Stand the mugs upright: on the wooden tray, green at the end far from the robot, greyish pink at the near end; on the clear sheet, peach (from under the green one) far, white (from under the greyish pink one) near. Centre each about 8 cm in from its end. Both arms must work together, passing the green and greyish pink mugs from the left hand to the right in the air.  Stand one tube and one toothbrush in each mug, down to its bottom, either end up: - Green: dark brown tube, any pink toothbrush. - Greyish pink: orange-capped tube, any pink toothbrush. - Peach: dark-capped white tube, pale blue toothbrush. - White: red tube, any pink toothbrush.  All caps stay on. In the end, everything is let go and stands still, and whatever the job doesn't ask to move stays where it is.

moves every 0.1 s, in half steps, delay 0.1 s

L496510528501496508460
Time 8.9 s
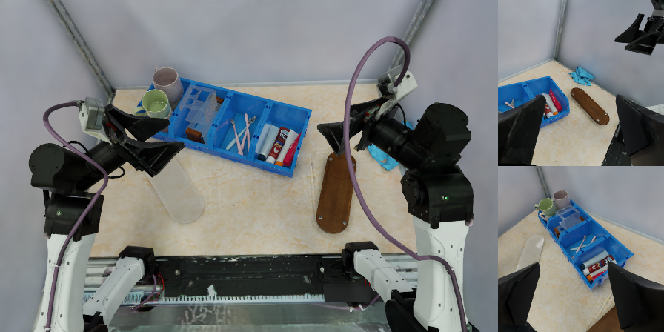C560 R539625353439511578579510561085 L457622344581481555549472418085

L492520557501494514460
L489530583503490522460
L490522569503492518484
L488518563507492520488
L484512557513492521500
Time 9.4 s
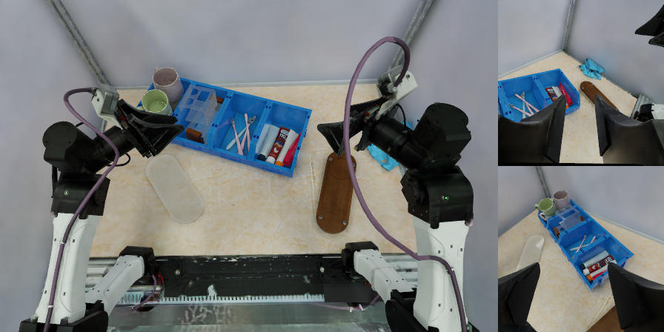C560 R539625353438511578579510561085 L457628354581489558553472420034

L478508566516492525500
L483498549515494519500
L481506551515494521500
L479518555511496521500
L474524568512494525500
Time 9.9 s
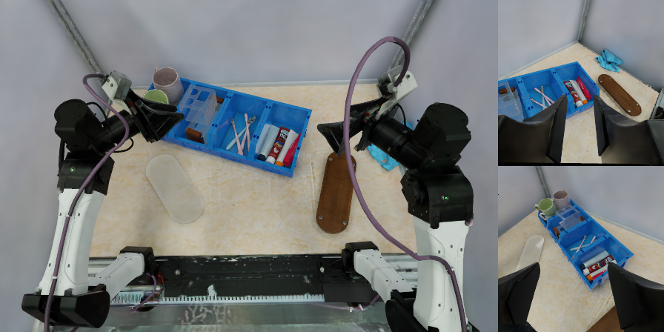C560 R539625353439511578579510561085 L454634367579498561560479423031

L479508549513496519500
L479512549513498519500
L475516550513498521500
L470520562514498523500
L477514550511500519500
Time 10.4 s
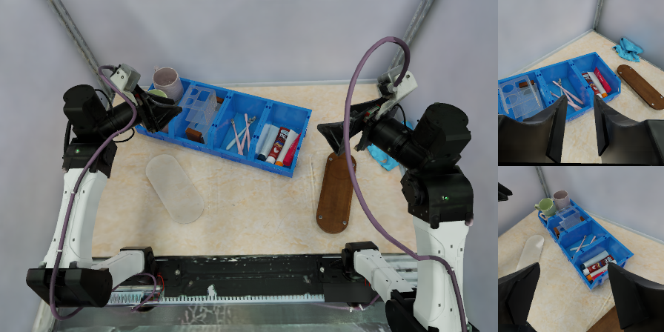C560 R539625353439511578579510561085 L450642379576508564565488425031

L475518548511502517500
L473518548511504519500
L468520558513504521500
L477514544511504517500
L477522542511504517500
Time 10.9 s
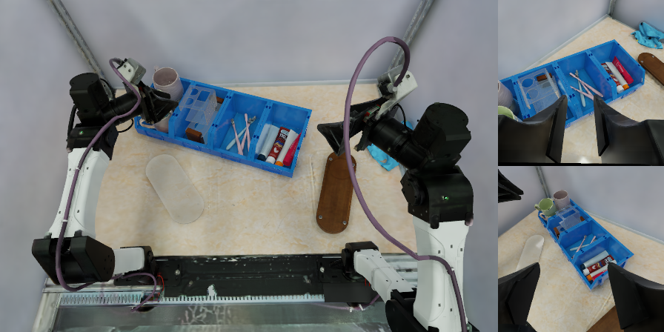C560 R539625353439511578579510561085 L445650390574515565567494426031

L475524542511504517500
L465528552513504521500
L473520544511504515500
L471524542509506515500
L470524540511508515500
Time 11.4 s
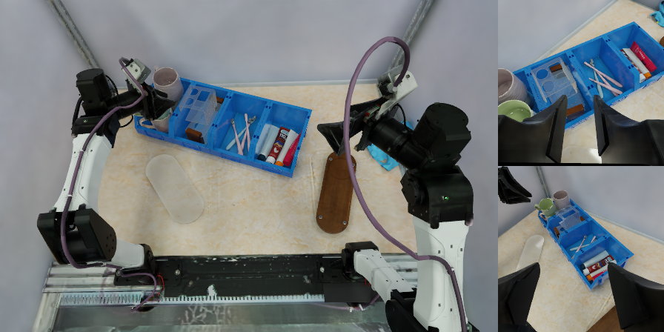C560 R539625353439511578579510561085 L439661400572524565567501426031

L463528548511508519500
L472522538511508513500
L472528536509508513500
L472530534509510513500
L465536542511510515500
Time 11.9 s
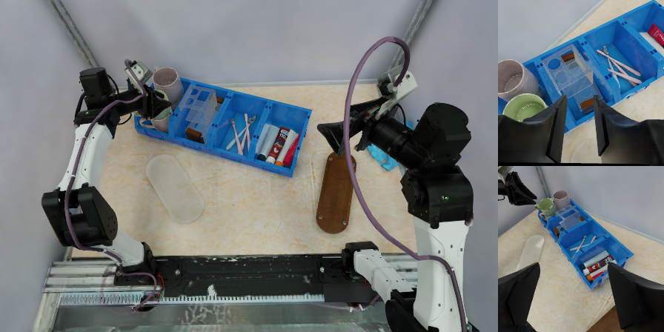C560 R539625353439511578579510561085 L433670408570530565566508425031

L472526534509510511500
L470532530509510511500
L470530530509512511500
L466530536511512513500
L472526530509510509500
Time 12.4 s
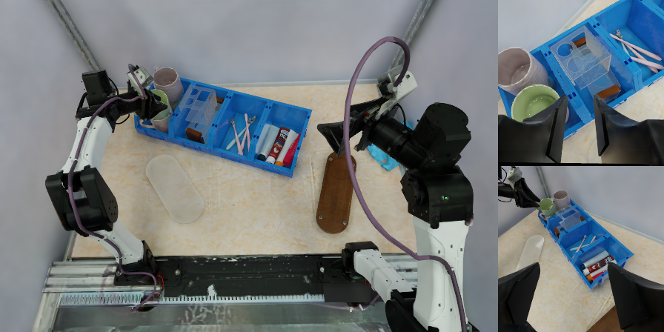C560 R539625353439511578579510561085 L427680414569535563563512424031

L477526521508510507500
L481516515508510505500
L483508517510510505500
L483508517508510503500
L487506515508510503500
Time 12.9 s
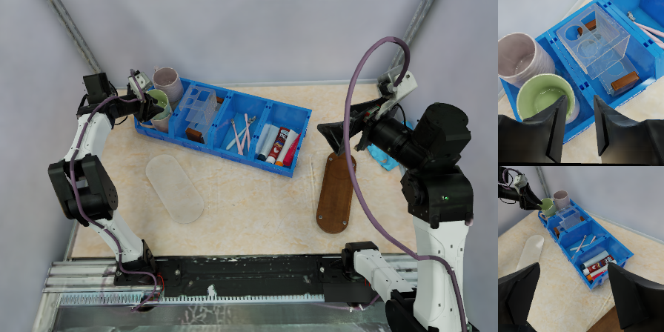C560 R539625353439511578579510561085 L421689419568539562561517422031

L491500511508510501500
L493494508508508501500
L495492508508508499500
L495492510508508499500
L493494510506508500500
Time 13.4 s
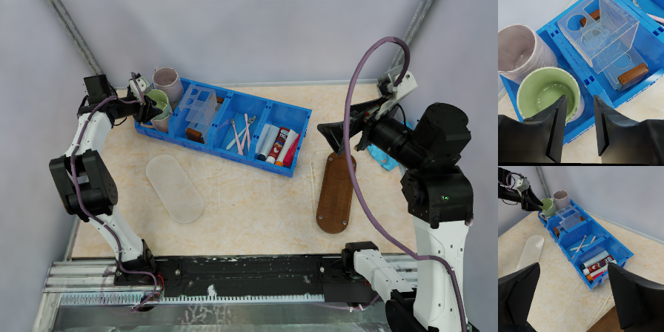C560 R539625353439511578579510561085 L419693420568541561559519421031

L495492508506508498500
L498486504506506498500
L502482502506506496500
L504480502506506496500
L504480502506506496500
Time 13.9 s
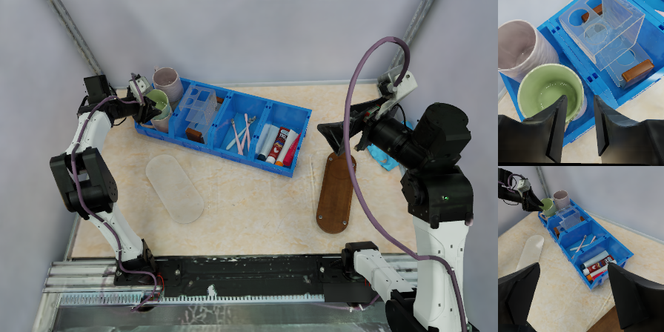C560 R539625353439511578579510561085 L418695421568542560558520421031

L504480502506506496500
L502482502506506496500
L500486502504504498500
L500494500
hold
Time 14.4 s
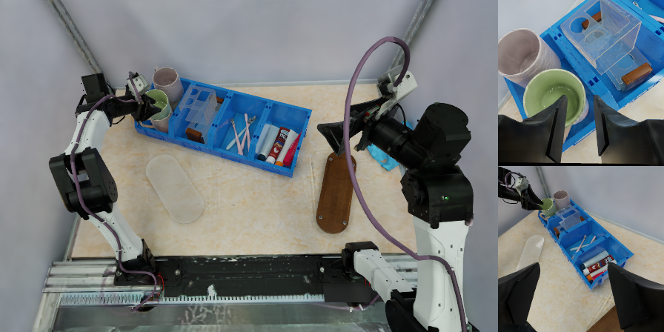C560 R539625353439511578579510561085 L418692421570539560556521420031

L502504500
L500506500
hold
hold
hold
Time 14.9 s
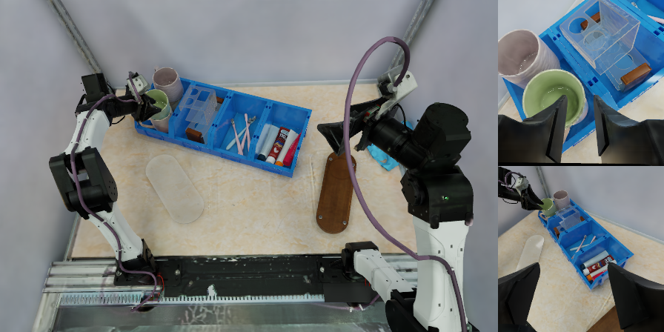C560 R539625353439511578579510561085 L418692421571539559556521420031

hold
L511508509
L521518519502498504500
L524530525
L520538527
L514542523
L503546518498494502500
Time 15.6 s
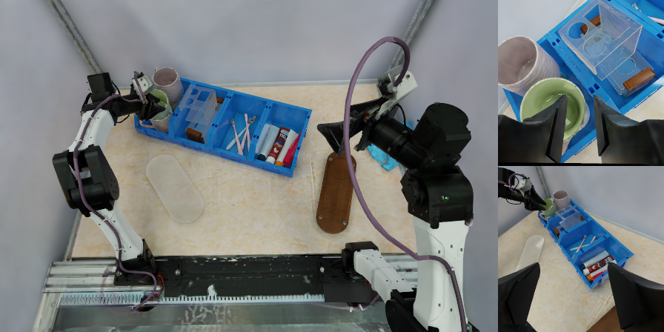C560 R539625353439511578579510561085 L421694424571538559555522419031

L499544512498494502500
L501540510498494502500
L503538508498494502500
L503538508496496502500
L502538506
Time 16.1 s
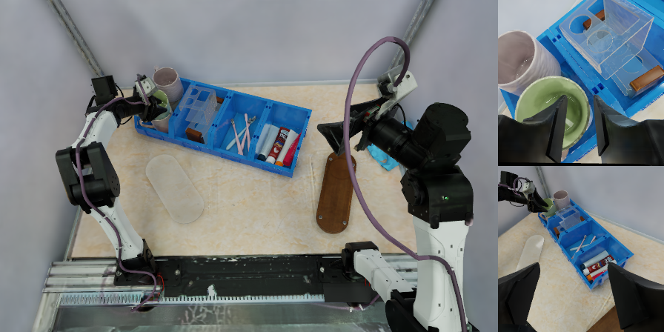C560 R539625353439511578579510561085 L421698426571538560555523420031

L502536504496496502500
L502526504
L504518502
L504518502
L504520500
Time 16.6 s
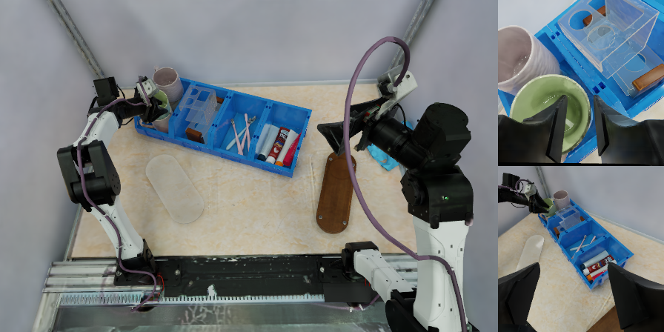C560 R539625353439511578579510561085 L421700427571538559555523420031

L504520500
L502518498
L500508500
hold
hold
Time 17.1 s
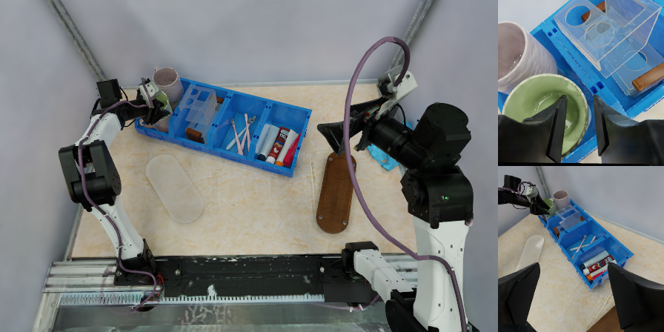C560 R539625353439511578579510561085 L422703427570539560556523420031

hold
hold
hold
L500500498500500498469
L500502498500500500469
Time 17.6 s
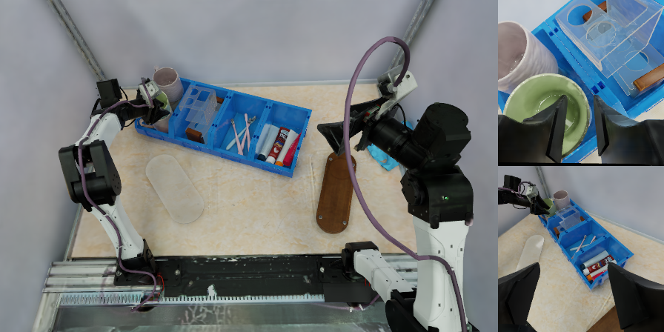C560 R539625353439511578579510561085 L421703427569539560556523420026

L500500498500500500480
L500502496498500500489
L498502496498500500489
L500502496498500500489
L500502496
L502502496
L500502496
L500502496
L504490500
L508478503
L508460503
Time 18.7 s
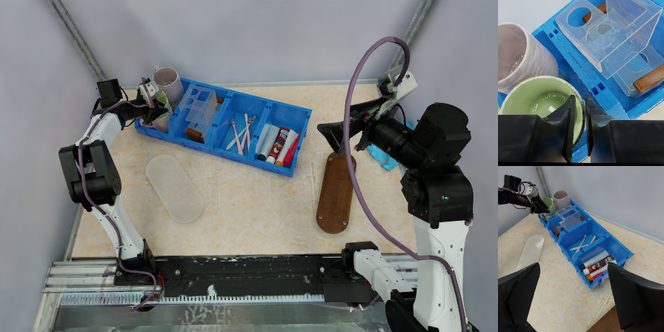C560 R539625353439511578579510561085 L422703427570539560556523420011

L504442504
L498420502
L496398498
L498408498508502497492
L502412506514502499492
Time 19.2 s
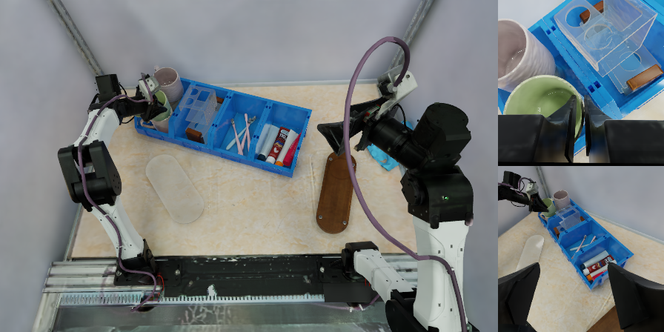C560 R539625353439511578579510561085 L422700425569544558557516419009

L501416512520504501492
L501414516524504500492
L501416518524504500492
L499416520526504500492
L499418520526504500492
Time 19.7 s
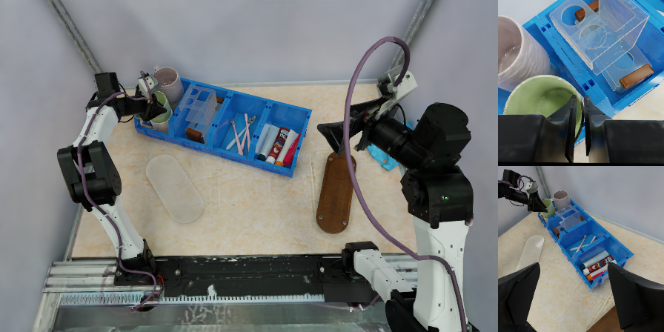C560 R539625353439511578579510561085 L422699424569546556557512419008

L501428518526504502492
L501444512522504501492
L503462508516504499492
L503482508510504499492
L500498506
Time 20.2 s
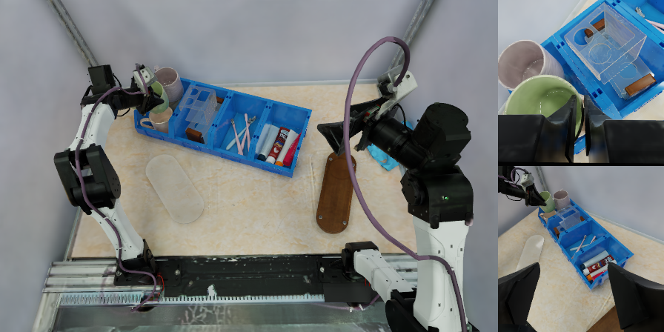C560 R539625353439511578579510561085 L422690426569541560557520420008

L500506504
L500510502
L498510502
L498510502
L498510502
L498510502
L498510502
L498510502
L498510502
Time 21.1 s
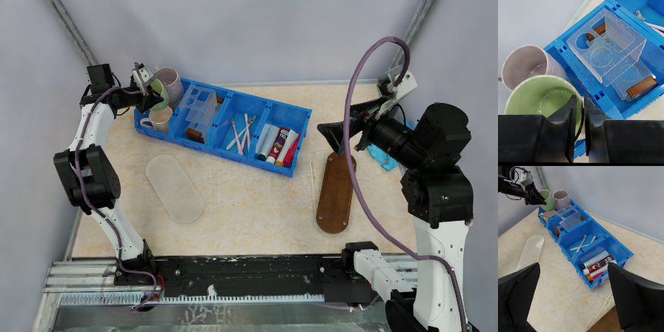C560 R539625353439511578579510561085 L422688426570539560556522420008

L500510502
L500510502
L500510502
L500510502
L500506500
hold
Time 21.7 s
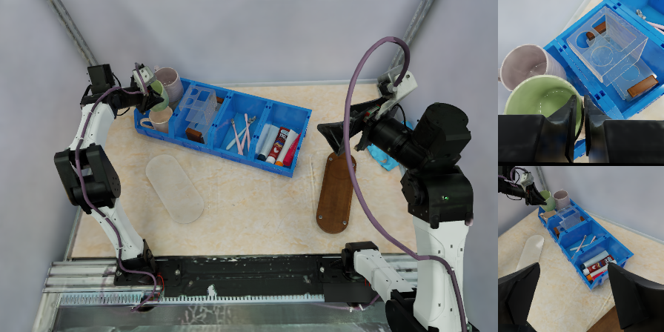C560 R539625353439511578579510561085 L422689427570540560556522420008

hold
hold
R493506512498494494460 L498480476
R484514525493488488460 L499462454
R476520536491482483460 L498442430
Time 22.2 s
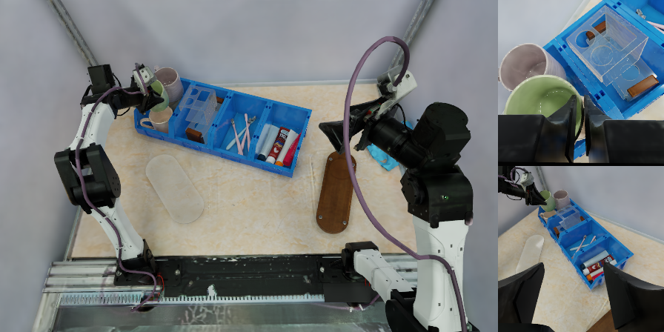C560 R539625354438512578579510561061 L422690427570540560556522420008

R480512525495486484484 L500444434
R473514518497480482489 L511434421
R469514514499476482500 L523440416500504498492
R471504510503476482500 L529460414494506496492
R463510516501472480500 L551476419490510497492
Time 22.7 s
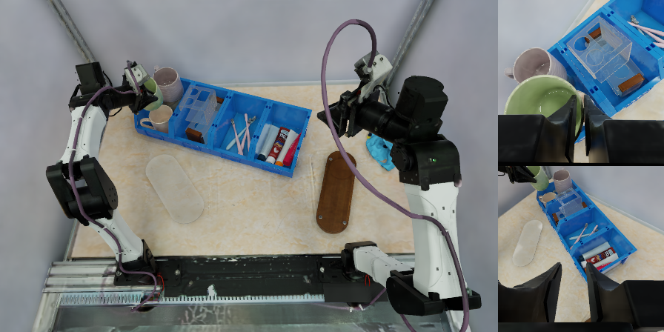C560 R535631363434525571574509566032 L421679418569539562556525421008

R459520519497470480500 L574486427488516497492
R461518515499470482500 L578498437488516497492
R463520512499470482500 L594510440486518497492
R462520508499470484500 L594514442486518497492
R458516507501468484500 L594514442486516497492
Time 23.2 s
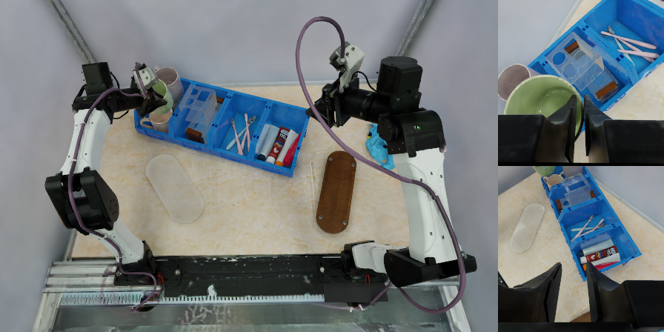C560 R530637370428536560565505576032 L433675410574540555550523416008

R466508500501474488500 L567510454488510499492
R466512500501474488500 L565510452488508499492
R464514500501474490500 L565510452488508501492
R458518503499470488500 L575512445486510501492
R464514500499474492500 L561510452490506503492
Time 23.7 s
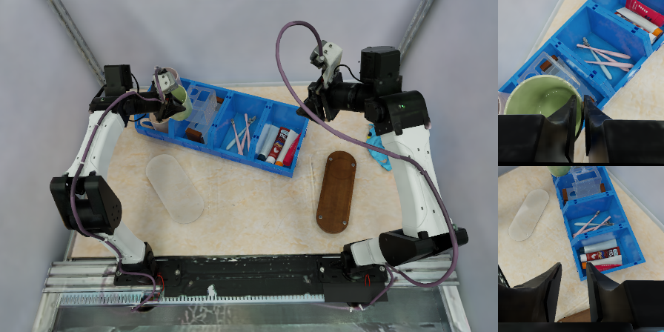C560 R524642374425543549556502583032 L447676404580541544540519410008

R464516500499472492500 L561512448488508503492
R462518496499470492500 L559514444488506503492
R454518497499466490500 L566514442488508503492
R462512494502472494500 L553514449490504503492
R461520492500472494500 L555510444490506503492
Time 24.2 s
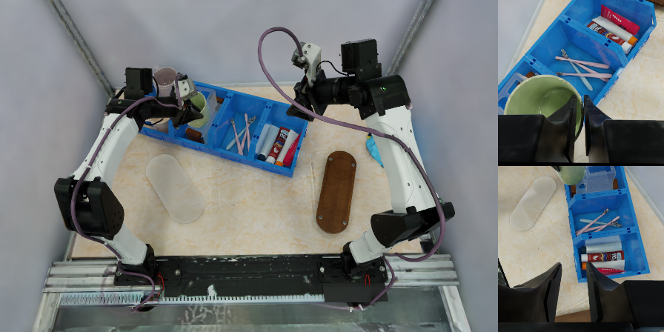C560 R518648378422550538544502590032 L461677397584542534531515406008

R461522490498470494500 L553510445492506503492
R451526493498466494500 L560510440492508505492
R457518493498472496500 L547510449494506504492
R459526491498472496500 L548510443494506502492
R459522487498470496500 L546512441492506505492
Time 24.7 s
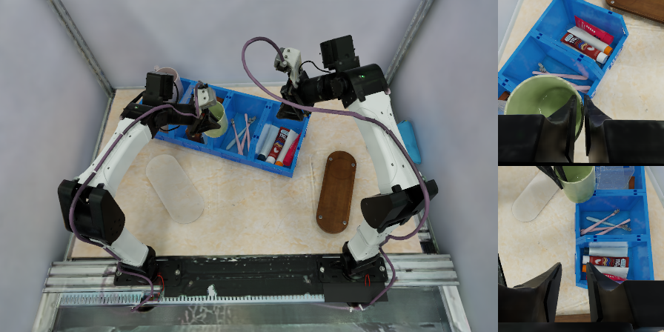C560 R513654381421555527533502594032 L473678389586544525522512403008

R451522489500464496500 L554514432492506505492
R457516487498470498500 L545508445494506504492
R457526485496470498500 L542510439492506505492
R459528479494470498500 L538512437492506505492
R453524481496466500500 L540514431492506505492
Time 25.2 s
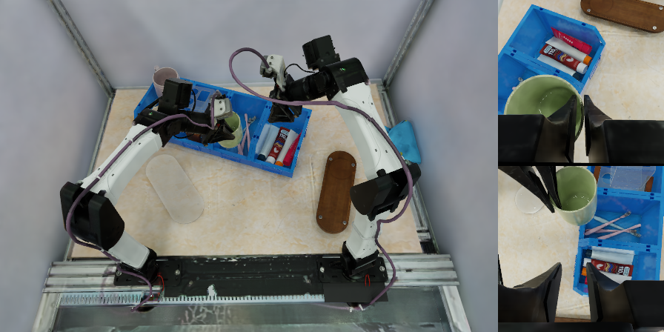C560 R507662383421560514520504598032 L484679379588545516513510401008

R457520481496470500500 L534514438494504504492
R463520478496472502500 L528512444494504504492
R468514474496476502500 L519508457496500504492
R468506474496476504500 L516510461496500504492
R468504476496478504500 L514510463
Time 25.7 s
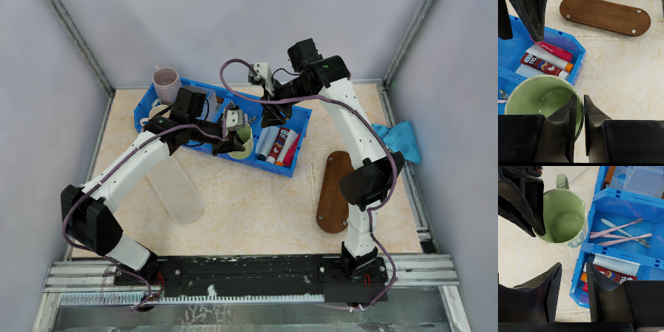C560 R501669384422562503508505600032 L492680369588546508505507400008

R470504476496480504500 L512510463496500502492
R476504473496482504500 L506510470
R478498473496484504500 L504508474
R478496475496484504500 L502508476498496504492
R477498477496486504500 L504508476498498504492
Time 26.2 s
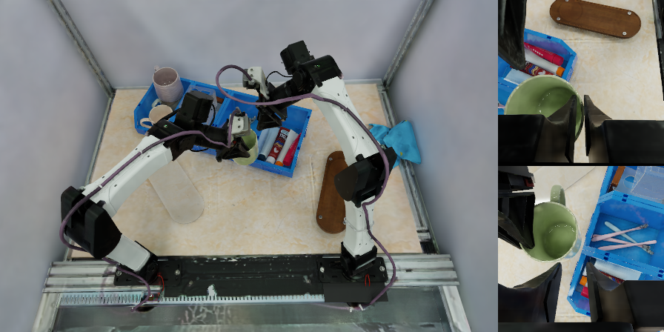C560 R498672383422563498502506600032 L495680364588547505502505400008

R477500477494486504500 L504508476
R480496475494486506500 L501506482
R484492475494488506500 L497508484
R486488475496490506500 L493506488
R486486475496490506500 L491506491500494502492
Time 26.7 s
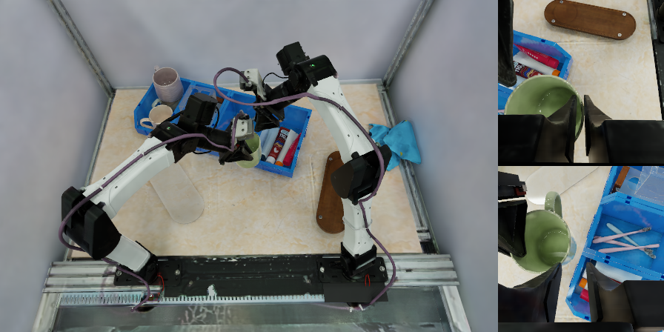C560 R497673384423563495499506600032 L497681362588547503500505400008

R486486477496492506500 L491506491
R489486479496492506500 L491506491
R493490484498494504500 L494504492
R497494492 L498502496
hold
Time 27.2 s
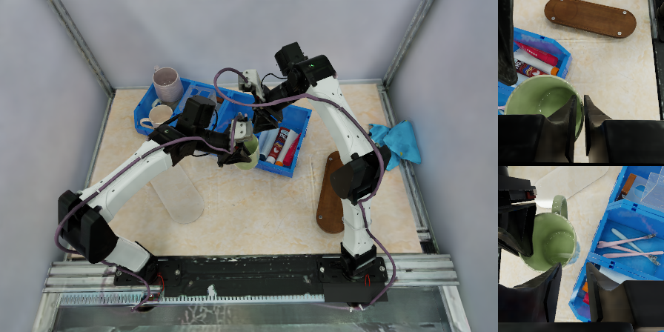C560 R495672381421561491495508600032 L496681361588548505502505400008

L500506502
L500504502
hold
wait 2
R484506501500502504500
R470508500501502510500
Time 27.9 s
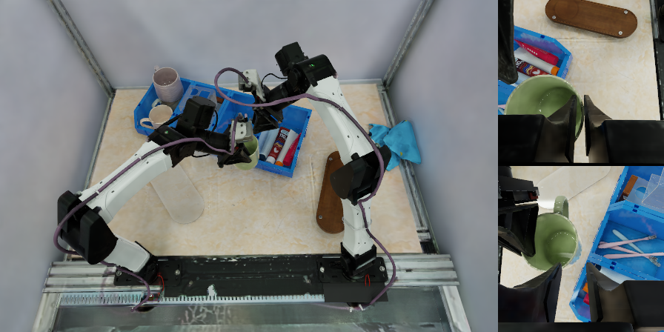C560 R495671380421561491494508600032 L496681361588548505503505400008

R456516497501502514500
R453510493503504516500
R458498497507504518500
R464490502511506515500
R472490506509506513500
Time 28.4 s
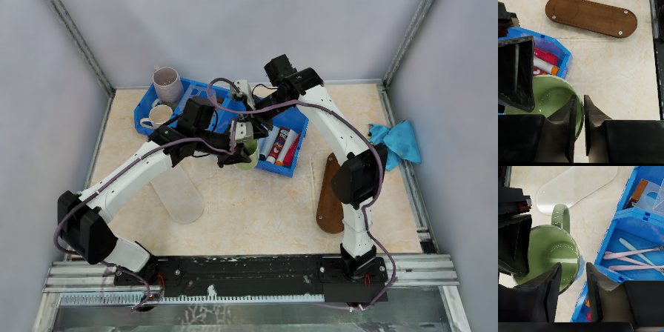C560 R488679379419558488493510599032 L496681361588548505503505400008

R480496503507506510500
R486496501505504508500
R490494499504504506500
R492492499504504506500
R492498499504504504500
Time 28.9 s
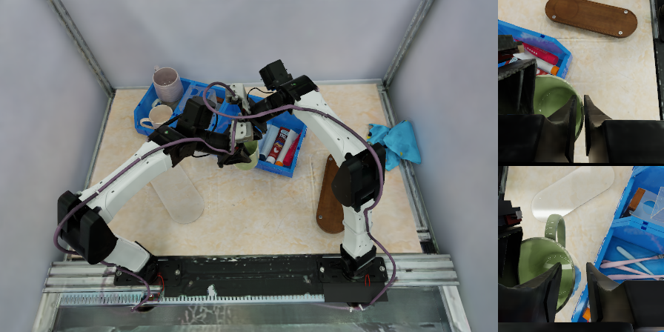C560 R484682380417555489493509599032 L496681361587548505503505400008

R494500498504504504500
R496498498504506504500
R502494498504506502500
R504492500504506502500
R506490502502506500500
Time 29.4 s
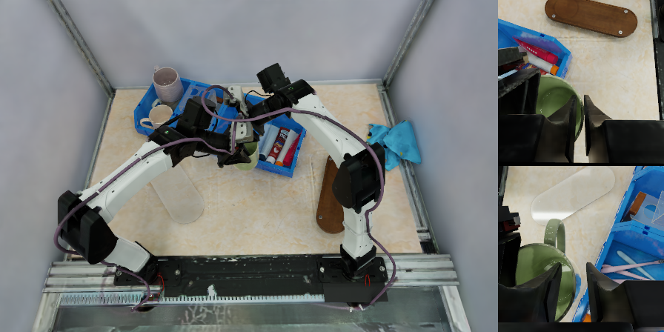C560 R482683379416554489492508599032 L496682361587548505504505400008

R506490500502506500500
R506490500502506500500
R508490499
R506490502
R504492504
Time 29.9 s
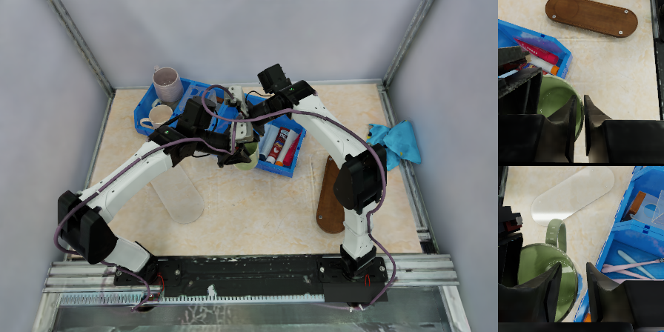C560 R482683379416554491494508599032 L496681361587548506504505400008

R502500504
R502504504
R502504502
hold
hold
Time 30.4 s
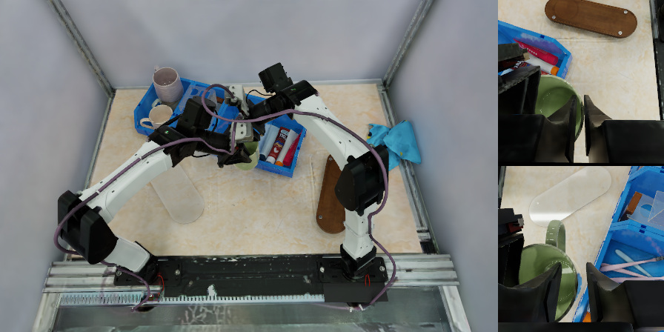C560 R483682379416554492495507600032 L496681361588548505503505400008

R500502500500500500468
R500502500500500500468
R500502500500500500480
R502500498500496502490 L498504496
R502500498500496502490 L498504496
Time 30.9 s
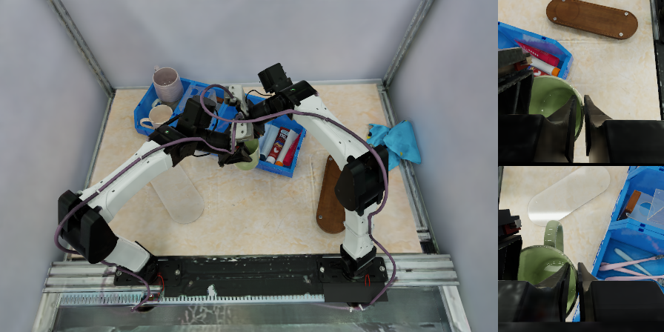C560 R482682380416554493496506600011 L496681361588547506503505400009

R500500498500498502490 L498504496
L498504496
L498504496
L498504496
L498504496
L498504498
L498502498
L498502498
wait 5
L498502498500500500523
L498502498500500500523
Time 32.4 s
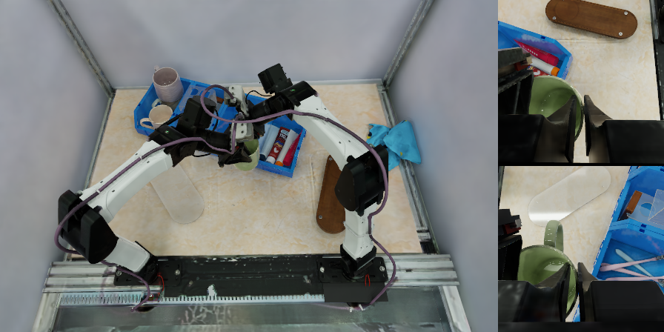C560 R482683379416554493496506600011 L496681361588548505503505400009

L498502498498500500521
R498490502 L496510496492496505500
R498486504 L496518496490496507500
R496488502 L496518496490496507500
R496488502 L494518498490496507500
R496488502 L494518498490496507500
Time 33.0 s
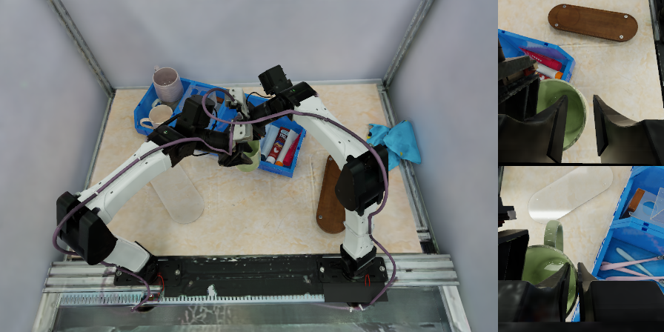C560 R483684379417555492494506600011 L497679361589545505501509400030

R496488502 L496516500492496505500
R496488504 L482486501494496504500
R496488504 L470458502496496504500
R496488504 L472456502
R498490504 L454448507
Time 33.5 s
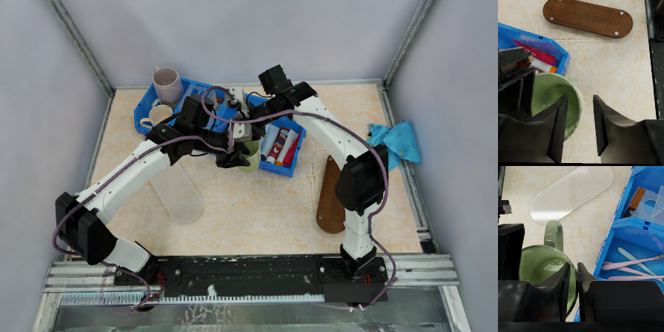C560 R483684379417555492495508600011 L494678360588548504502505400030

R498492502 L436456500
R500496502 L438462496
R529498510502502498490 L438456506504500500500
R557502518502504496490 L445458512504498498500
R565502520502504494490 L453462515504498498500
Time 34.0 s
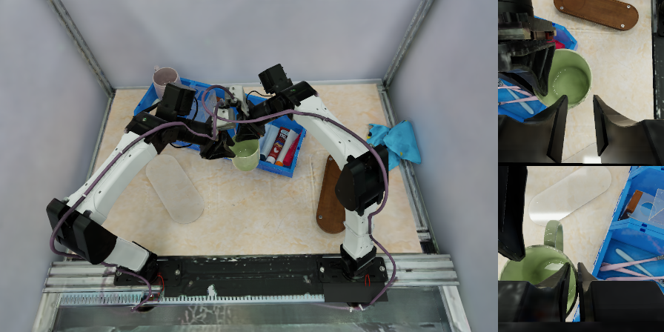C560 R483683380416554493496507600011 L484672364586551508508503400030

R579506517501504492490 L461472541502488500500
R579504509501502492490 L474480558500484502500
R572504497501498492490 L482486569500480502500
R574504491499498492490 L479496585498474504500
R575504489499498492490 L474500594496468506500
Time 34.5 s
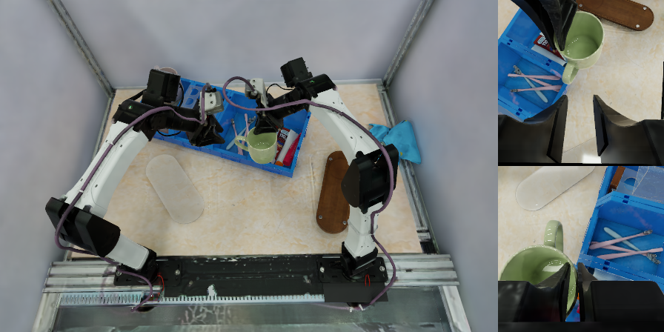C560 R497683386417556499502506600011 L477668373584551517517503402030

R577504489499498492490 L474494600498466506500
R579504485497498492490 L471492604500462504500
R579504481498500494490 L467496604500462504500
R579504479496500494490 L465496604502462504500
R576504473496498494490 L463492609504460502500
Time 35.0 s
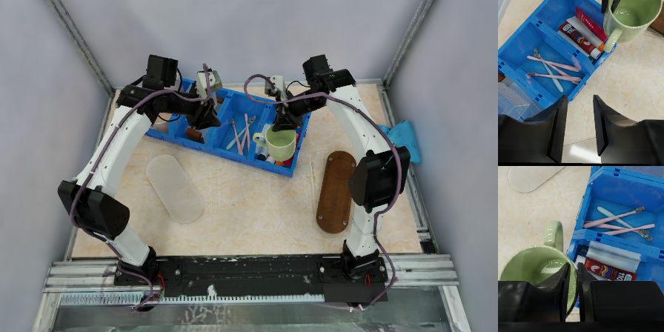C560 R512682388419559503506504600011 L473669389578555530536500407030

R576510467492498495490 L461492609504460502500
R574516465490498495490 L461492605504460502500
R572518467490498497490 L457494607506460500500
R568522466488498499490 L453498607506460500500
R564524466488498499490 L453502605508460499500
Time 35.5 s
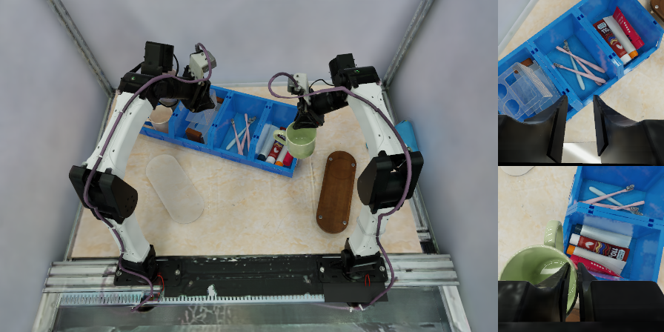C560 R527681389420560508511501599011 L466670405568558545556499417030

R560536470486498499490 L449504605508460499500
R558544472486498501490 L448508603510460499500
R554554474484498501490 L446508602510460497500
R553564477482498503490 L442508604512460497500
R553570479480500503490 L440508604512460497500
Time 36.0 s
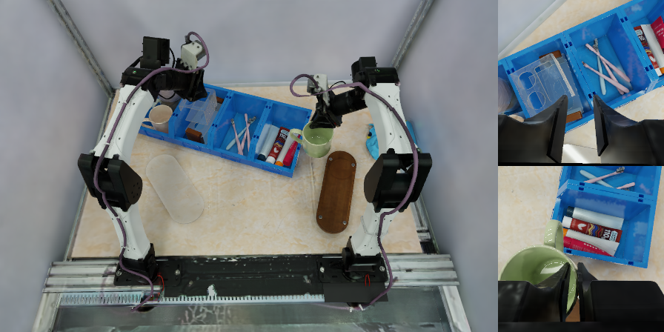C560 R538683390421560512514498599011 L459675419558559556571498430030

R551576481480500505490 L438506602514460497500
R551584481478500505490 L436506600514460495500
R551590483476500506490 L432508599516458495500
R549590483476500508490 L432504597516460495500
R549590479479500509490 L430504595518458495500
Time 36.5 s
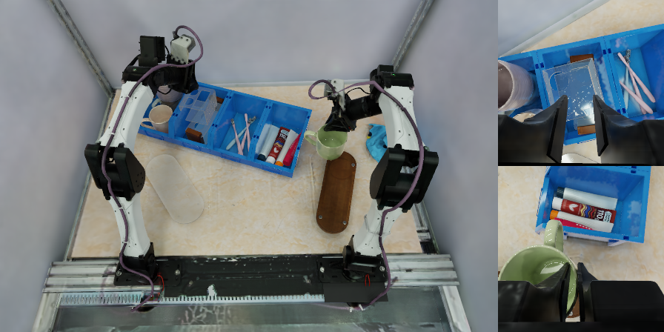C560 R551690392422560517520497598011 L448682435543559568586496449030

R548588475479500509490 L430502593518460495500
R544584473481500511490 L431502585518462495500
R526570472481498509490 L446492570518470497500
R518566469481498511490 L450488561518474497500
R512560467479498511490 L457484555518476497500
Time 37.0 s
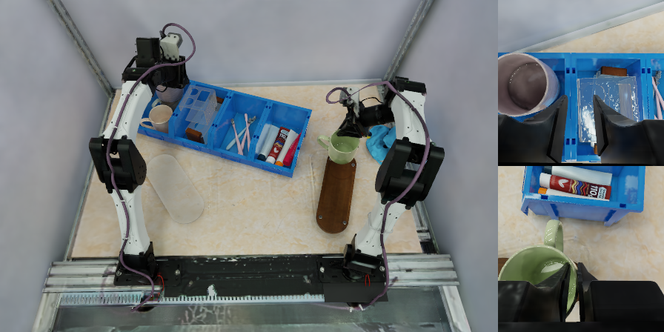C560 R563698393422559521524497597011 L437688446530557576594494467030

R510560465479498513490 L459482553518478497500
R508560465477498514490 L459484549516480499500
R508558463477498512490 L461486545516482499500
R502554464477498512490 L464484540516484501500
R498552462477498512490 L468484538516486501500
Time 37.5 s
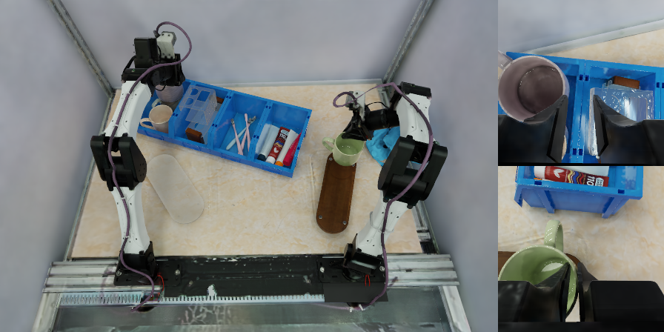C560 R567701393422558523525496597011 L433690450524555580597493476030

R498550462477498512490 L470484536514486501500
R498552462477498514490 L470488536514486499500
R496550464477498514490 L470490534512488501500
R494548464475498514490 L474484532512490501500
R490546463475498512490 L478480527512492501500
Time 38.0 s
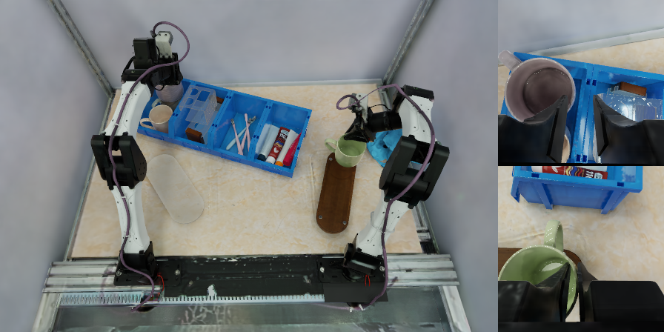C560 R569703393422558524526495596011 L430691453521554582598492480030

R486542463475496512490 L484478525512494501500
R484540463475496512490 L485480521512494501500
R486538463475496512490 L485480519512494503500
R486536463477498512490 L485482519512494503500
R488522467481498509490 L485484519510496503500
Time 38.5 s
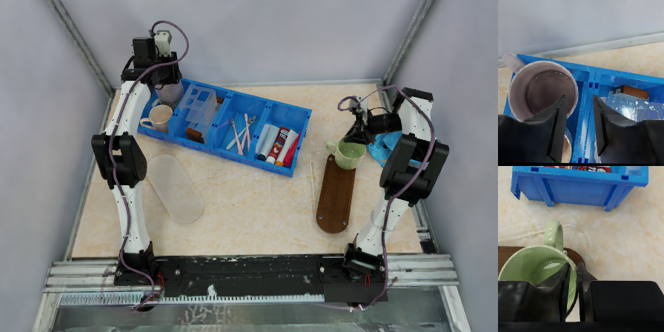C560 R569707392421557521525499597011 L430690454519552583598492482030

R490504477486500507490 L489488513508496501500
R493494488494500504490 L493494508
R496492494 L498498504
R500494500
R500496502 L504504498
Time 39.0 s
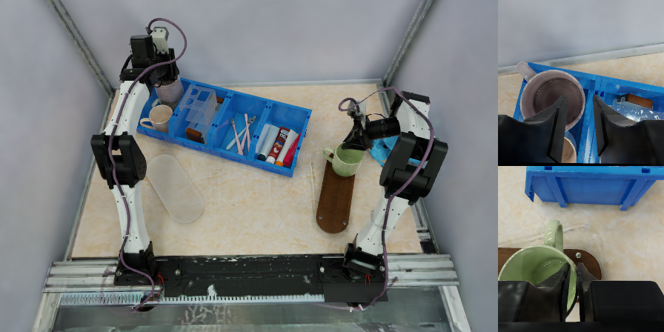C560 R568709388418555517525507597011 L427688456517548586599494484030

R502496502 L504506498
R502498504 L504506498
R502498504 L504506498
R502498504 L502506498
R502498504 L502504498
R502498504 L502504498
R502498504 L502506498
R502498504 L502504498
L502504498
L502504498
L502504498
L502504498
L500502498
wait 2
R498508502506496504490 L507514510
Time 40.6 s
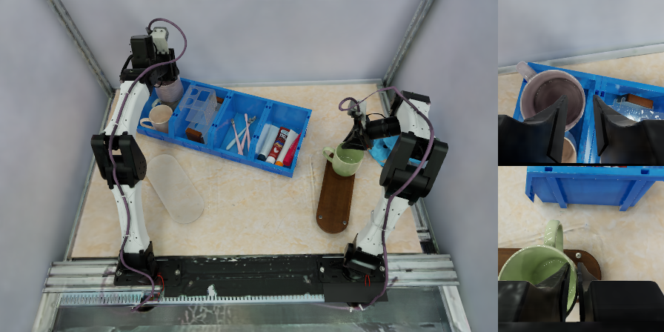C560 R568709388418555517525507597011 L427688456517549586599494484030

R496518502510494507490 L511526521496500500500
R496524500510494507490 L512536525
R494530498506496506490 L509536521
R492534493 L509528509
R491532491496498504490 L508512505
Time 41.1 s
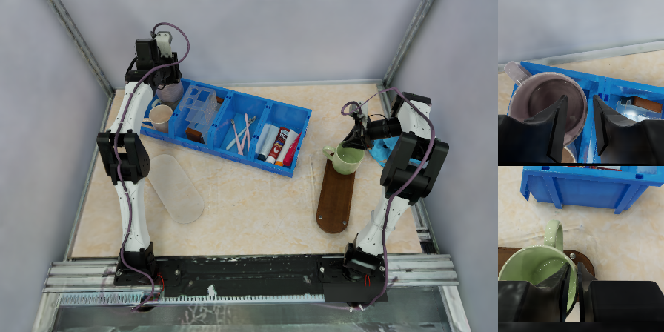C560 R568709390418553519523501597011 L428695459517552584599494484030

R494528492496498504490 L506510506
R494526492494498504490 L506514506
R491528491494498504490 L504508506506500500500
R491528491494500504490 L505504508508500499500
R493526490494500504490 L505502508508500499500
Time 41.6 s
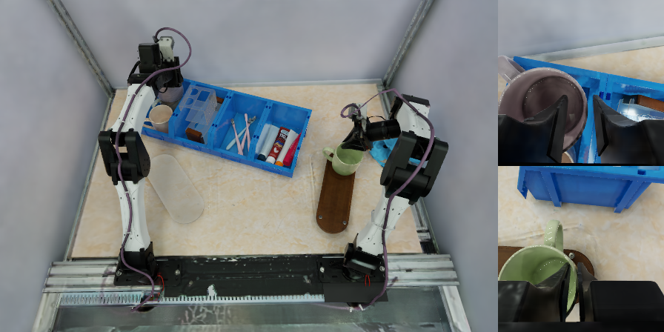C560 R568711390417553519522500597011 L428700459517553583598494484030

R493524488494500504490 L504498506506500500500
R493520488494500504490 L504496502
R491520489494500504490 L504496498
R491518489492498505490 L504496498
R491518489492500505490 L504496500
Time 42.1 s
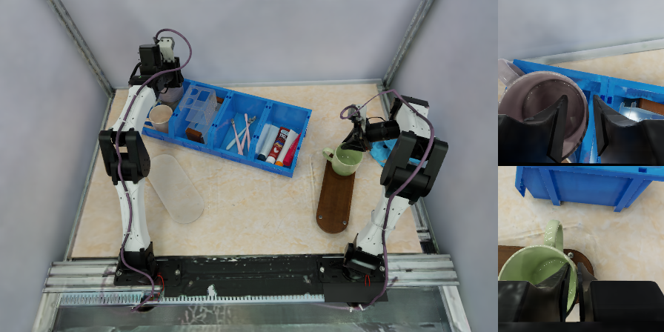C560 R568712390418553519522500597011 L428701460517551584598494484030

R493516488494500504490 L504496498
R495512490494500504490 L504494496
R498504496 L504494496
L504496494
L504494494
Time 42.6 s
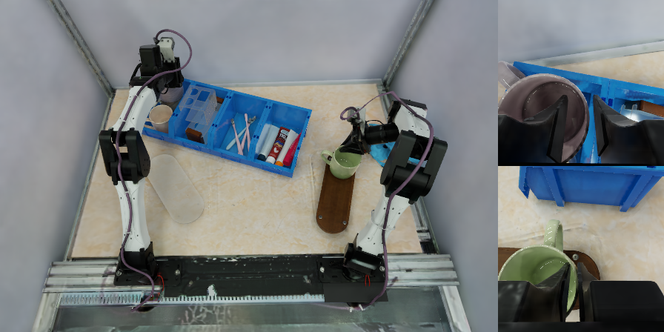C560 R567714389416552518523503597011 L428701461517550585599494484030

L504494494
L504494494
L504496494
L502496494
L500496496
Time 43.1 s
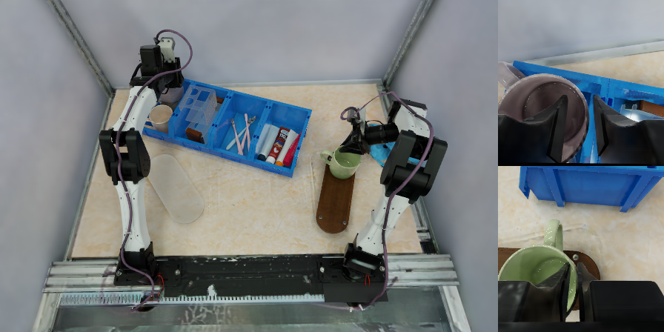C560 R567714389416551518523503597011 L428701461516550585599494484030

L500494498
L498494500
L498496500
L498494502
L498494502
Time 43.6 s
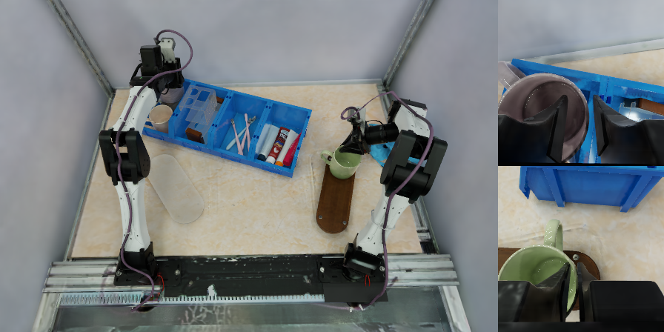C560 R567714389416551518522503597011 L429701460517551584599494484030

L498494502
L498494502
L498496502
L498496502
L498496502
L498496502
R500500498500500498524 L498496502502500500469
R500500498500500498524 L500496502502500500469
R500500498500500498521 L498496502502500500480
R502502500 L498496504502500502488
L496496504502500502488
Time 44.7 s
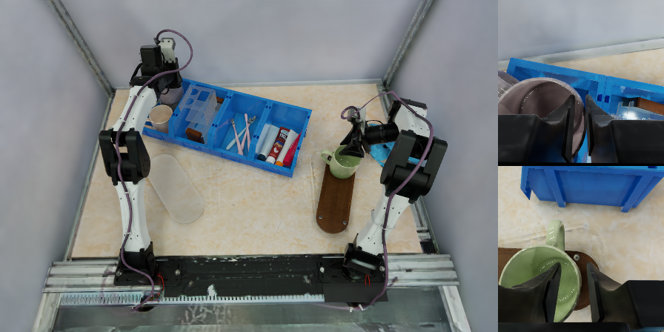C560 R567714388416551517522504597034 L429701460517551584598493484012

L498496504502500502488
L498496504
L498496504
L498496504
R502486502 L498496504
R502470500 L500496504
R500454498 L501474508
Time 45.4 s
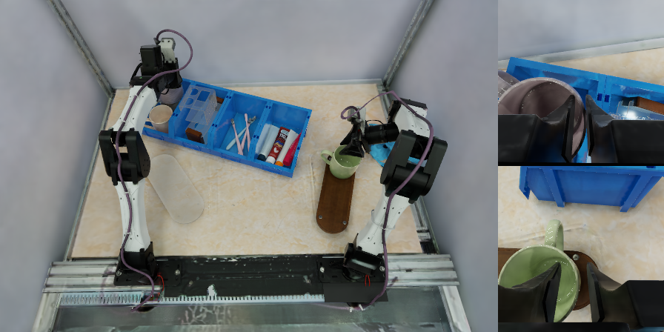C560 R567714389416551518523504597034 L429701459517552584598493484012

R500440498 L503452512
R500444494 L501440512
R497456492 L501442514508500499490
R497472488 L499452508508500499490
R497480490 L499462508508500499490
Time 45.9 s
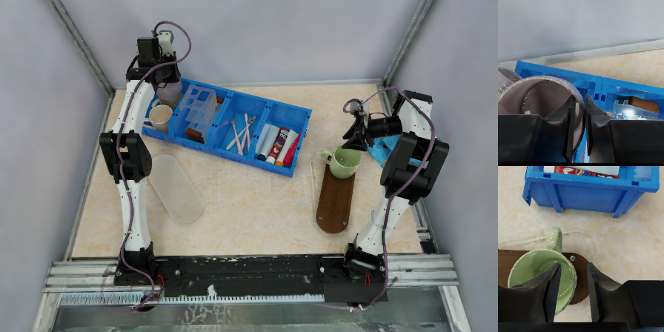C560 R568706390417552519523501597034 L429694459517554583599493484011

R497482492 L501464510508500499490
R500480494 L501462514510500499490
R500482494 L501462516512500499490
R500482494 L501462516512500499490
R500482494 L501464516512500499490
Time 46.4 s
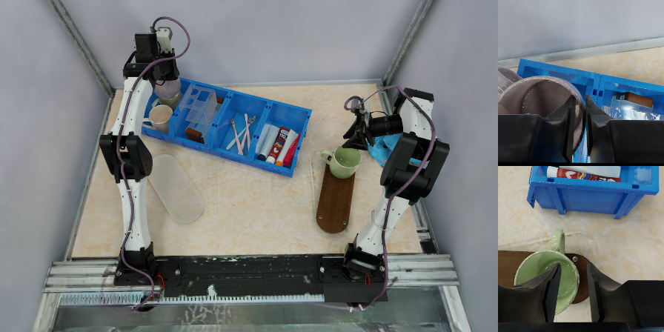C560 R567704389416551518523503597034 L429691458517555582599493484011

R500484496 L501466518514500499490
R500488496 L501470520514500499490
R500490496 L501476520514500499490
R500490496 L501476520514500499490
R500490496 L501474522514500499490
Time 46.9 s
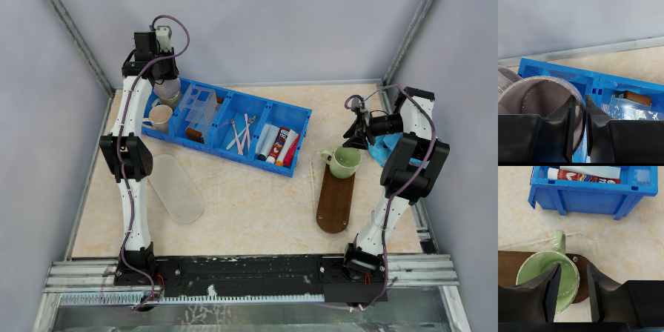C560 R567704389416551518523503597034 L429690457517556581599493484011

R500492496 L501474522514500499490
R500494496 L501474522514500499490
R500498496 L501478518512500499490
L501480516512500499490
L501484514510500499490
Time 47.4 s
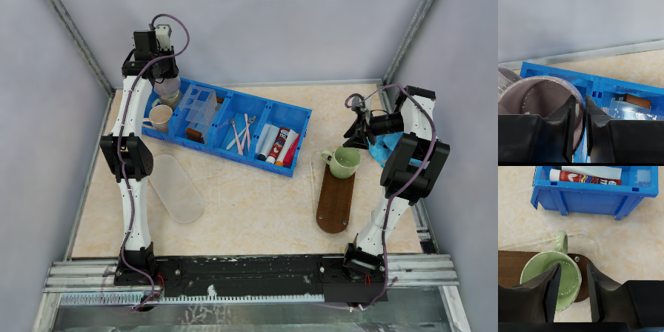C560 R567702389416552518523504597034 L429689458517554583599493484011

L501488510506500500490
L500496504
hold
L500506496
L500506496
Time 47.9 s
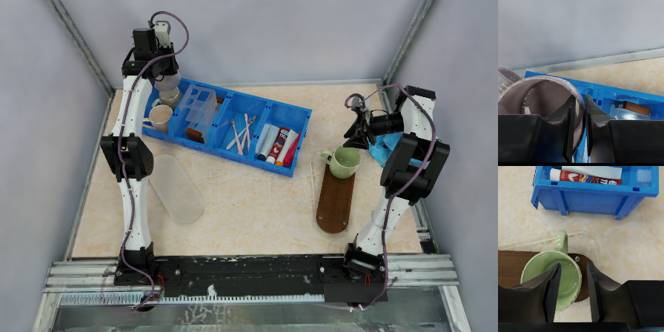C560 R567702389416552518523504597034 L429686460517550585598493484011

L500506496
L500506496
L500506496
L500506496
L500506496
L500504496
L500504498
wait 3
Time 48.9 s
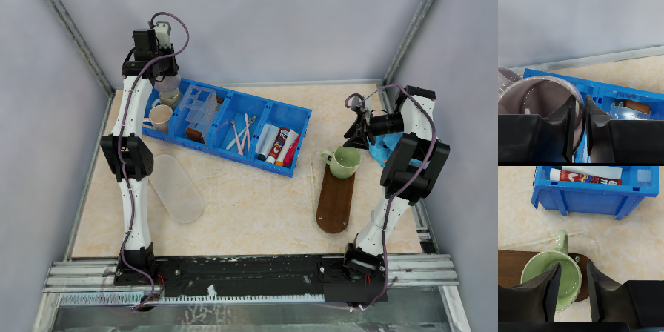C560 R567702389416552518523504597034 L429687460517551584598493484011

L500496500
L500494500
L500494500
R481492509500496500500 L503472482502502500490
R463484516498494498500 L506448462502504502490
R451480521496490496500 L507434449
R437476522494490496500 L528422434502512502490
R435480518490492497500 L551406427504520504490
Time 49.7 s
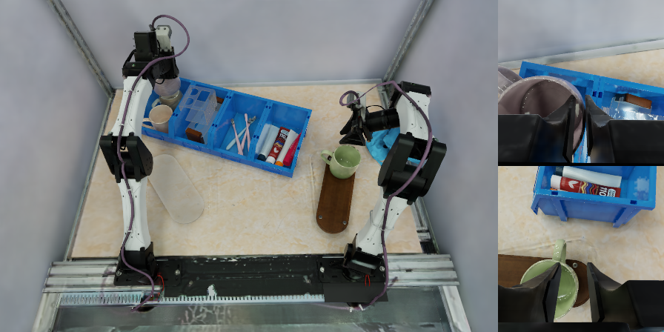C560 R563699391417553515519501598034 L429689457517555582599493484011

R443490514486494497500 L564410428506526504490
R447492513486496497500 L581432427504532506490
R449492513488496497500 L587460426498534506490
R447496511486496497500 L587480424494536506490
R459504511486498497500 L566486440496528506490
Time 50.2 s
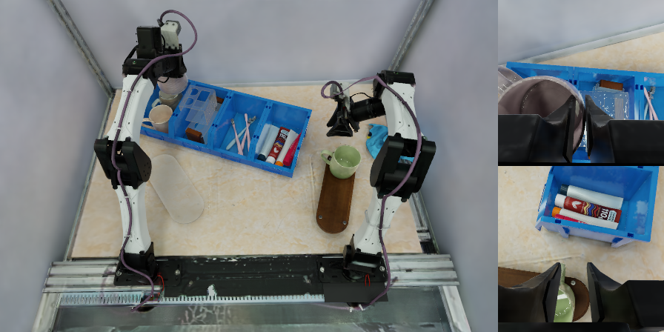C560 R552693393417555510513502599034 L441679448527554580596495471011

R457506511486498499500 L562486434496530506490
R456508509484498499500 L562478430498530506490
R449506511484496497500 L569472421500534506490
R454508509486496497500 L558464430502528504490
R454508505486496497500 L563466424502532504490
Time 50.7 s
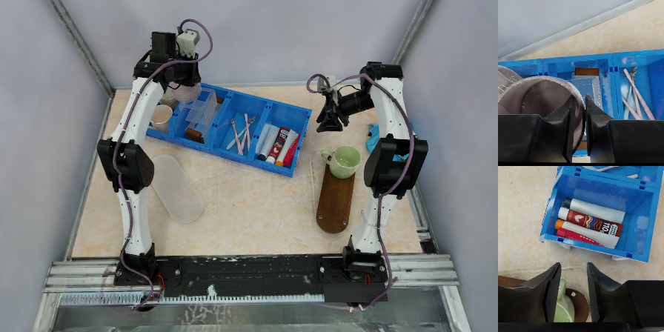C560 R545689394418556507510503599034 L452682441536559573591496459011

R454510501484498497500 L563470422502532502490
R448504503484498497500 L565480414500534504490
R454508503486498499500 L553480426500530504490
R454508501486498499500 L557478422502532502490
R454510499486498497500 L555480416502534502490
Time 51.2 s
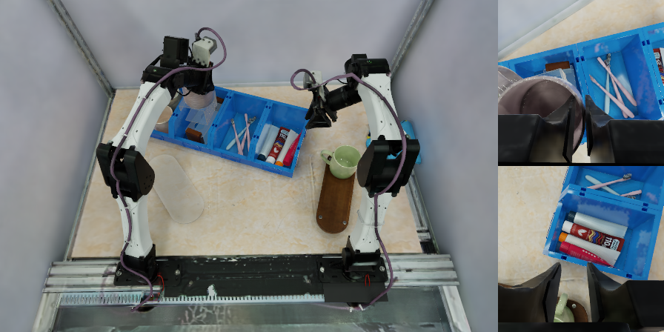C560 R535686394418558503506504600034 L464681430546560565583496444011

R448504501488498497500 L556486406500536504490
R454506503488498497500 L549478421502530502490
R452506501488498499500 L551478419502532500490
R454508503488498497500 L548484411500534500490
R446506499486498497500 L548492399498536502490
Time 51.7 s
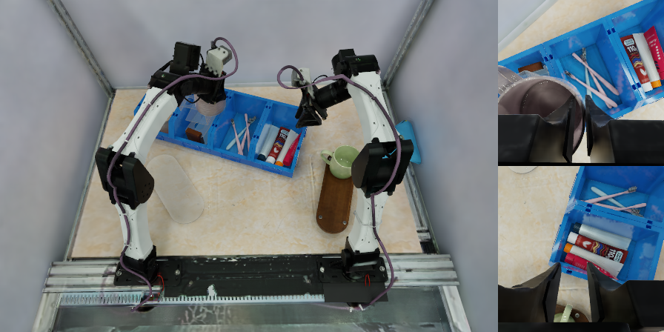C560 R527682393419558500504505600034 L474680419555561556573497432011

R454508501488498497500 L541490413498532502490
R452508495486498497500 L542490407498534502490
R454510495486500497500 L540494403498536500490
R447506493486498497500 L539500391498538502490
R454510495488498497500 L532498404496532500490
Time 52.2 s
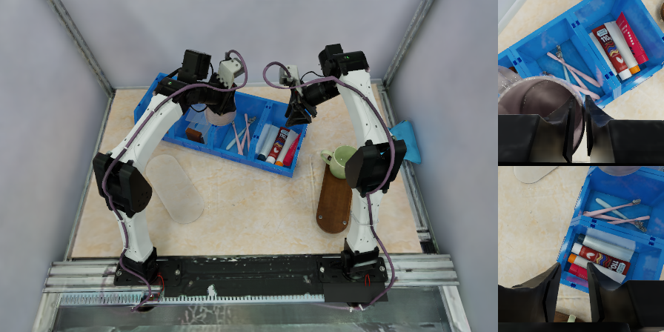C560 R519678391419559497501507600034 L483681406563563545560498420011

R454508495490498499500 L534494402498534500490
R453510493488500497500 L532496400498534498490
R447506491488498497500 L529504388496538500490
R453504493490498497500 L524502402496532500490
R453506493490498499500 L526500400496536498490
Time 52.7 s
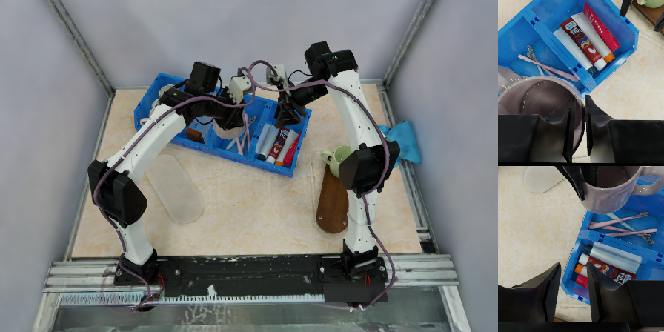C560 R510675388419559493498509600034 L490682392569564533545497411011

R455510489488500497500 L521504394496536498490
R451508487488500497500 L519510387494538500490
R453506493492498497500 L515508397494534500490
R456506495492498499500 L514504405496532498490
R464512498492500499500 L505506416496528498490
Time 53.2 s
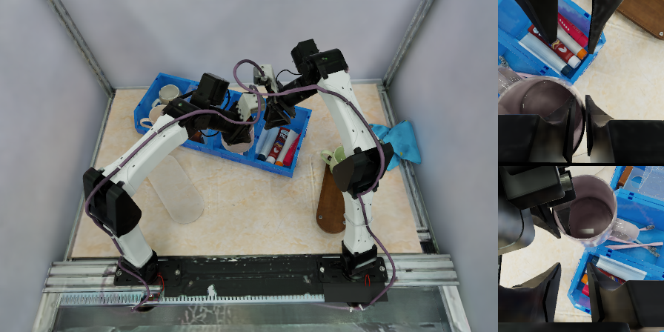C560 R503671384419558490495510599034 L496682378574564521530497405011

R468518498490500497500 L501512420494526498490
R468518498490500497500 L503510424494524498490
R468516500492500497500 L506508430494524498490
R468518500492498497500 L506510432494524498490
R470520500492498497500 L504510438492522499490
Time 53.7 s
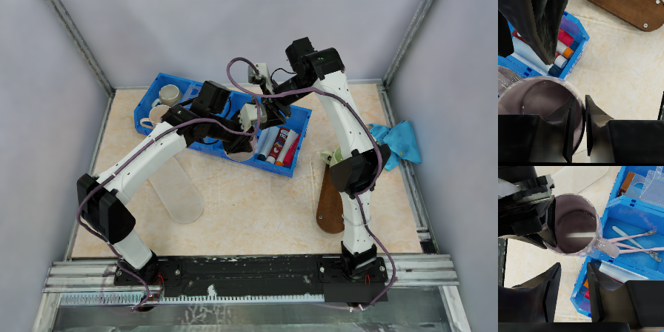C560 R500669383419558490496512599033 L497683370575564515521497402011

R472522500492498497500 L500512444492518499490
R474524498492498497500 L499510446492518499490
R474522498492498497500 L500508444494518498490
R474522500494498498500 L501506448494516498490
R476522502494498498500 L499506452494514498490
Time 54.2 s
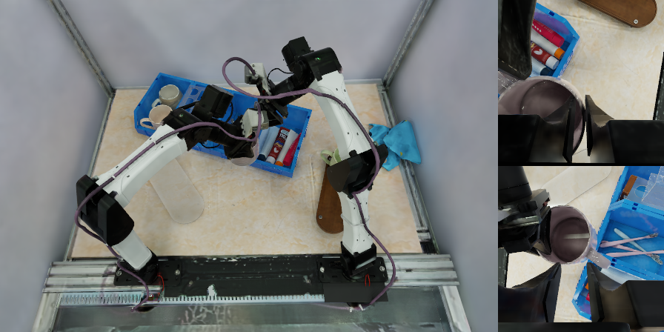C560 R498669382419558489495512599033 L497683366576565511517497401011

R478522503494500498500 L497506458494514498490
R482524507 L496506462494512498490
R487524511 L494506466494510498490
R487522511 L494506466494510498490
R489516509 L494504468494508498490
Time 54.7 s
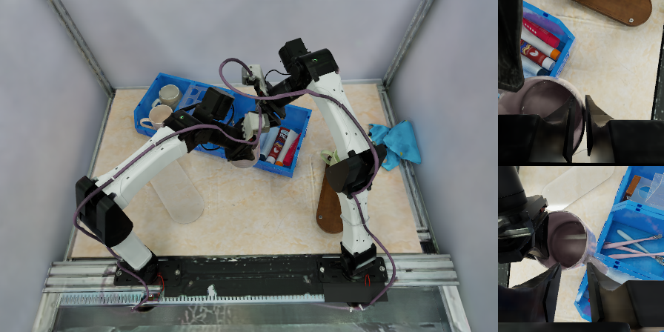C560 R496669381420558488495514599033 L498684364576564508514496401011

R490516507 L497500478496508498490
R494516506 L499500486496504498490
R498514504 L500502494
R500508504 L498506498
L498506500
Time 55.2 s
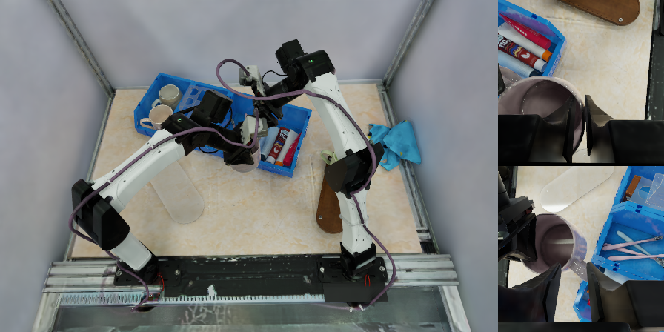C560 R495671382420558487495515599033 L498683361577563504510495401011

L498504500
R502496498
R502494498
R502494498
R502494498
R502494498
R502494498
R502494498
R502494498
R502494498
R502494498
R502496498
R500494498
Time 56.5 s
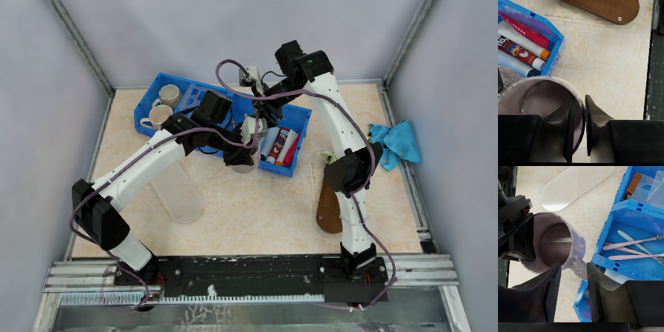C560 R495672382420559487495516599033 L497684360577563504510494401011

R500496500
R478502493496498502500
R457508489492498505500
R455510489490498505500
R451522491492498506500
R460534497490500505500
R464540498492502505500
R468522498498502506500
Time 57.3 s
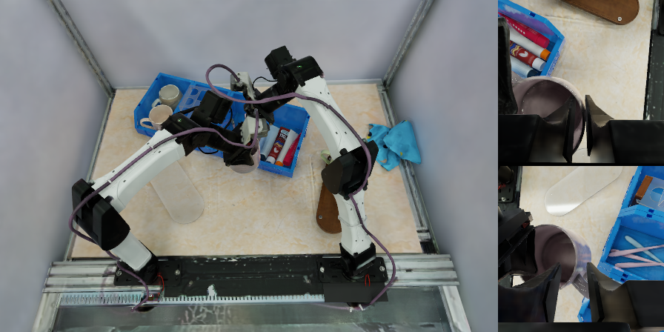C560 R490676380420558483494520598033 L497684360577563504510494401011

R470508498503500508500
R476498498505500510500
R480498499505500508500
R482504495502500506500
R482506495502500506500
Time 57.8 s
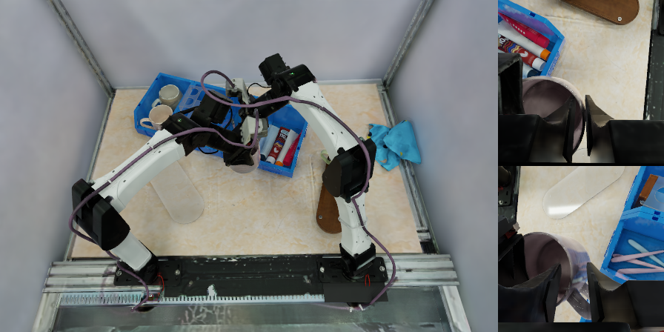C560 R486681380420557483495522597033 L497684360577563504510494401011

R484506493502500506500
R488500495502500506500
R490494497504500506500
R492492499
R494494496
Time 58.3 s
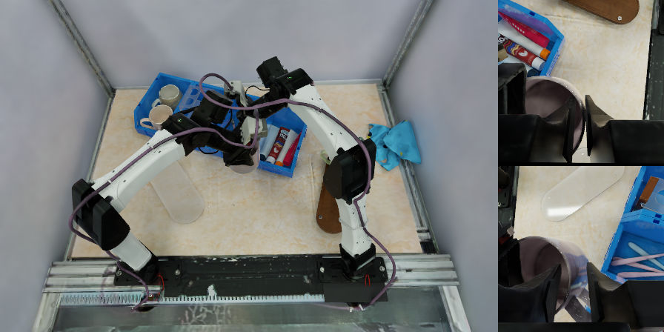C560 R484683380419557483495522597033 L497684360577564504511493401011

R494494494
R494494494
R494494494
R496494496
R498496498
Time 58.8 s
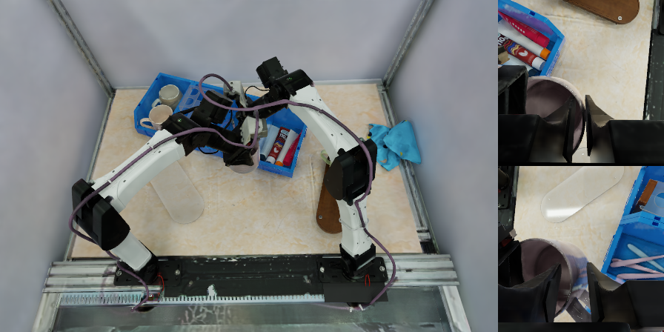C560 R483682379419556484495520598033 L497684360577564504511493401011

hold
hold
R500500498498498500467
R500500498498498500467
R500500498498498500479
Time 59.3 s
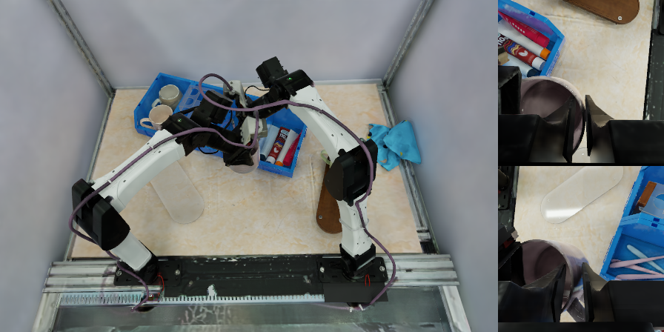C560 R483682379419556484495520598018 L497684361577563504511493401011

R502500496496498500486 L498504498
R502498496496498500486 L498504498
R502500496496498500486 L498504498
R500498496 L498504498
L496504498
L496504498
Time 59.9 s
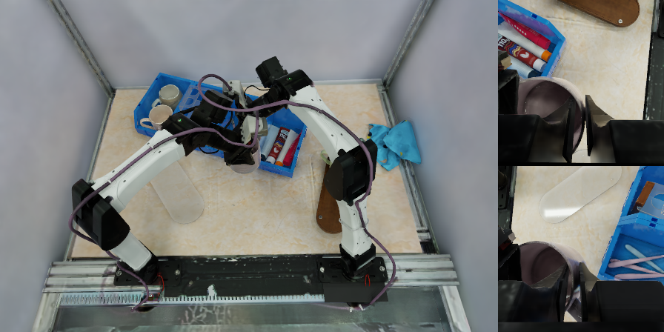C560 R483682380419557485495519598014 L498683361578563505512493401011

L496504498
L498504498
L498506498
L498504498
L498504498
L498504498
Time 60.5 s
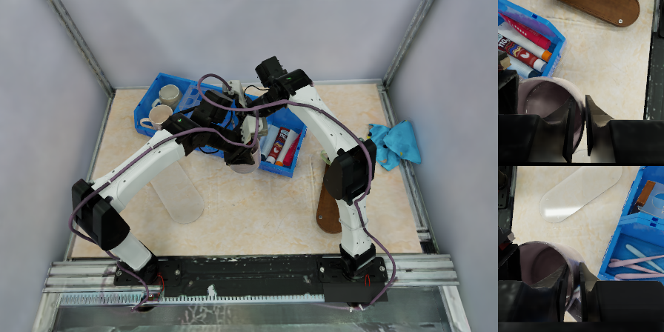C560 R483682380419557484495520598014 L498683361578563505511494401011

L498504498
R500498496 L498504498
R500496496 L498504498
R500496496 L498504496
R500498496 L500504496
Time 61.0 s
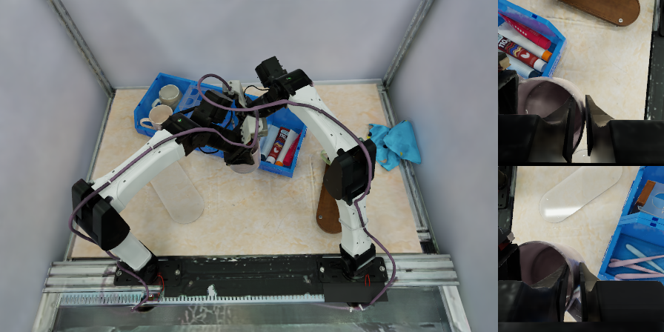C560 R483682380419557484495520598014 L498683361578563505511494401011

L500504498
R500498496 L498504498
L498504498
L498504498
L500504498
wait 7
L500502500498500502520
L500502500498500502520
L500502500498498500518
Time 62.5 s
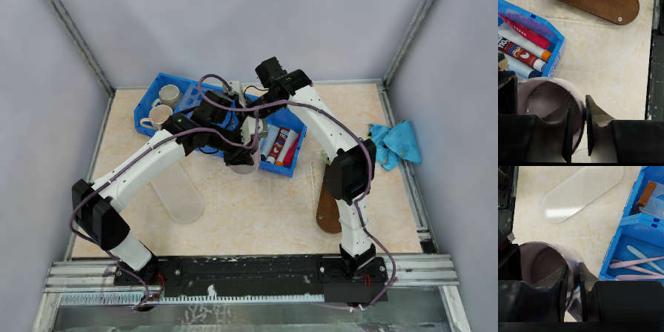C560 R483682379419556482493521598012 L498683360577563504508496400020

R501498508502504498491 L500504500492492501500
R503498512504506498491 L500506504492490501500
R503498512504506496491 L500506504492490501500
R503498512504506496491 L500506504492490501500
R501498510504506498491 L500506504492490501500
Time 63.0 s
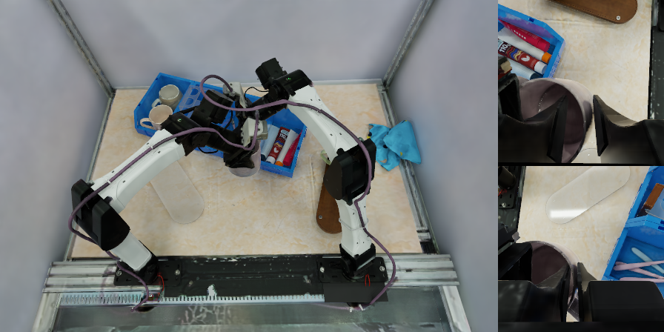C560 R483682378418554480491522597010 L498683360578563503506497400030

R501498510504506498491 L500506504494492500500
R501498510504506498491 L488478503496496500500
R503500510504504498491 L478450501
R503500508504504498491 L478448499
R505502508506502496492 L458438499
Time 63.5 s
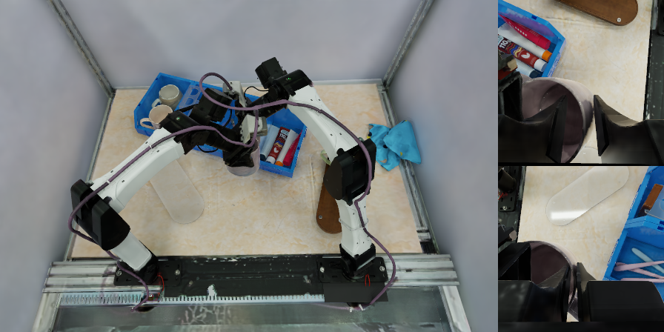C560 R482682378418554481493523597009 L497681361577563504510494401031

R506508506504502496493 L440438496500500502500
R504504504 L447452489
R530502500502500498493 L436456496500502500500
R556502496504502496493 L430464498500502498500
R558500494 L436466498502502496500
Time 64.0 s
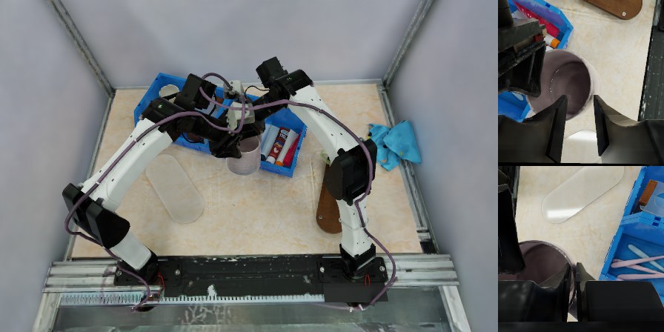C560 R483682379419556484495521598008 L489674363575566507515493401031

R568496494504502498493 L441472516500494494500
R566492494506500498493 L454482527500490494500
R559500486504498498493 L464484540499488492500
R557506478502496496493 L466488556499484492500
R557512476502496496493 L470492568499480492500
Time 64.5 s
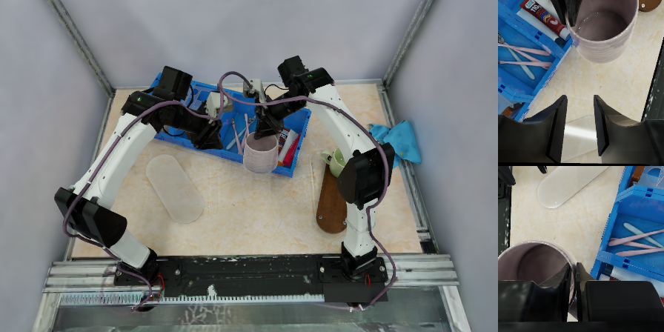C560 R497682380420558489501520598008 L475673371573567516528493404031

R559510476502498496493 L471500578499478490500
R541508481 L484500559499484492500
R541506479 L480496561501484492500
R543510477500496498493 L476494566503480492500
R552516471498498498493 L465496580505474492500
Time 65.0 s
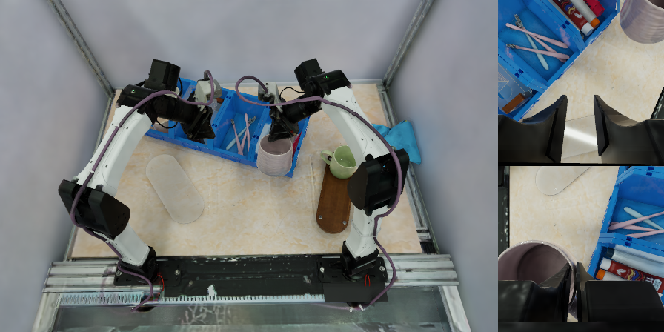C560 R506681377420560492503518598008 L468676381571567523540489409031

R538512474 L472496568506480494500
R540510473 L472498570506482494500
R540508471500496500493 L473496574506482494500
R546514465498496498493 L461496587506476494500
R551514459 L456498597506474494500
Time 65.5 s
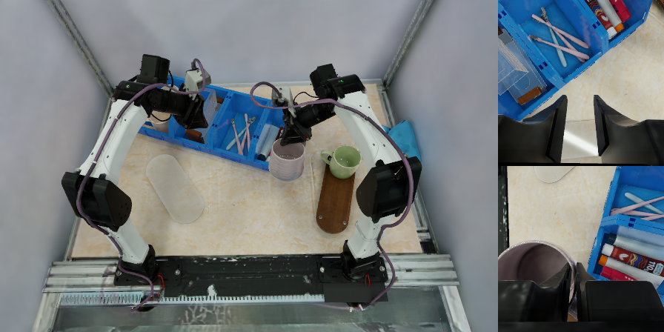C560 R515682374421561494505516599008 L462678392568566533553487416031

R551514457496498498493 L458500597506474494500
R551516455 L462498597506478496500
R532516464494496500493 L476494570506486496500
R532518464494496500493 L475494572508486495500
R532522462492496501493 L470498570506484496500
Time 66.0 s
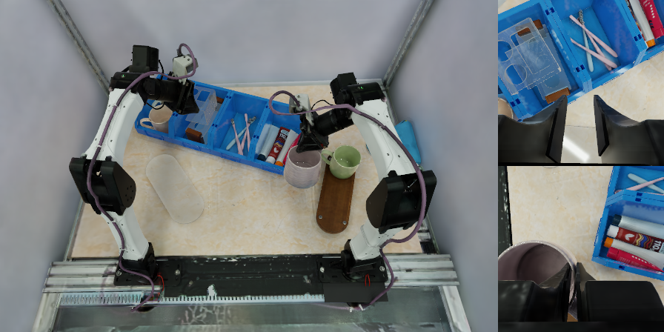C560 R527683369422562498509514599008 L452681409562565544567486427031

R539526455492498501493 L463498587508480495500
R530518464492498501493 L471498572508486495500
R528522468492498503493 L466504568506484496500
R530526470492498503493 L464504568506484496500
R536538468490500503493 L455502581508482495500
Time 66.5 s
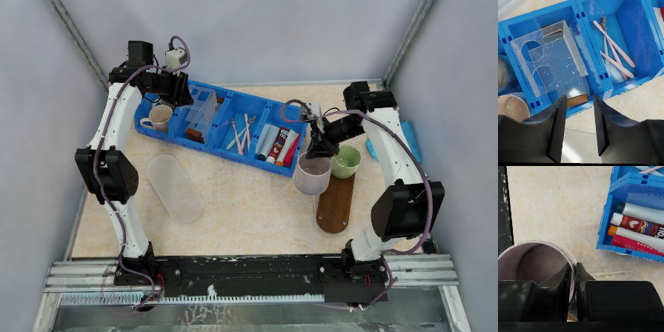C560 R533685364422563500511513599008 L446684419557565550574484435031

R526530472490498503493 L464500566508486495500
R525530476492498503493 L460508565506486496500
R527534478492498503493 L460510563506484496500
R535544476490500503493 L451508575508482495500
R527536480490500505493 L460506559508486497500
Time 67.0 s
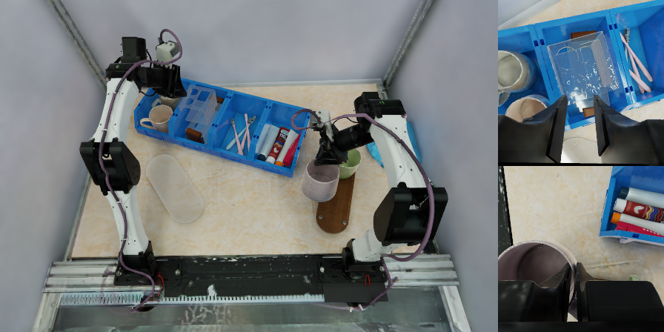C560 R540690361423564503514513598008 L438687432552564557582483445031

R527538482490500505493 L456514559506486498500
R529540480492500505493 L456518557506484496500
R533548478490502505493 L450516567510484495500
R539552475492504506493 L448536569508484495500
R539552475494504506493 L454546569508486497500
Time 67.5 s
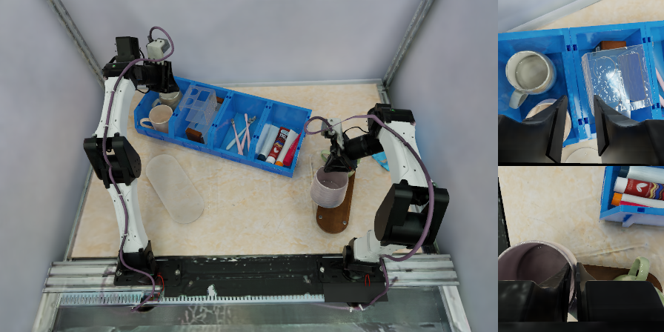C560 R547696360423564505519514597008 L430692440547563562587481454031

R534550474494502506493 L466548564508490497500
R519534477494500506493 L483526547508494499500
R511528477494498506493 L493518541512498499500
R507526478494498506493 L496508536512500499500
R506526474492498506493 L498510536514502499500
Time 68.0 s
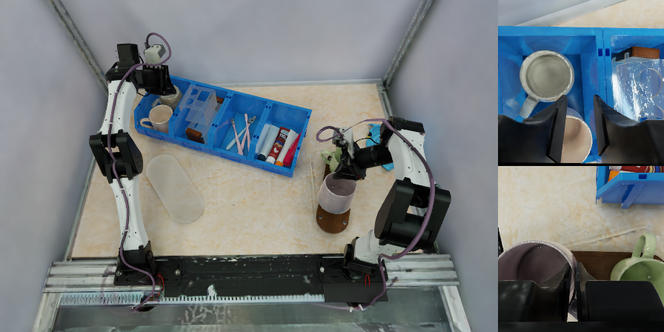C560 R555704358423563511524513596008 L423704449542564564590479461031

R506526474490500507493 L498522532510502499500
R502522476490498507493 L500526528508502499500
R501520478491498509493 L500522524506502500500
R499518478491498509493 L499520522506502500500
R498516476489498509493 L499522520
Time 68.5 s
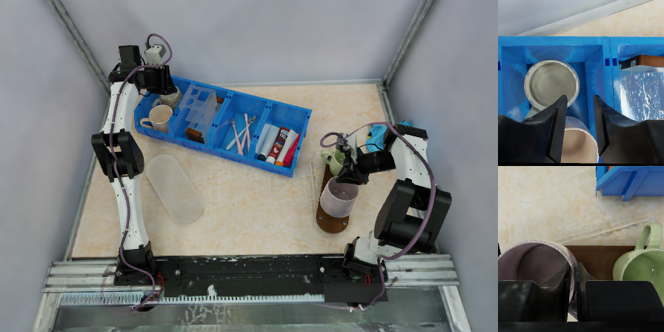C560 R558707356423563513526512596008 L423707452542562566590480461031

R498516476489498509493 L499518522506502502500
R496516476489498509493 L499514522506502502500
R492514476489496509493 L499508518506502502500
R491512479487496509493 L501500516508504499500
R489508481489496509493 L501490514508504499500
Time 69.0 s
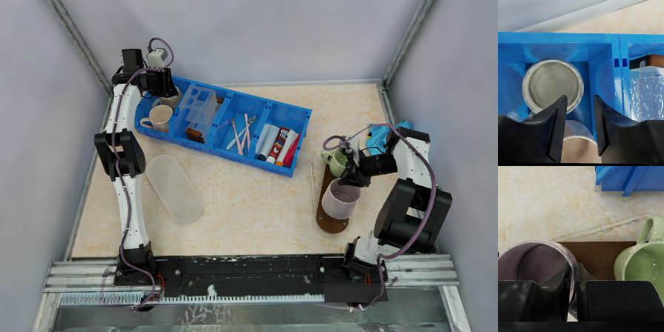C560 R559708355423563515527511596008 L422712454542563565590480462031

R489508481487496509493 L501488514510504499500
R489508481487496509493 L503488514508504499500
R489508481487496509493 L503490512508504499500
R489506481487498509493 L503490510508504499500
R489506481486500507493 L502494506506504500500
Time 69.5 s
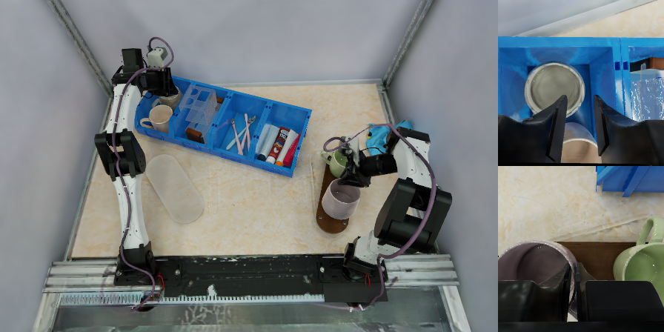C560 R559708355423562514526511596008 L422711455541562567590481462031

R491504485488500507493 L502496504
R493500490492500505493
R496498498 L502502498
R498498500
R498496504
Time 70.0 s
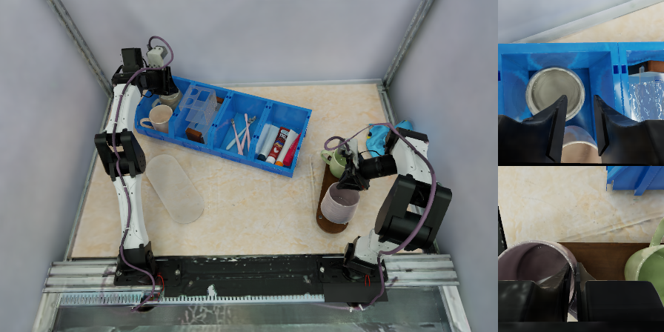C560 R558710353421561509525517595008 L423710456543560568590481460031

R500496504 L500504498
R500496504 L500504498
R500496504 L500504498
R500496504 L500504498
R498496504 L500504498
R500498504 L500504498
L500504498
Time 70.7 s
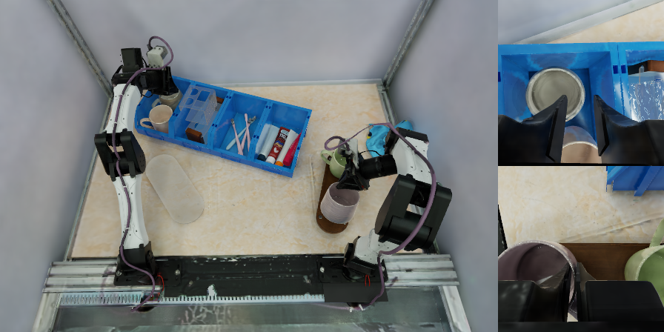C560 R558709353421561510525517595008 L423710456543560567590481460031

hold
hold
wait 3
R496510502510494493493 L513508509504504502500
R492520503517486487493 L525518518510508501500
R490530503523482483493 L527532520510510503500
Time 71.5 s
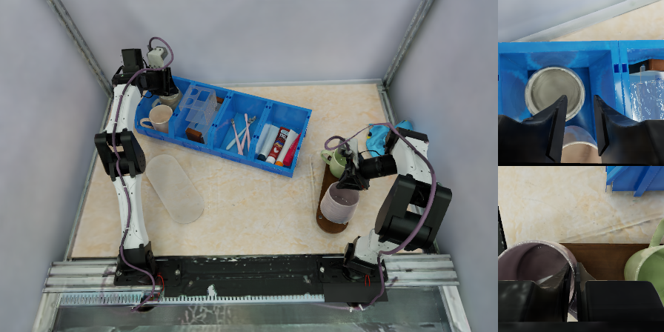C560 R558709353421561510525516595008 L423711456543560568590481460031

R490536499523480481493 L527546516508510501500
R496536496521482481493 L527540512508510501500
R504534500517486483493 L525534510506508500500
R506534500513488485493 L521526509506506500500
R506530498511488485493 L519516509506504500500
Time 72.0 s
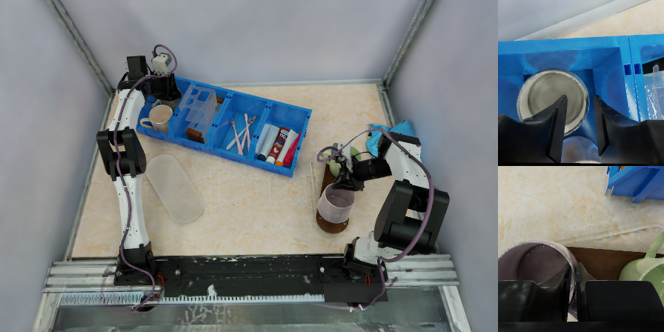C560 R556712354423563510520508598008 L424718457544559568589483457031

R506530496509490487493 L516518507504504500500
R506530496509490487493 L516518505
R506530496509490487493 L516516505
R506528496509490487493 L516520501
R506524496507490488493 L516518499
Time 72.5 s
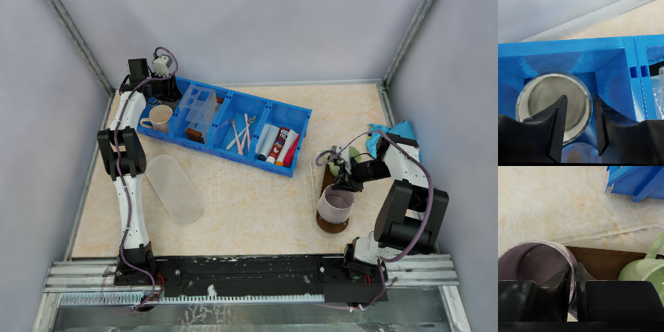C560 R556715354424564511519505598008 L424720458544557569588484456031

R506520496507490488493 L516516497
R506520494505492488493 L514516495
R506518494505492488493 L514516495
R506518494505492488493 L514516493
R504516494505492490493 L514514493
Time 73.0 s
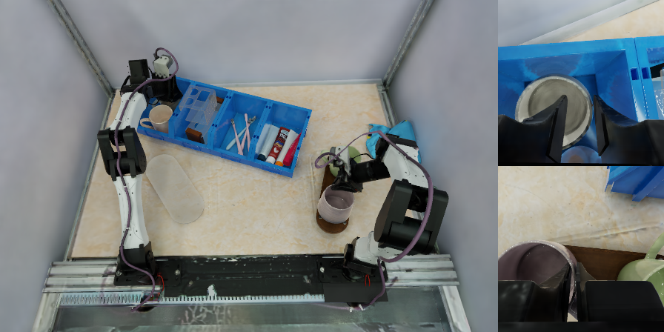C560 R556716354424564511517504598008 L424721459545556570588485455031

R506514496503494492493 L512514495
R506514498502496494493 L508512495
R506514498500498494493 L502510496
R506514498 L496508498
R506514498 L496508498
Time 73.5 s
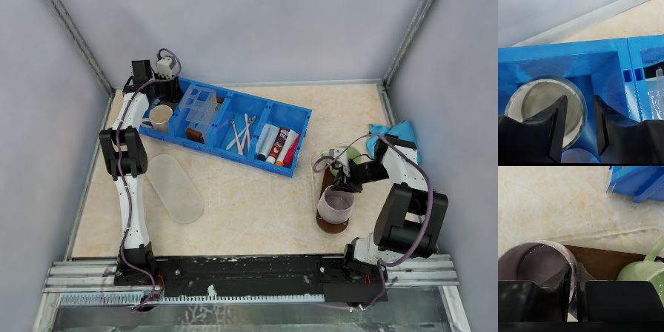C560 R555716354425565511516501599008 L426721459546556569588485454031

R506514500 L496506498
R506514500 L496506498
R508514499 L496506498
R508514499 L498506498
R508514499 L500506498
R506514500 L500506496
R506514500 L500506496
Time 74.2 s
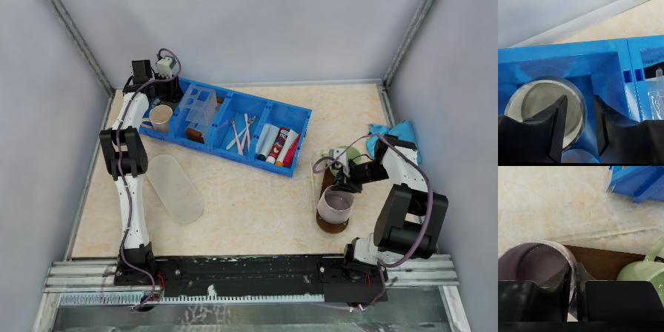C560 R555716354425565511515500599008 L426721459546556569587485454031

R508514499498498496526 L498506496498500500469
R508514499498498496526 L500506496498500500469
R506512500498498496523 L500504496498500500480
R502504504 L498506498500498502490
R498498504 L498504498500498502490
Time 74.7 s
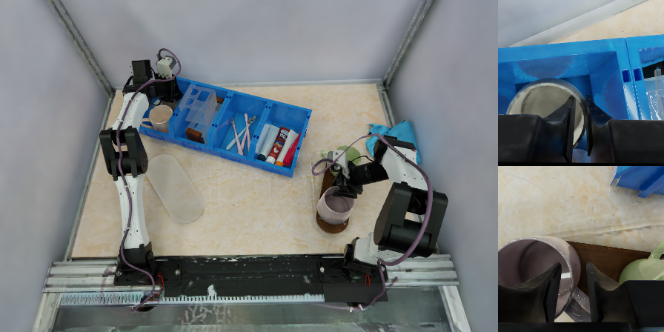C560 R556718353427568509514502599033 L427721459547556568587484454011

R498496504 L498506498500498502490
R498496504 L496506498
R498496504 L496506498
R498496504 L496506498
R498486504 L496506498
R498476504 L496506498
R498466504 L496476498
R498458502 L496446498504498502490
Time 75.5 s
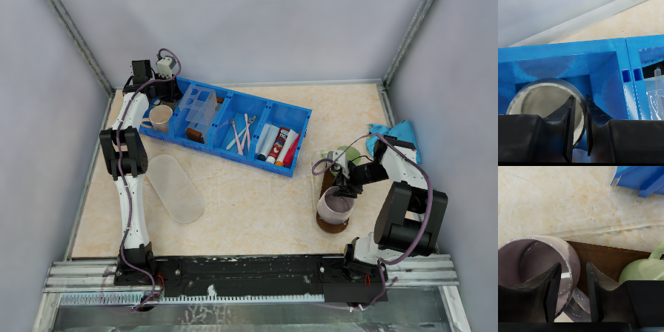C560 R557718353427568509514502599033 L427722459547556568587484454011

R498464500 L496444498
R496464496 L496416502510498501490
R496460496 L497384508516500501490
R498464498 L497384512520500501490
R498460498 L497358520528500502490
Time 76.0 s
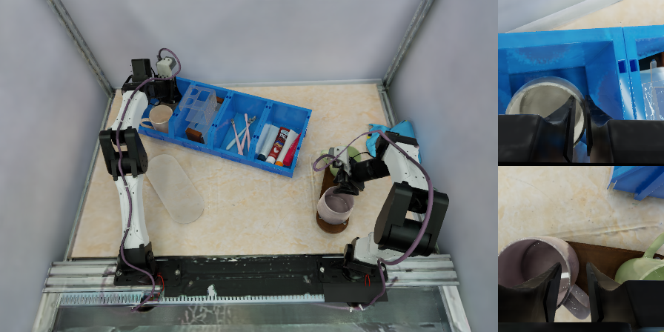C560 R557714354427568509514502599033 L427721455547561564587480455010

R496462494 L498342526536500502490
R496466496 L498344530536500502490
R496470496 L498350534540500501491
R498470496 L498348534540500501491
R498470496 L498348532542500501491
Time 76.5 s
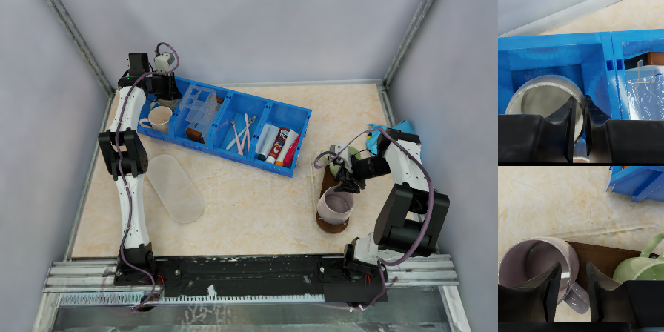C560 R557711354427568509514502599033 L427716454546562563587479456009

R498470498 L498348532542500501491
R498474498 L498354534542500501491
R498476498 L498356534542500501491
R498478498 L498356534542500501491
R498480500 L498358534542500501491
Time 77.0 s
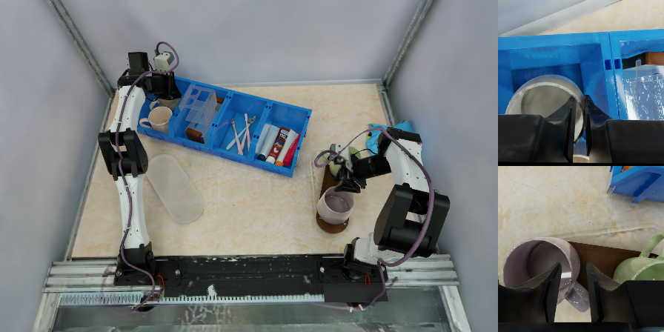C560 R557710353427568508514503599033 L427715454546563563587479456009

R498488500 L498356534542500501491
R498494500 L498360534542500501491
R498496500 L498358530542500501491
R498494502 L499372522536500502491
R498494502 L499392516530500502491
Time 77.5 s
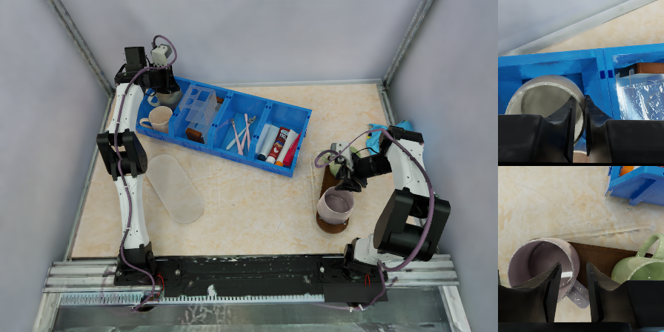C560 R556707353427568509514501599033 L427706456546557568588483455009

R498494502 L499418514524502500491
R500494500 L501442512518502501491
R500494500 L501452510514502499491
R500494502 L501454508514502499491
R500496502 L500460506512502499491
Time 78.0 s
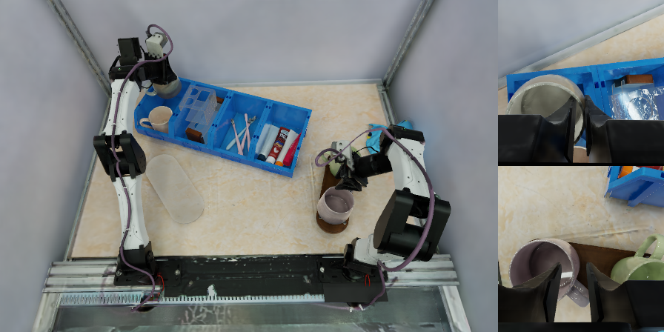C560 R556706353427567509514501599033 L427694458546550573588488453009

L500480504508502499491
L500482504508502499491
L500482504508502499491
L500482504508502499491
L500482504508502499491
L500482504508502499491
L500484504508502499491
L500484502506502500491
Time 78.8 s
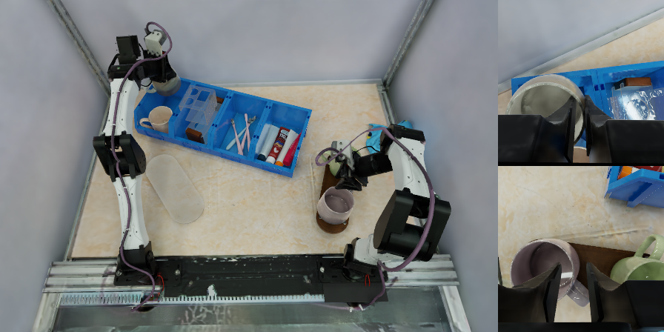C560 R556706353427567510514501599033 L427693458546549574588489453009

L500486502
L498490502
L498494502
L498496502
L498496502
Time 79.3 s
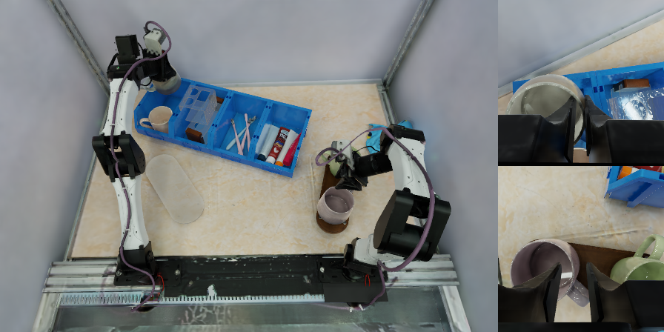C560 R556705353427567510514501599033 L427691458547547575587489452009

hold
L500496502
hold
L500510500
L500514498
L500516498
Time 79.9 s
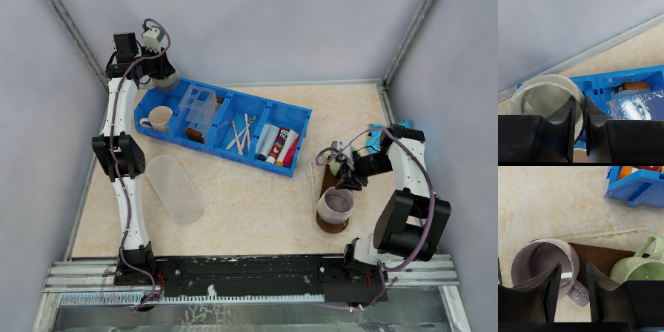C560 R556705353427567510514501599033 L427689459547546576587490452009

L500516498
L500516498
L500514498
L500514500
L500514500
L500512500
L500512502
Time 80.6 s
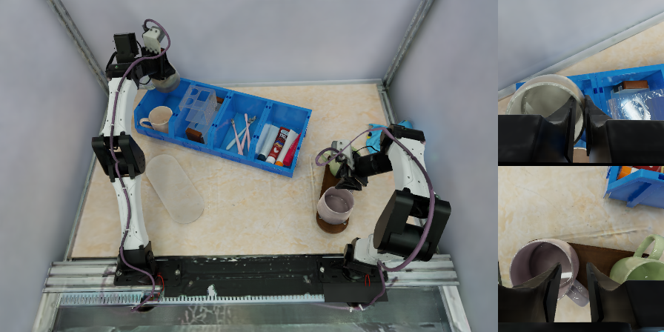C560 R556705353427567510514501599033 L427689458547546575587490452009

L500510502
L498482468
L496454436
L502428402
L505374387508500501491
L505362424520500503491
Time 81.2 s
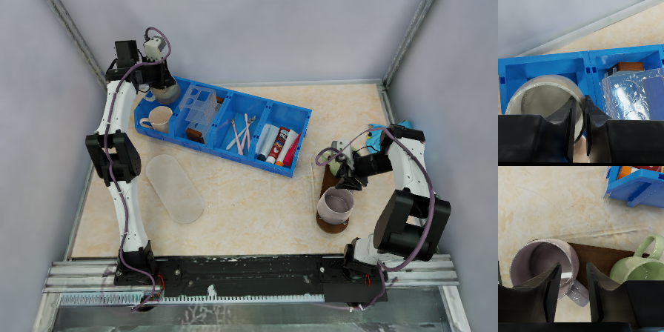C560 R556706353427567510514501599033 L427695451547554570587484454009

L520382433520500503491
L532432434510498501491
L541486427494498500491
L549506423488496501491
L553500422490496501491
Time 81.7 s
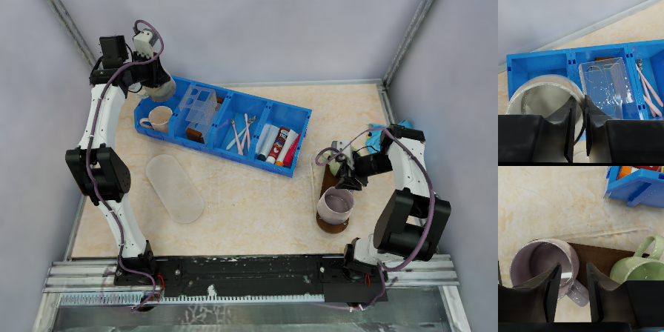C560 R556706353427567510514501599033 L430676435547549574587488453009

L551494413492494503491
L532482438500492502491
L526484438500490502491
L524492436500490502491
L527510424496490502491
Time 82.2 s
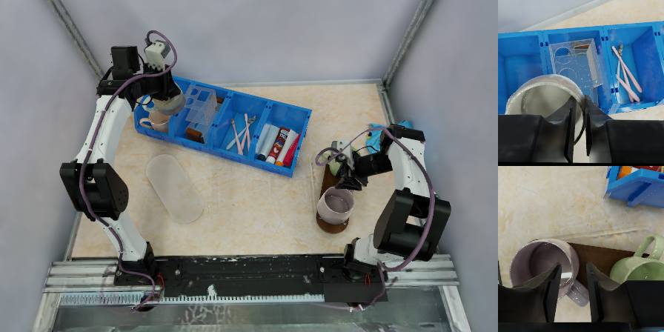C560 R556706353427567510514501599033 L439676420547553571587486453009

L524508440496492502491
L524506440498492502491
L518508439500490502491
L517526423496490504491
L514520437496490502491
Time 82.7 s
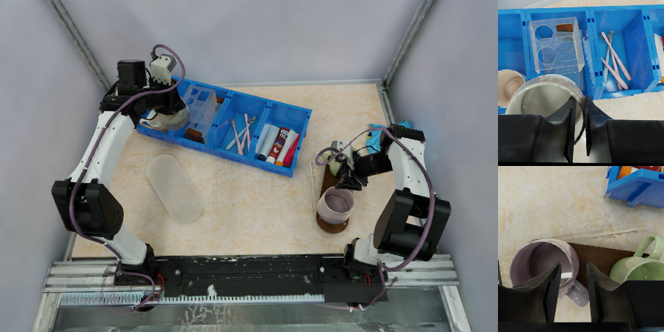C560 R556706353427567510514501599033 L443677409545556570588485455009

L512518443498490502491
L508524441498490502491
L509542425496490504491
L508534441496492504491
L507532445498490504491
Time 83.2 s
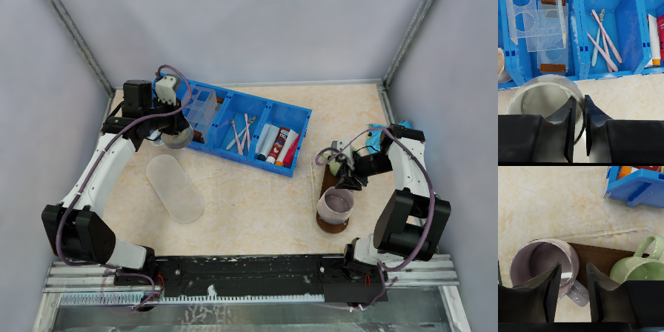C560 R556706353427567510514501599033 L447682392544559568589484457009

L501534448498490504491
L500554432494488504491
L498546444494490504491
L497546448496490504491
L493550448496488504491
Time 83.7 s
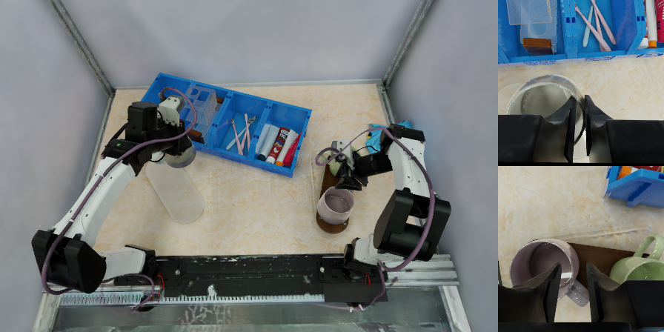C560 R556706353427567510514501599033 L449687380543561567589484458009

L492566434494488506491
L493556448494490504491
L491554454496490504491
L487560457496488506491
L484578443494488506491
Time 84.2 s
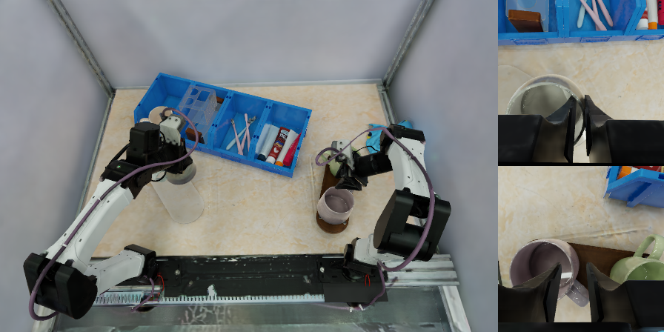C560 R556706353427567510514501599033 L448694368542562567590484459009

L487566455494490506491
L486566463496490506491
L484568471498488506491
L484580465496488506491
L484584471494490506491
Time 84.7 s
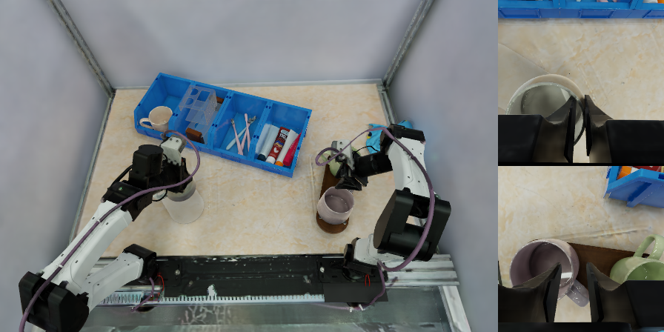C560 R556706353427567510514501599033 L447705358540563566591484461009

L487572487496490506491
L490560501500490506491
L492552505502490506491
L492540506502492504491
L493534508502492504491
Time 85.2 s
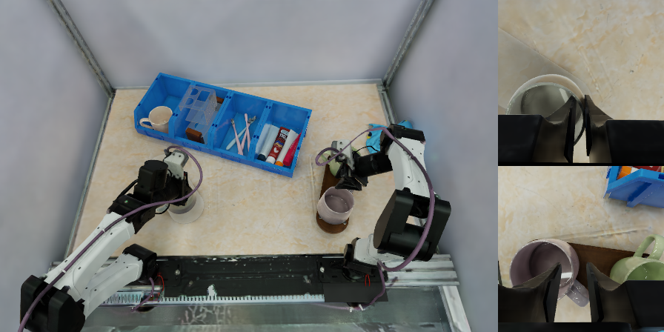C560 R556706353427567510514501599033 L446715354538566565591485462009

L491532509502492504491
L490534507500492504491
L488540505498492504491
L490542503498492506491
L490542503498492506491
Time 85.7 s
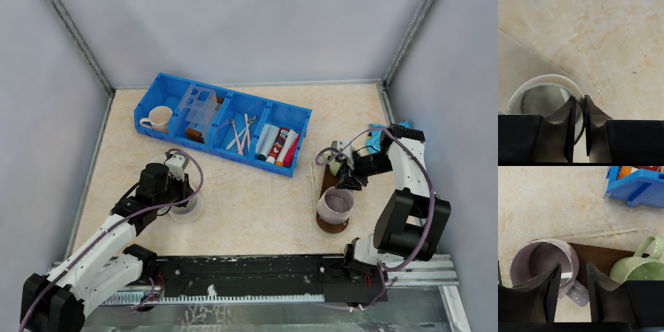C560 R556706353427567510514501599033 L447718354539564566591485462009

L490538503496492506491
L488532503496492506491
L490528503496492506491
L490526503496492506491
L488526501496492506491
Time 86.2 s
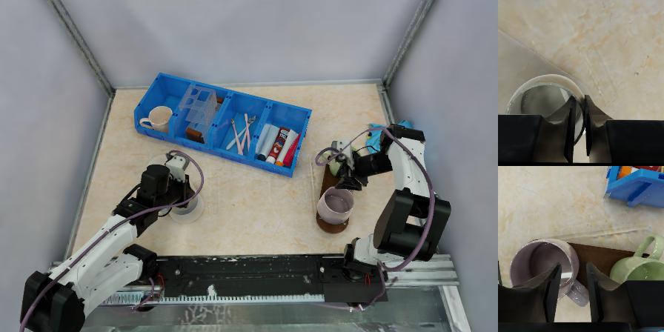C560 R556706353427567510514501599033 L447719354539564567591485462009

L488528501496494506491
L490526499496494506491
L492518499496496504491
L496508500
L496508496
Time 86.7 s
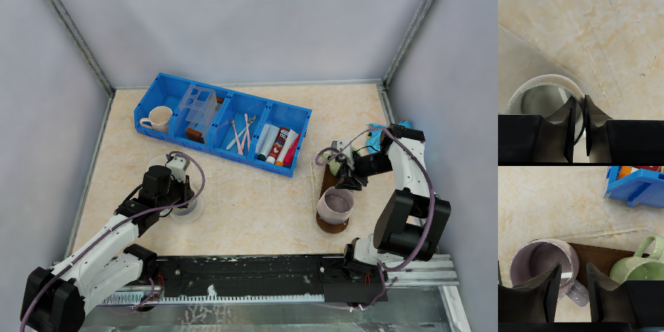C560 R556706353427567510514501599033 L446721355536565567592486464009

L496508494
L496508494
L496508494
L498508494
L496508494
L498508494
L498508494
L498508494
L498508494
L496508494
L498508494
L498508494
L498506494
L498506494
L498506494
L498506494498500502522
L498506494498500502522
L498506494498500500520
hold
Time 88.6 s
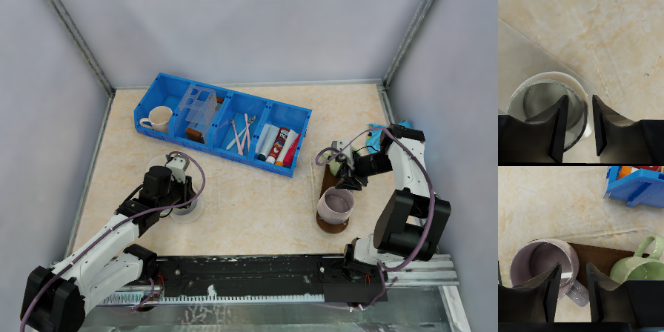C560 R556706353427567510514501599033 L445723355533566567593487466029

L506496500
L506496500
L504496500
L504496500
L504496502
L506468502
L508438503
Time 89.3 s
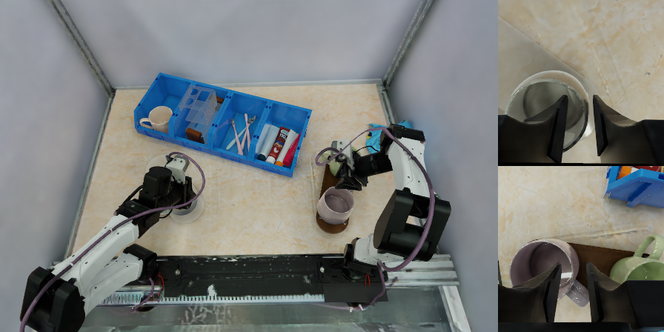C560 R556706353427567510514501599033 L445723354534566567593487466030

L519408513498504496500
L530384526498504494500
L555384545495506492500
L571400552489508491500
L580424553485506491500
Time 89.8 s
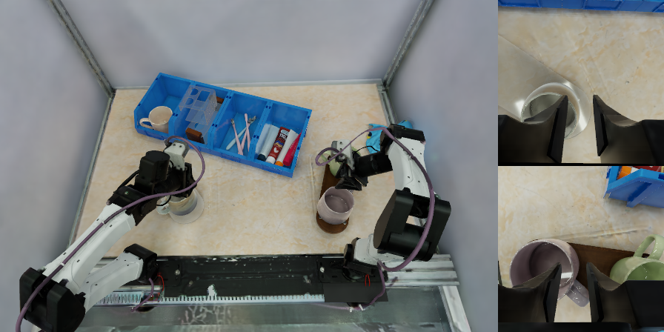C560 R556706353427567510514501599033 L449707359537565567592485463030

L576440553485504491500
L573444549487504491500
L575440551491504489500
L580444555493504486500
L582454553491504489500
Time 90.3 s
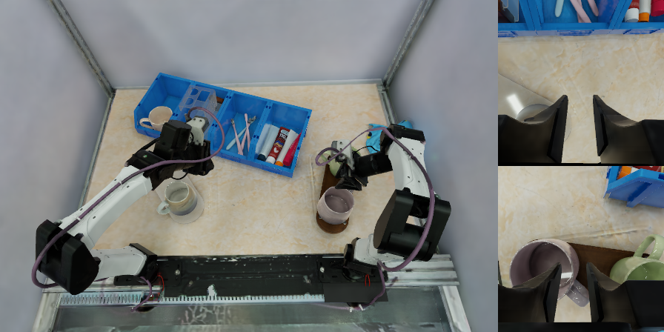C560 R556706353427567510514501599033 L463699369541571557590479461030

L583462551489504489500
L588464553491502489500
L589468550491502489500
L589476548491502489500
L591480546489504489500
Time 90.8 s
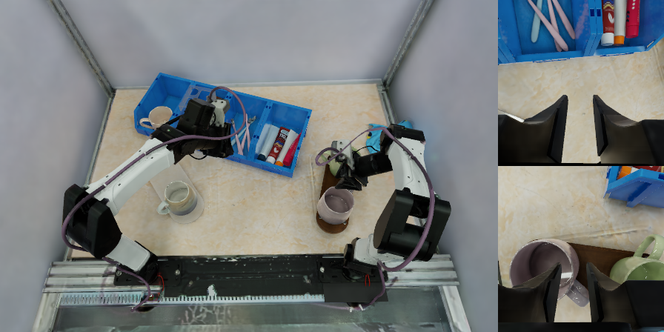C560 R556706353427567510514501599033 L479696379546573551587473459030

L591484546489504489500
L591492542489504491500
L593498538489502491500
L592502534489502491500
L590508532489502491500
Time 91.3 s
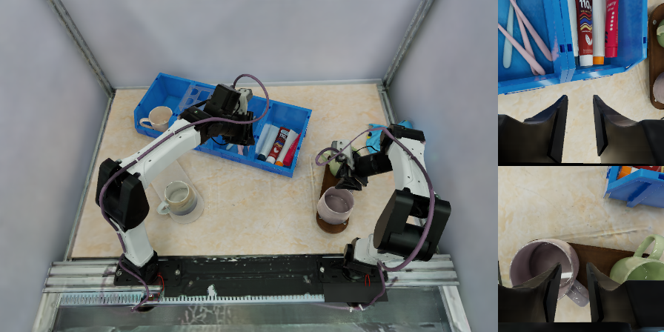C560 R556706353427567510514501599033 L493698387549575545585468459030

L590514530489502491500
L586518529490502493500
L584524531492502493500
L580530533494502492500
L572532533494500492500
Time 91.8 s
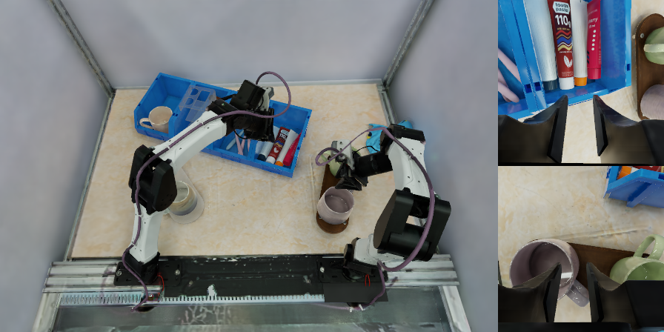C560 R556706353427567510514501599033 L511705394553576538583463459030

L564538532496500494500
L558538530
L550534525
L541520519502498494500
L535510514504498494500
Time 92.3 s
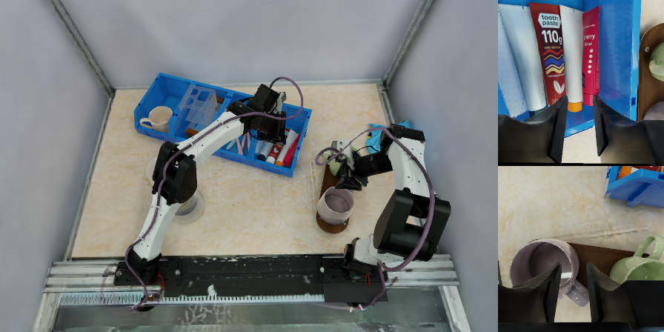C560 R556706353427567510514501599033 L520717398552578534583462460030

L533502512505498492500
L533498516507498492500
L531500516507498492500
L529506514508498494500
L527506514506498494500
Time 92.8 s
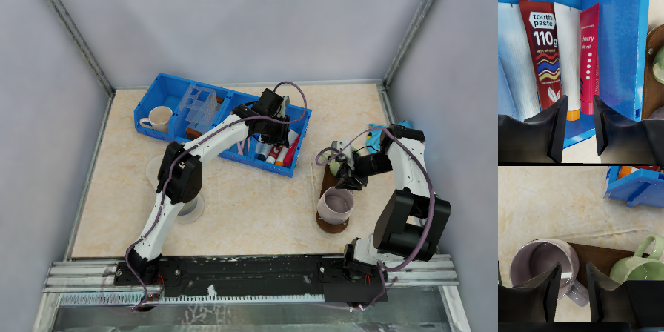C560 R556706353427567510514501599033 L523721398553578533583461460030

L525506512506496494500
L523510513506496494500
L521508513506496496500
L517506511506496496500
L513504511504496498500
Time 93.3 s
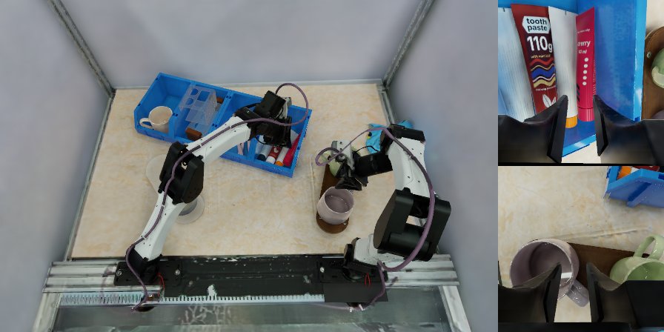C560 R556706353427567510514501599033 L525723398554577533582460459030

L511504509
L511502509
L511502509
L511500509
L509496509
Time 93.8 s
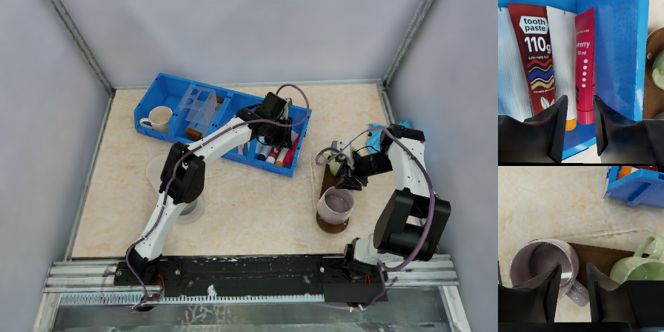C560 R556706353427567510514501599033 L526724398554577533582460460030

L507490510
L505484510506500496500
L505482508506500496500
L502486506
L498490502
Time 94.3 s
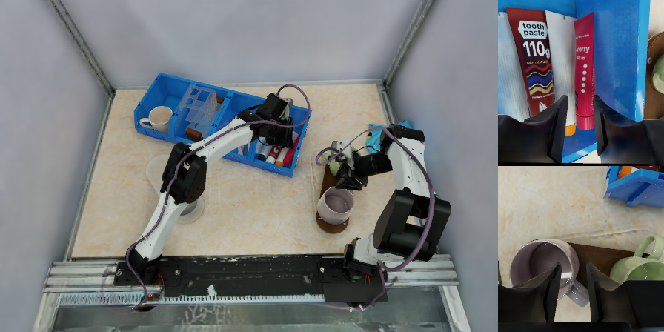C560 R556706353427567510514501599033 L527725399555576535582460460030

L498492500
L498492500
L498492500
L498492500
L498492500
L498492500
L498492500
L498492498
L498494498
L498494498
L498494498
L498494498
L498494498
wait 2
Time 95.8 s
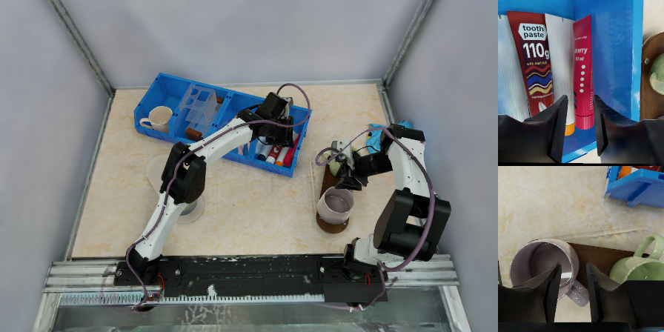C560 R556706353427567510514501599033 L527723399555575536582459460030

L500506498
L500506498
L500506500
L500506500
L508510501498506500500
L518518499498512500500
L522524499498512502500
L524536496498510502500
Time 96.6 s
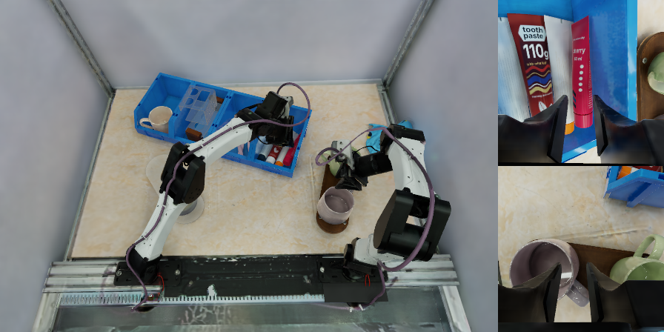C560 R556706353427567510514501599033 L528721400556574536581459458030

L517556491492508505500
L511566485490508507500
L513564485490506505500
L515560485492506505500
L517560485492506505500
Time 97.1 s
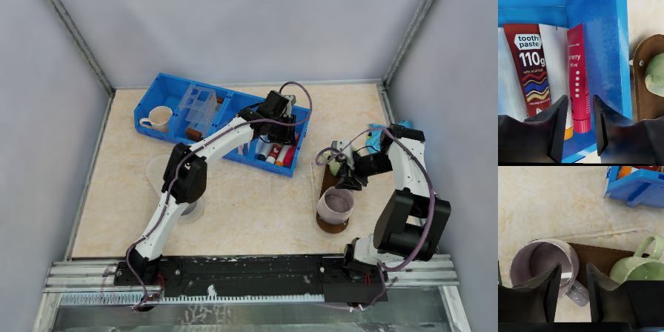C560 R556706353427567510514501599033 L529722401557574536580460456030

L517566485492506505500
L513568485492504505500
L509562487492504505500
L507558490492504505500
L507550492492504505500
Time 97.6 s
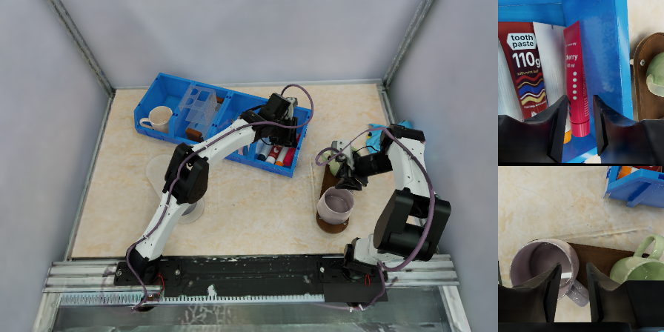C560 R556706353427567510514501599033 L530724400557574536580460455030

L507550492492504505500
L507550492492504505500
L507544492492502505500
L508524494
L504508496
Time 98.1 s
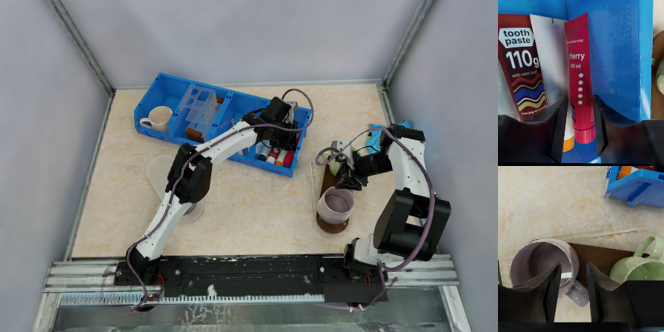C560 R556706353427567510514501599033 L531729399557575533580460455030

L504508496
L502508498500500500495
L500508500500500500495
L500508500500500500490
L498508500500500500490
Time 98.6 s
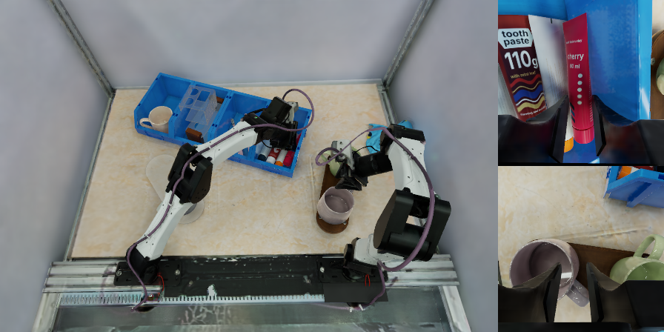C560 R556706353427567510514501599033 L531729399557576533580460455027

L498508500500500500495
L498506500500500500490
L494482504500500500495
L492458506500500500495
L491428509502500498495
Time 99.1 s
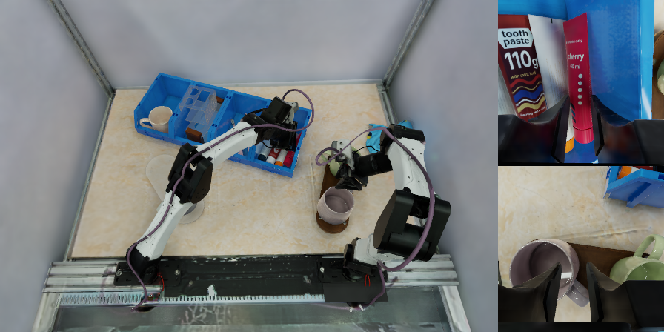C560 R556706353427567510514501599033 L531729399557576533580460455025

L489402511504500496505
L487370509507500492500
L486352507511500487500
L486336503513500485500
L486354501513500485500
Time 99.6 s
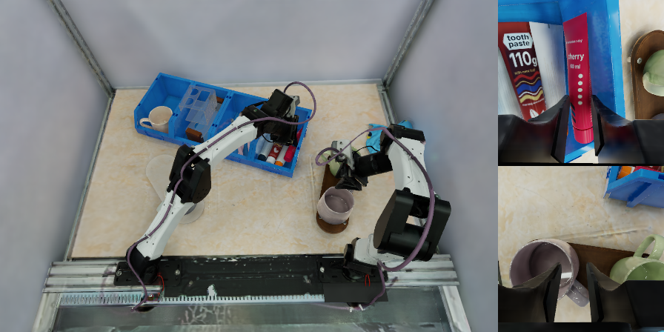C560 R556706353427567510514501599033 L531722399556576532580460455025

L486326501517500481500
L486344501515500483500
L486360503515500483500
L486380503513498485500
L486400501511498487500
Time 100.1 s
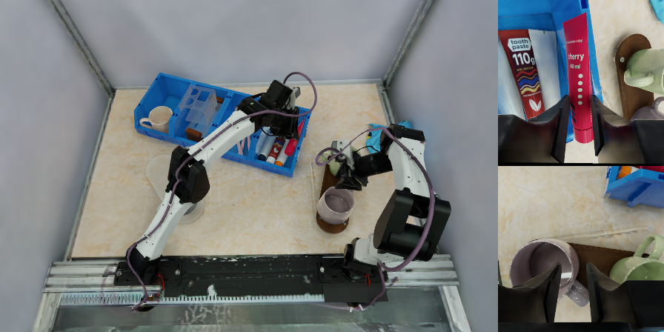C560 R556706353427567510514501599033 L531711399558574534579459453025

L486408503509498487500
L486412503509498489500
L488414503509498489500
L488426505509498489500
L492444505507498492500
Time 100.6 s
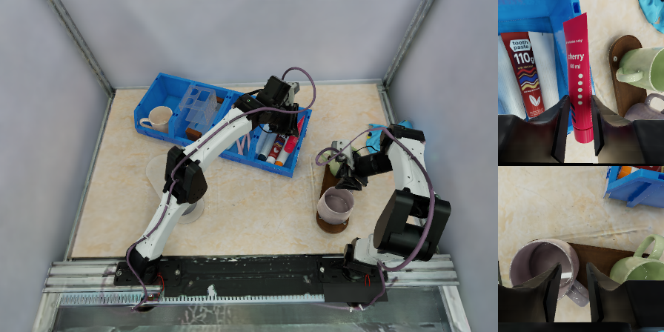C560 R556706353427567510514501599033 L530706399560572535578458453025

L498470504504500496500
hold
L506522502
L504538500494500504500
L502544500494500506500
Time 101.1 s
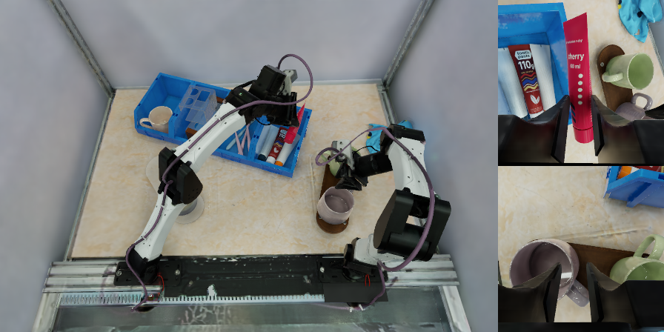C560 R556706353427567510514501599033 L529693400564566539575456451025

L502542500494500506500
L502540500494500506500
L502536500496500504500
L502522500
hold
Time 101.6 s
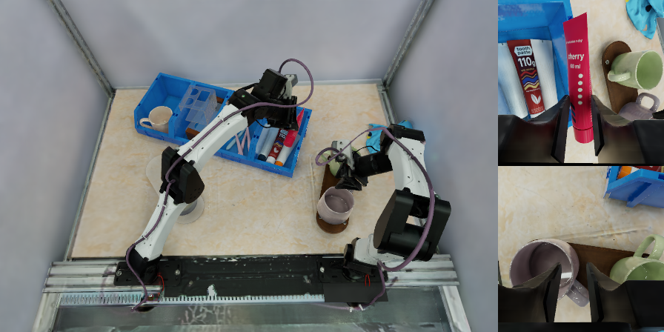C560 R556706353427567510514501599033 L529700399562569537577457452025

L504482504506500496500
L504478506506500496500
L502480504
L500482502
L500482502
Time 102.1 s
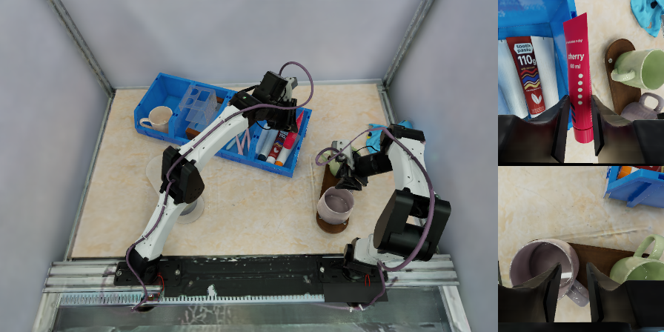C560 R556706353427567510514501599033 L529701400562570537577457452025

L500484502
R502492498492504493500 L472474504496494498500
R504486496485508483500 L444464506490488499500
R508482495479512477500 L424458507484486501500
R508476495476514471500 L402452500478482501500
R511476491474520470500 L393450491474482502500
R513476489474520470500 L405454480474484500500
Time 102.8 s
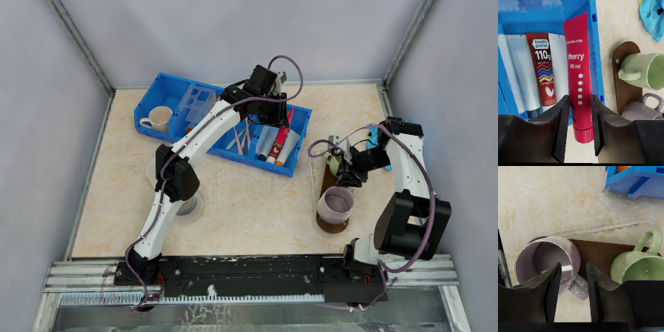C560 R557703354433573508519507598033 L520698403559572538580456460025

R515474487476524467500 L406460466472484500500
R515470489478526467500 L407470460468484500500
R515470491482526467500 L411480458466484502500
R515466491484530467500 L409478458466482500500
R516464493486532467500 L407480454464482500500
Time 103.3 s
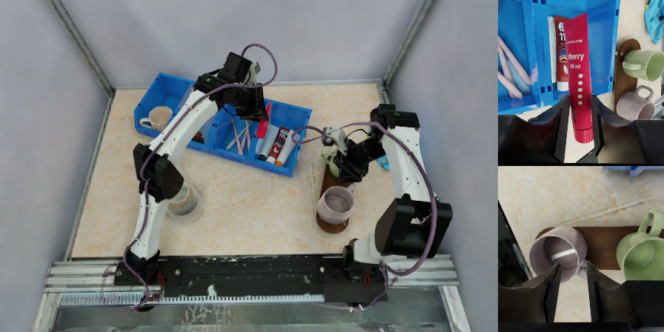C560 R558698354446584505532515594033 L504690403555575537583451474025

R516464493490532469500 L411484450464482500500
R516460495494534470500 L410476444464482498500
R516458495496538470500 L412476439464482498500
R514456495498536470500 L418480437464482498500
R512452497502538472500 L418480433462480496500
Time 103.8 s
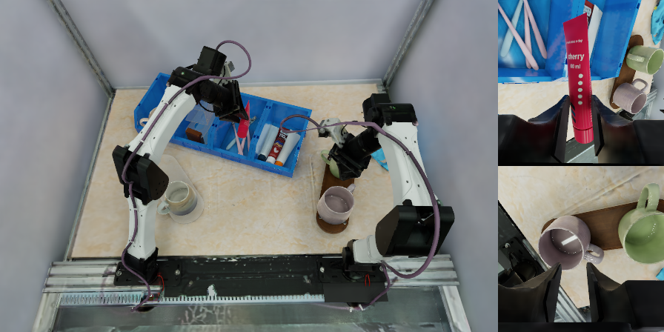C560 R559693354458591507548516586033 L489686400552579533585448490025

R514450497504540472500 L417482427460480495500
R514452499506538474500 L425484427460482495500
R512450499510540475500 L425482423460480495500
R512448501513544477500 L429480418460478495500
R512452501513540479500 L437486418460482495500
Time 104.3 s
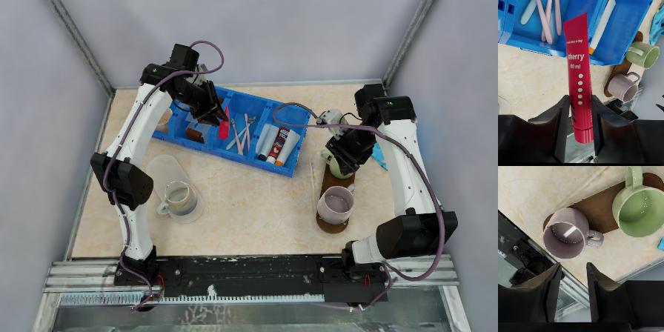C560 R559685353473595513565509576033 L474680393550582529584446509025

R509452511515544479500 L436482414459480493500
R506456524515546479500 L436482410457478491500
R506464526515542483500 L446488415459480491500
R499476548513546483500 L448484409457478491500
R494490567511550481500 L450482405455476489500
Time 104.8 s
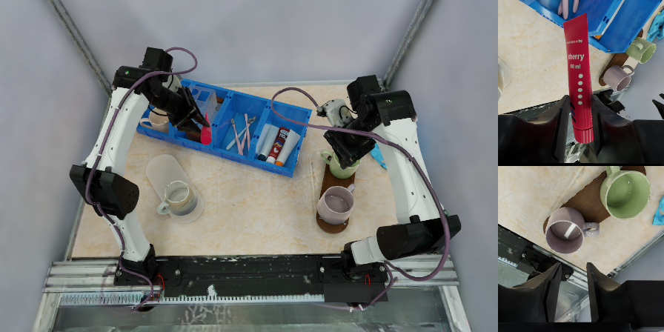C560 R558677354485596522580499560033 L461676384549584524579446528025

R492494567511542483500 L462490414457480489500
R487500577513544483500 L463494416457478489500
R483498583519546483500 L469498420457478487500
R483492581521542485500 L475504427457480487500
R476500588523542485500 L478508435457478485500
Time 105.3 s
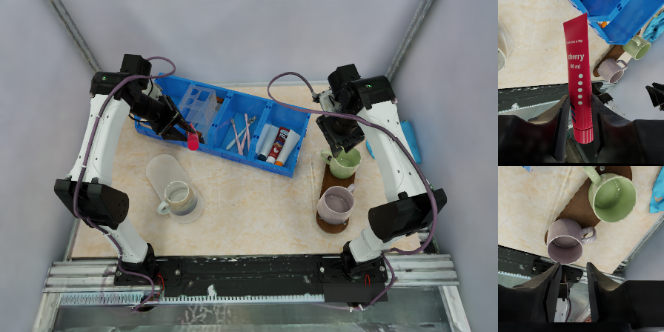C560 R555678363498598522591493541033 L453672375549585520572447545025

R472504590525546486500 L482512445457478485500
R473500584527542486500 L489516449459480485500
R466504588531542488500 L489518453459478485500
R464504590533544488500 L489520455457476483500
R465502584533542488500 L491516458461478482500
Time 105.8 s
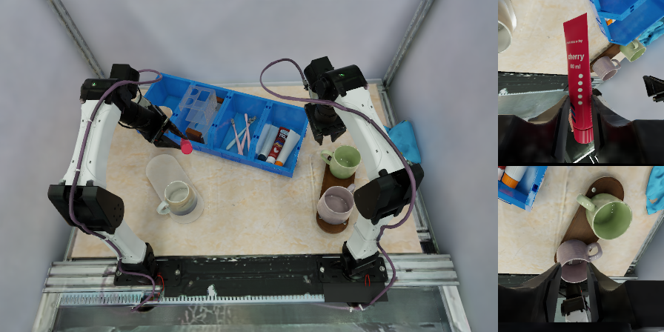C560 R547682376510596526597485519033 L447675370551585515561452562025

R460506589535542490500 L491516460461476482500
R455510587537544490500 L493518460459474481500
R459506583537540490500 L495516460461476482500
R453508583542540491500 L494514462463476480500
R451510583544542493500 L494514464463474480500
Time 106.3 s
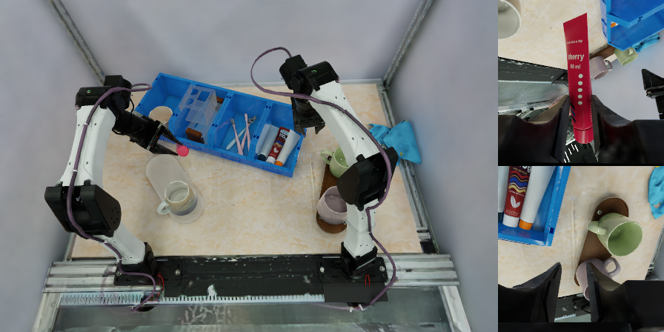C560 R539686387520593532598480499033 L444678367554584511550458576025

R455508577544540493500 L496512464465476480500
R447508580546540495500 L496512466463474480500
R445512580548540495500 L498512466463474478500
R451508573546536497500 L500512466465476478500
R450514565546534497500 L498514464460472476500
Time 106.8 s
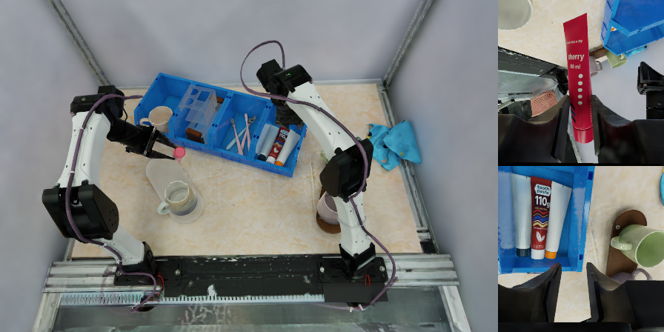C560 R527693398530586541595479475033 L440682365557582509535466588025

R452518559546534497500 L496514462458470475500
R467526544544528497500 L495516460456466473500
R482534527538522498500 L495518460454464471500
R502548506530516496500 L497516460454462471500
R516538493530512500500 L500512462454462469500
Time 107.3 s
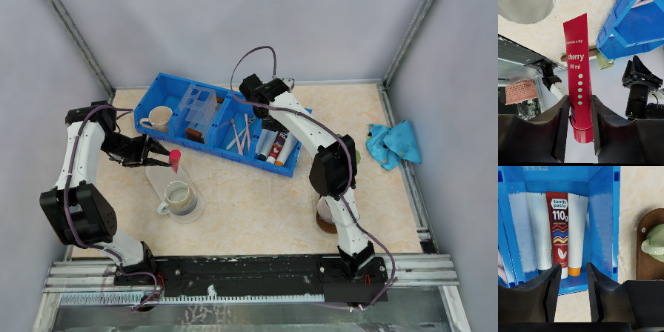C560 R520706401537581545590480462033 L436687362562578507516479596025

R510496505534508504500 L506504468462472474500
R505488512536506506500 L508502467464474474500
R499492520536506506500 L510502469464476474500
R505512510530504500500 L508504465464474472500
R505504510526504498500 L508500469468480476500
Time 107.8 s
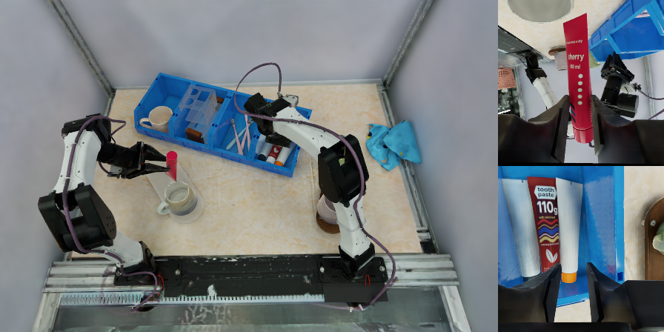C560 R524717396538581546589482459033 L434691360566574509499489599025

R499496518526504500500 L512496471470482476500
R500486524528504500500 L512494473472484476500
R501486522526504500500 L514496471470484476500
R503486518524504498500 L512496471471486478500
R503482518524504498500 L514494473473488478500
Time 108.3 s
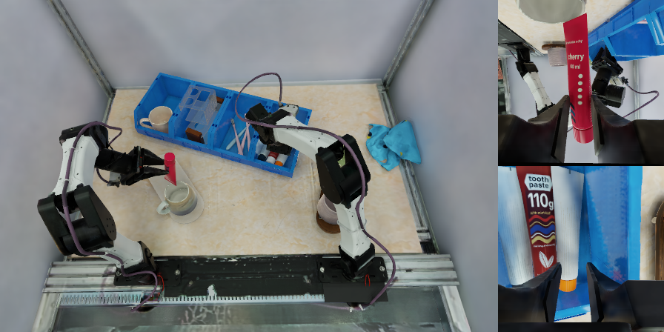C560 R524725395537580546589483458033 L433692358569572510490496599025

R505480520524504498500 L514492473475488478500
R505480518524504496500 L514492473475488478500
R505480518522504497500 L514492473475488480500
R505476518522504497500 L514492473475488480500
R505472520522504497500 L516492475477490479500
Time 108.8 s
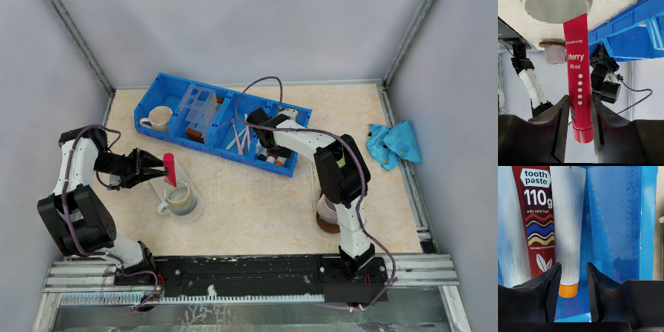C560 R524728394537580547589483458033 L432693358570571510486499599025

R507470518522504497500 L516490475477492479500
R507466518522504497500 L517490477479492481500
R507466518520504495500 L517488477479494481500
R507462518520504495500 L517488477479494481500
R507462518520504495500 L515490477481494483500
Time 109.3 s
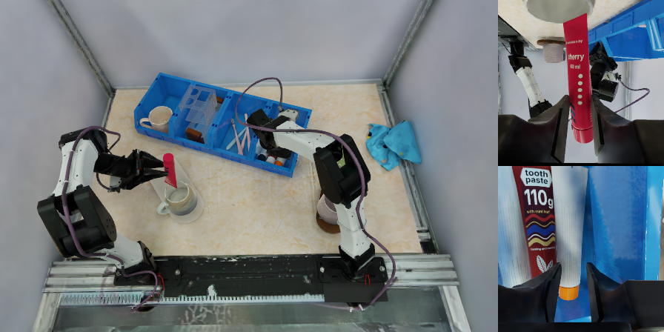C560 R524729395537580548589484458033 L433693357571570511484501599025

R507464516520504495500 L513492479481496487500
R505472512516502497500 L509494481485498491500
R504486506510502497500 L505494488490500495500
L503498492494500496500
R502508500
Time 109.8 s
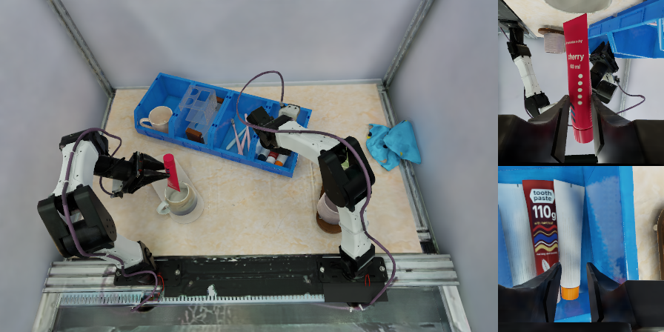C560 R525724397538575554589487456033 L434692355575566508482509598025

R500508498
R500508498
R500508498
R500508496
R500508496
R500508496
R498508498
R498506498
R498506498
R498506498
R498506498
R498506498
R498506498
R500506498
hold
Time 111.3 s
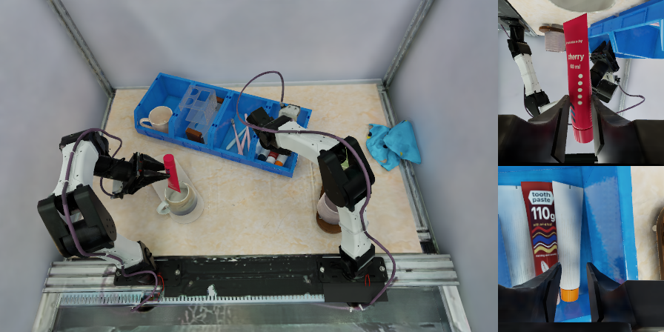C560 R525724397539574555588487455033 L435692354576565507482511598025

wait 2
R496502496496500494500 L498510504
R494506494493498490500 L499520508
R494510494493498488500 L499538508498500502500
R494508500497498490500 L501550510496500504500
R502506504501500492500 L501562508
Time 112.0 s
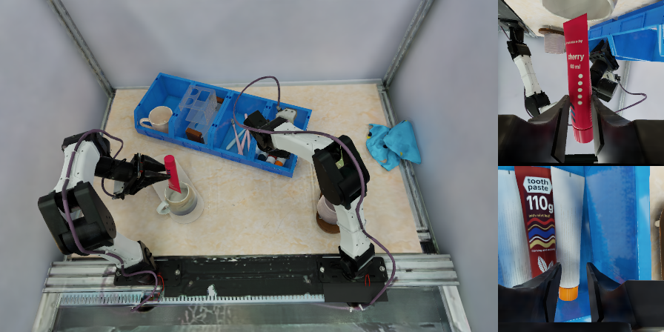C560 R524728395541576551588481457033 L434695355576565506482512598025

R506508508504502496500 L501568510496500506500
R507504510506502496500 L501552508498502506500
R510510507506502496500 L501548508499502508500
R514516505504502496500 L501542508499502508500
R516520503504502496500 L502546504497502508500
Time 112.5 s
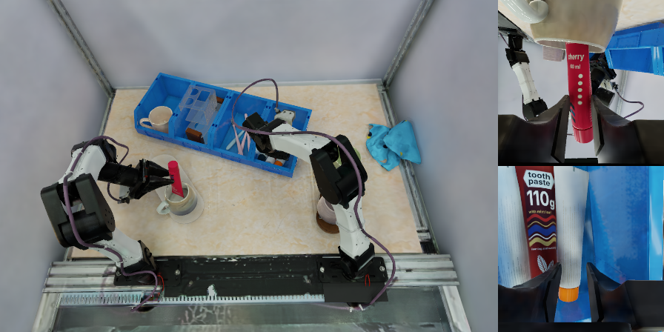C560 R524730395541576551589481458033 L434705356576565505482513597025

R518516501502502494500 L500536502496502506500
R520516499502502494500 L500532502496502506500
R520514499500502494500 L500526502496500506500
R518512501502502494500 L502528500496500506500
R516510505502502494500 L502528498494500506500
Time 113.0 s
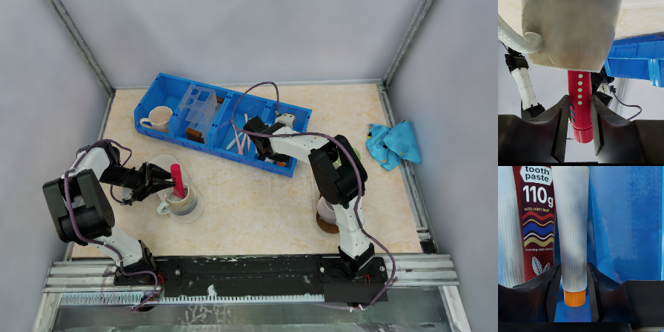C560 R524733394541575552589481458033 L434710357575566505481514597025

R516510505502502494500 L502526500496502506500
R516510505502502494500 L502526500496502506500
R516510505 L502524500496502506500
R516508507 L502518498496502506500
R516506507 L502512500496502506500
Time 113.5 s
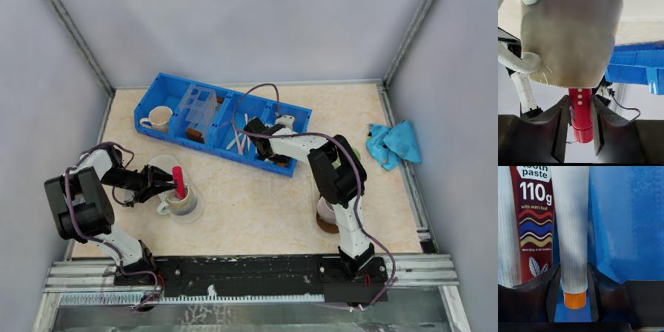C560 R524734394541575551589481458033 L434714357575566504481515597025

R514504507 L502508498496502506500
R514504507 L502506498496502504500
R514502507 L502506498496502504500
R514502507 L502506498496502504500
R514502507 L502504498
R512502507
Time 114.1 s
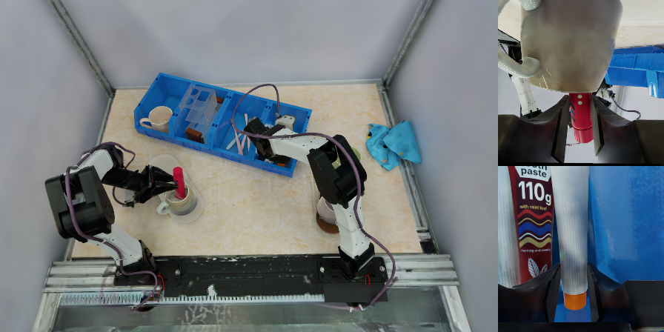C560 R525734394541575551588480458033 L435715357574567504482515597025

R510500505
R506500504
R506500504
R504498502
hold
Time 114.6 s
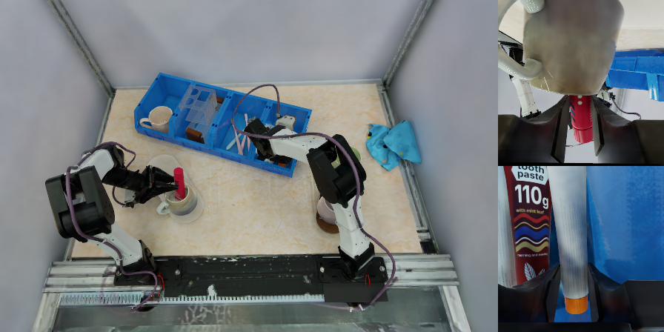C560 R526735394543574552588479457033 L435716356573568502482516597025

hold
hold
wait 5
R498498498500500500467 L498498502500500500522
R500498500500500502467 L498498502500500500522
R500498500500500500473 L500498502500500500517
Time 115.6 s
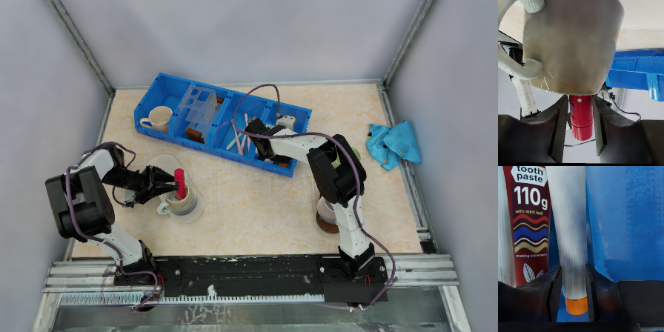C560 R526735395543574552588479457028 L435716357573568503482516597037

R500498500500500500474
R498498498500500500474
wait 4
L492494499
L484486499
R500472504 L476480500
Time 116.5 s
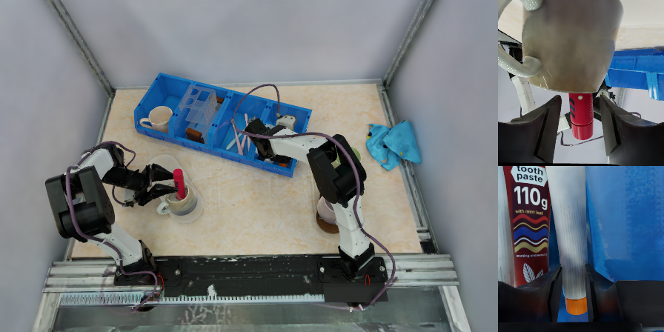C560 R526735395543574552588479457027 L435715357573568502482516597046

R498448506 L470478498
R497418510 L468480494
R495394510 L469480492
R495380508 L473482490
R496376504506500504490 L475484490
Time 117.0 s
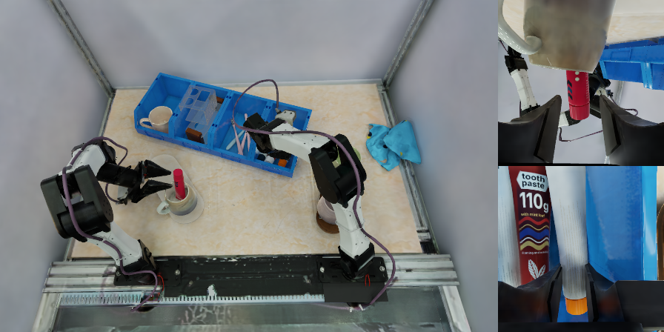C560 R526729395544575550588476458027 L430710358574567504481516597046

R498380502506500506490 L477488487
R500392500506500506490 L479492487
R500408498506500504490 L481496489
R500422496506500504490 L485496491
R498430498506500504490 L488498493
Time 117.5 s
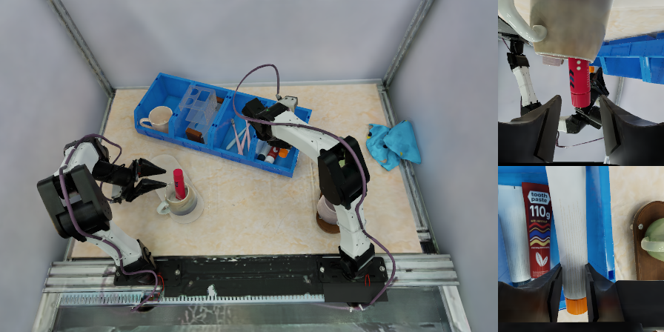C560 R526714395544575550587476458027 L427707357574567503481516597046

R496434500508500505490 L488498493
R494434502510500507490 L488500493
R494440502510502507490 L486502493
R492440503510500507490 L486502493
R494436502510502507490 L486502495
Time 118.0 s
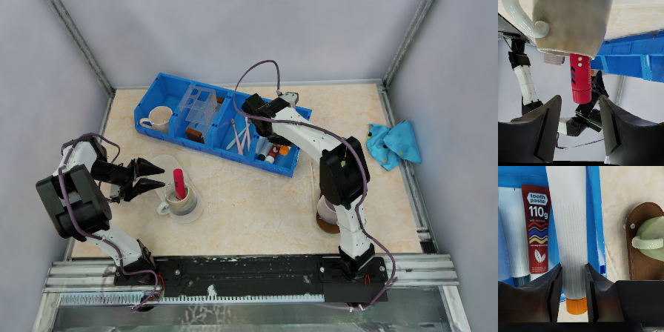C560 R526710395545575549587475458027 L427706357574567503482516597046

R494442502510502507490 L488502495
R494450502510502507490 L490504495
R494458502510500507490 L492504495
R492462505510500507490 L492504495
R490462505512500507490 L492504495
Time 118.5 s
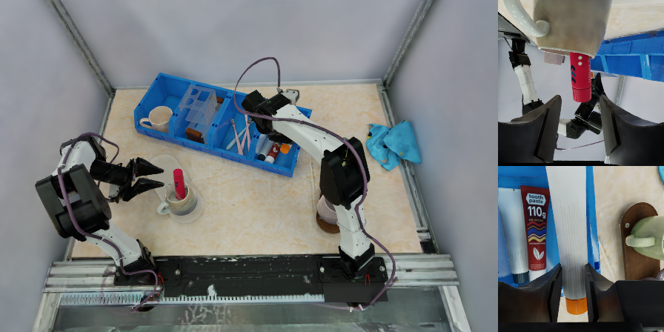C560 R526707395545575548587474458027 L426706357574567503482516597046

R490462505512500507490 L492504497
R490462507512500507490 L494504496
R490468507510500505490
R492482505506500504490
R494498500
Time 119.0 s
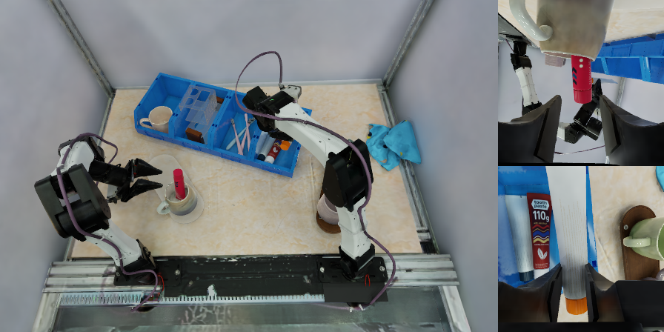C560 R526702395543574552588479457027 L425706356573568502482516597046

R496508498
R498510498
R500510498
R500510500
R500510500
R500508500
R500508500
R500508500
R500508500
R500508500
R500508500
R500508500
R500508500
R500506500
hold
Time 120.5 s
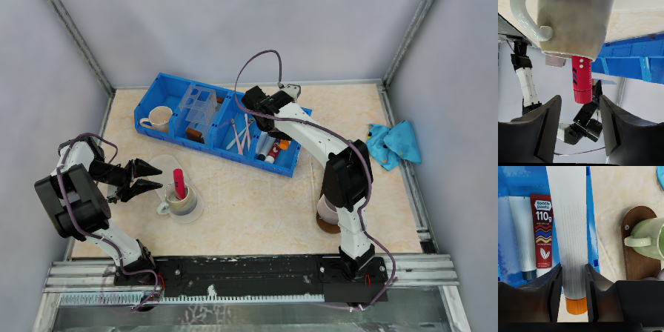C560 R525702395543574552588479457027 L425706356573568502482516597046

hold
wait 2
R507488482494488492490 L498494502510508505495
R512474465487476485490 L494488504521518511495
R519462451482464475490 L491482509529526516490
R524450438480458471490 L487476509535532520490
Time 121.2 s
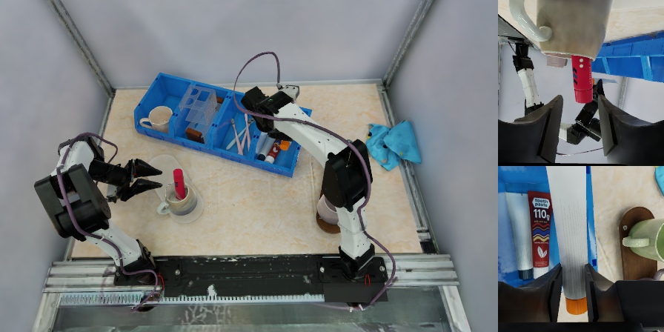C560 R526702395543574552588477459027 L425706356573568502484514598042

R530436434480454471490 L484476507537534522491
R536430436480454469490 L488476503535536522500
R540434439480452467490 L488476501536538524500
R542440439480452465490 L488474503538538526500
R542446439478452463490 L486472503538538526500
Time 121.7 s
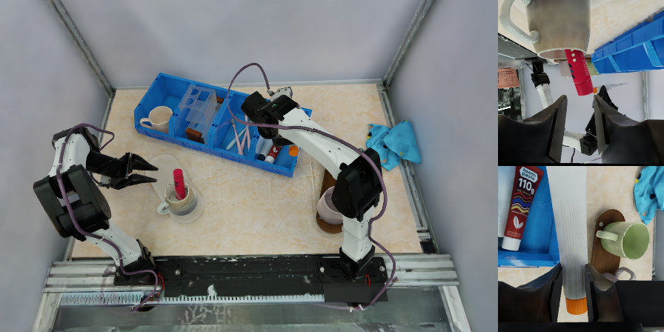C560 R529694384541574553590458489027 L421702359566575504502493600032

R544446443480452463490 L486472501540538526500
R545446445480452463490 L484470501540540528500
R547448445480452463490 L484470501540540528500
R547450447482452463490 L482468503538540528500
R547452449482452463490 L482468505538540528500
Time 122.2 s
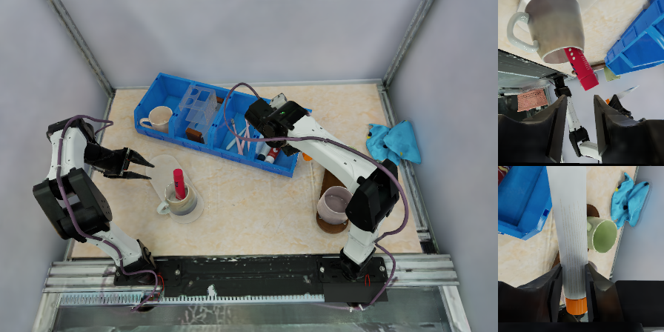C560 R534687374540574555580443519027 L419698359558581507523475594032

R547454451481454461490 L480468505538540530500
R547454455481454461490 L480468505538540530500
R547458455481454461490 L480466503538542532500
R547460455479452461490 L478464505538542532500
R547462457481452461490 L476466508538542532500
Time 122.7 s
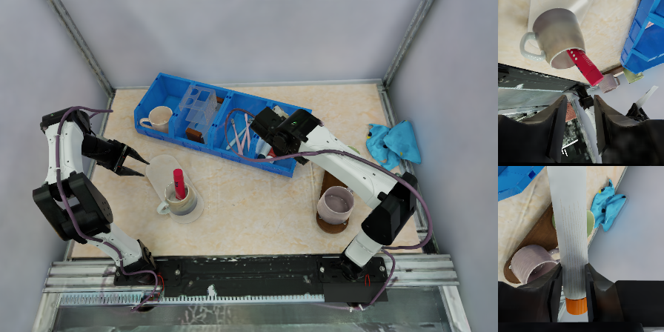C560 R541680366539573557559433545027 L415694360549586511546464581032

R545462459481452461490 L477468512536540532500
R546466461481454459490 L473476524536540532500
R546468463481454459490 L470484536536540534500
R546472465481454457490 L468496558538542534500
R546474465481454457490 L463510577536540534500
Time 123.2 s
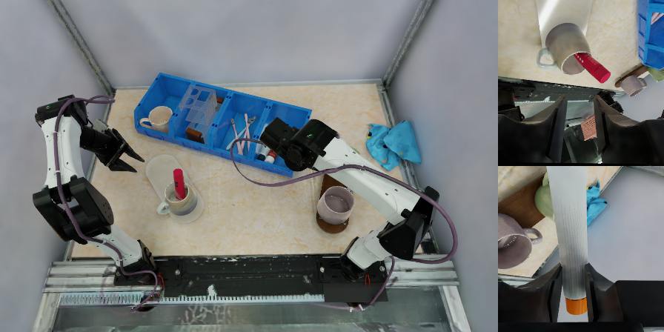C560 R547674360537572559531430565027 L412690362540590515567460563032

R544474467481452457490 L460524599538540536500
R542476469481452459490 L457532611538540536500
R540478471483452457490 L457530617540540538500
R540480471483454457490 L458524623542538537500
R529486480488466467490 L466514596536528530500
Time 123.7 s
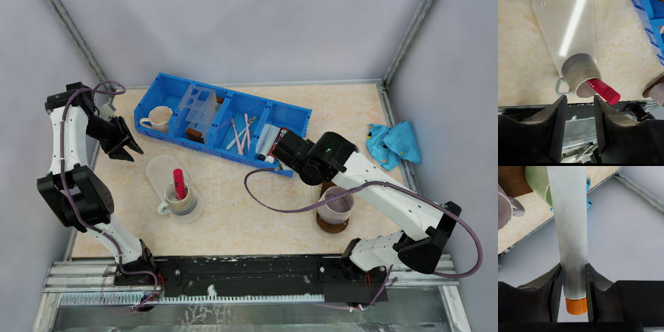C560 R553670354535570562498434575027 L407695375531593520584464540032

R529492482486466467490 L470512598536528530500
R529494484486466465490 L471512604536530532500
R525498486488470471490 L476506594534524528500
R523502486486468469490 L477510604534526528500
R523510486482466467490 L475512608536528530500
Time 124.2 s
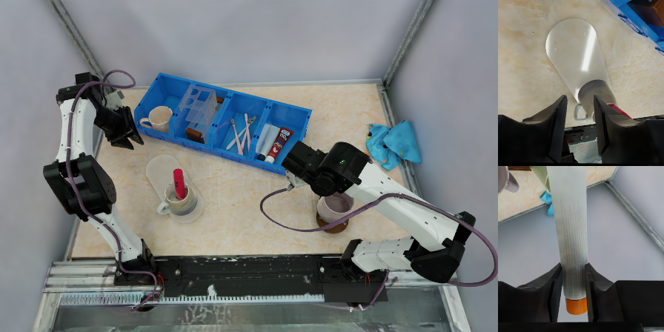C560 R557669351534570563476441577027 L404699386524593526592470523032

R517512491484472471490 L476504598534522526500
R517518489480470471490 L481506607536526530500
R515522489478468469490 L481504613536528532500
R513522489480472475490 L483496603534524528500
R511528489478470475490 L485500611536524530500
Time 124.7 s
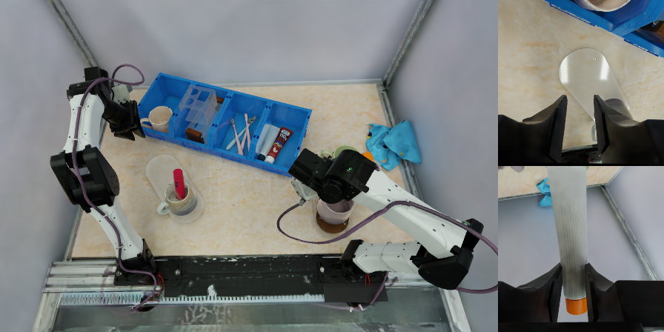C560 R560670349535570563456453577027 L402703397518593532597478508032

R511532487474468474490 L485504613538526532500
R509532489477472477490 L486496601536520528500
R507534490477472479490 L489494609536522528500
R505534490477472481490 L489490607536520528500
R505536490477474481490 L489488609536520528500
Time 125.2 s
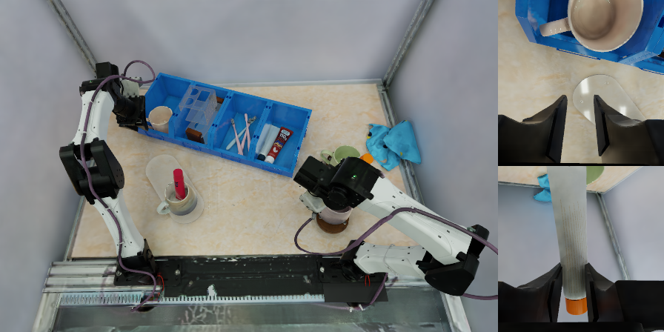C560 R563674348535571561437470572027 L401708411512591539599491491032

R503530492481480487490 L492486589531516522500
R501526492483482489490 L495484580529514520500
R501526492483484491490 L495480574529512518500
R501526492485484491490 L495478576531512518500
R503526492486486493490 L499480574529510516500
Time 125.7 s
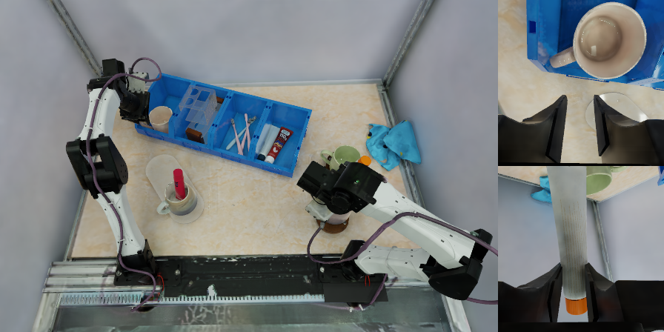C560 R563677347535573559427481566027 L401710419509589544598500482032

R501524492488488493490 L498480570527510516500
R502522494488488495490 L498478568527508514500
R502522494488490495490 L498478566527508514500
R504522494488490495490 L498476566527508514500
R502522494488492497490 L498474562525506512500
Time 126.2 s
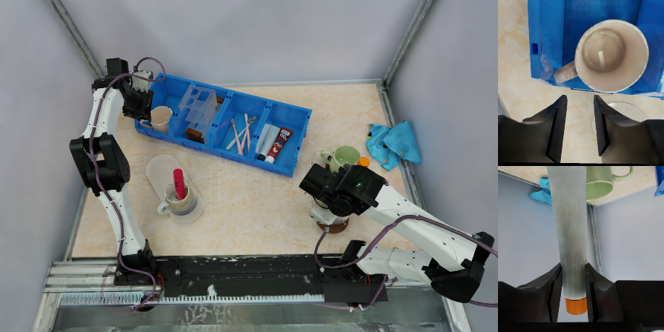C560 R564679346534574558422487562027 L401712423507588547597505477032

R500520494490494497490 L500474556525504510500
R500516494492496499490 L499472550523502509500
R500516494492496501490 L499472546521502509500
R502516494492498501490 L499474544520502507500
R502516494494498500490 L501474544520502507500
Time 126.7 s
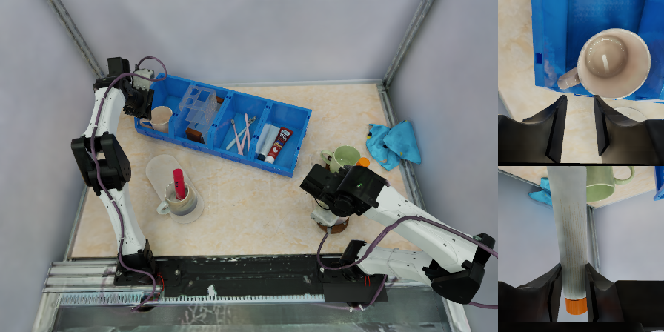C560 R564680346534574558421489560027 L400712425506587549597507476032

R500514496 L501476540518502507500
R500508498 L500480532514500505500
L497486522512500503500
L497494512506498502500
L496500502
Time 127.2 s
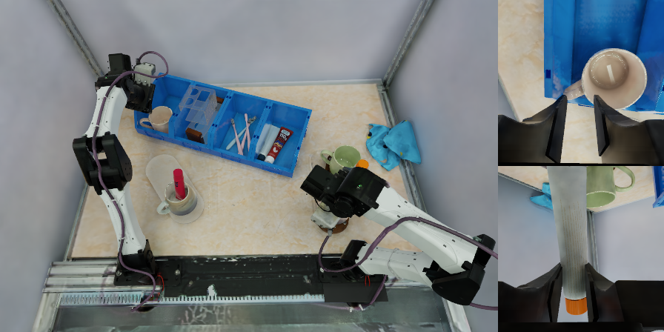C560 R564681345533576556420491560027 L401708431504582557596512475032

L498504496
L500506494
L500506494
L500506494
L500506494
L500506494
L500506494
L502506494
L502506494
L502506494
L500504494
L500504494
L502502496
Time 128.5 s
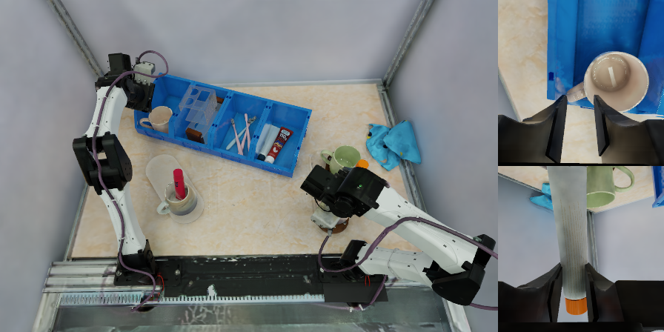C560 R564681345533576556420491560027 L401708431504582557596513475032

L502502498
hold
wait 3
R500510500 L503508508
R498522500498500500490 L505516516
R500542502 L505524522500500498500
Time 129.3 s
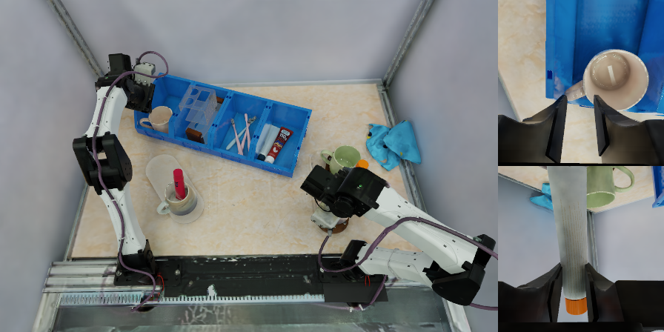C560 R564682345533576556420491560027 L401709431504583556596512475032

R500552504498500504490 L508528526
R500562506498500506490 L508522528
R497564508497498508490 L508508532508502499500
R491546509499496508490 L506492532512502501500
R487544509497494508490 L506498528512502501500
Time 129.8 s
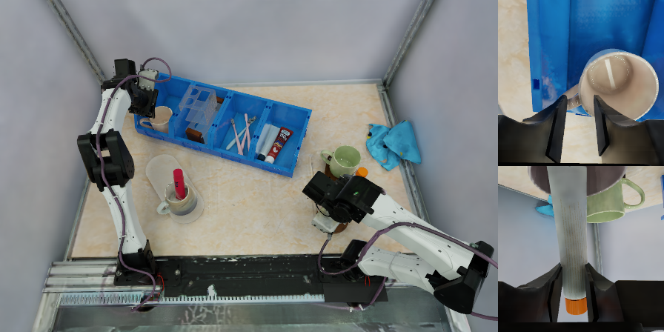C560 R567692345535577554422492562027 L401717431505585552596510475032

R487538509499494510490 L504502526512500501500
R490542507497496508490 L506506524510500501500
R490532507496496506490 L505506518508500499500
R488526507498496506490 L505502518508502499500
R488524507498496506490 L505506516508502499500
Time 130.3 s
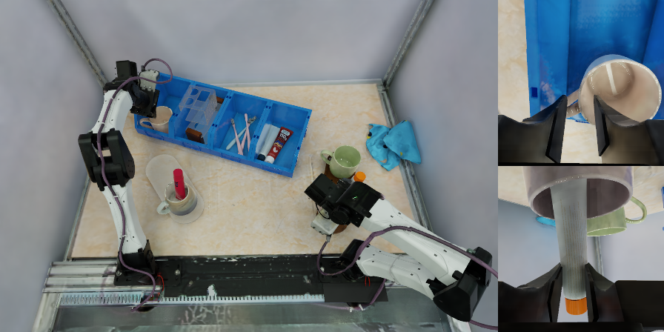C560 R567699346533578553422491562027 L402719433505584553596510475032

R490526505498496506490 L505508514506502502500
R492524505498496506490 L503508514506500502500
R492524505498496506490 L503502516508500501500
R492522505498496506490 L503504516508500501500
R490520505496496506490 L505504514506502500500
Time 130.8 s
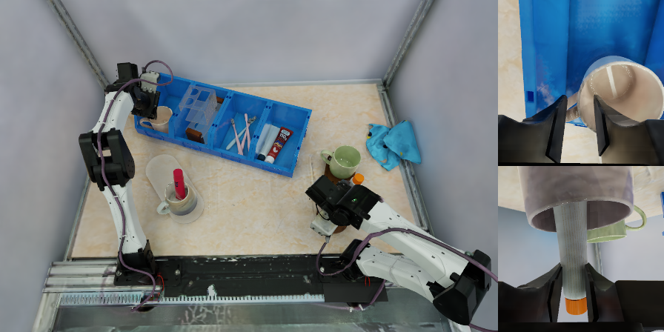C560 R567703346531578554422489561027 L402721433504584554596510476032

R490516503496496504490 L505500514506502500500
R492510503 L505498512
R492510501 L505498512
R492508501 L505498512
R492508501 L505498512
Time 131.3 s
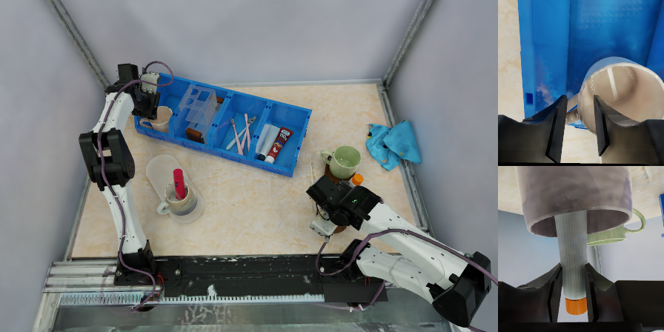C560 R567704346530579554422488561027 L401721433504584554596511476032

R492508501 L505498510
R492508501 L505498508
R492508501 L504500504
R494508500
R494506500
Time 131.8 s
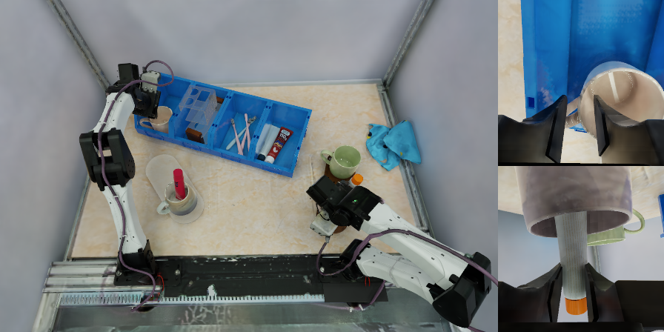C560 R567704347530579554421489560027 L402721435504583556596512476032

R494504500
R494504500
R496504500
R496502500
R498502500498500502523 L500502500500500500468
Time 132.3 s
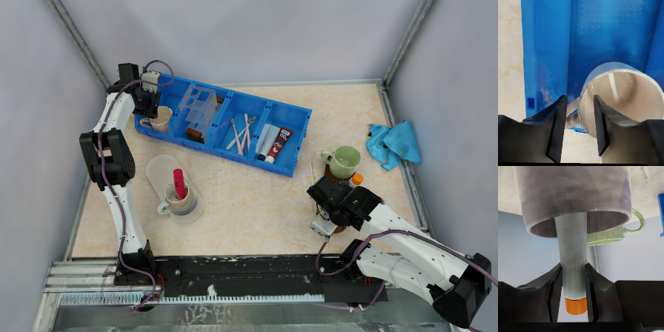C560 R567704347529579554421488560027 L402721435504583556596512476032

R498502498498500502523 L500502500500500500468
R498502498498500500522 L500500500500500500480
R504502494 L500500500500500500494
R512494497501502492500 L500500500500500500494
R514492497504502494500 L500500500500500500494
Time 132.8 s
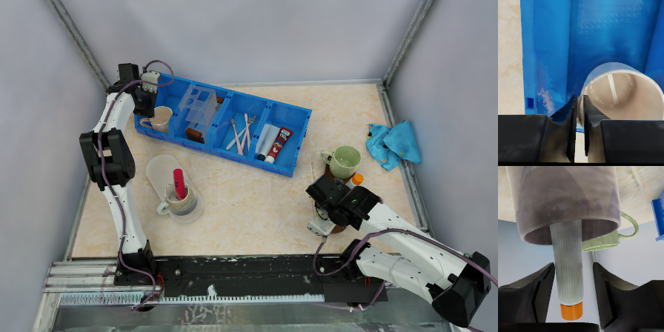C560 R564706347525581553421486560049 L402721435504583556596511476006

R512490497504502494500
R512492499504502494500
R510494499502502494500
R499474488
R488456475502502500500
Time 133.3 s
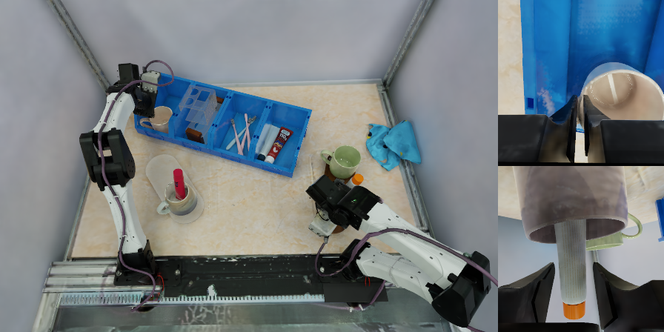C560 R566705346528580552421488560049 L402721435504583556596511476006

R482442473504510506500 L501488510
R486432475509520513500 L501476522
R499442484511534519500 L502458526
R503450490512542525500 L502440526
R504454496514548529500 L495422516506500504494
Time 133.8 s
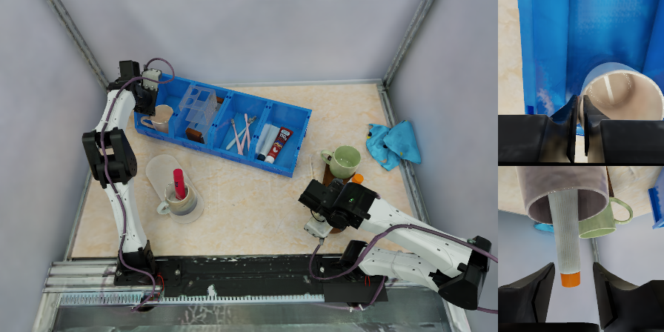C560 R562697343527580554423484562049 L403721436506584555596510475006

R498456500516548533500 L491408511508498503495
R494460502518550535500 L488396507512498505495
R492460503518550537500 L489388509514498505495
R490462503518550537500 L488394507516498505495
R490460503519550539500 L488400505516498505495
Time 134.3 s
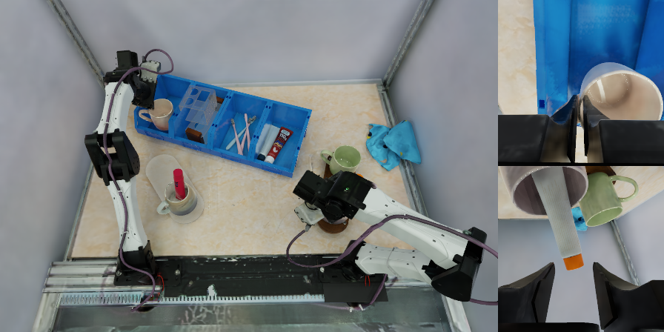C560 R561690343529580552448467579049 L404712438506584554596509475005

R490464503519552539500 L488410505516498505495
R488466503517552539500 L488410505516498505495
R486466503517552539500 L488406507520498505495
R484468503517550539500 L489410509520498505495
R482470501517550541500 L488418505520498505495
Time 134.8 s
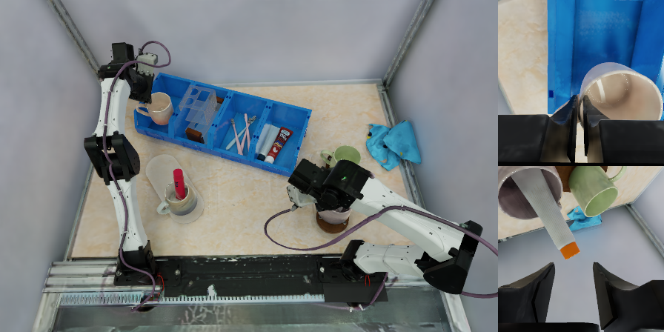C560 R558685344528580553478452585049 L404705438506583556596510475005

R482472501517550541500 L488412507522498507495
R480472501517552541500 L489406509524498506495
R478474503515552541500 L489402509524498506495
R478476503515550539500 L488398507526498506495
R480480503512544537500 L488396507526498506495
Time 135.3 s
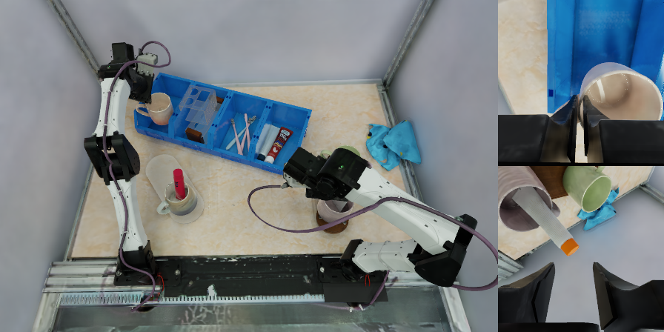C560 R555680344527580553511443581049 L404705438506583556596510475005

R480484501510538533500 L488394507526498506495
R480486501510534531500 L488392507528498506495
R478486503510532531500 L488390507528498506495
R478488505508532532500 L488390507528498506495
R480488505508528528500 L487388509528498506495
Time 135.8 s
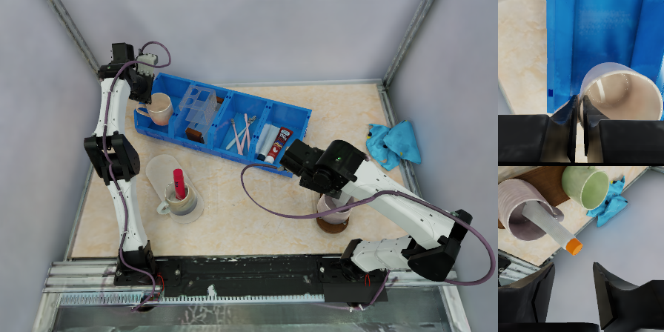C560 R553678344527580553532441574049 L404706437506583555596510475005

R484490505505520522500 L489386509528498506495
R488494501503512516500 L489386509528498506495
R490494501501508512500 L489386509530498506495
R492494503501506512500 L489386509530498506495
R490494503501504510500 L489390509528498506495
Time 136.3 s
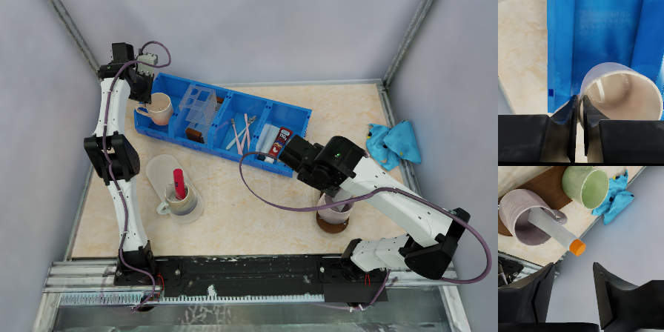C560 R552677345527581553544441568049 L404704437506583556596510475005

R492494503501502510500 L493406508524498504495
R492496503500502506500 L495436508518498503495
R496500502 L496474506508500501495
L498506504
L498522502
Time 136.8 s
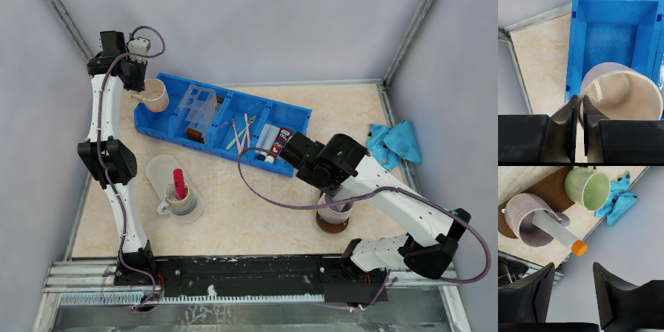C560 R551676345524582552548443567049 L403689439504574567596516477005

L498524502
L500524502
L500524502
L500524502
L500526500
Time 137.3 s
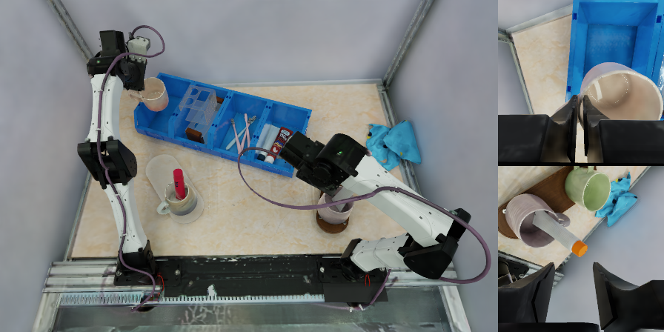C560 R551676345524582552548443567049 L403688439504574568596517477005

L500524498494498498495
L500518496
L500510496
L500508496
L500506496
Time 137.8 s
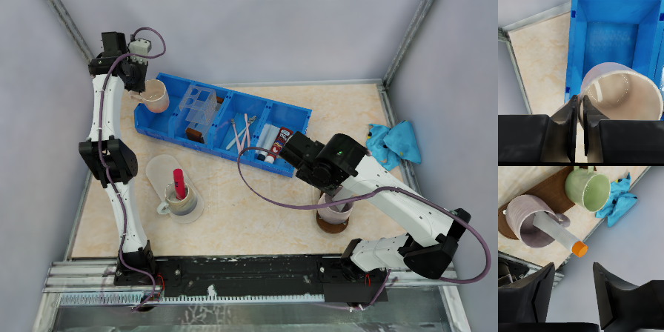C560 R550676345524582552548443567049 L403691439504575566596516476005

hold
hold
L500496500
L500492502
L500490502
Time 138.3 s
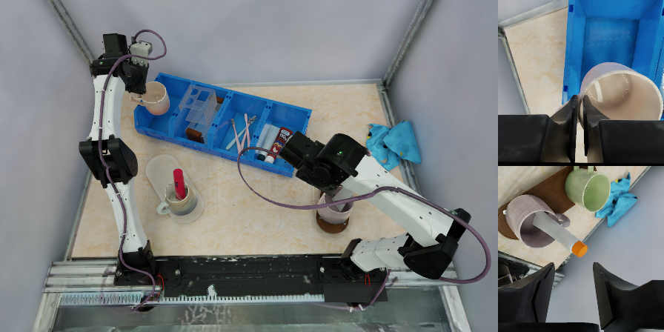C560 R550676345524582552548443567049 L403693438504576564596515477005

L500488502
R489502509503512510500 L500486502
R477504517507524518500 L500484502
R464510530512536527500 L500482502506502502495
R452512539514542535500 L500482502
R447510545519544541500 L500482502
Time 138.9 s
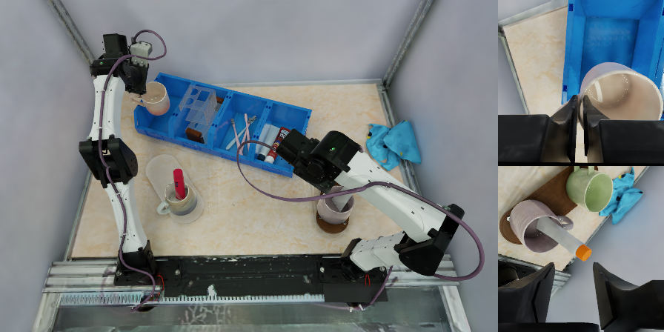C560 R549679347527582551556444561049 L403693439504576564596515477005

R443510550521546545500 L500478500
R441510552521546545500 L500476500
R439512554521546545500 L500476498
R440510558521546545500 L500476498
R442510560521546547500 L500476498
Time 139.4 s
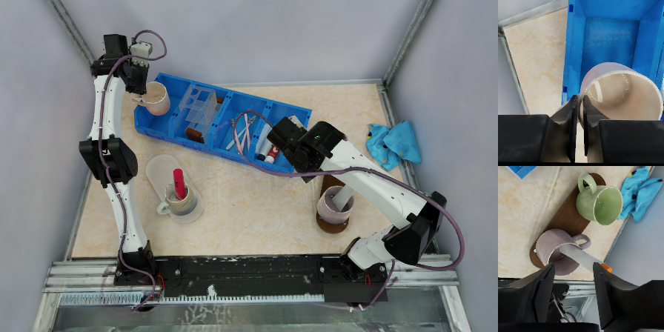C560 R541684356526582551579452538049 L403693439504576565596515477005

R442510562521548547500 L500476498
R442510564523548547500 L500476498
R442510568523546547500 L500476498
R444510570523546545500 L500478500
R447508574523546547500 L500484500
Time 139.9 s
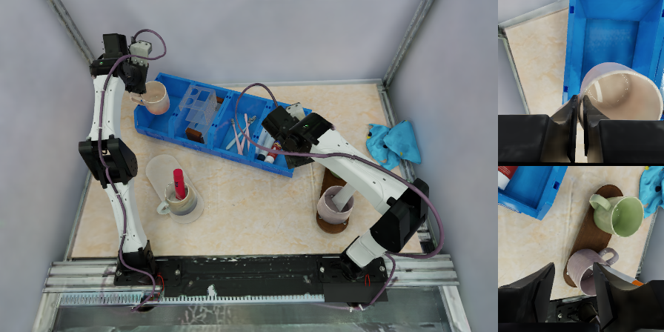C560 R535690366524582552594467509049 L403692439504576565596515477005

R447506576523546547500 L500492500
R449506577523546547500
R449504577523546547500
R451506581525544545500
R453506581525544545500
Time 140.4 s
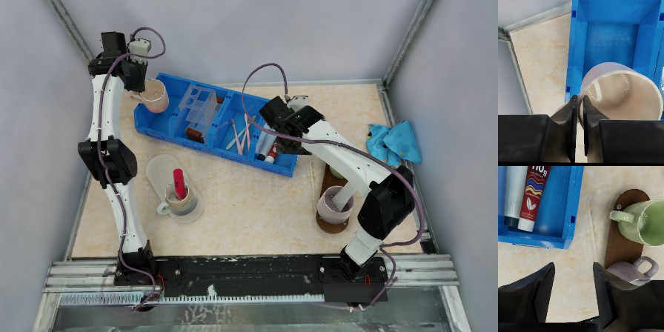C560 R529695377523582553597486480049 L403690439504574567596516477005

R455514583523542543500
R455520585523538541500
R455534579520528533500
R456546571518518527500
R460550559513512521500
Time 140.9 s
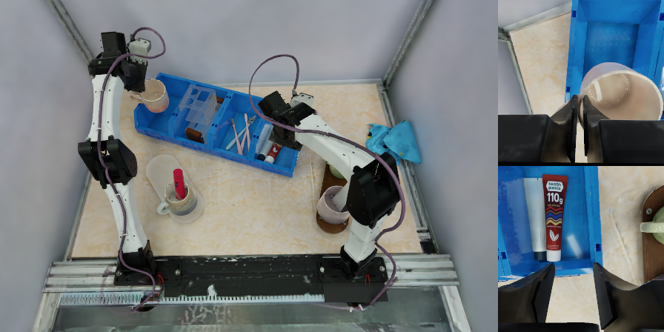C560 R525703389522581555591503459049 L403690439504574567596516477005

R465564546509506515500
R468568538507504512500
R474564532507502510500
R476544526506500508500
R479534523506500508500
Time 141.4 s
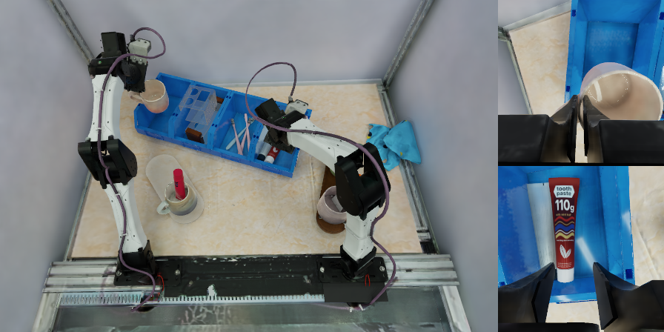C560 R521717396521580556588510454049 L403690439504575566596516477005

R481524519506500508500
R483526515505500508500
R487528511502500506500
R487524509
R488522507
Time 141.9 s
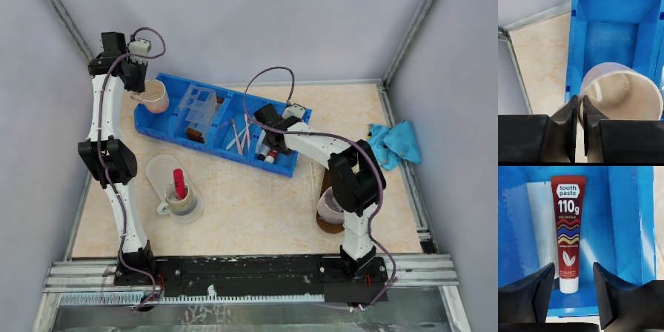C560 R519722398520579558588512454049 L403690439504575566596516477005

R488520507
R488520507
R488518507
R488512507
R490506505
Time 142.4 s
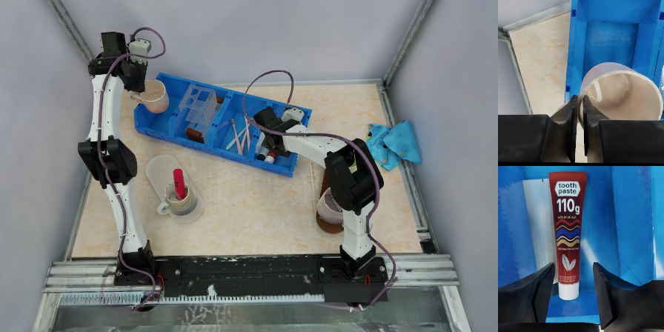C560 R519726398519579558588512454049 L403690439504575566596516477005

R490502505
R490502503
R492502503
R492502503
R494502500
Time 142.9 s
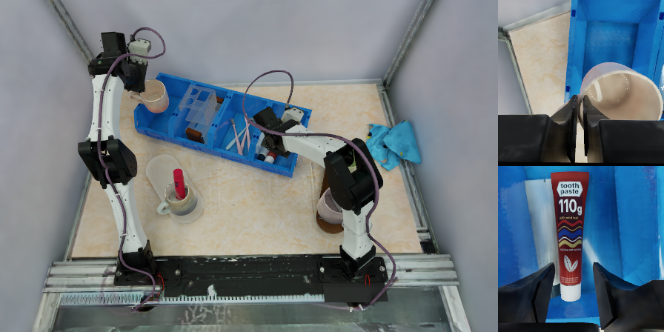C560 R518726399519579559588513454049 L403690439504575566596516476005

R496502500
hold
hold
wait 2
R498498500500500496491 L500488474498498498495
R496498502498500494491 L501474446
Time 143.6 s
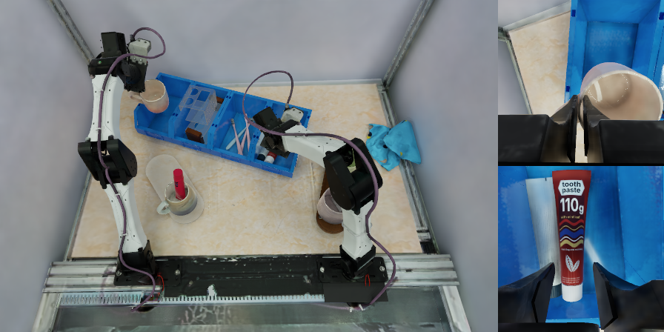C560 R518727399518579558588514454048 L403690439504575566596516476005

R496496502497500492493 L501462424496498496495
R494494504497502490500 L501444420500498496495
R494490504499502492500 L501440424504498496495
R496488504499502490500 L503460422498498496495
R500496502501502492500 L507490415492498495495
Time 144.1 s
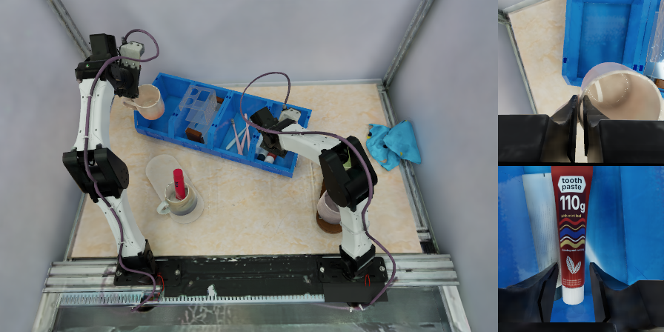C560 R517729399519581556588511454040 L403682425504576565596515477005

R502498502501502492500 L507504415488498495495
R502500502504502494500 L507516419486496493495
R502504502504500494500 L507532425488496493495
R502508502504500494500 L506552430488496493495
R504508502504500494500 L507556447488498495495
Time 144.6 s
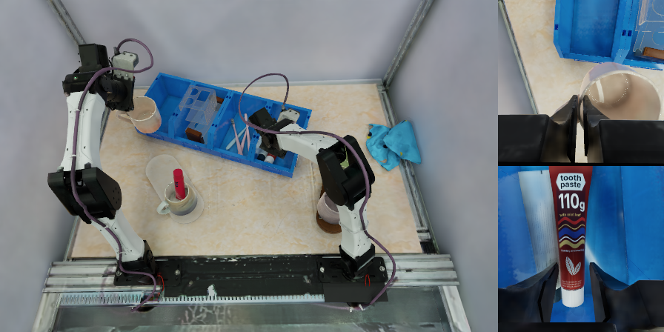C560 R516730399521581555588509453040 L403679406505579562597512478005

R506510500502500494500 L504566466492498495495
R508512497502500494500 L503574484496498494495
R508510497502500494500 L503586482496496494495
R510512495502500494500 L503590478494496494495
R510512495502500494500 L503586480496496494495
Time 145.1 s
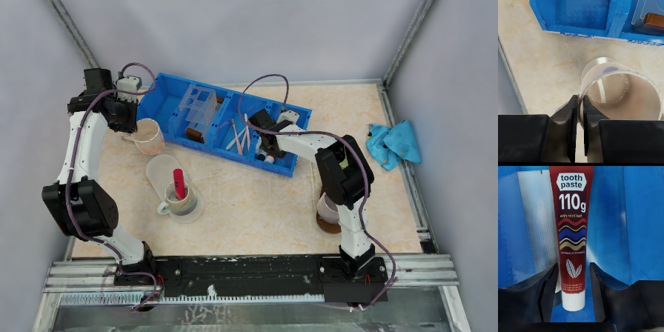C560 R516732400521581555588509453040 L404691395506583556597508478005

R510514495502500494500 L503584480
R510514495502500494500 L505588478498498496495
R510514493500500494500 L505588480498498496495
R510514493499500492500 L505580486
R510514493498500494500 L504574496
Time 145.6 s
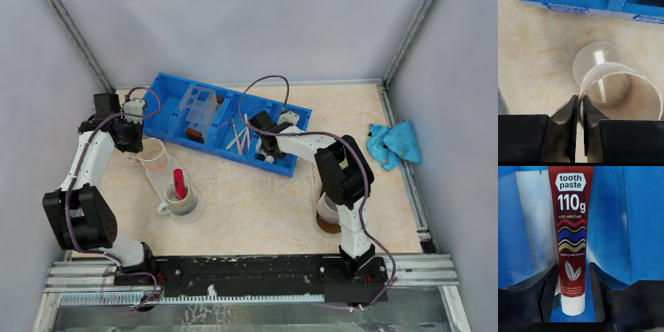C560 R517733400521580556588510453040 L405706387506585553598505479005

R510514493498500494500 L502564502
R508516494498500494500 L503556508
R508516494498500494500 L503548508
R508516494498500494500 L503538508
R508514494498500494500 L502536506
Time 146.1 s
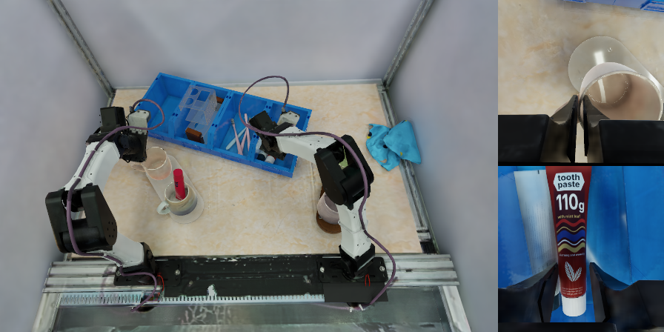C560 R517733400521580556588510453040 L405715385506584554598506480005

R508514494500500494500 L502536506
R508512494 L504540504496498494495
R506510494 L504544500494498494495
R502504496 L504546500494498494495
R500496500 L504548500492500497495
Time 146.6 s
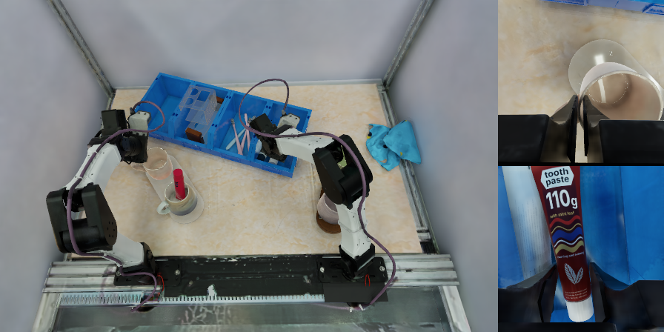C560 R518736399523580556588508453040 L405717386506583556598506480005

R500492502 L504544500492500497495
R500492502 L504538500492500497495
R500494502 L504538498492500497495
R500494502 L504540496490500497495
R500494500 L504540496490500497495
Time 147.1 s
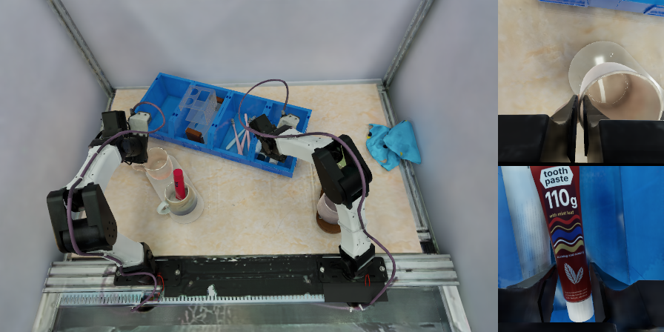C560 R518736399523580556588507453040 L405718387506582557598506480005

R500494502 L504536496490500497495
R500494500 L504528496492500497495
R500494500 L504516496494500498495
R500494500 L504516496
R500494500 L504516496
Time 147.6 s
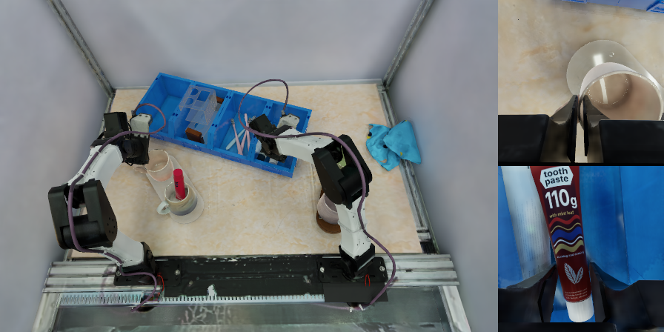C560 R518736399524580556588507453040 L405720387507583555598505480005

R500494500 L504514496
R500494500 L502516496
R500496500 L502514496
R500496500 L502514496
R500496500 L504514496
R500496500 L504514494
R500496500 L504514494
R500496500 L502514494
R500496500 L502514494
R500496500 L504514496
R500496500 L504514494
R500496500 L504514494
L502514494
L504514496
L504514496
L504514494
L502514494
R500500502500500500460 L502514494494500498526
R498500502500500500460 L504514494494500498526
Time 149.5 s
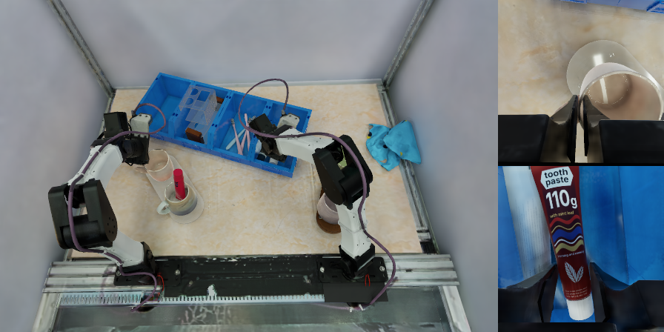C560 R518735399523579556588507453040 L405721387507583555598505480005

R500502502500500500464 L504514494494500498523
R500500502500500500464 L501506490
R500500502500500500465 L499500492
L499498492
L499498492
L499498492
L497500492
L497490492
L497480492
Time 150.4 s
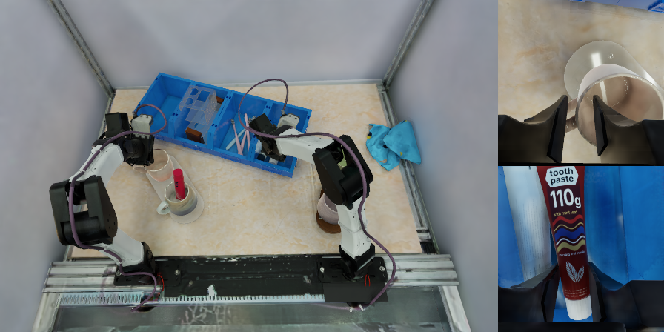C560 R518735399523579556588507453036 L405723387508584554598503480030

R500476502 L500470494
R502452504 L498458498
R502424506 L498450506
R501398510 L497444510506500504500
R499378512504500506490 L497444512508500503500
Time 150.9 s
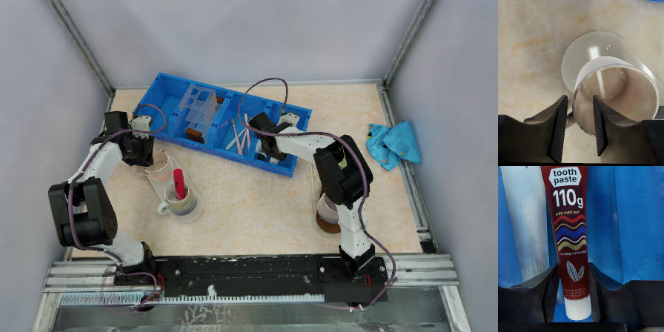C560 R518732398525580554588504453035 L405721384509586550598501480030

R501380508504500504490 L495448512508500503500
R502396502 L493452512508500503500
R506420496 L495456512508500503500
R507438492 L495460512508500503500
R505448492 L495462514508500503500
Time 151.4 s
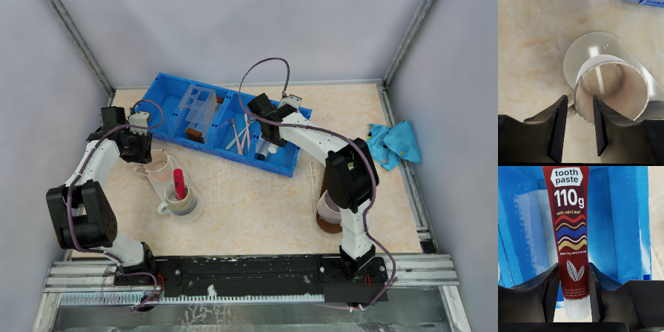C560 R518714400524580556588506454034 L406716384509586550598501480030

R502448496 L495462514508500503500
R500450500504502504490 L495462516510500503500
R498450502506502506490 L495466516510500503500
R496454502506502506490 L493466516510500503500
R496454502506502506490 L495466516510500503500
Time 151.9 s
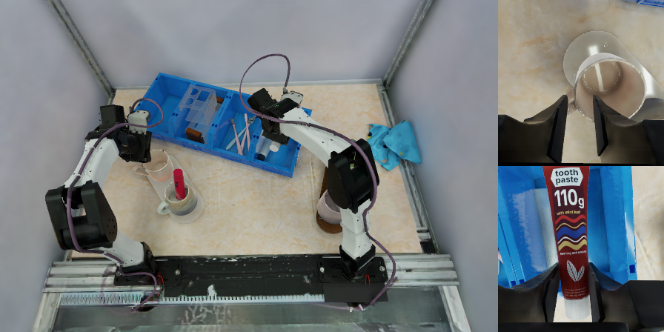C560 R519710398525581553589503454034 L406715384509586549598501480030

R494452504506502508490 L495464518510500503500
R494456504508502507490 L495466518510500503500
R494464504508502507490 L495466518510500503500
R494468504506500506490 L493468516510500503500
R492472506506500506490 L495470516510500503500
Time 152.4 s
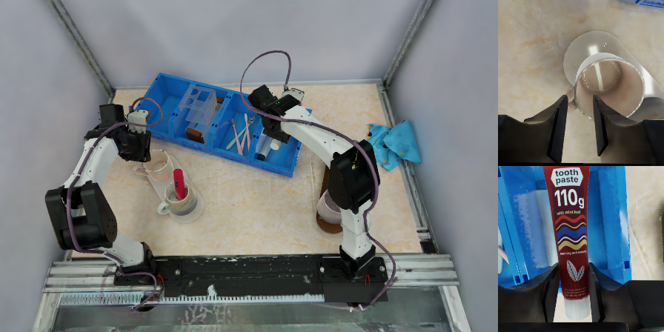C560 R519707398525581553589503454034 L406714384509586549598501480030

R492474506506502506490 L495474514510500503500
R493476508506502508490 L497482510508500503500
R492478506506502506490 L496492506
R494484504504500506490 L496498506
R496490502 L496500506
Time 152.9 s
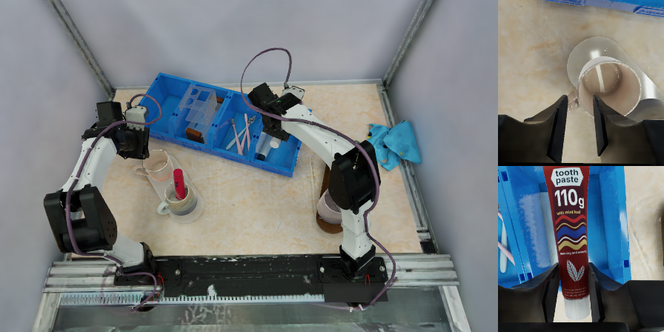C560 R519704398524580555588505454034 L405710385508585553598503481030

R496494500 L496500506
R496500500 L498500506
R496504502 L498502504
R496506502
R496506502
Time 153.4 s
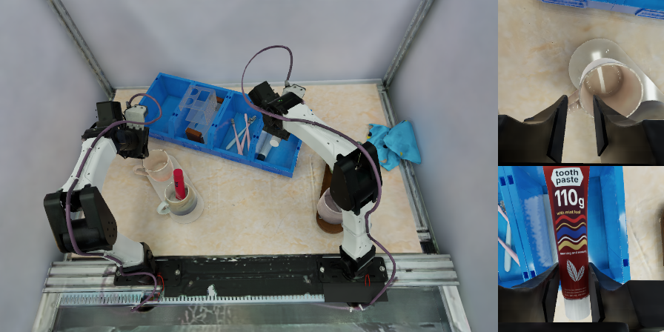C560 R519703399524580556588506454034 L405710386507584554598504481030

R496504502
R498504502 L502504498
R498504502 L502504498
R500504502 L502504498
R500504500 L500504498
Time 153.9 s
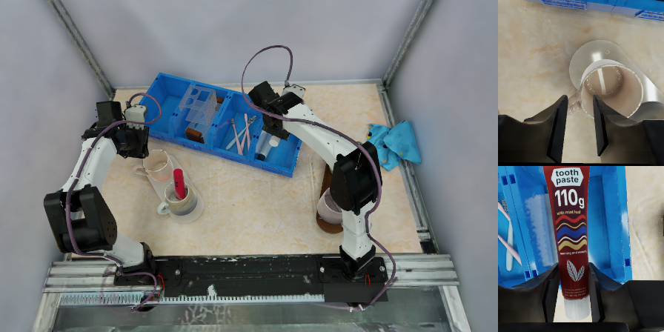C560 R518703399523580556588507454034 L405710386507584554598504481030

R500504500 L500504498
R502504500 L500504498
R502504500 L500504498
R502504500 L502504498
R502504500 L502504498
R502504500 L502504498
R502504500 L500504498
R517486483495490486490 L500504498
R534468466492480474490 L500504498
R551450451488468465490
R564432440487462459490
R574420433487458455490
R578422431485458451490
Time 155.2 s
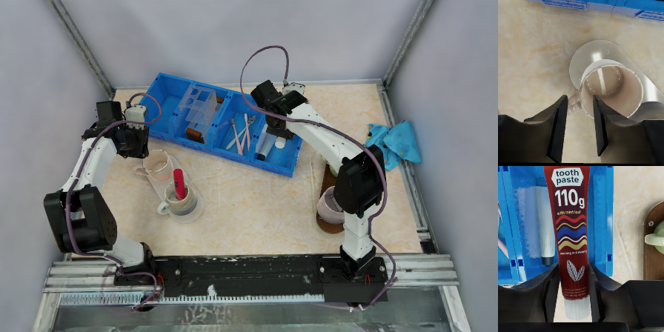C560 R522698394523580555593497465034 L405710386507584554598504481030

R582432429480456445490
R582440429478456443490
R582440431478456443490
R584434431478456445490
R586430430480458445490
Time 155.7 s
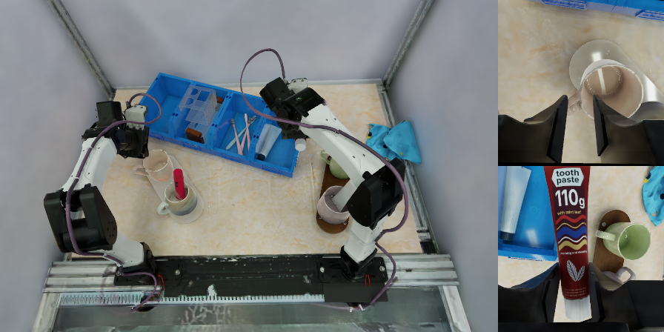C560 R533686384528579554596473489034 L405710386507584554598504481030

R586432430478458445490
R586434432478458445490
R584436433476458445490
R584436435476458445490
R584436435476458443490
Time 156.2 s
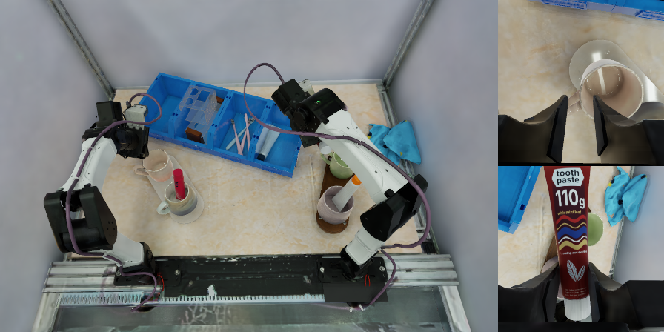C560 R545675373534577554587452514034 L405710386507584554598504481030

R581444443474458446490
R575452453472458446490
R566470472468460446490
R557484488466460446490
R552498505463462446490
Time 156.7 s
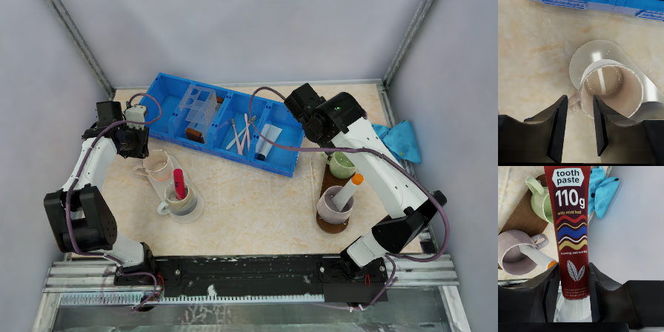C560 R555666365538576553568438540034 L405710386507584554598504481030

R551504513461464446490
R549512517459464447490
R545518519457464447490
R541524521455464449490
R540524526455462451490
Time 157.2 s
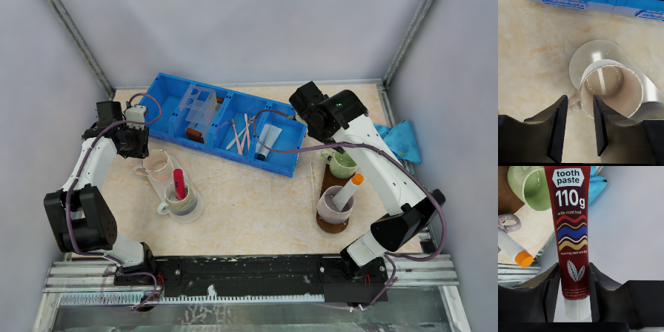C560 R562666367544576548543435563034 L405710386507584554598504481030

R538522528455462453490
R536524528453462455490
R534524528453462457490
R532528528451462457490
R532528526451460459490
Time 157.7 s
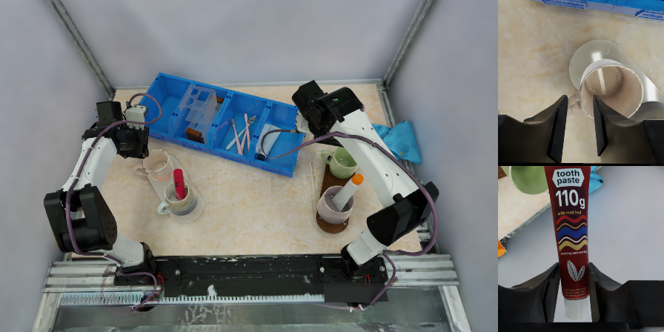C560 R566669371549577542519444580034 L405710386507584554598504481030

R532530526449460459490
R532532526449460461490
R532532526448460463490
R530534524448462465490
R527532520452464469490
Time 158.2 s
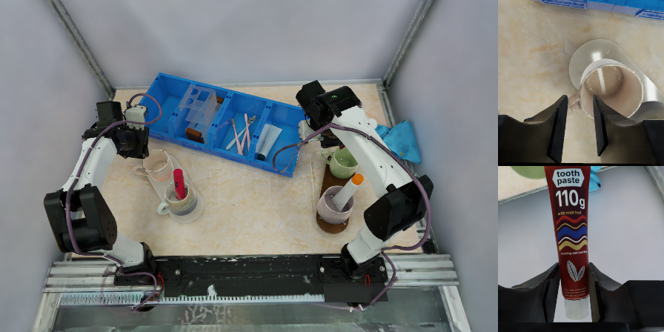C560 R571673376554577535491464593034 L405710386507584554598504481030

R523532515456470473490
R519526509465478478490
R516526507469480480490
R516528505469480480490
R518530505467480480490
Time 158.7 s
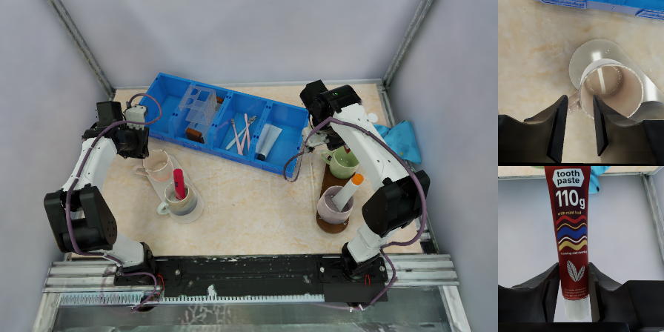C560 R573676379556577531475480595034 L405710386507584554598504481030

R520530505465480480490
R518526503469484482490
R514524501473488484490
R512522497479492487490
R510520495481494489490
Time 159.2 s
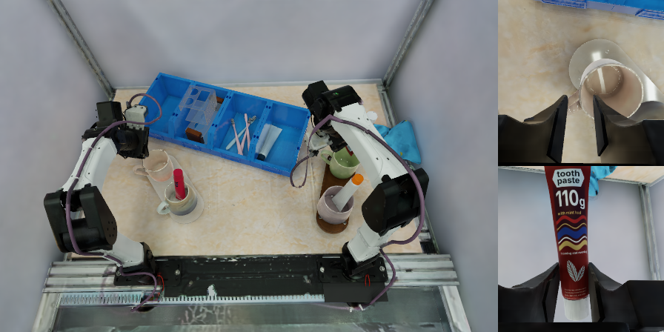C560 R575677381557577528467490594034 L405710386507584554598504481030

R510518493483496489490
R512518493483496489490
R510516493485498491490
R510510495490498493490
R508502495494500494490
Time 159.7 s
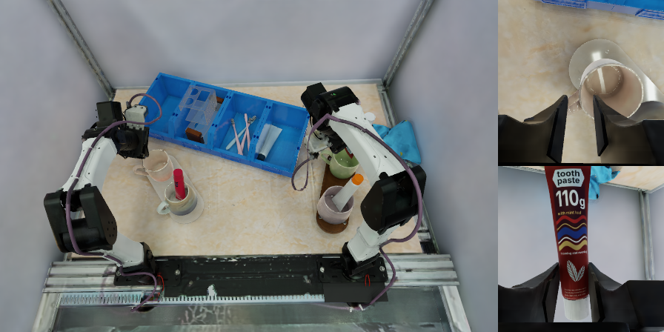C560 R575680381558577526465495593034 L405710386507584554598504481030

R508496494
R504496496
R502496498
hold
hold
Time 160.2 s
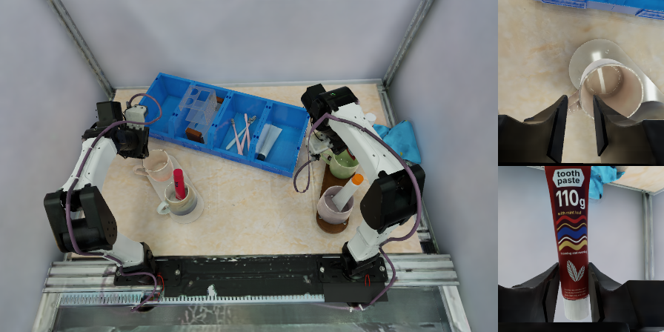C560 R576680380560576524464499593034 L405710386507584554598504481030

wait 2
R498510502
R500522504
R500542506502500504490
R503560508500500506490
R503566510503500508490
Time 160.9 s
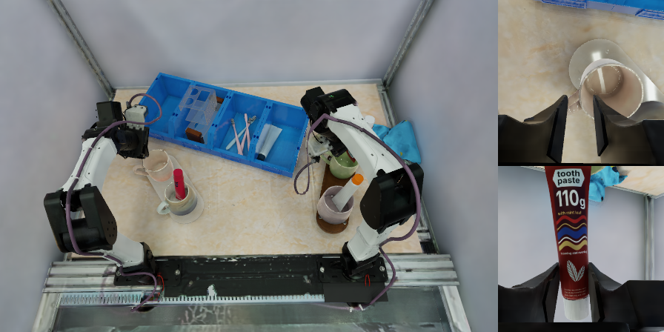C560 R576684380561576522465501594034 L405710386507584554598504481030

R501566512505500512490
R495548512507498512490
R493544512507498514490
R491540511507498514490
R493544508505498514490
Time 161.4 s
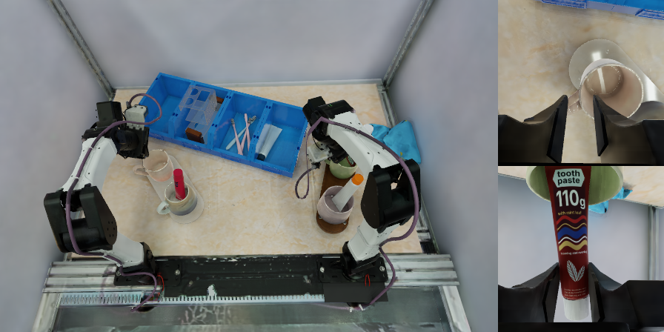C560 R578694380561577521466502594034 L405710386507584554598504481030

R490534507505496512490
R490528507505498512490
R490524507505498512490
R490526505503498512490
R492528503503498512490
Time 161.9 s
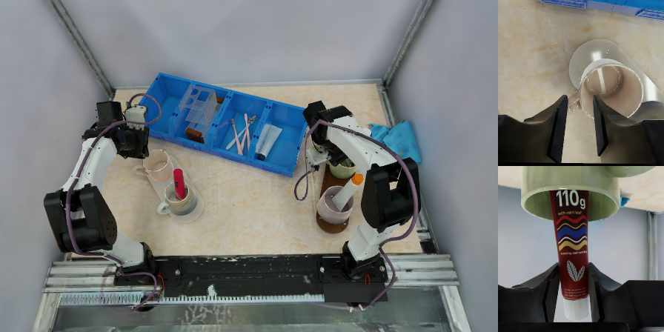C560 R579699381560577521466501594034 L405710386507584554598504481030

R492528503501498512490
R492528503501498512490
R490524505503498512490
R490520503503496510490
R490516503501496510490
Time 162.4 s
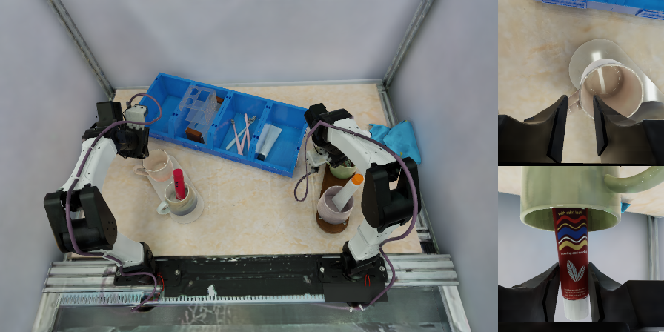C560 R579702381559578521466500594034 L405710386507584554598504481030

R490512503501498510490
R490508503503498510490
R490508503503498510490
R490508503503498508490
R492506501500498506490
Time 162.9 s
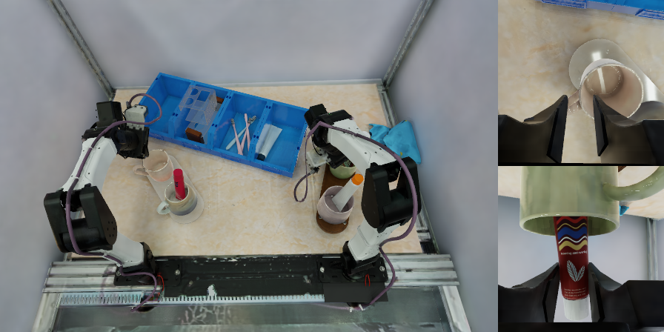C560 R579703381558579521465500594034 L405710386507584554598504481030

R492506499500498506490
R494506498
R494506498
R494504500
R496504500
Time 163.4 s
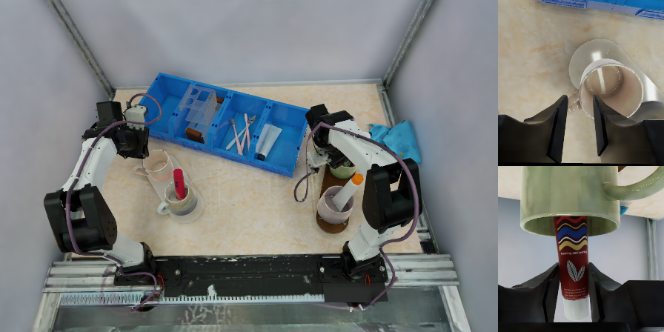C560 R579703381557579522465499594034 L405710386507584554598504481030

R496504500
R496504500
R496502500
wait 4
R498502500500500502523 L525488510498500502511
R498502500500500502523 L551478519496500506511
R498502500500500502522 L549476519496500506508
R506494500 L556462527501498508500
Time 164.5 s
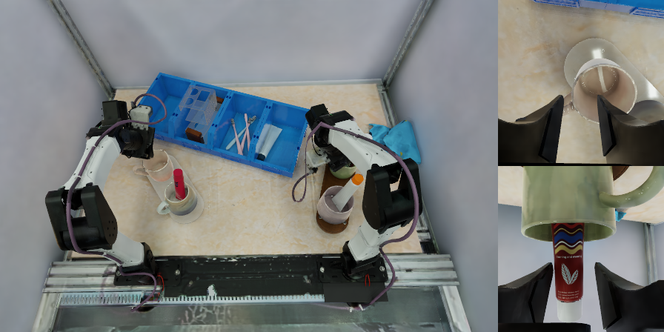C560 R577705381553582522465498594054 L409711386508585551597505478040

R510490499501502492500 L552454527503492510500
R510490499501502492500 L538460524503490510500
R495468492501502492500 L554458523505492510500
R481444485499500492500 L555460519503490510500
R481446485500500494500 L539464516503490508500
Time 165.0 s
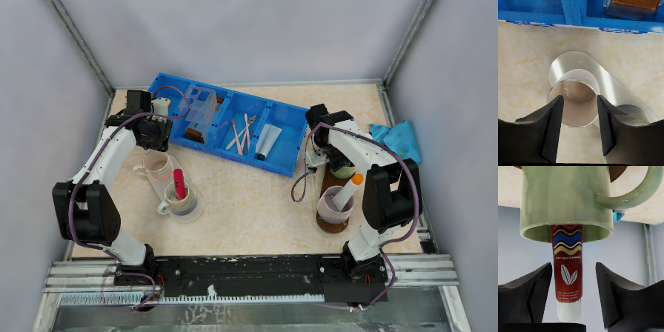C560 R577704381553582522464498593056 L421706390504586551597509476040

R483428477504504496500 L547458517506492508500
R494422462504508498500 L547460511506490508500
R498422462504508498500 L541460509506490508500
R501414458510512503500 L559456512508492507500
R509418451512518505500 L563454510511492509500
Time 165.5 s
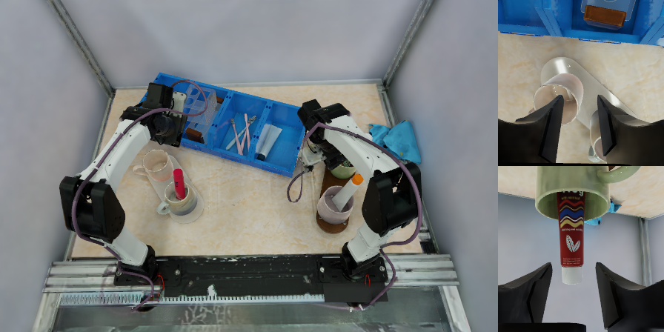C560 R572694378553582523463498593056 L432701391501586552596514476040

R511440459510518505500 L543460511508490507500
R512456463515524511500 L553462511510492507500
R512470467521530519500 L555462513512490507500
R512476469526538526500 L569464518515490509500
R512476471532544532500 L585464521516492507500
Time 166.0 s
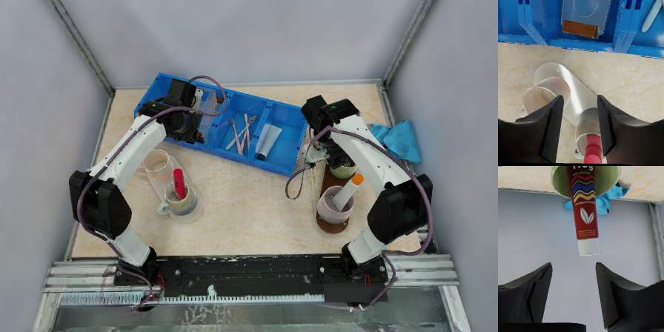C560 R573686372552582524473489596056 L444697392497584555595519476040

R509482477524534525500 L555472517514490505500
R509484481524536527500 L549476519514488505500
R505486482526536528500 L551476519514488505500
R503488486522532525500 L543472521514488503500
R503484486526534528500 L561476516516492503500
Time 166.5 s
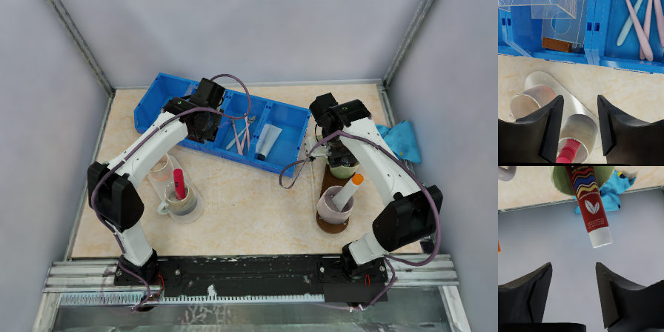C560 R575684368545585525493475597056 L459695394495581559594524476040

R503484486528538530500 L563480512516492503500
R501486490524532527500 L547476513516492503500
R499484488528534528500 L559478512518492501500
R497484490530536532500 L563478510518492501500
R496486494526530526500 L549476513518490501500
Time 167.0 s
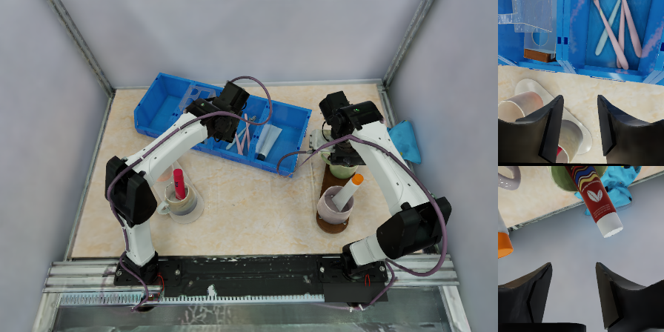C560 R576682365539588527512465593056 L471695394494578562593527476040

R495486492528534530500 L561478506518492501500
R495488492528536532500 L564480502518492501500
R496490496524532529500 L548476505518492499500
R494488494526534530500 L560480500520492499500
R492488495526536532500 L562482496520492499500
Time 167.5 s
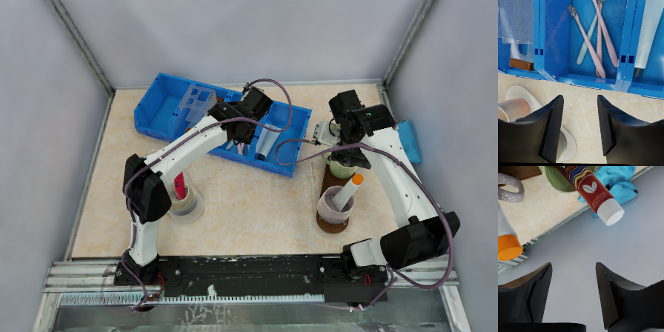C560 R576680362533589532532457585056 L484696393494574567593529476040

R492490499524530529500 L550478503520492497500
R490488499526534532500 L558482498518492497500
R490486497528536534500 L562484496520492497500
R488486497531542540500 L572488501522492495500
R486484495533544542500 L574500503520494497500
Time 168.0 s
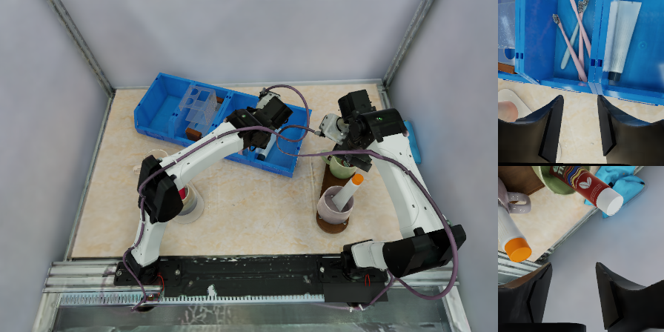C560 R576679359526589538552454572056 L496696391495570572593530478040

R484482495533544546500 L567514516518492497500
R482482497531542546500 L560518534516490495500
R480484499531542548500 L551526549516490495500
R476484500531542548500 L550532555514492495500
R474482502531542548500 L542536555512492495500
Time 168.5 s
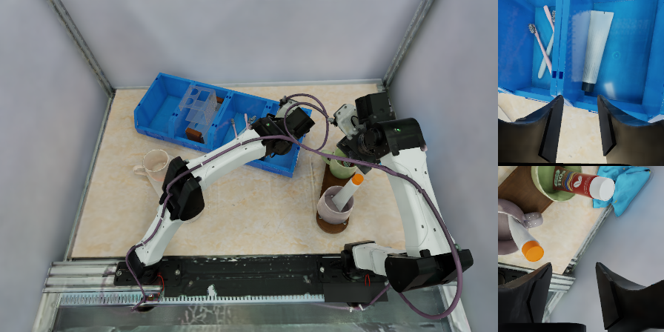C560 R575675356517587547576458550056 L510705392495567574592531478040

R474478502529540548500 L540534558512492495500
R474476506529540550500 L525534550510492499500
R474474506529540550500 L511534547506494502500
R472472508529536550500 L488532539502494506500
R474472508527532546500 L480524531501494508500
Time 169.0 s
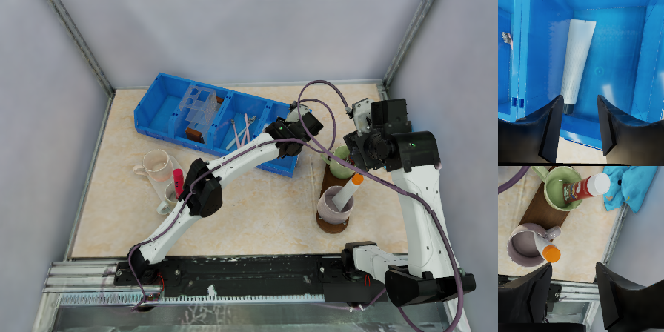C560 R572672353508582557593473526056 L517717399495567574593531478040

R477476512525528541500 L478518525501494508500
R481482515518520531500 L485504519502496504500
R481486517516516527500 L487504513502498504500
R485484519514514523500 L487502511500498504500
R485484519515514523500 L485506511
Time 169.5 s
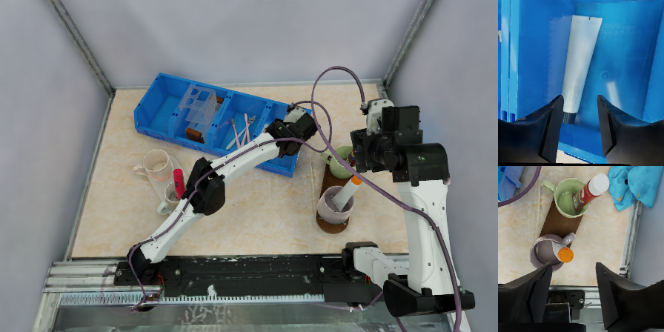C560 R570669351504578563598486511056 L515722401491568572592534479040

R487480517515512521500 L485508513500498504500
R487480517515512521500 L483512513498498506500
R489480517515512521500 L485514513498498506500
R489480517515512519500 L487516511
R491484519513508515500 L491510509
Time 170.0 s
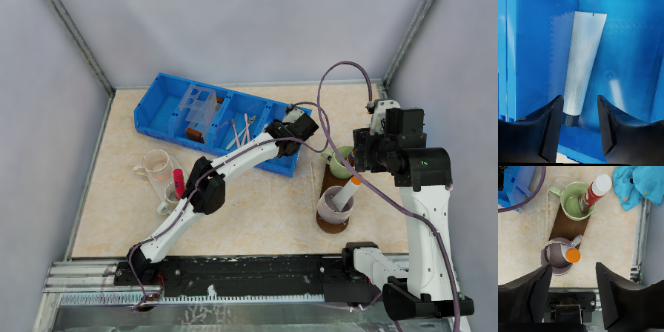C560 R569668351501576565600494505056 L513725402489569571591536479040

R491486519511506511500 L493498508
R493488520511504509500 L495496508
R493490520508504507500 L495496508
R495490520508504507500 L495496508
R495490520508504507500 L495496508
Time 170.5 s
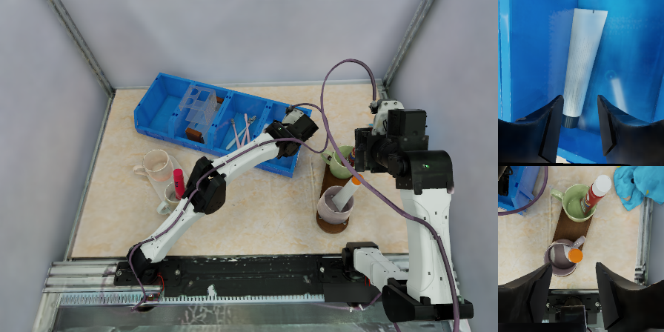C560 R569667351501574567600497502056 L513726402489570571590537478040

R495490518508502507500 L495496508
R497494514506502506500 L494496506
R499498508 L498496504
R498500504 L500496502
hold
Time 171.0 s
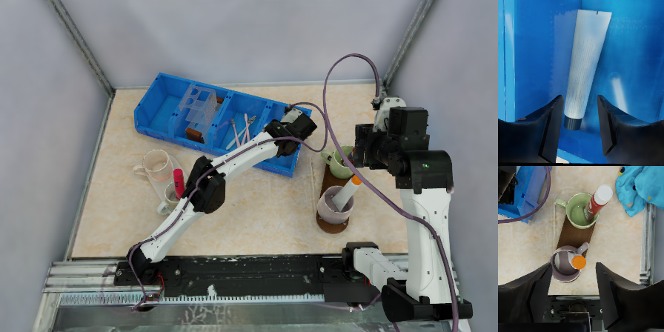C560 R568666353499572570600501501056 L512726403488570571590537479040

L502496500
L502496502
hold
hold
hold
hold
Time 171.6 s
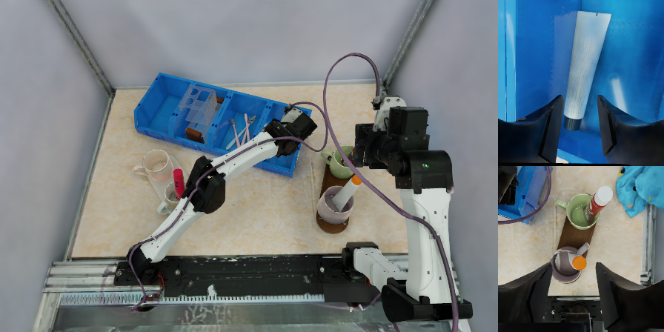C560 R568666353499571570600501501056 L512726403488569571591537479040

hold
L500508502498506504500
L500516506496512506500
L499526508494514506500
L499534510494516506500
L496534506492512505500
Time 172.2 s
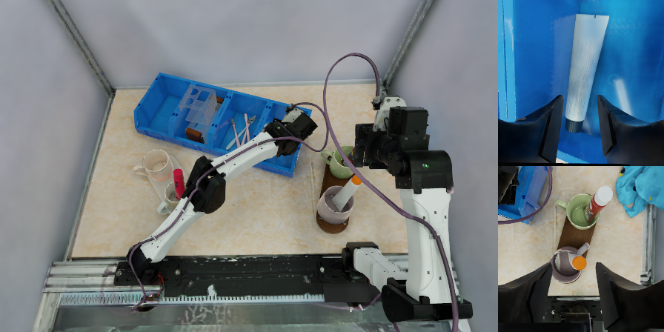C560 R568666353499571570600501501056 L512726404489569572589539476040

L498530504492508501500
L502522504494506498500
L502526502494504498500
L502526502494504498500
L500532500494504498500
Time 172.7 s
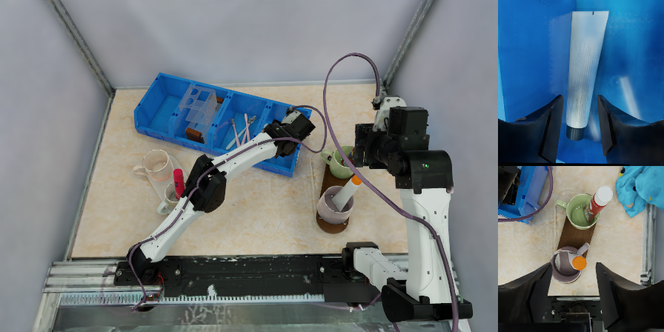C560 R568666353499571570600501501056 L511729405489570571586542472040

L500534500494502498500
L500534500494502498500
L502528498494502496500
L502524498494502496500
L502520498494502496500
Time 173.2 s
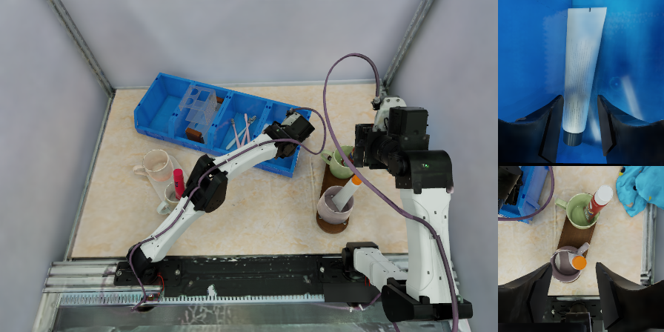C560 R568666353499572570600501501056 L511732405489570570586542471040

L500520498494502496500
L500520498494502496500
L500520498494502498500
L500516496
L500514496
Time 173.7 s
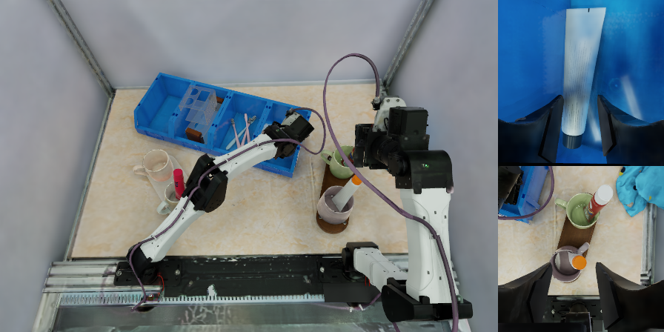C560 R568666353499572570600501501056 L511733405490571570586542471041

L502512494
L502512494
L502510494
L502508494
L500506494
L500506496
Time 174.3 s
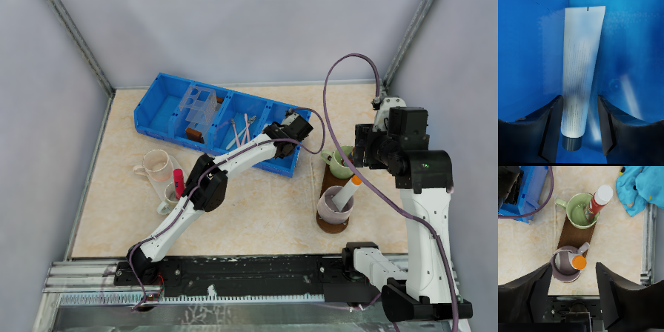C560 R568666353499572570600501501056 L511734405490571569586541470041

L502504494
L502502496
L502502496
hold
L500502498500500500495
L500502500500500500495
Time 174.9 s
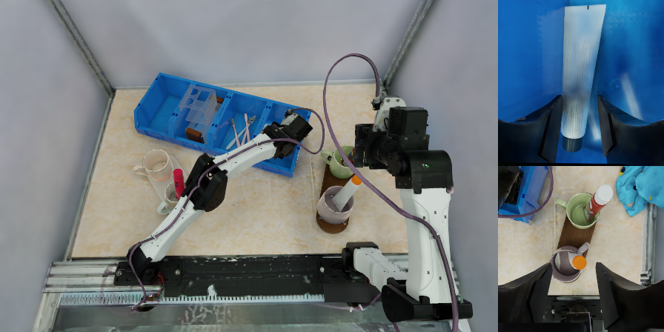C560 R568666353499572570600501501056 L511734405490572569586541470041

L500502500500500500495
L500500500500500500490
L500500500500500500495
L502500500500500500490
L508474499504500496490
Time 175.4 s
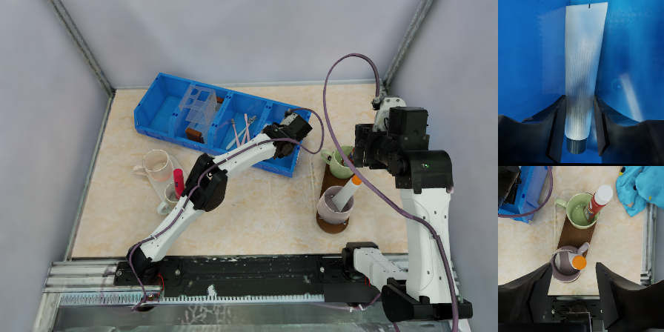C560 R568666353499572570600501501056 L510734406489572569586541470032

L512450501508500494495
L514420501511500489490
L516392501515500487495
L518356499519500481495
L518358499519500483495
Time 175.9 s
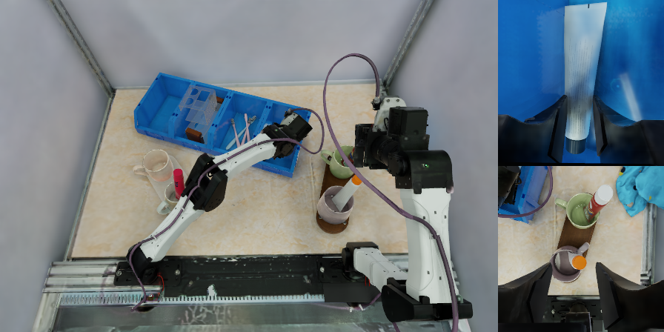C560 R568666353499572570600501501056 L510734405490572568586541469029

L516322503527500478505
L511330513529498478500
L507344520527496480500
L501330518531496478500
L499356516527496482500
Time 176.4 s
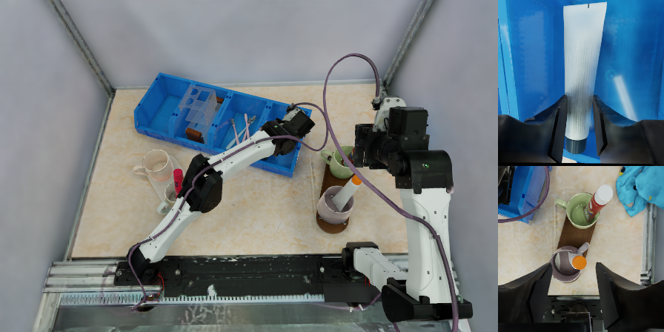C560 R568666353499572570600501501056 L513724403495571570587537468029

L497328512531496480500
L499338514529496480500
L499356512527496482500
L497376512525494486500
L497392512523494488500
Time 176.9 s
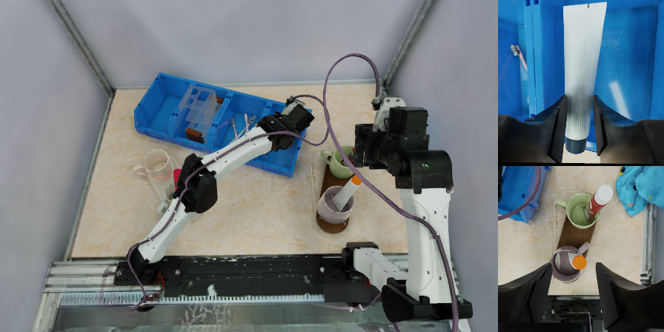C560 R568666353499572570600501501056 L513716403498569572589534470029

L495396512521494489500
L495396514521494489500
L495398514521494489500
L495406514521494491500
L495432510516496493500
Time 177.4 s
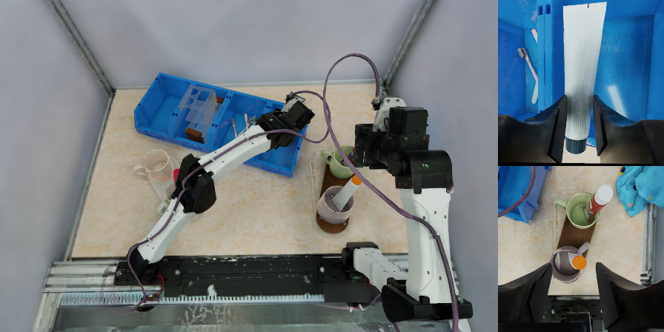C560 R568666353499572570600501501056 L513709404500566575590533472029

L497468508508498497500
L500506506
L504528504
L504534502496502506500
L504534502496502504500
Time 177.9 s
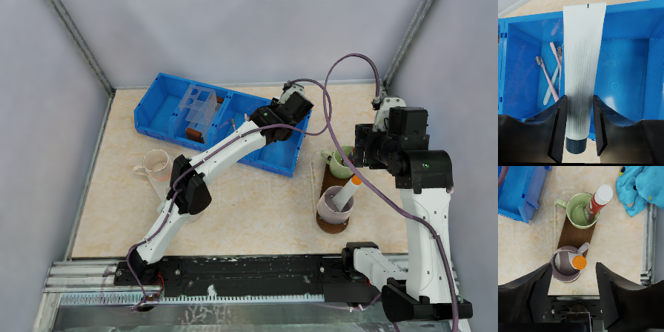C560 R568666353499572570600501501056 L512698404501560580592531476029

L504534502496502504500
L504534502496500504500
L502532500494500504500
L500530498494500504500
L498516498
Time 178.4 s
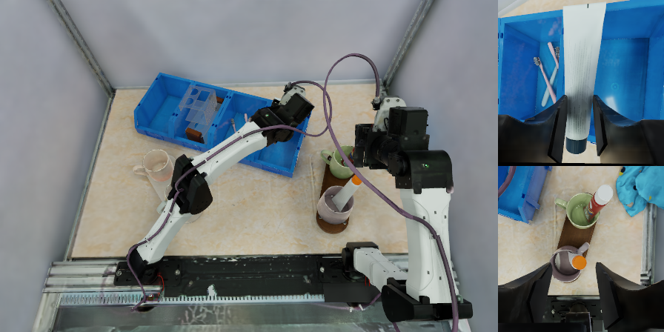C560 R568666353499572570600501501056 L513701405500561579592532475029

hold
L498492498
L498492498
L498492496
L498492498
L498492498
L500492498
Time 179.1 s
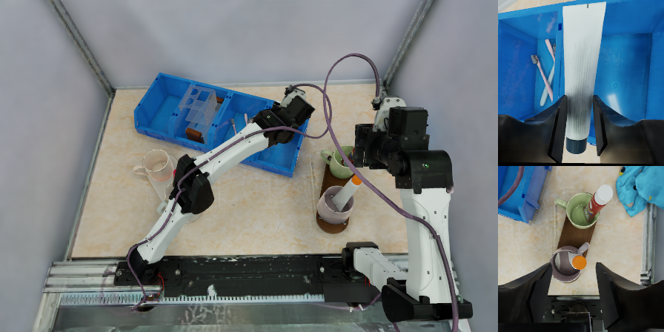C560 R568666353499572570600501501056 L513703405499562579591533475029

L500490498
L502490500
L502490500
L502490500
R486498527498500502469 L490468493
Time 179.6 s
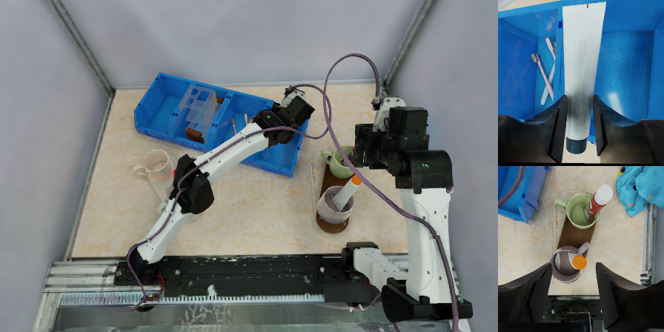C560 R568666353499572570600501501056 L513703405499562578591533475029

R471496552494500504469 L475444486500498496500
R459492577494500506477 L463424478498498494500
R468486566 L467428478
R466484564502504506500 L453434485495492490500
R462478561506506506500 L437446494491488489500
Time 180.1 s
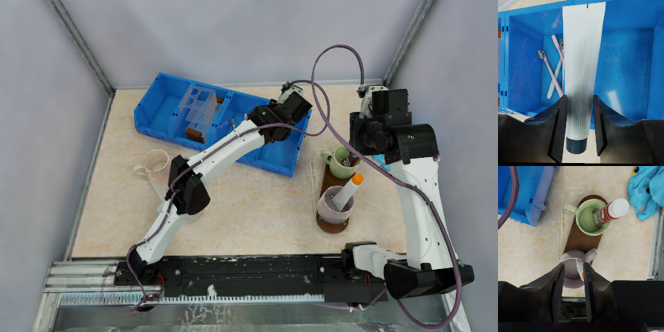C560 R563669362496577564600503503025 L510698402500563577591532474029

R449470573508504505500 L422458499487484489500
R460478561508506505500 L436470502489488491500
R458488559506508506500 L432472498487486487500
R454488557506508506500 L429482492483484485500
R442486566506506506500 L419492491477482483500
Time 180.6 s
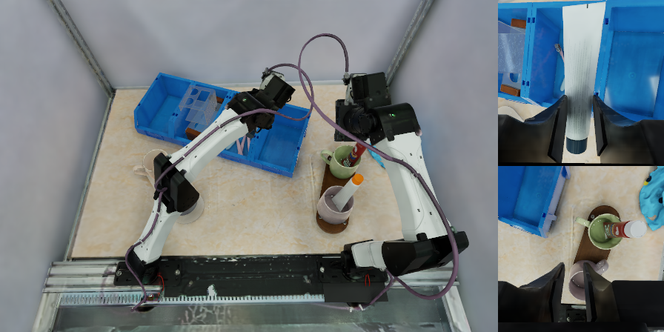C560 R556670371494579561600505503025 L499689403498566575595525480029

R432494572506506506500 L409492490475478482500
R430500569506508506500 L405492486473476482500
R434498562506508506500 L413492480475478482500
R432496560508508505500 L420492469475478480500
R430498559508508505500 L421492463475478478500
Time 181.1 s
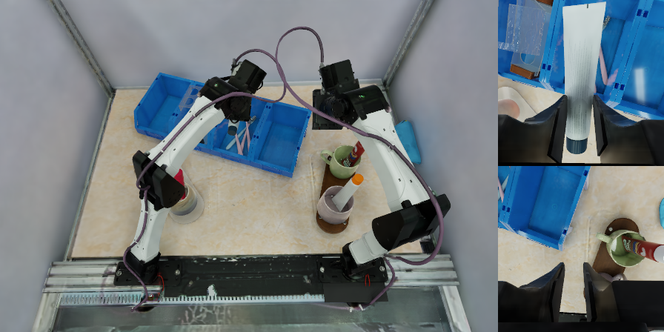C560 R543673382492580559600507503025 L483685403496575566599513491029

R433500552508508505500 L430494464475478480500
R427504549508506505500 L429492462475476478500
R427506547508508505500 L429494458475474478500
R433502542508508503500 L439498458475478480500
R428506541508508503500 L437494450475476480500
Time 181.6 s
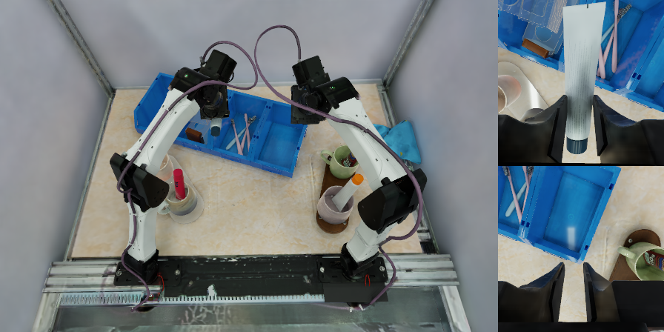C560 R529679391492581558600508503025 L468682399497583555600498507029

R426510539508508505500 L439492448475474478500
R436506534508506505500 L447498449475478480500
R430510531508506505500 L444496445473476478500
R426512531508506503500 L446496441472474476500
R436506528508506503500 L456500445475478480500
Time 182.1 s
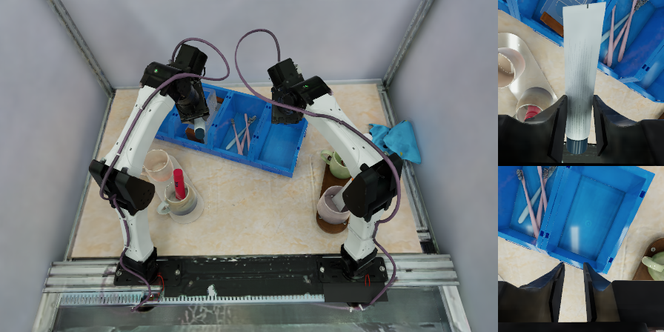C560 R516685396491582557600509502025 L456677393500589546596487524029

R429512525508506503500 L456498439473474478500
R429518523508508503500 L458494435472472474500
R443508520508508503500 L468500442475478478500
R435514520508506503500 L466500438472474476500
R433518522508506503500 L470498436472472474500
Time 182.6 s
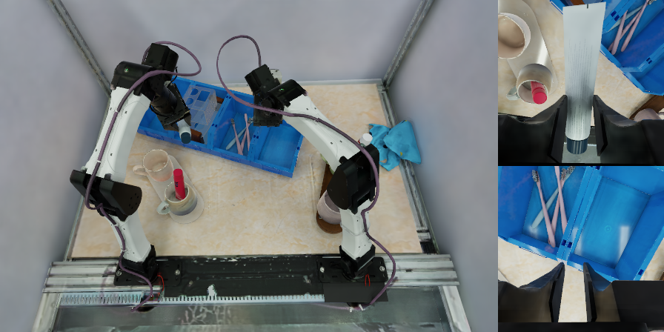C560 R504692399491582556600510502025 L445674384505592538589479541029

R430524531510506505500 L472508442468466468500
R428532533508506503500 L469514452466462468500
R436536540508506503500 L478524467466462466500
R443534548510506503500 L486532477466462464500
R451532551510506503500 L491536483466462462500
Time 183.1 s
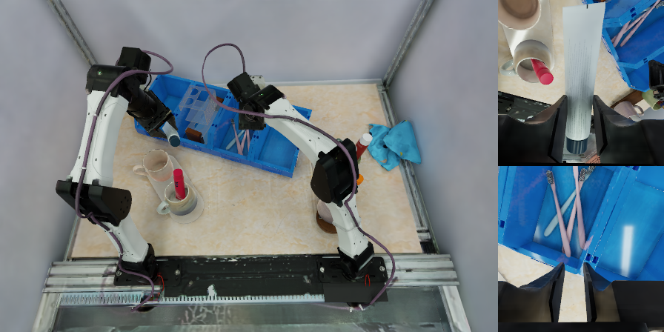C560 R493700403490583555599510502025 L438672378511595530575472560029

R457530551510506503500 L493532484468460462500
R459528549510504503500 L493524488470460462500
R463528544510504501500 L495520490470460462500
R466526538508504501500 L494516492471460460500
R470526536508504501500 L494518492469460460500
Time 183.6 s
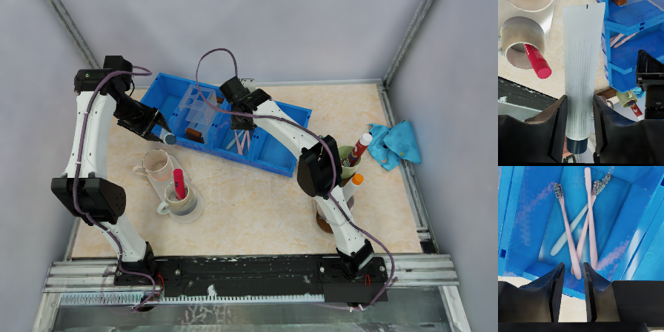C560 R486712411491582556599511501025 L433677378523595519549472582029

R476524528506504500500 L494520492469460458500
R481522521506504500500 L494518494469460458500
R483520517504504500500 L494518494469460456500
R487518513 L494514496471460456500
R487518513504504498500 L494512498471458456500
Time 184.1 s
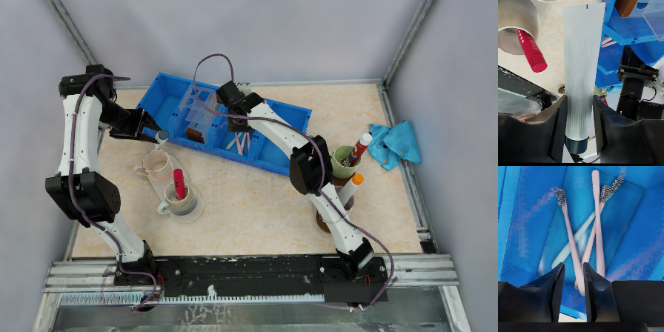C560 R483720415491583555600510501025 L427680378536592515521476595029

R489516511 L492510501473458456500
R489516509 L492508503473458454500
R490514507504504498500 L490506503473458454500
R492514505 L488504503475458452500
R494520502502504496500 L488502503475458452500
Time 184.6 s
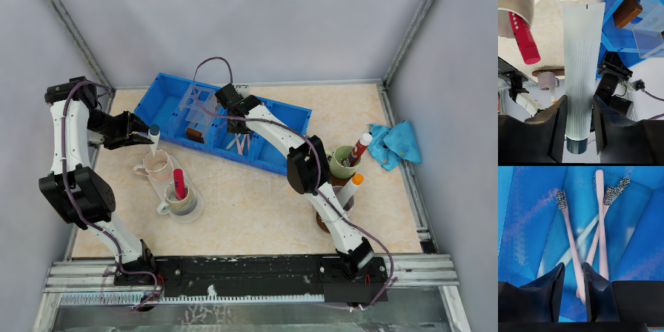C560 R482724416492583555600509501025 L422681379548586516492486599029

R494518502 L486506505475460450500
R494516502 L486508507477460451500
R494508502 L497516512481470457500
R494502502 L505524514484480465500
R494502500 L513522515488488471500
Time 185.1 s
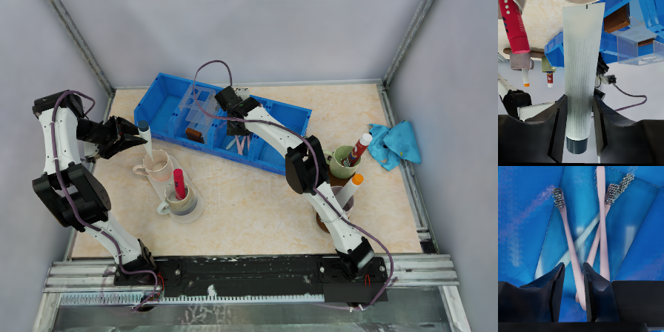C560 R482727416492584554600509501025 L416683380558579521468498595029

R496504500 L513524513490492473500
R496504498 L511528511488492475500
R496506498 L511530511486492475500
R498506496 L509532511486492477500
R498508496 L509532509486494477500
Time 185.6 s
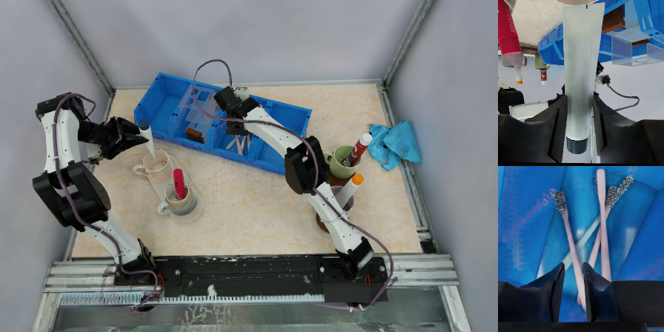C560 R481727417493583556600508500025 L416685382559577523465499594029

R502506498 L510528505486494477500
R502504500 L512522503488496477500
L512518501488496477500
L512514499488496477500
L512514497487498479500
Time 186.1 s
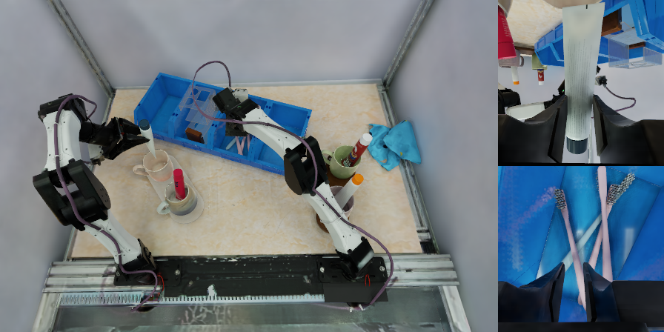C560 R481728416494583556600508499025 L416687383560577524463500593029

L512516497487498479500
L512514495487498481500
L510506495491498485500
L508496495497498490500
L506490496
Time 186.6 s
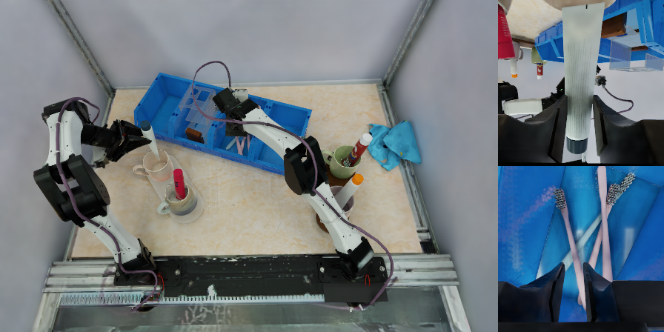C560 R481728416494583556600507499025 L416690384565573521463506593029

L504494496
L502496496
L500496498
hold
L500496498
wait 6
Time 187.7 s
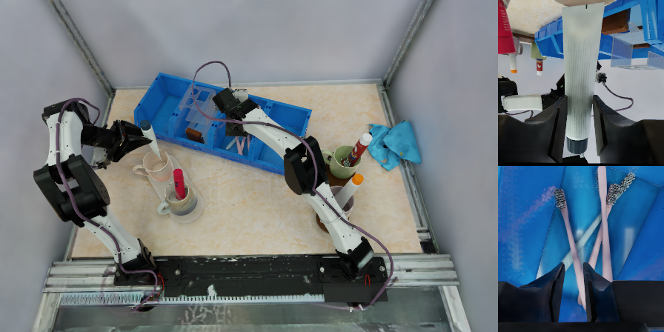C560 R481728416494583556600507499025 L417689384567571521462508592029

hold
hold
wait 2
R500502500498496500500 L498516500498500502500
R500506500498492500500 L498528498
R500512498498492500500 L500548500496500504500
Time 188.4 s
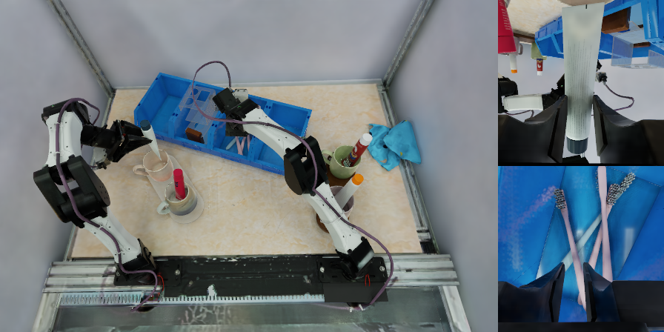C560 R481728416494583555600508499025 L417689383567571521462508592029

R500516500498490500500 L498558504499500508500
R500514502500492500500 L499566510501502510500
R496506506502494502500 L499568514503502512500
R496500506504496502500 L497550514503502510500
R496498506 L499550514503502510500
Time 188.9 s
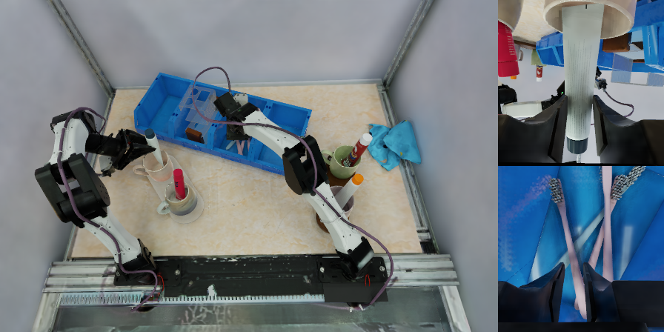C560 R481733415493584553600507502025 L418699382566572519461511591029

R496500506 L499548516503502508500
R496496506 L501554512499502508500
R496494506 L501544512499502508500
R498496504 L501540512498502506500
R498496504 L501540510498502506500
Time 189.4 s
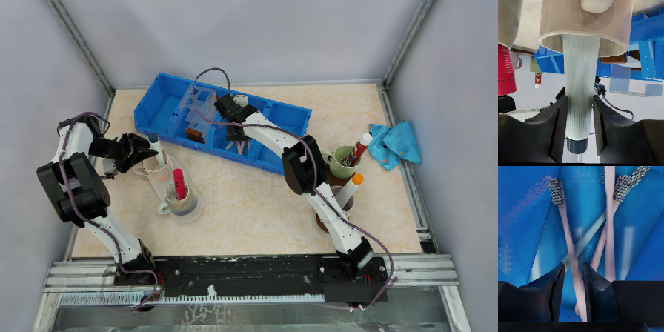C560 R481734415493584554600507502025 L418704382565574520461510591029

R500498502 L503542510496502504500
R502500500 L503544508496504504500
R502502500 L503544510496504504500
R502502498 L501546508496504504500
R504504498 L501544508494502504500
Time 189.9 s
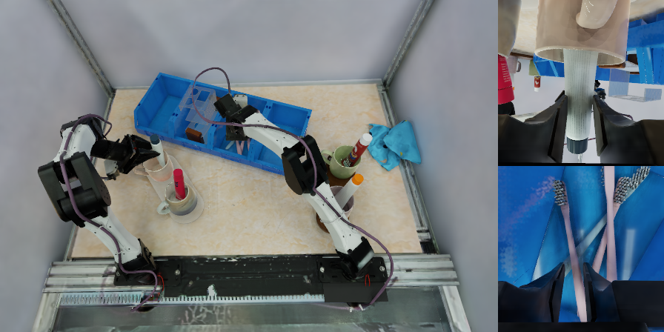C560 R480735416492583555600508502025 L418708383564574520460509591029

R504502496 L502536506494502504500
R506502496 L503530508496502504500
R506502496 L502528506496504502500
R506502496 L500526506496504502500
R506502494 L500526504496504502500
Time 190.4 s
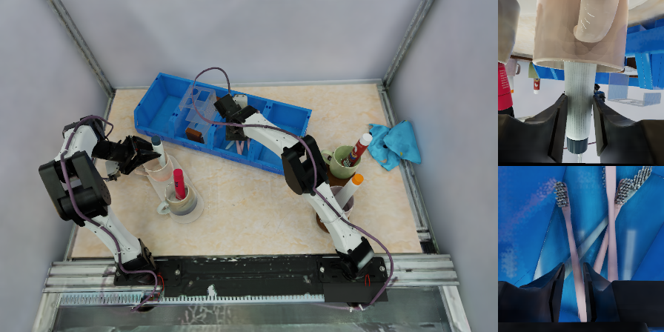C560 R480735416491583555600509503025 L418710383563575520460509591029

R506502494 L500522504
R506502494 L500512504
R506502494 L500504502
R506502494
R506502494
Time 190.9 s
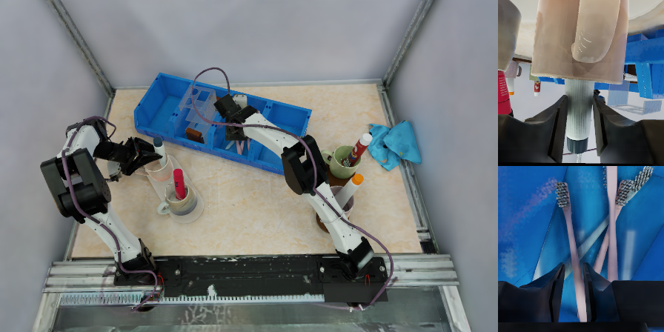C560 R480735417491583556600508504025 L418712383563576518461511591029

R504500498498500498476 L498500502500500502521
R500500500500500500476 L498500502500500502521
R502502500500500498485 L498500502500500502517
R496504496498500500492
R498504496498502500492 L492492499
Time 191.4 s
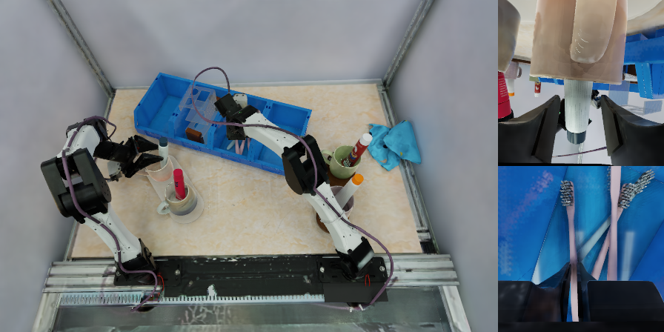C560 R480734417491582556600508504009 L418713384563576518461510592049

R496504496498502500492 L486482497
R496478498 L480474495
R498454502 L476470494
R498426504502502504492 L473470488
R494402504505500508492 L473470486
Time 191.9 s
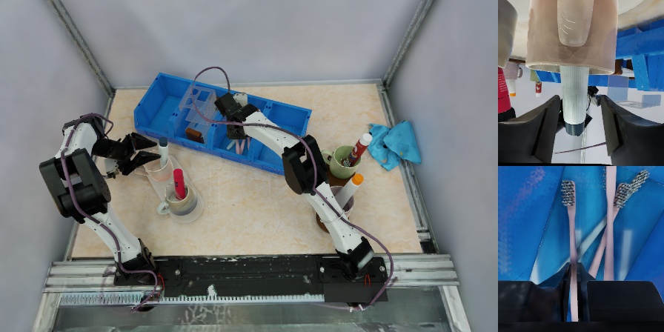C560 R481733417493583555600506504009 L416710384562576519462507592049

R492388503511500511492 L477472483
R488376505513500515492 L479474483
R486376505517500517492 L483478483494500496500
R486366505519500519492 L485482485494500496500
R484362505521500521492 L487484487
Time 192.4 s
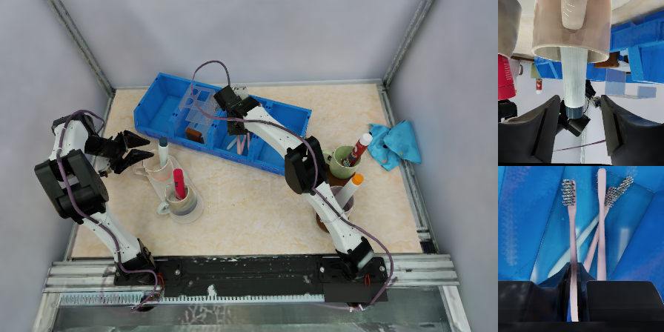C560 R482726416494584554600505504009 L413705383562576519462507592049

R482366505521500521492 L489486489
R480380507521500521492 L489486489
R479396509519500519492 L491488491
R479404509517500519492 L491490491
R478406507517500519492 L491490491
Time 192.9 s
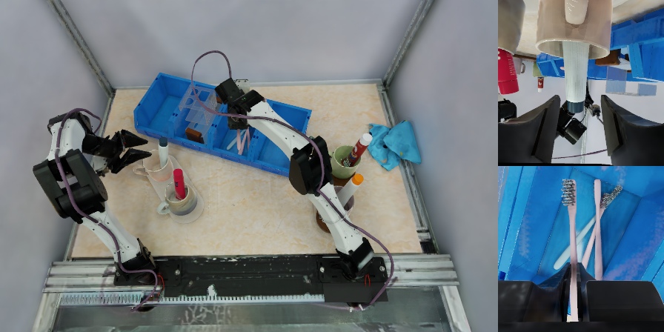C560 R483716415492582557600507504009 L411704383562576518463508593049

R477402510519500521492 L490490493
R477396512521500521492 L490490493
R477396512521500521492 L492490493
R477404512521500519492 L494492492
R477414512519500519492 L494492492
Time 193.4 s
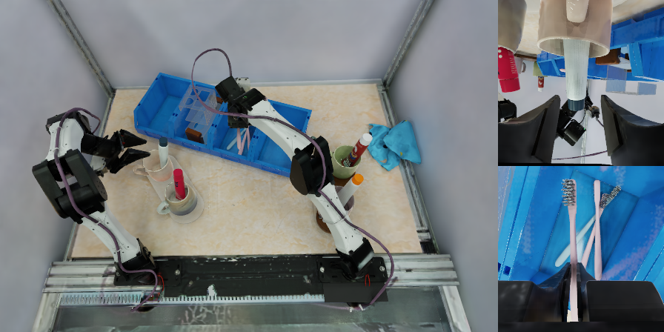C560 R483714415491581558600508504009 L411703382562576518463508593049

R477418512517500517492 L494492494
R477420512517500517492 L494494494
R477420512517500517492 L494494494
R477428512517500517492 L498498496
R481442509513500513492
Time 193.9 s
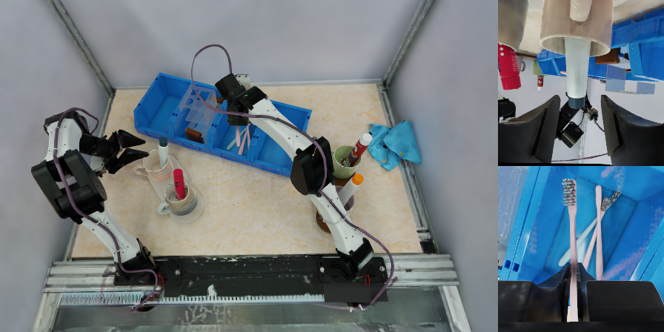C560 R483711416489580559599510504009 L410703382562576518462509592049

R485462509511502511492
R490486507504502506492
R498510502
R502518500
R502518500
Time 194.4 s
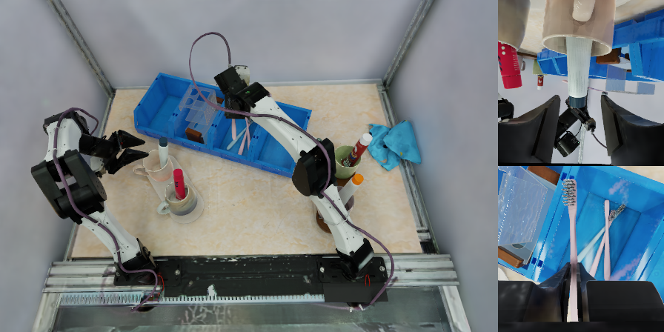C560 R480701417484574565598516506009 L410702381563576517462510592049

R502518500
R502518500
R502518500
R502518500
R502520500
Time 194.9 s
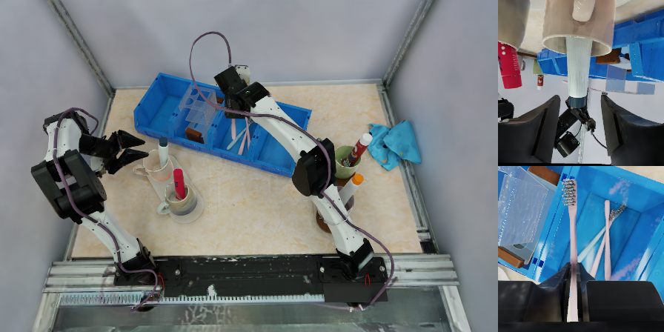C560 R480700417484574565598517505009 L410702381563576517462510592049

R502520498
R502518500
R502510500
R502504500
hold
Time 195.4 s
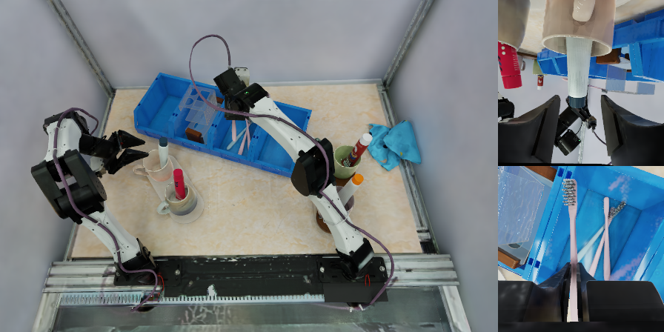C560 R480703417485576564599515505009 L410702381563576517462510592049

hold
hold
R523488483501496488492 L494480496504506506495
R544478461498492476492 L485462491509512509495
R546476461498492474492 L487460491508512507495
R559450450502490470492 L501468484511518511490
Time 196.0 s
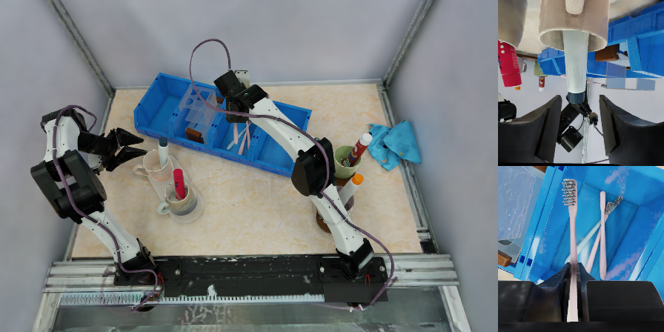C560 R482706415488578561599511506009 L409699383561577519464506593045

R565430446506488466492 L517478477511526513495
R563434448504490470492 L519484479509524513490
R569434446504488466492 L525476482515528517490
R574444441502486462492 L531472482519532519495
R571460447500488462492 L529472482519528517494
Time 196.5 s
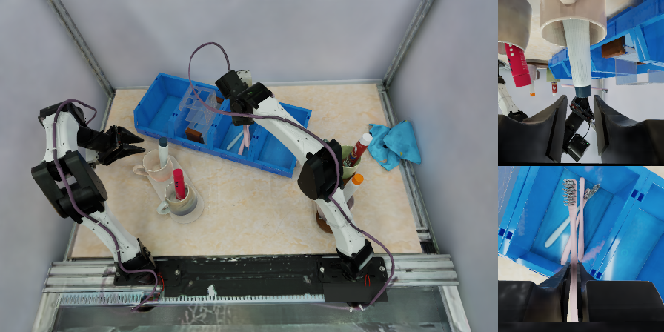C560 R490699407496580560599496511009 L410697381558580516476498597030

R575454443499486460492 L529464482523532521500
R578448441499486460492 L529462482525534522500
R575454445498488464492 L523464483523530521500
R579448443498486462492 L527466482523532521500
R582446441499486460492 L525466480525532520500
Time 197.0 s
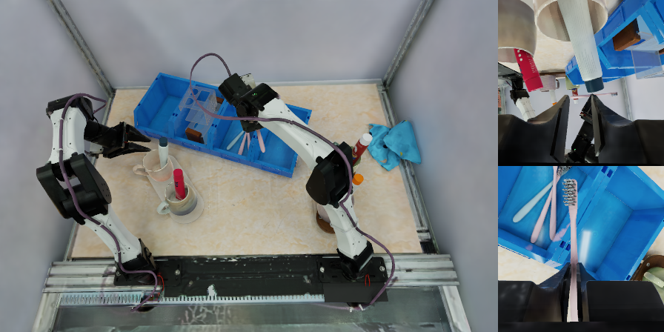C560 R500694398507581558596478519009 L415695380553584514495487599026

R577458445498486462492 L521468483523528519500
R580454441497484458492 L523464483525532520500
R585450443497484458492 L523464483527532522500
R577456449498486462492 L519468485525530520500
R583452445495486460492 L521466483525532520500
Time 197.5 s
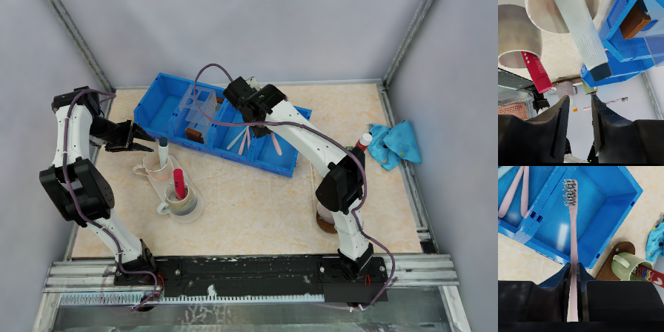C560 R510688390517580557588462527009 L420692378547587514515477596026

R587450442495484458492 L519464483527534522500
R579458447495486460492 L515468485525528520500
R583454443493484458492 L519466483527532520500
R587450442495484456492 L519464483529534522500
R579458449493486460492 L515468487525530518500
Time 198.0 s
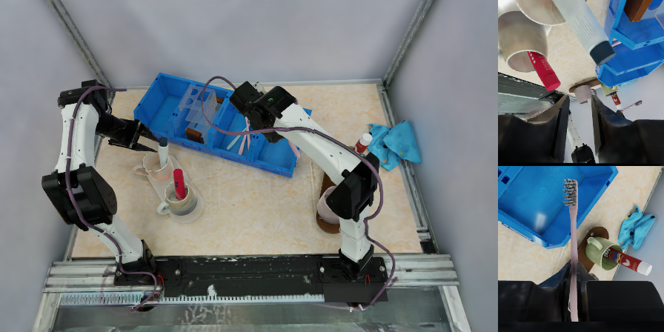C560 R521682382526579556578449535009 L424689376541590515534469589026

R585456446493484456492 L515466487527532520500
R587452446493482454492 L515464487529534522500
R577460453493484458492 L511468487527528520500
R579460455491482456492 L515462487531532522500
R580460459491482454492 L513462489533534522500
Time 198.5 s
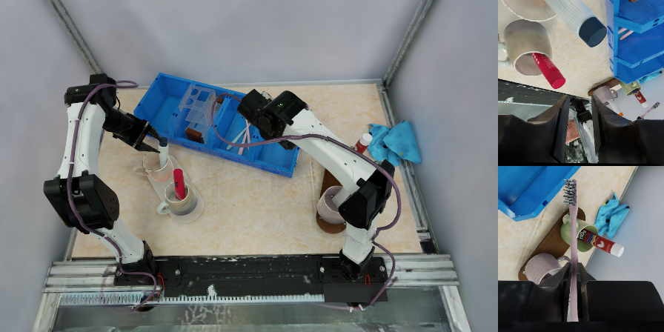C560 R531676374535575555565438544009 L428686374536592517554464577026

R580472465487480447492 L518468503538540526500
R576478471484478445492 L523474515540544528500
R567484484482478445492 L526488538542544527500
R561488490480478445492 L528498556544544527500
R560488494480478445492 L531506574546544527500
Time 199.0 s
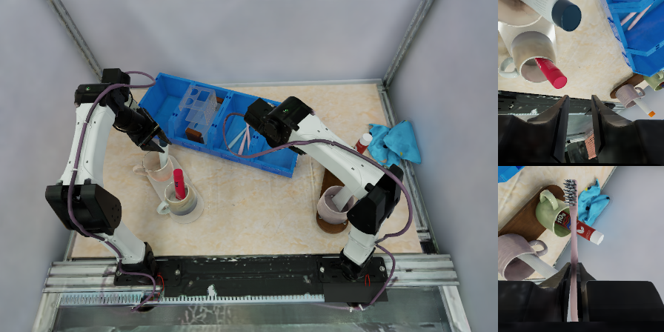C560 R540674370546571554544429555009 L433683374530593522575463555026

R560490496480478443492 L535512584546544527500
R562490498478480443492 L542518592546542527500
R560486498478480445492 L548520595546542525500
R558482498479480447492 L554516595548540525500
R558484498476480445492 L558512594550540523500
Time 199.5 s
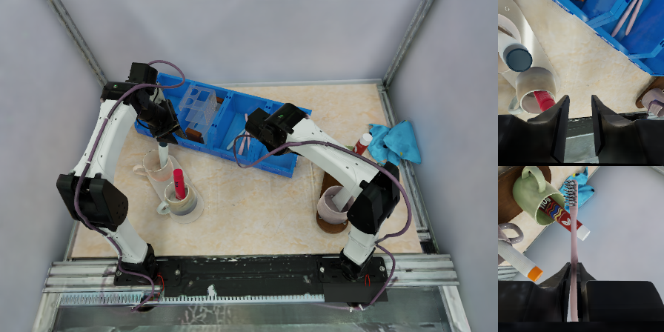C560 R546676371556565552519429568009 L443688384526591532591466525026

R556484498474480446492 L564508592552540523500
R554482499475480448492 L568506590552540523500
R546478497481486457492 L549500573541528517500
R544478495481486457492 L552500569541526515500
R544478495479484457492 L556500569541526515500
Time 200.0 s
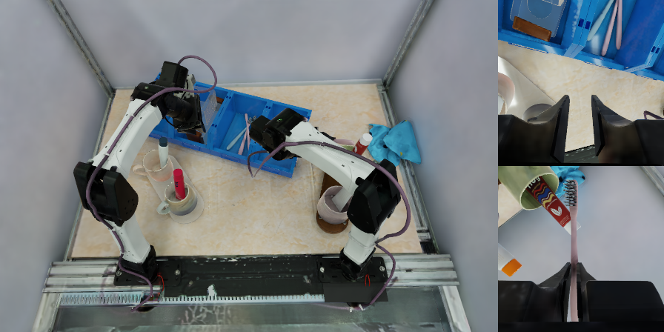C560 R551677371564558550497437578009 L455692394525587543597475495026

R542482493481486461492 L550494561539522514500
R542482495479486459492 L564498558539524514500
R540478495479486459492 L572498558541526513500
R538478496482488463492 L560496554539522512500
R538480496479486461492 L570498556539522512500
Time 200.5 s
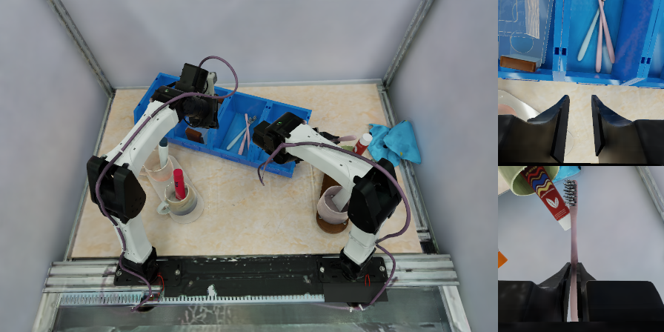C560 R554678372570553549482448583009 L466694401526581552596485476026

R538480496477486459492 L574502555539522512500
R536482496479488461492 L563502552537518510500
R534480496479488461492 L564512558532514506500
R534480496477486459492 L558516568530510502500
R532482496477486459492 L551520573528506500500
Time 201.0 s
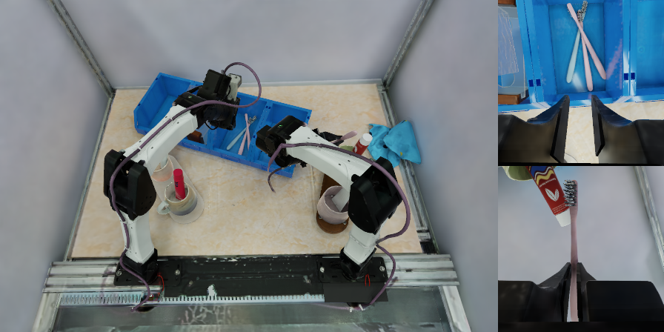C560 R557678372574548548470460586009 L479699405529576558592495460026

R532484496475486459492 L549528579524504500500
R530482496475488461492 L549526581522502497500
R530484496475488461492 L552520587524500494500
R526482496480490469492 L537504570522498493500
R524490498476490469492 L532512560520498495500
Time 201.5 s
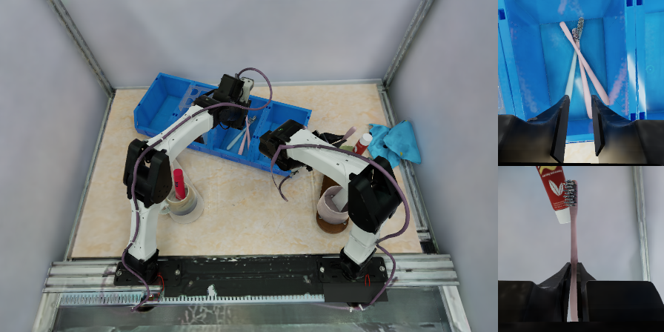C560 R559679373577542547461474588009 L486711416529576559591498458026

R522496503474490472492 L527514552520498495500
R522500503472490470492 L530516556520498493500
R520500503476492473492 L527512548520500493500
R516504505477492477492 L523508541518500493500
R512508507479494479492 L518498535520500493500
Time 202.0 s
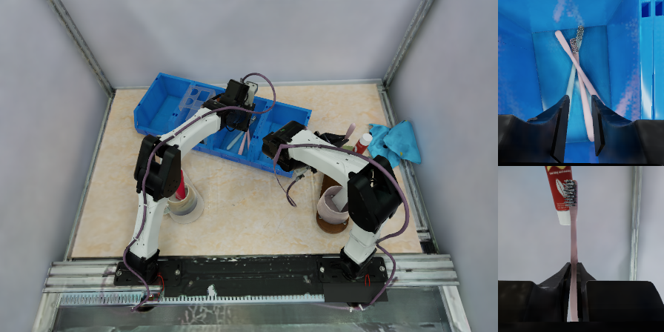C560 R561681373579542545456487589009 L489721420528576559591499458026

R512512507477494479492 L516496531520498493500
R510514505477494481492 L512504525516498495500
R512514503477496481492 L509514519512498497500
R512514501479496483492 L507520516510498497500
R512516501479498483492 L507520514510498497500
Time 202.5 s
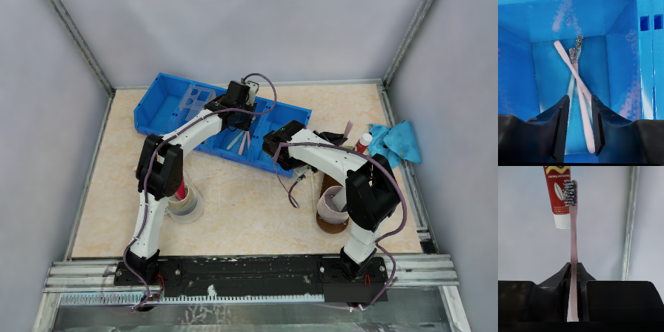C560 R561682375579542544454494588009 L490722423530573562591499458026

R512516501479498485492 L505520514510498497500
R512516499479498487492 L507514516510498497500
R512512497481498487492 L507508516512498497500
R512508495483498489492 L505502514510498497500
R512506493485498489492 L505498514510498497500
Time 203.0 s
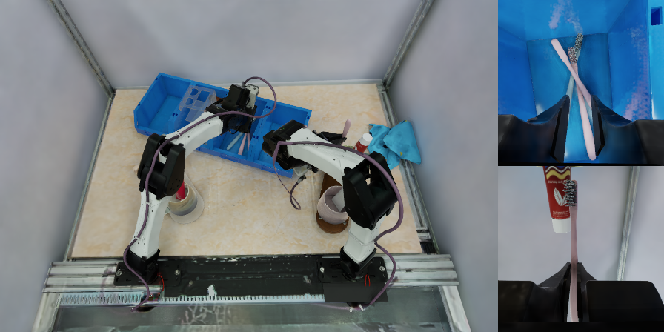C560 R561684376580542543453498588009 L490726423530573562591499458026

R514506493487500489492 L505496514510498497500
R514506493487500489492 L505496514510498497500
R514504493487500489492 L505496512510500497500
R510502493489500491492 L505496508508500497500
R506500494492498493492 L504494506
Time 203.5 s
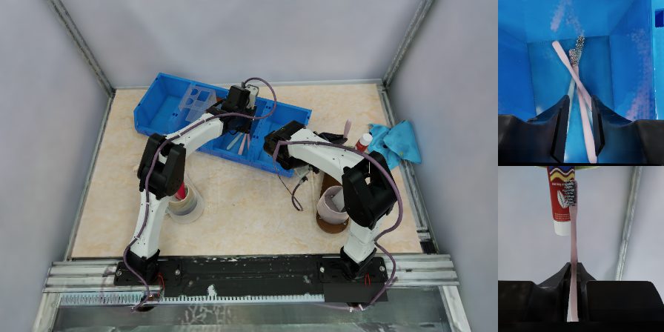C560 R562685376581542542453501588009 L490726424530571563591499458026

R502498496496498496492 L504490506
L502490504
R500496500 L500492500
R500496500 L500494500
R500494500 L500496498
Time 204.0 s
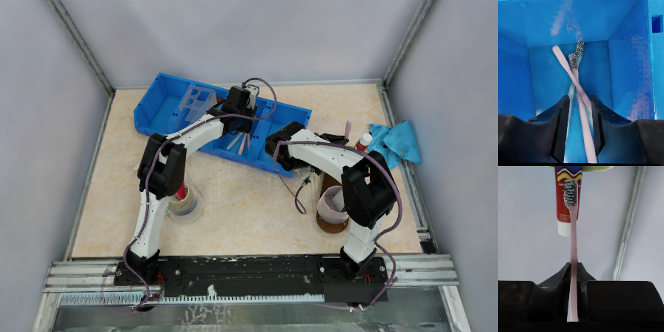C560 R563685375582541540453507588009 L491726425530569565591500458026

R500496500 L500496498
R500496500 L500496498
R500496500 L500496498
R500496500 L500496498
R500496500 L500496498
R500496500 L500496498
R500496500 L500496498
L500496498
L500496498
L500496498
L500496498
L500496498
R498508504 L500502500498496496500
R498516506 L500510500495494492500
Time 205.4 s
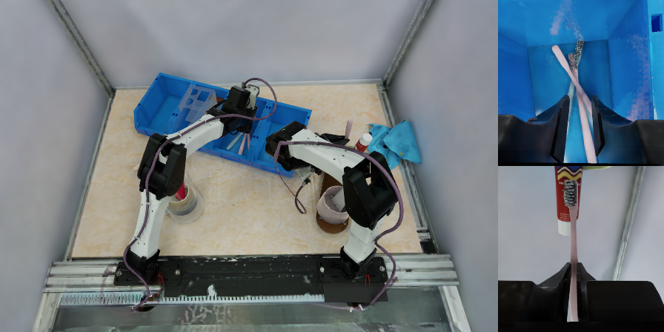C560 R563685375582541540453506588009 L491727425530569565591500458026

R496532506502500498492 L502518500495492490500
R497546508 L502524500495492488500
R497560508502500494492 L502528502495492488500
R495572508502502494492 L504528506497494488500
R495560508 L507518510499496490500
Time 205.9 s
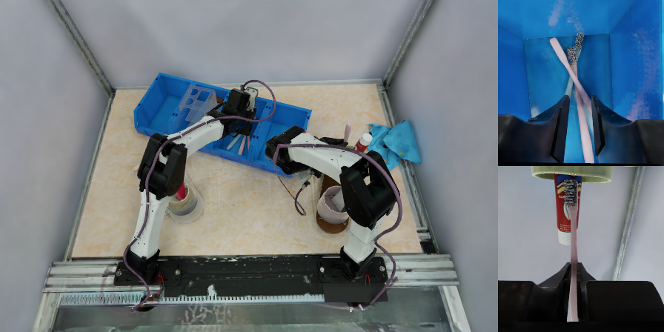C560 R563690375582540541453506588009 L491729423530571564592497461026

R497558508 L507522510499498492500
R498550506506502498492 L506526508500498494500
R498550506504502496492 L505528508500498494500
R498542506 L504530506500498494500
R498538506 L502532506
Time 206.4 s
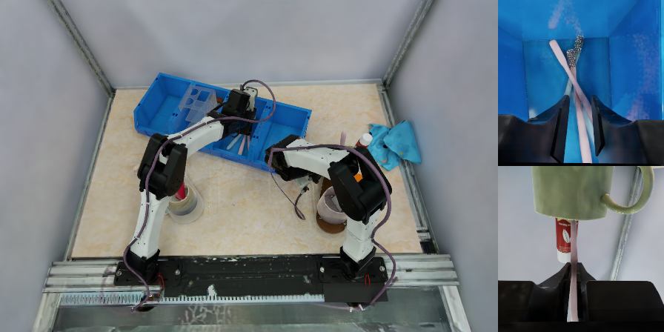C560 R563698376583539541453508588009 L491729424530569565592496462026

R500532504 L502532506
R502532504 L503530508
R502534502504502496492 L503530508
R502534504 L502530506
R504534502 L502534506
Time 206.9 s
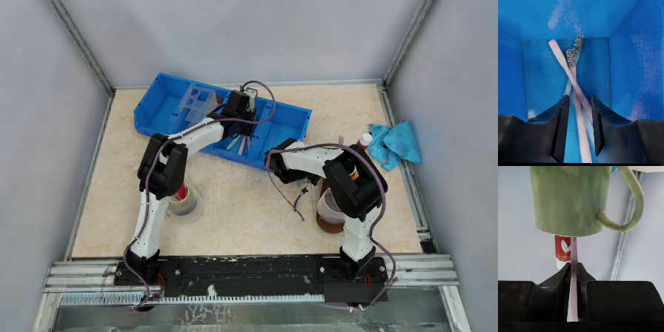C560 R563703376583538542453507588009 L491730424531569566592495462026

R504530504 L502536504
R504524502 L502534504
R502518504 L502534504
R502516502 L500534504
R502514502 L500534504
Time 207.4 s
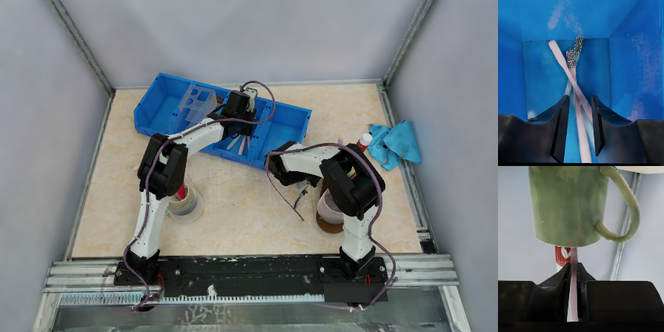C560 R563705376583537542452506588009 L491730424531568566592495462026

R504514502 L500534504
R504514502 L502532502
R504512502 L502528500
R502506500 L502516500
hold
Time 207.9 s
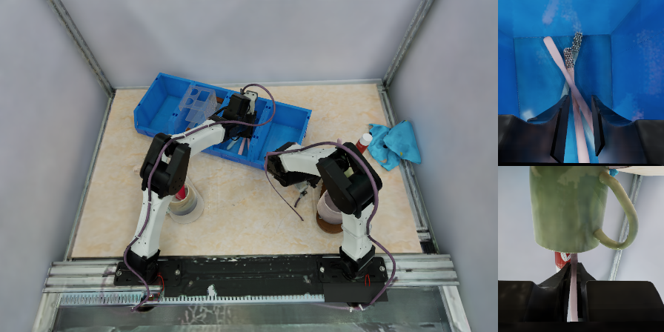C560 R563707376583536542453508588009 L492734424531569565592494462026

L500492502
L500492502
L498492502
L498494502
L498494502
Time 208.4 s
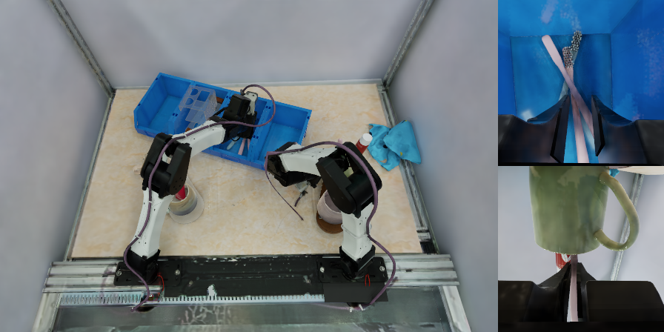C560 R563707376584536541453507588008 L492735424532569565592493462026

L498494502
L498494502
L498494502
L498494502
L498494500
L498494500
L500494500
L500494500
L500494500
L500494500
L500494500
R500500500498500500519 L500494500500500500474
R500500500498500498519 L500494500500500500474
R500500500498500500517 L500496500500500500484
L502502498498502502492
L502502498498502502492
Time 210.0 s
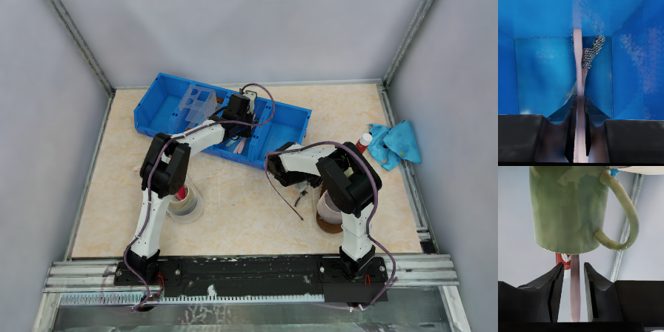C560 R563707376584536541453507588026 L492734424532569565593493463008

L502502498498502502492
hold
hold
hold
R490496497
R479494491
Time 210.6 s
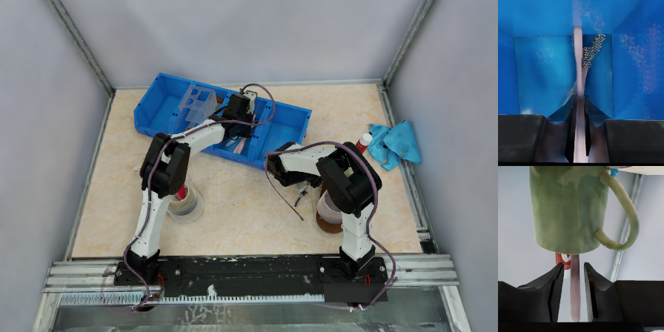C560 R563707376584536541453507588026 L492734424531570564592493462008

R471490488 L502474504
R461488484 L503448508
R457490483 L503420510
R461490478 L503402508
R473494482502504504500 L500420504
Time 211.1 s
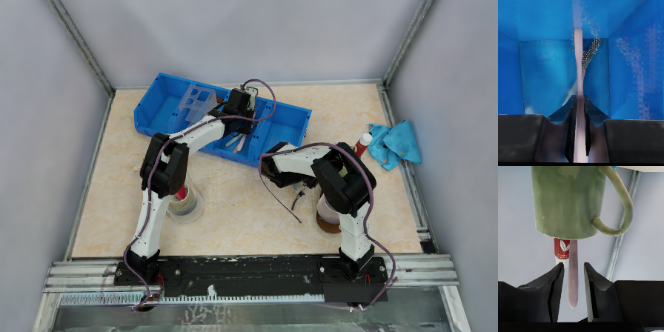C560 R559705375584534542452509587026 L492730424531571564592493462008

R475496480502506504500 L498408502506498498492
R477496481500506504500 L498398502508498495492
R473496482500504506500 L498386502508498495492
R479498485500504506500 L498400502508498495492
R481498485500504504500 L498408500508498495492
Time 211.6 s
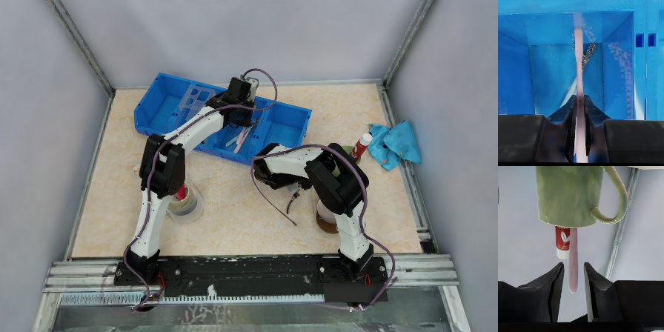C560 R555703373584534542453509588026 L492720425530572562592494462008

R483498487502504504500 L496420500508498495492
R481500487502504504500 L496424498508498495492
R481502487500504504500 L496426498508498495492
R483502489500504506500 L496430498508498495492
R485502491500504506500 L496434498508498495492
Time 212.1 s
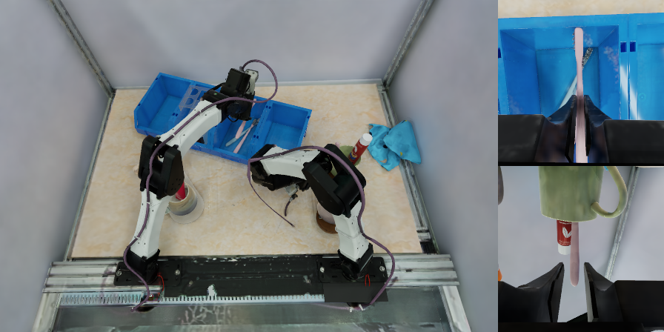C560 R553701371584534542453509588026 L492711425531572562592494462008

R485502491500504504500 L496440498506498496492
R485502491 L496442496506498496492
R485502489 L498440498506498496492
R487502489 L498448498506498496492
R489502491 L498456498506498496492
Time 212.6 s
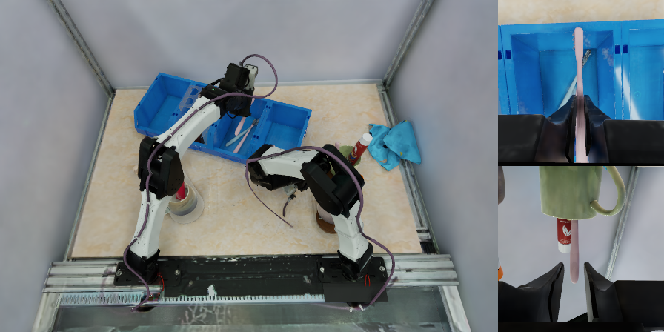C560 R552701371584534542453508588026 L492706424531572563592494462008

R490502493 L498466498506498496492
R492502493 L498470498506498498492
R492502493 L498470500506498496492
R494502492 L498470500506498496492
R497500492 L496470500506498496492
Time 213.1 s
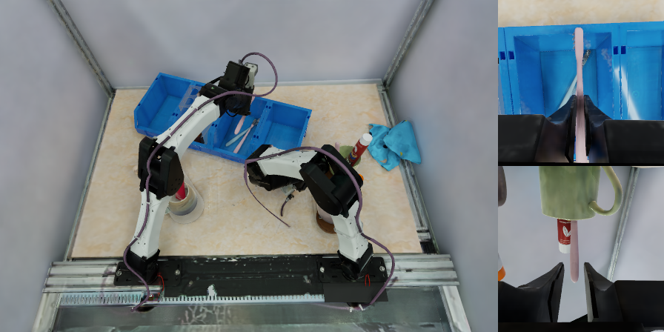C560 R551701371584535542453507588026 L492705424531571563592494462008

R502498494 L498476500
R504496496 L498488500
R504494498 L500506500
R502494498 L502518502
R502494500 L502520502
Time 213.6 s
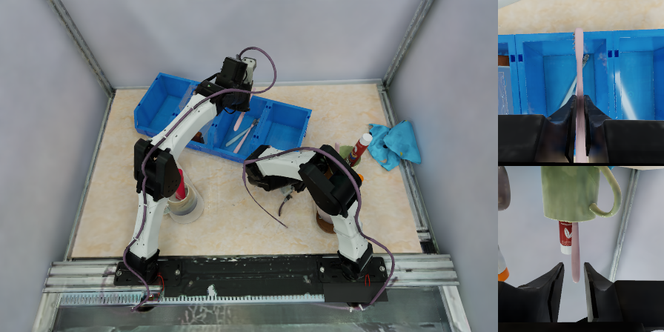C560 R550702370584536541454505589026 L491699424532569565592493462008

R502494500 L502514504
R502492498 L502512504
R504492498 L502512504
R504492498 L502514502
R504492498 L502514502
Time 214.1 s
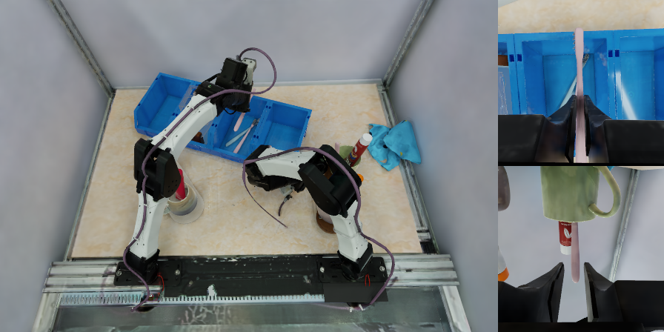C560 R550702370584536541454505589026 L491699424532568565592493462008

R504492498 L500514500
R504492498 L500514500
R504492498 L500514500
R504492498 L500510500
R504492498 L500510500
R504492498 L500508500
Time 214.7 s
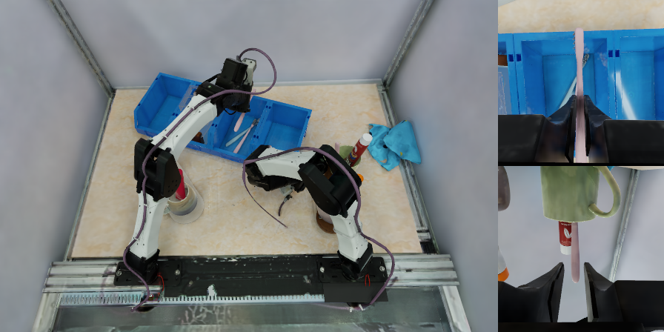C560 R550702370584536541454505589026 L492699424532568565592493462008

R504492498 L500506500
R504492498
R504492498
R504494498
R504494498
R502494496506504506500 L489478481
R500494494517508513500 L475458461
R500496494521510517500 L473450454
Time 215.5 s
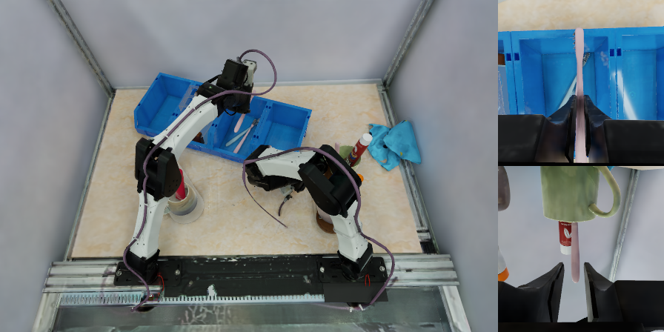C560 R550702370584536541454505589026 L492701424532569565592493462008

R497496492528514524500 L464414444
R495498490532516530500 L460382442510500493492
R493500490532516530500 L463390446508500495492
R491502491536518536500 L450404445502498496492
R487504491541520539500 L436426442496496498492
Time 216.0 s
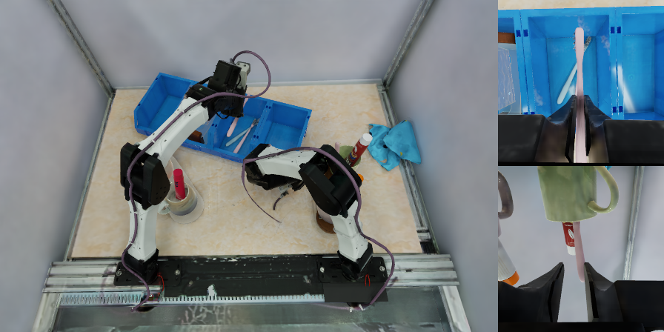C560 R550702369583538540460491591026 L486694415531570564592493462008

R488504493536518538500 L439454448492496501492
R486508495539518540500 L424460445486492499492
R484510495541520541500 L420456447486492495492
R484512497539518542500 L429462448484494495492
R480514497543518545500 L422462441482492493492
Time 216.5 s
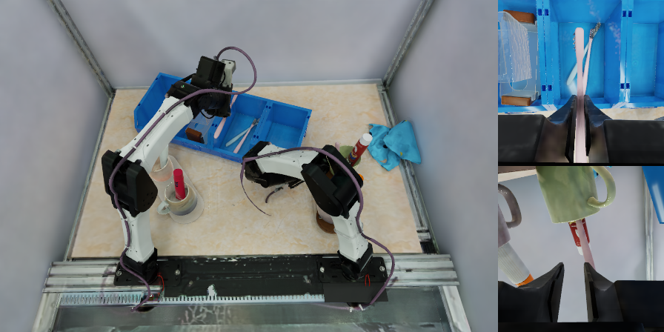C560 R550702368582542539470474592026 L475688409529574561594491467008

R476518500545520547500 L424462437482492493492
R474520502543518547500 L434468436482494493492
R468524504547520551500 L429466428479492491492
R466526506549522553500 L429466424477490491492
R464528508549520553500 L437472426479492491492
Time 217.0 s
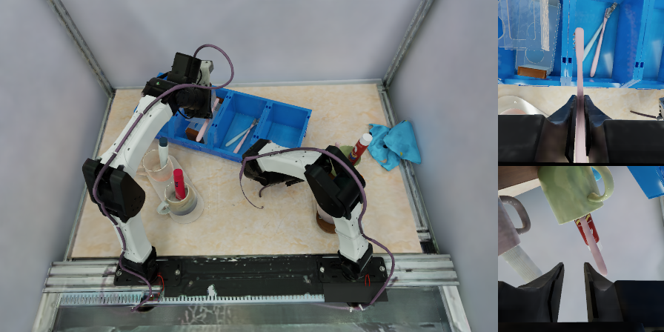C560 R549701366581545538481460589026 L462685402527579555595485474008

R461530513552520557500 L437470418477492491492
R459532513552522559500 L436472412475490490492
R455532515552520559500 L447474417477492489492
R449536519554522561500 L444472409477490487492
R445538522556522563500 L448472403475490486492
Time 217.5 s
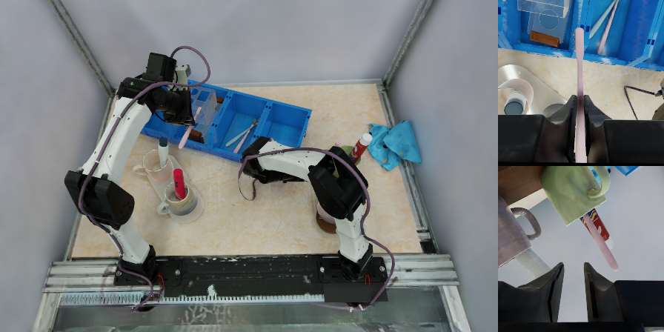C560 R548701364578550537495446584026 L450682393527584548596478484008

R447538523554522561500 L456476409477492487492
R443536524554522565500 L458472402475490486492
R440536526556524567500 L459474396475488484492
R440534528554522563500 L466478402475490484492
R436534530554522565500 L467476396475488484492
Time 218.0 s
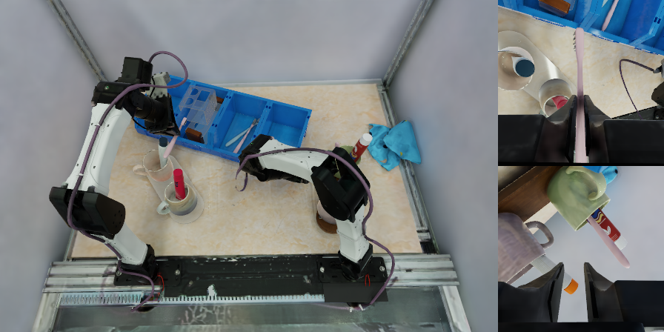C560 R546702363575554537509435575026 L441679383529586541595471494008

R432534532554524567500 L473472391473488482492
R432532534552522563500 L479478397475490482492
R425528543556524567500 L481476391473486480492
R417528549557526571500 L485476385471484478492
R423528547552522565500 L494480400475488480492
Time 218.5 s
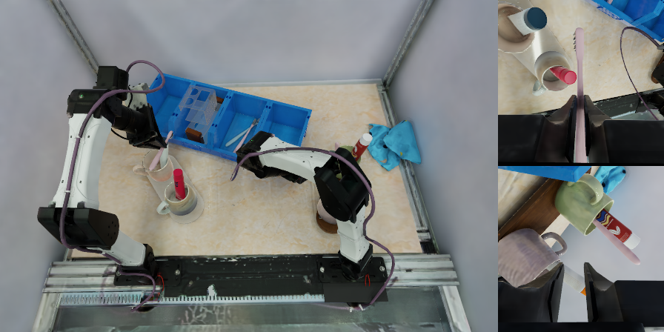C560 R543703364571559538527427563026 L434675370532588535593463507008

R415526555554524567500 L498484404473486478492
R412524562554528569500 L504488408472486476492
R400520570559530574500 L505500416468482472492
R397522577559532576500 L507506425466480470492
R397526579557534577500 L514512439466478468492
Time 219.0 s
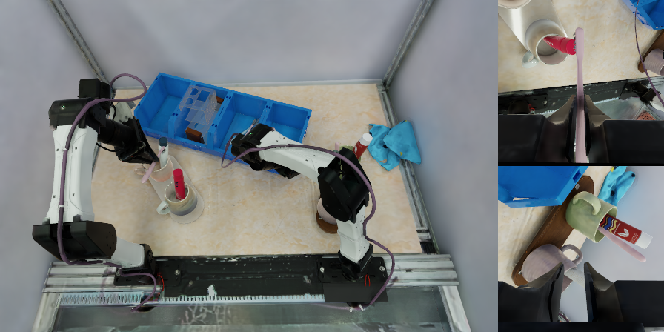C560 R536703367563566542548425545026 L430674357538589527587456523008

R395528583555536575500 L517514449466478468492
R393524587555536575500 L519514455466476468492
R392520591555536577500 L517510457468476468492
R392514593555536577500 L519508459470476468492
R390506595555536579500 L519506459470476468492
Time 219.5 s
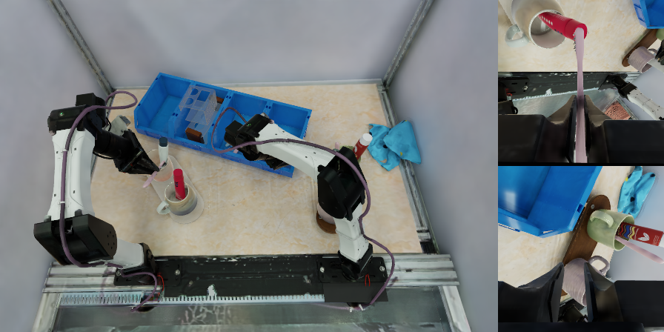C560 R526702373552572547573435519026 L430680351547586517574450546008

R388502599555536579500 L520502461470474468492
R388498599553536579500 L520500463472474468492
R388492603553536579500 L522498465472474468492
R386486603553536579500 L522496465472474466492
R386480605553534581500 L522494469472472466492
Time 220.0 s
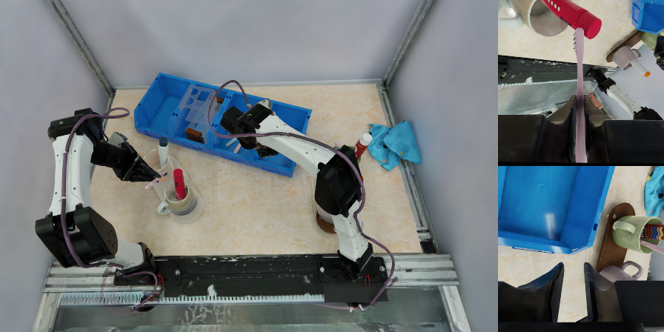C560 R517701381542575551589454494026 L430685348557582512558450565008

R387474607551534581500 L522494471472472466492
R385478614549532577500 L522492471472472466492
R400484603542524565500 L521484477480480473492
R400490605542522561500 L521484479480478473492
R403512606537518554500 L521482481482480473492
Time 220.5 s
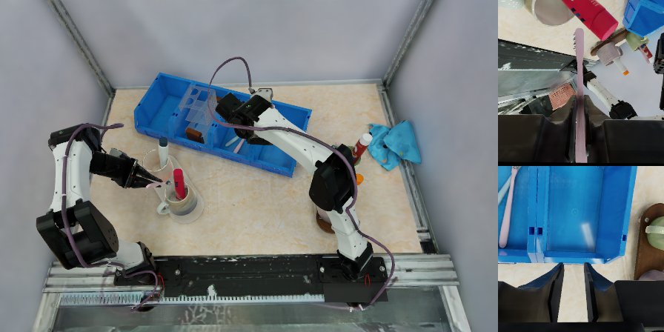C560 R507699389532576556594479475026 L431688346565575510541454579008

R393524621537514550500 L521488477478478471492
R405520610533510546500 L517484481482484475492
R410520604531508542500 L517482483485484477492
R414522604531508540500 L517482485485486479492
R407526614533506540500 L519488485479484479492
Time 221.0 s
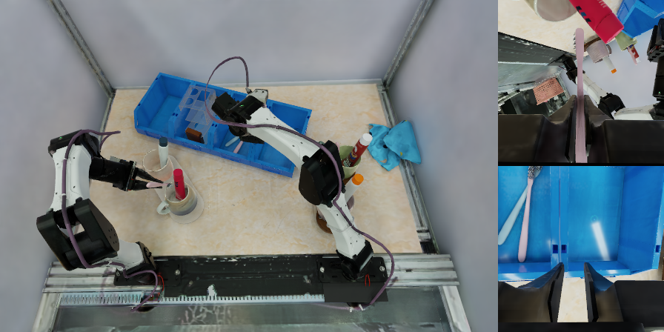C560 R501707396530577556594485470026 L431690345570570511529458586008

R405542618532506536500 L519492487477484481492
R415558608528506532500 L518498493473486486492
R420568599526504532500 L518502497471488488492
R418582597526504534500 L518504497469490490492
R416582592524504537500 L516502493475494492492
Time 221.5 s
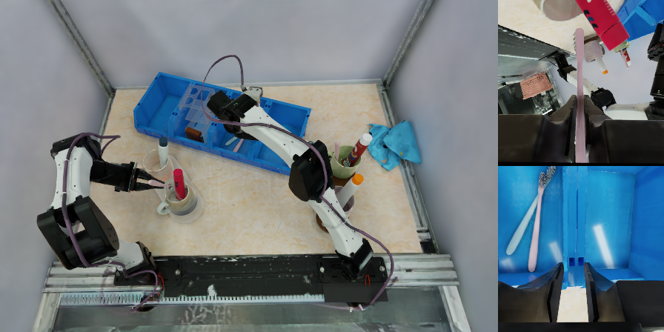C560 R498710402531576557594485469027 L432692345572569509521466592008

R416580592524504537500 L515496489479496491492
R416580590525504539500 L513492485486498493492
R417580585523504539500 L513490483486500493492
R417582583521504541500 L513492483486500493492
R417582583521504541500 L513492481488500493492
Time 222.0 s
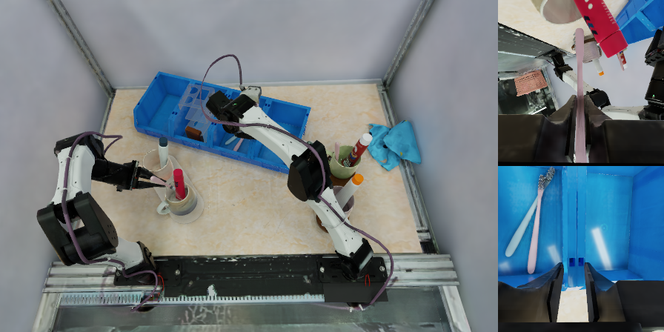C560 R497710403532574558594484469027 L432693347572569508518470594008

R417582583521504541500 L511492481488500493492
R417582583521504541500 L509492483490500495492
R417582583521504541500 L507492488492500495492
R417582583521504541500 L506494494
R417582583521504541500 L502496498
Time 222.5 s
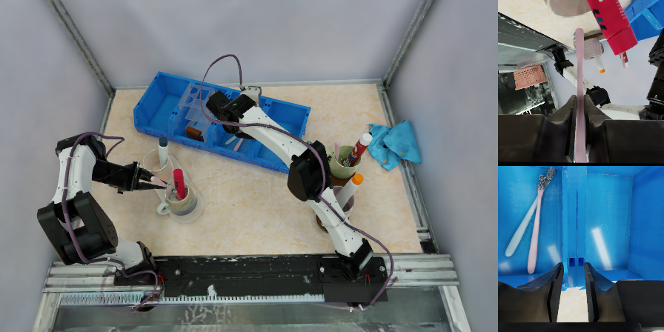C560 R497710403532574558594484469027 L434692345573568504518474595008

R417582583521504541500
R417582583521504541500
R417582583521504541500
R417582583521504541500
R417582583521504541500
R417582583521504541500
R417582583521504541500
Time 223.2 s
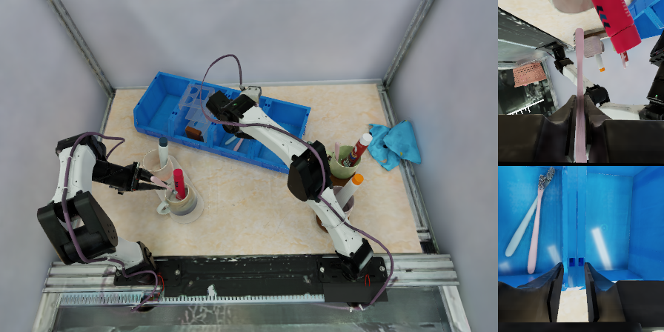C560 R497710403532574558594484469027 L434692344574567503518476595008

R500500500500500500500 L500500500
hold
R496504502
R491504517504500506500
R485502521507500510500
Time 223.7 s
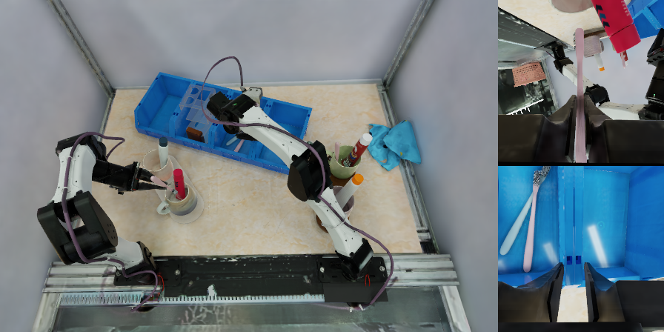C560 R499710401534575556593481469027 L434692344574567503518476595008

R484502525509500509500
R482502525509500509500
R484502525509500509500
R484502525509500509500
R481502523509500509500
R479486515511500511500 L500504502498500502492
R477470510511500511500 L500508504494500502492
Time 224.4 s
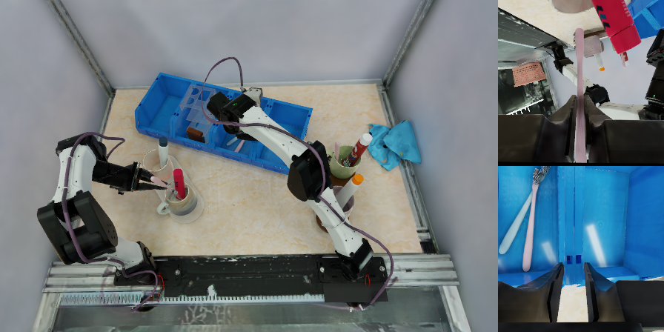C560 R499710401535576555593479470027 L434692344574567503518476595008

R474458508515502515500 L500514506492500505492
R471446512519506517500 L502518506490500505492
R461454523526510524500 L500522506486500505492
R448458535534516532500 L498526506484498507492
R439474546540520538500 L496532506484498507492
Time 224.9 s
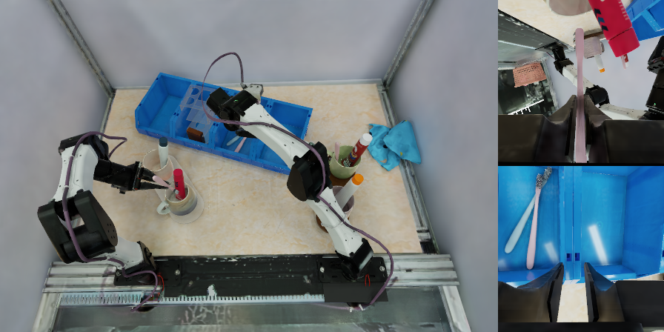C560 R499706401533575557593482468027 L435693345574567502518477596008

R428478559547522541500 L496536504486500507492
R426486567551524543500 L496544502486500507492
R428494571549524541500 L494550502488500507492
R438516570540520534500 L492556501490500507492
R444526570536516528500 L492560501494502506492
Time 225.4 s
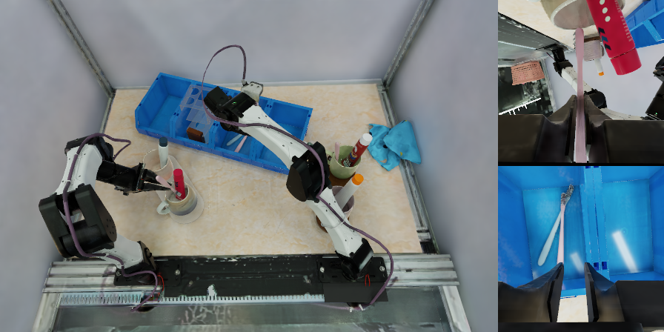C560 R493706407528571564591500459027 L435697346574567500517481597008

R454542563527512520500 L490562501496502504492
R464552558521510515500 L490564501
R471552550517508511500 L488560503
R477546544513508509500 L490554503500502504492
R478532537513508509500 L488546503
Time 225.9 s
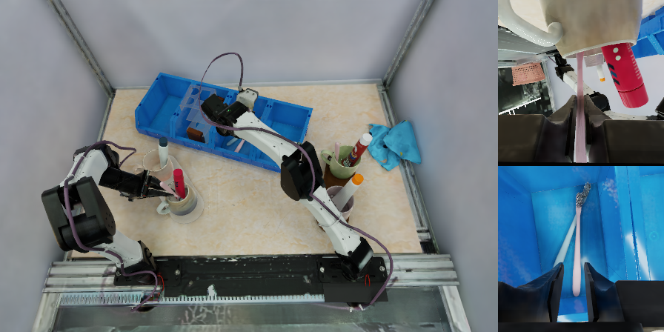C560 R487719413528569567590506456027 L435707345575566498517483597008

R480508533515508511500 L488534503
R480498531515506511500 L488528503502502502492
R482490527515506513500 L490524501
R480490527515506513500 L492526499
R482498525513506511500 L494524498
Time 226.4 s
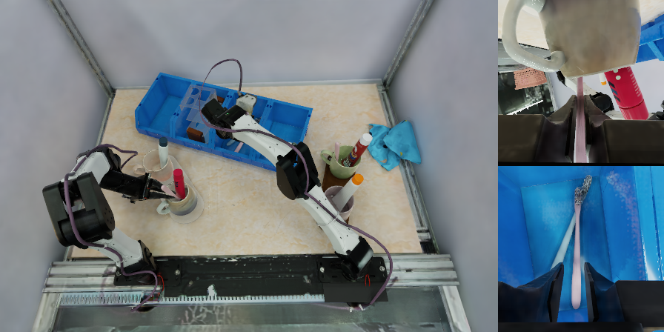C560 R487726415530570565589503455027 L435712346575566499518481597008

R480502525513506511500 L494520500
R481502523513506509500 L492520501
R481500523513506509500 L492520499
R481492523513506511500 L494518498
R481486523515506511500 L494514498
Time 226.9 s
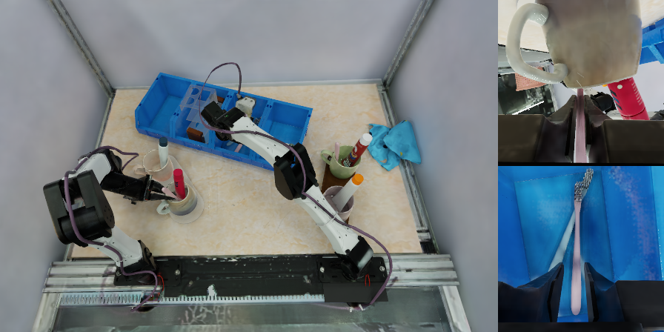C560 R487730415531570564589501455027 L435714345575566499518481596008

R483482521515506513500 L494510498
R483478521515506513500 L494508498
R483478521515506513500 L494508498
R483478521515506513500 L494508498
R483478521515506513500 L494508498
R485480519513504511500 L496506498
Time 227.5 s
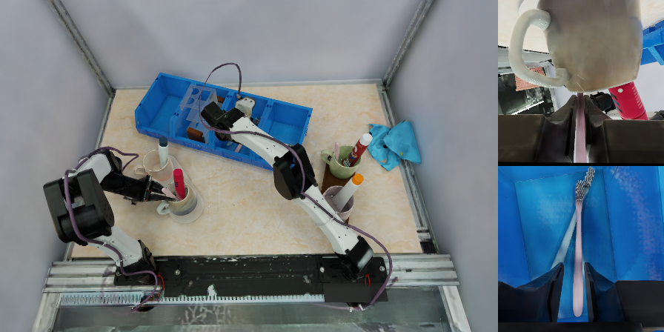C560 R487730416531570564589502455027 L434715346575566499518481596008

R491482515510502507500 L496504498
R495484510508502503500 L498502498
R500488506
R504490500
R504492498
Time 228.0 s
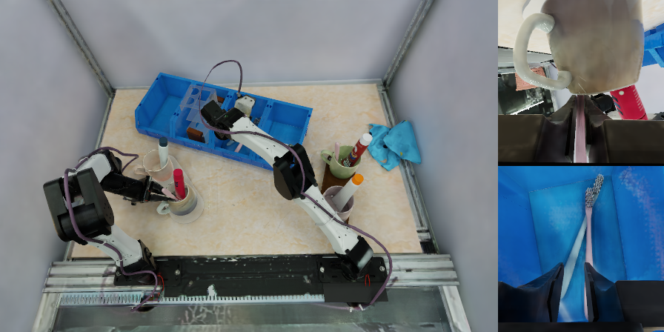C560 R484729419529568567588509453027 L434716345575566498518482597008

R502494496
R502496496
R502496496
R502496496
R502494496
R500492498
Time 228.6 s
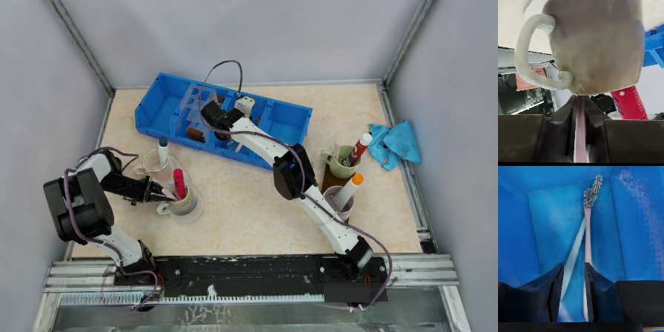C560 R485729419529568567588509453027 L434716345575567498519482597008

R500490498
R500492498
R500494498
hold
hold
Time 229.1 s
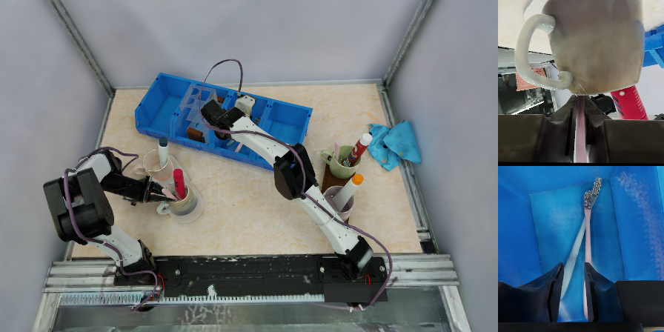C560 R485728418529568568588509453027 L434716345575567498519482597008

R500506498
R500506498
R501508492496496498500 L500500500500500498517
R503512486494494496500 L500500500500500498517
R505514484494494494500 L500500500500500498516
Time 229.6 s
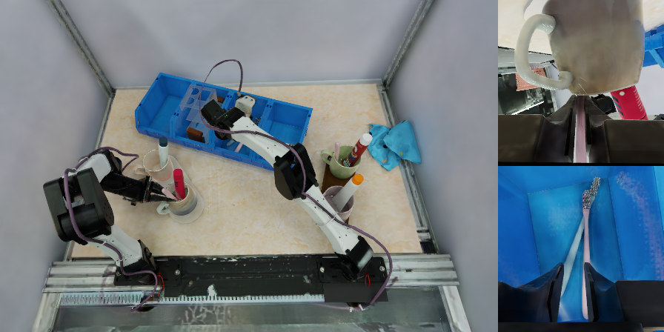C560 R486729418530568567588507453027 L434716345575567498519482597015

R499510486496492498500
R495510490496492498500 L490478501502498504500
R491514491496492500500 L480456503503498508500
R486516497498492500500 L472436504503496512500
R486524497496494500500 L468424502505498518500
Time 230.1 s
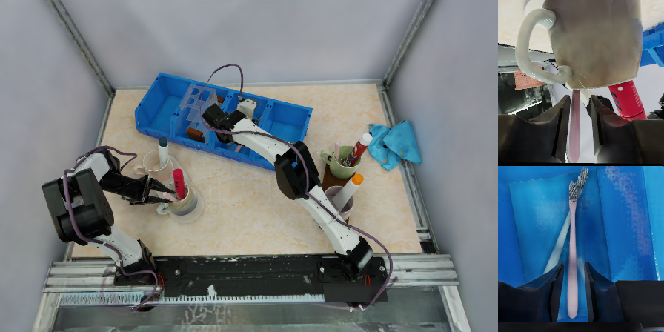C560 R488731415532569565589502454027 L432714346574567499517482597024

R486524497496494500500 L469426492503498518500
R484524499496494502500 L475436486499500516500
R484528499496494502500 L479450483497500512500
R484528499496494502500 L487468485495502510500
R484532497496496502500 L489472487497502508500
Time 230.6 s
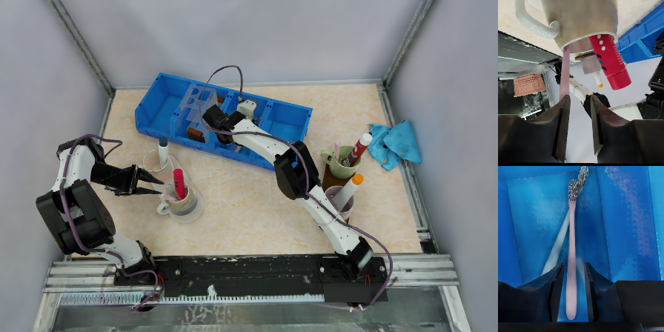C560 R488732415532569565589501455027 L427702347568573503517480597024

R486534495494496500500 L489474489499502510500
R486536495494496500500 L487472491501500510500
R486536495494496500500 L488474493503500510500
R488538495494496500500 L490474493503500510500
R488540495494496500500 L490476493503500508500
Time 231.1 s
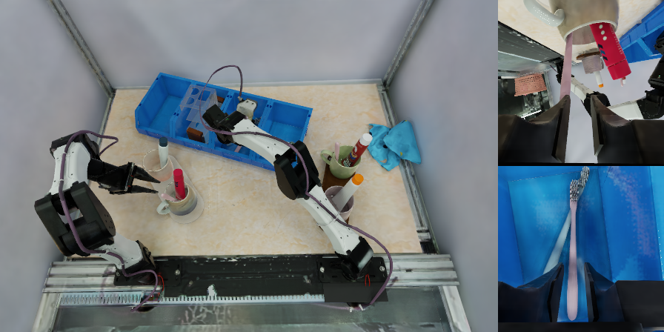C560 R488732415532569565589502455027 L426698347566575502517482597024

R486542495494496500500 L490476493503500508500
R486542495494496500500 L492482493503500508500
R488542495494496500500 L494486494503502508500
R488542495494496500500 L496490494502502506500
R488542495494496500500 L496492496502502506500
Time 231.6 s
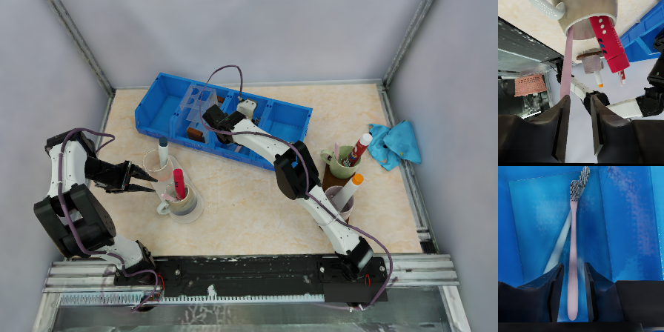C560 R488732415531569565589502455027 L425695346565576502517483597024

R488540495494496500500 L496494496502502506500
R492538493494496498500 L496494496502502506500
R495532492494496498500 L496496498
R498518494 L498496498
R500506498
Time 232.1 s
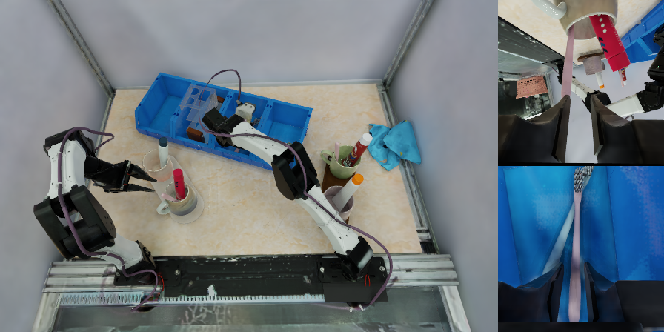C560 R487736415530570565590501457027 L424695346563577502518482597024

R500506498
R500506498
R500506498
R498506500500500502473
R498506500500500502473
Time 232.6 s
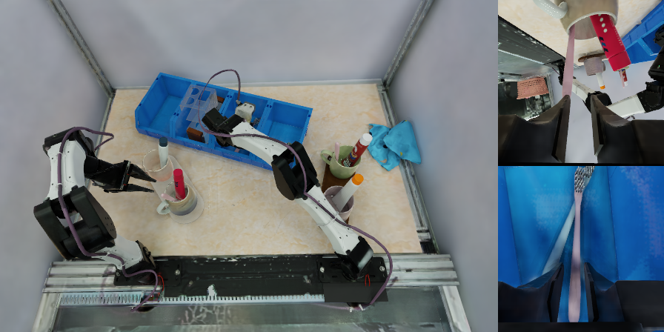C560 R487736415530570565590501457022 L424694346563578502519482597024

R496504500500500502483
R498506498498500502490
R498506498498500502490
R498506498498500502490
R500480500500500504490
R500454502502500506490
R500424504506500508490
R502396504509500509490
R502360502515500513490
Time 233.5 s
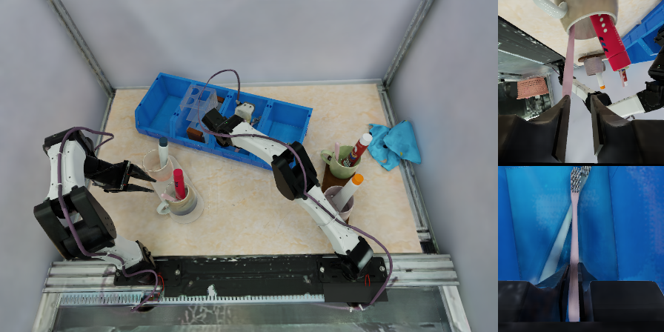C560 R487736415530570565591501457011 L424694346563578502519482597024

R502324504521500517490
R501330508523502517490
R501356508521502513490
R504358504521502513490
R506350500523502513490
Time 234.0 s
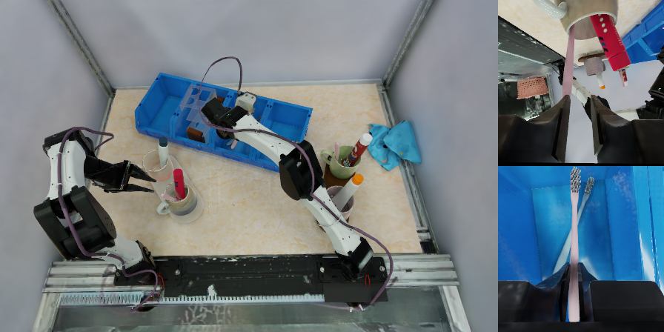C560 R486722415525569568591508458011 L424694346563578502519482597024

R508358499521502511490
R508364501521502511490
R508386503519504509490
R510410505514504505490
R510420503514504505490
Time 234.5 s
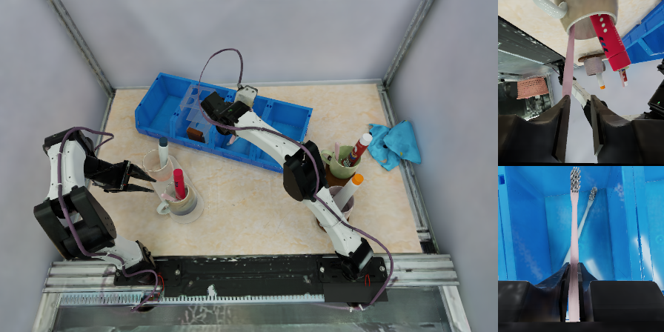C560 R485713414523567571590512459011 L424694346563578502519482597024

R510422505514504505490
R510434503512504503490
R510446503512504501490
R506464504508502501490
R504486502
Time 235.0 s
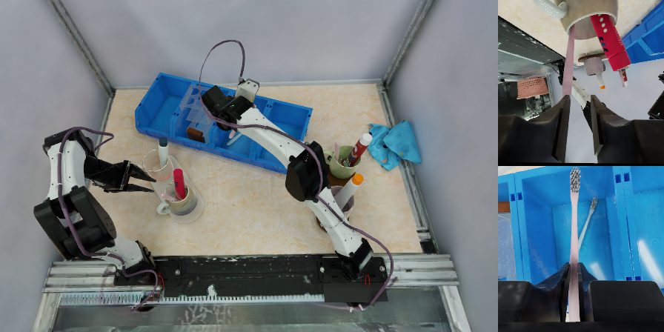C560 R486704415522564574590516459011 L424694346563578502519482597024

R502504502
R500514502
R498516502
R498516502
R498516502
R498516502
R498514502
R498514502
R500514500
R500514500
R500514500
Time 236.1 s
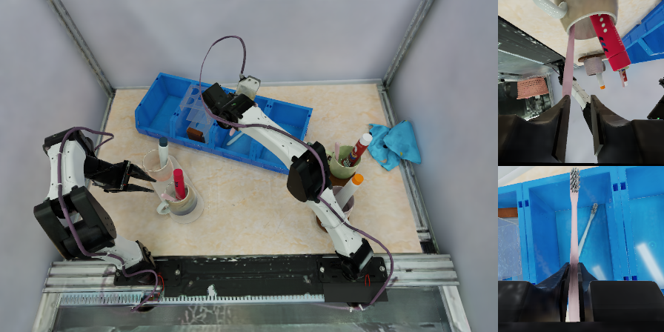C560 R486702415522563575590517459011 L424694346563578502519482597024

R500510500
R500508500
R500506500
R500506500
R500504500
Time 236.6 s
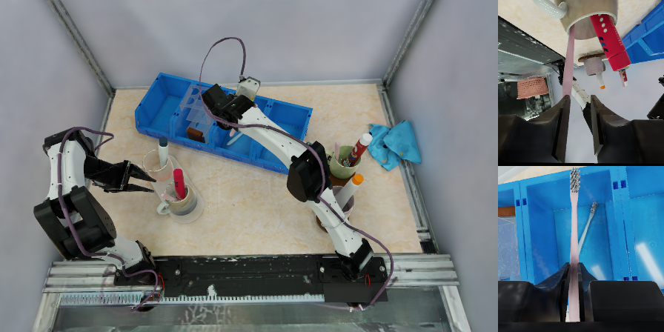C560 R486703415522563575590517459011 L424694346563578502519482597024

hold
R524488500495506508490 L501494508510510505495
R548470499489510517490 L501486516521522511495
R570454496486516525490 L500480524529534514500
R585434489486520531490 L500480524531540518500
R589412478488522537490 L499484522531542520500
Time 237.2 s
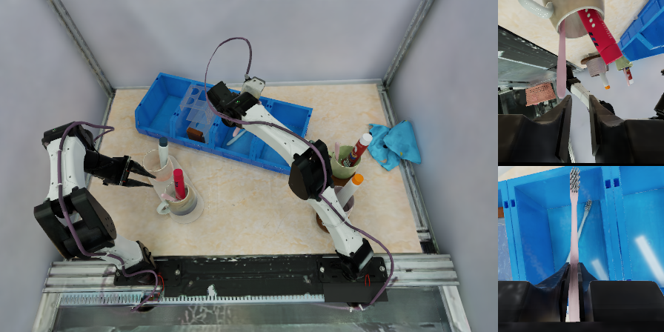C560 R489705415522567571589517457011 L424692348561579505525475593020

R580398467491520541490 L499486520529544522500
R570398461491520543490 L499484520529544522500
R565410456489520541490 L497484522529544522500
R565424450486520539490 L499484520529542522500
R567434446484520537490 L499484520529544522500
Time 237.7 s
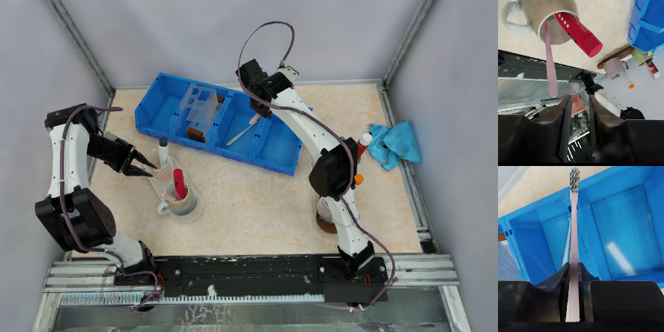C560 R507691414517576563576530443011 L425686355553584509553459575020

R566434440484520537490 L501480520530544524500
R562426438486522537490 L501480522530544524500
R560426434486522539490 L503480522530542524500
R558430430486522539490 L503480522530542524500
R555434424486522537490 L504478524532542524500
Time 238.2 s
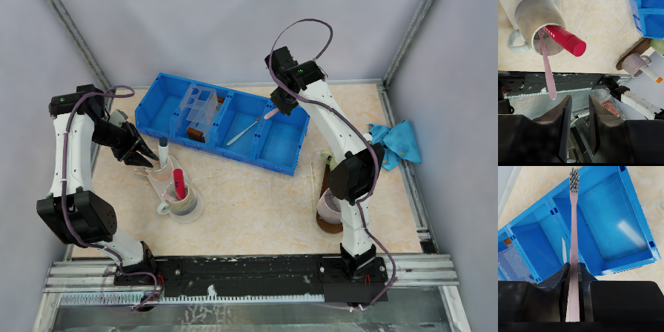C560 R520682407510584554562538431011 L427680359546588513574453549020

R551436423486522537490 L504478524532542524500
R547440421486524537490 L506480532532542524500
R545444419486524537490 L509484540532542524500
R541452419486522537490 L514498559530542524500
R535456420486522537490 L517512577530540524500
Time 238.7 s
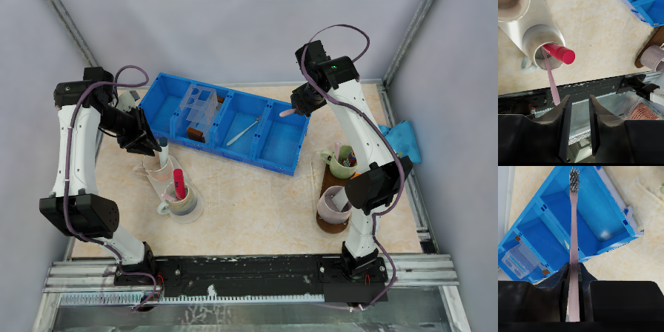C560 R530673396501588547544542421011 L431674365542589520587455519020

R522466434490518531490 L512518569525530520500
R516470439492516529490 L515524579527528518500
R514474443492516527490 L517522585529526518500
R514476443492516527490 L524518595531526518500
R516472441492516527490 L533524602533528518500
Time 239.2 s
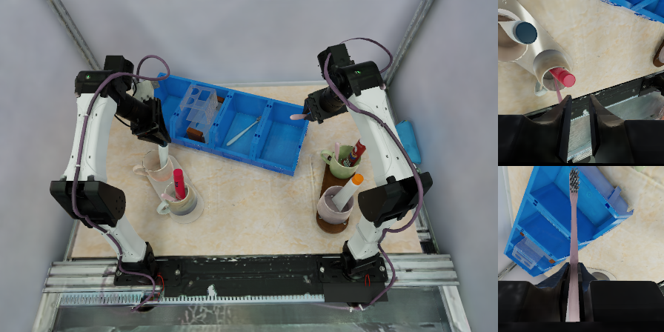C560 R535670387493590542530542414011 L436677376539590522592461496020

R518472439492518527490 L537526602533528516500
R516472439492516527490 L538524600533526516500
R512476437492516527490 L544522599535526516500
R510478437492516529490 L548522599537526516500
R508480437492518529490 L552522597537526516500
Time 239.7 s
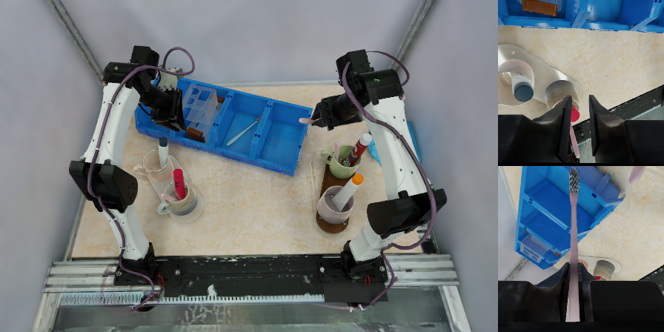C560 R540667379486591540516542411011 L445682390537589526592469475020

R503480452493514522490 L535514578531518512500
R503480454495514522490 L537514578531518510500
R501484452493514522490 L543514577531518510500
R505488446492516525490 L558516587535522512500
R501482454495512522490 L551514573531518510500
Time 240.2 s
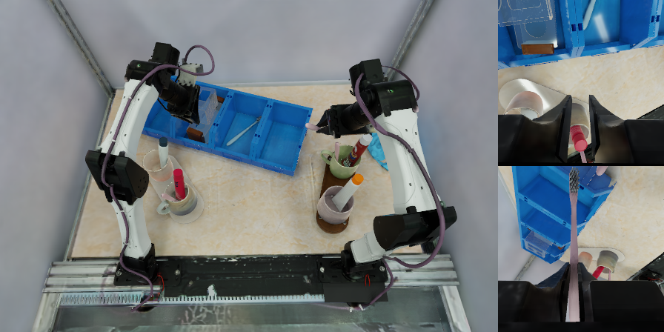C560 R542667372480590538505539408011 L454687401537588531588477459020

R501480454495512522490 L554518569531518510500
R499484452493512522490 L554514569531516508500
R499490446490516525490 L565514580537520510500
R497490452491512523490 L555510571531516508500
R497488452491514523490 L560516564531516508500
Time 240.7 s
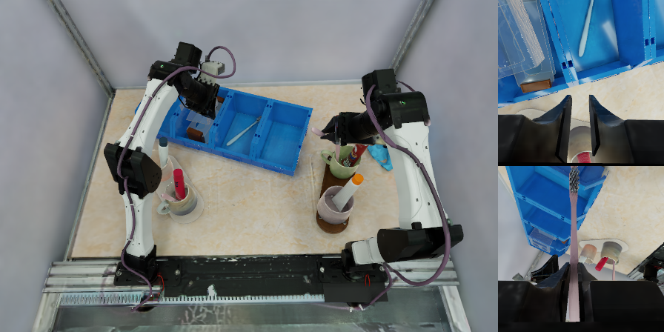C560 R544665366475589538495538407011 L465692409538585535582486445020

R495488452492514525490 L562514562530516506500
R495490448492516527490 L572514568536518506500
R493490454491512523490 L560506560532514504500
R493488452493512522490 L564514558532514504500
R491490452492512525490 L566514562532512504500
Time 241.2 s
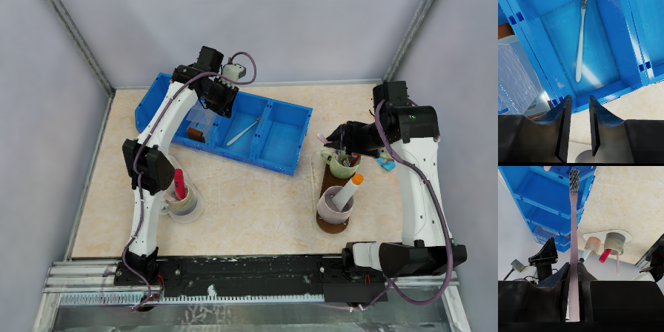C560 R545665360470588538485534407011 L476697414540583538576493435020

R493496448490514527490 L574518567534514504500
R492498442490516529490 L572536568532512504500
R490500441490518531490 L564554560526510502500
R489500447490514529490 L543546553522506503500
R491512446490512527490 L525556550518500501500
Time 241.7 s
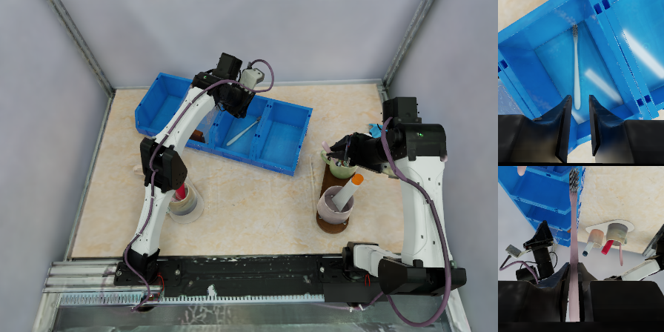C560 R546666352464585538473529408011 L489706421543580542568502427020

R494522444490510525490 L513568545514498503500
R498542442489508521490 L508576538512498501500
R499542446493504516490 L506568534512498501500
R495538452495500512490 L506556534512498501500
R494530462497496510490 L506538534514498499500
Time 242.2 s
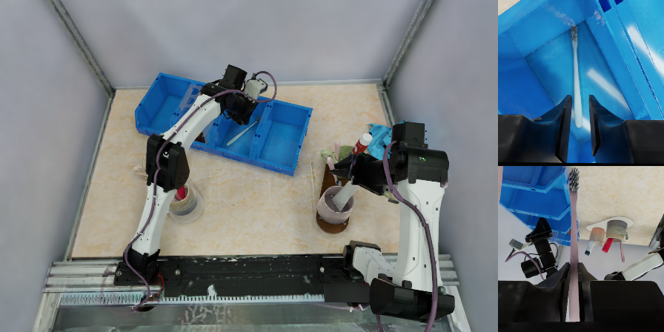C560 R548674344460584537463522410011 L490719423542581541567503426020

R494524468499494508490 L506530532514496499500
R492520472499494508490 L504530526512496499500
R490514475499494508490 L502526524510496501500
R488510477499496508490 L502522524510496499500
R489508479499496508490 L502520524510496501500
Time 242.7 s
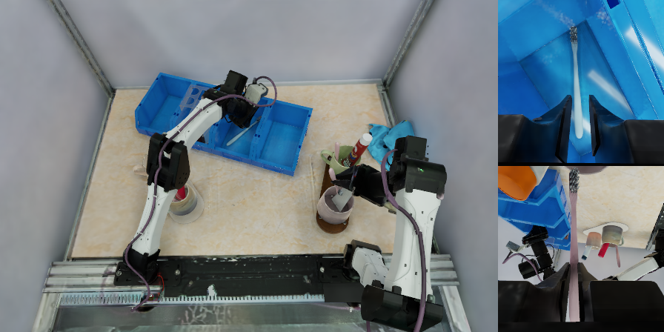C560 R550680340460584536463521410011 L491724424542580542567504426020

R491510479499496508490 L501524522510496501500
R491510479499496508490 L499526520508496501500
R489506481499498508490 L499526518508496501500
R487500483499496510490 L497522518508496501500
R485496487501498510490 L499516518508498501500
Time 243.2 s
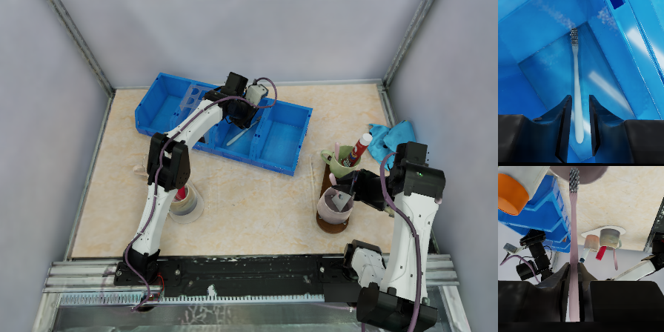C560 R551683338461585535463521409011 L491726425542580543567504426020

R485494487499498510490 L499512518508496501500
R485494487499498510490 L501510518508496501500
R487492489499498510490 L501510518508496501500
R487494491499498508490 L499510516508498501500
R490496493498498506490 L499508512
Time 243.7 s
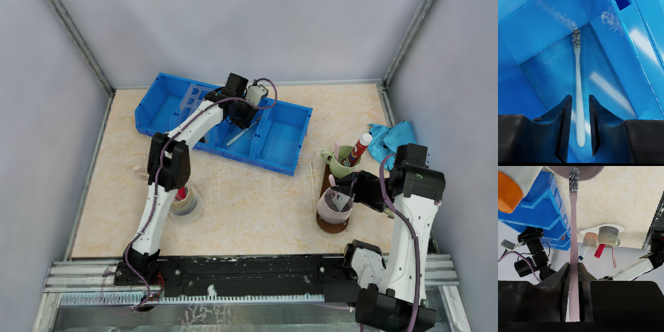C560 R550682337458584535464520409011 L491727426542579544568506426020

R494498494 L498504506
R498500496 L500498504
hold
hold
hold
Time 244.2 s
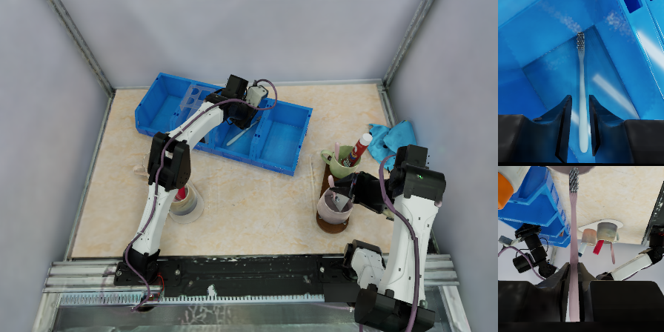C560 R549682336456583535464519409011 L491728427541579546568508427020

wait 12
R502508502 L500504498498498498500
R502516504 L502510498
R504534502502500498490 L502518498
R504544504506500496490 L504520502500496498500
R506554506508500495490 L504520506
R506558508510500495490 L507518510504496496500
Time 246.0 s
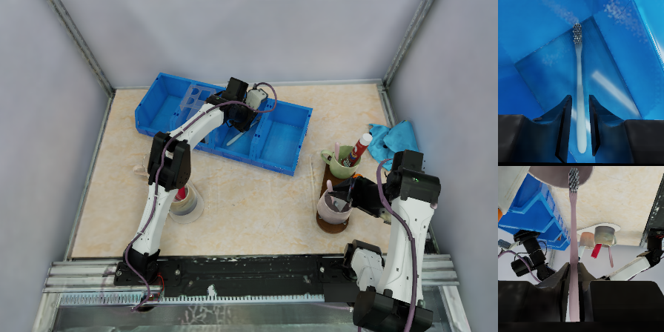C560 R549688335456583533464517408011 L490732426540580544568507427020

R509540511510500495490 L507512512506496496500
R509534513510498495490 L507512512504496496500
R509528515510498495490 L507508514504496496500
R507534512510498497490 L507506514504496496500
R505524510508498497490 L507508514504496496500
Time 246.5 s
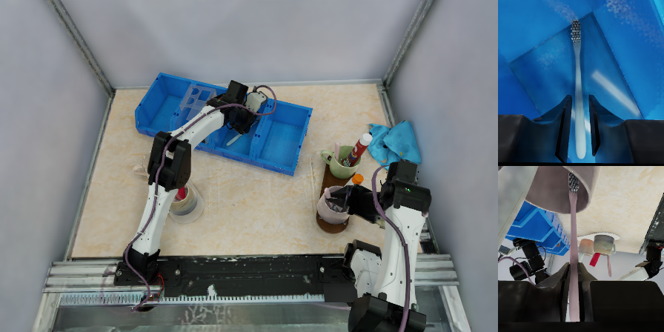C560 R549696335457583535464520409011 L490734426540580544568507427020

R505516510510498497490 L507510512504498496500
R503510512508498499490 L507514510
R503514510508498499490 L505516508
R503514508506498500490 L505514508
R503514508508498501490 L505512510
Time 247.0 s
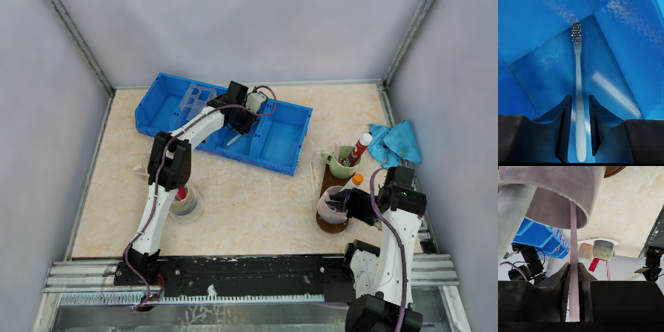C560 R550702335458583536465522409011 L491735426540580545568507427020

R503512508508498501490 L505512510
R501510508508498501490 L505512510
R499502508506498502490 L505514508
R499496508506498502490 L505514508
R496494506506498502490 L504514506
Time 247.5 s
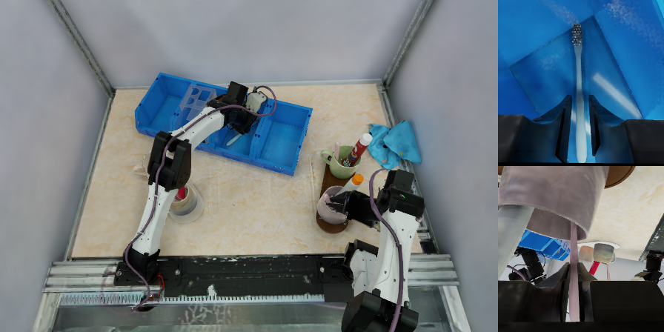C560 R551705335458583537465523409011 L491735427541579546568507427020

R496494506 L504512506
R496494506 L504512506
R496494504 L504512506
R498496502 L502514504
L500514502
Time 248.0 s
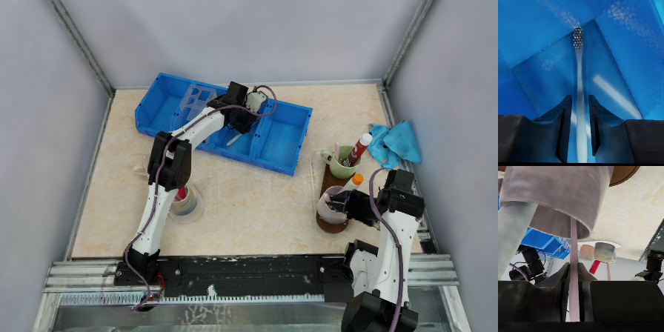C560 R551704336457582539465524410011 L491735427541578547568508427020

L500510500
hold
hold
hold
R500500500500500498519 L500500500500500500480
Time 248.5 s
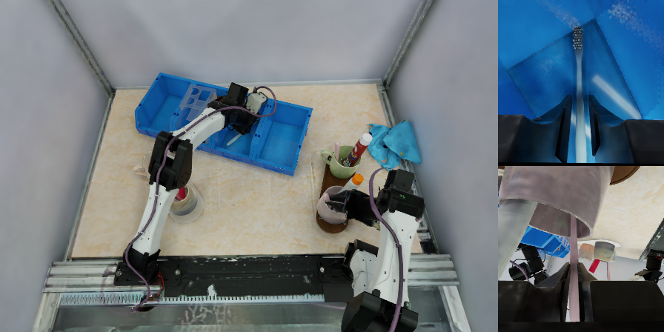C560 R550704336457581539465525410011 L491736427541578546568507427020

R500500500500500500519 L500500500500500500480
R500500500500502500517 L500500500500500500488
L500500500500500500492
R508478495497502492500 L500500500500500500492
R513456491493504486500 L500500500500500500492
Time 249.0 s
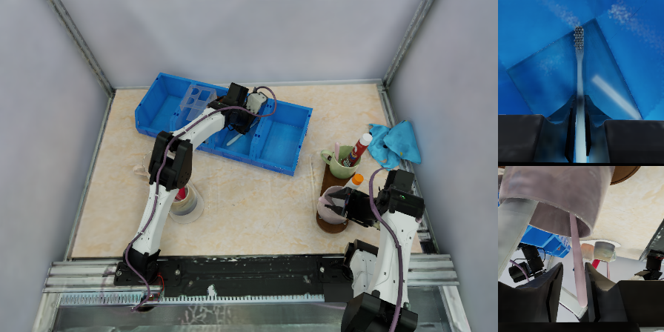C560 R550704336457581539465525410029 L491737427541578546569507428009

R519434487491506481500 L502478500
R523424485489508479500 L504458502
R525430482489512479500 L504436502
R529438482489516481500 L504414504
R538440496497520480500 L502400502504500498492
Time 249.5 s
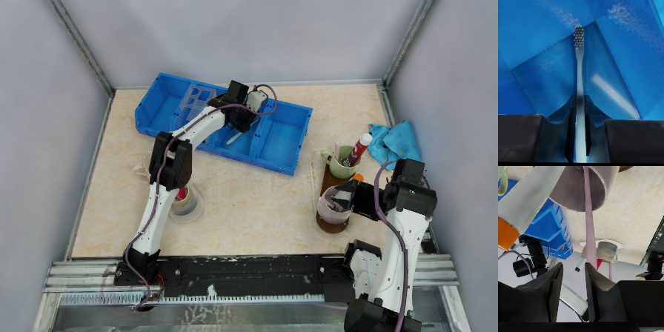C560 R553691336467585541466530411029 L491733428541579546569507428009

R545438509505524482500 L502392500506500496492
R556436525515530481500 L500382498508500495492
R562432532521534481500 L500364498510500493492
R566426534527534480500 L498348496514500493492
R569420538531534478500 L495340492515500491492
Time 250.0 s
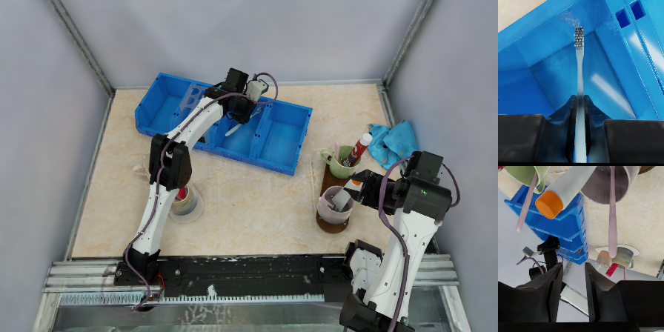C560 R560679338481583552459541418029 L491721428541579546569507428008

R554440531525524482500 L495372492514500493492
R535460522515514487500 L496396494512500493492
R521480513507508492500 L498416494510500493492
R517484509506506494500 L498428494510500495492
R515484509506506494500 L498434494510500495492
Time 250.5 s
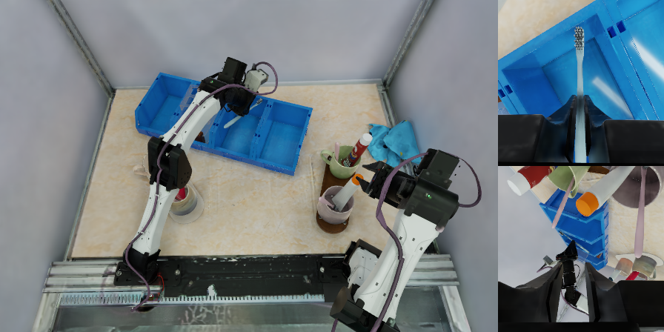C560 R566672342491579561454551428029 L491711428542577548569508428008

R515484509506506494500 L498436494508500495492
R512486507504506494500 L498436496510500495492
R512492505502506496500 L500440498510500495492
R508498503 L500458498508500495492
L500482500
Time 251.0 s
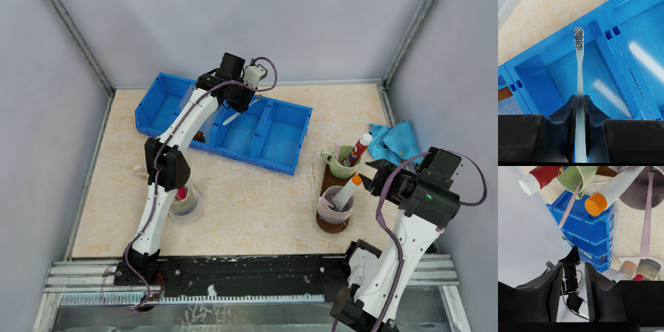C560 R568670343495577563454554430029 L491705427543575550569508428008

L502508500
L502528502
L502530502
L502530502
L502530502
L502528502
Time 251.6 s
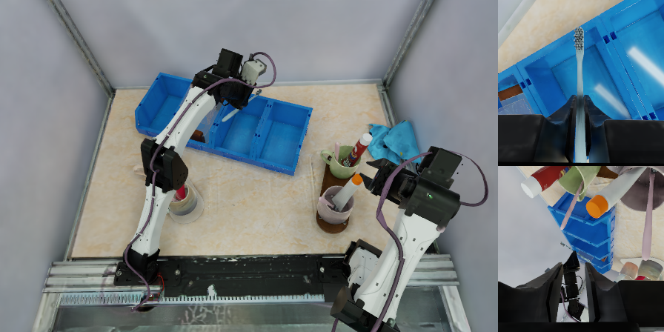C560 R568670343496578563453554430029 L491699427544573552569509428008

L502522504
L502516504
L502514504
L502512502
L500506502
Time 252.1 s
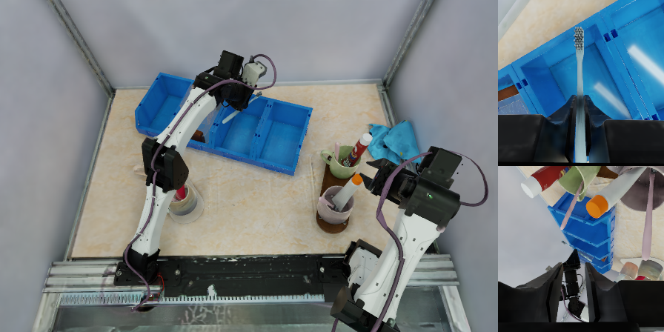C560 R568670343496578563453554430029 L491702427544574552569509428009

hold
hold
hold
L474486494492492497492
L447474487486484493492
L424462479479478489492
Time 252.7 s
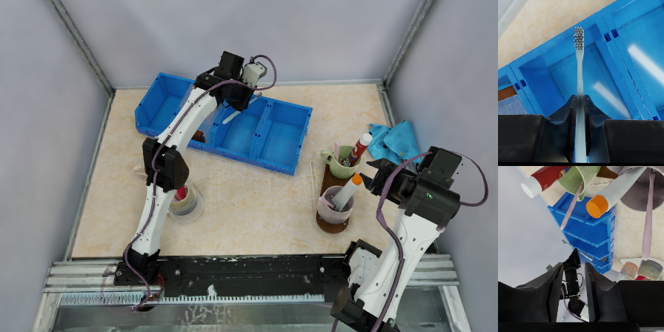C560 R568670343496578563453554430029 L491703427543574551570508429009

L406448470475474488492
L401432458475472484492
L408414448477474481492
L420404437479476479492
L426404433479476479492
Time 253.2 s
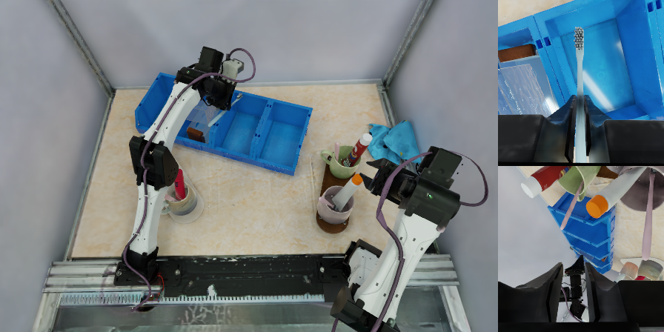C560 R568670343496578563453554430029 L474701426538579547582495443009

L430418432477476479492
L427428426475474480492
L429432422473474480492
L433436422473476480492
L437428418475474480492
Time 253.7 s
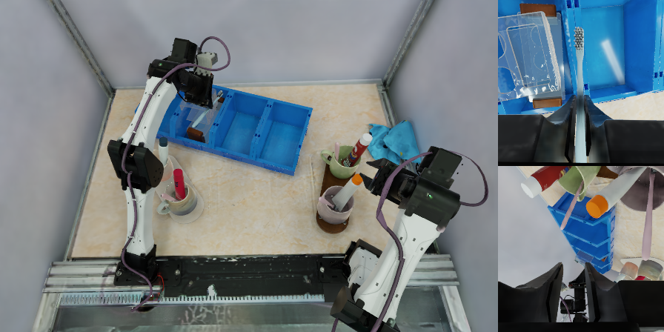C560 R568670343496578563453554430029 L460692419537582544589481459009

L438428414475474478492
L446432413477476479492
L448428409477474477492
L448430405477472477492
L456438411477476479492
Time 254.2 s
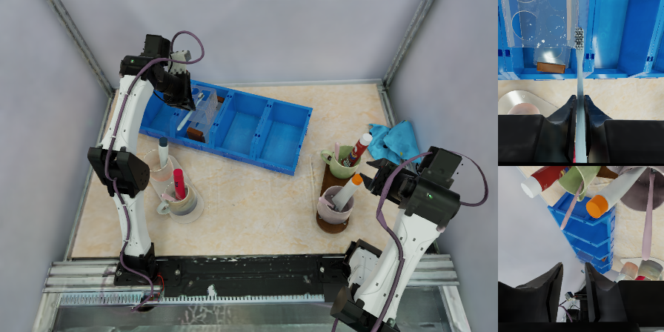C560 R568670343496578563453554430029 L448684410537583541593469479009

L456438405475474478492
L460438402474472476492
L468444406475476478492
L468440400474472476492
L471438396474472476492
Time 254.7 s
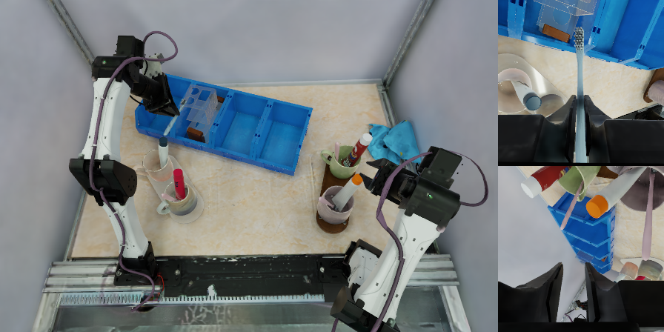C560 R568670343496578563453554430029 L439677400537585538592460499009

L478446405477476477492
L478448403474472476492
L480454403472468472492
L480468411468462468492
L481476423466460468492
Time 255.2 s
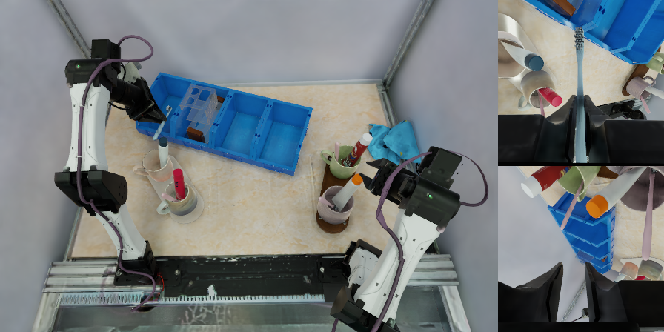C560 R568670343496578563453554430029 L432671387539585535584451524009

L488484441468460468492
L493490452468460466492
L493496456466458466492
L491492458468458466492
L491486458470458466492
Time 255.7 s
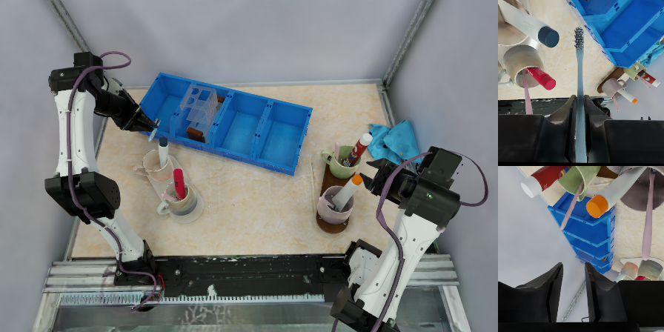C560 R568670343496578563453554430029 L426673382543585530566448554009

L493484458472458466492
L493482460472458466492
L496484462472456466492
L496482464472456466492
L496484464472456464492
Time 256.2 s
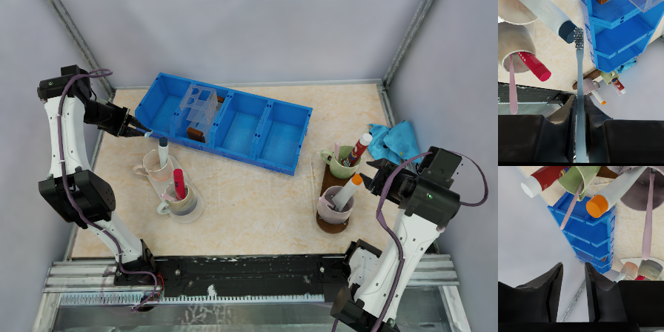C560 R568670343496578563453554430029 L421676379547584527540452578009

L494482468474456464492
L494482468474456464492
L494482472474456466492
L496482472474456466492
L496484474474458466492
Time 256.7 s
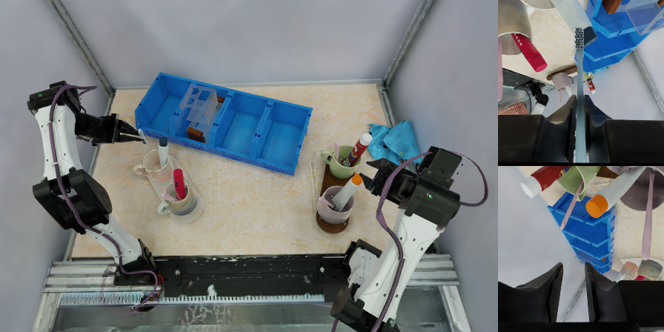C560 R568670343496578563453554430029 L416679377552581526509464593009

L496486474474458464492
L497504488470462468492
L500520498466468470492
L508514499475478478492
L510524505475486480492
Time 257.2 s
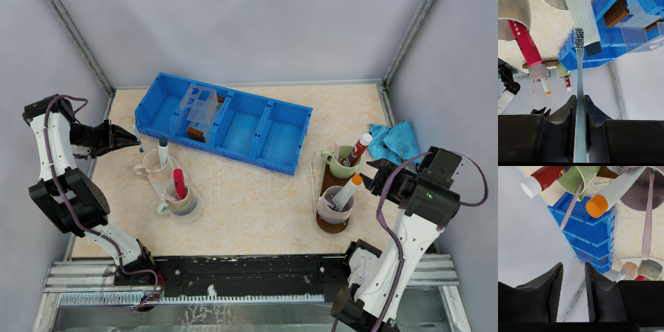C560 R568670343496578563453554430029 L413682376556579526484480597009

L512528505477490483492
L512530505477494485492
L512528501479496487492
L516522497481498489492
L516516493481498491492
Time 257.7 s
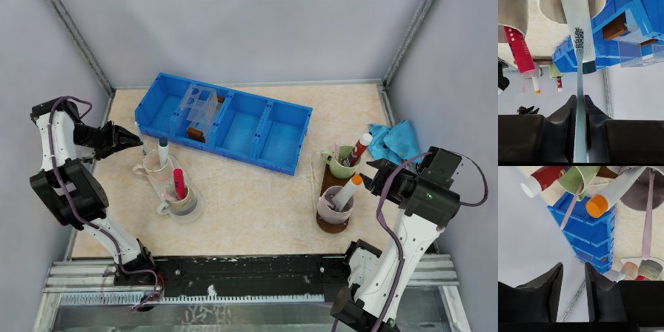C560 R568670343496578563453554430029 L412689380558578521478490597009

L515514491483498491492
L513514489481500491492
L511516489482500493492
L511516489482500493492
L513506487486500493492
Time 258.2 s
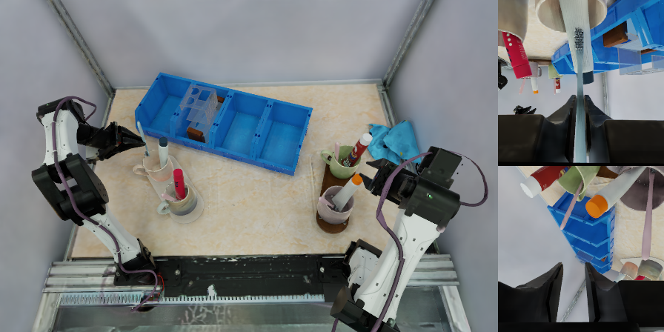C560 R568670343496578563453554430029 L412693381559579518477495597009

L511498485490500495492
L511492483490500495492
L513492483490500495492
L513492483490500493492
L513492483492500493492
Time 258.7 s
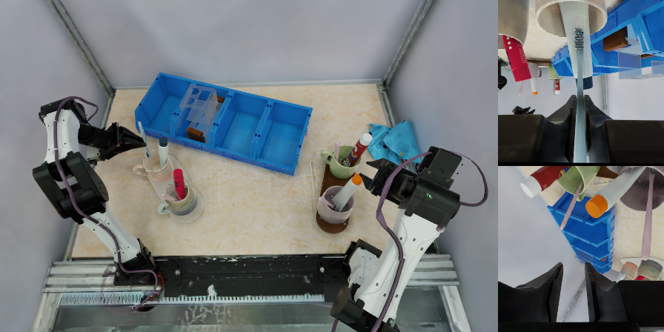C560 R568670343496578563453554430029 L412694382559579517477497597009

L511492485492500495492
L511492485494500494492
L509492487494500494492
L506494494
L504494496
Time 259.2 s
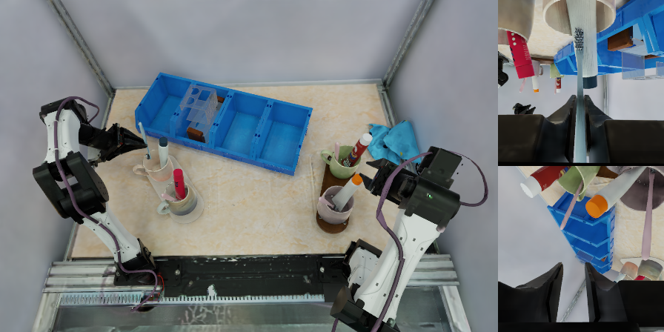C560 R568670343496578563453554430029 L413694380560579514477500597009

L502496500
L500496502
L500496504
L500496504
L500496504
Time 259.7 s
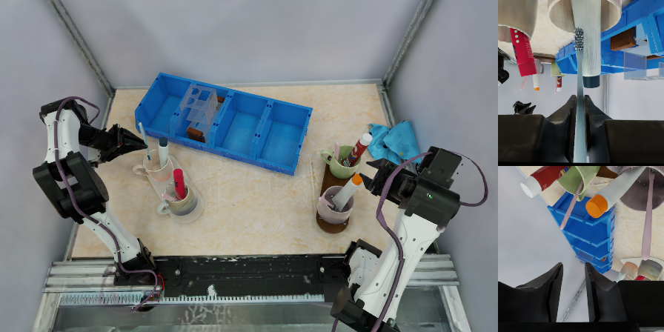C560 R568670343496578563453554430029 L413694379561578513477502597009

L500498504
L498498502
hold
L498508502
L498516504504502502492
L496532504
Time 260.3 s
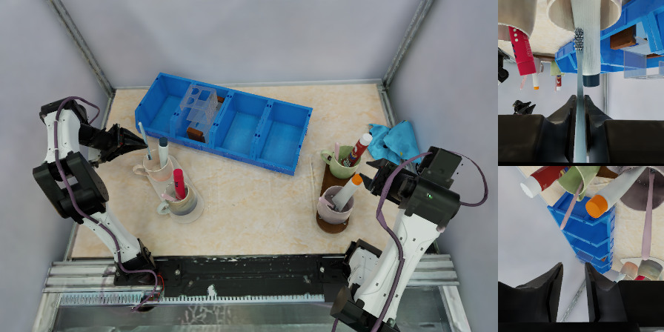C560 R568670343496578563453554430029 L413693380561578513477502597009

L498546502
L498564500
L498570502
L496554504
L494554506504500500492
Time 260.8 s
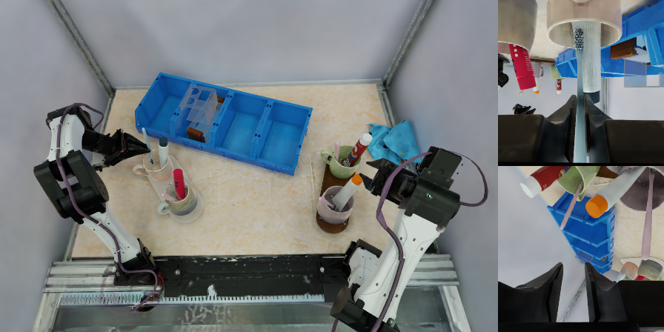C560 R568670343496578563453554430029 L414701379561578513477502597009

L494552506
L496556502
L498546500
L498538502
L498534500
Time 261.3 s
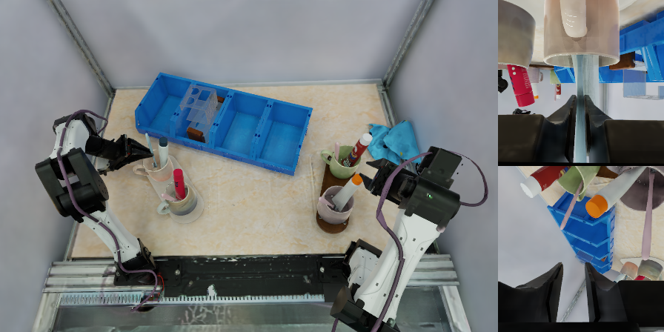C560 R568670343496578563453554430029 L414707380562577514477501597009

L498536498
L498538496500502498492
L498538498
L498536498
L498532496
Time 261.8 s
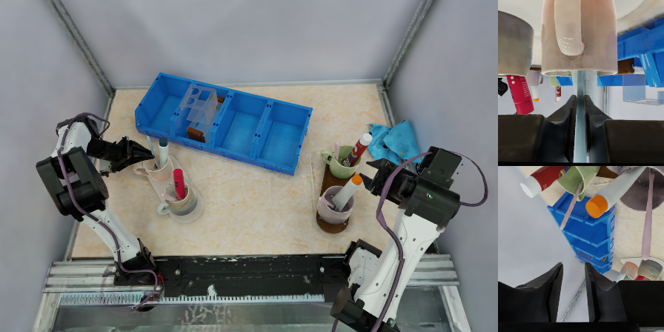C560 R568670343496578563453554430029 L413711381562577515477500597009

L498524496
L498520494
L498518494
L500516494
L500516494
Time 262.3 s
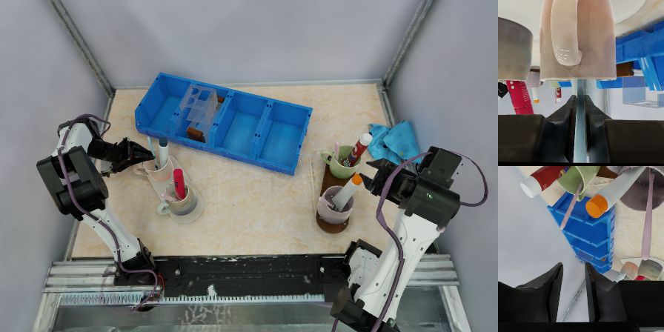C560 R568670343496578563453554430029 L413712381562577515477499597009

L498514494
L498510498
L496504498
L498500500
hold
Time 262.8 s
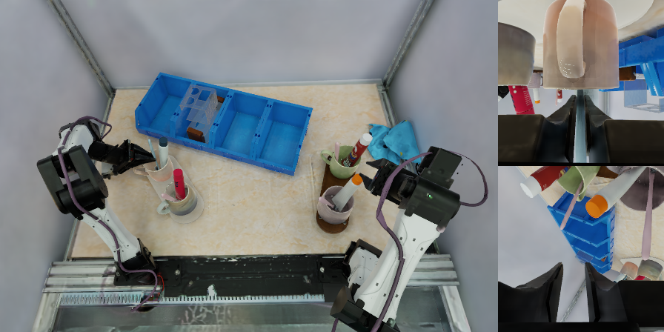C560 R568670343496578563453554430029 L413715380562577514478500598009

hold
hold
L500500500500500498517
L500500500500500498517
L500500500500500498516
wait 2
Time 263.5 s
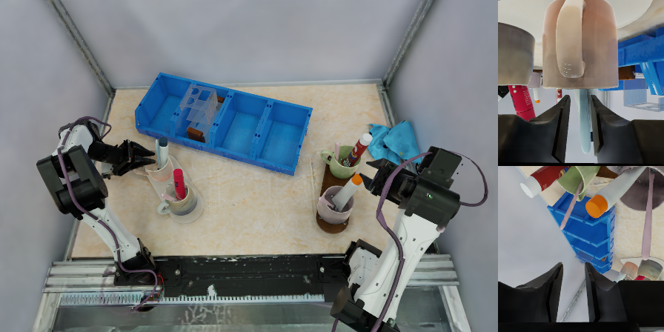C560 R568670343496578563453554430029 L413715380563577514478500598024

hold
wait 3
L496474498
L490450497
L484428497
L480412497
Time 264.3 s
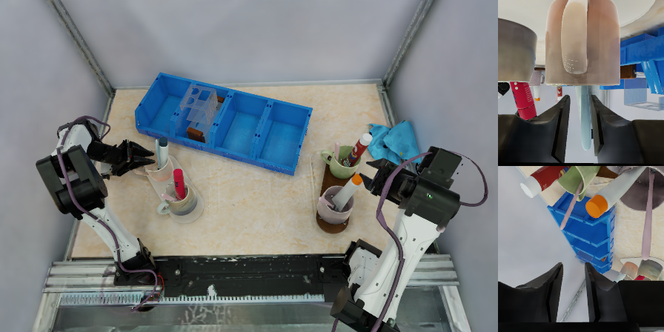C560 R568670343496578563453554430029 L412712380563576514478501597024

L484408493
L487408487
L491406485500502502500
L493408484
L503410486508504507500
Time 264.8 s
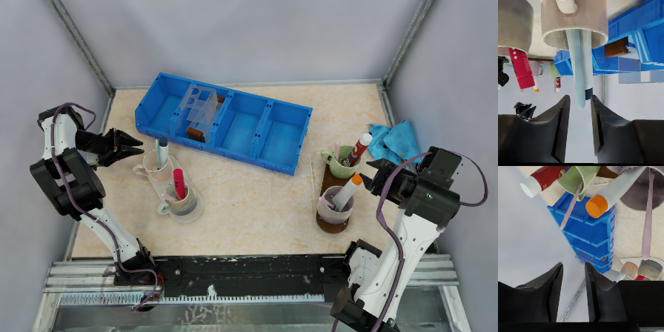C560 R568670343496578563453554430029 L408698381563576516477499597024

L511412485515506511500
L521414487525508518500
L529404488536512524500
L535398490546512527500
L540396491550514529500
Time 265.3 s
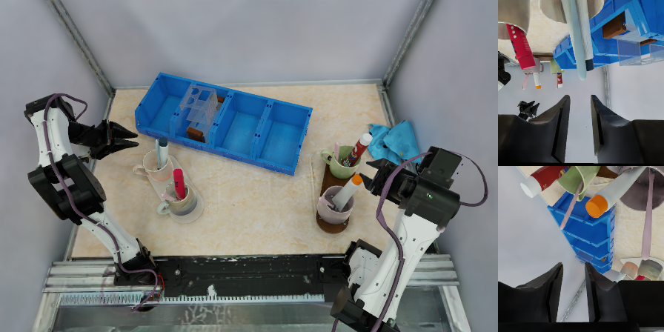C560 R568670343496578563453554430029 L409686380560577521480489597024

L528424494540510524500
L514452501527506518500
L503474508517504513500
L499486510513502509500
L499486510513502509500
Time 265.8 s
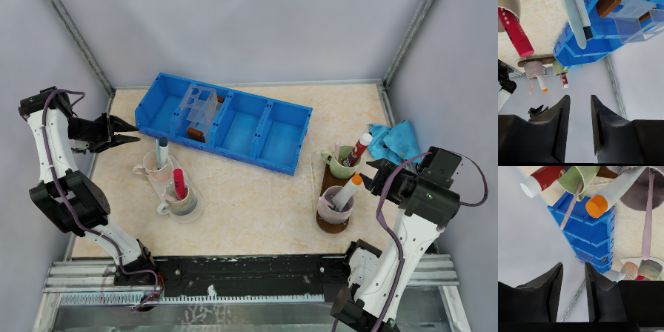C560 R568670343496578563453554430029 L414676377555578529485475596024

L501486510513502509500
L501486508511502509500
L500488504508502507500
L498490500506500506500
L498494496
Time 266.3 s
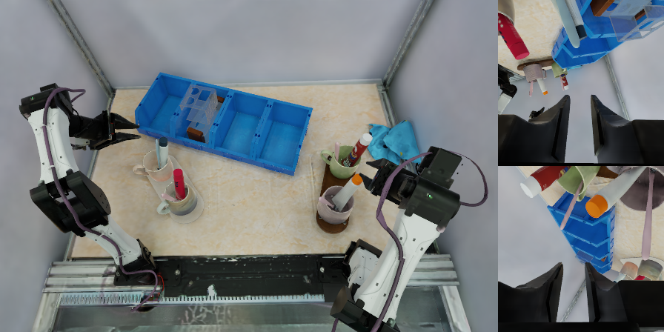C560 R568670343496578563453554430029 L414675379554578532487470595024

L498498496
L498502496
L498504498
L498506498
L500504500
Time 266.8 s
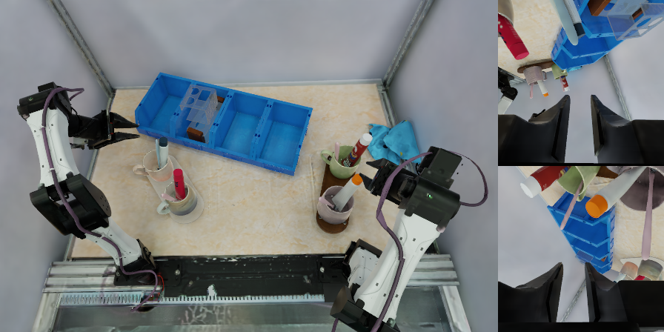C560 R568670343496578563453554430029 L414674379553578534487468594024

L500504500
L500504500
L500504500
L500504500
L502504500
L500504500
L500504500
L500504500
L500504500
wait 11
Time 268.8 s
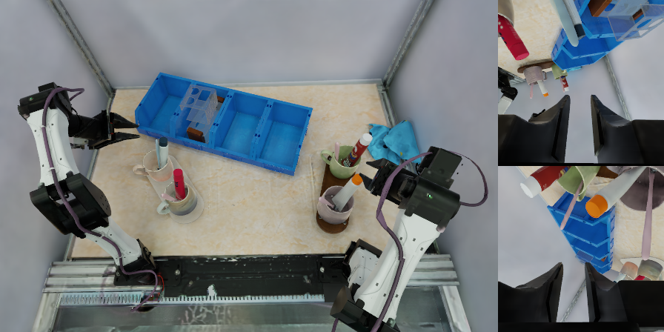C560 R568670343496578563453554430029 L414674379553578533487469594024

done
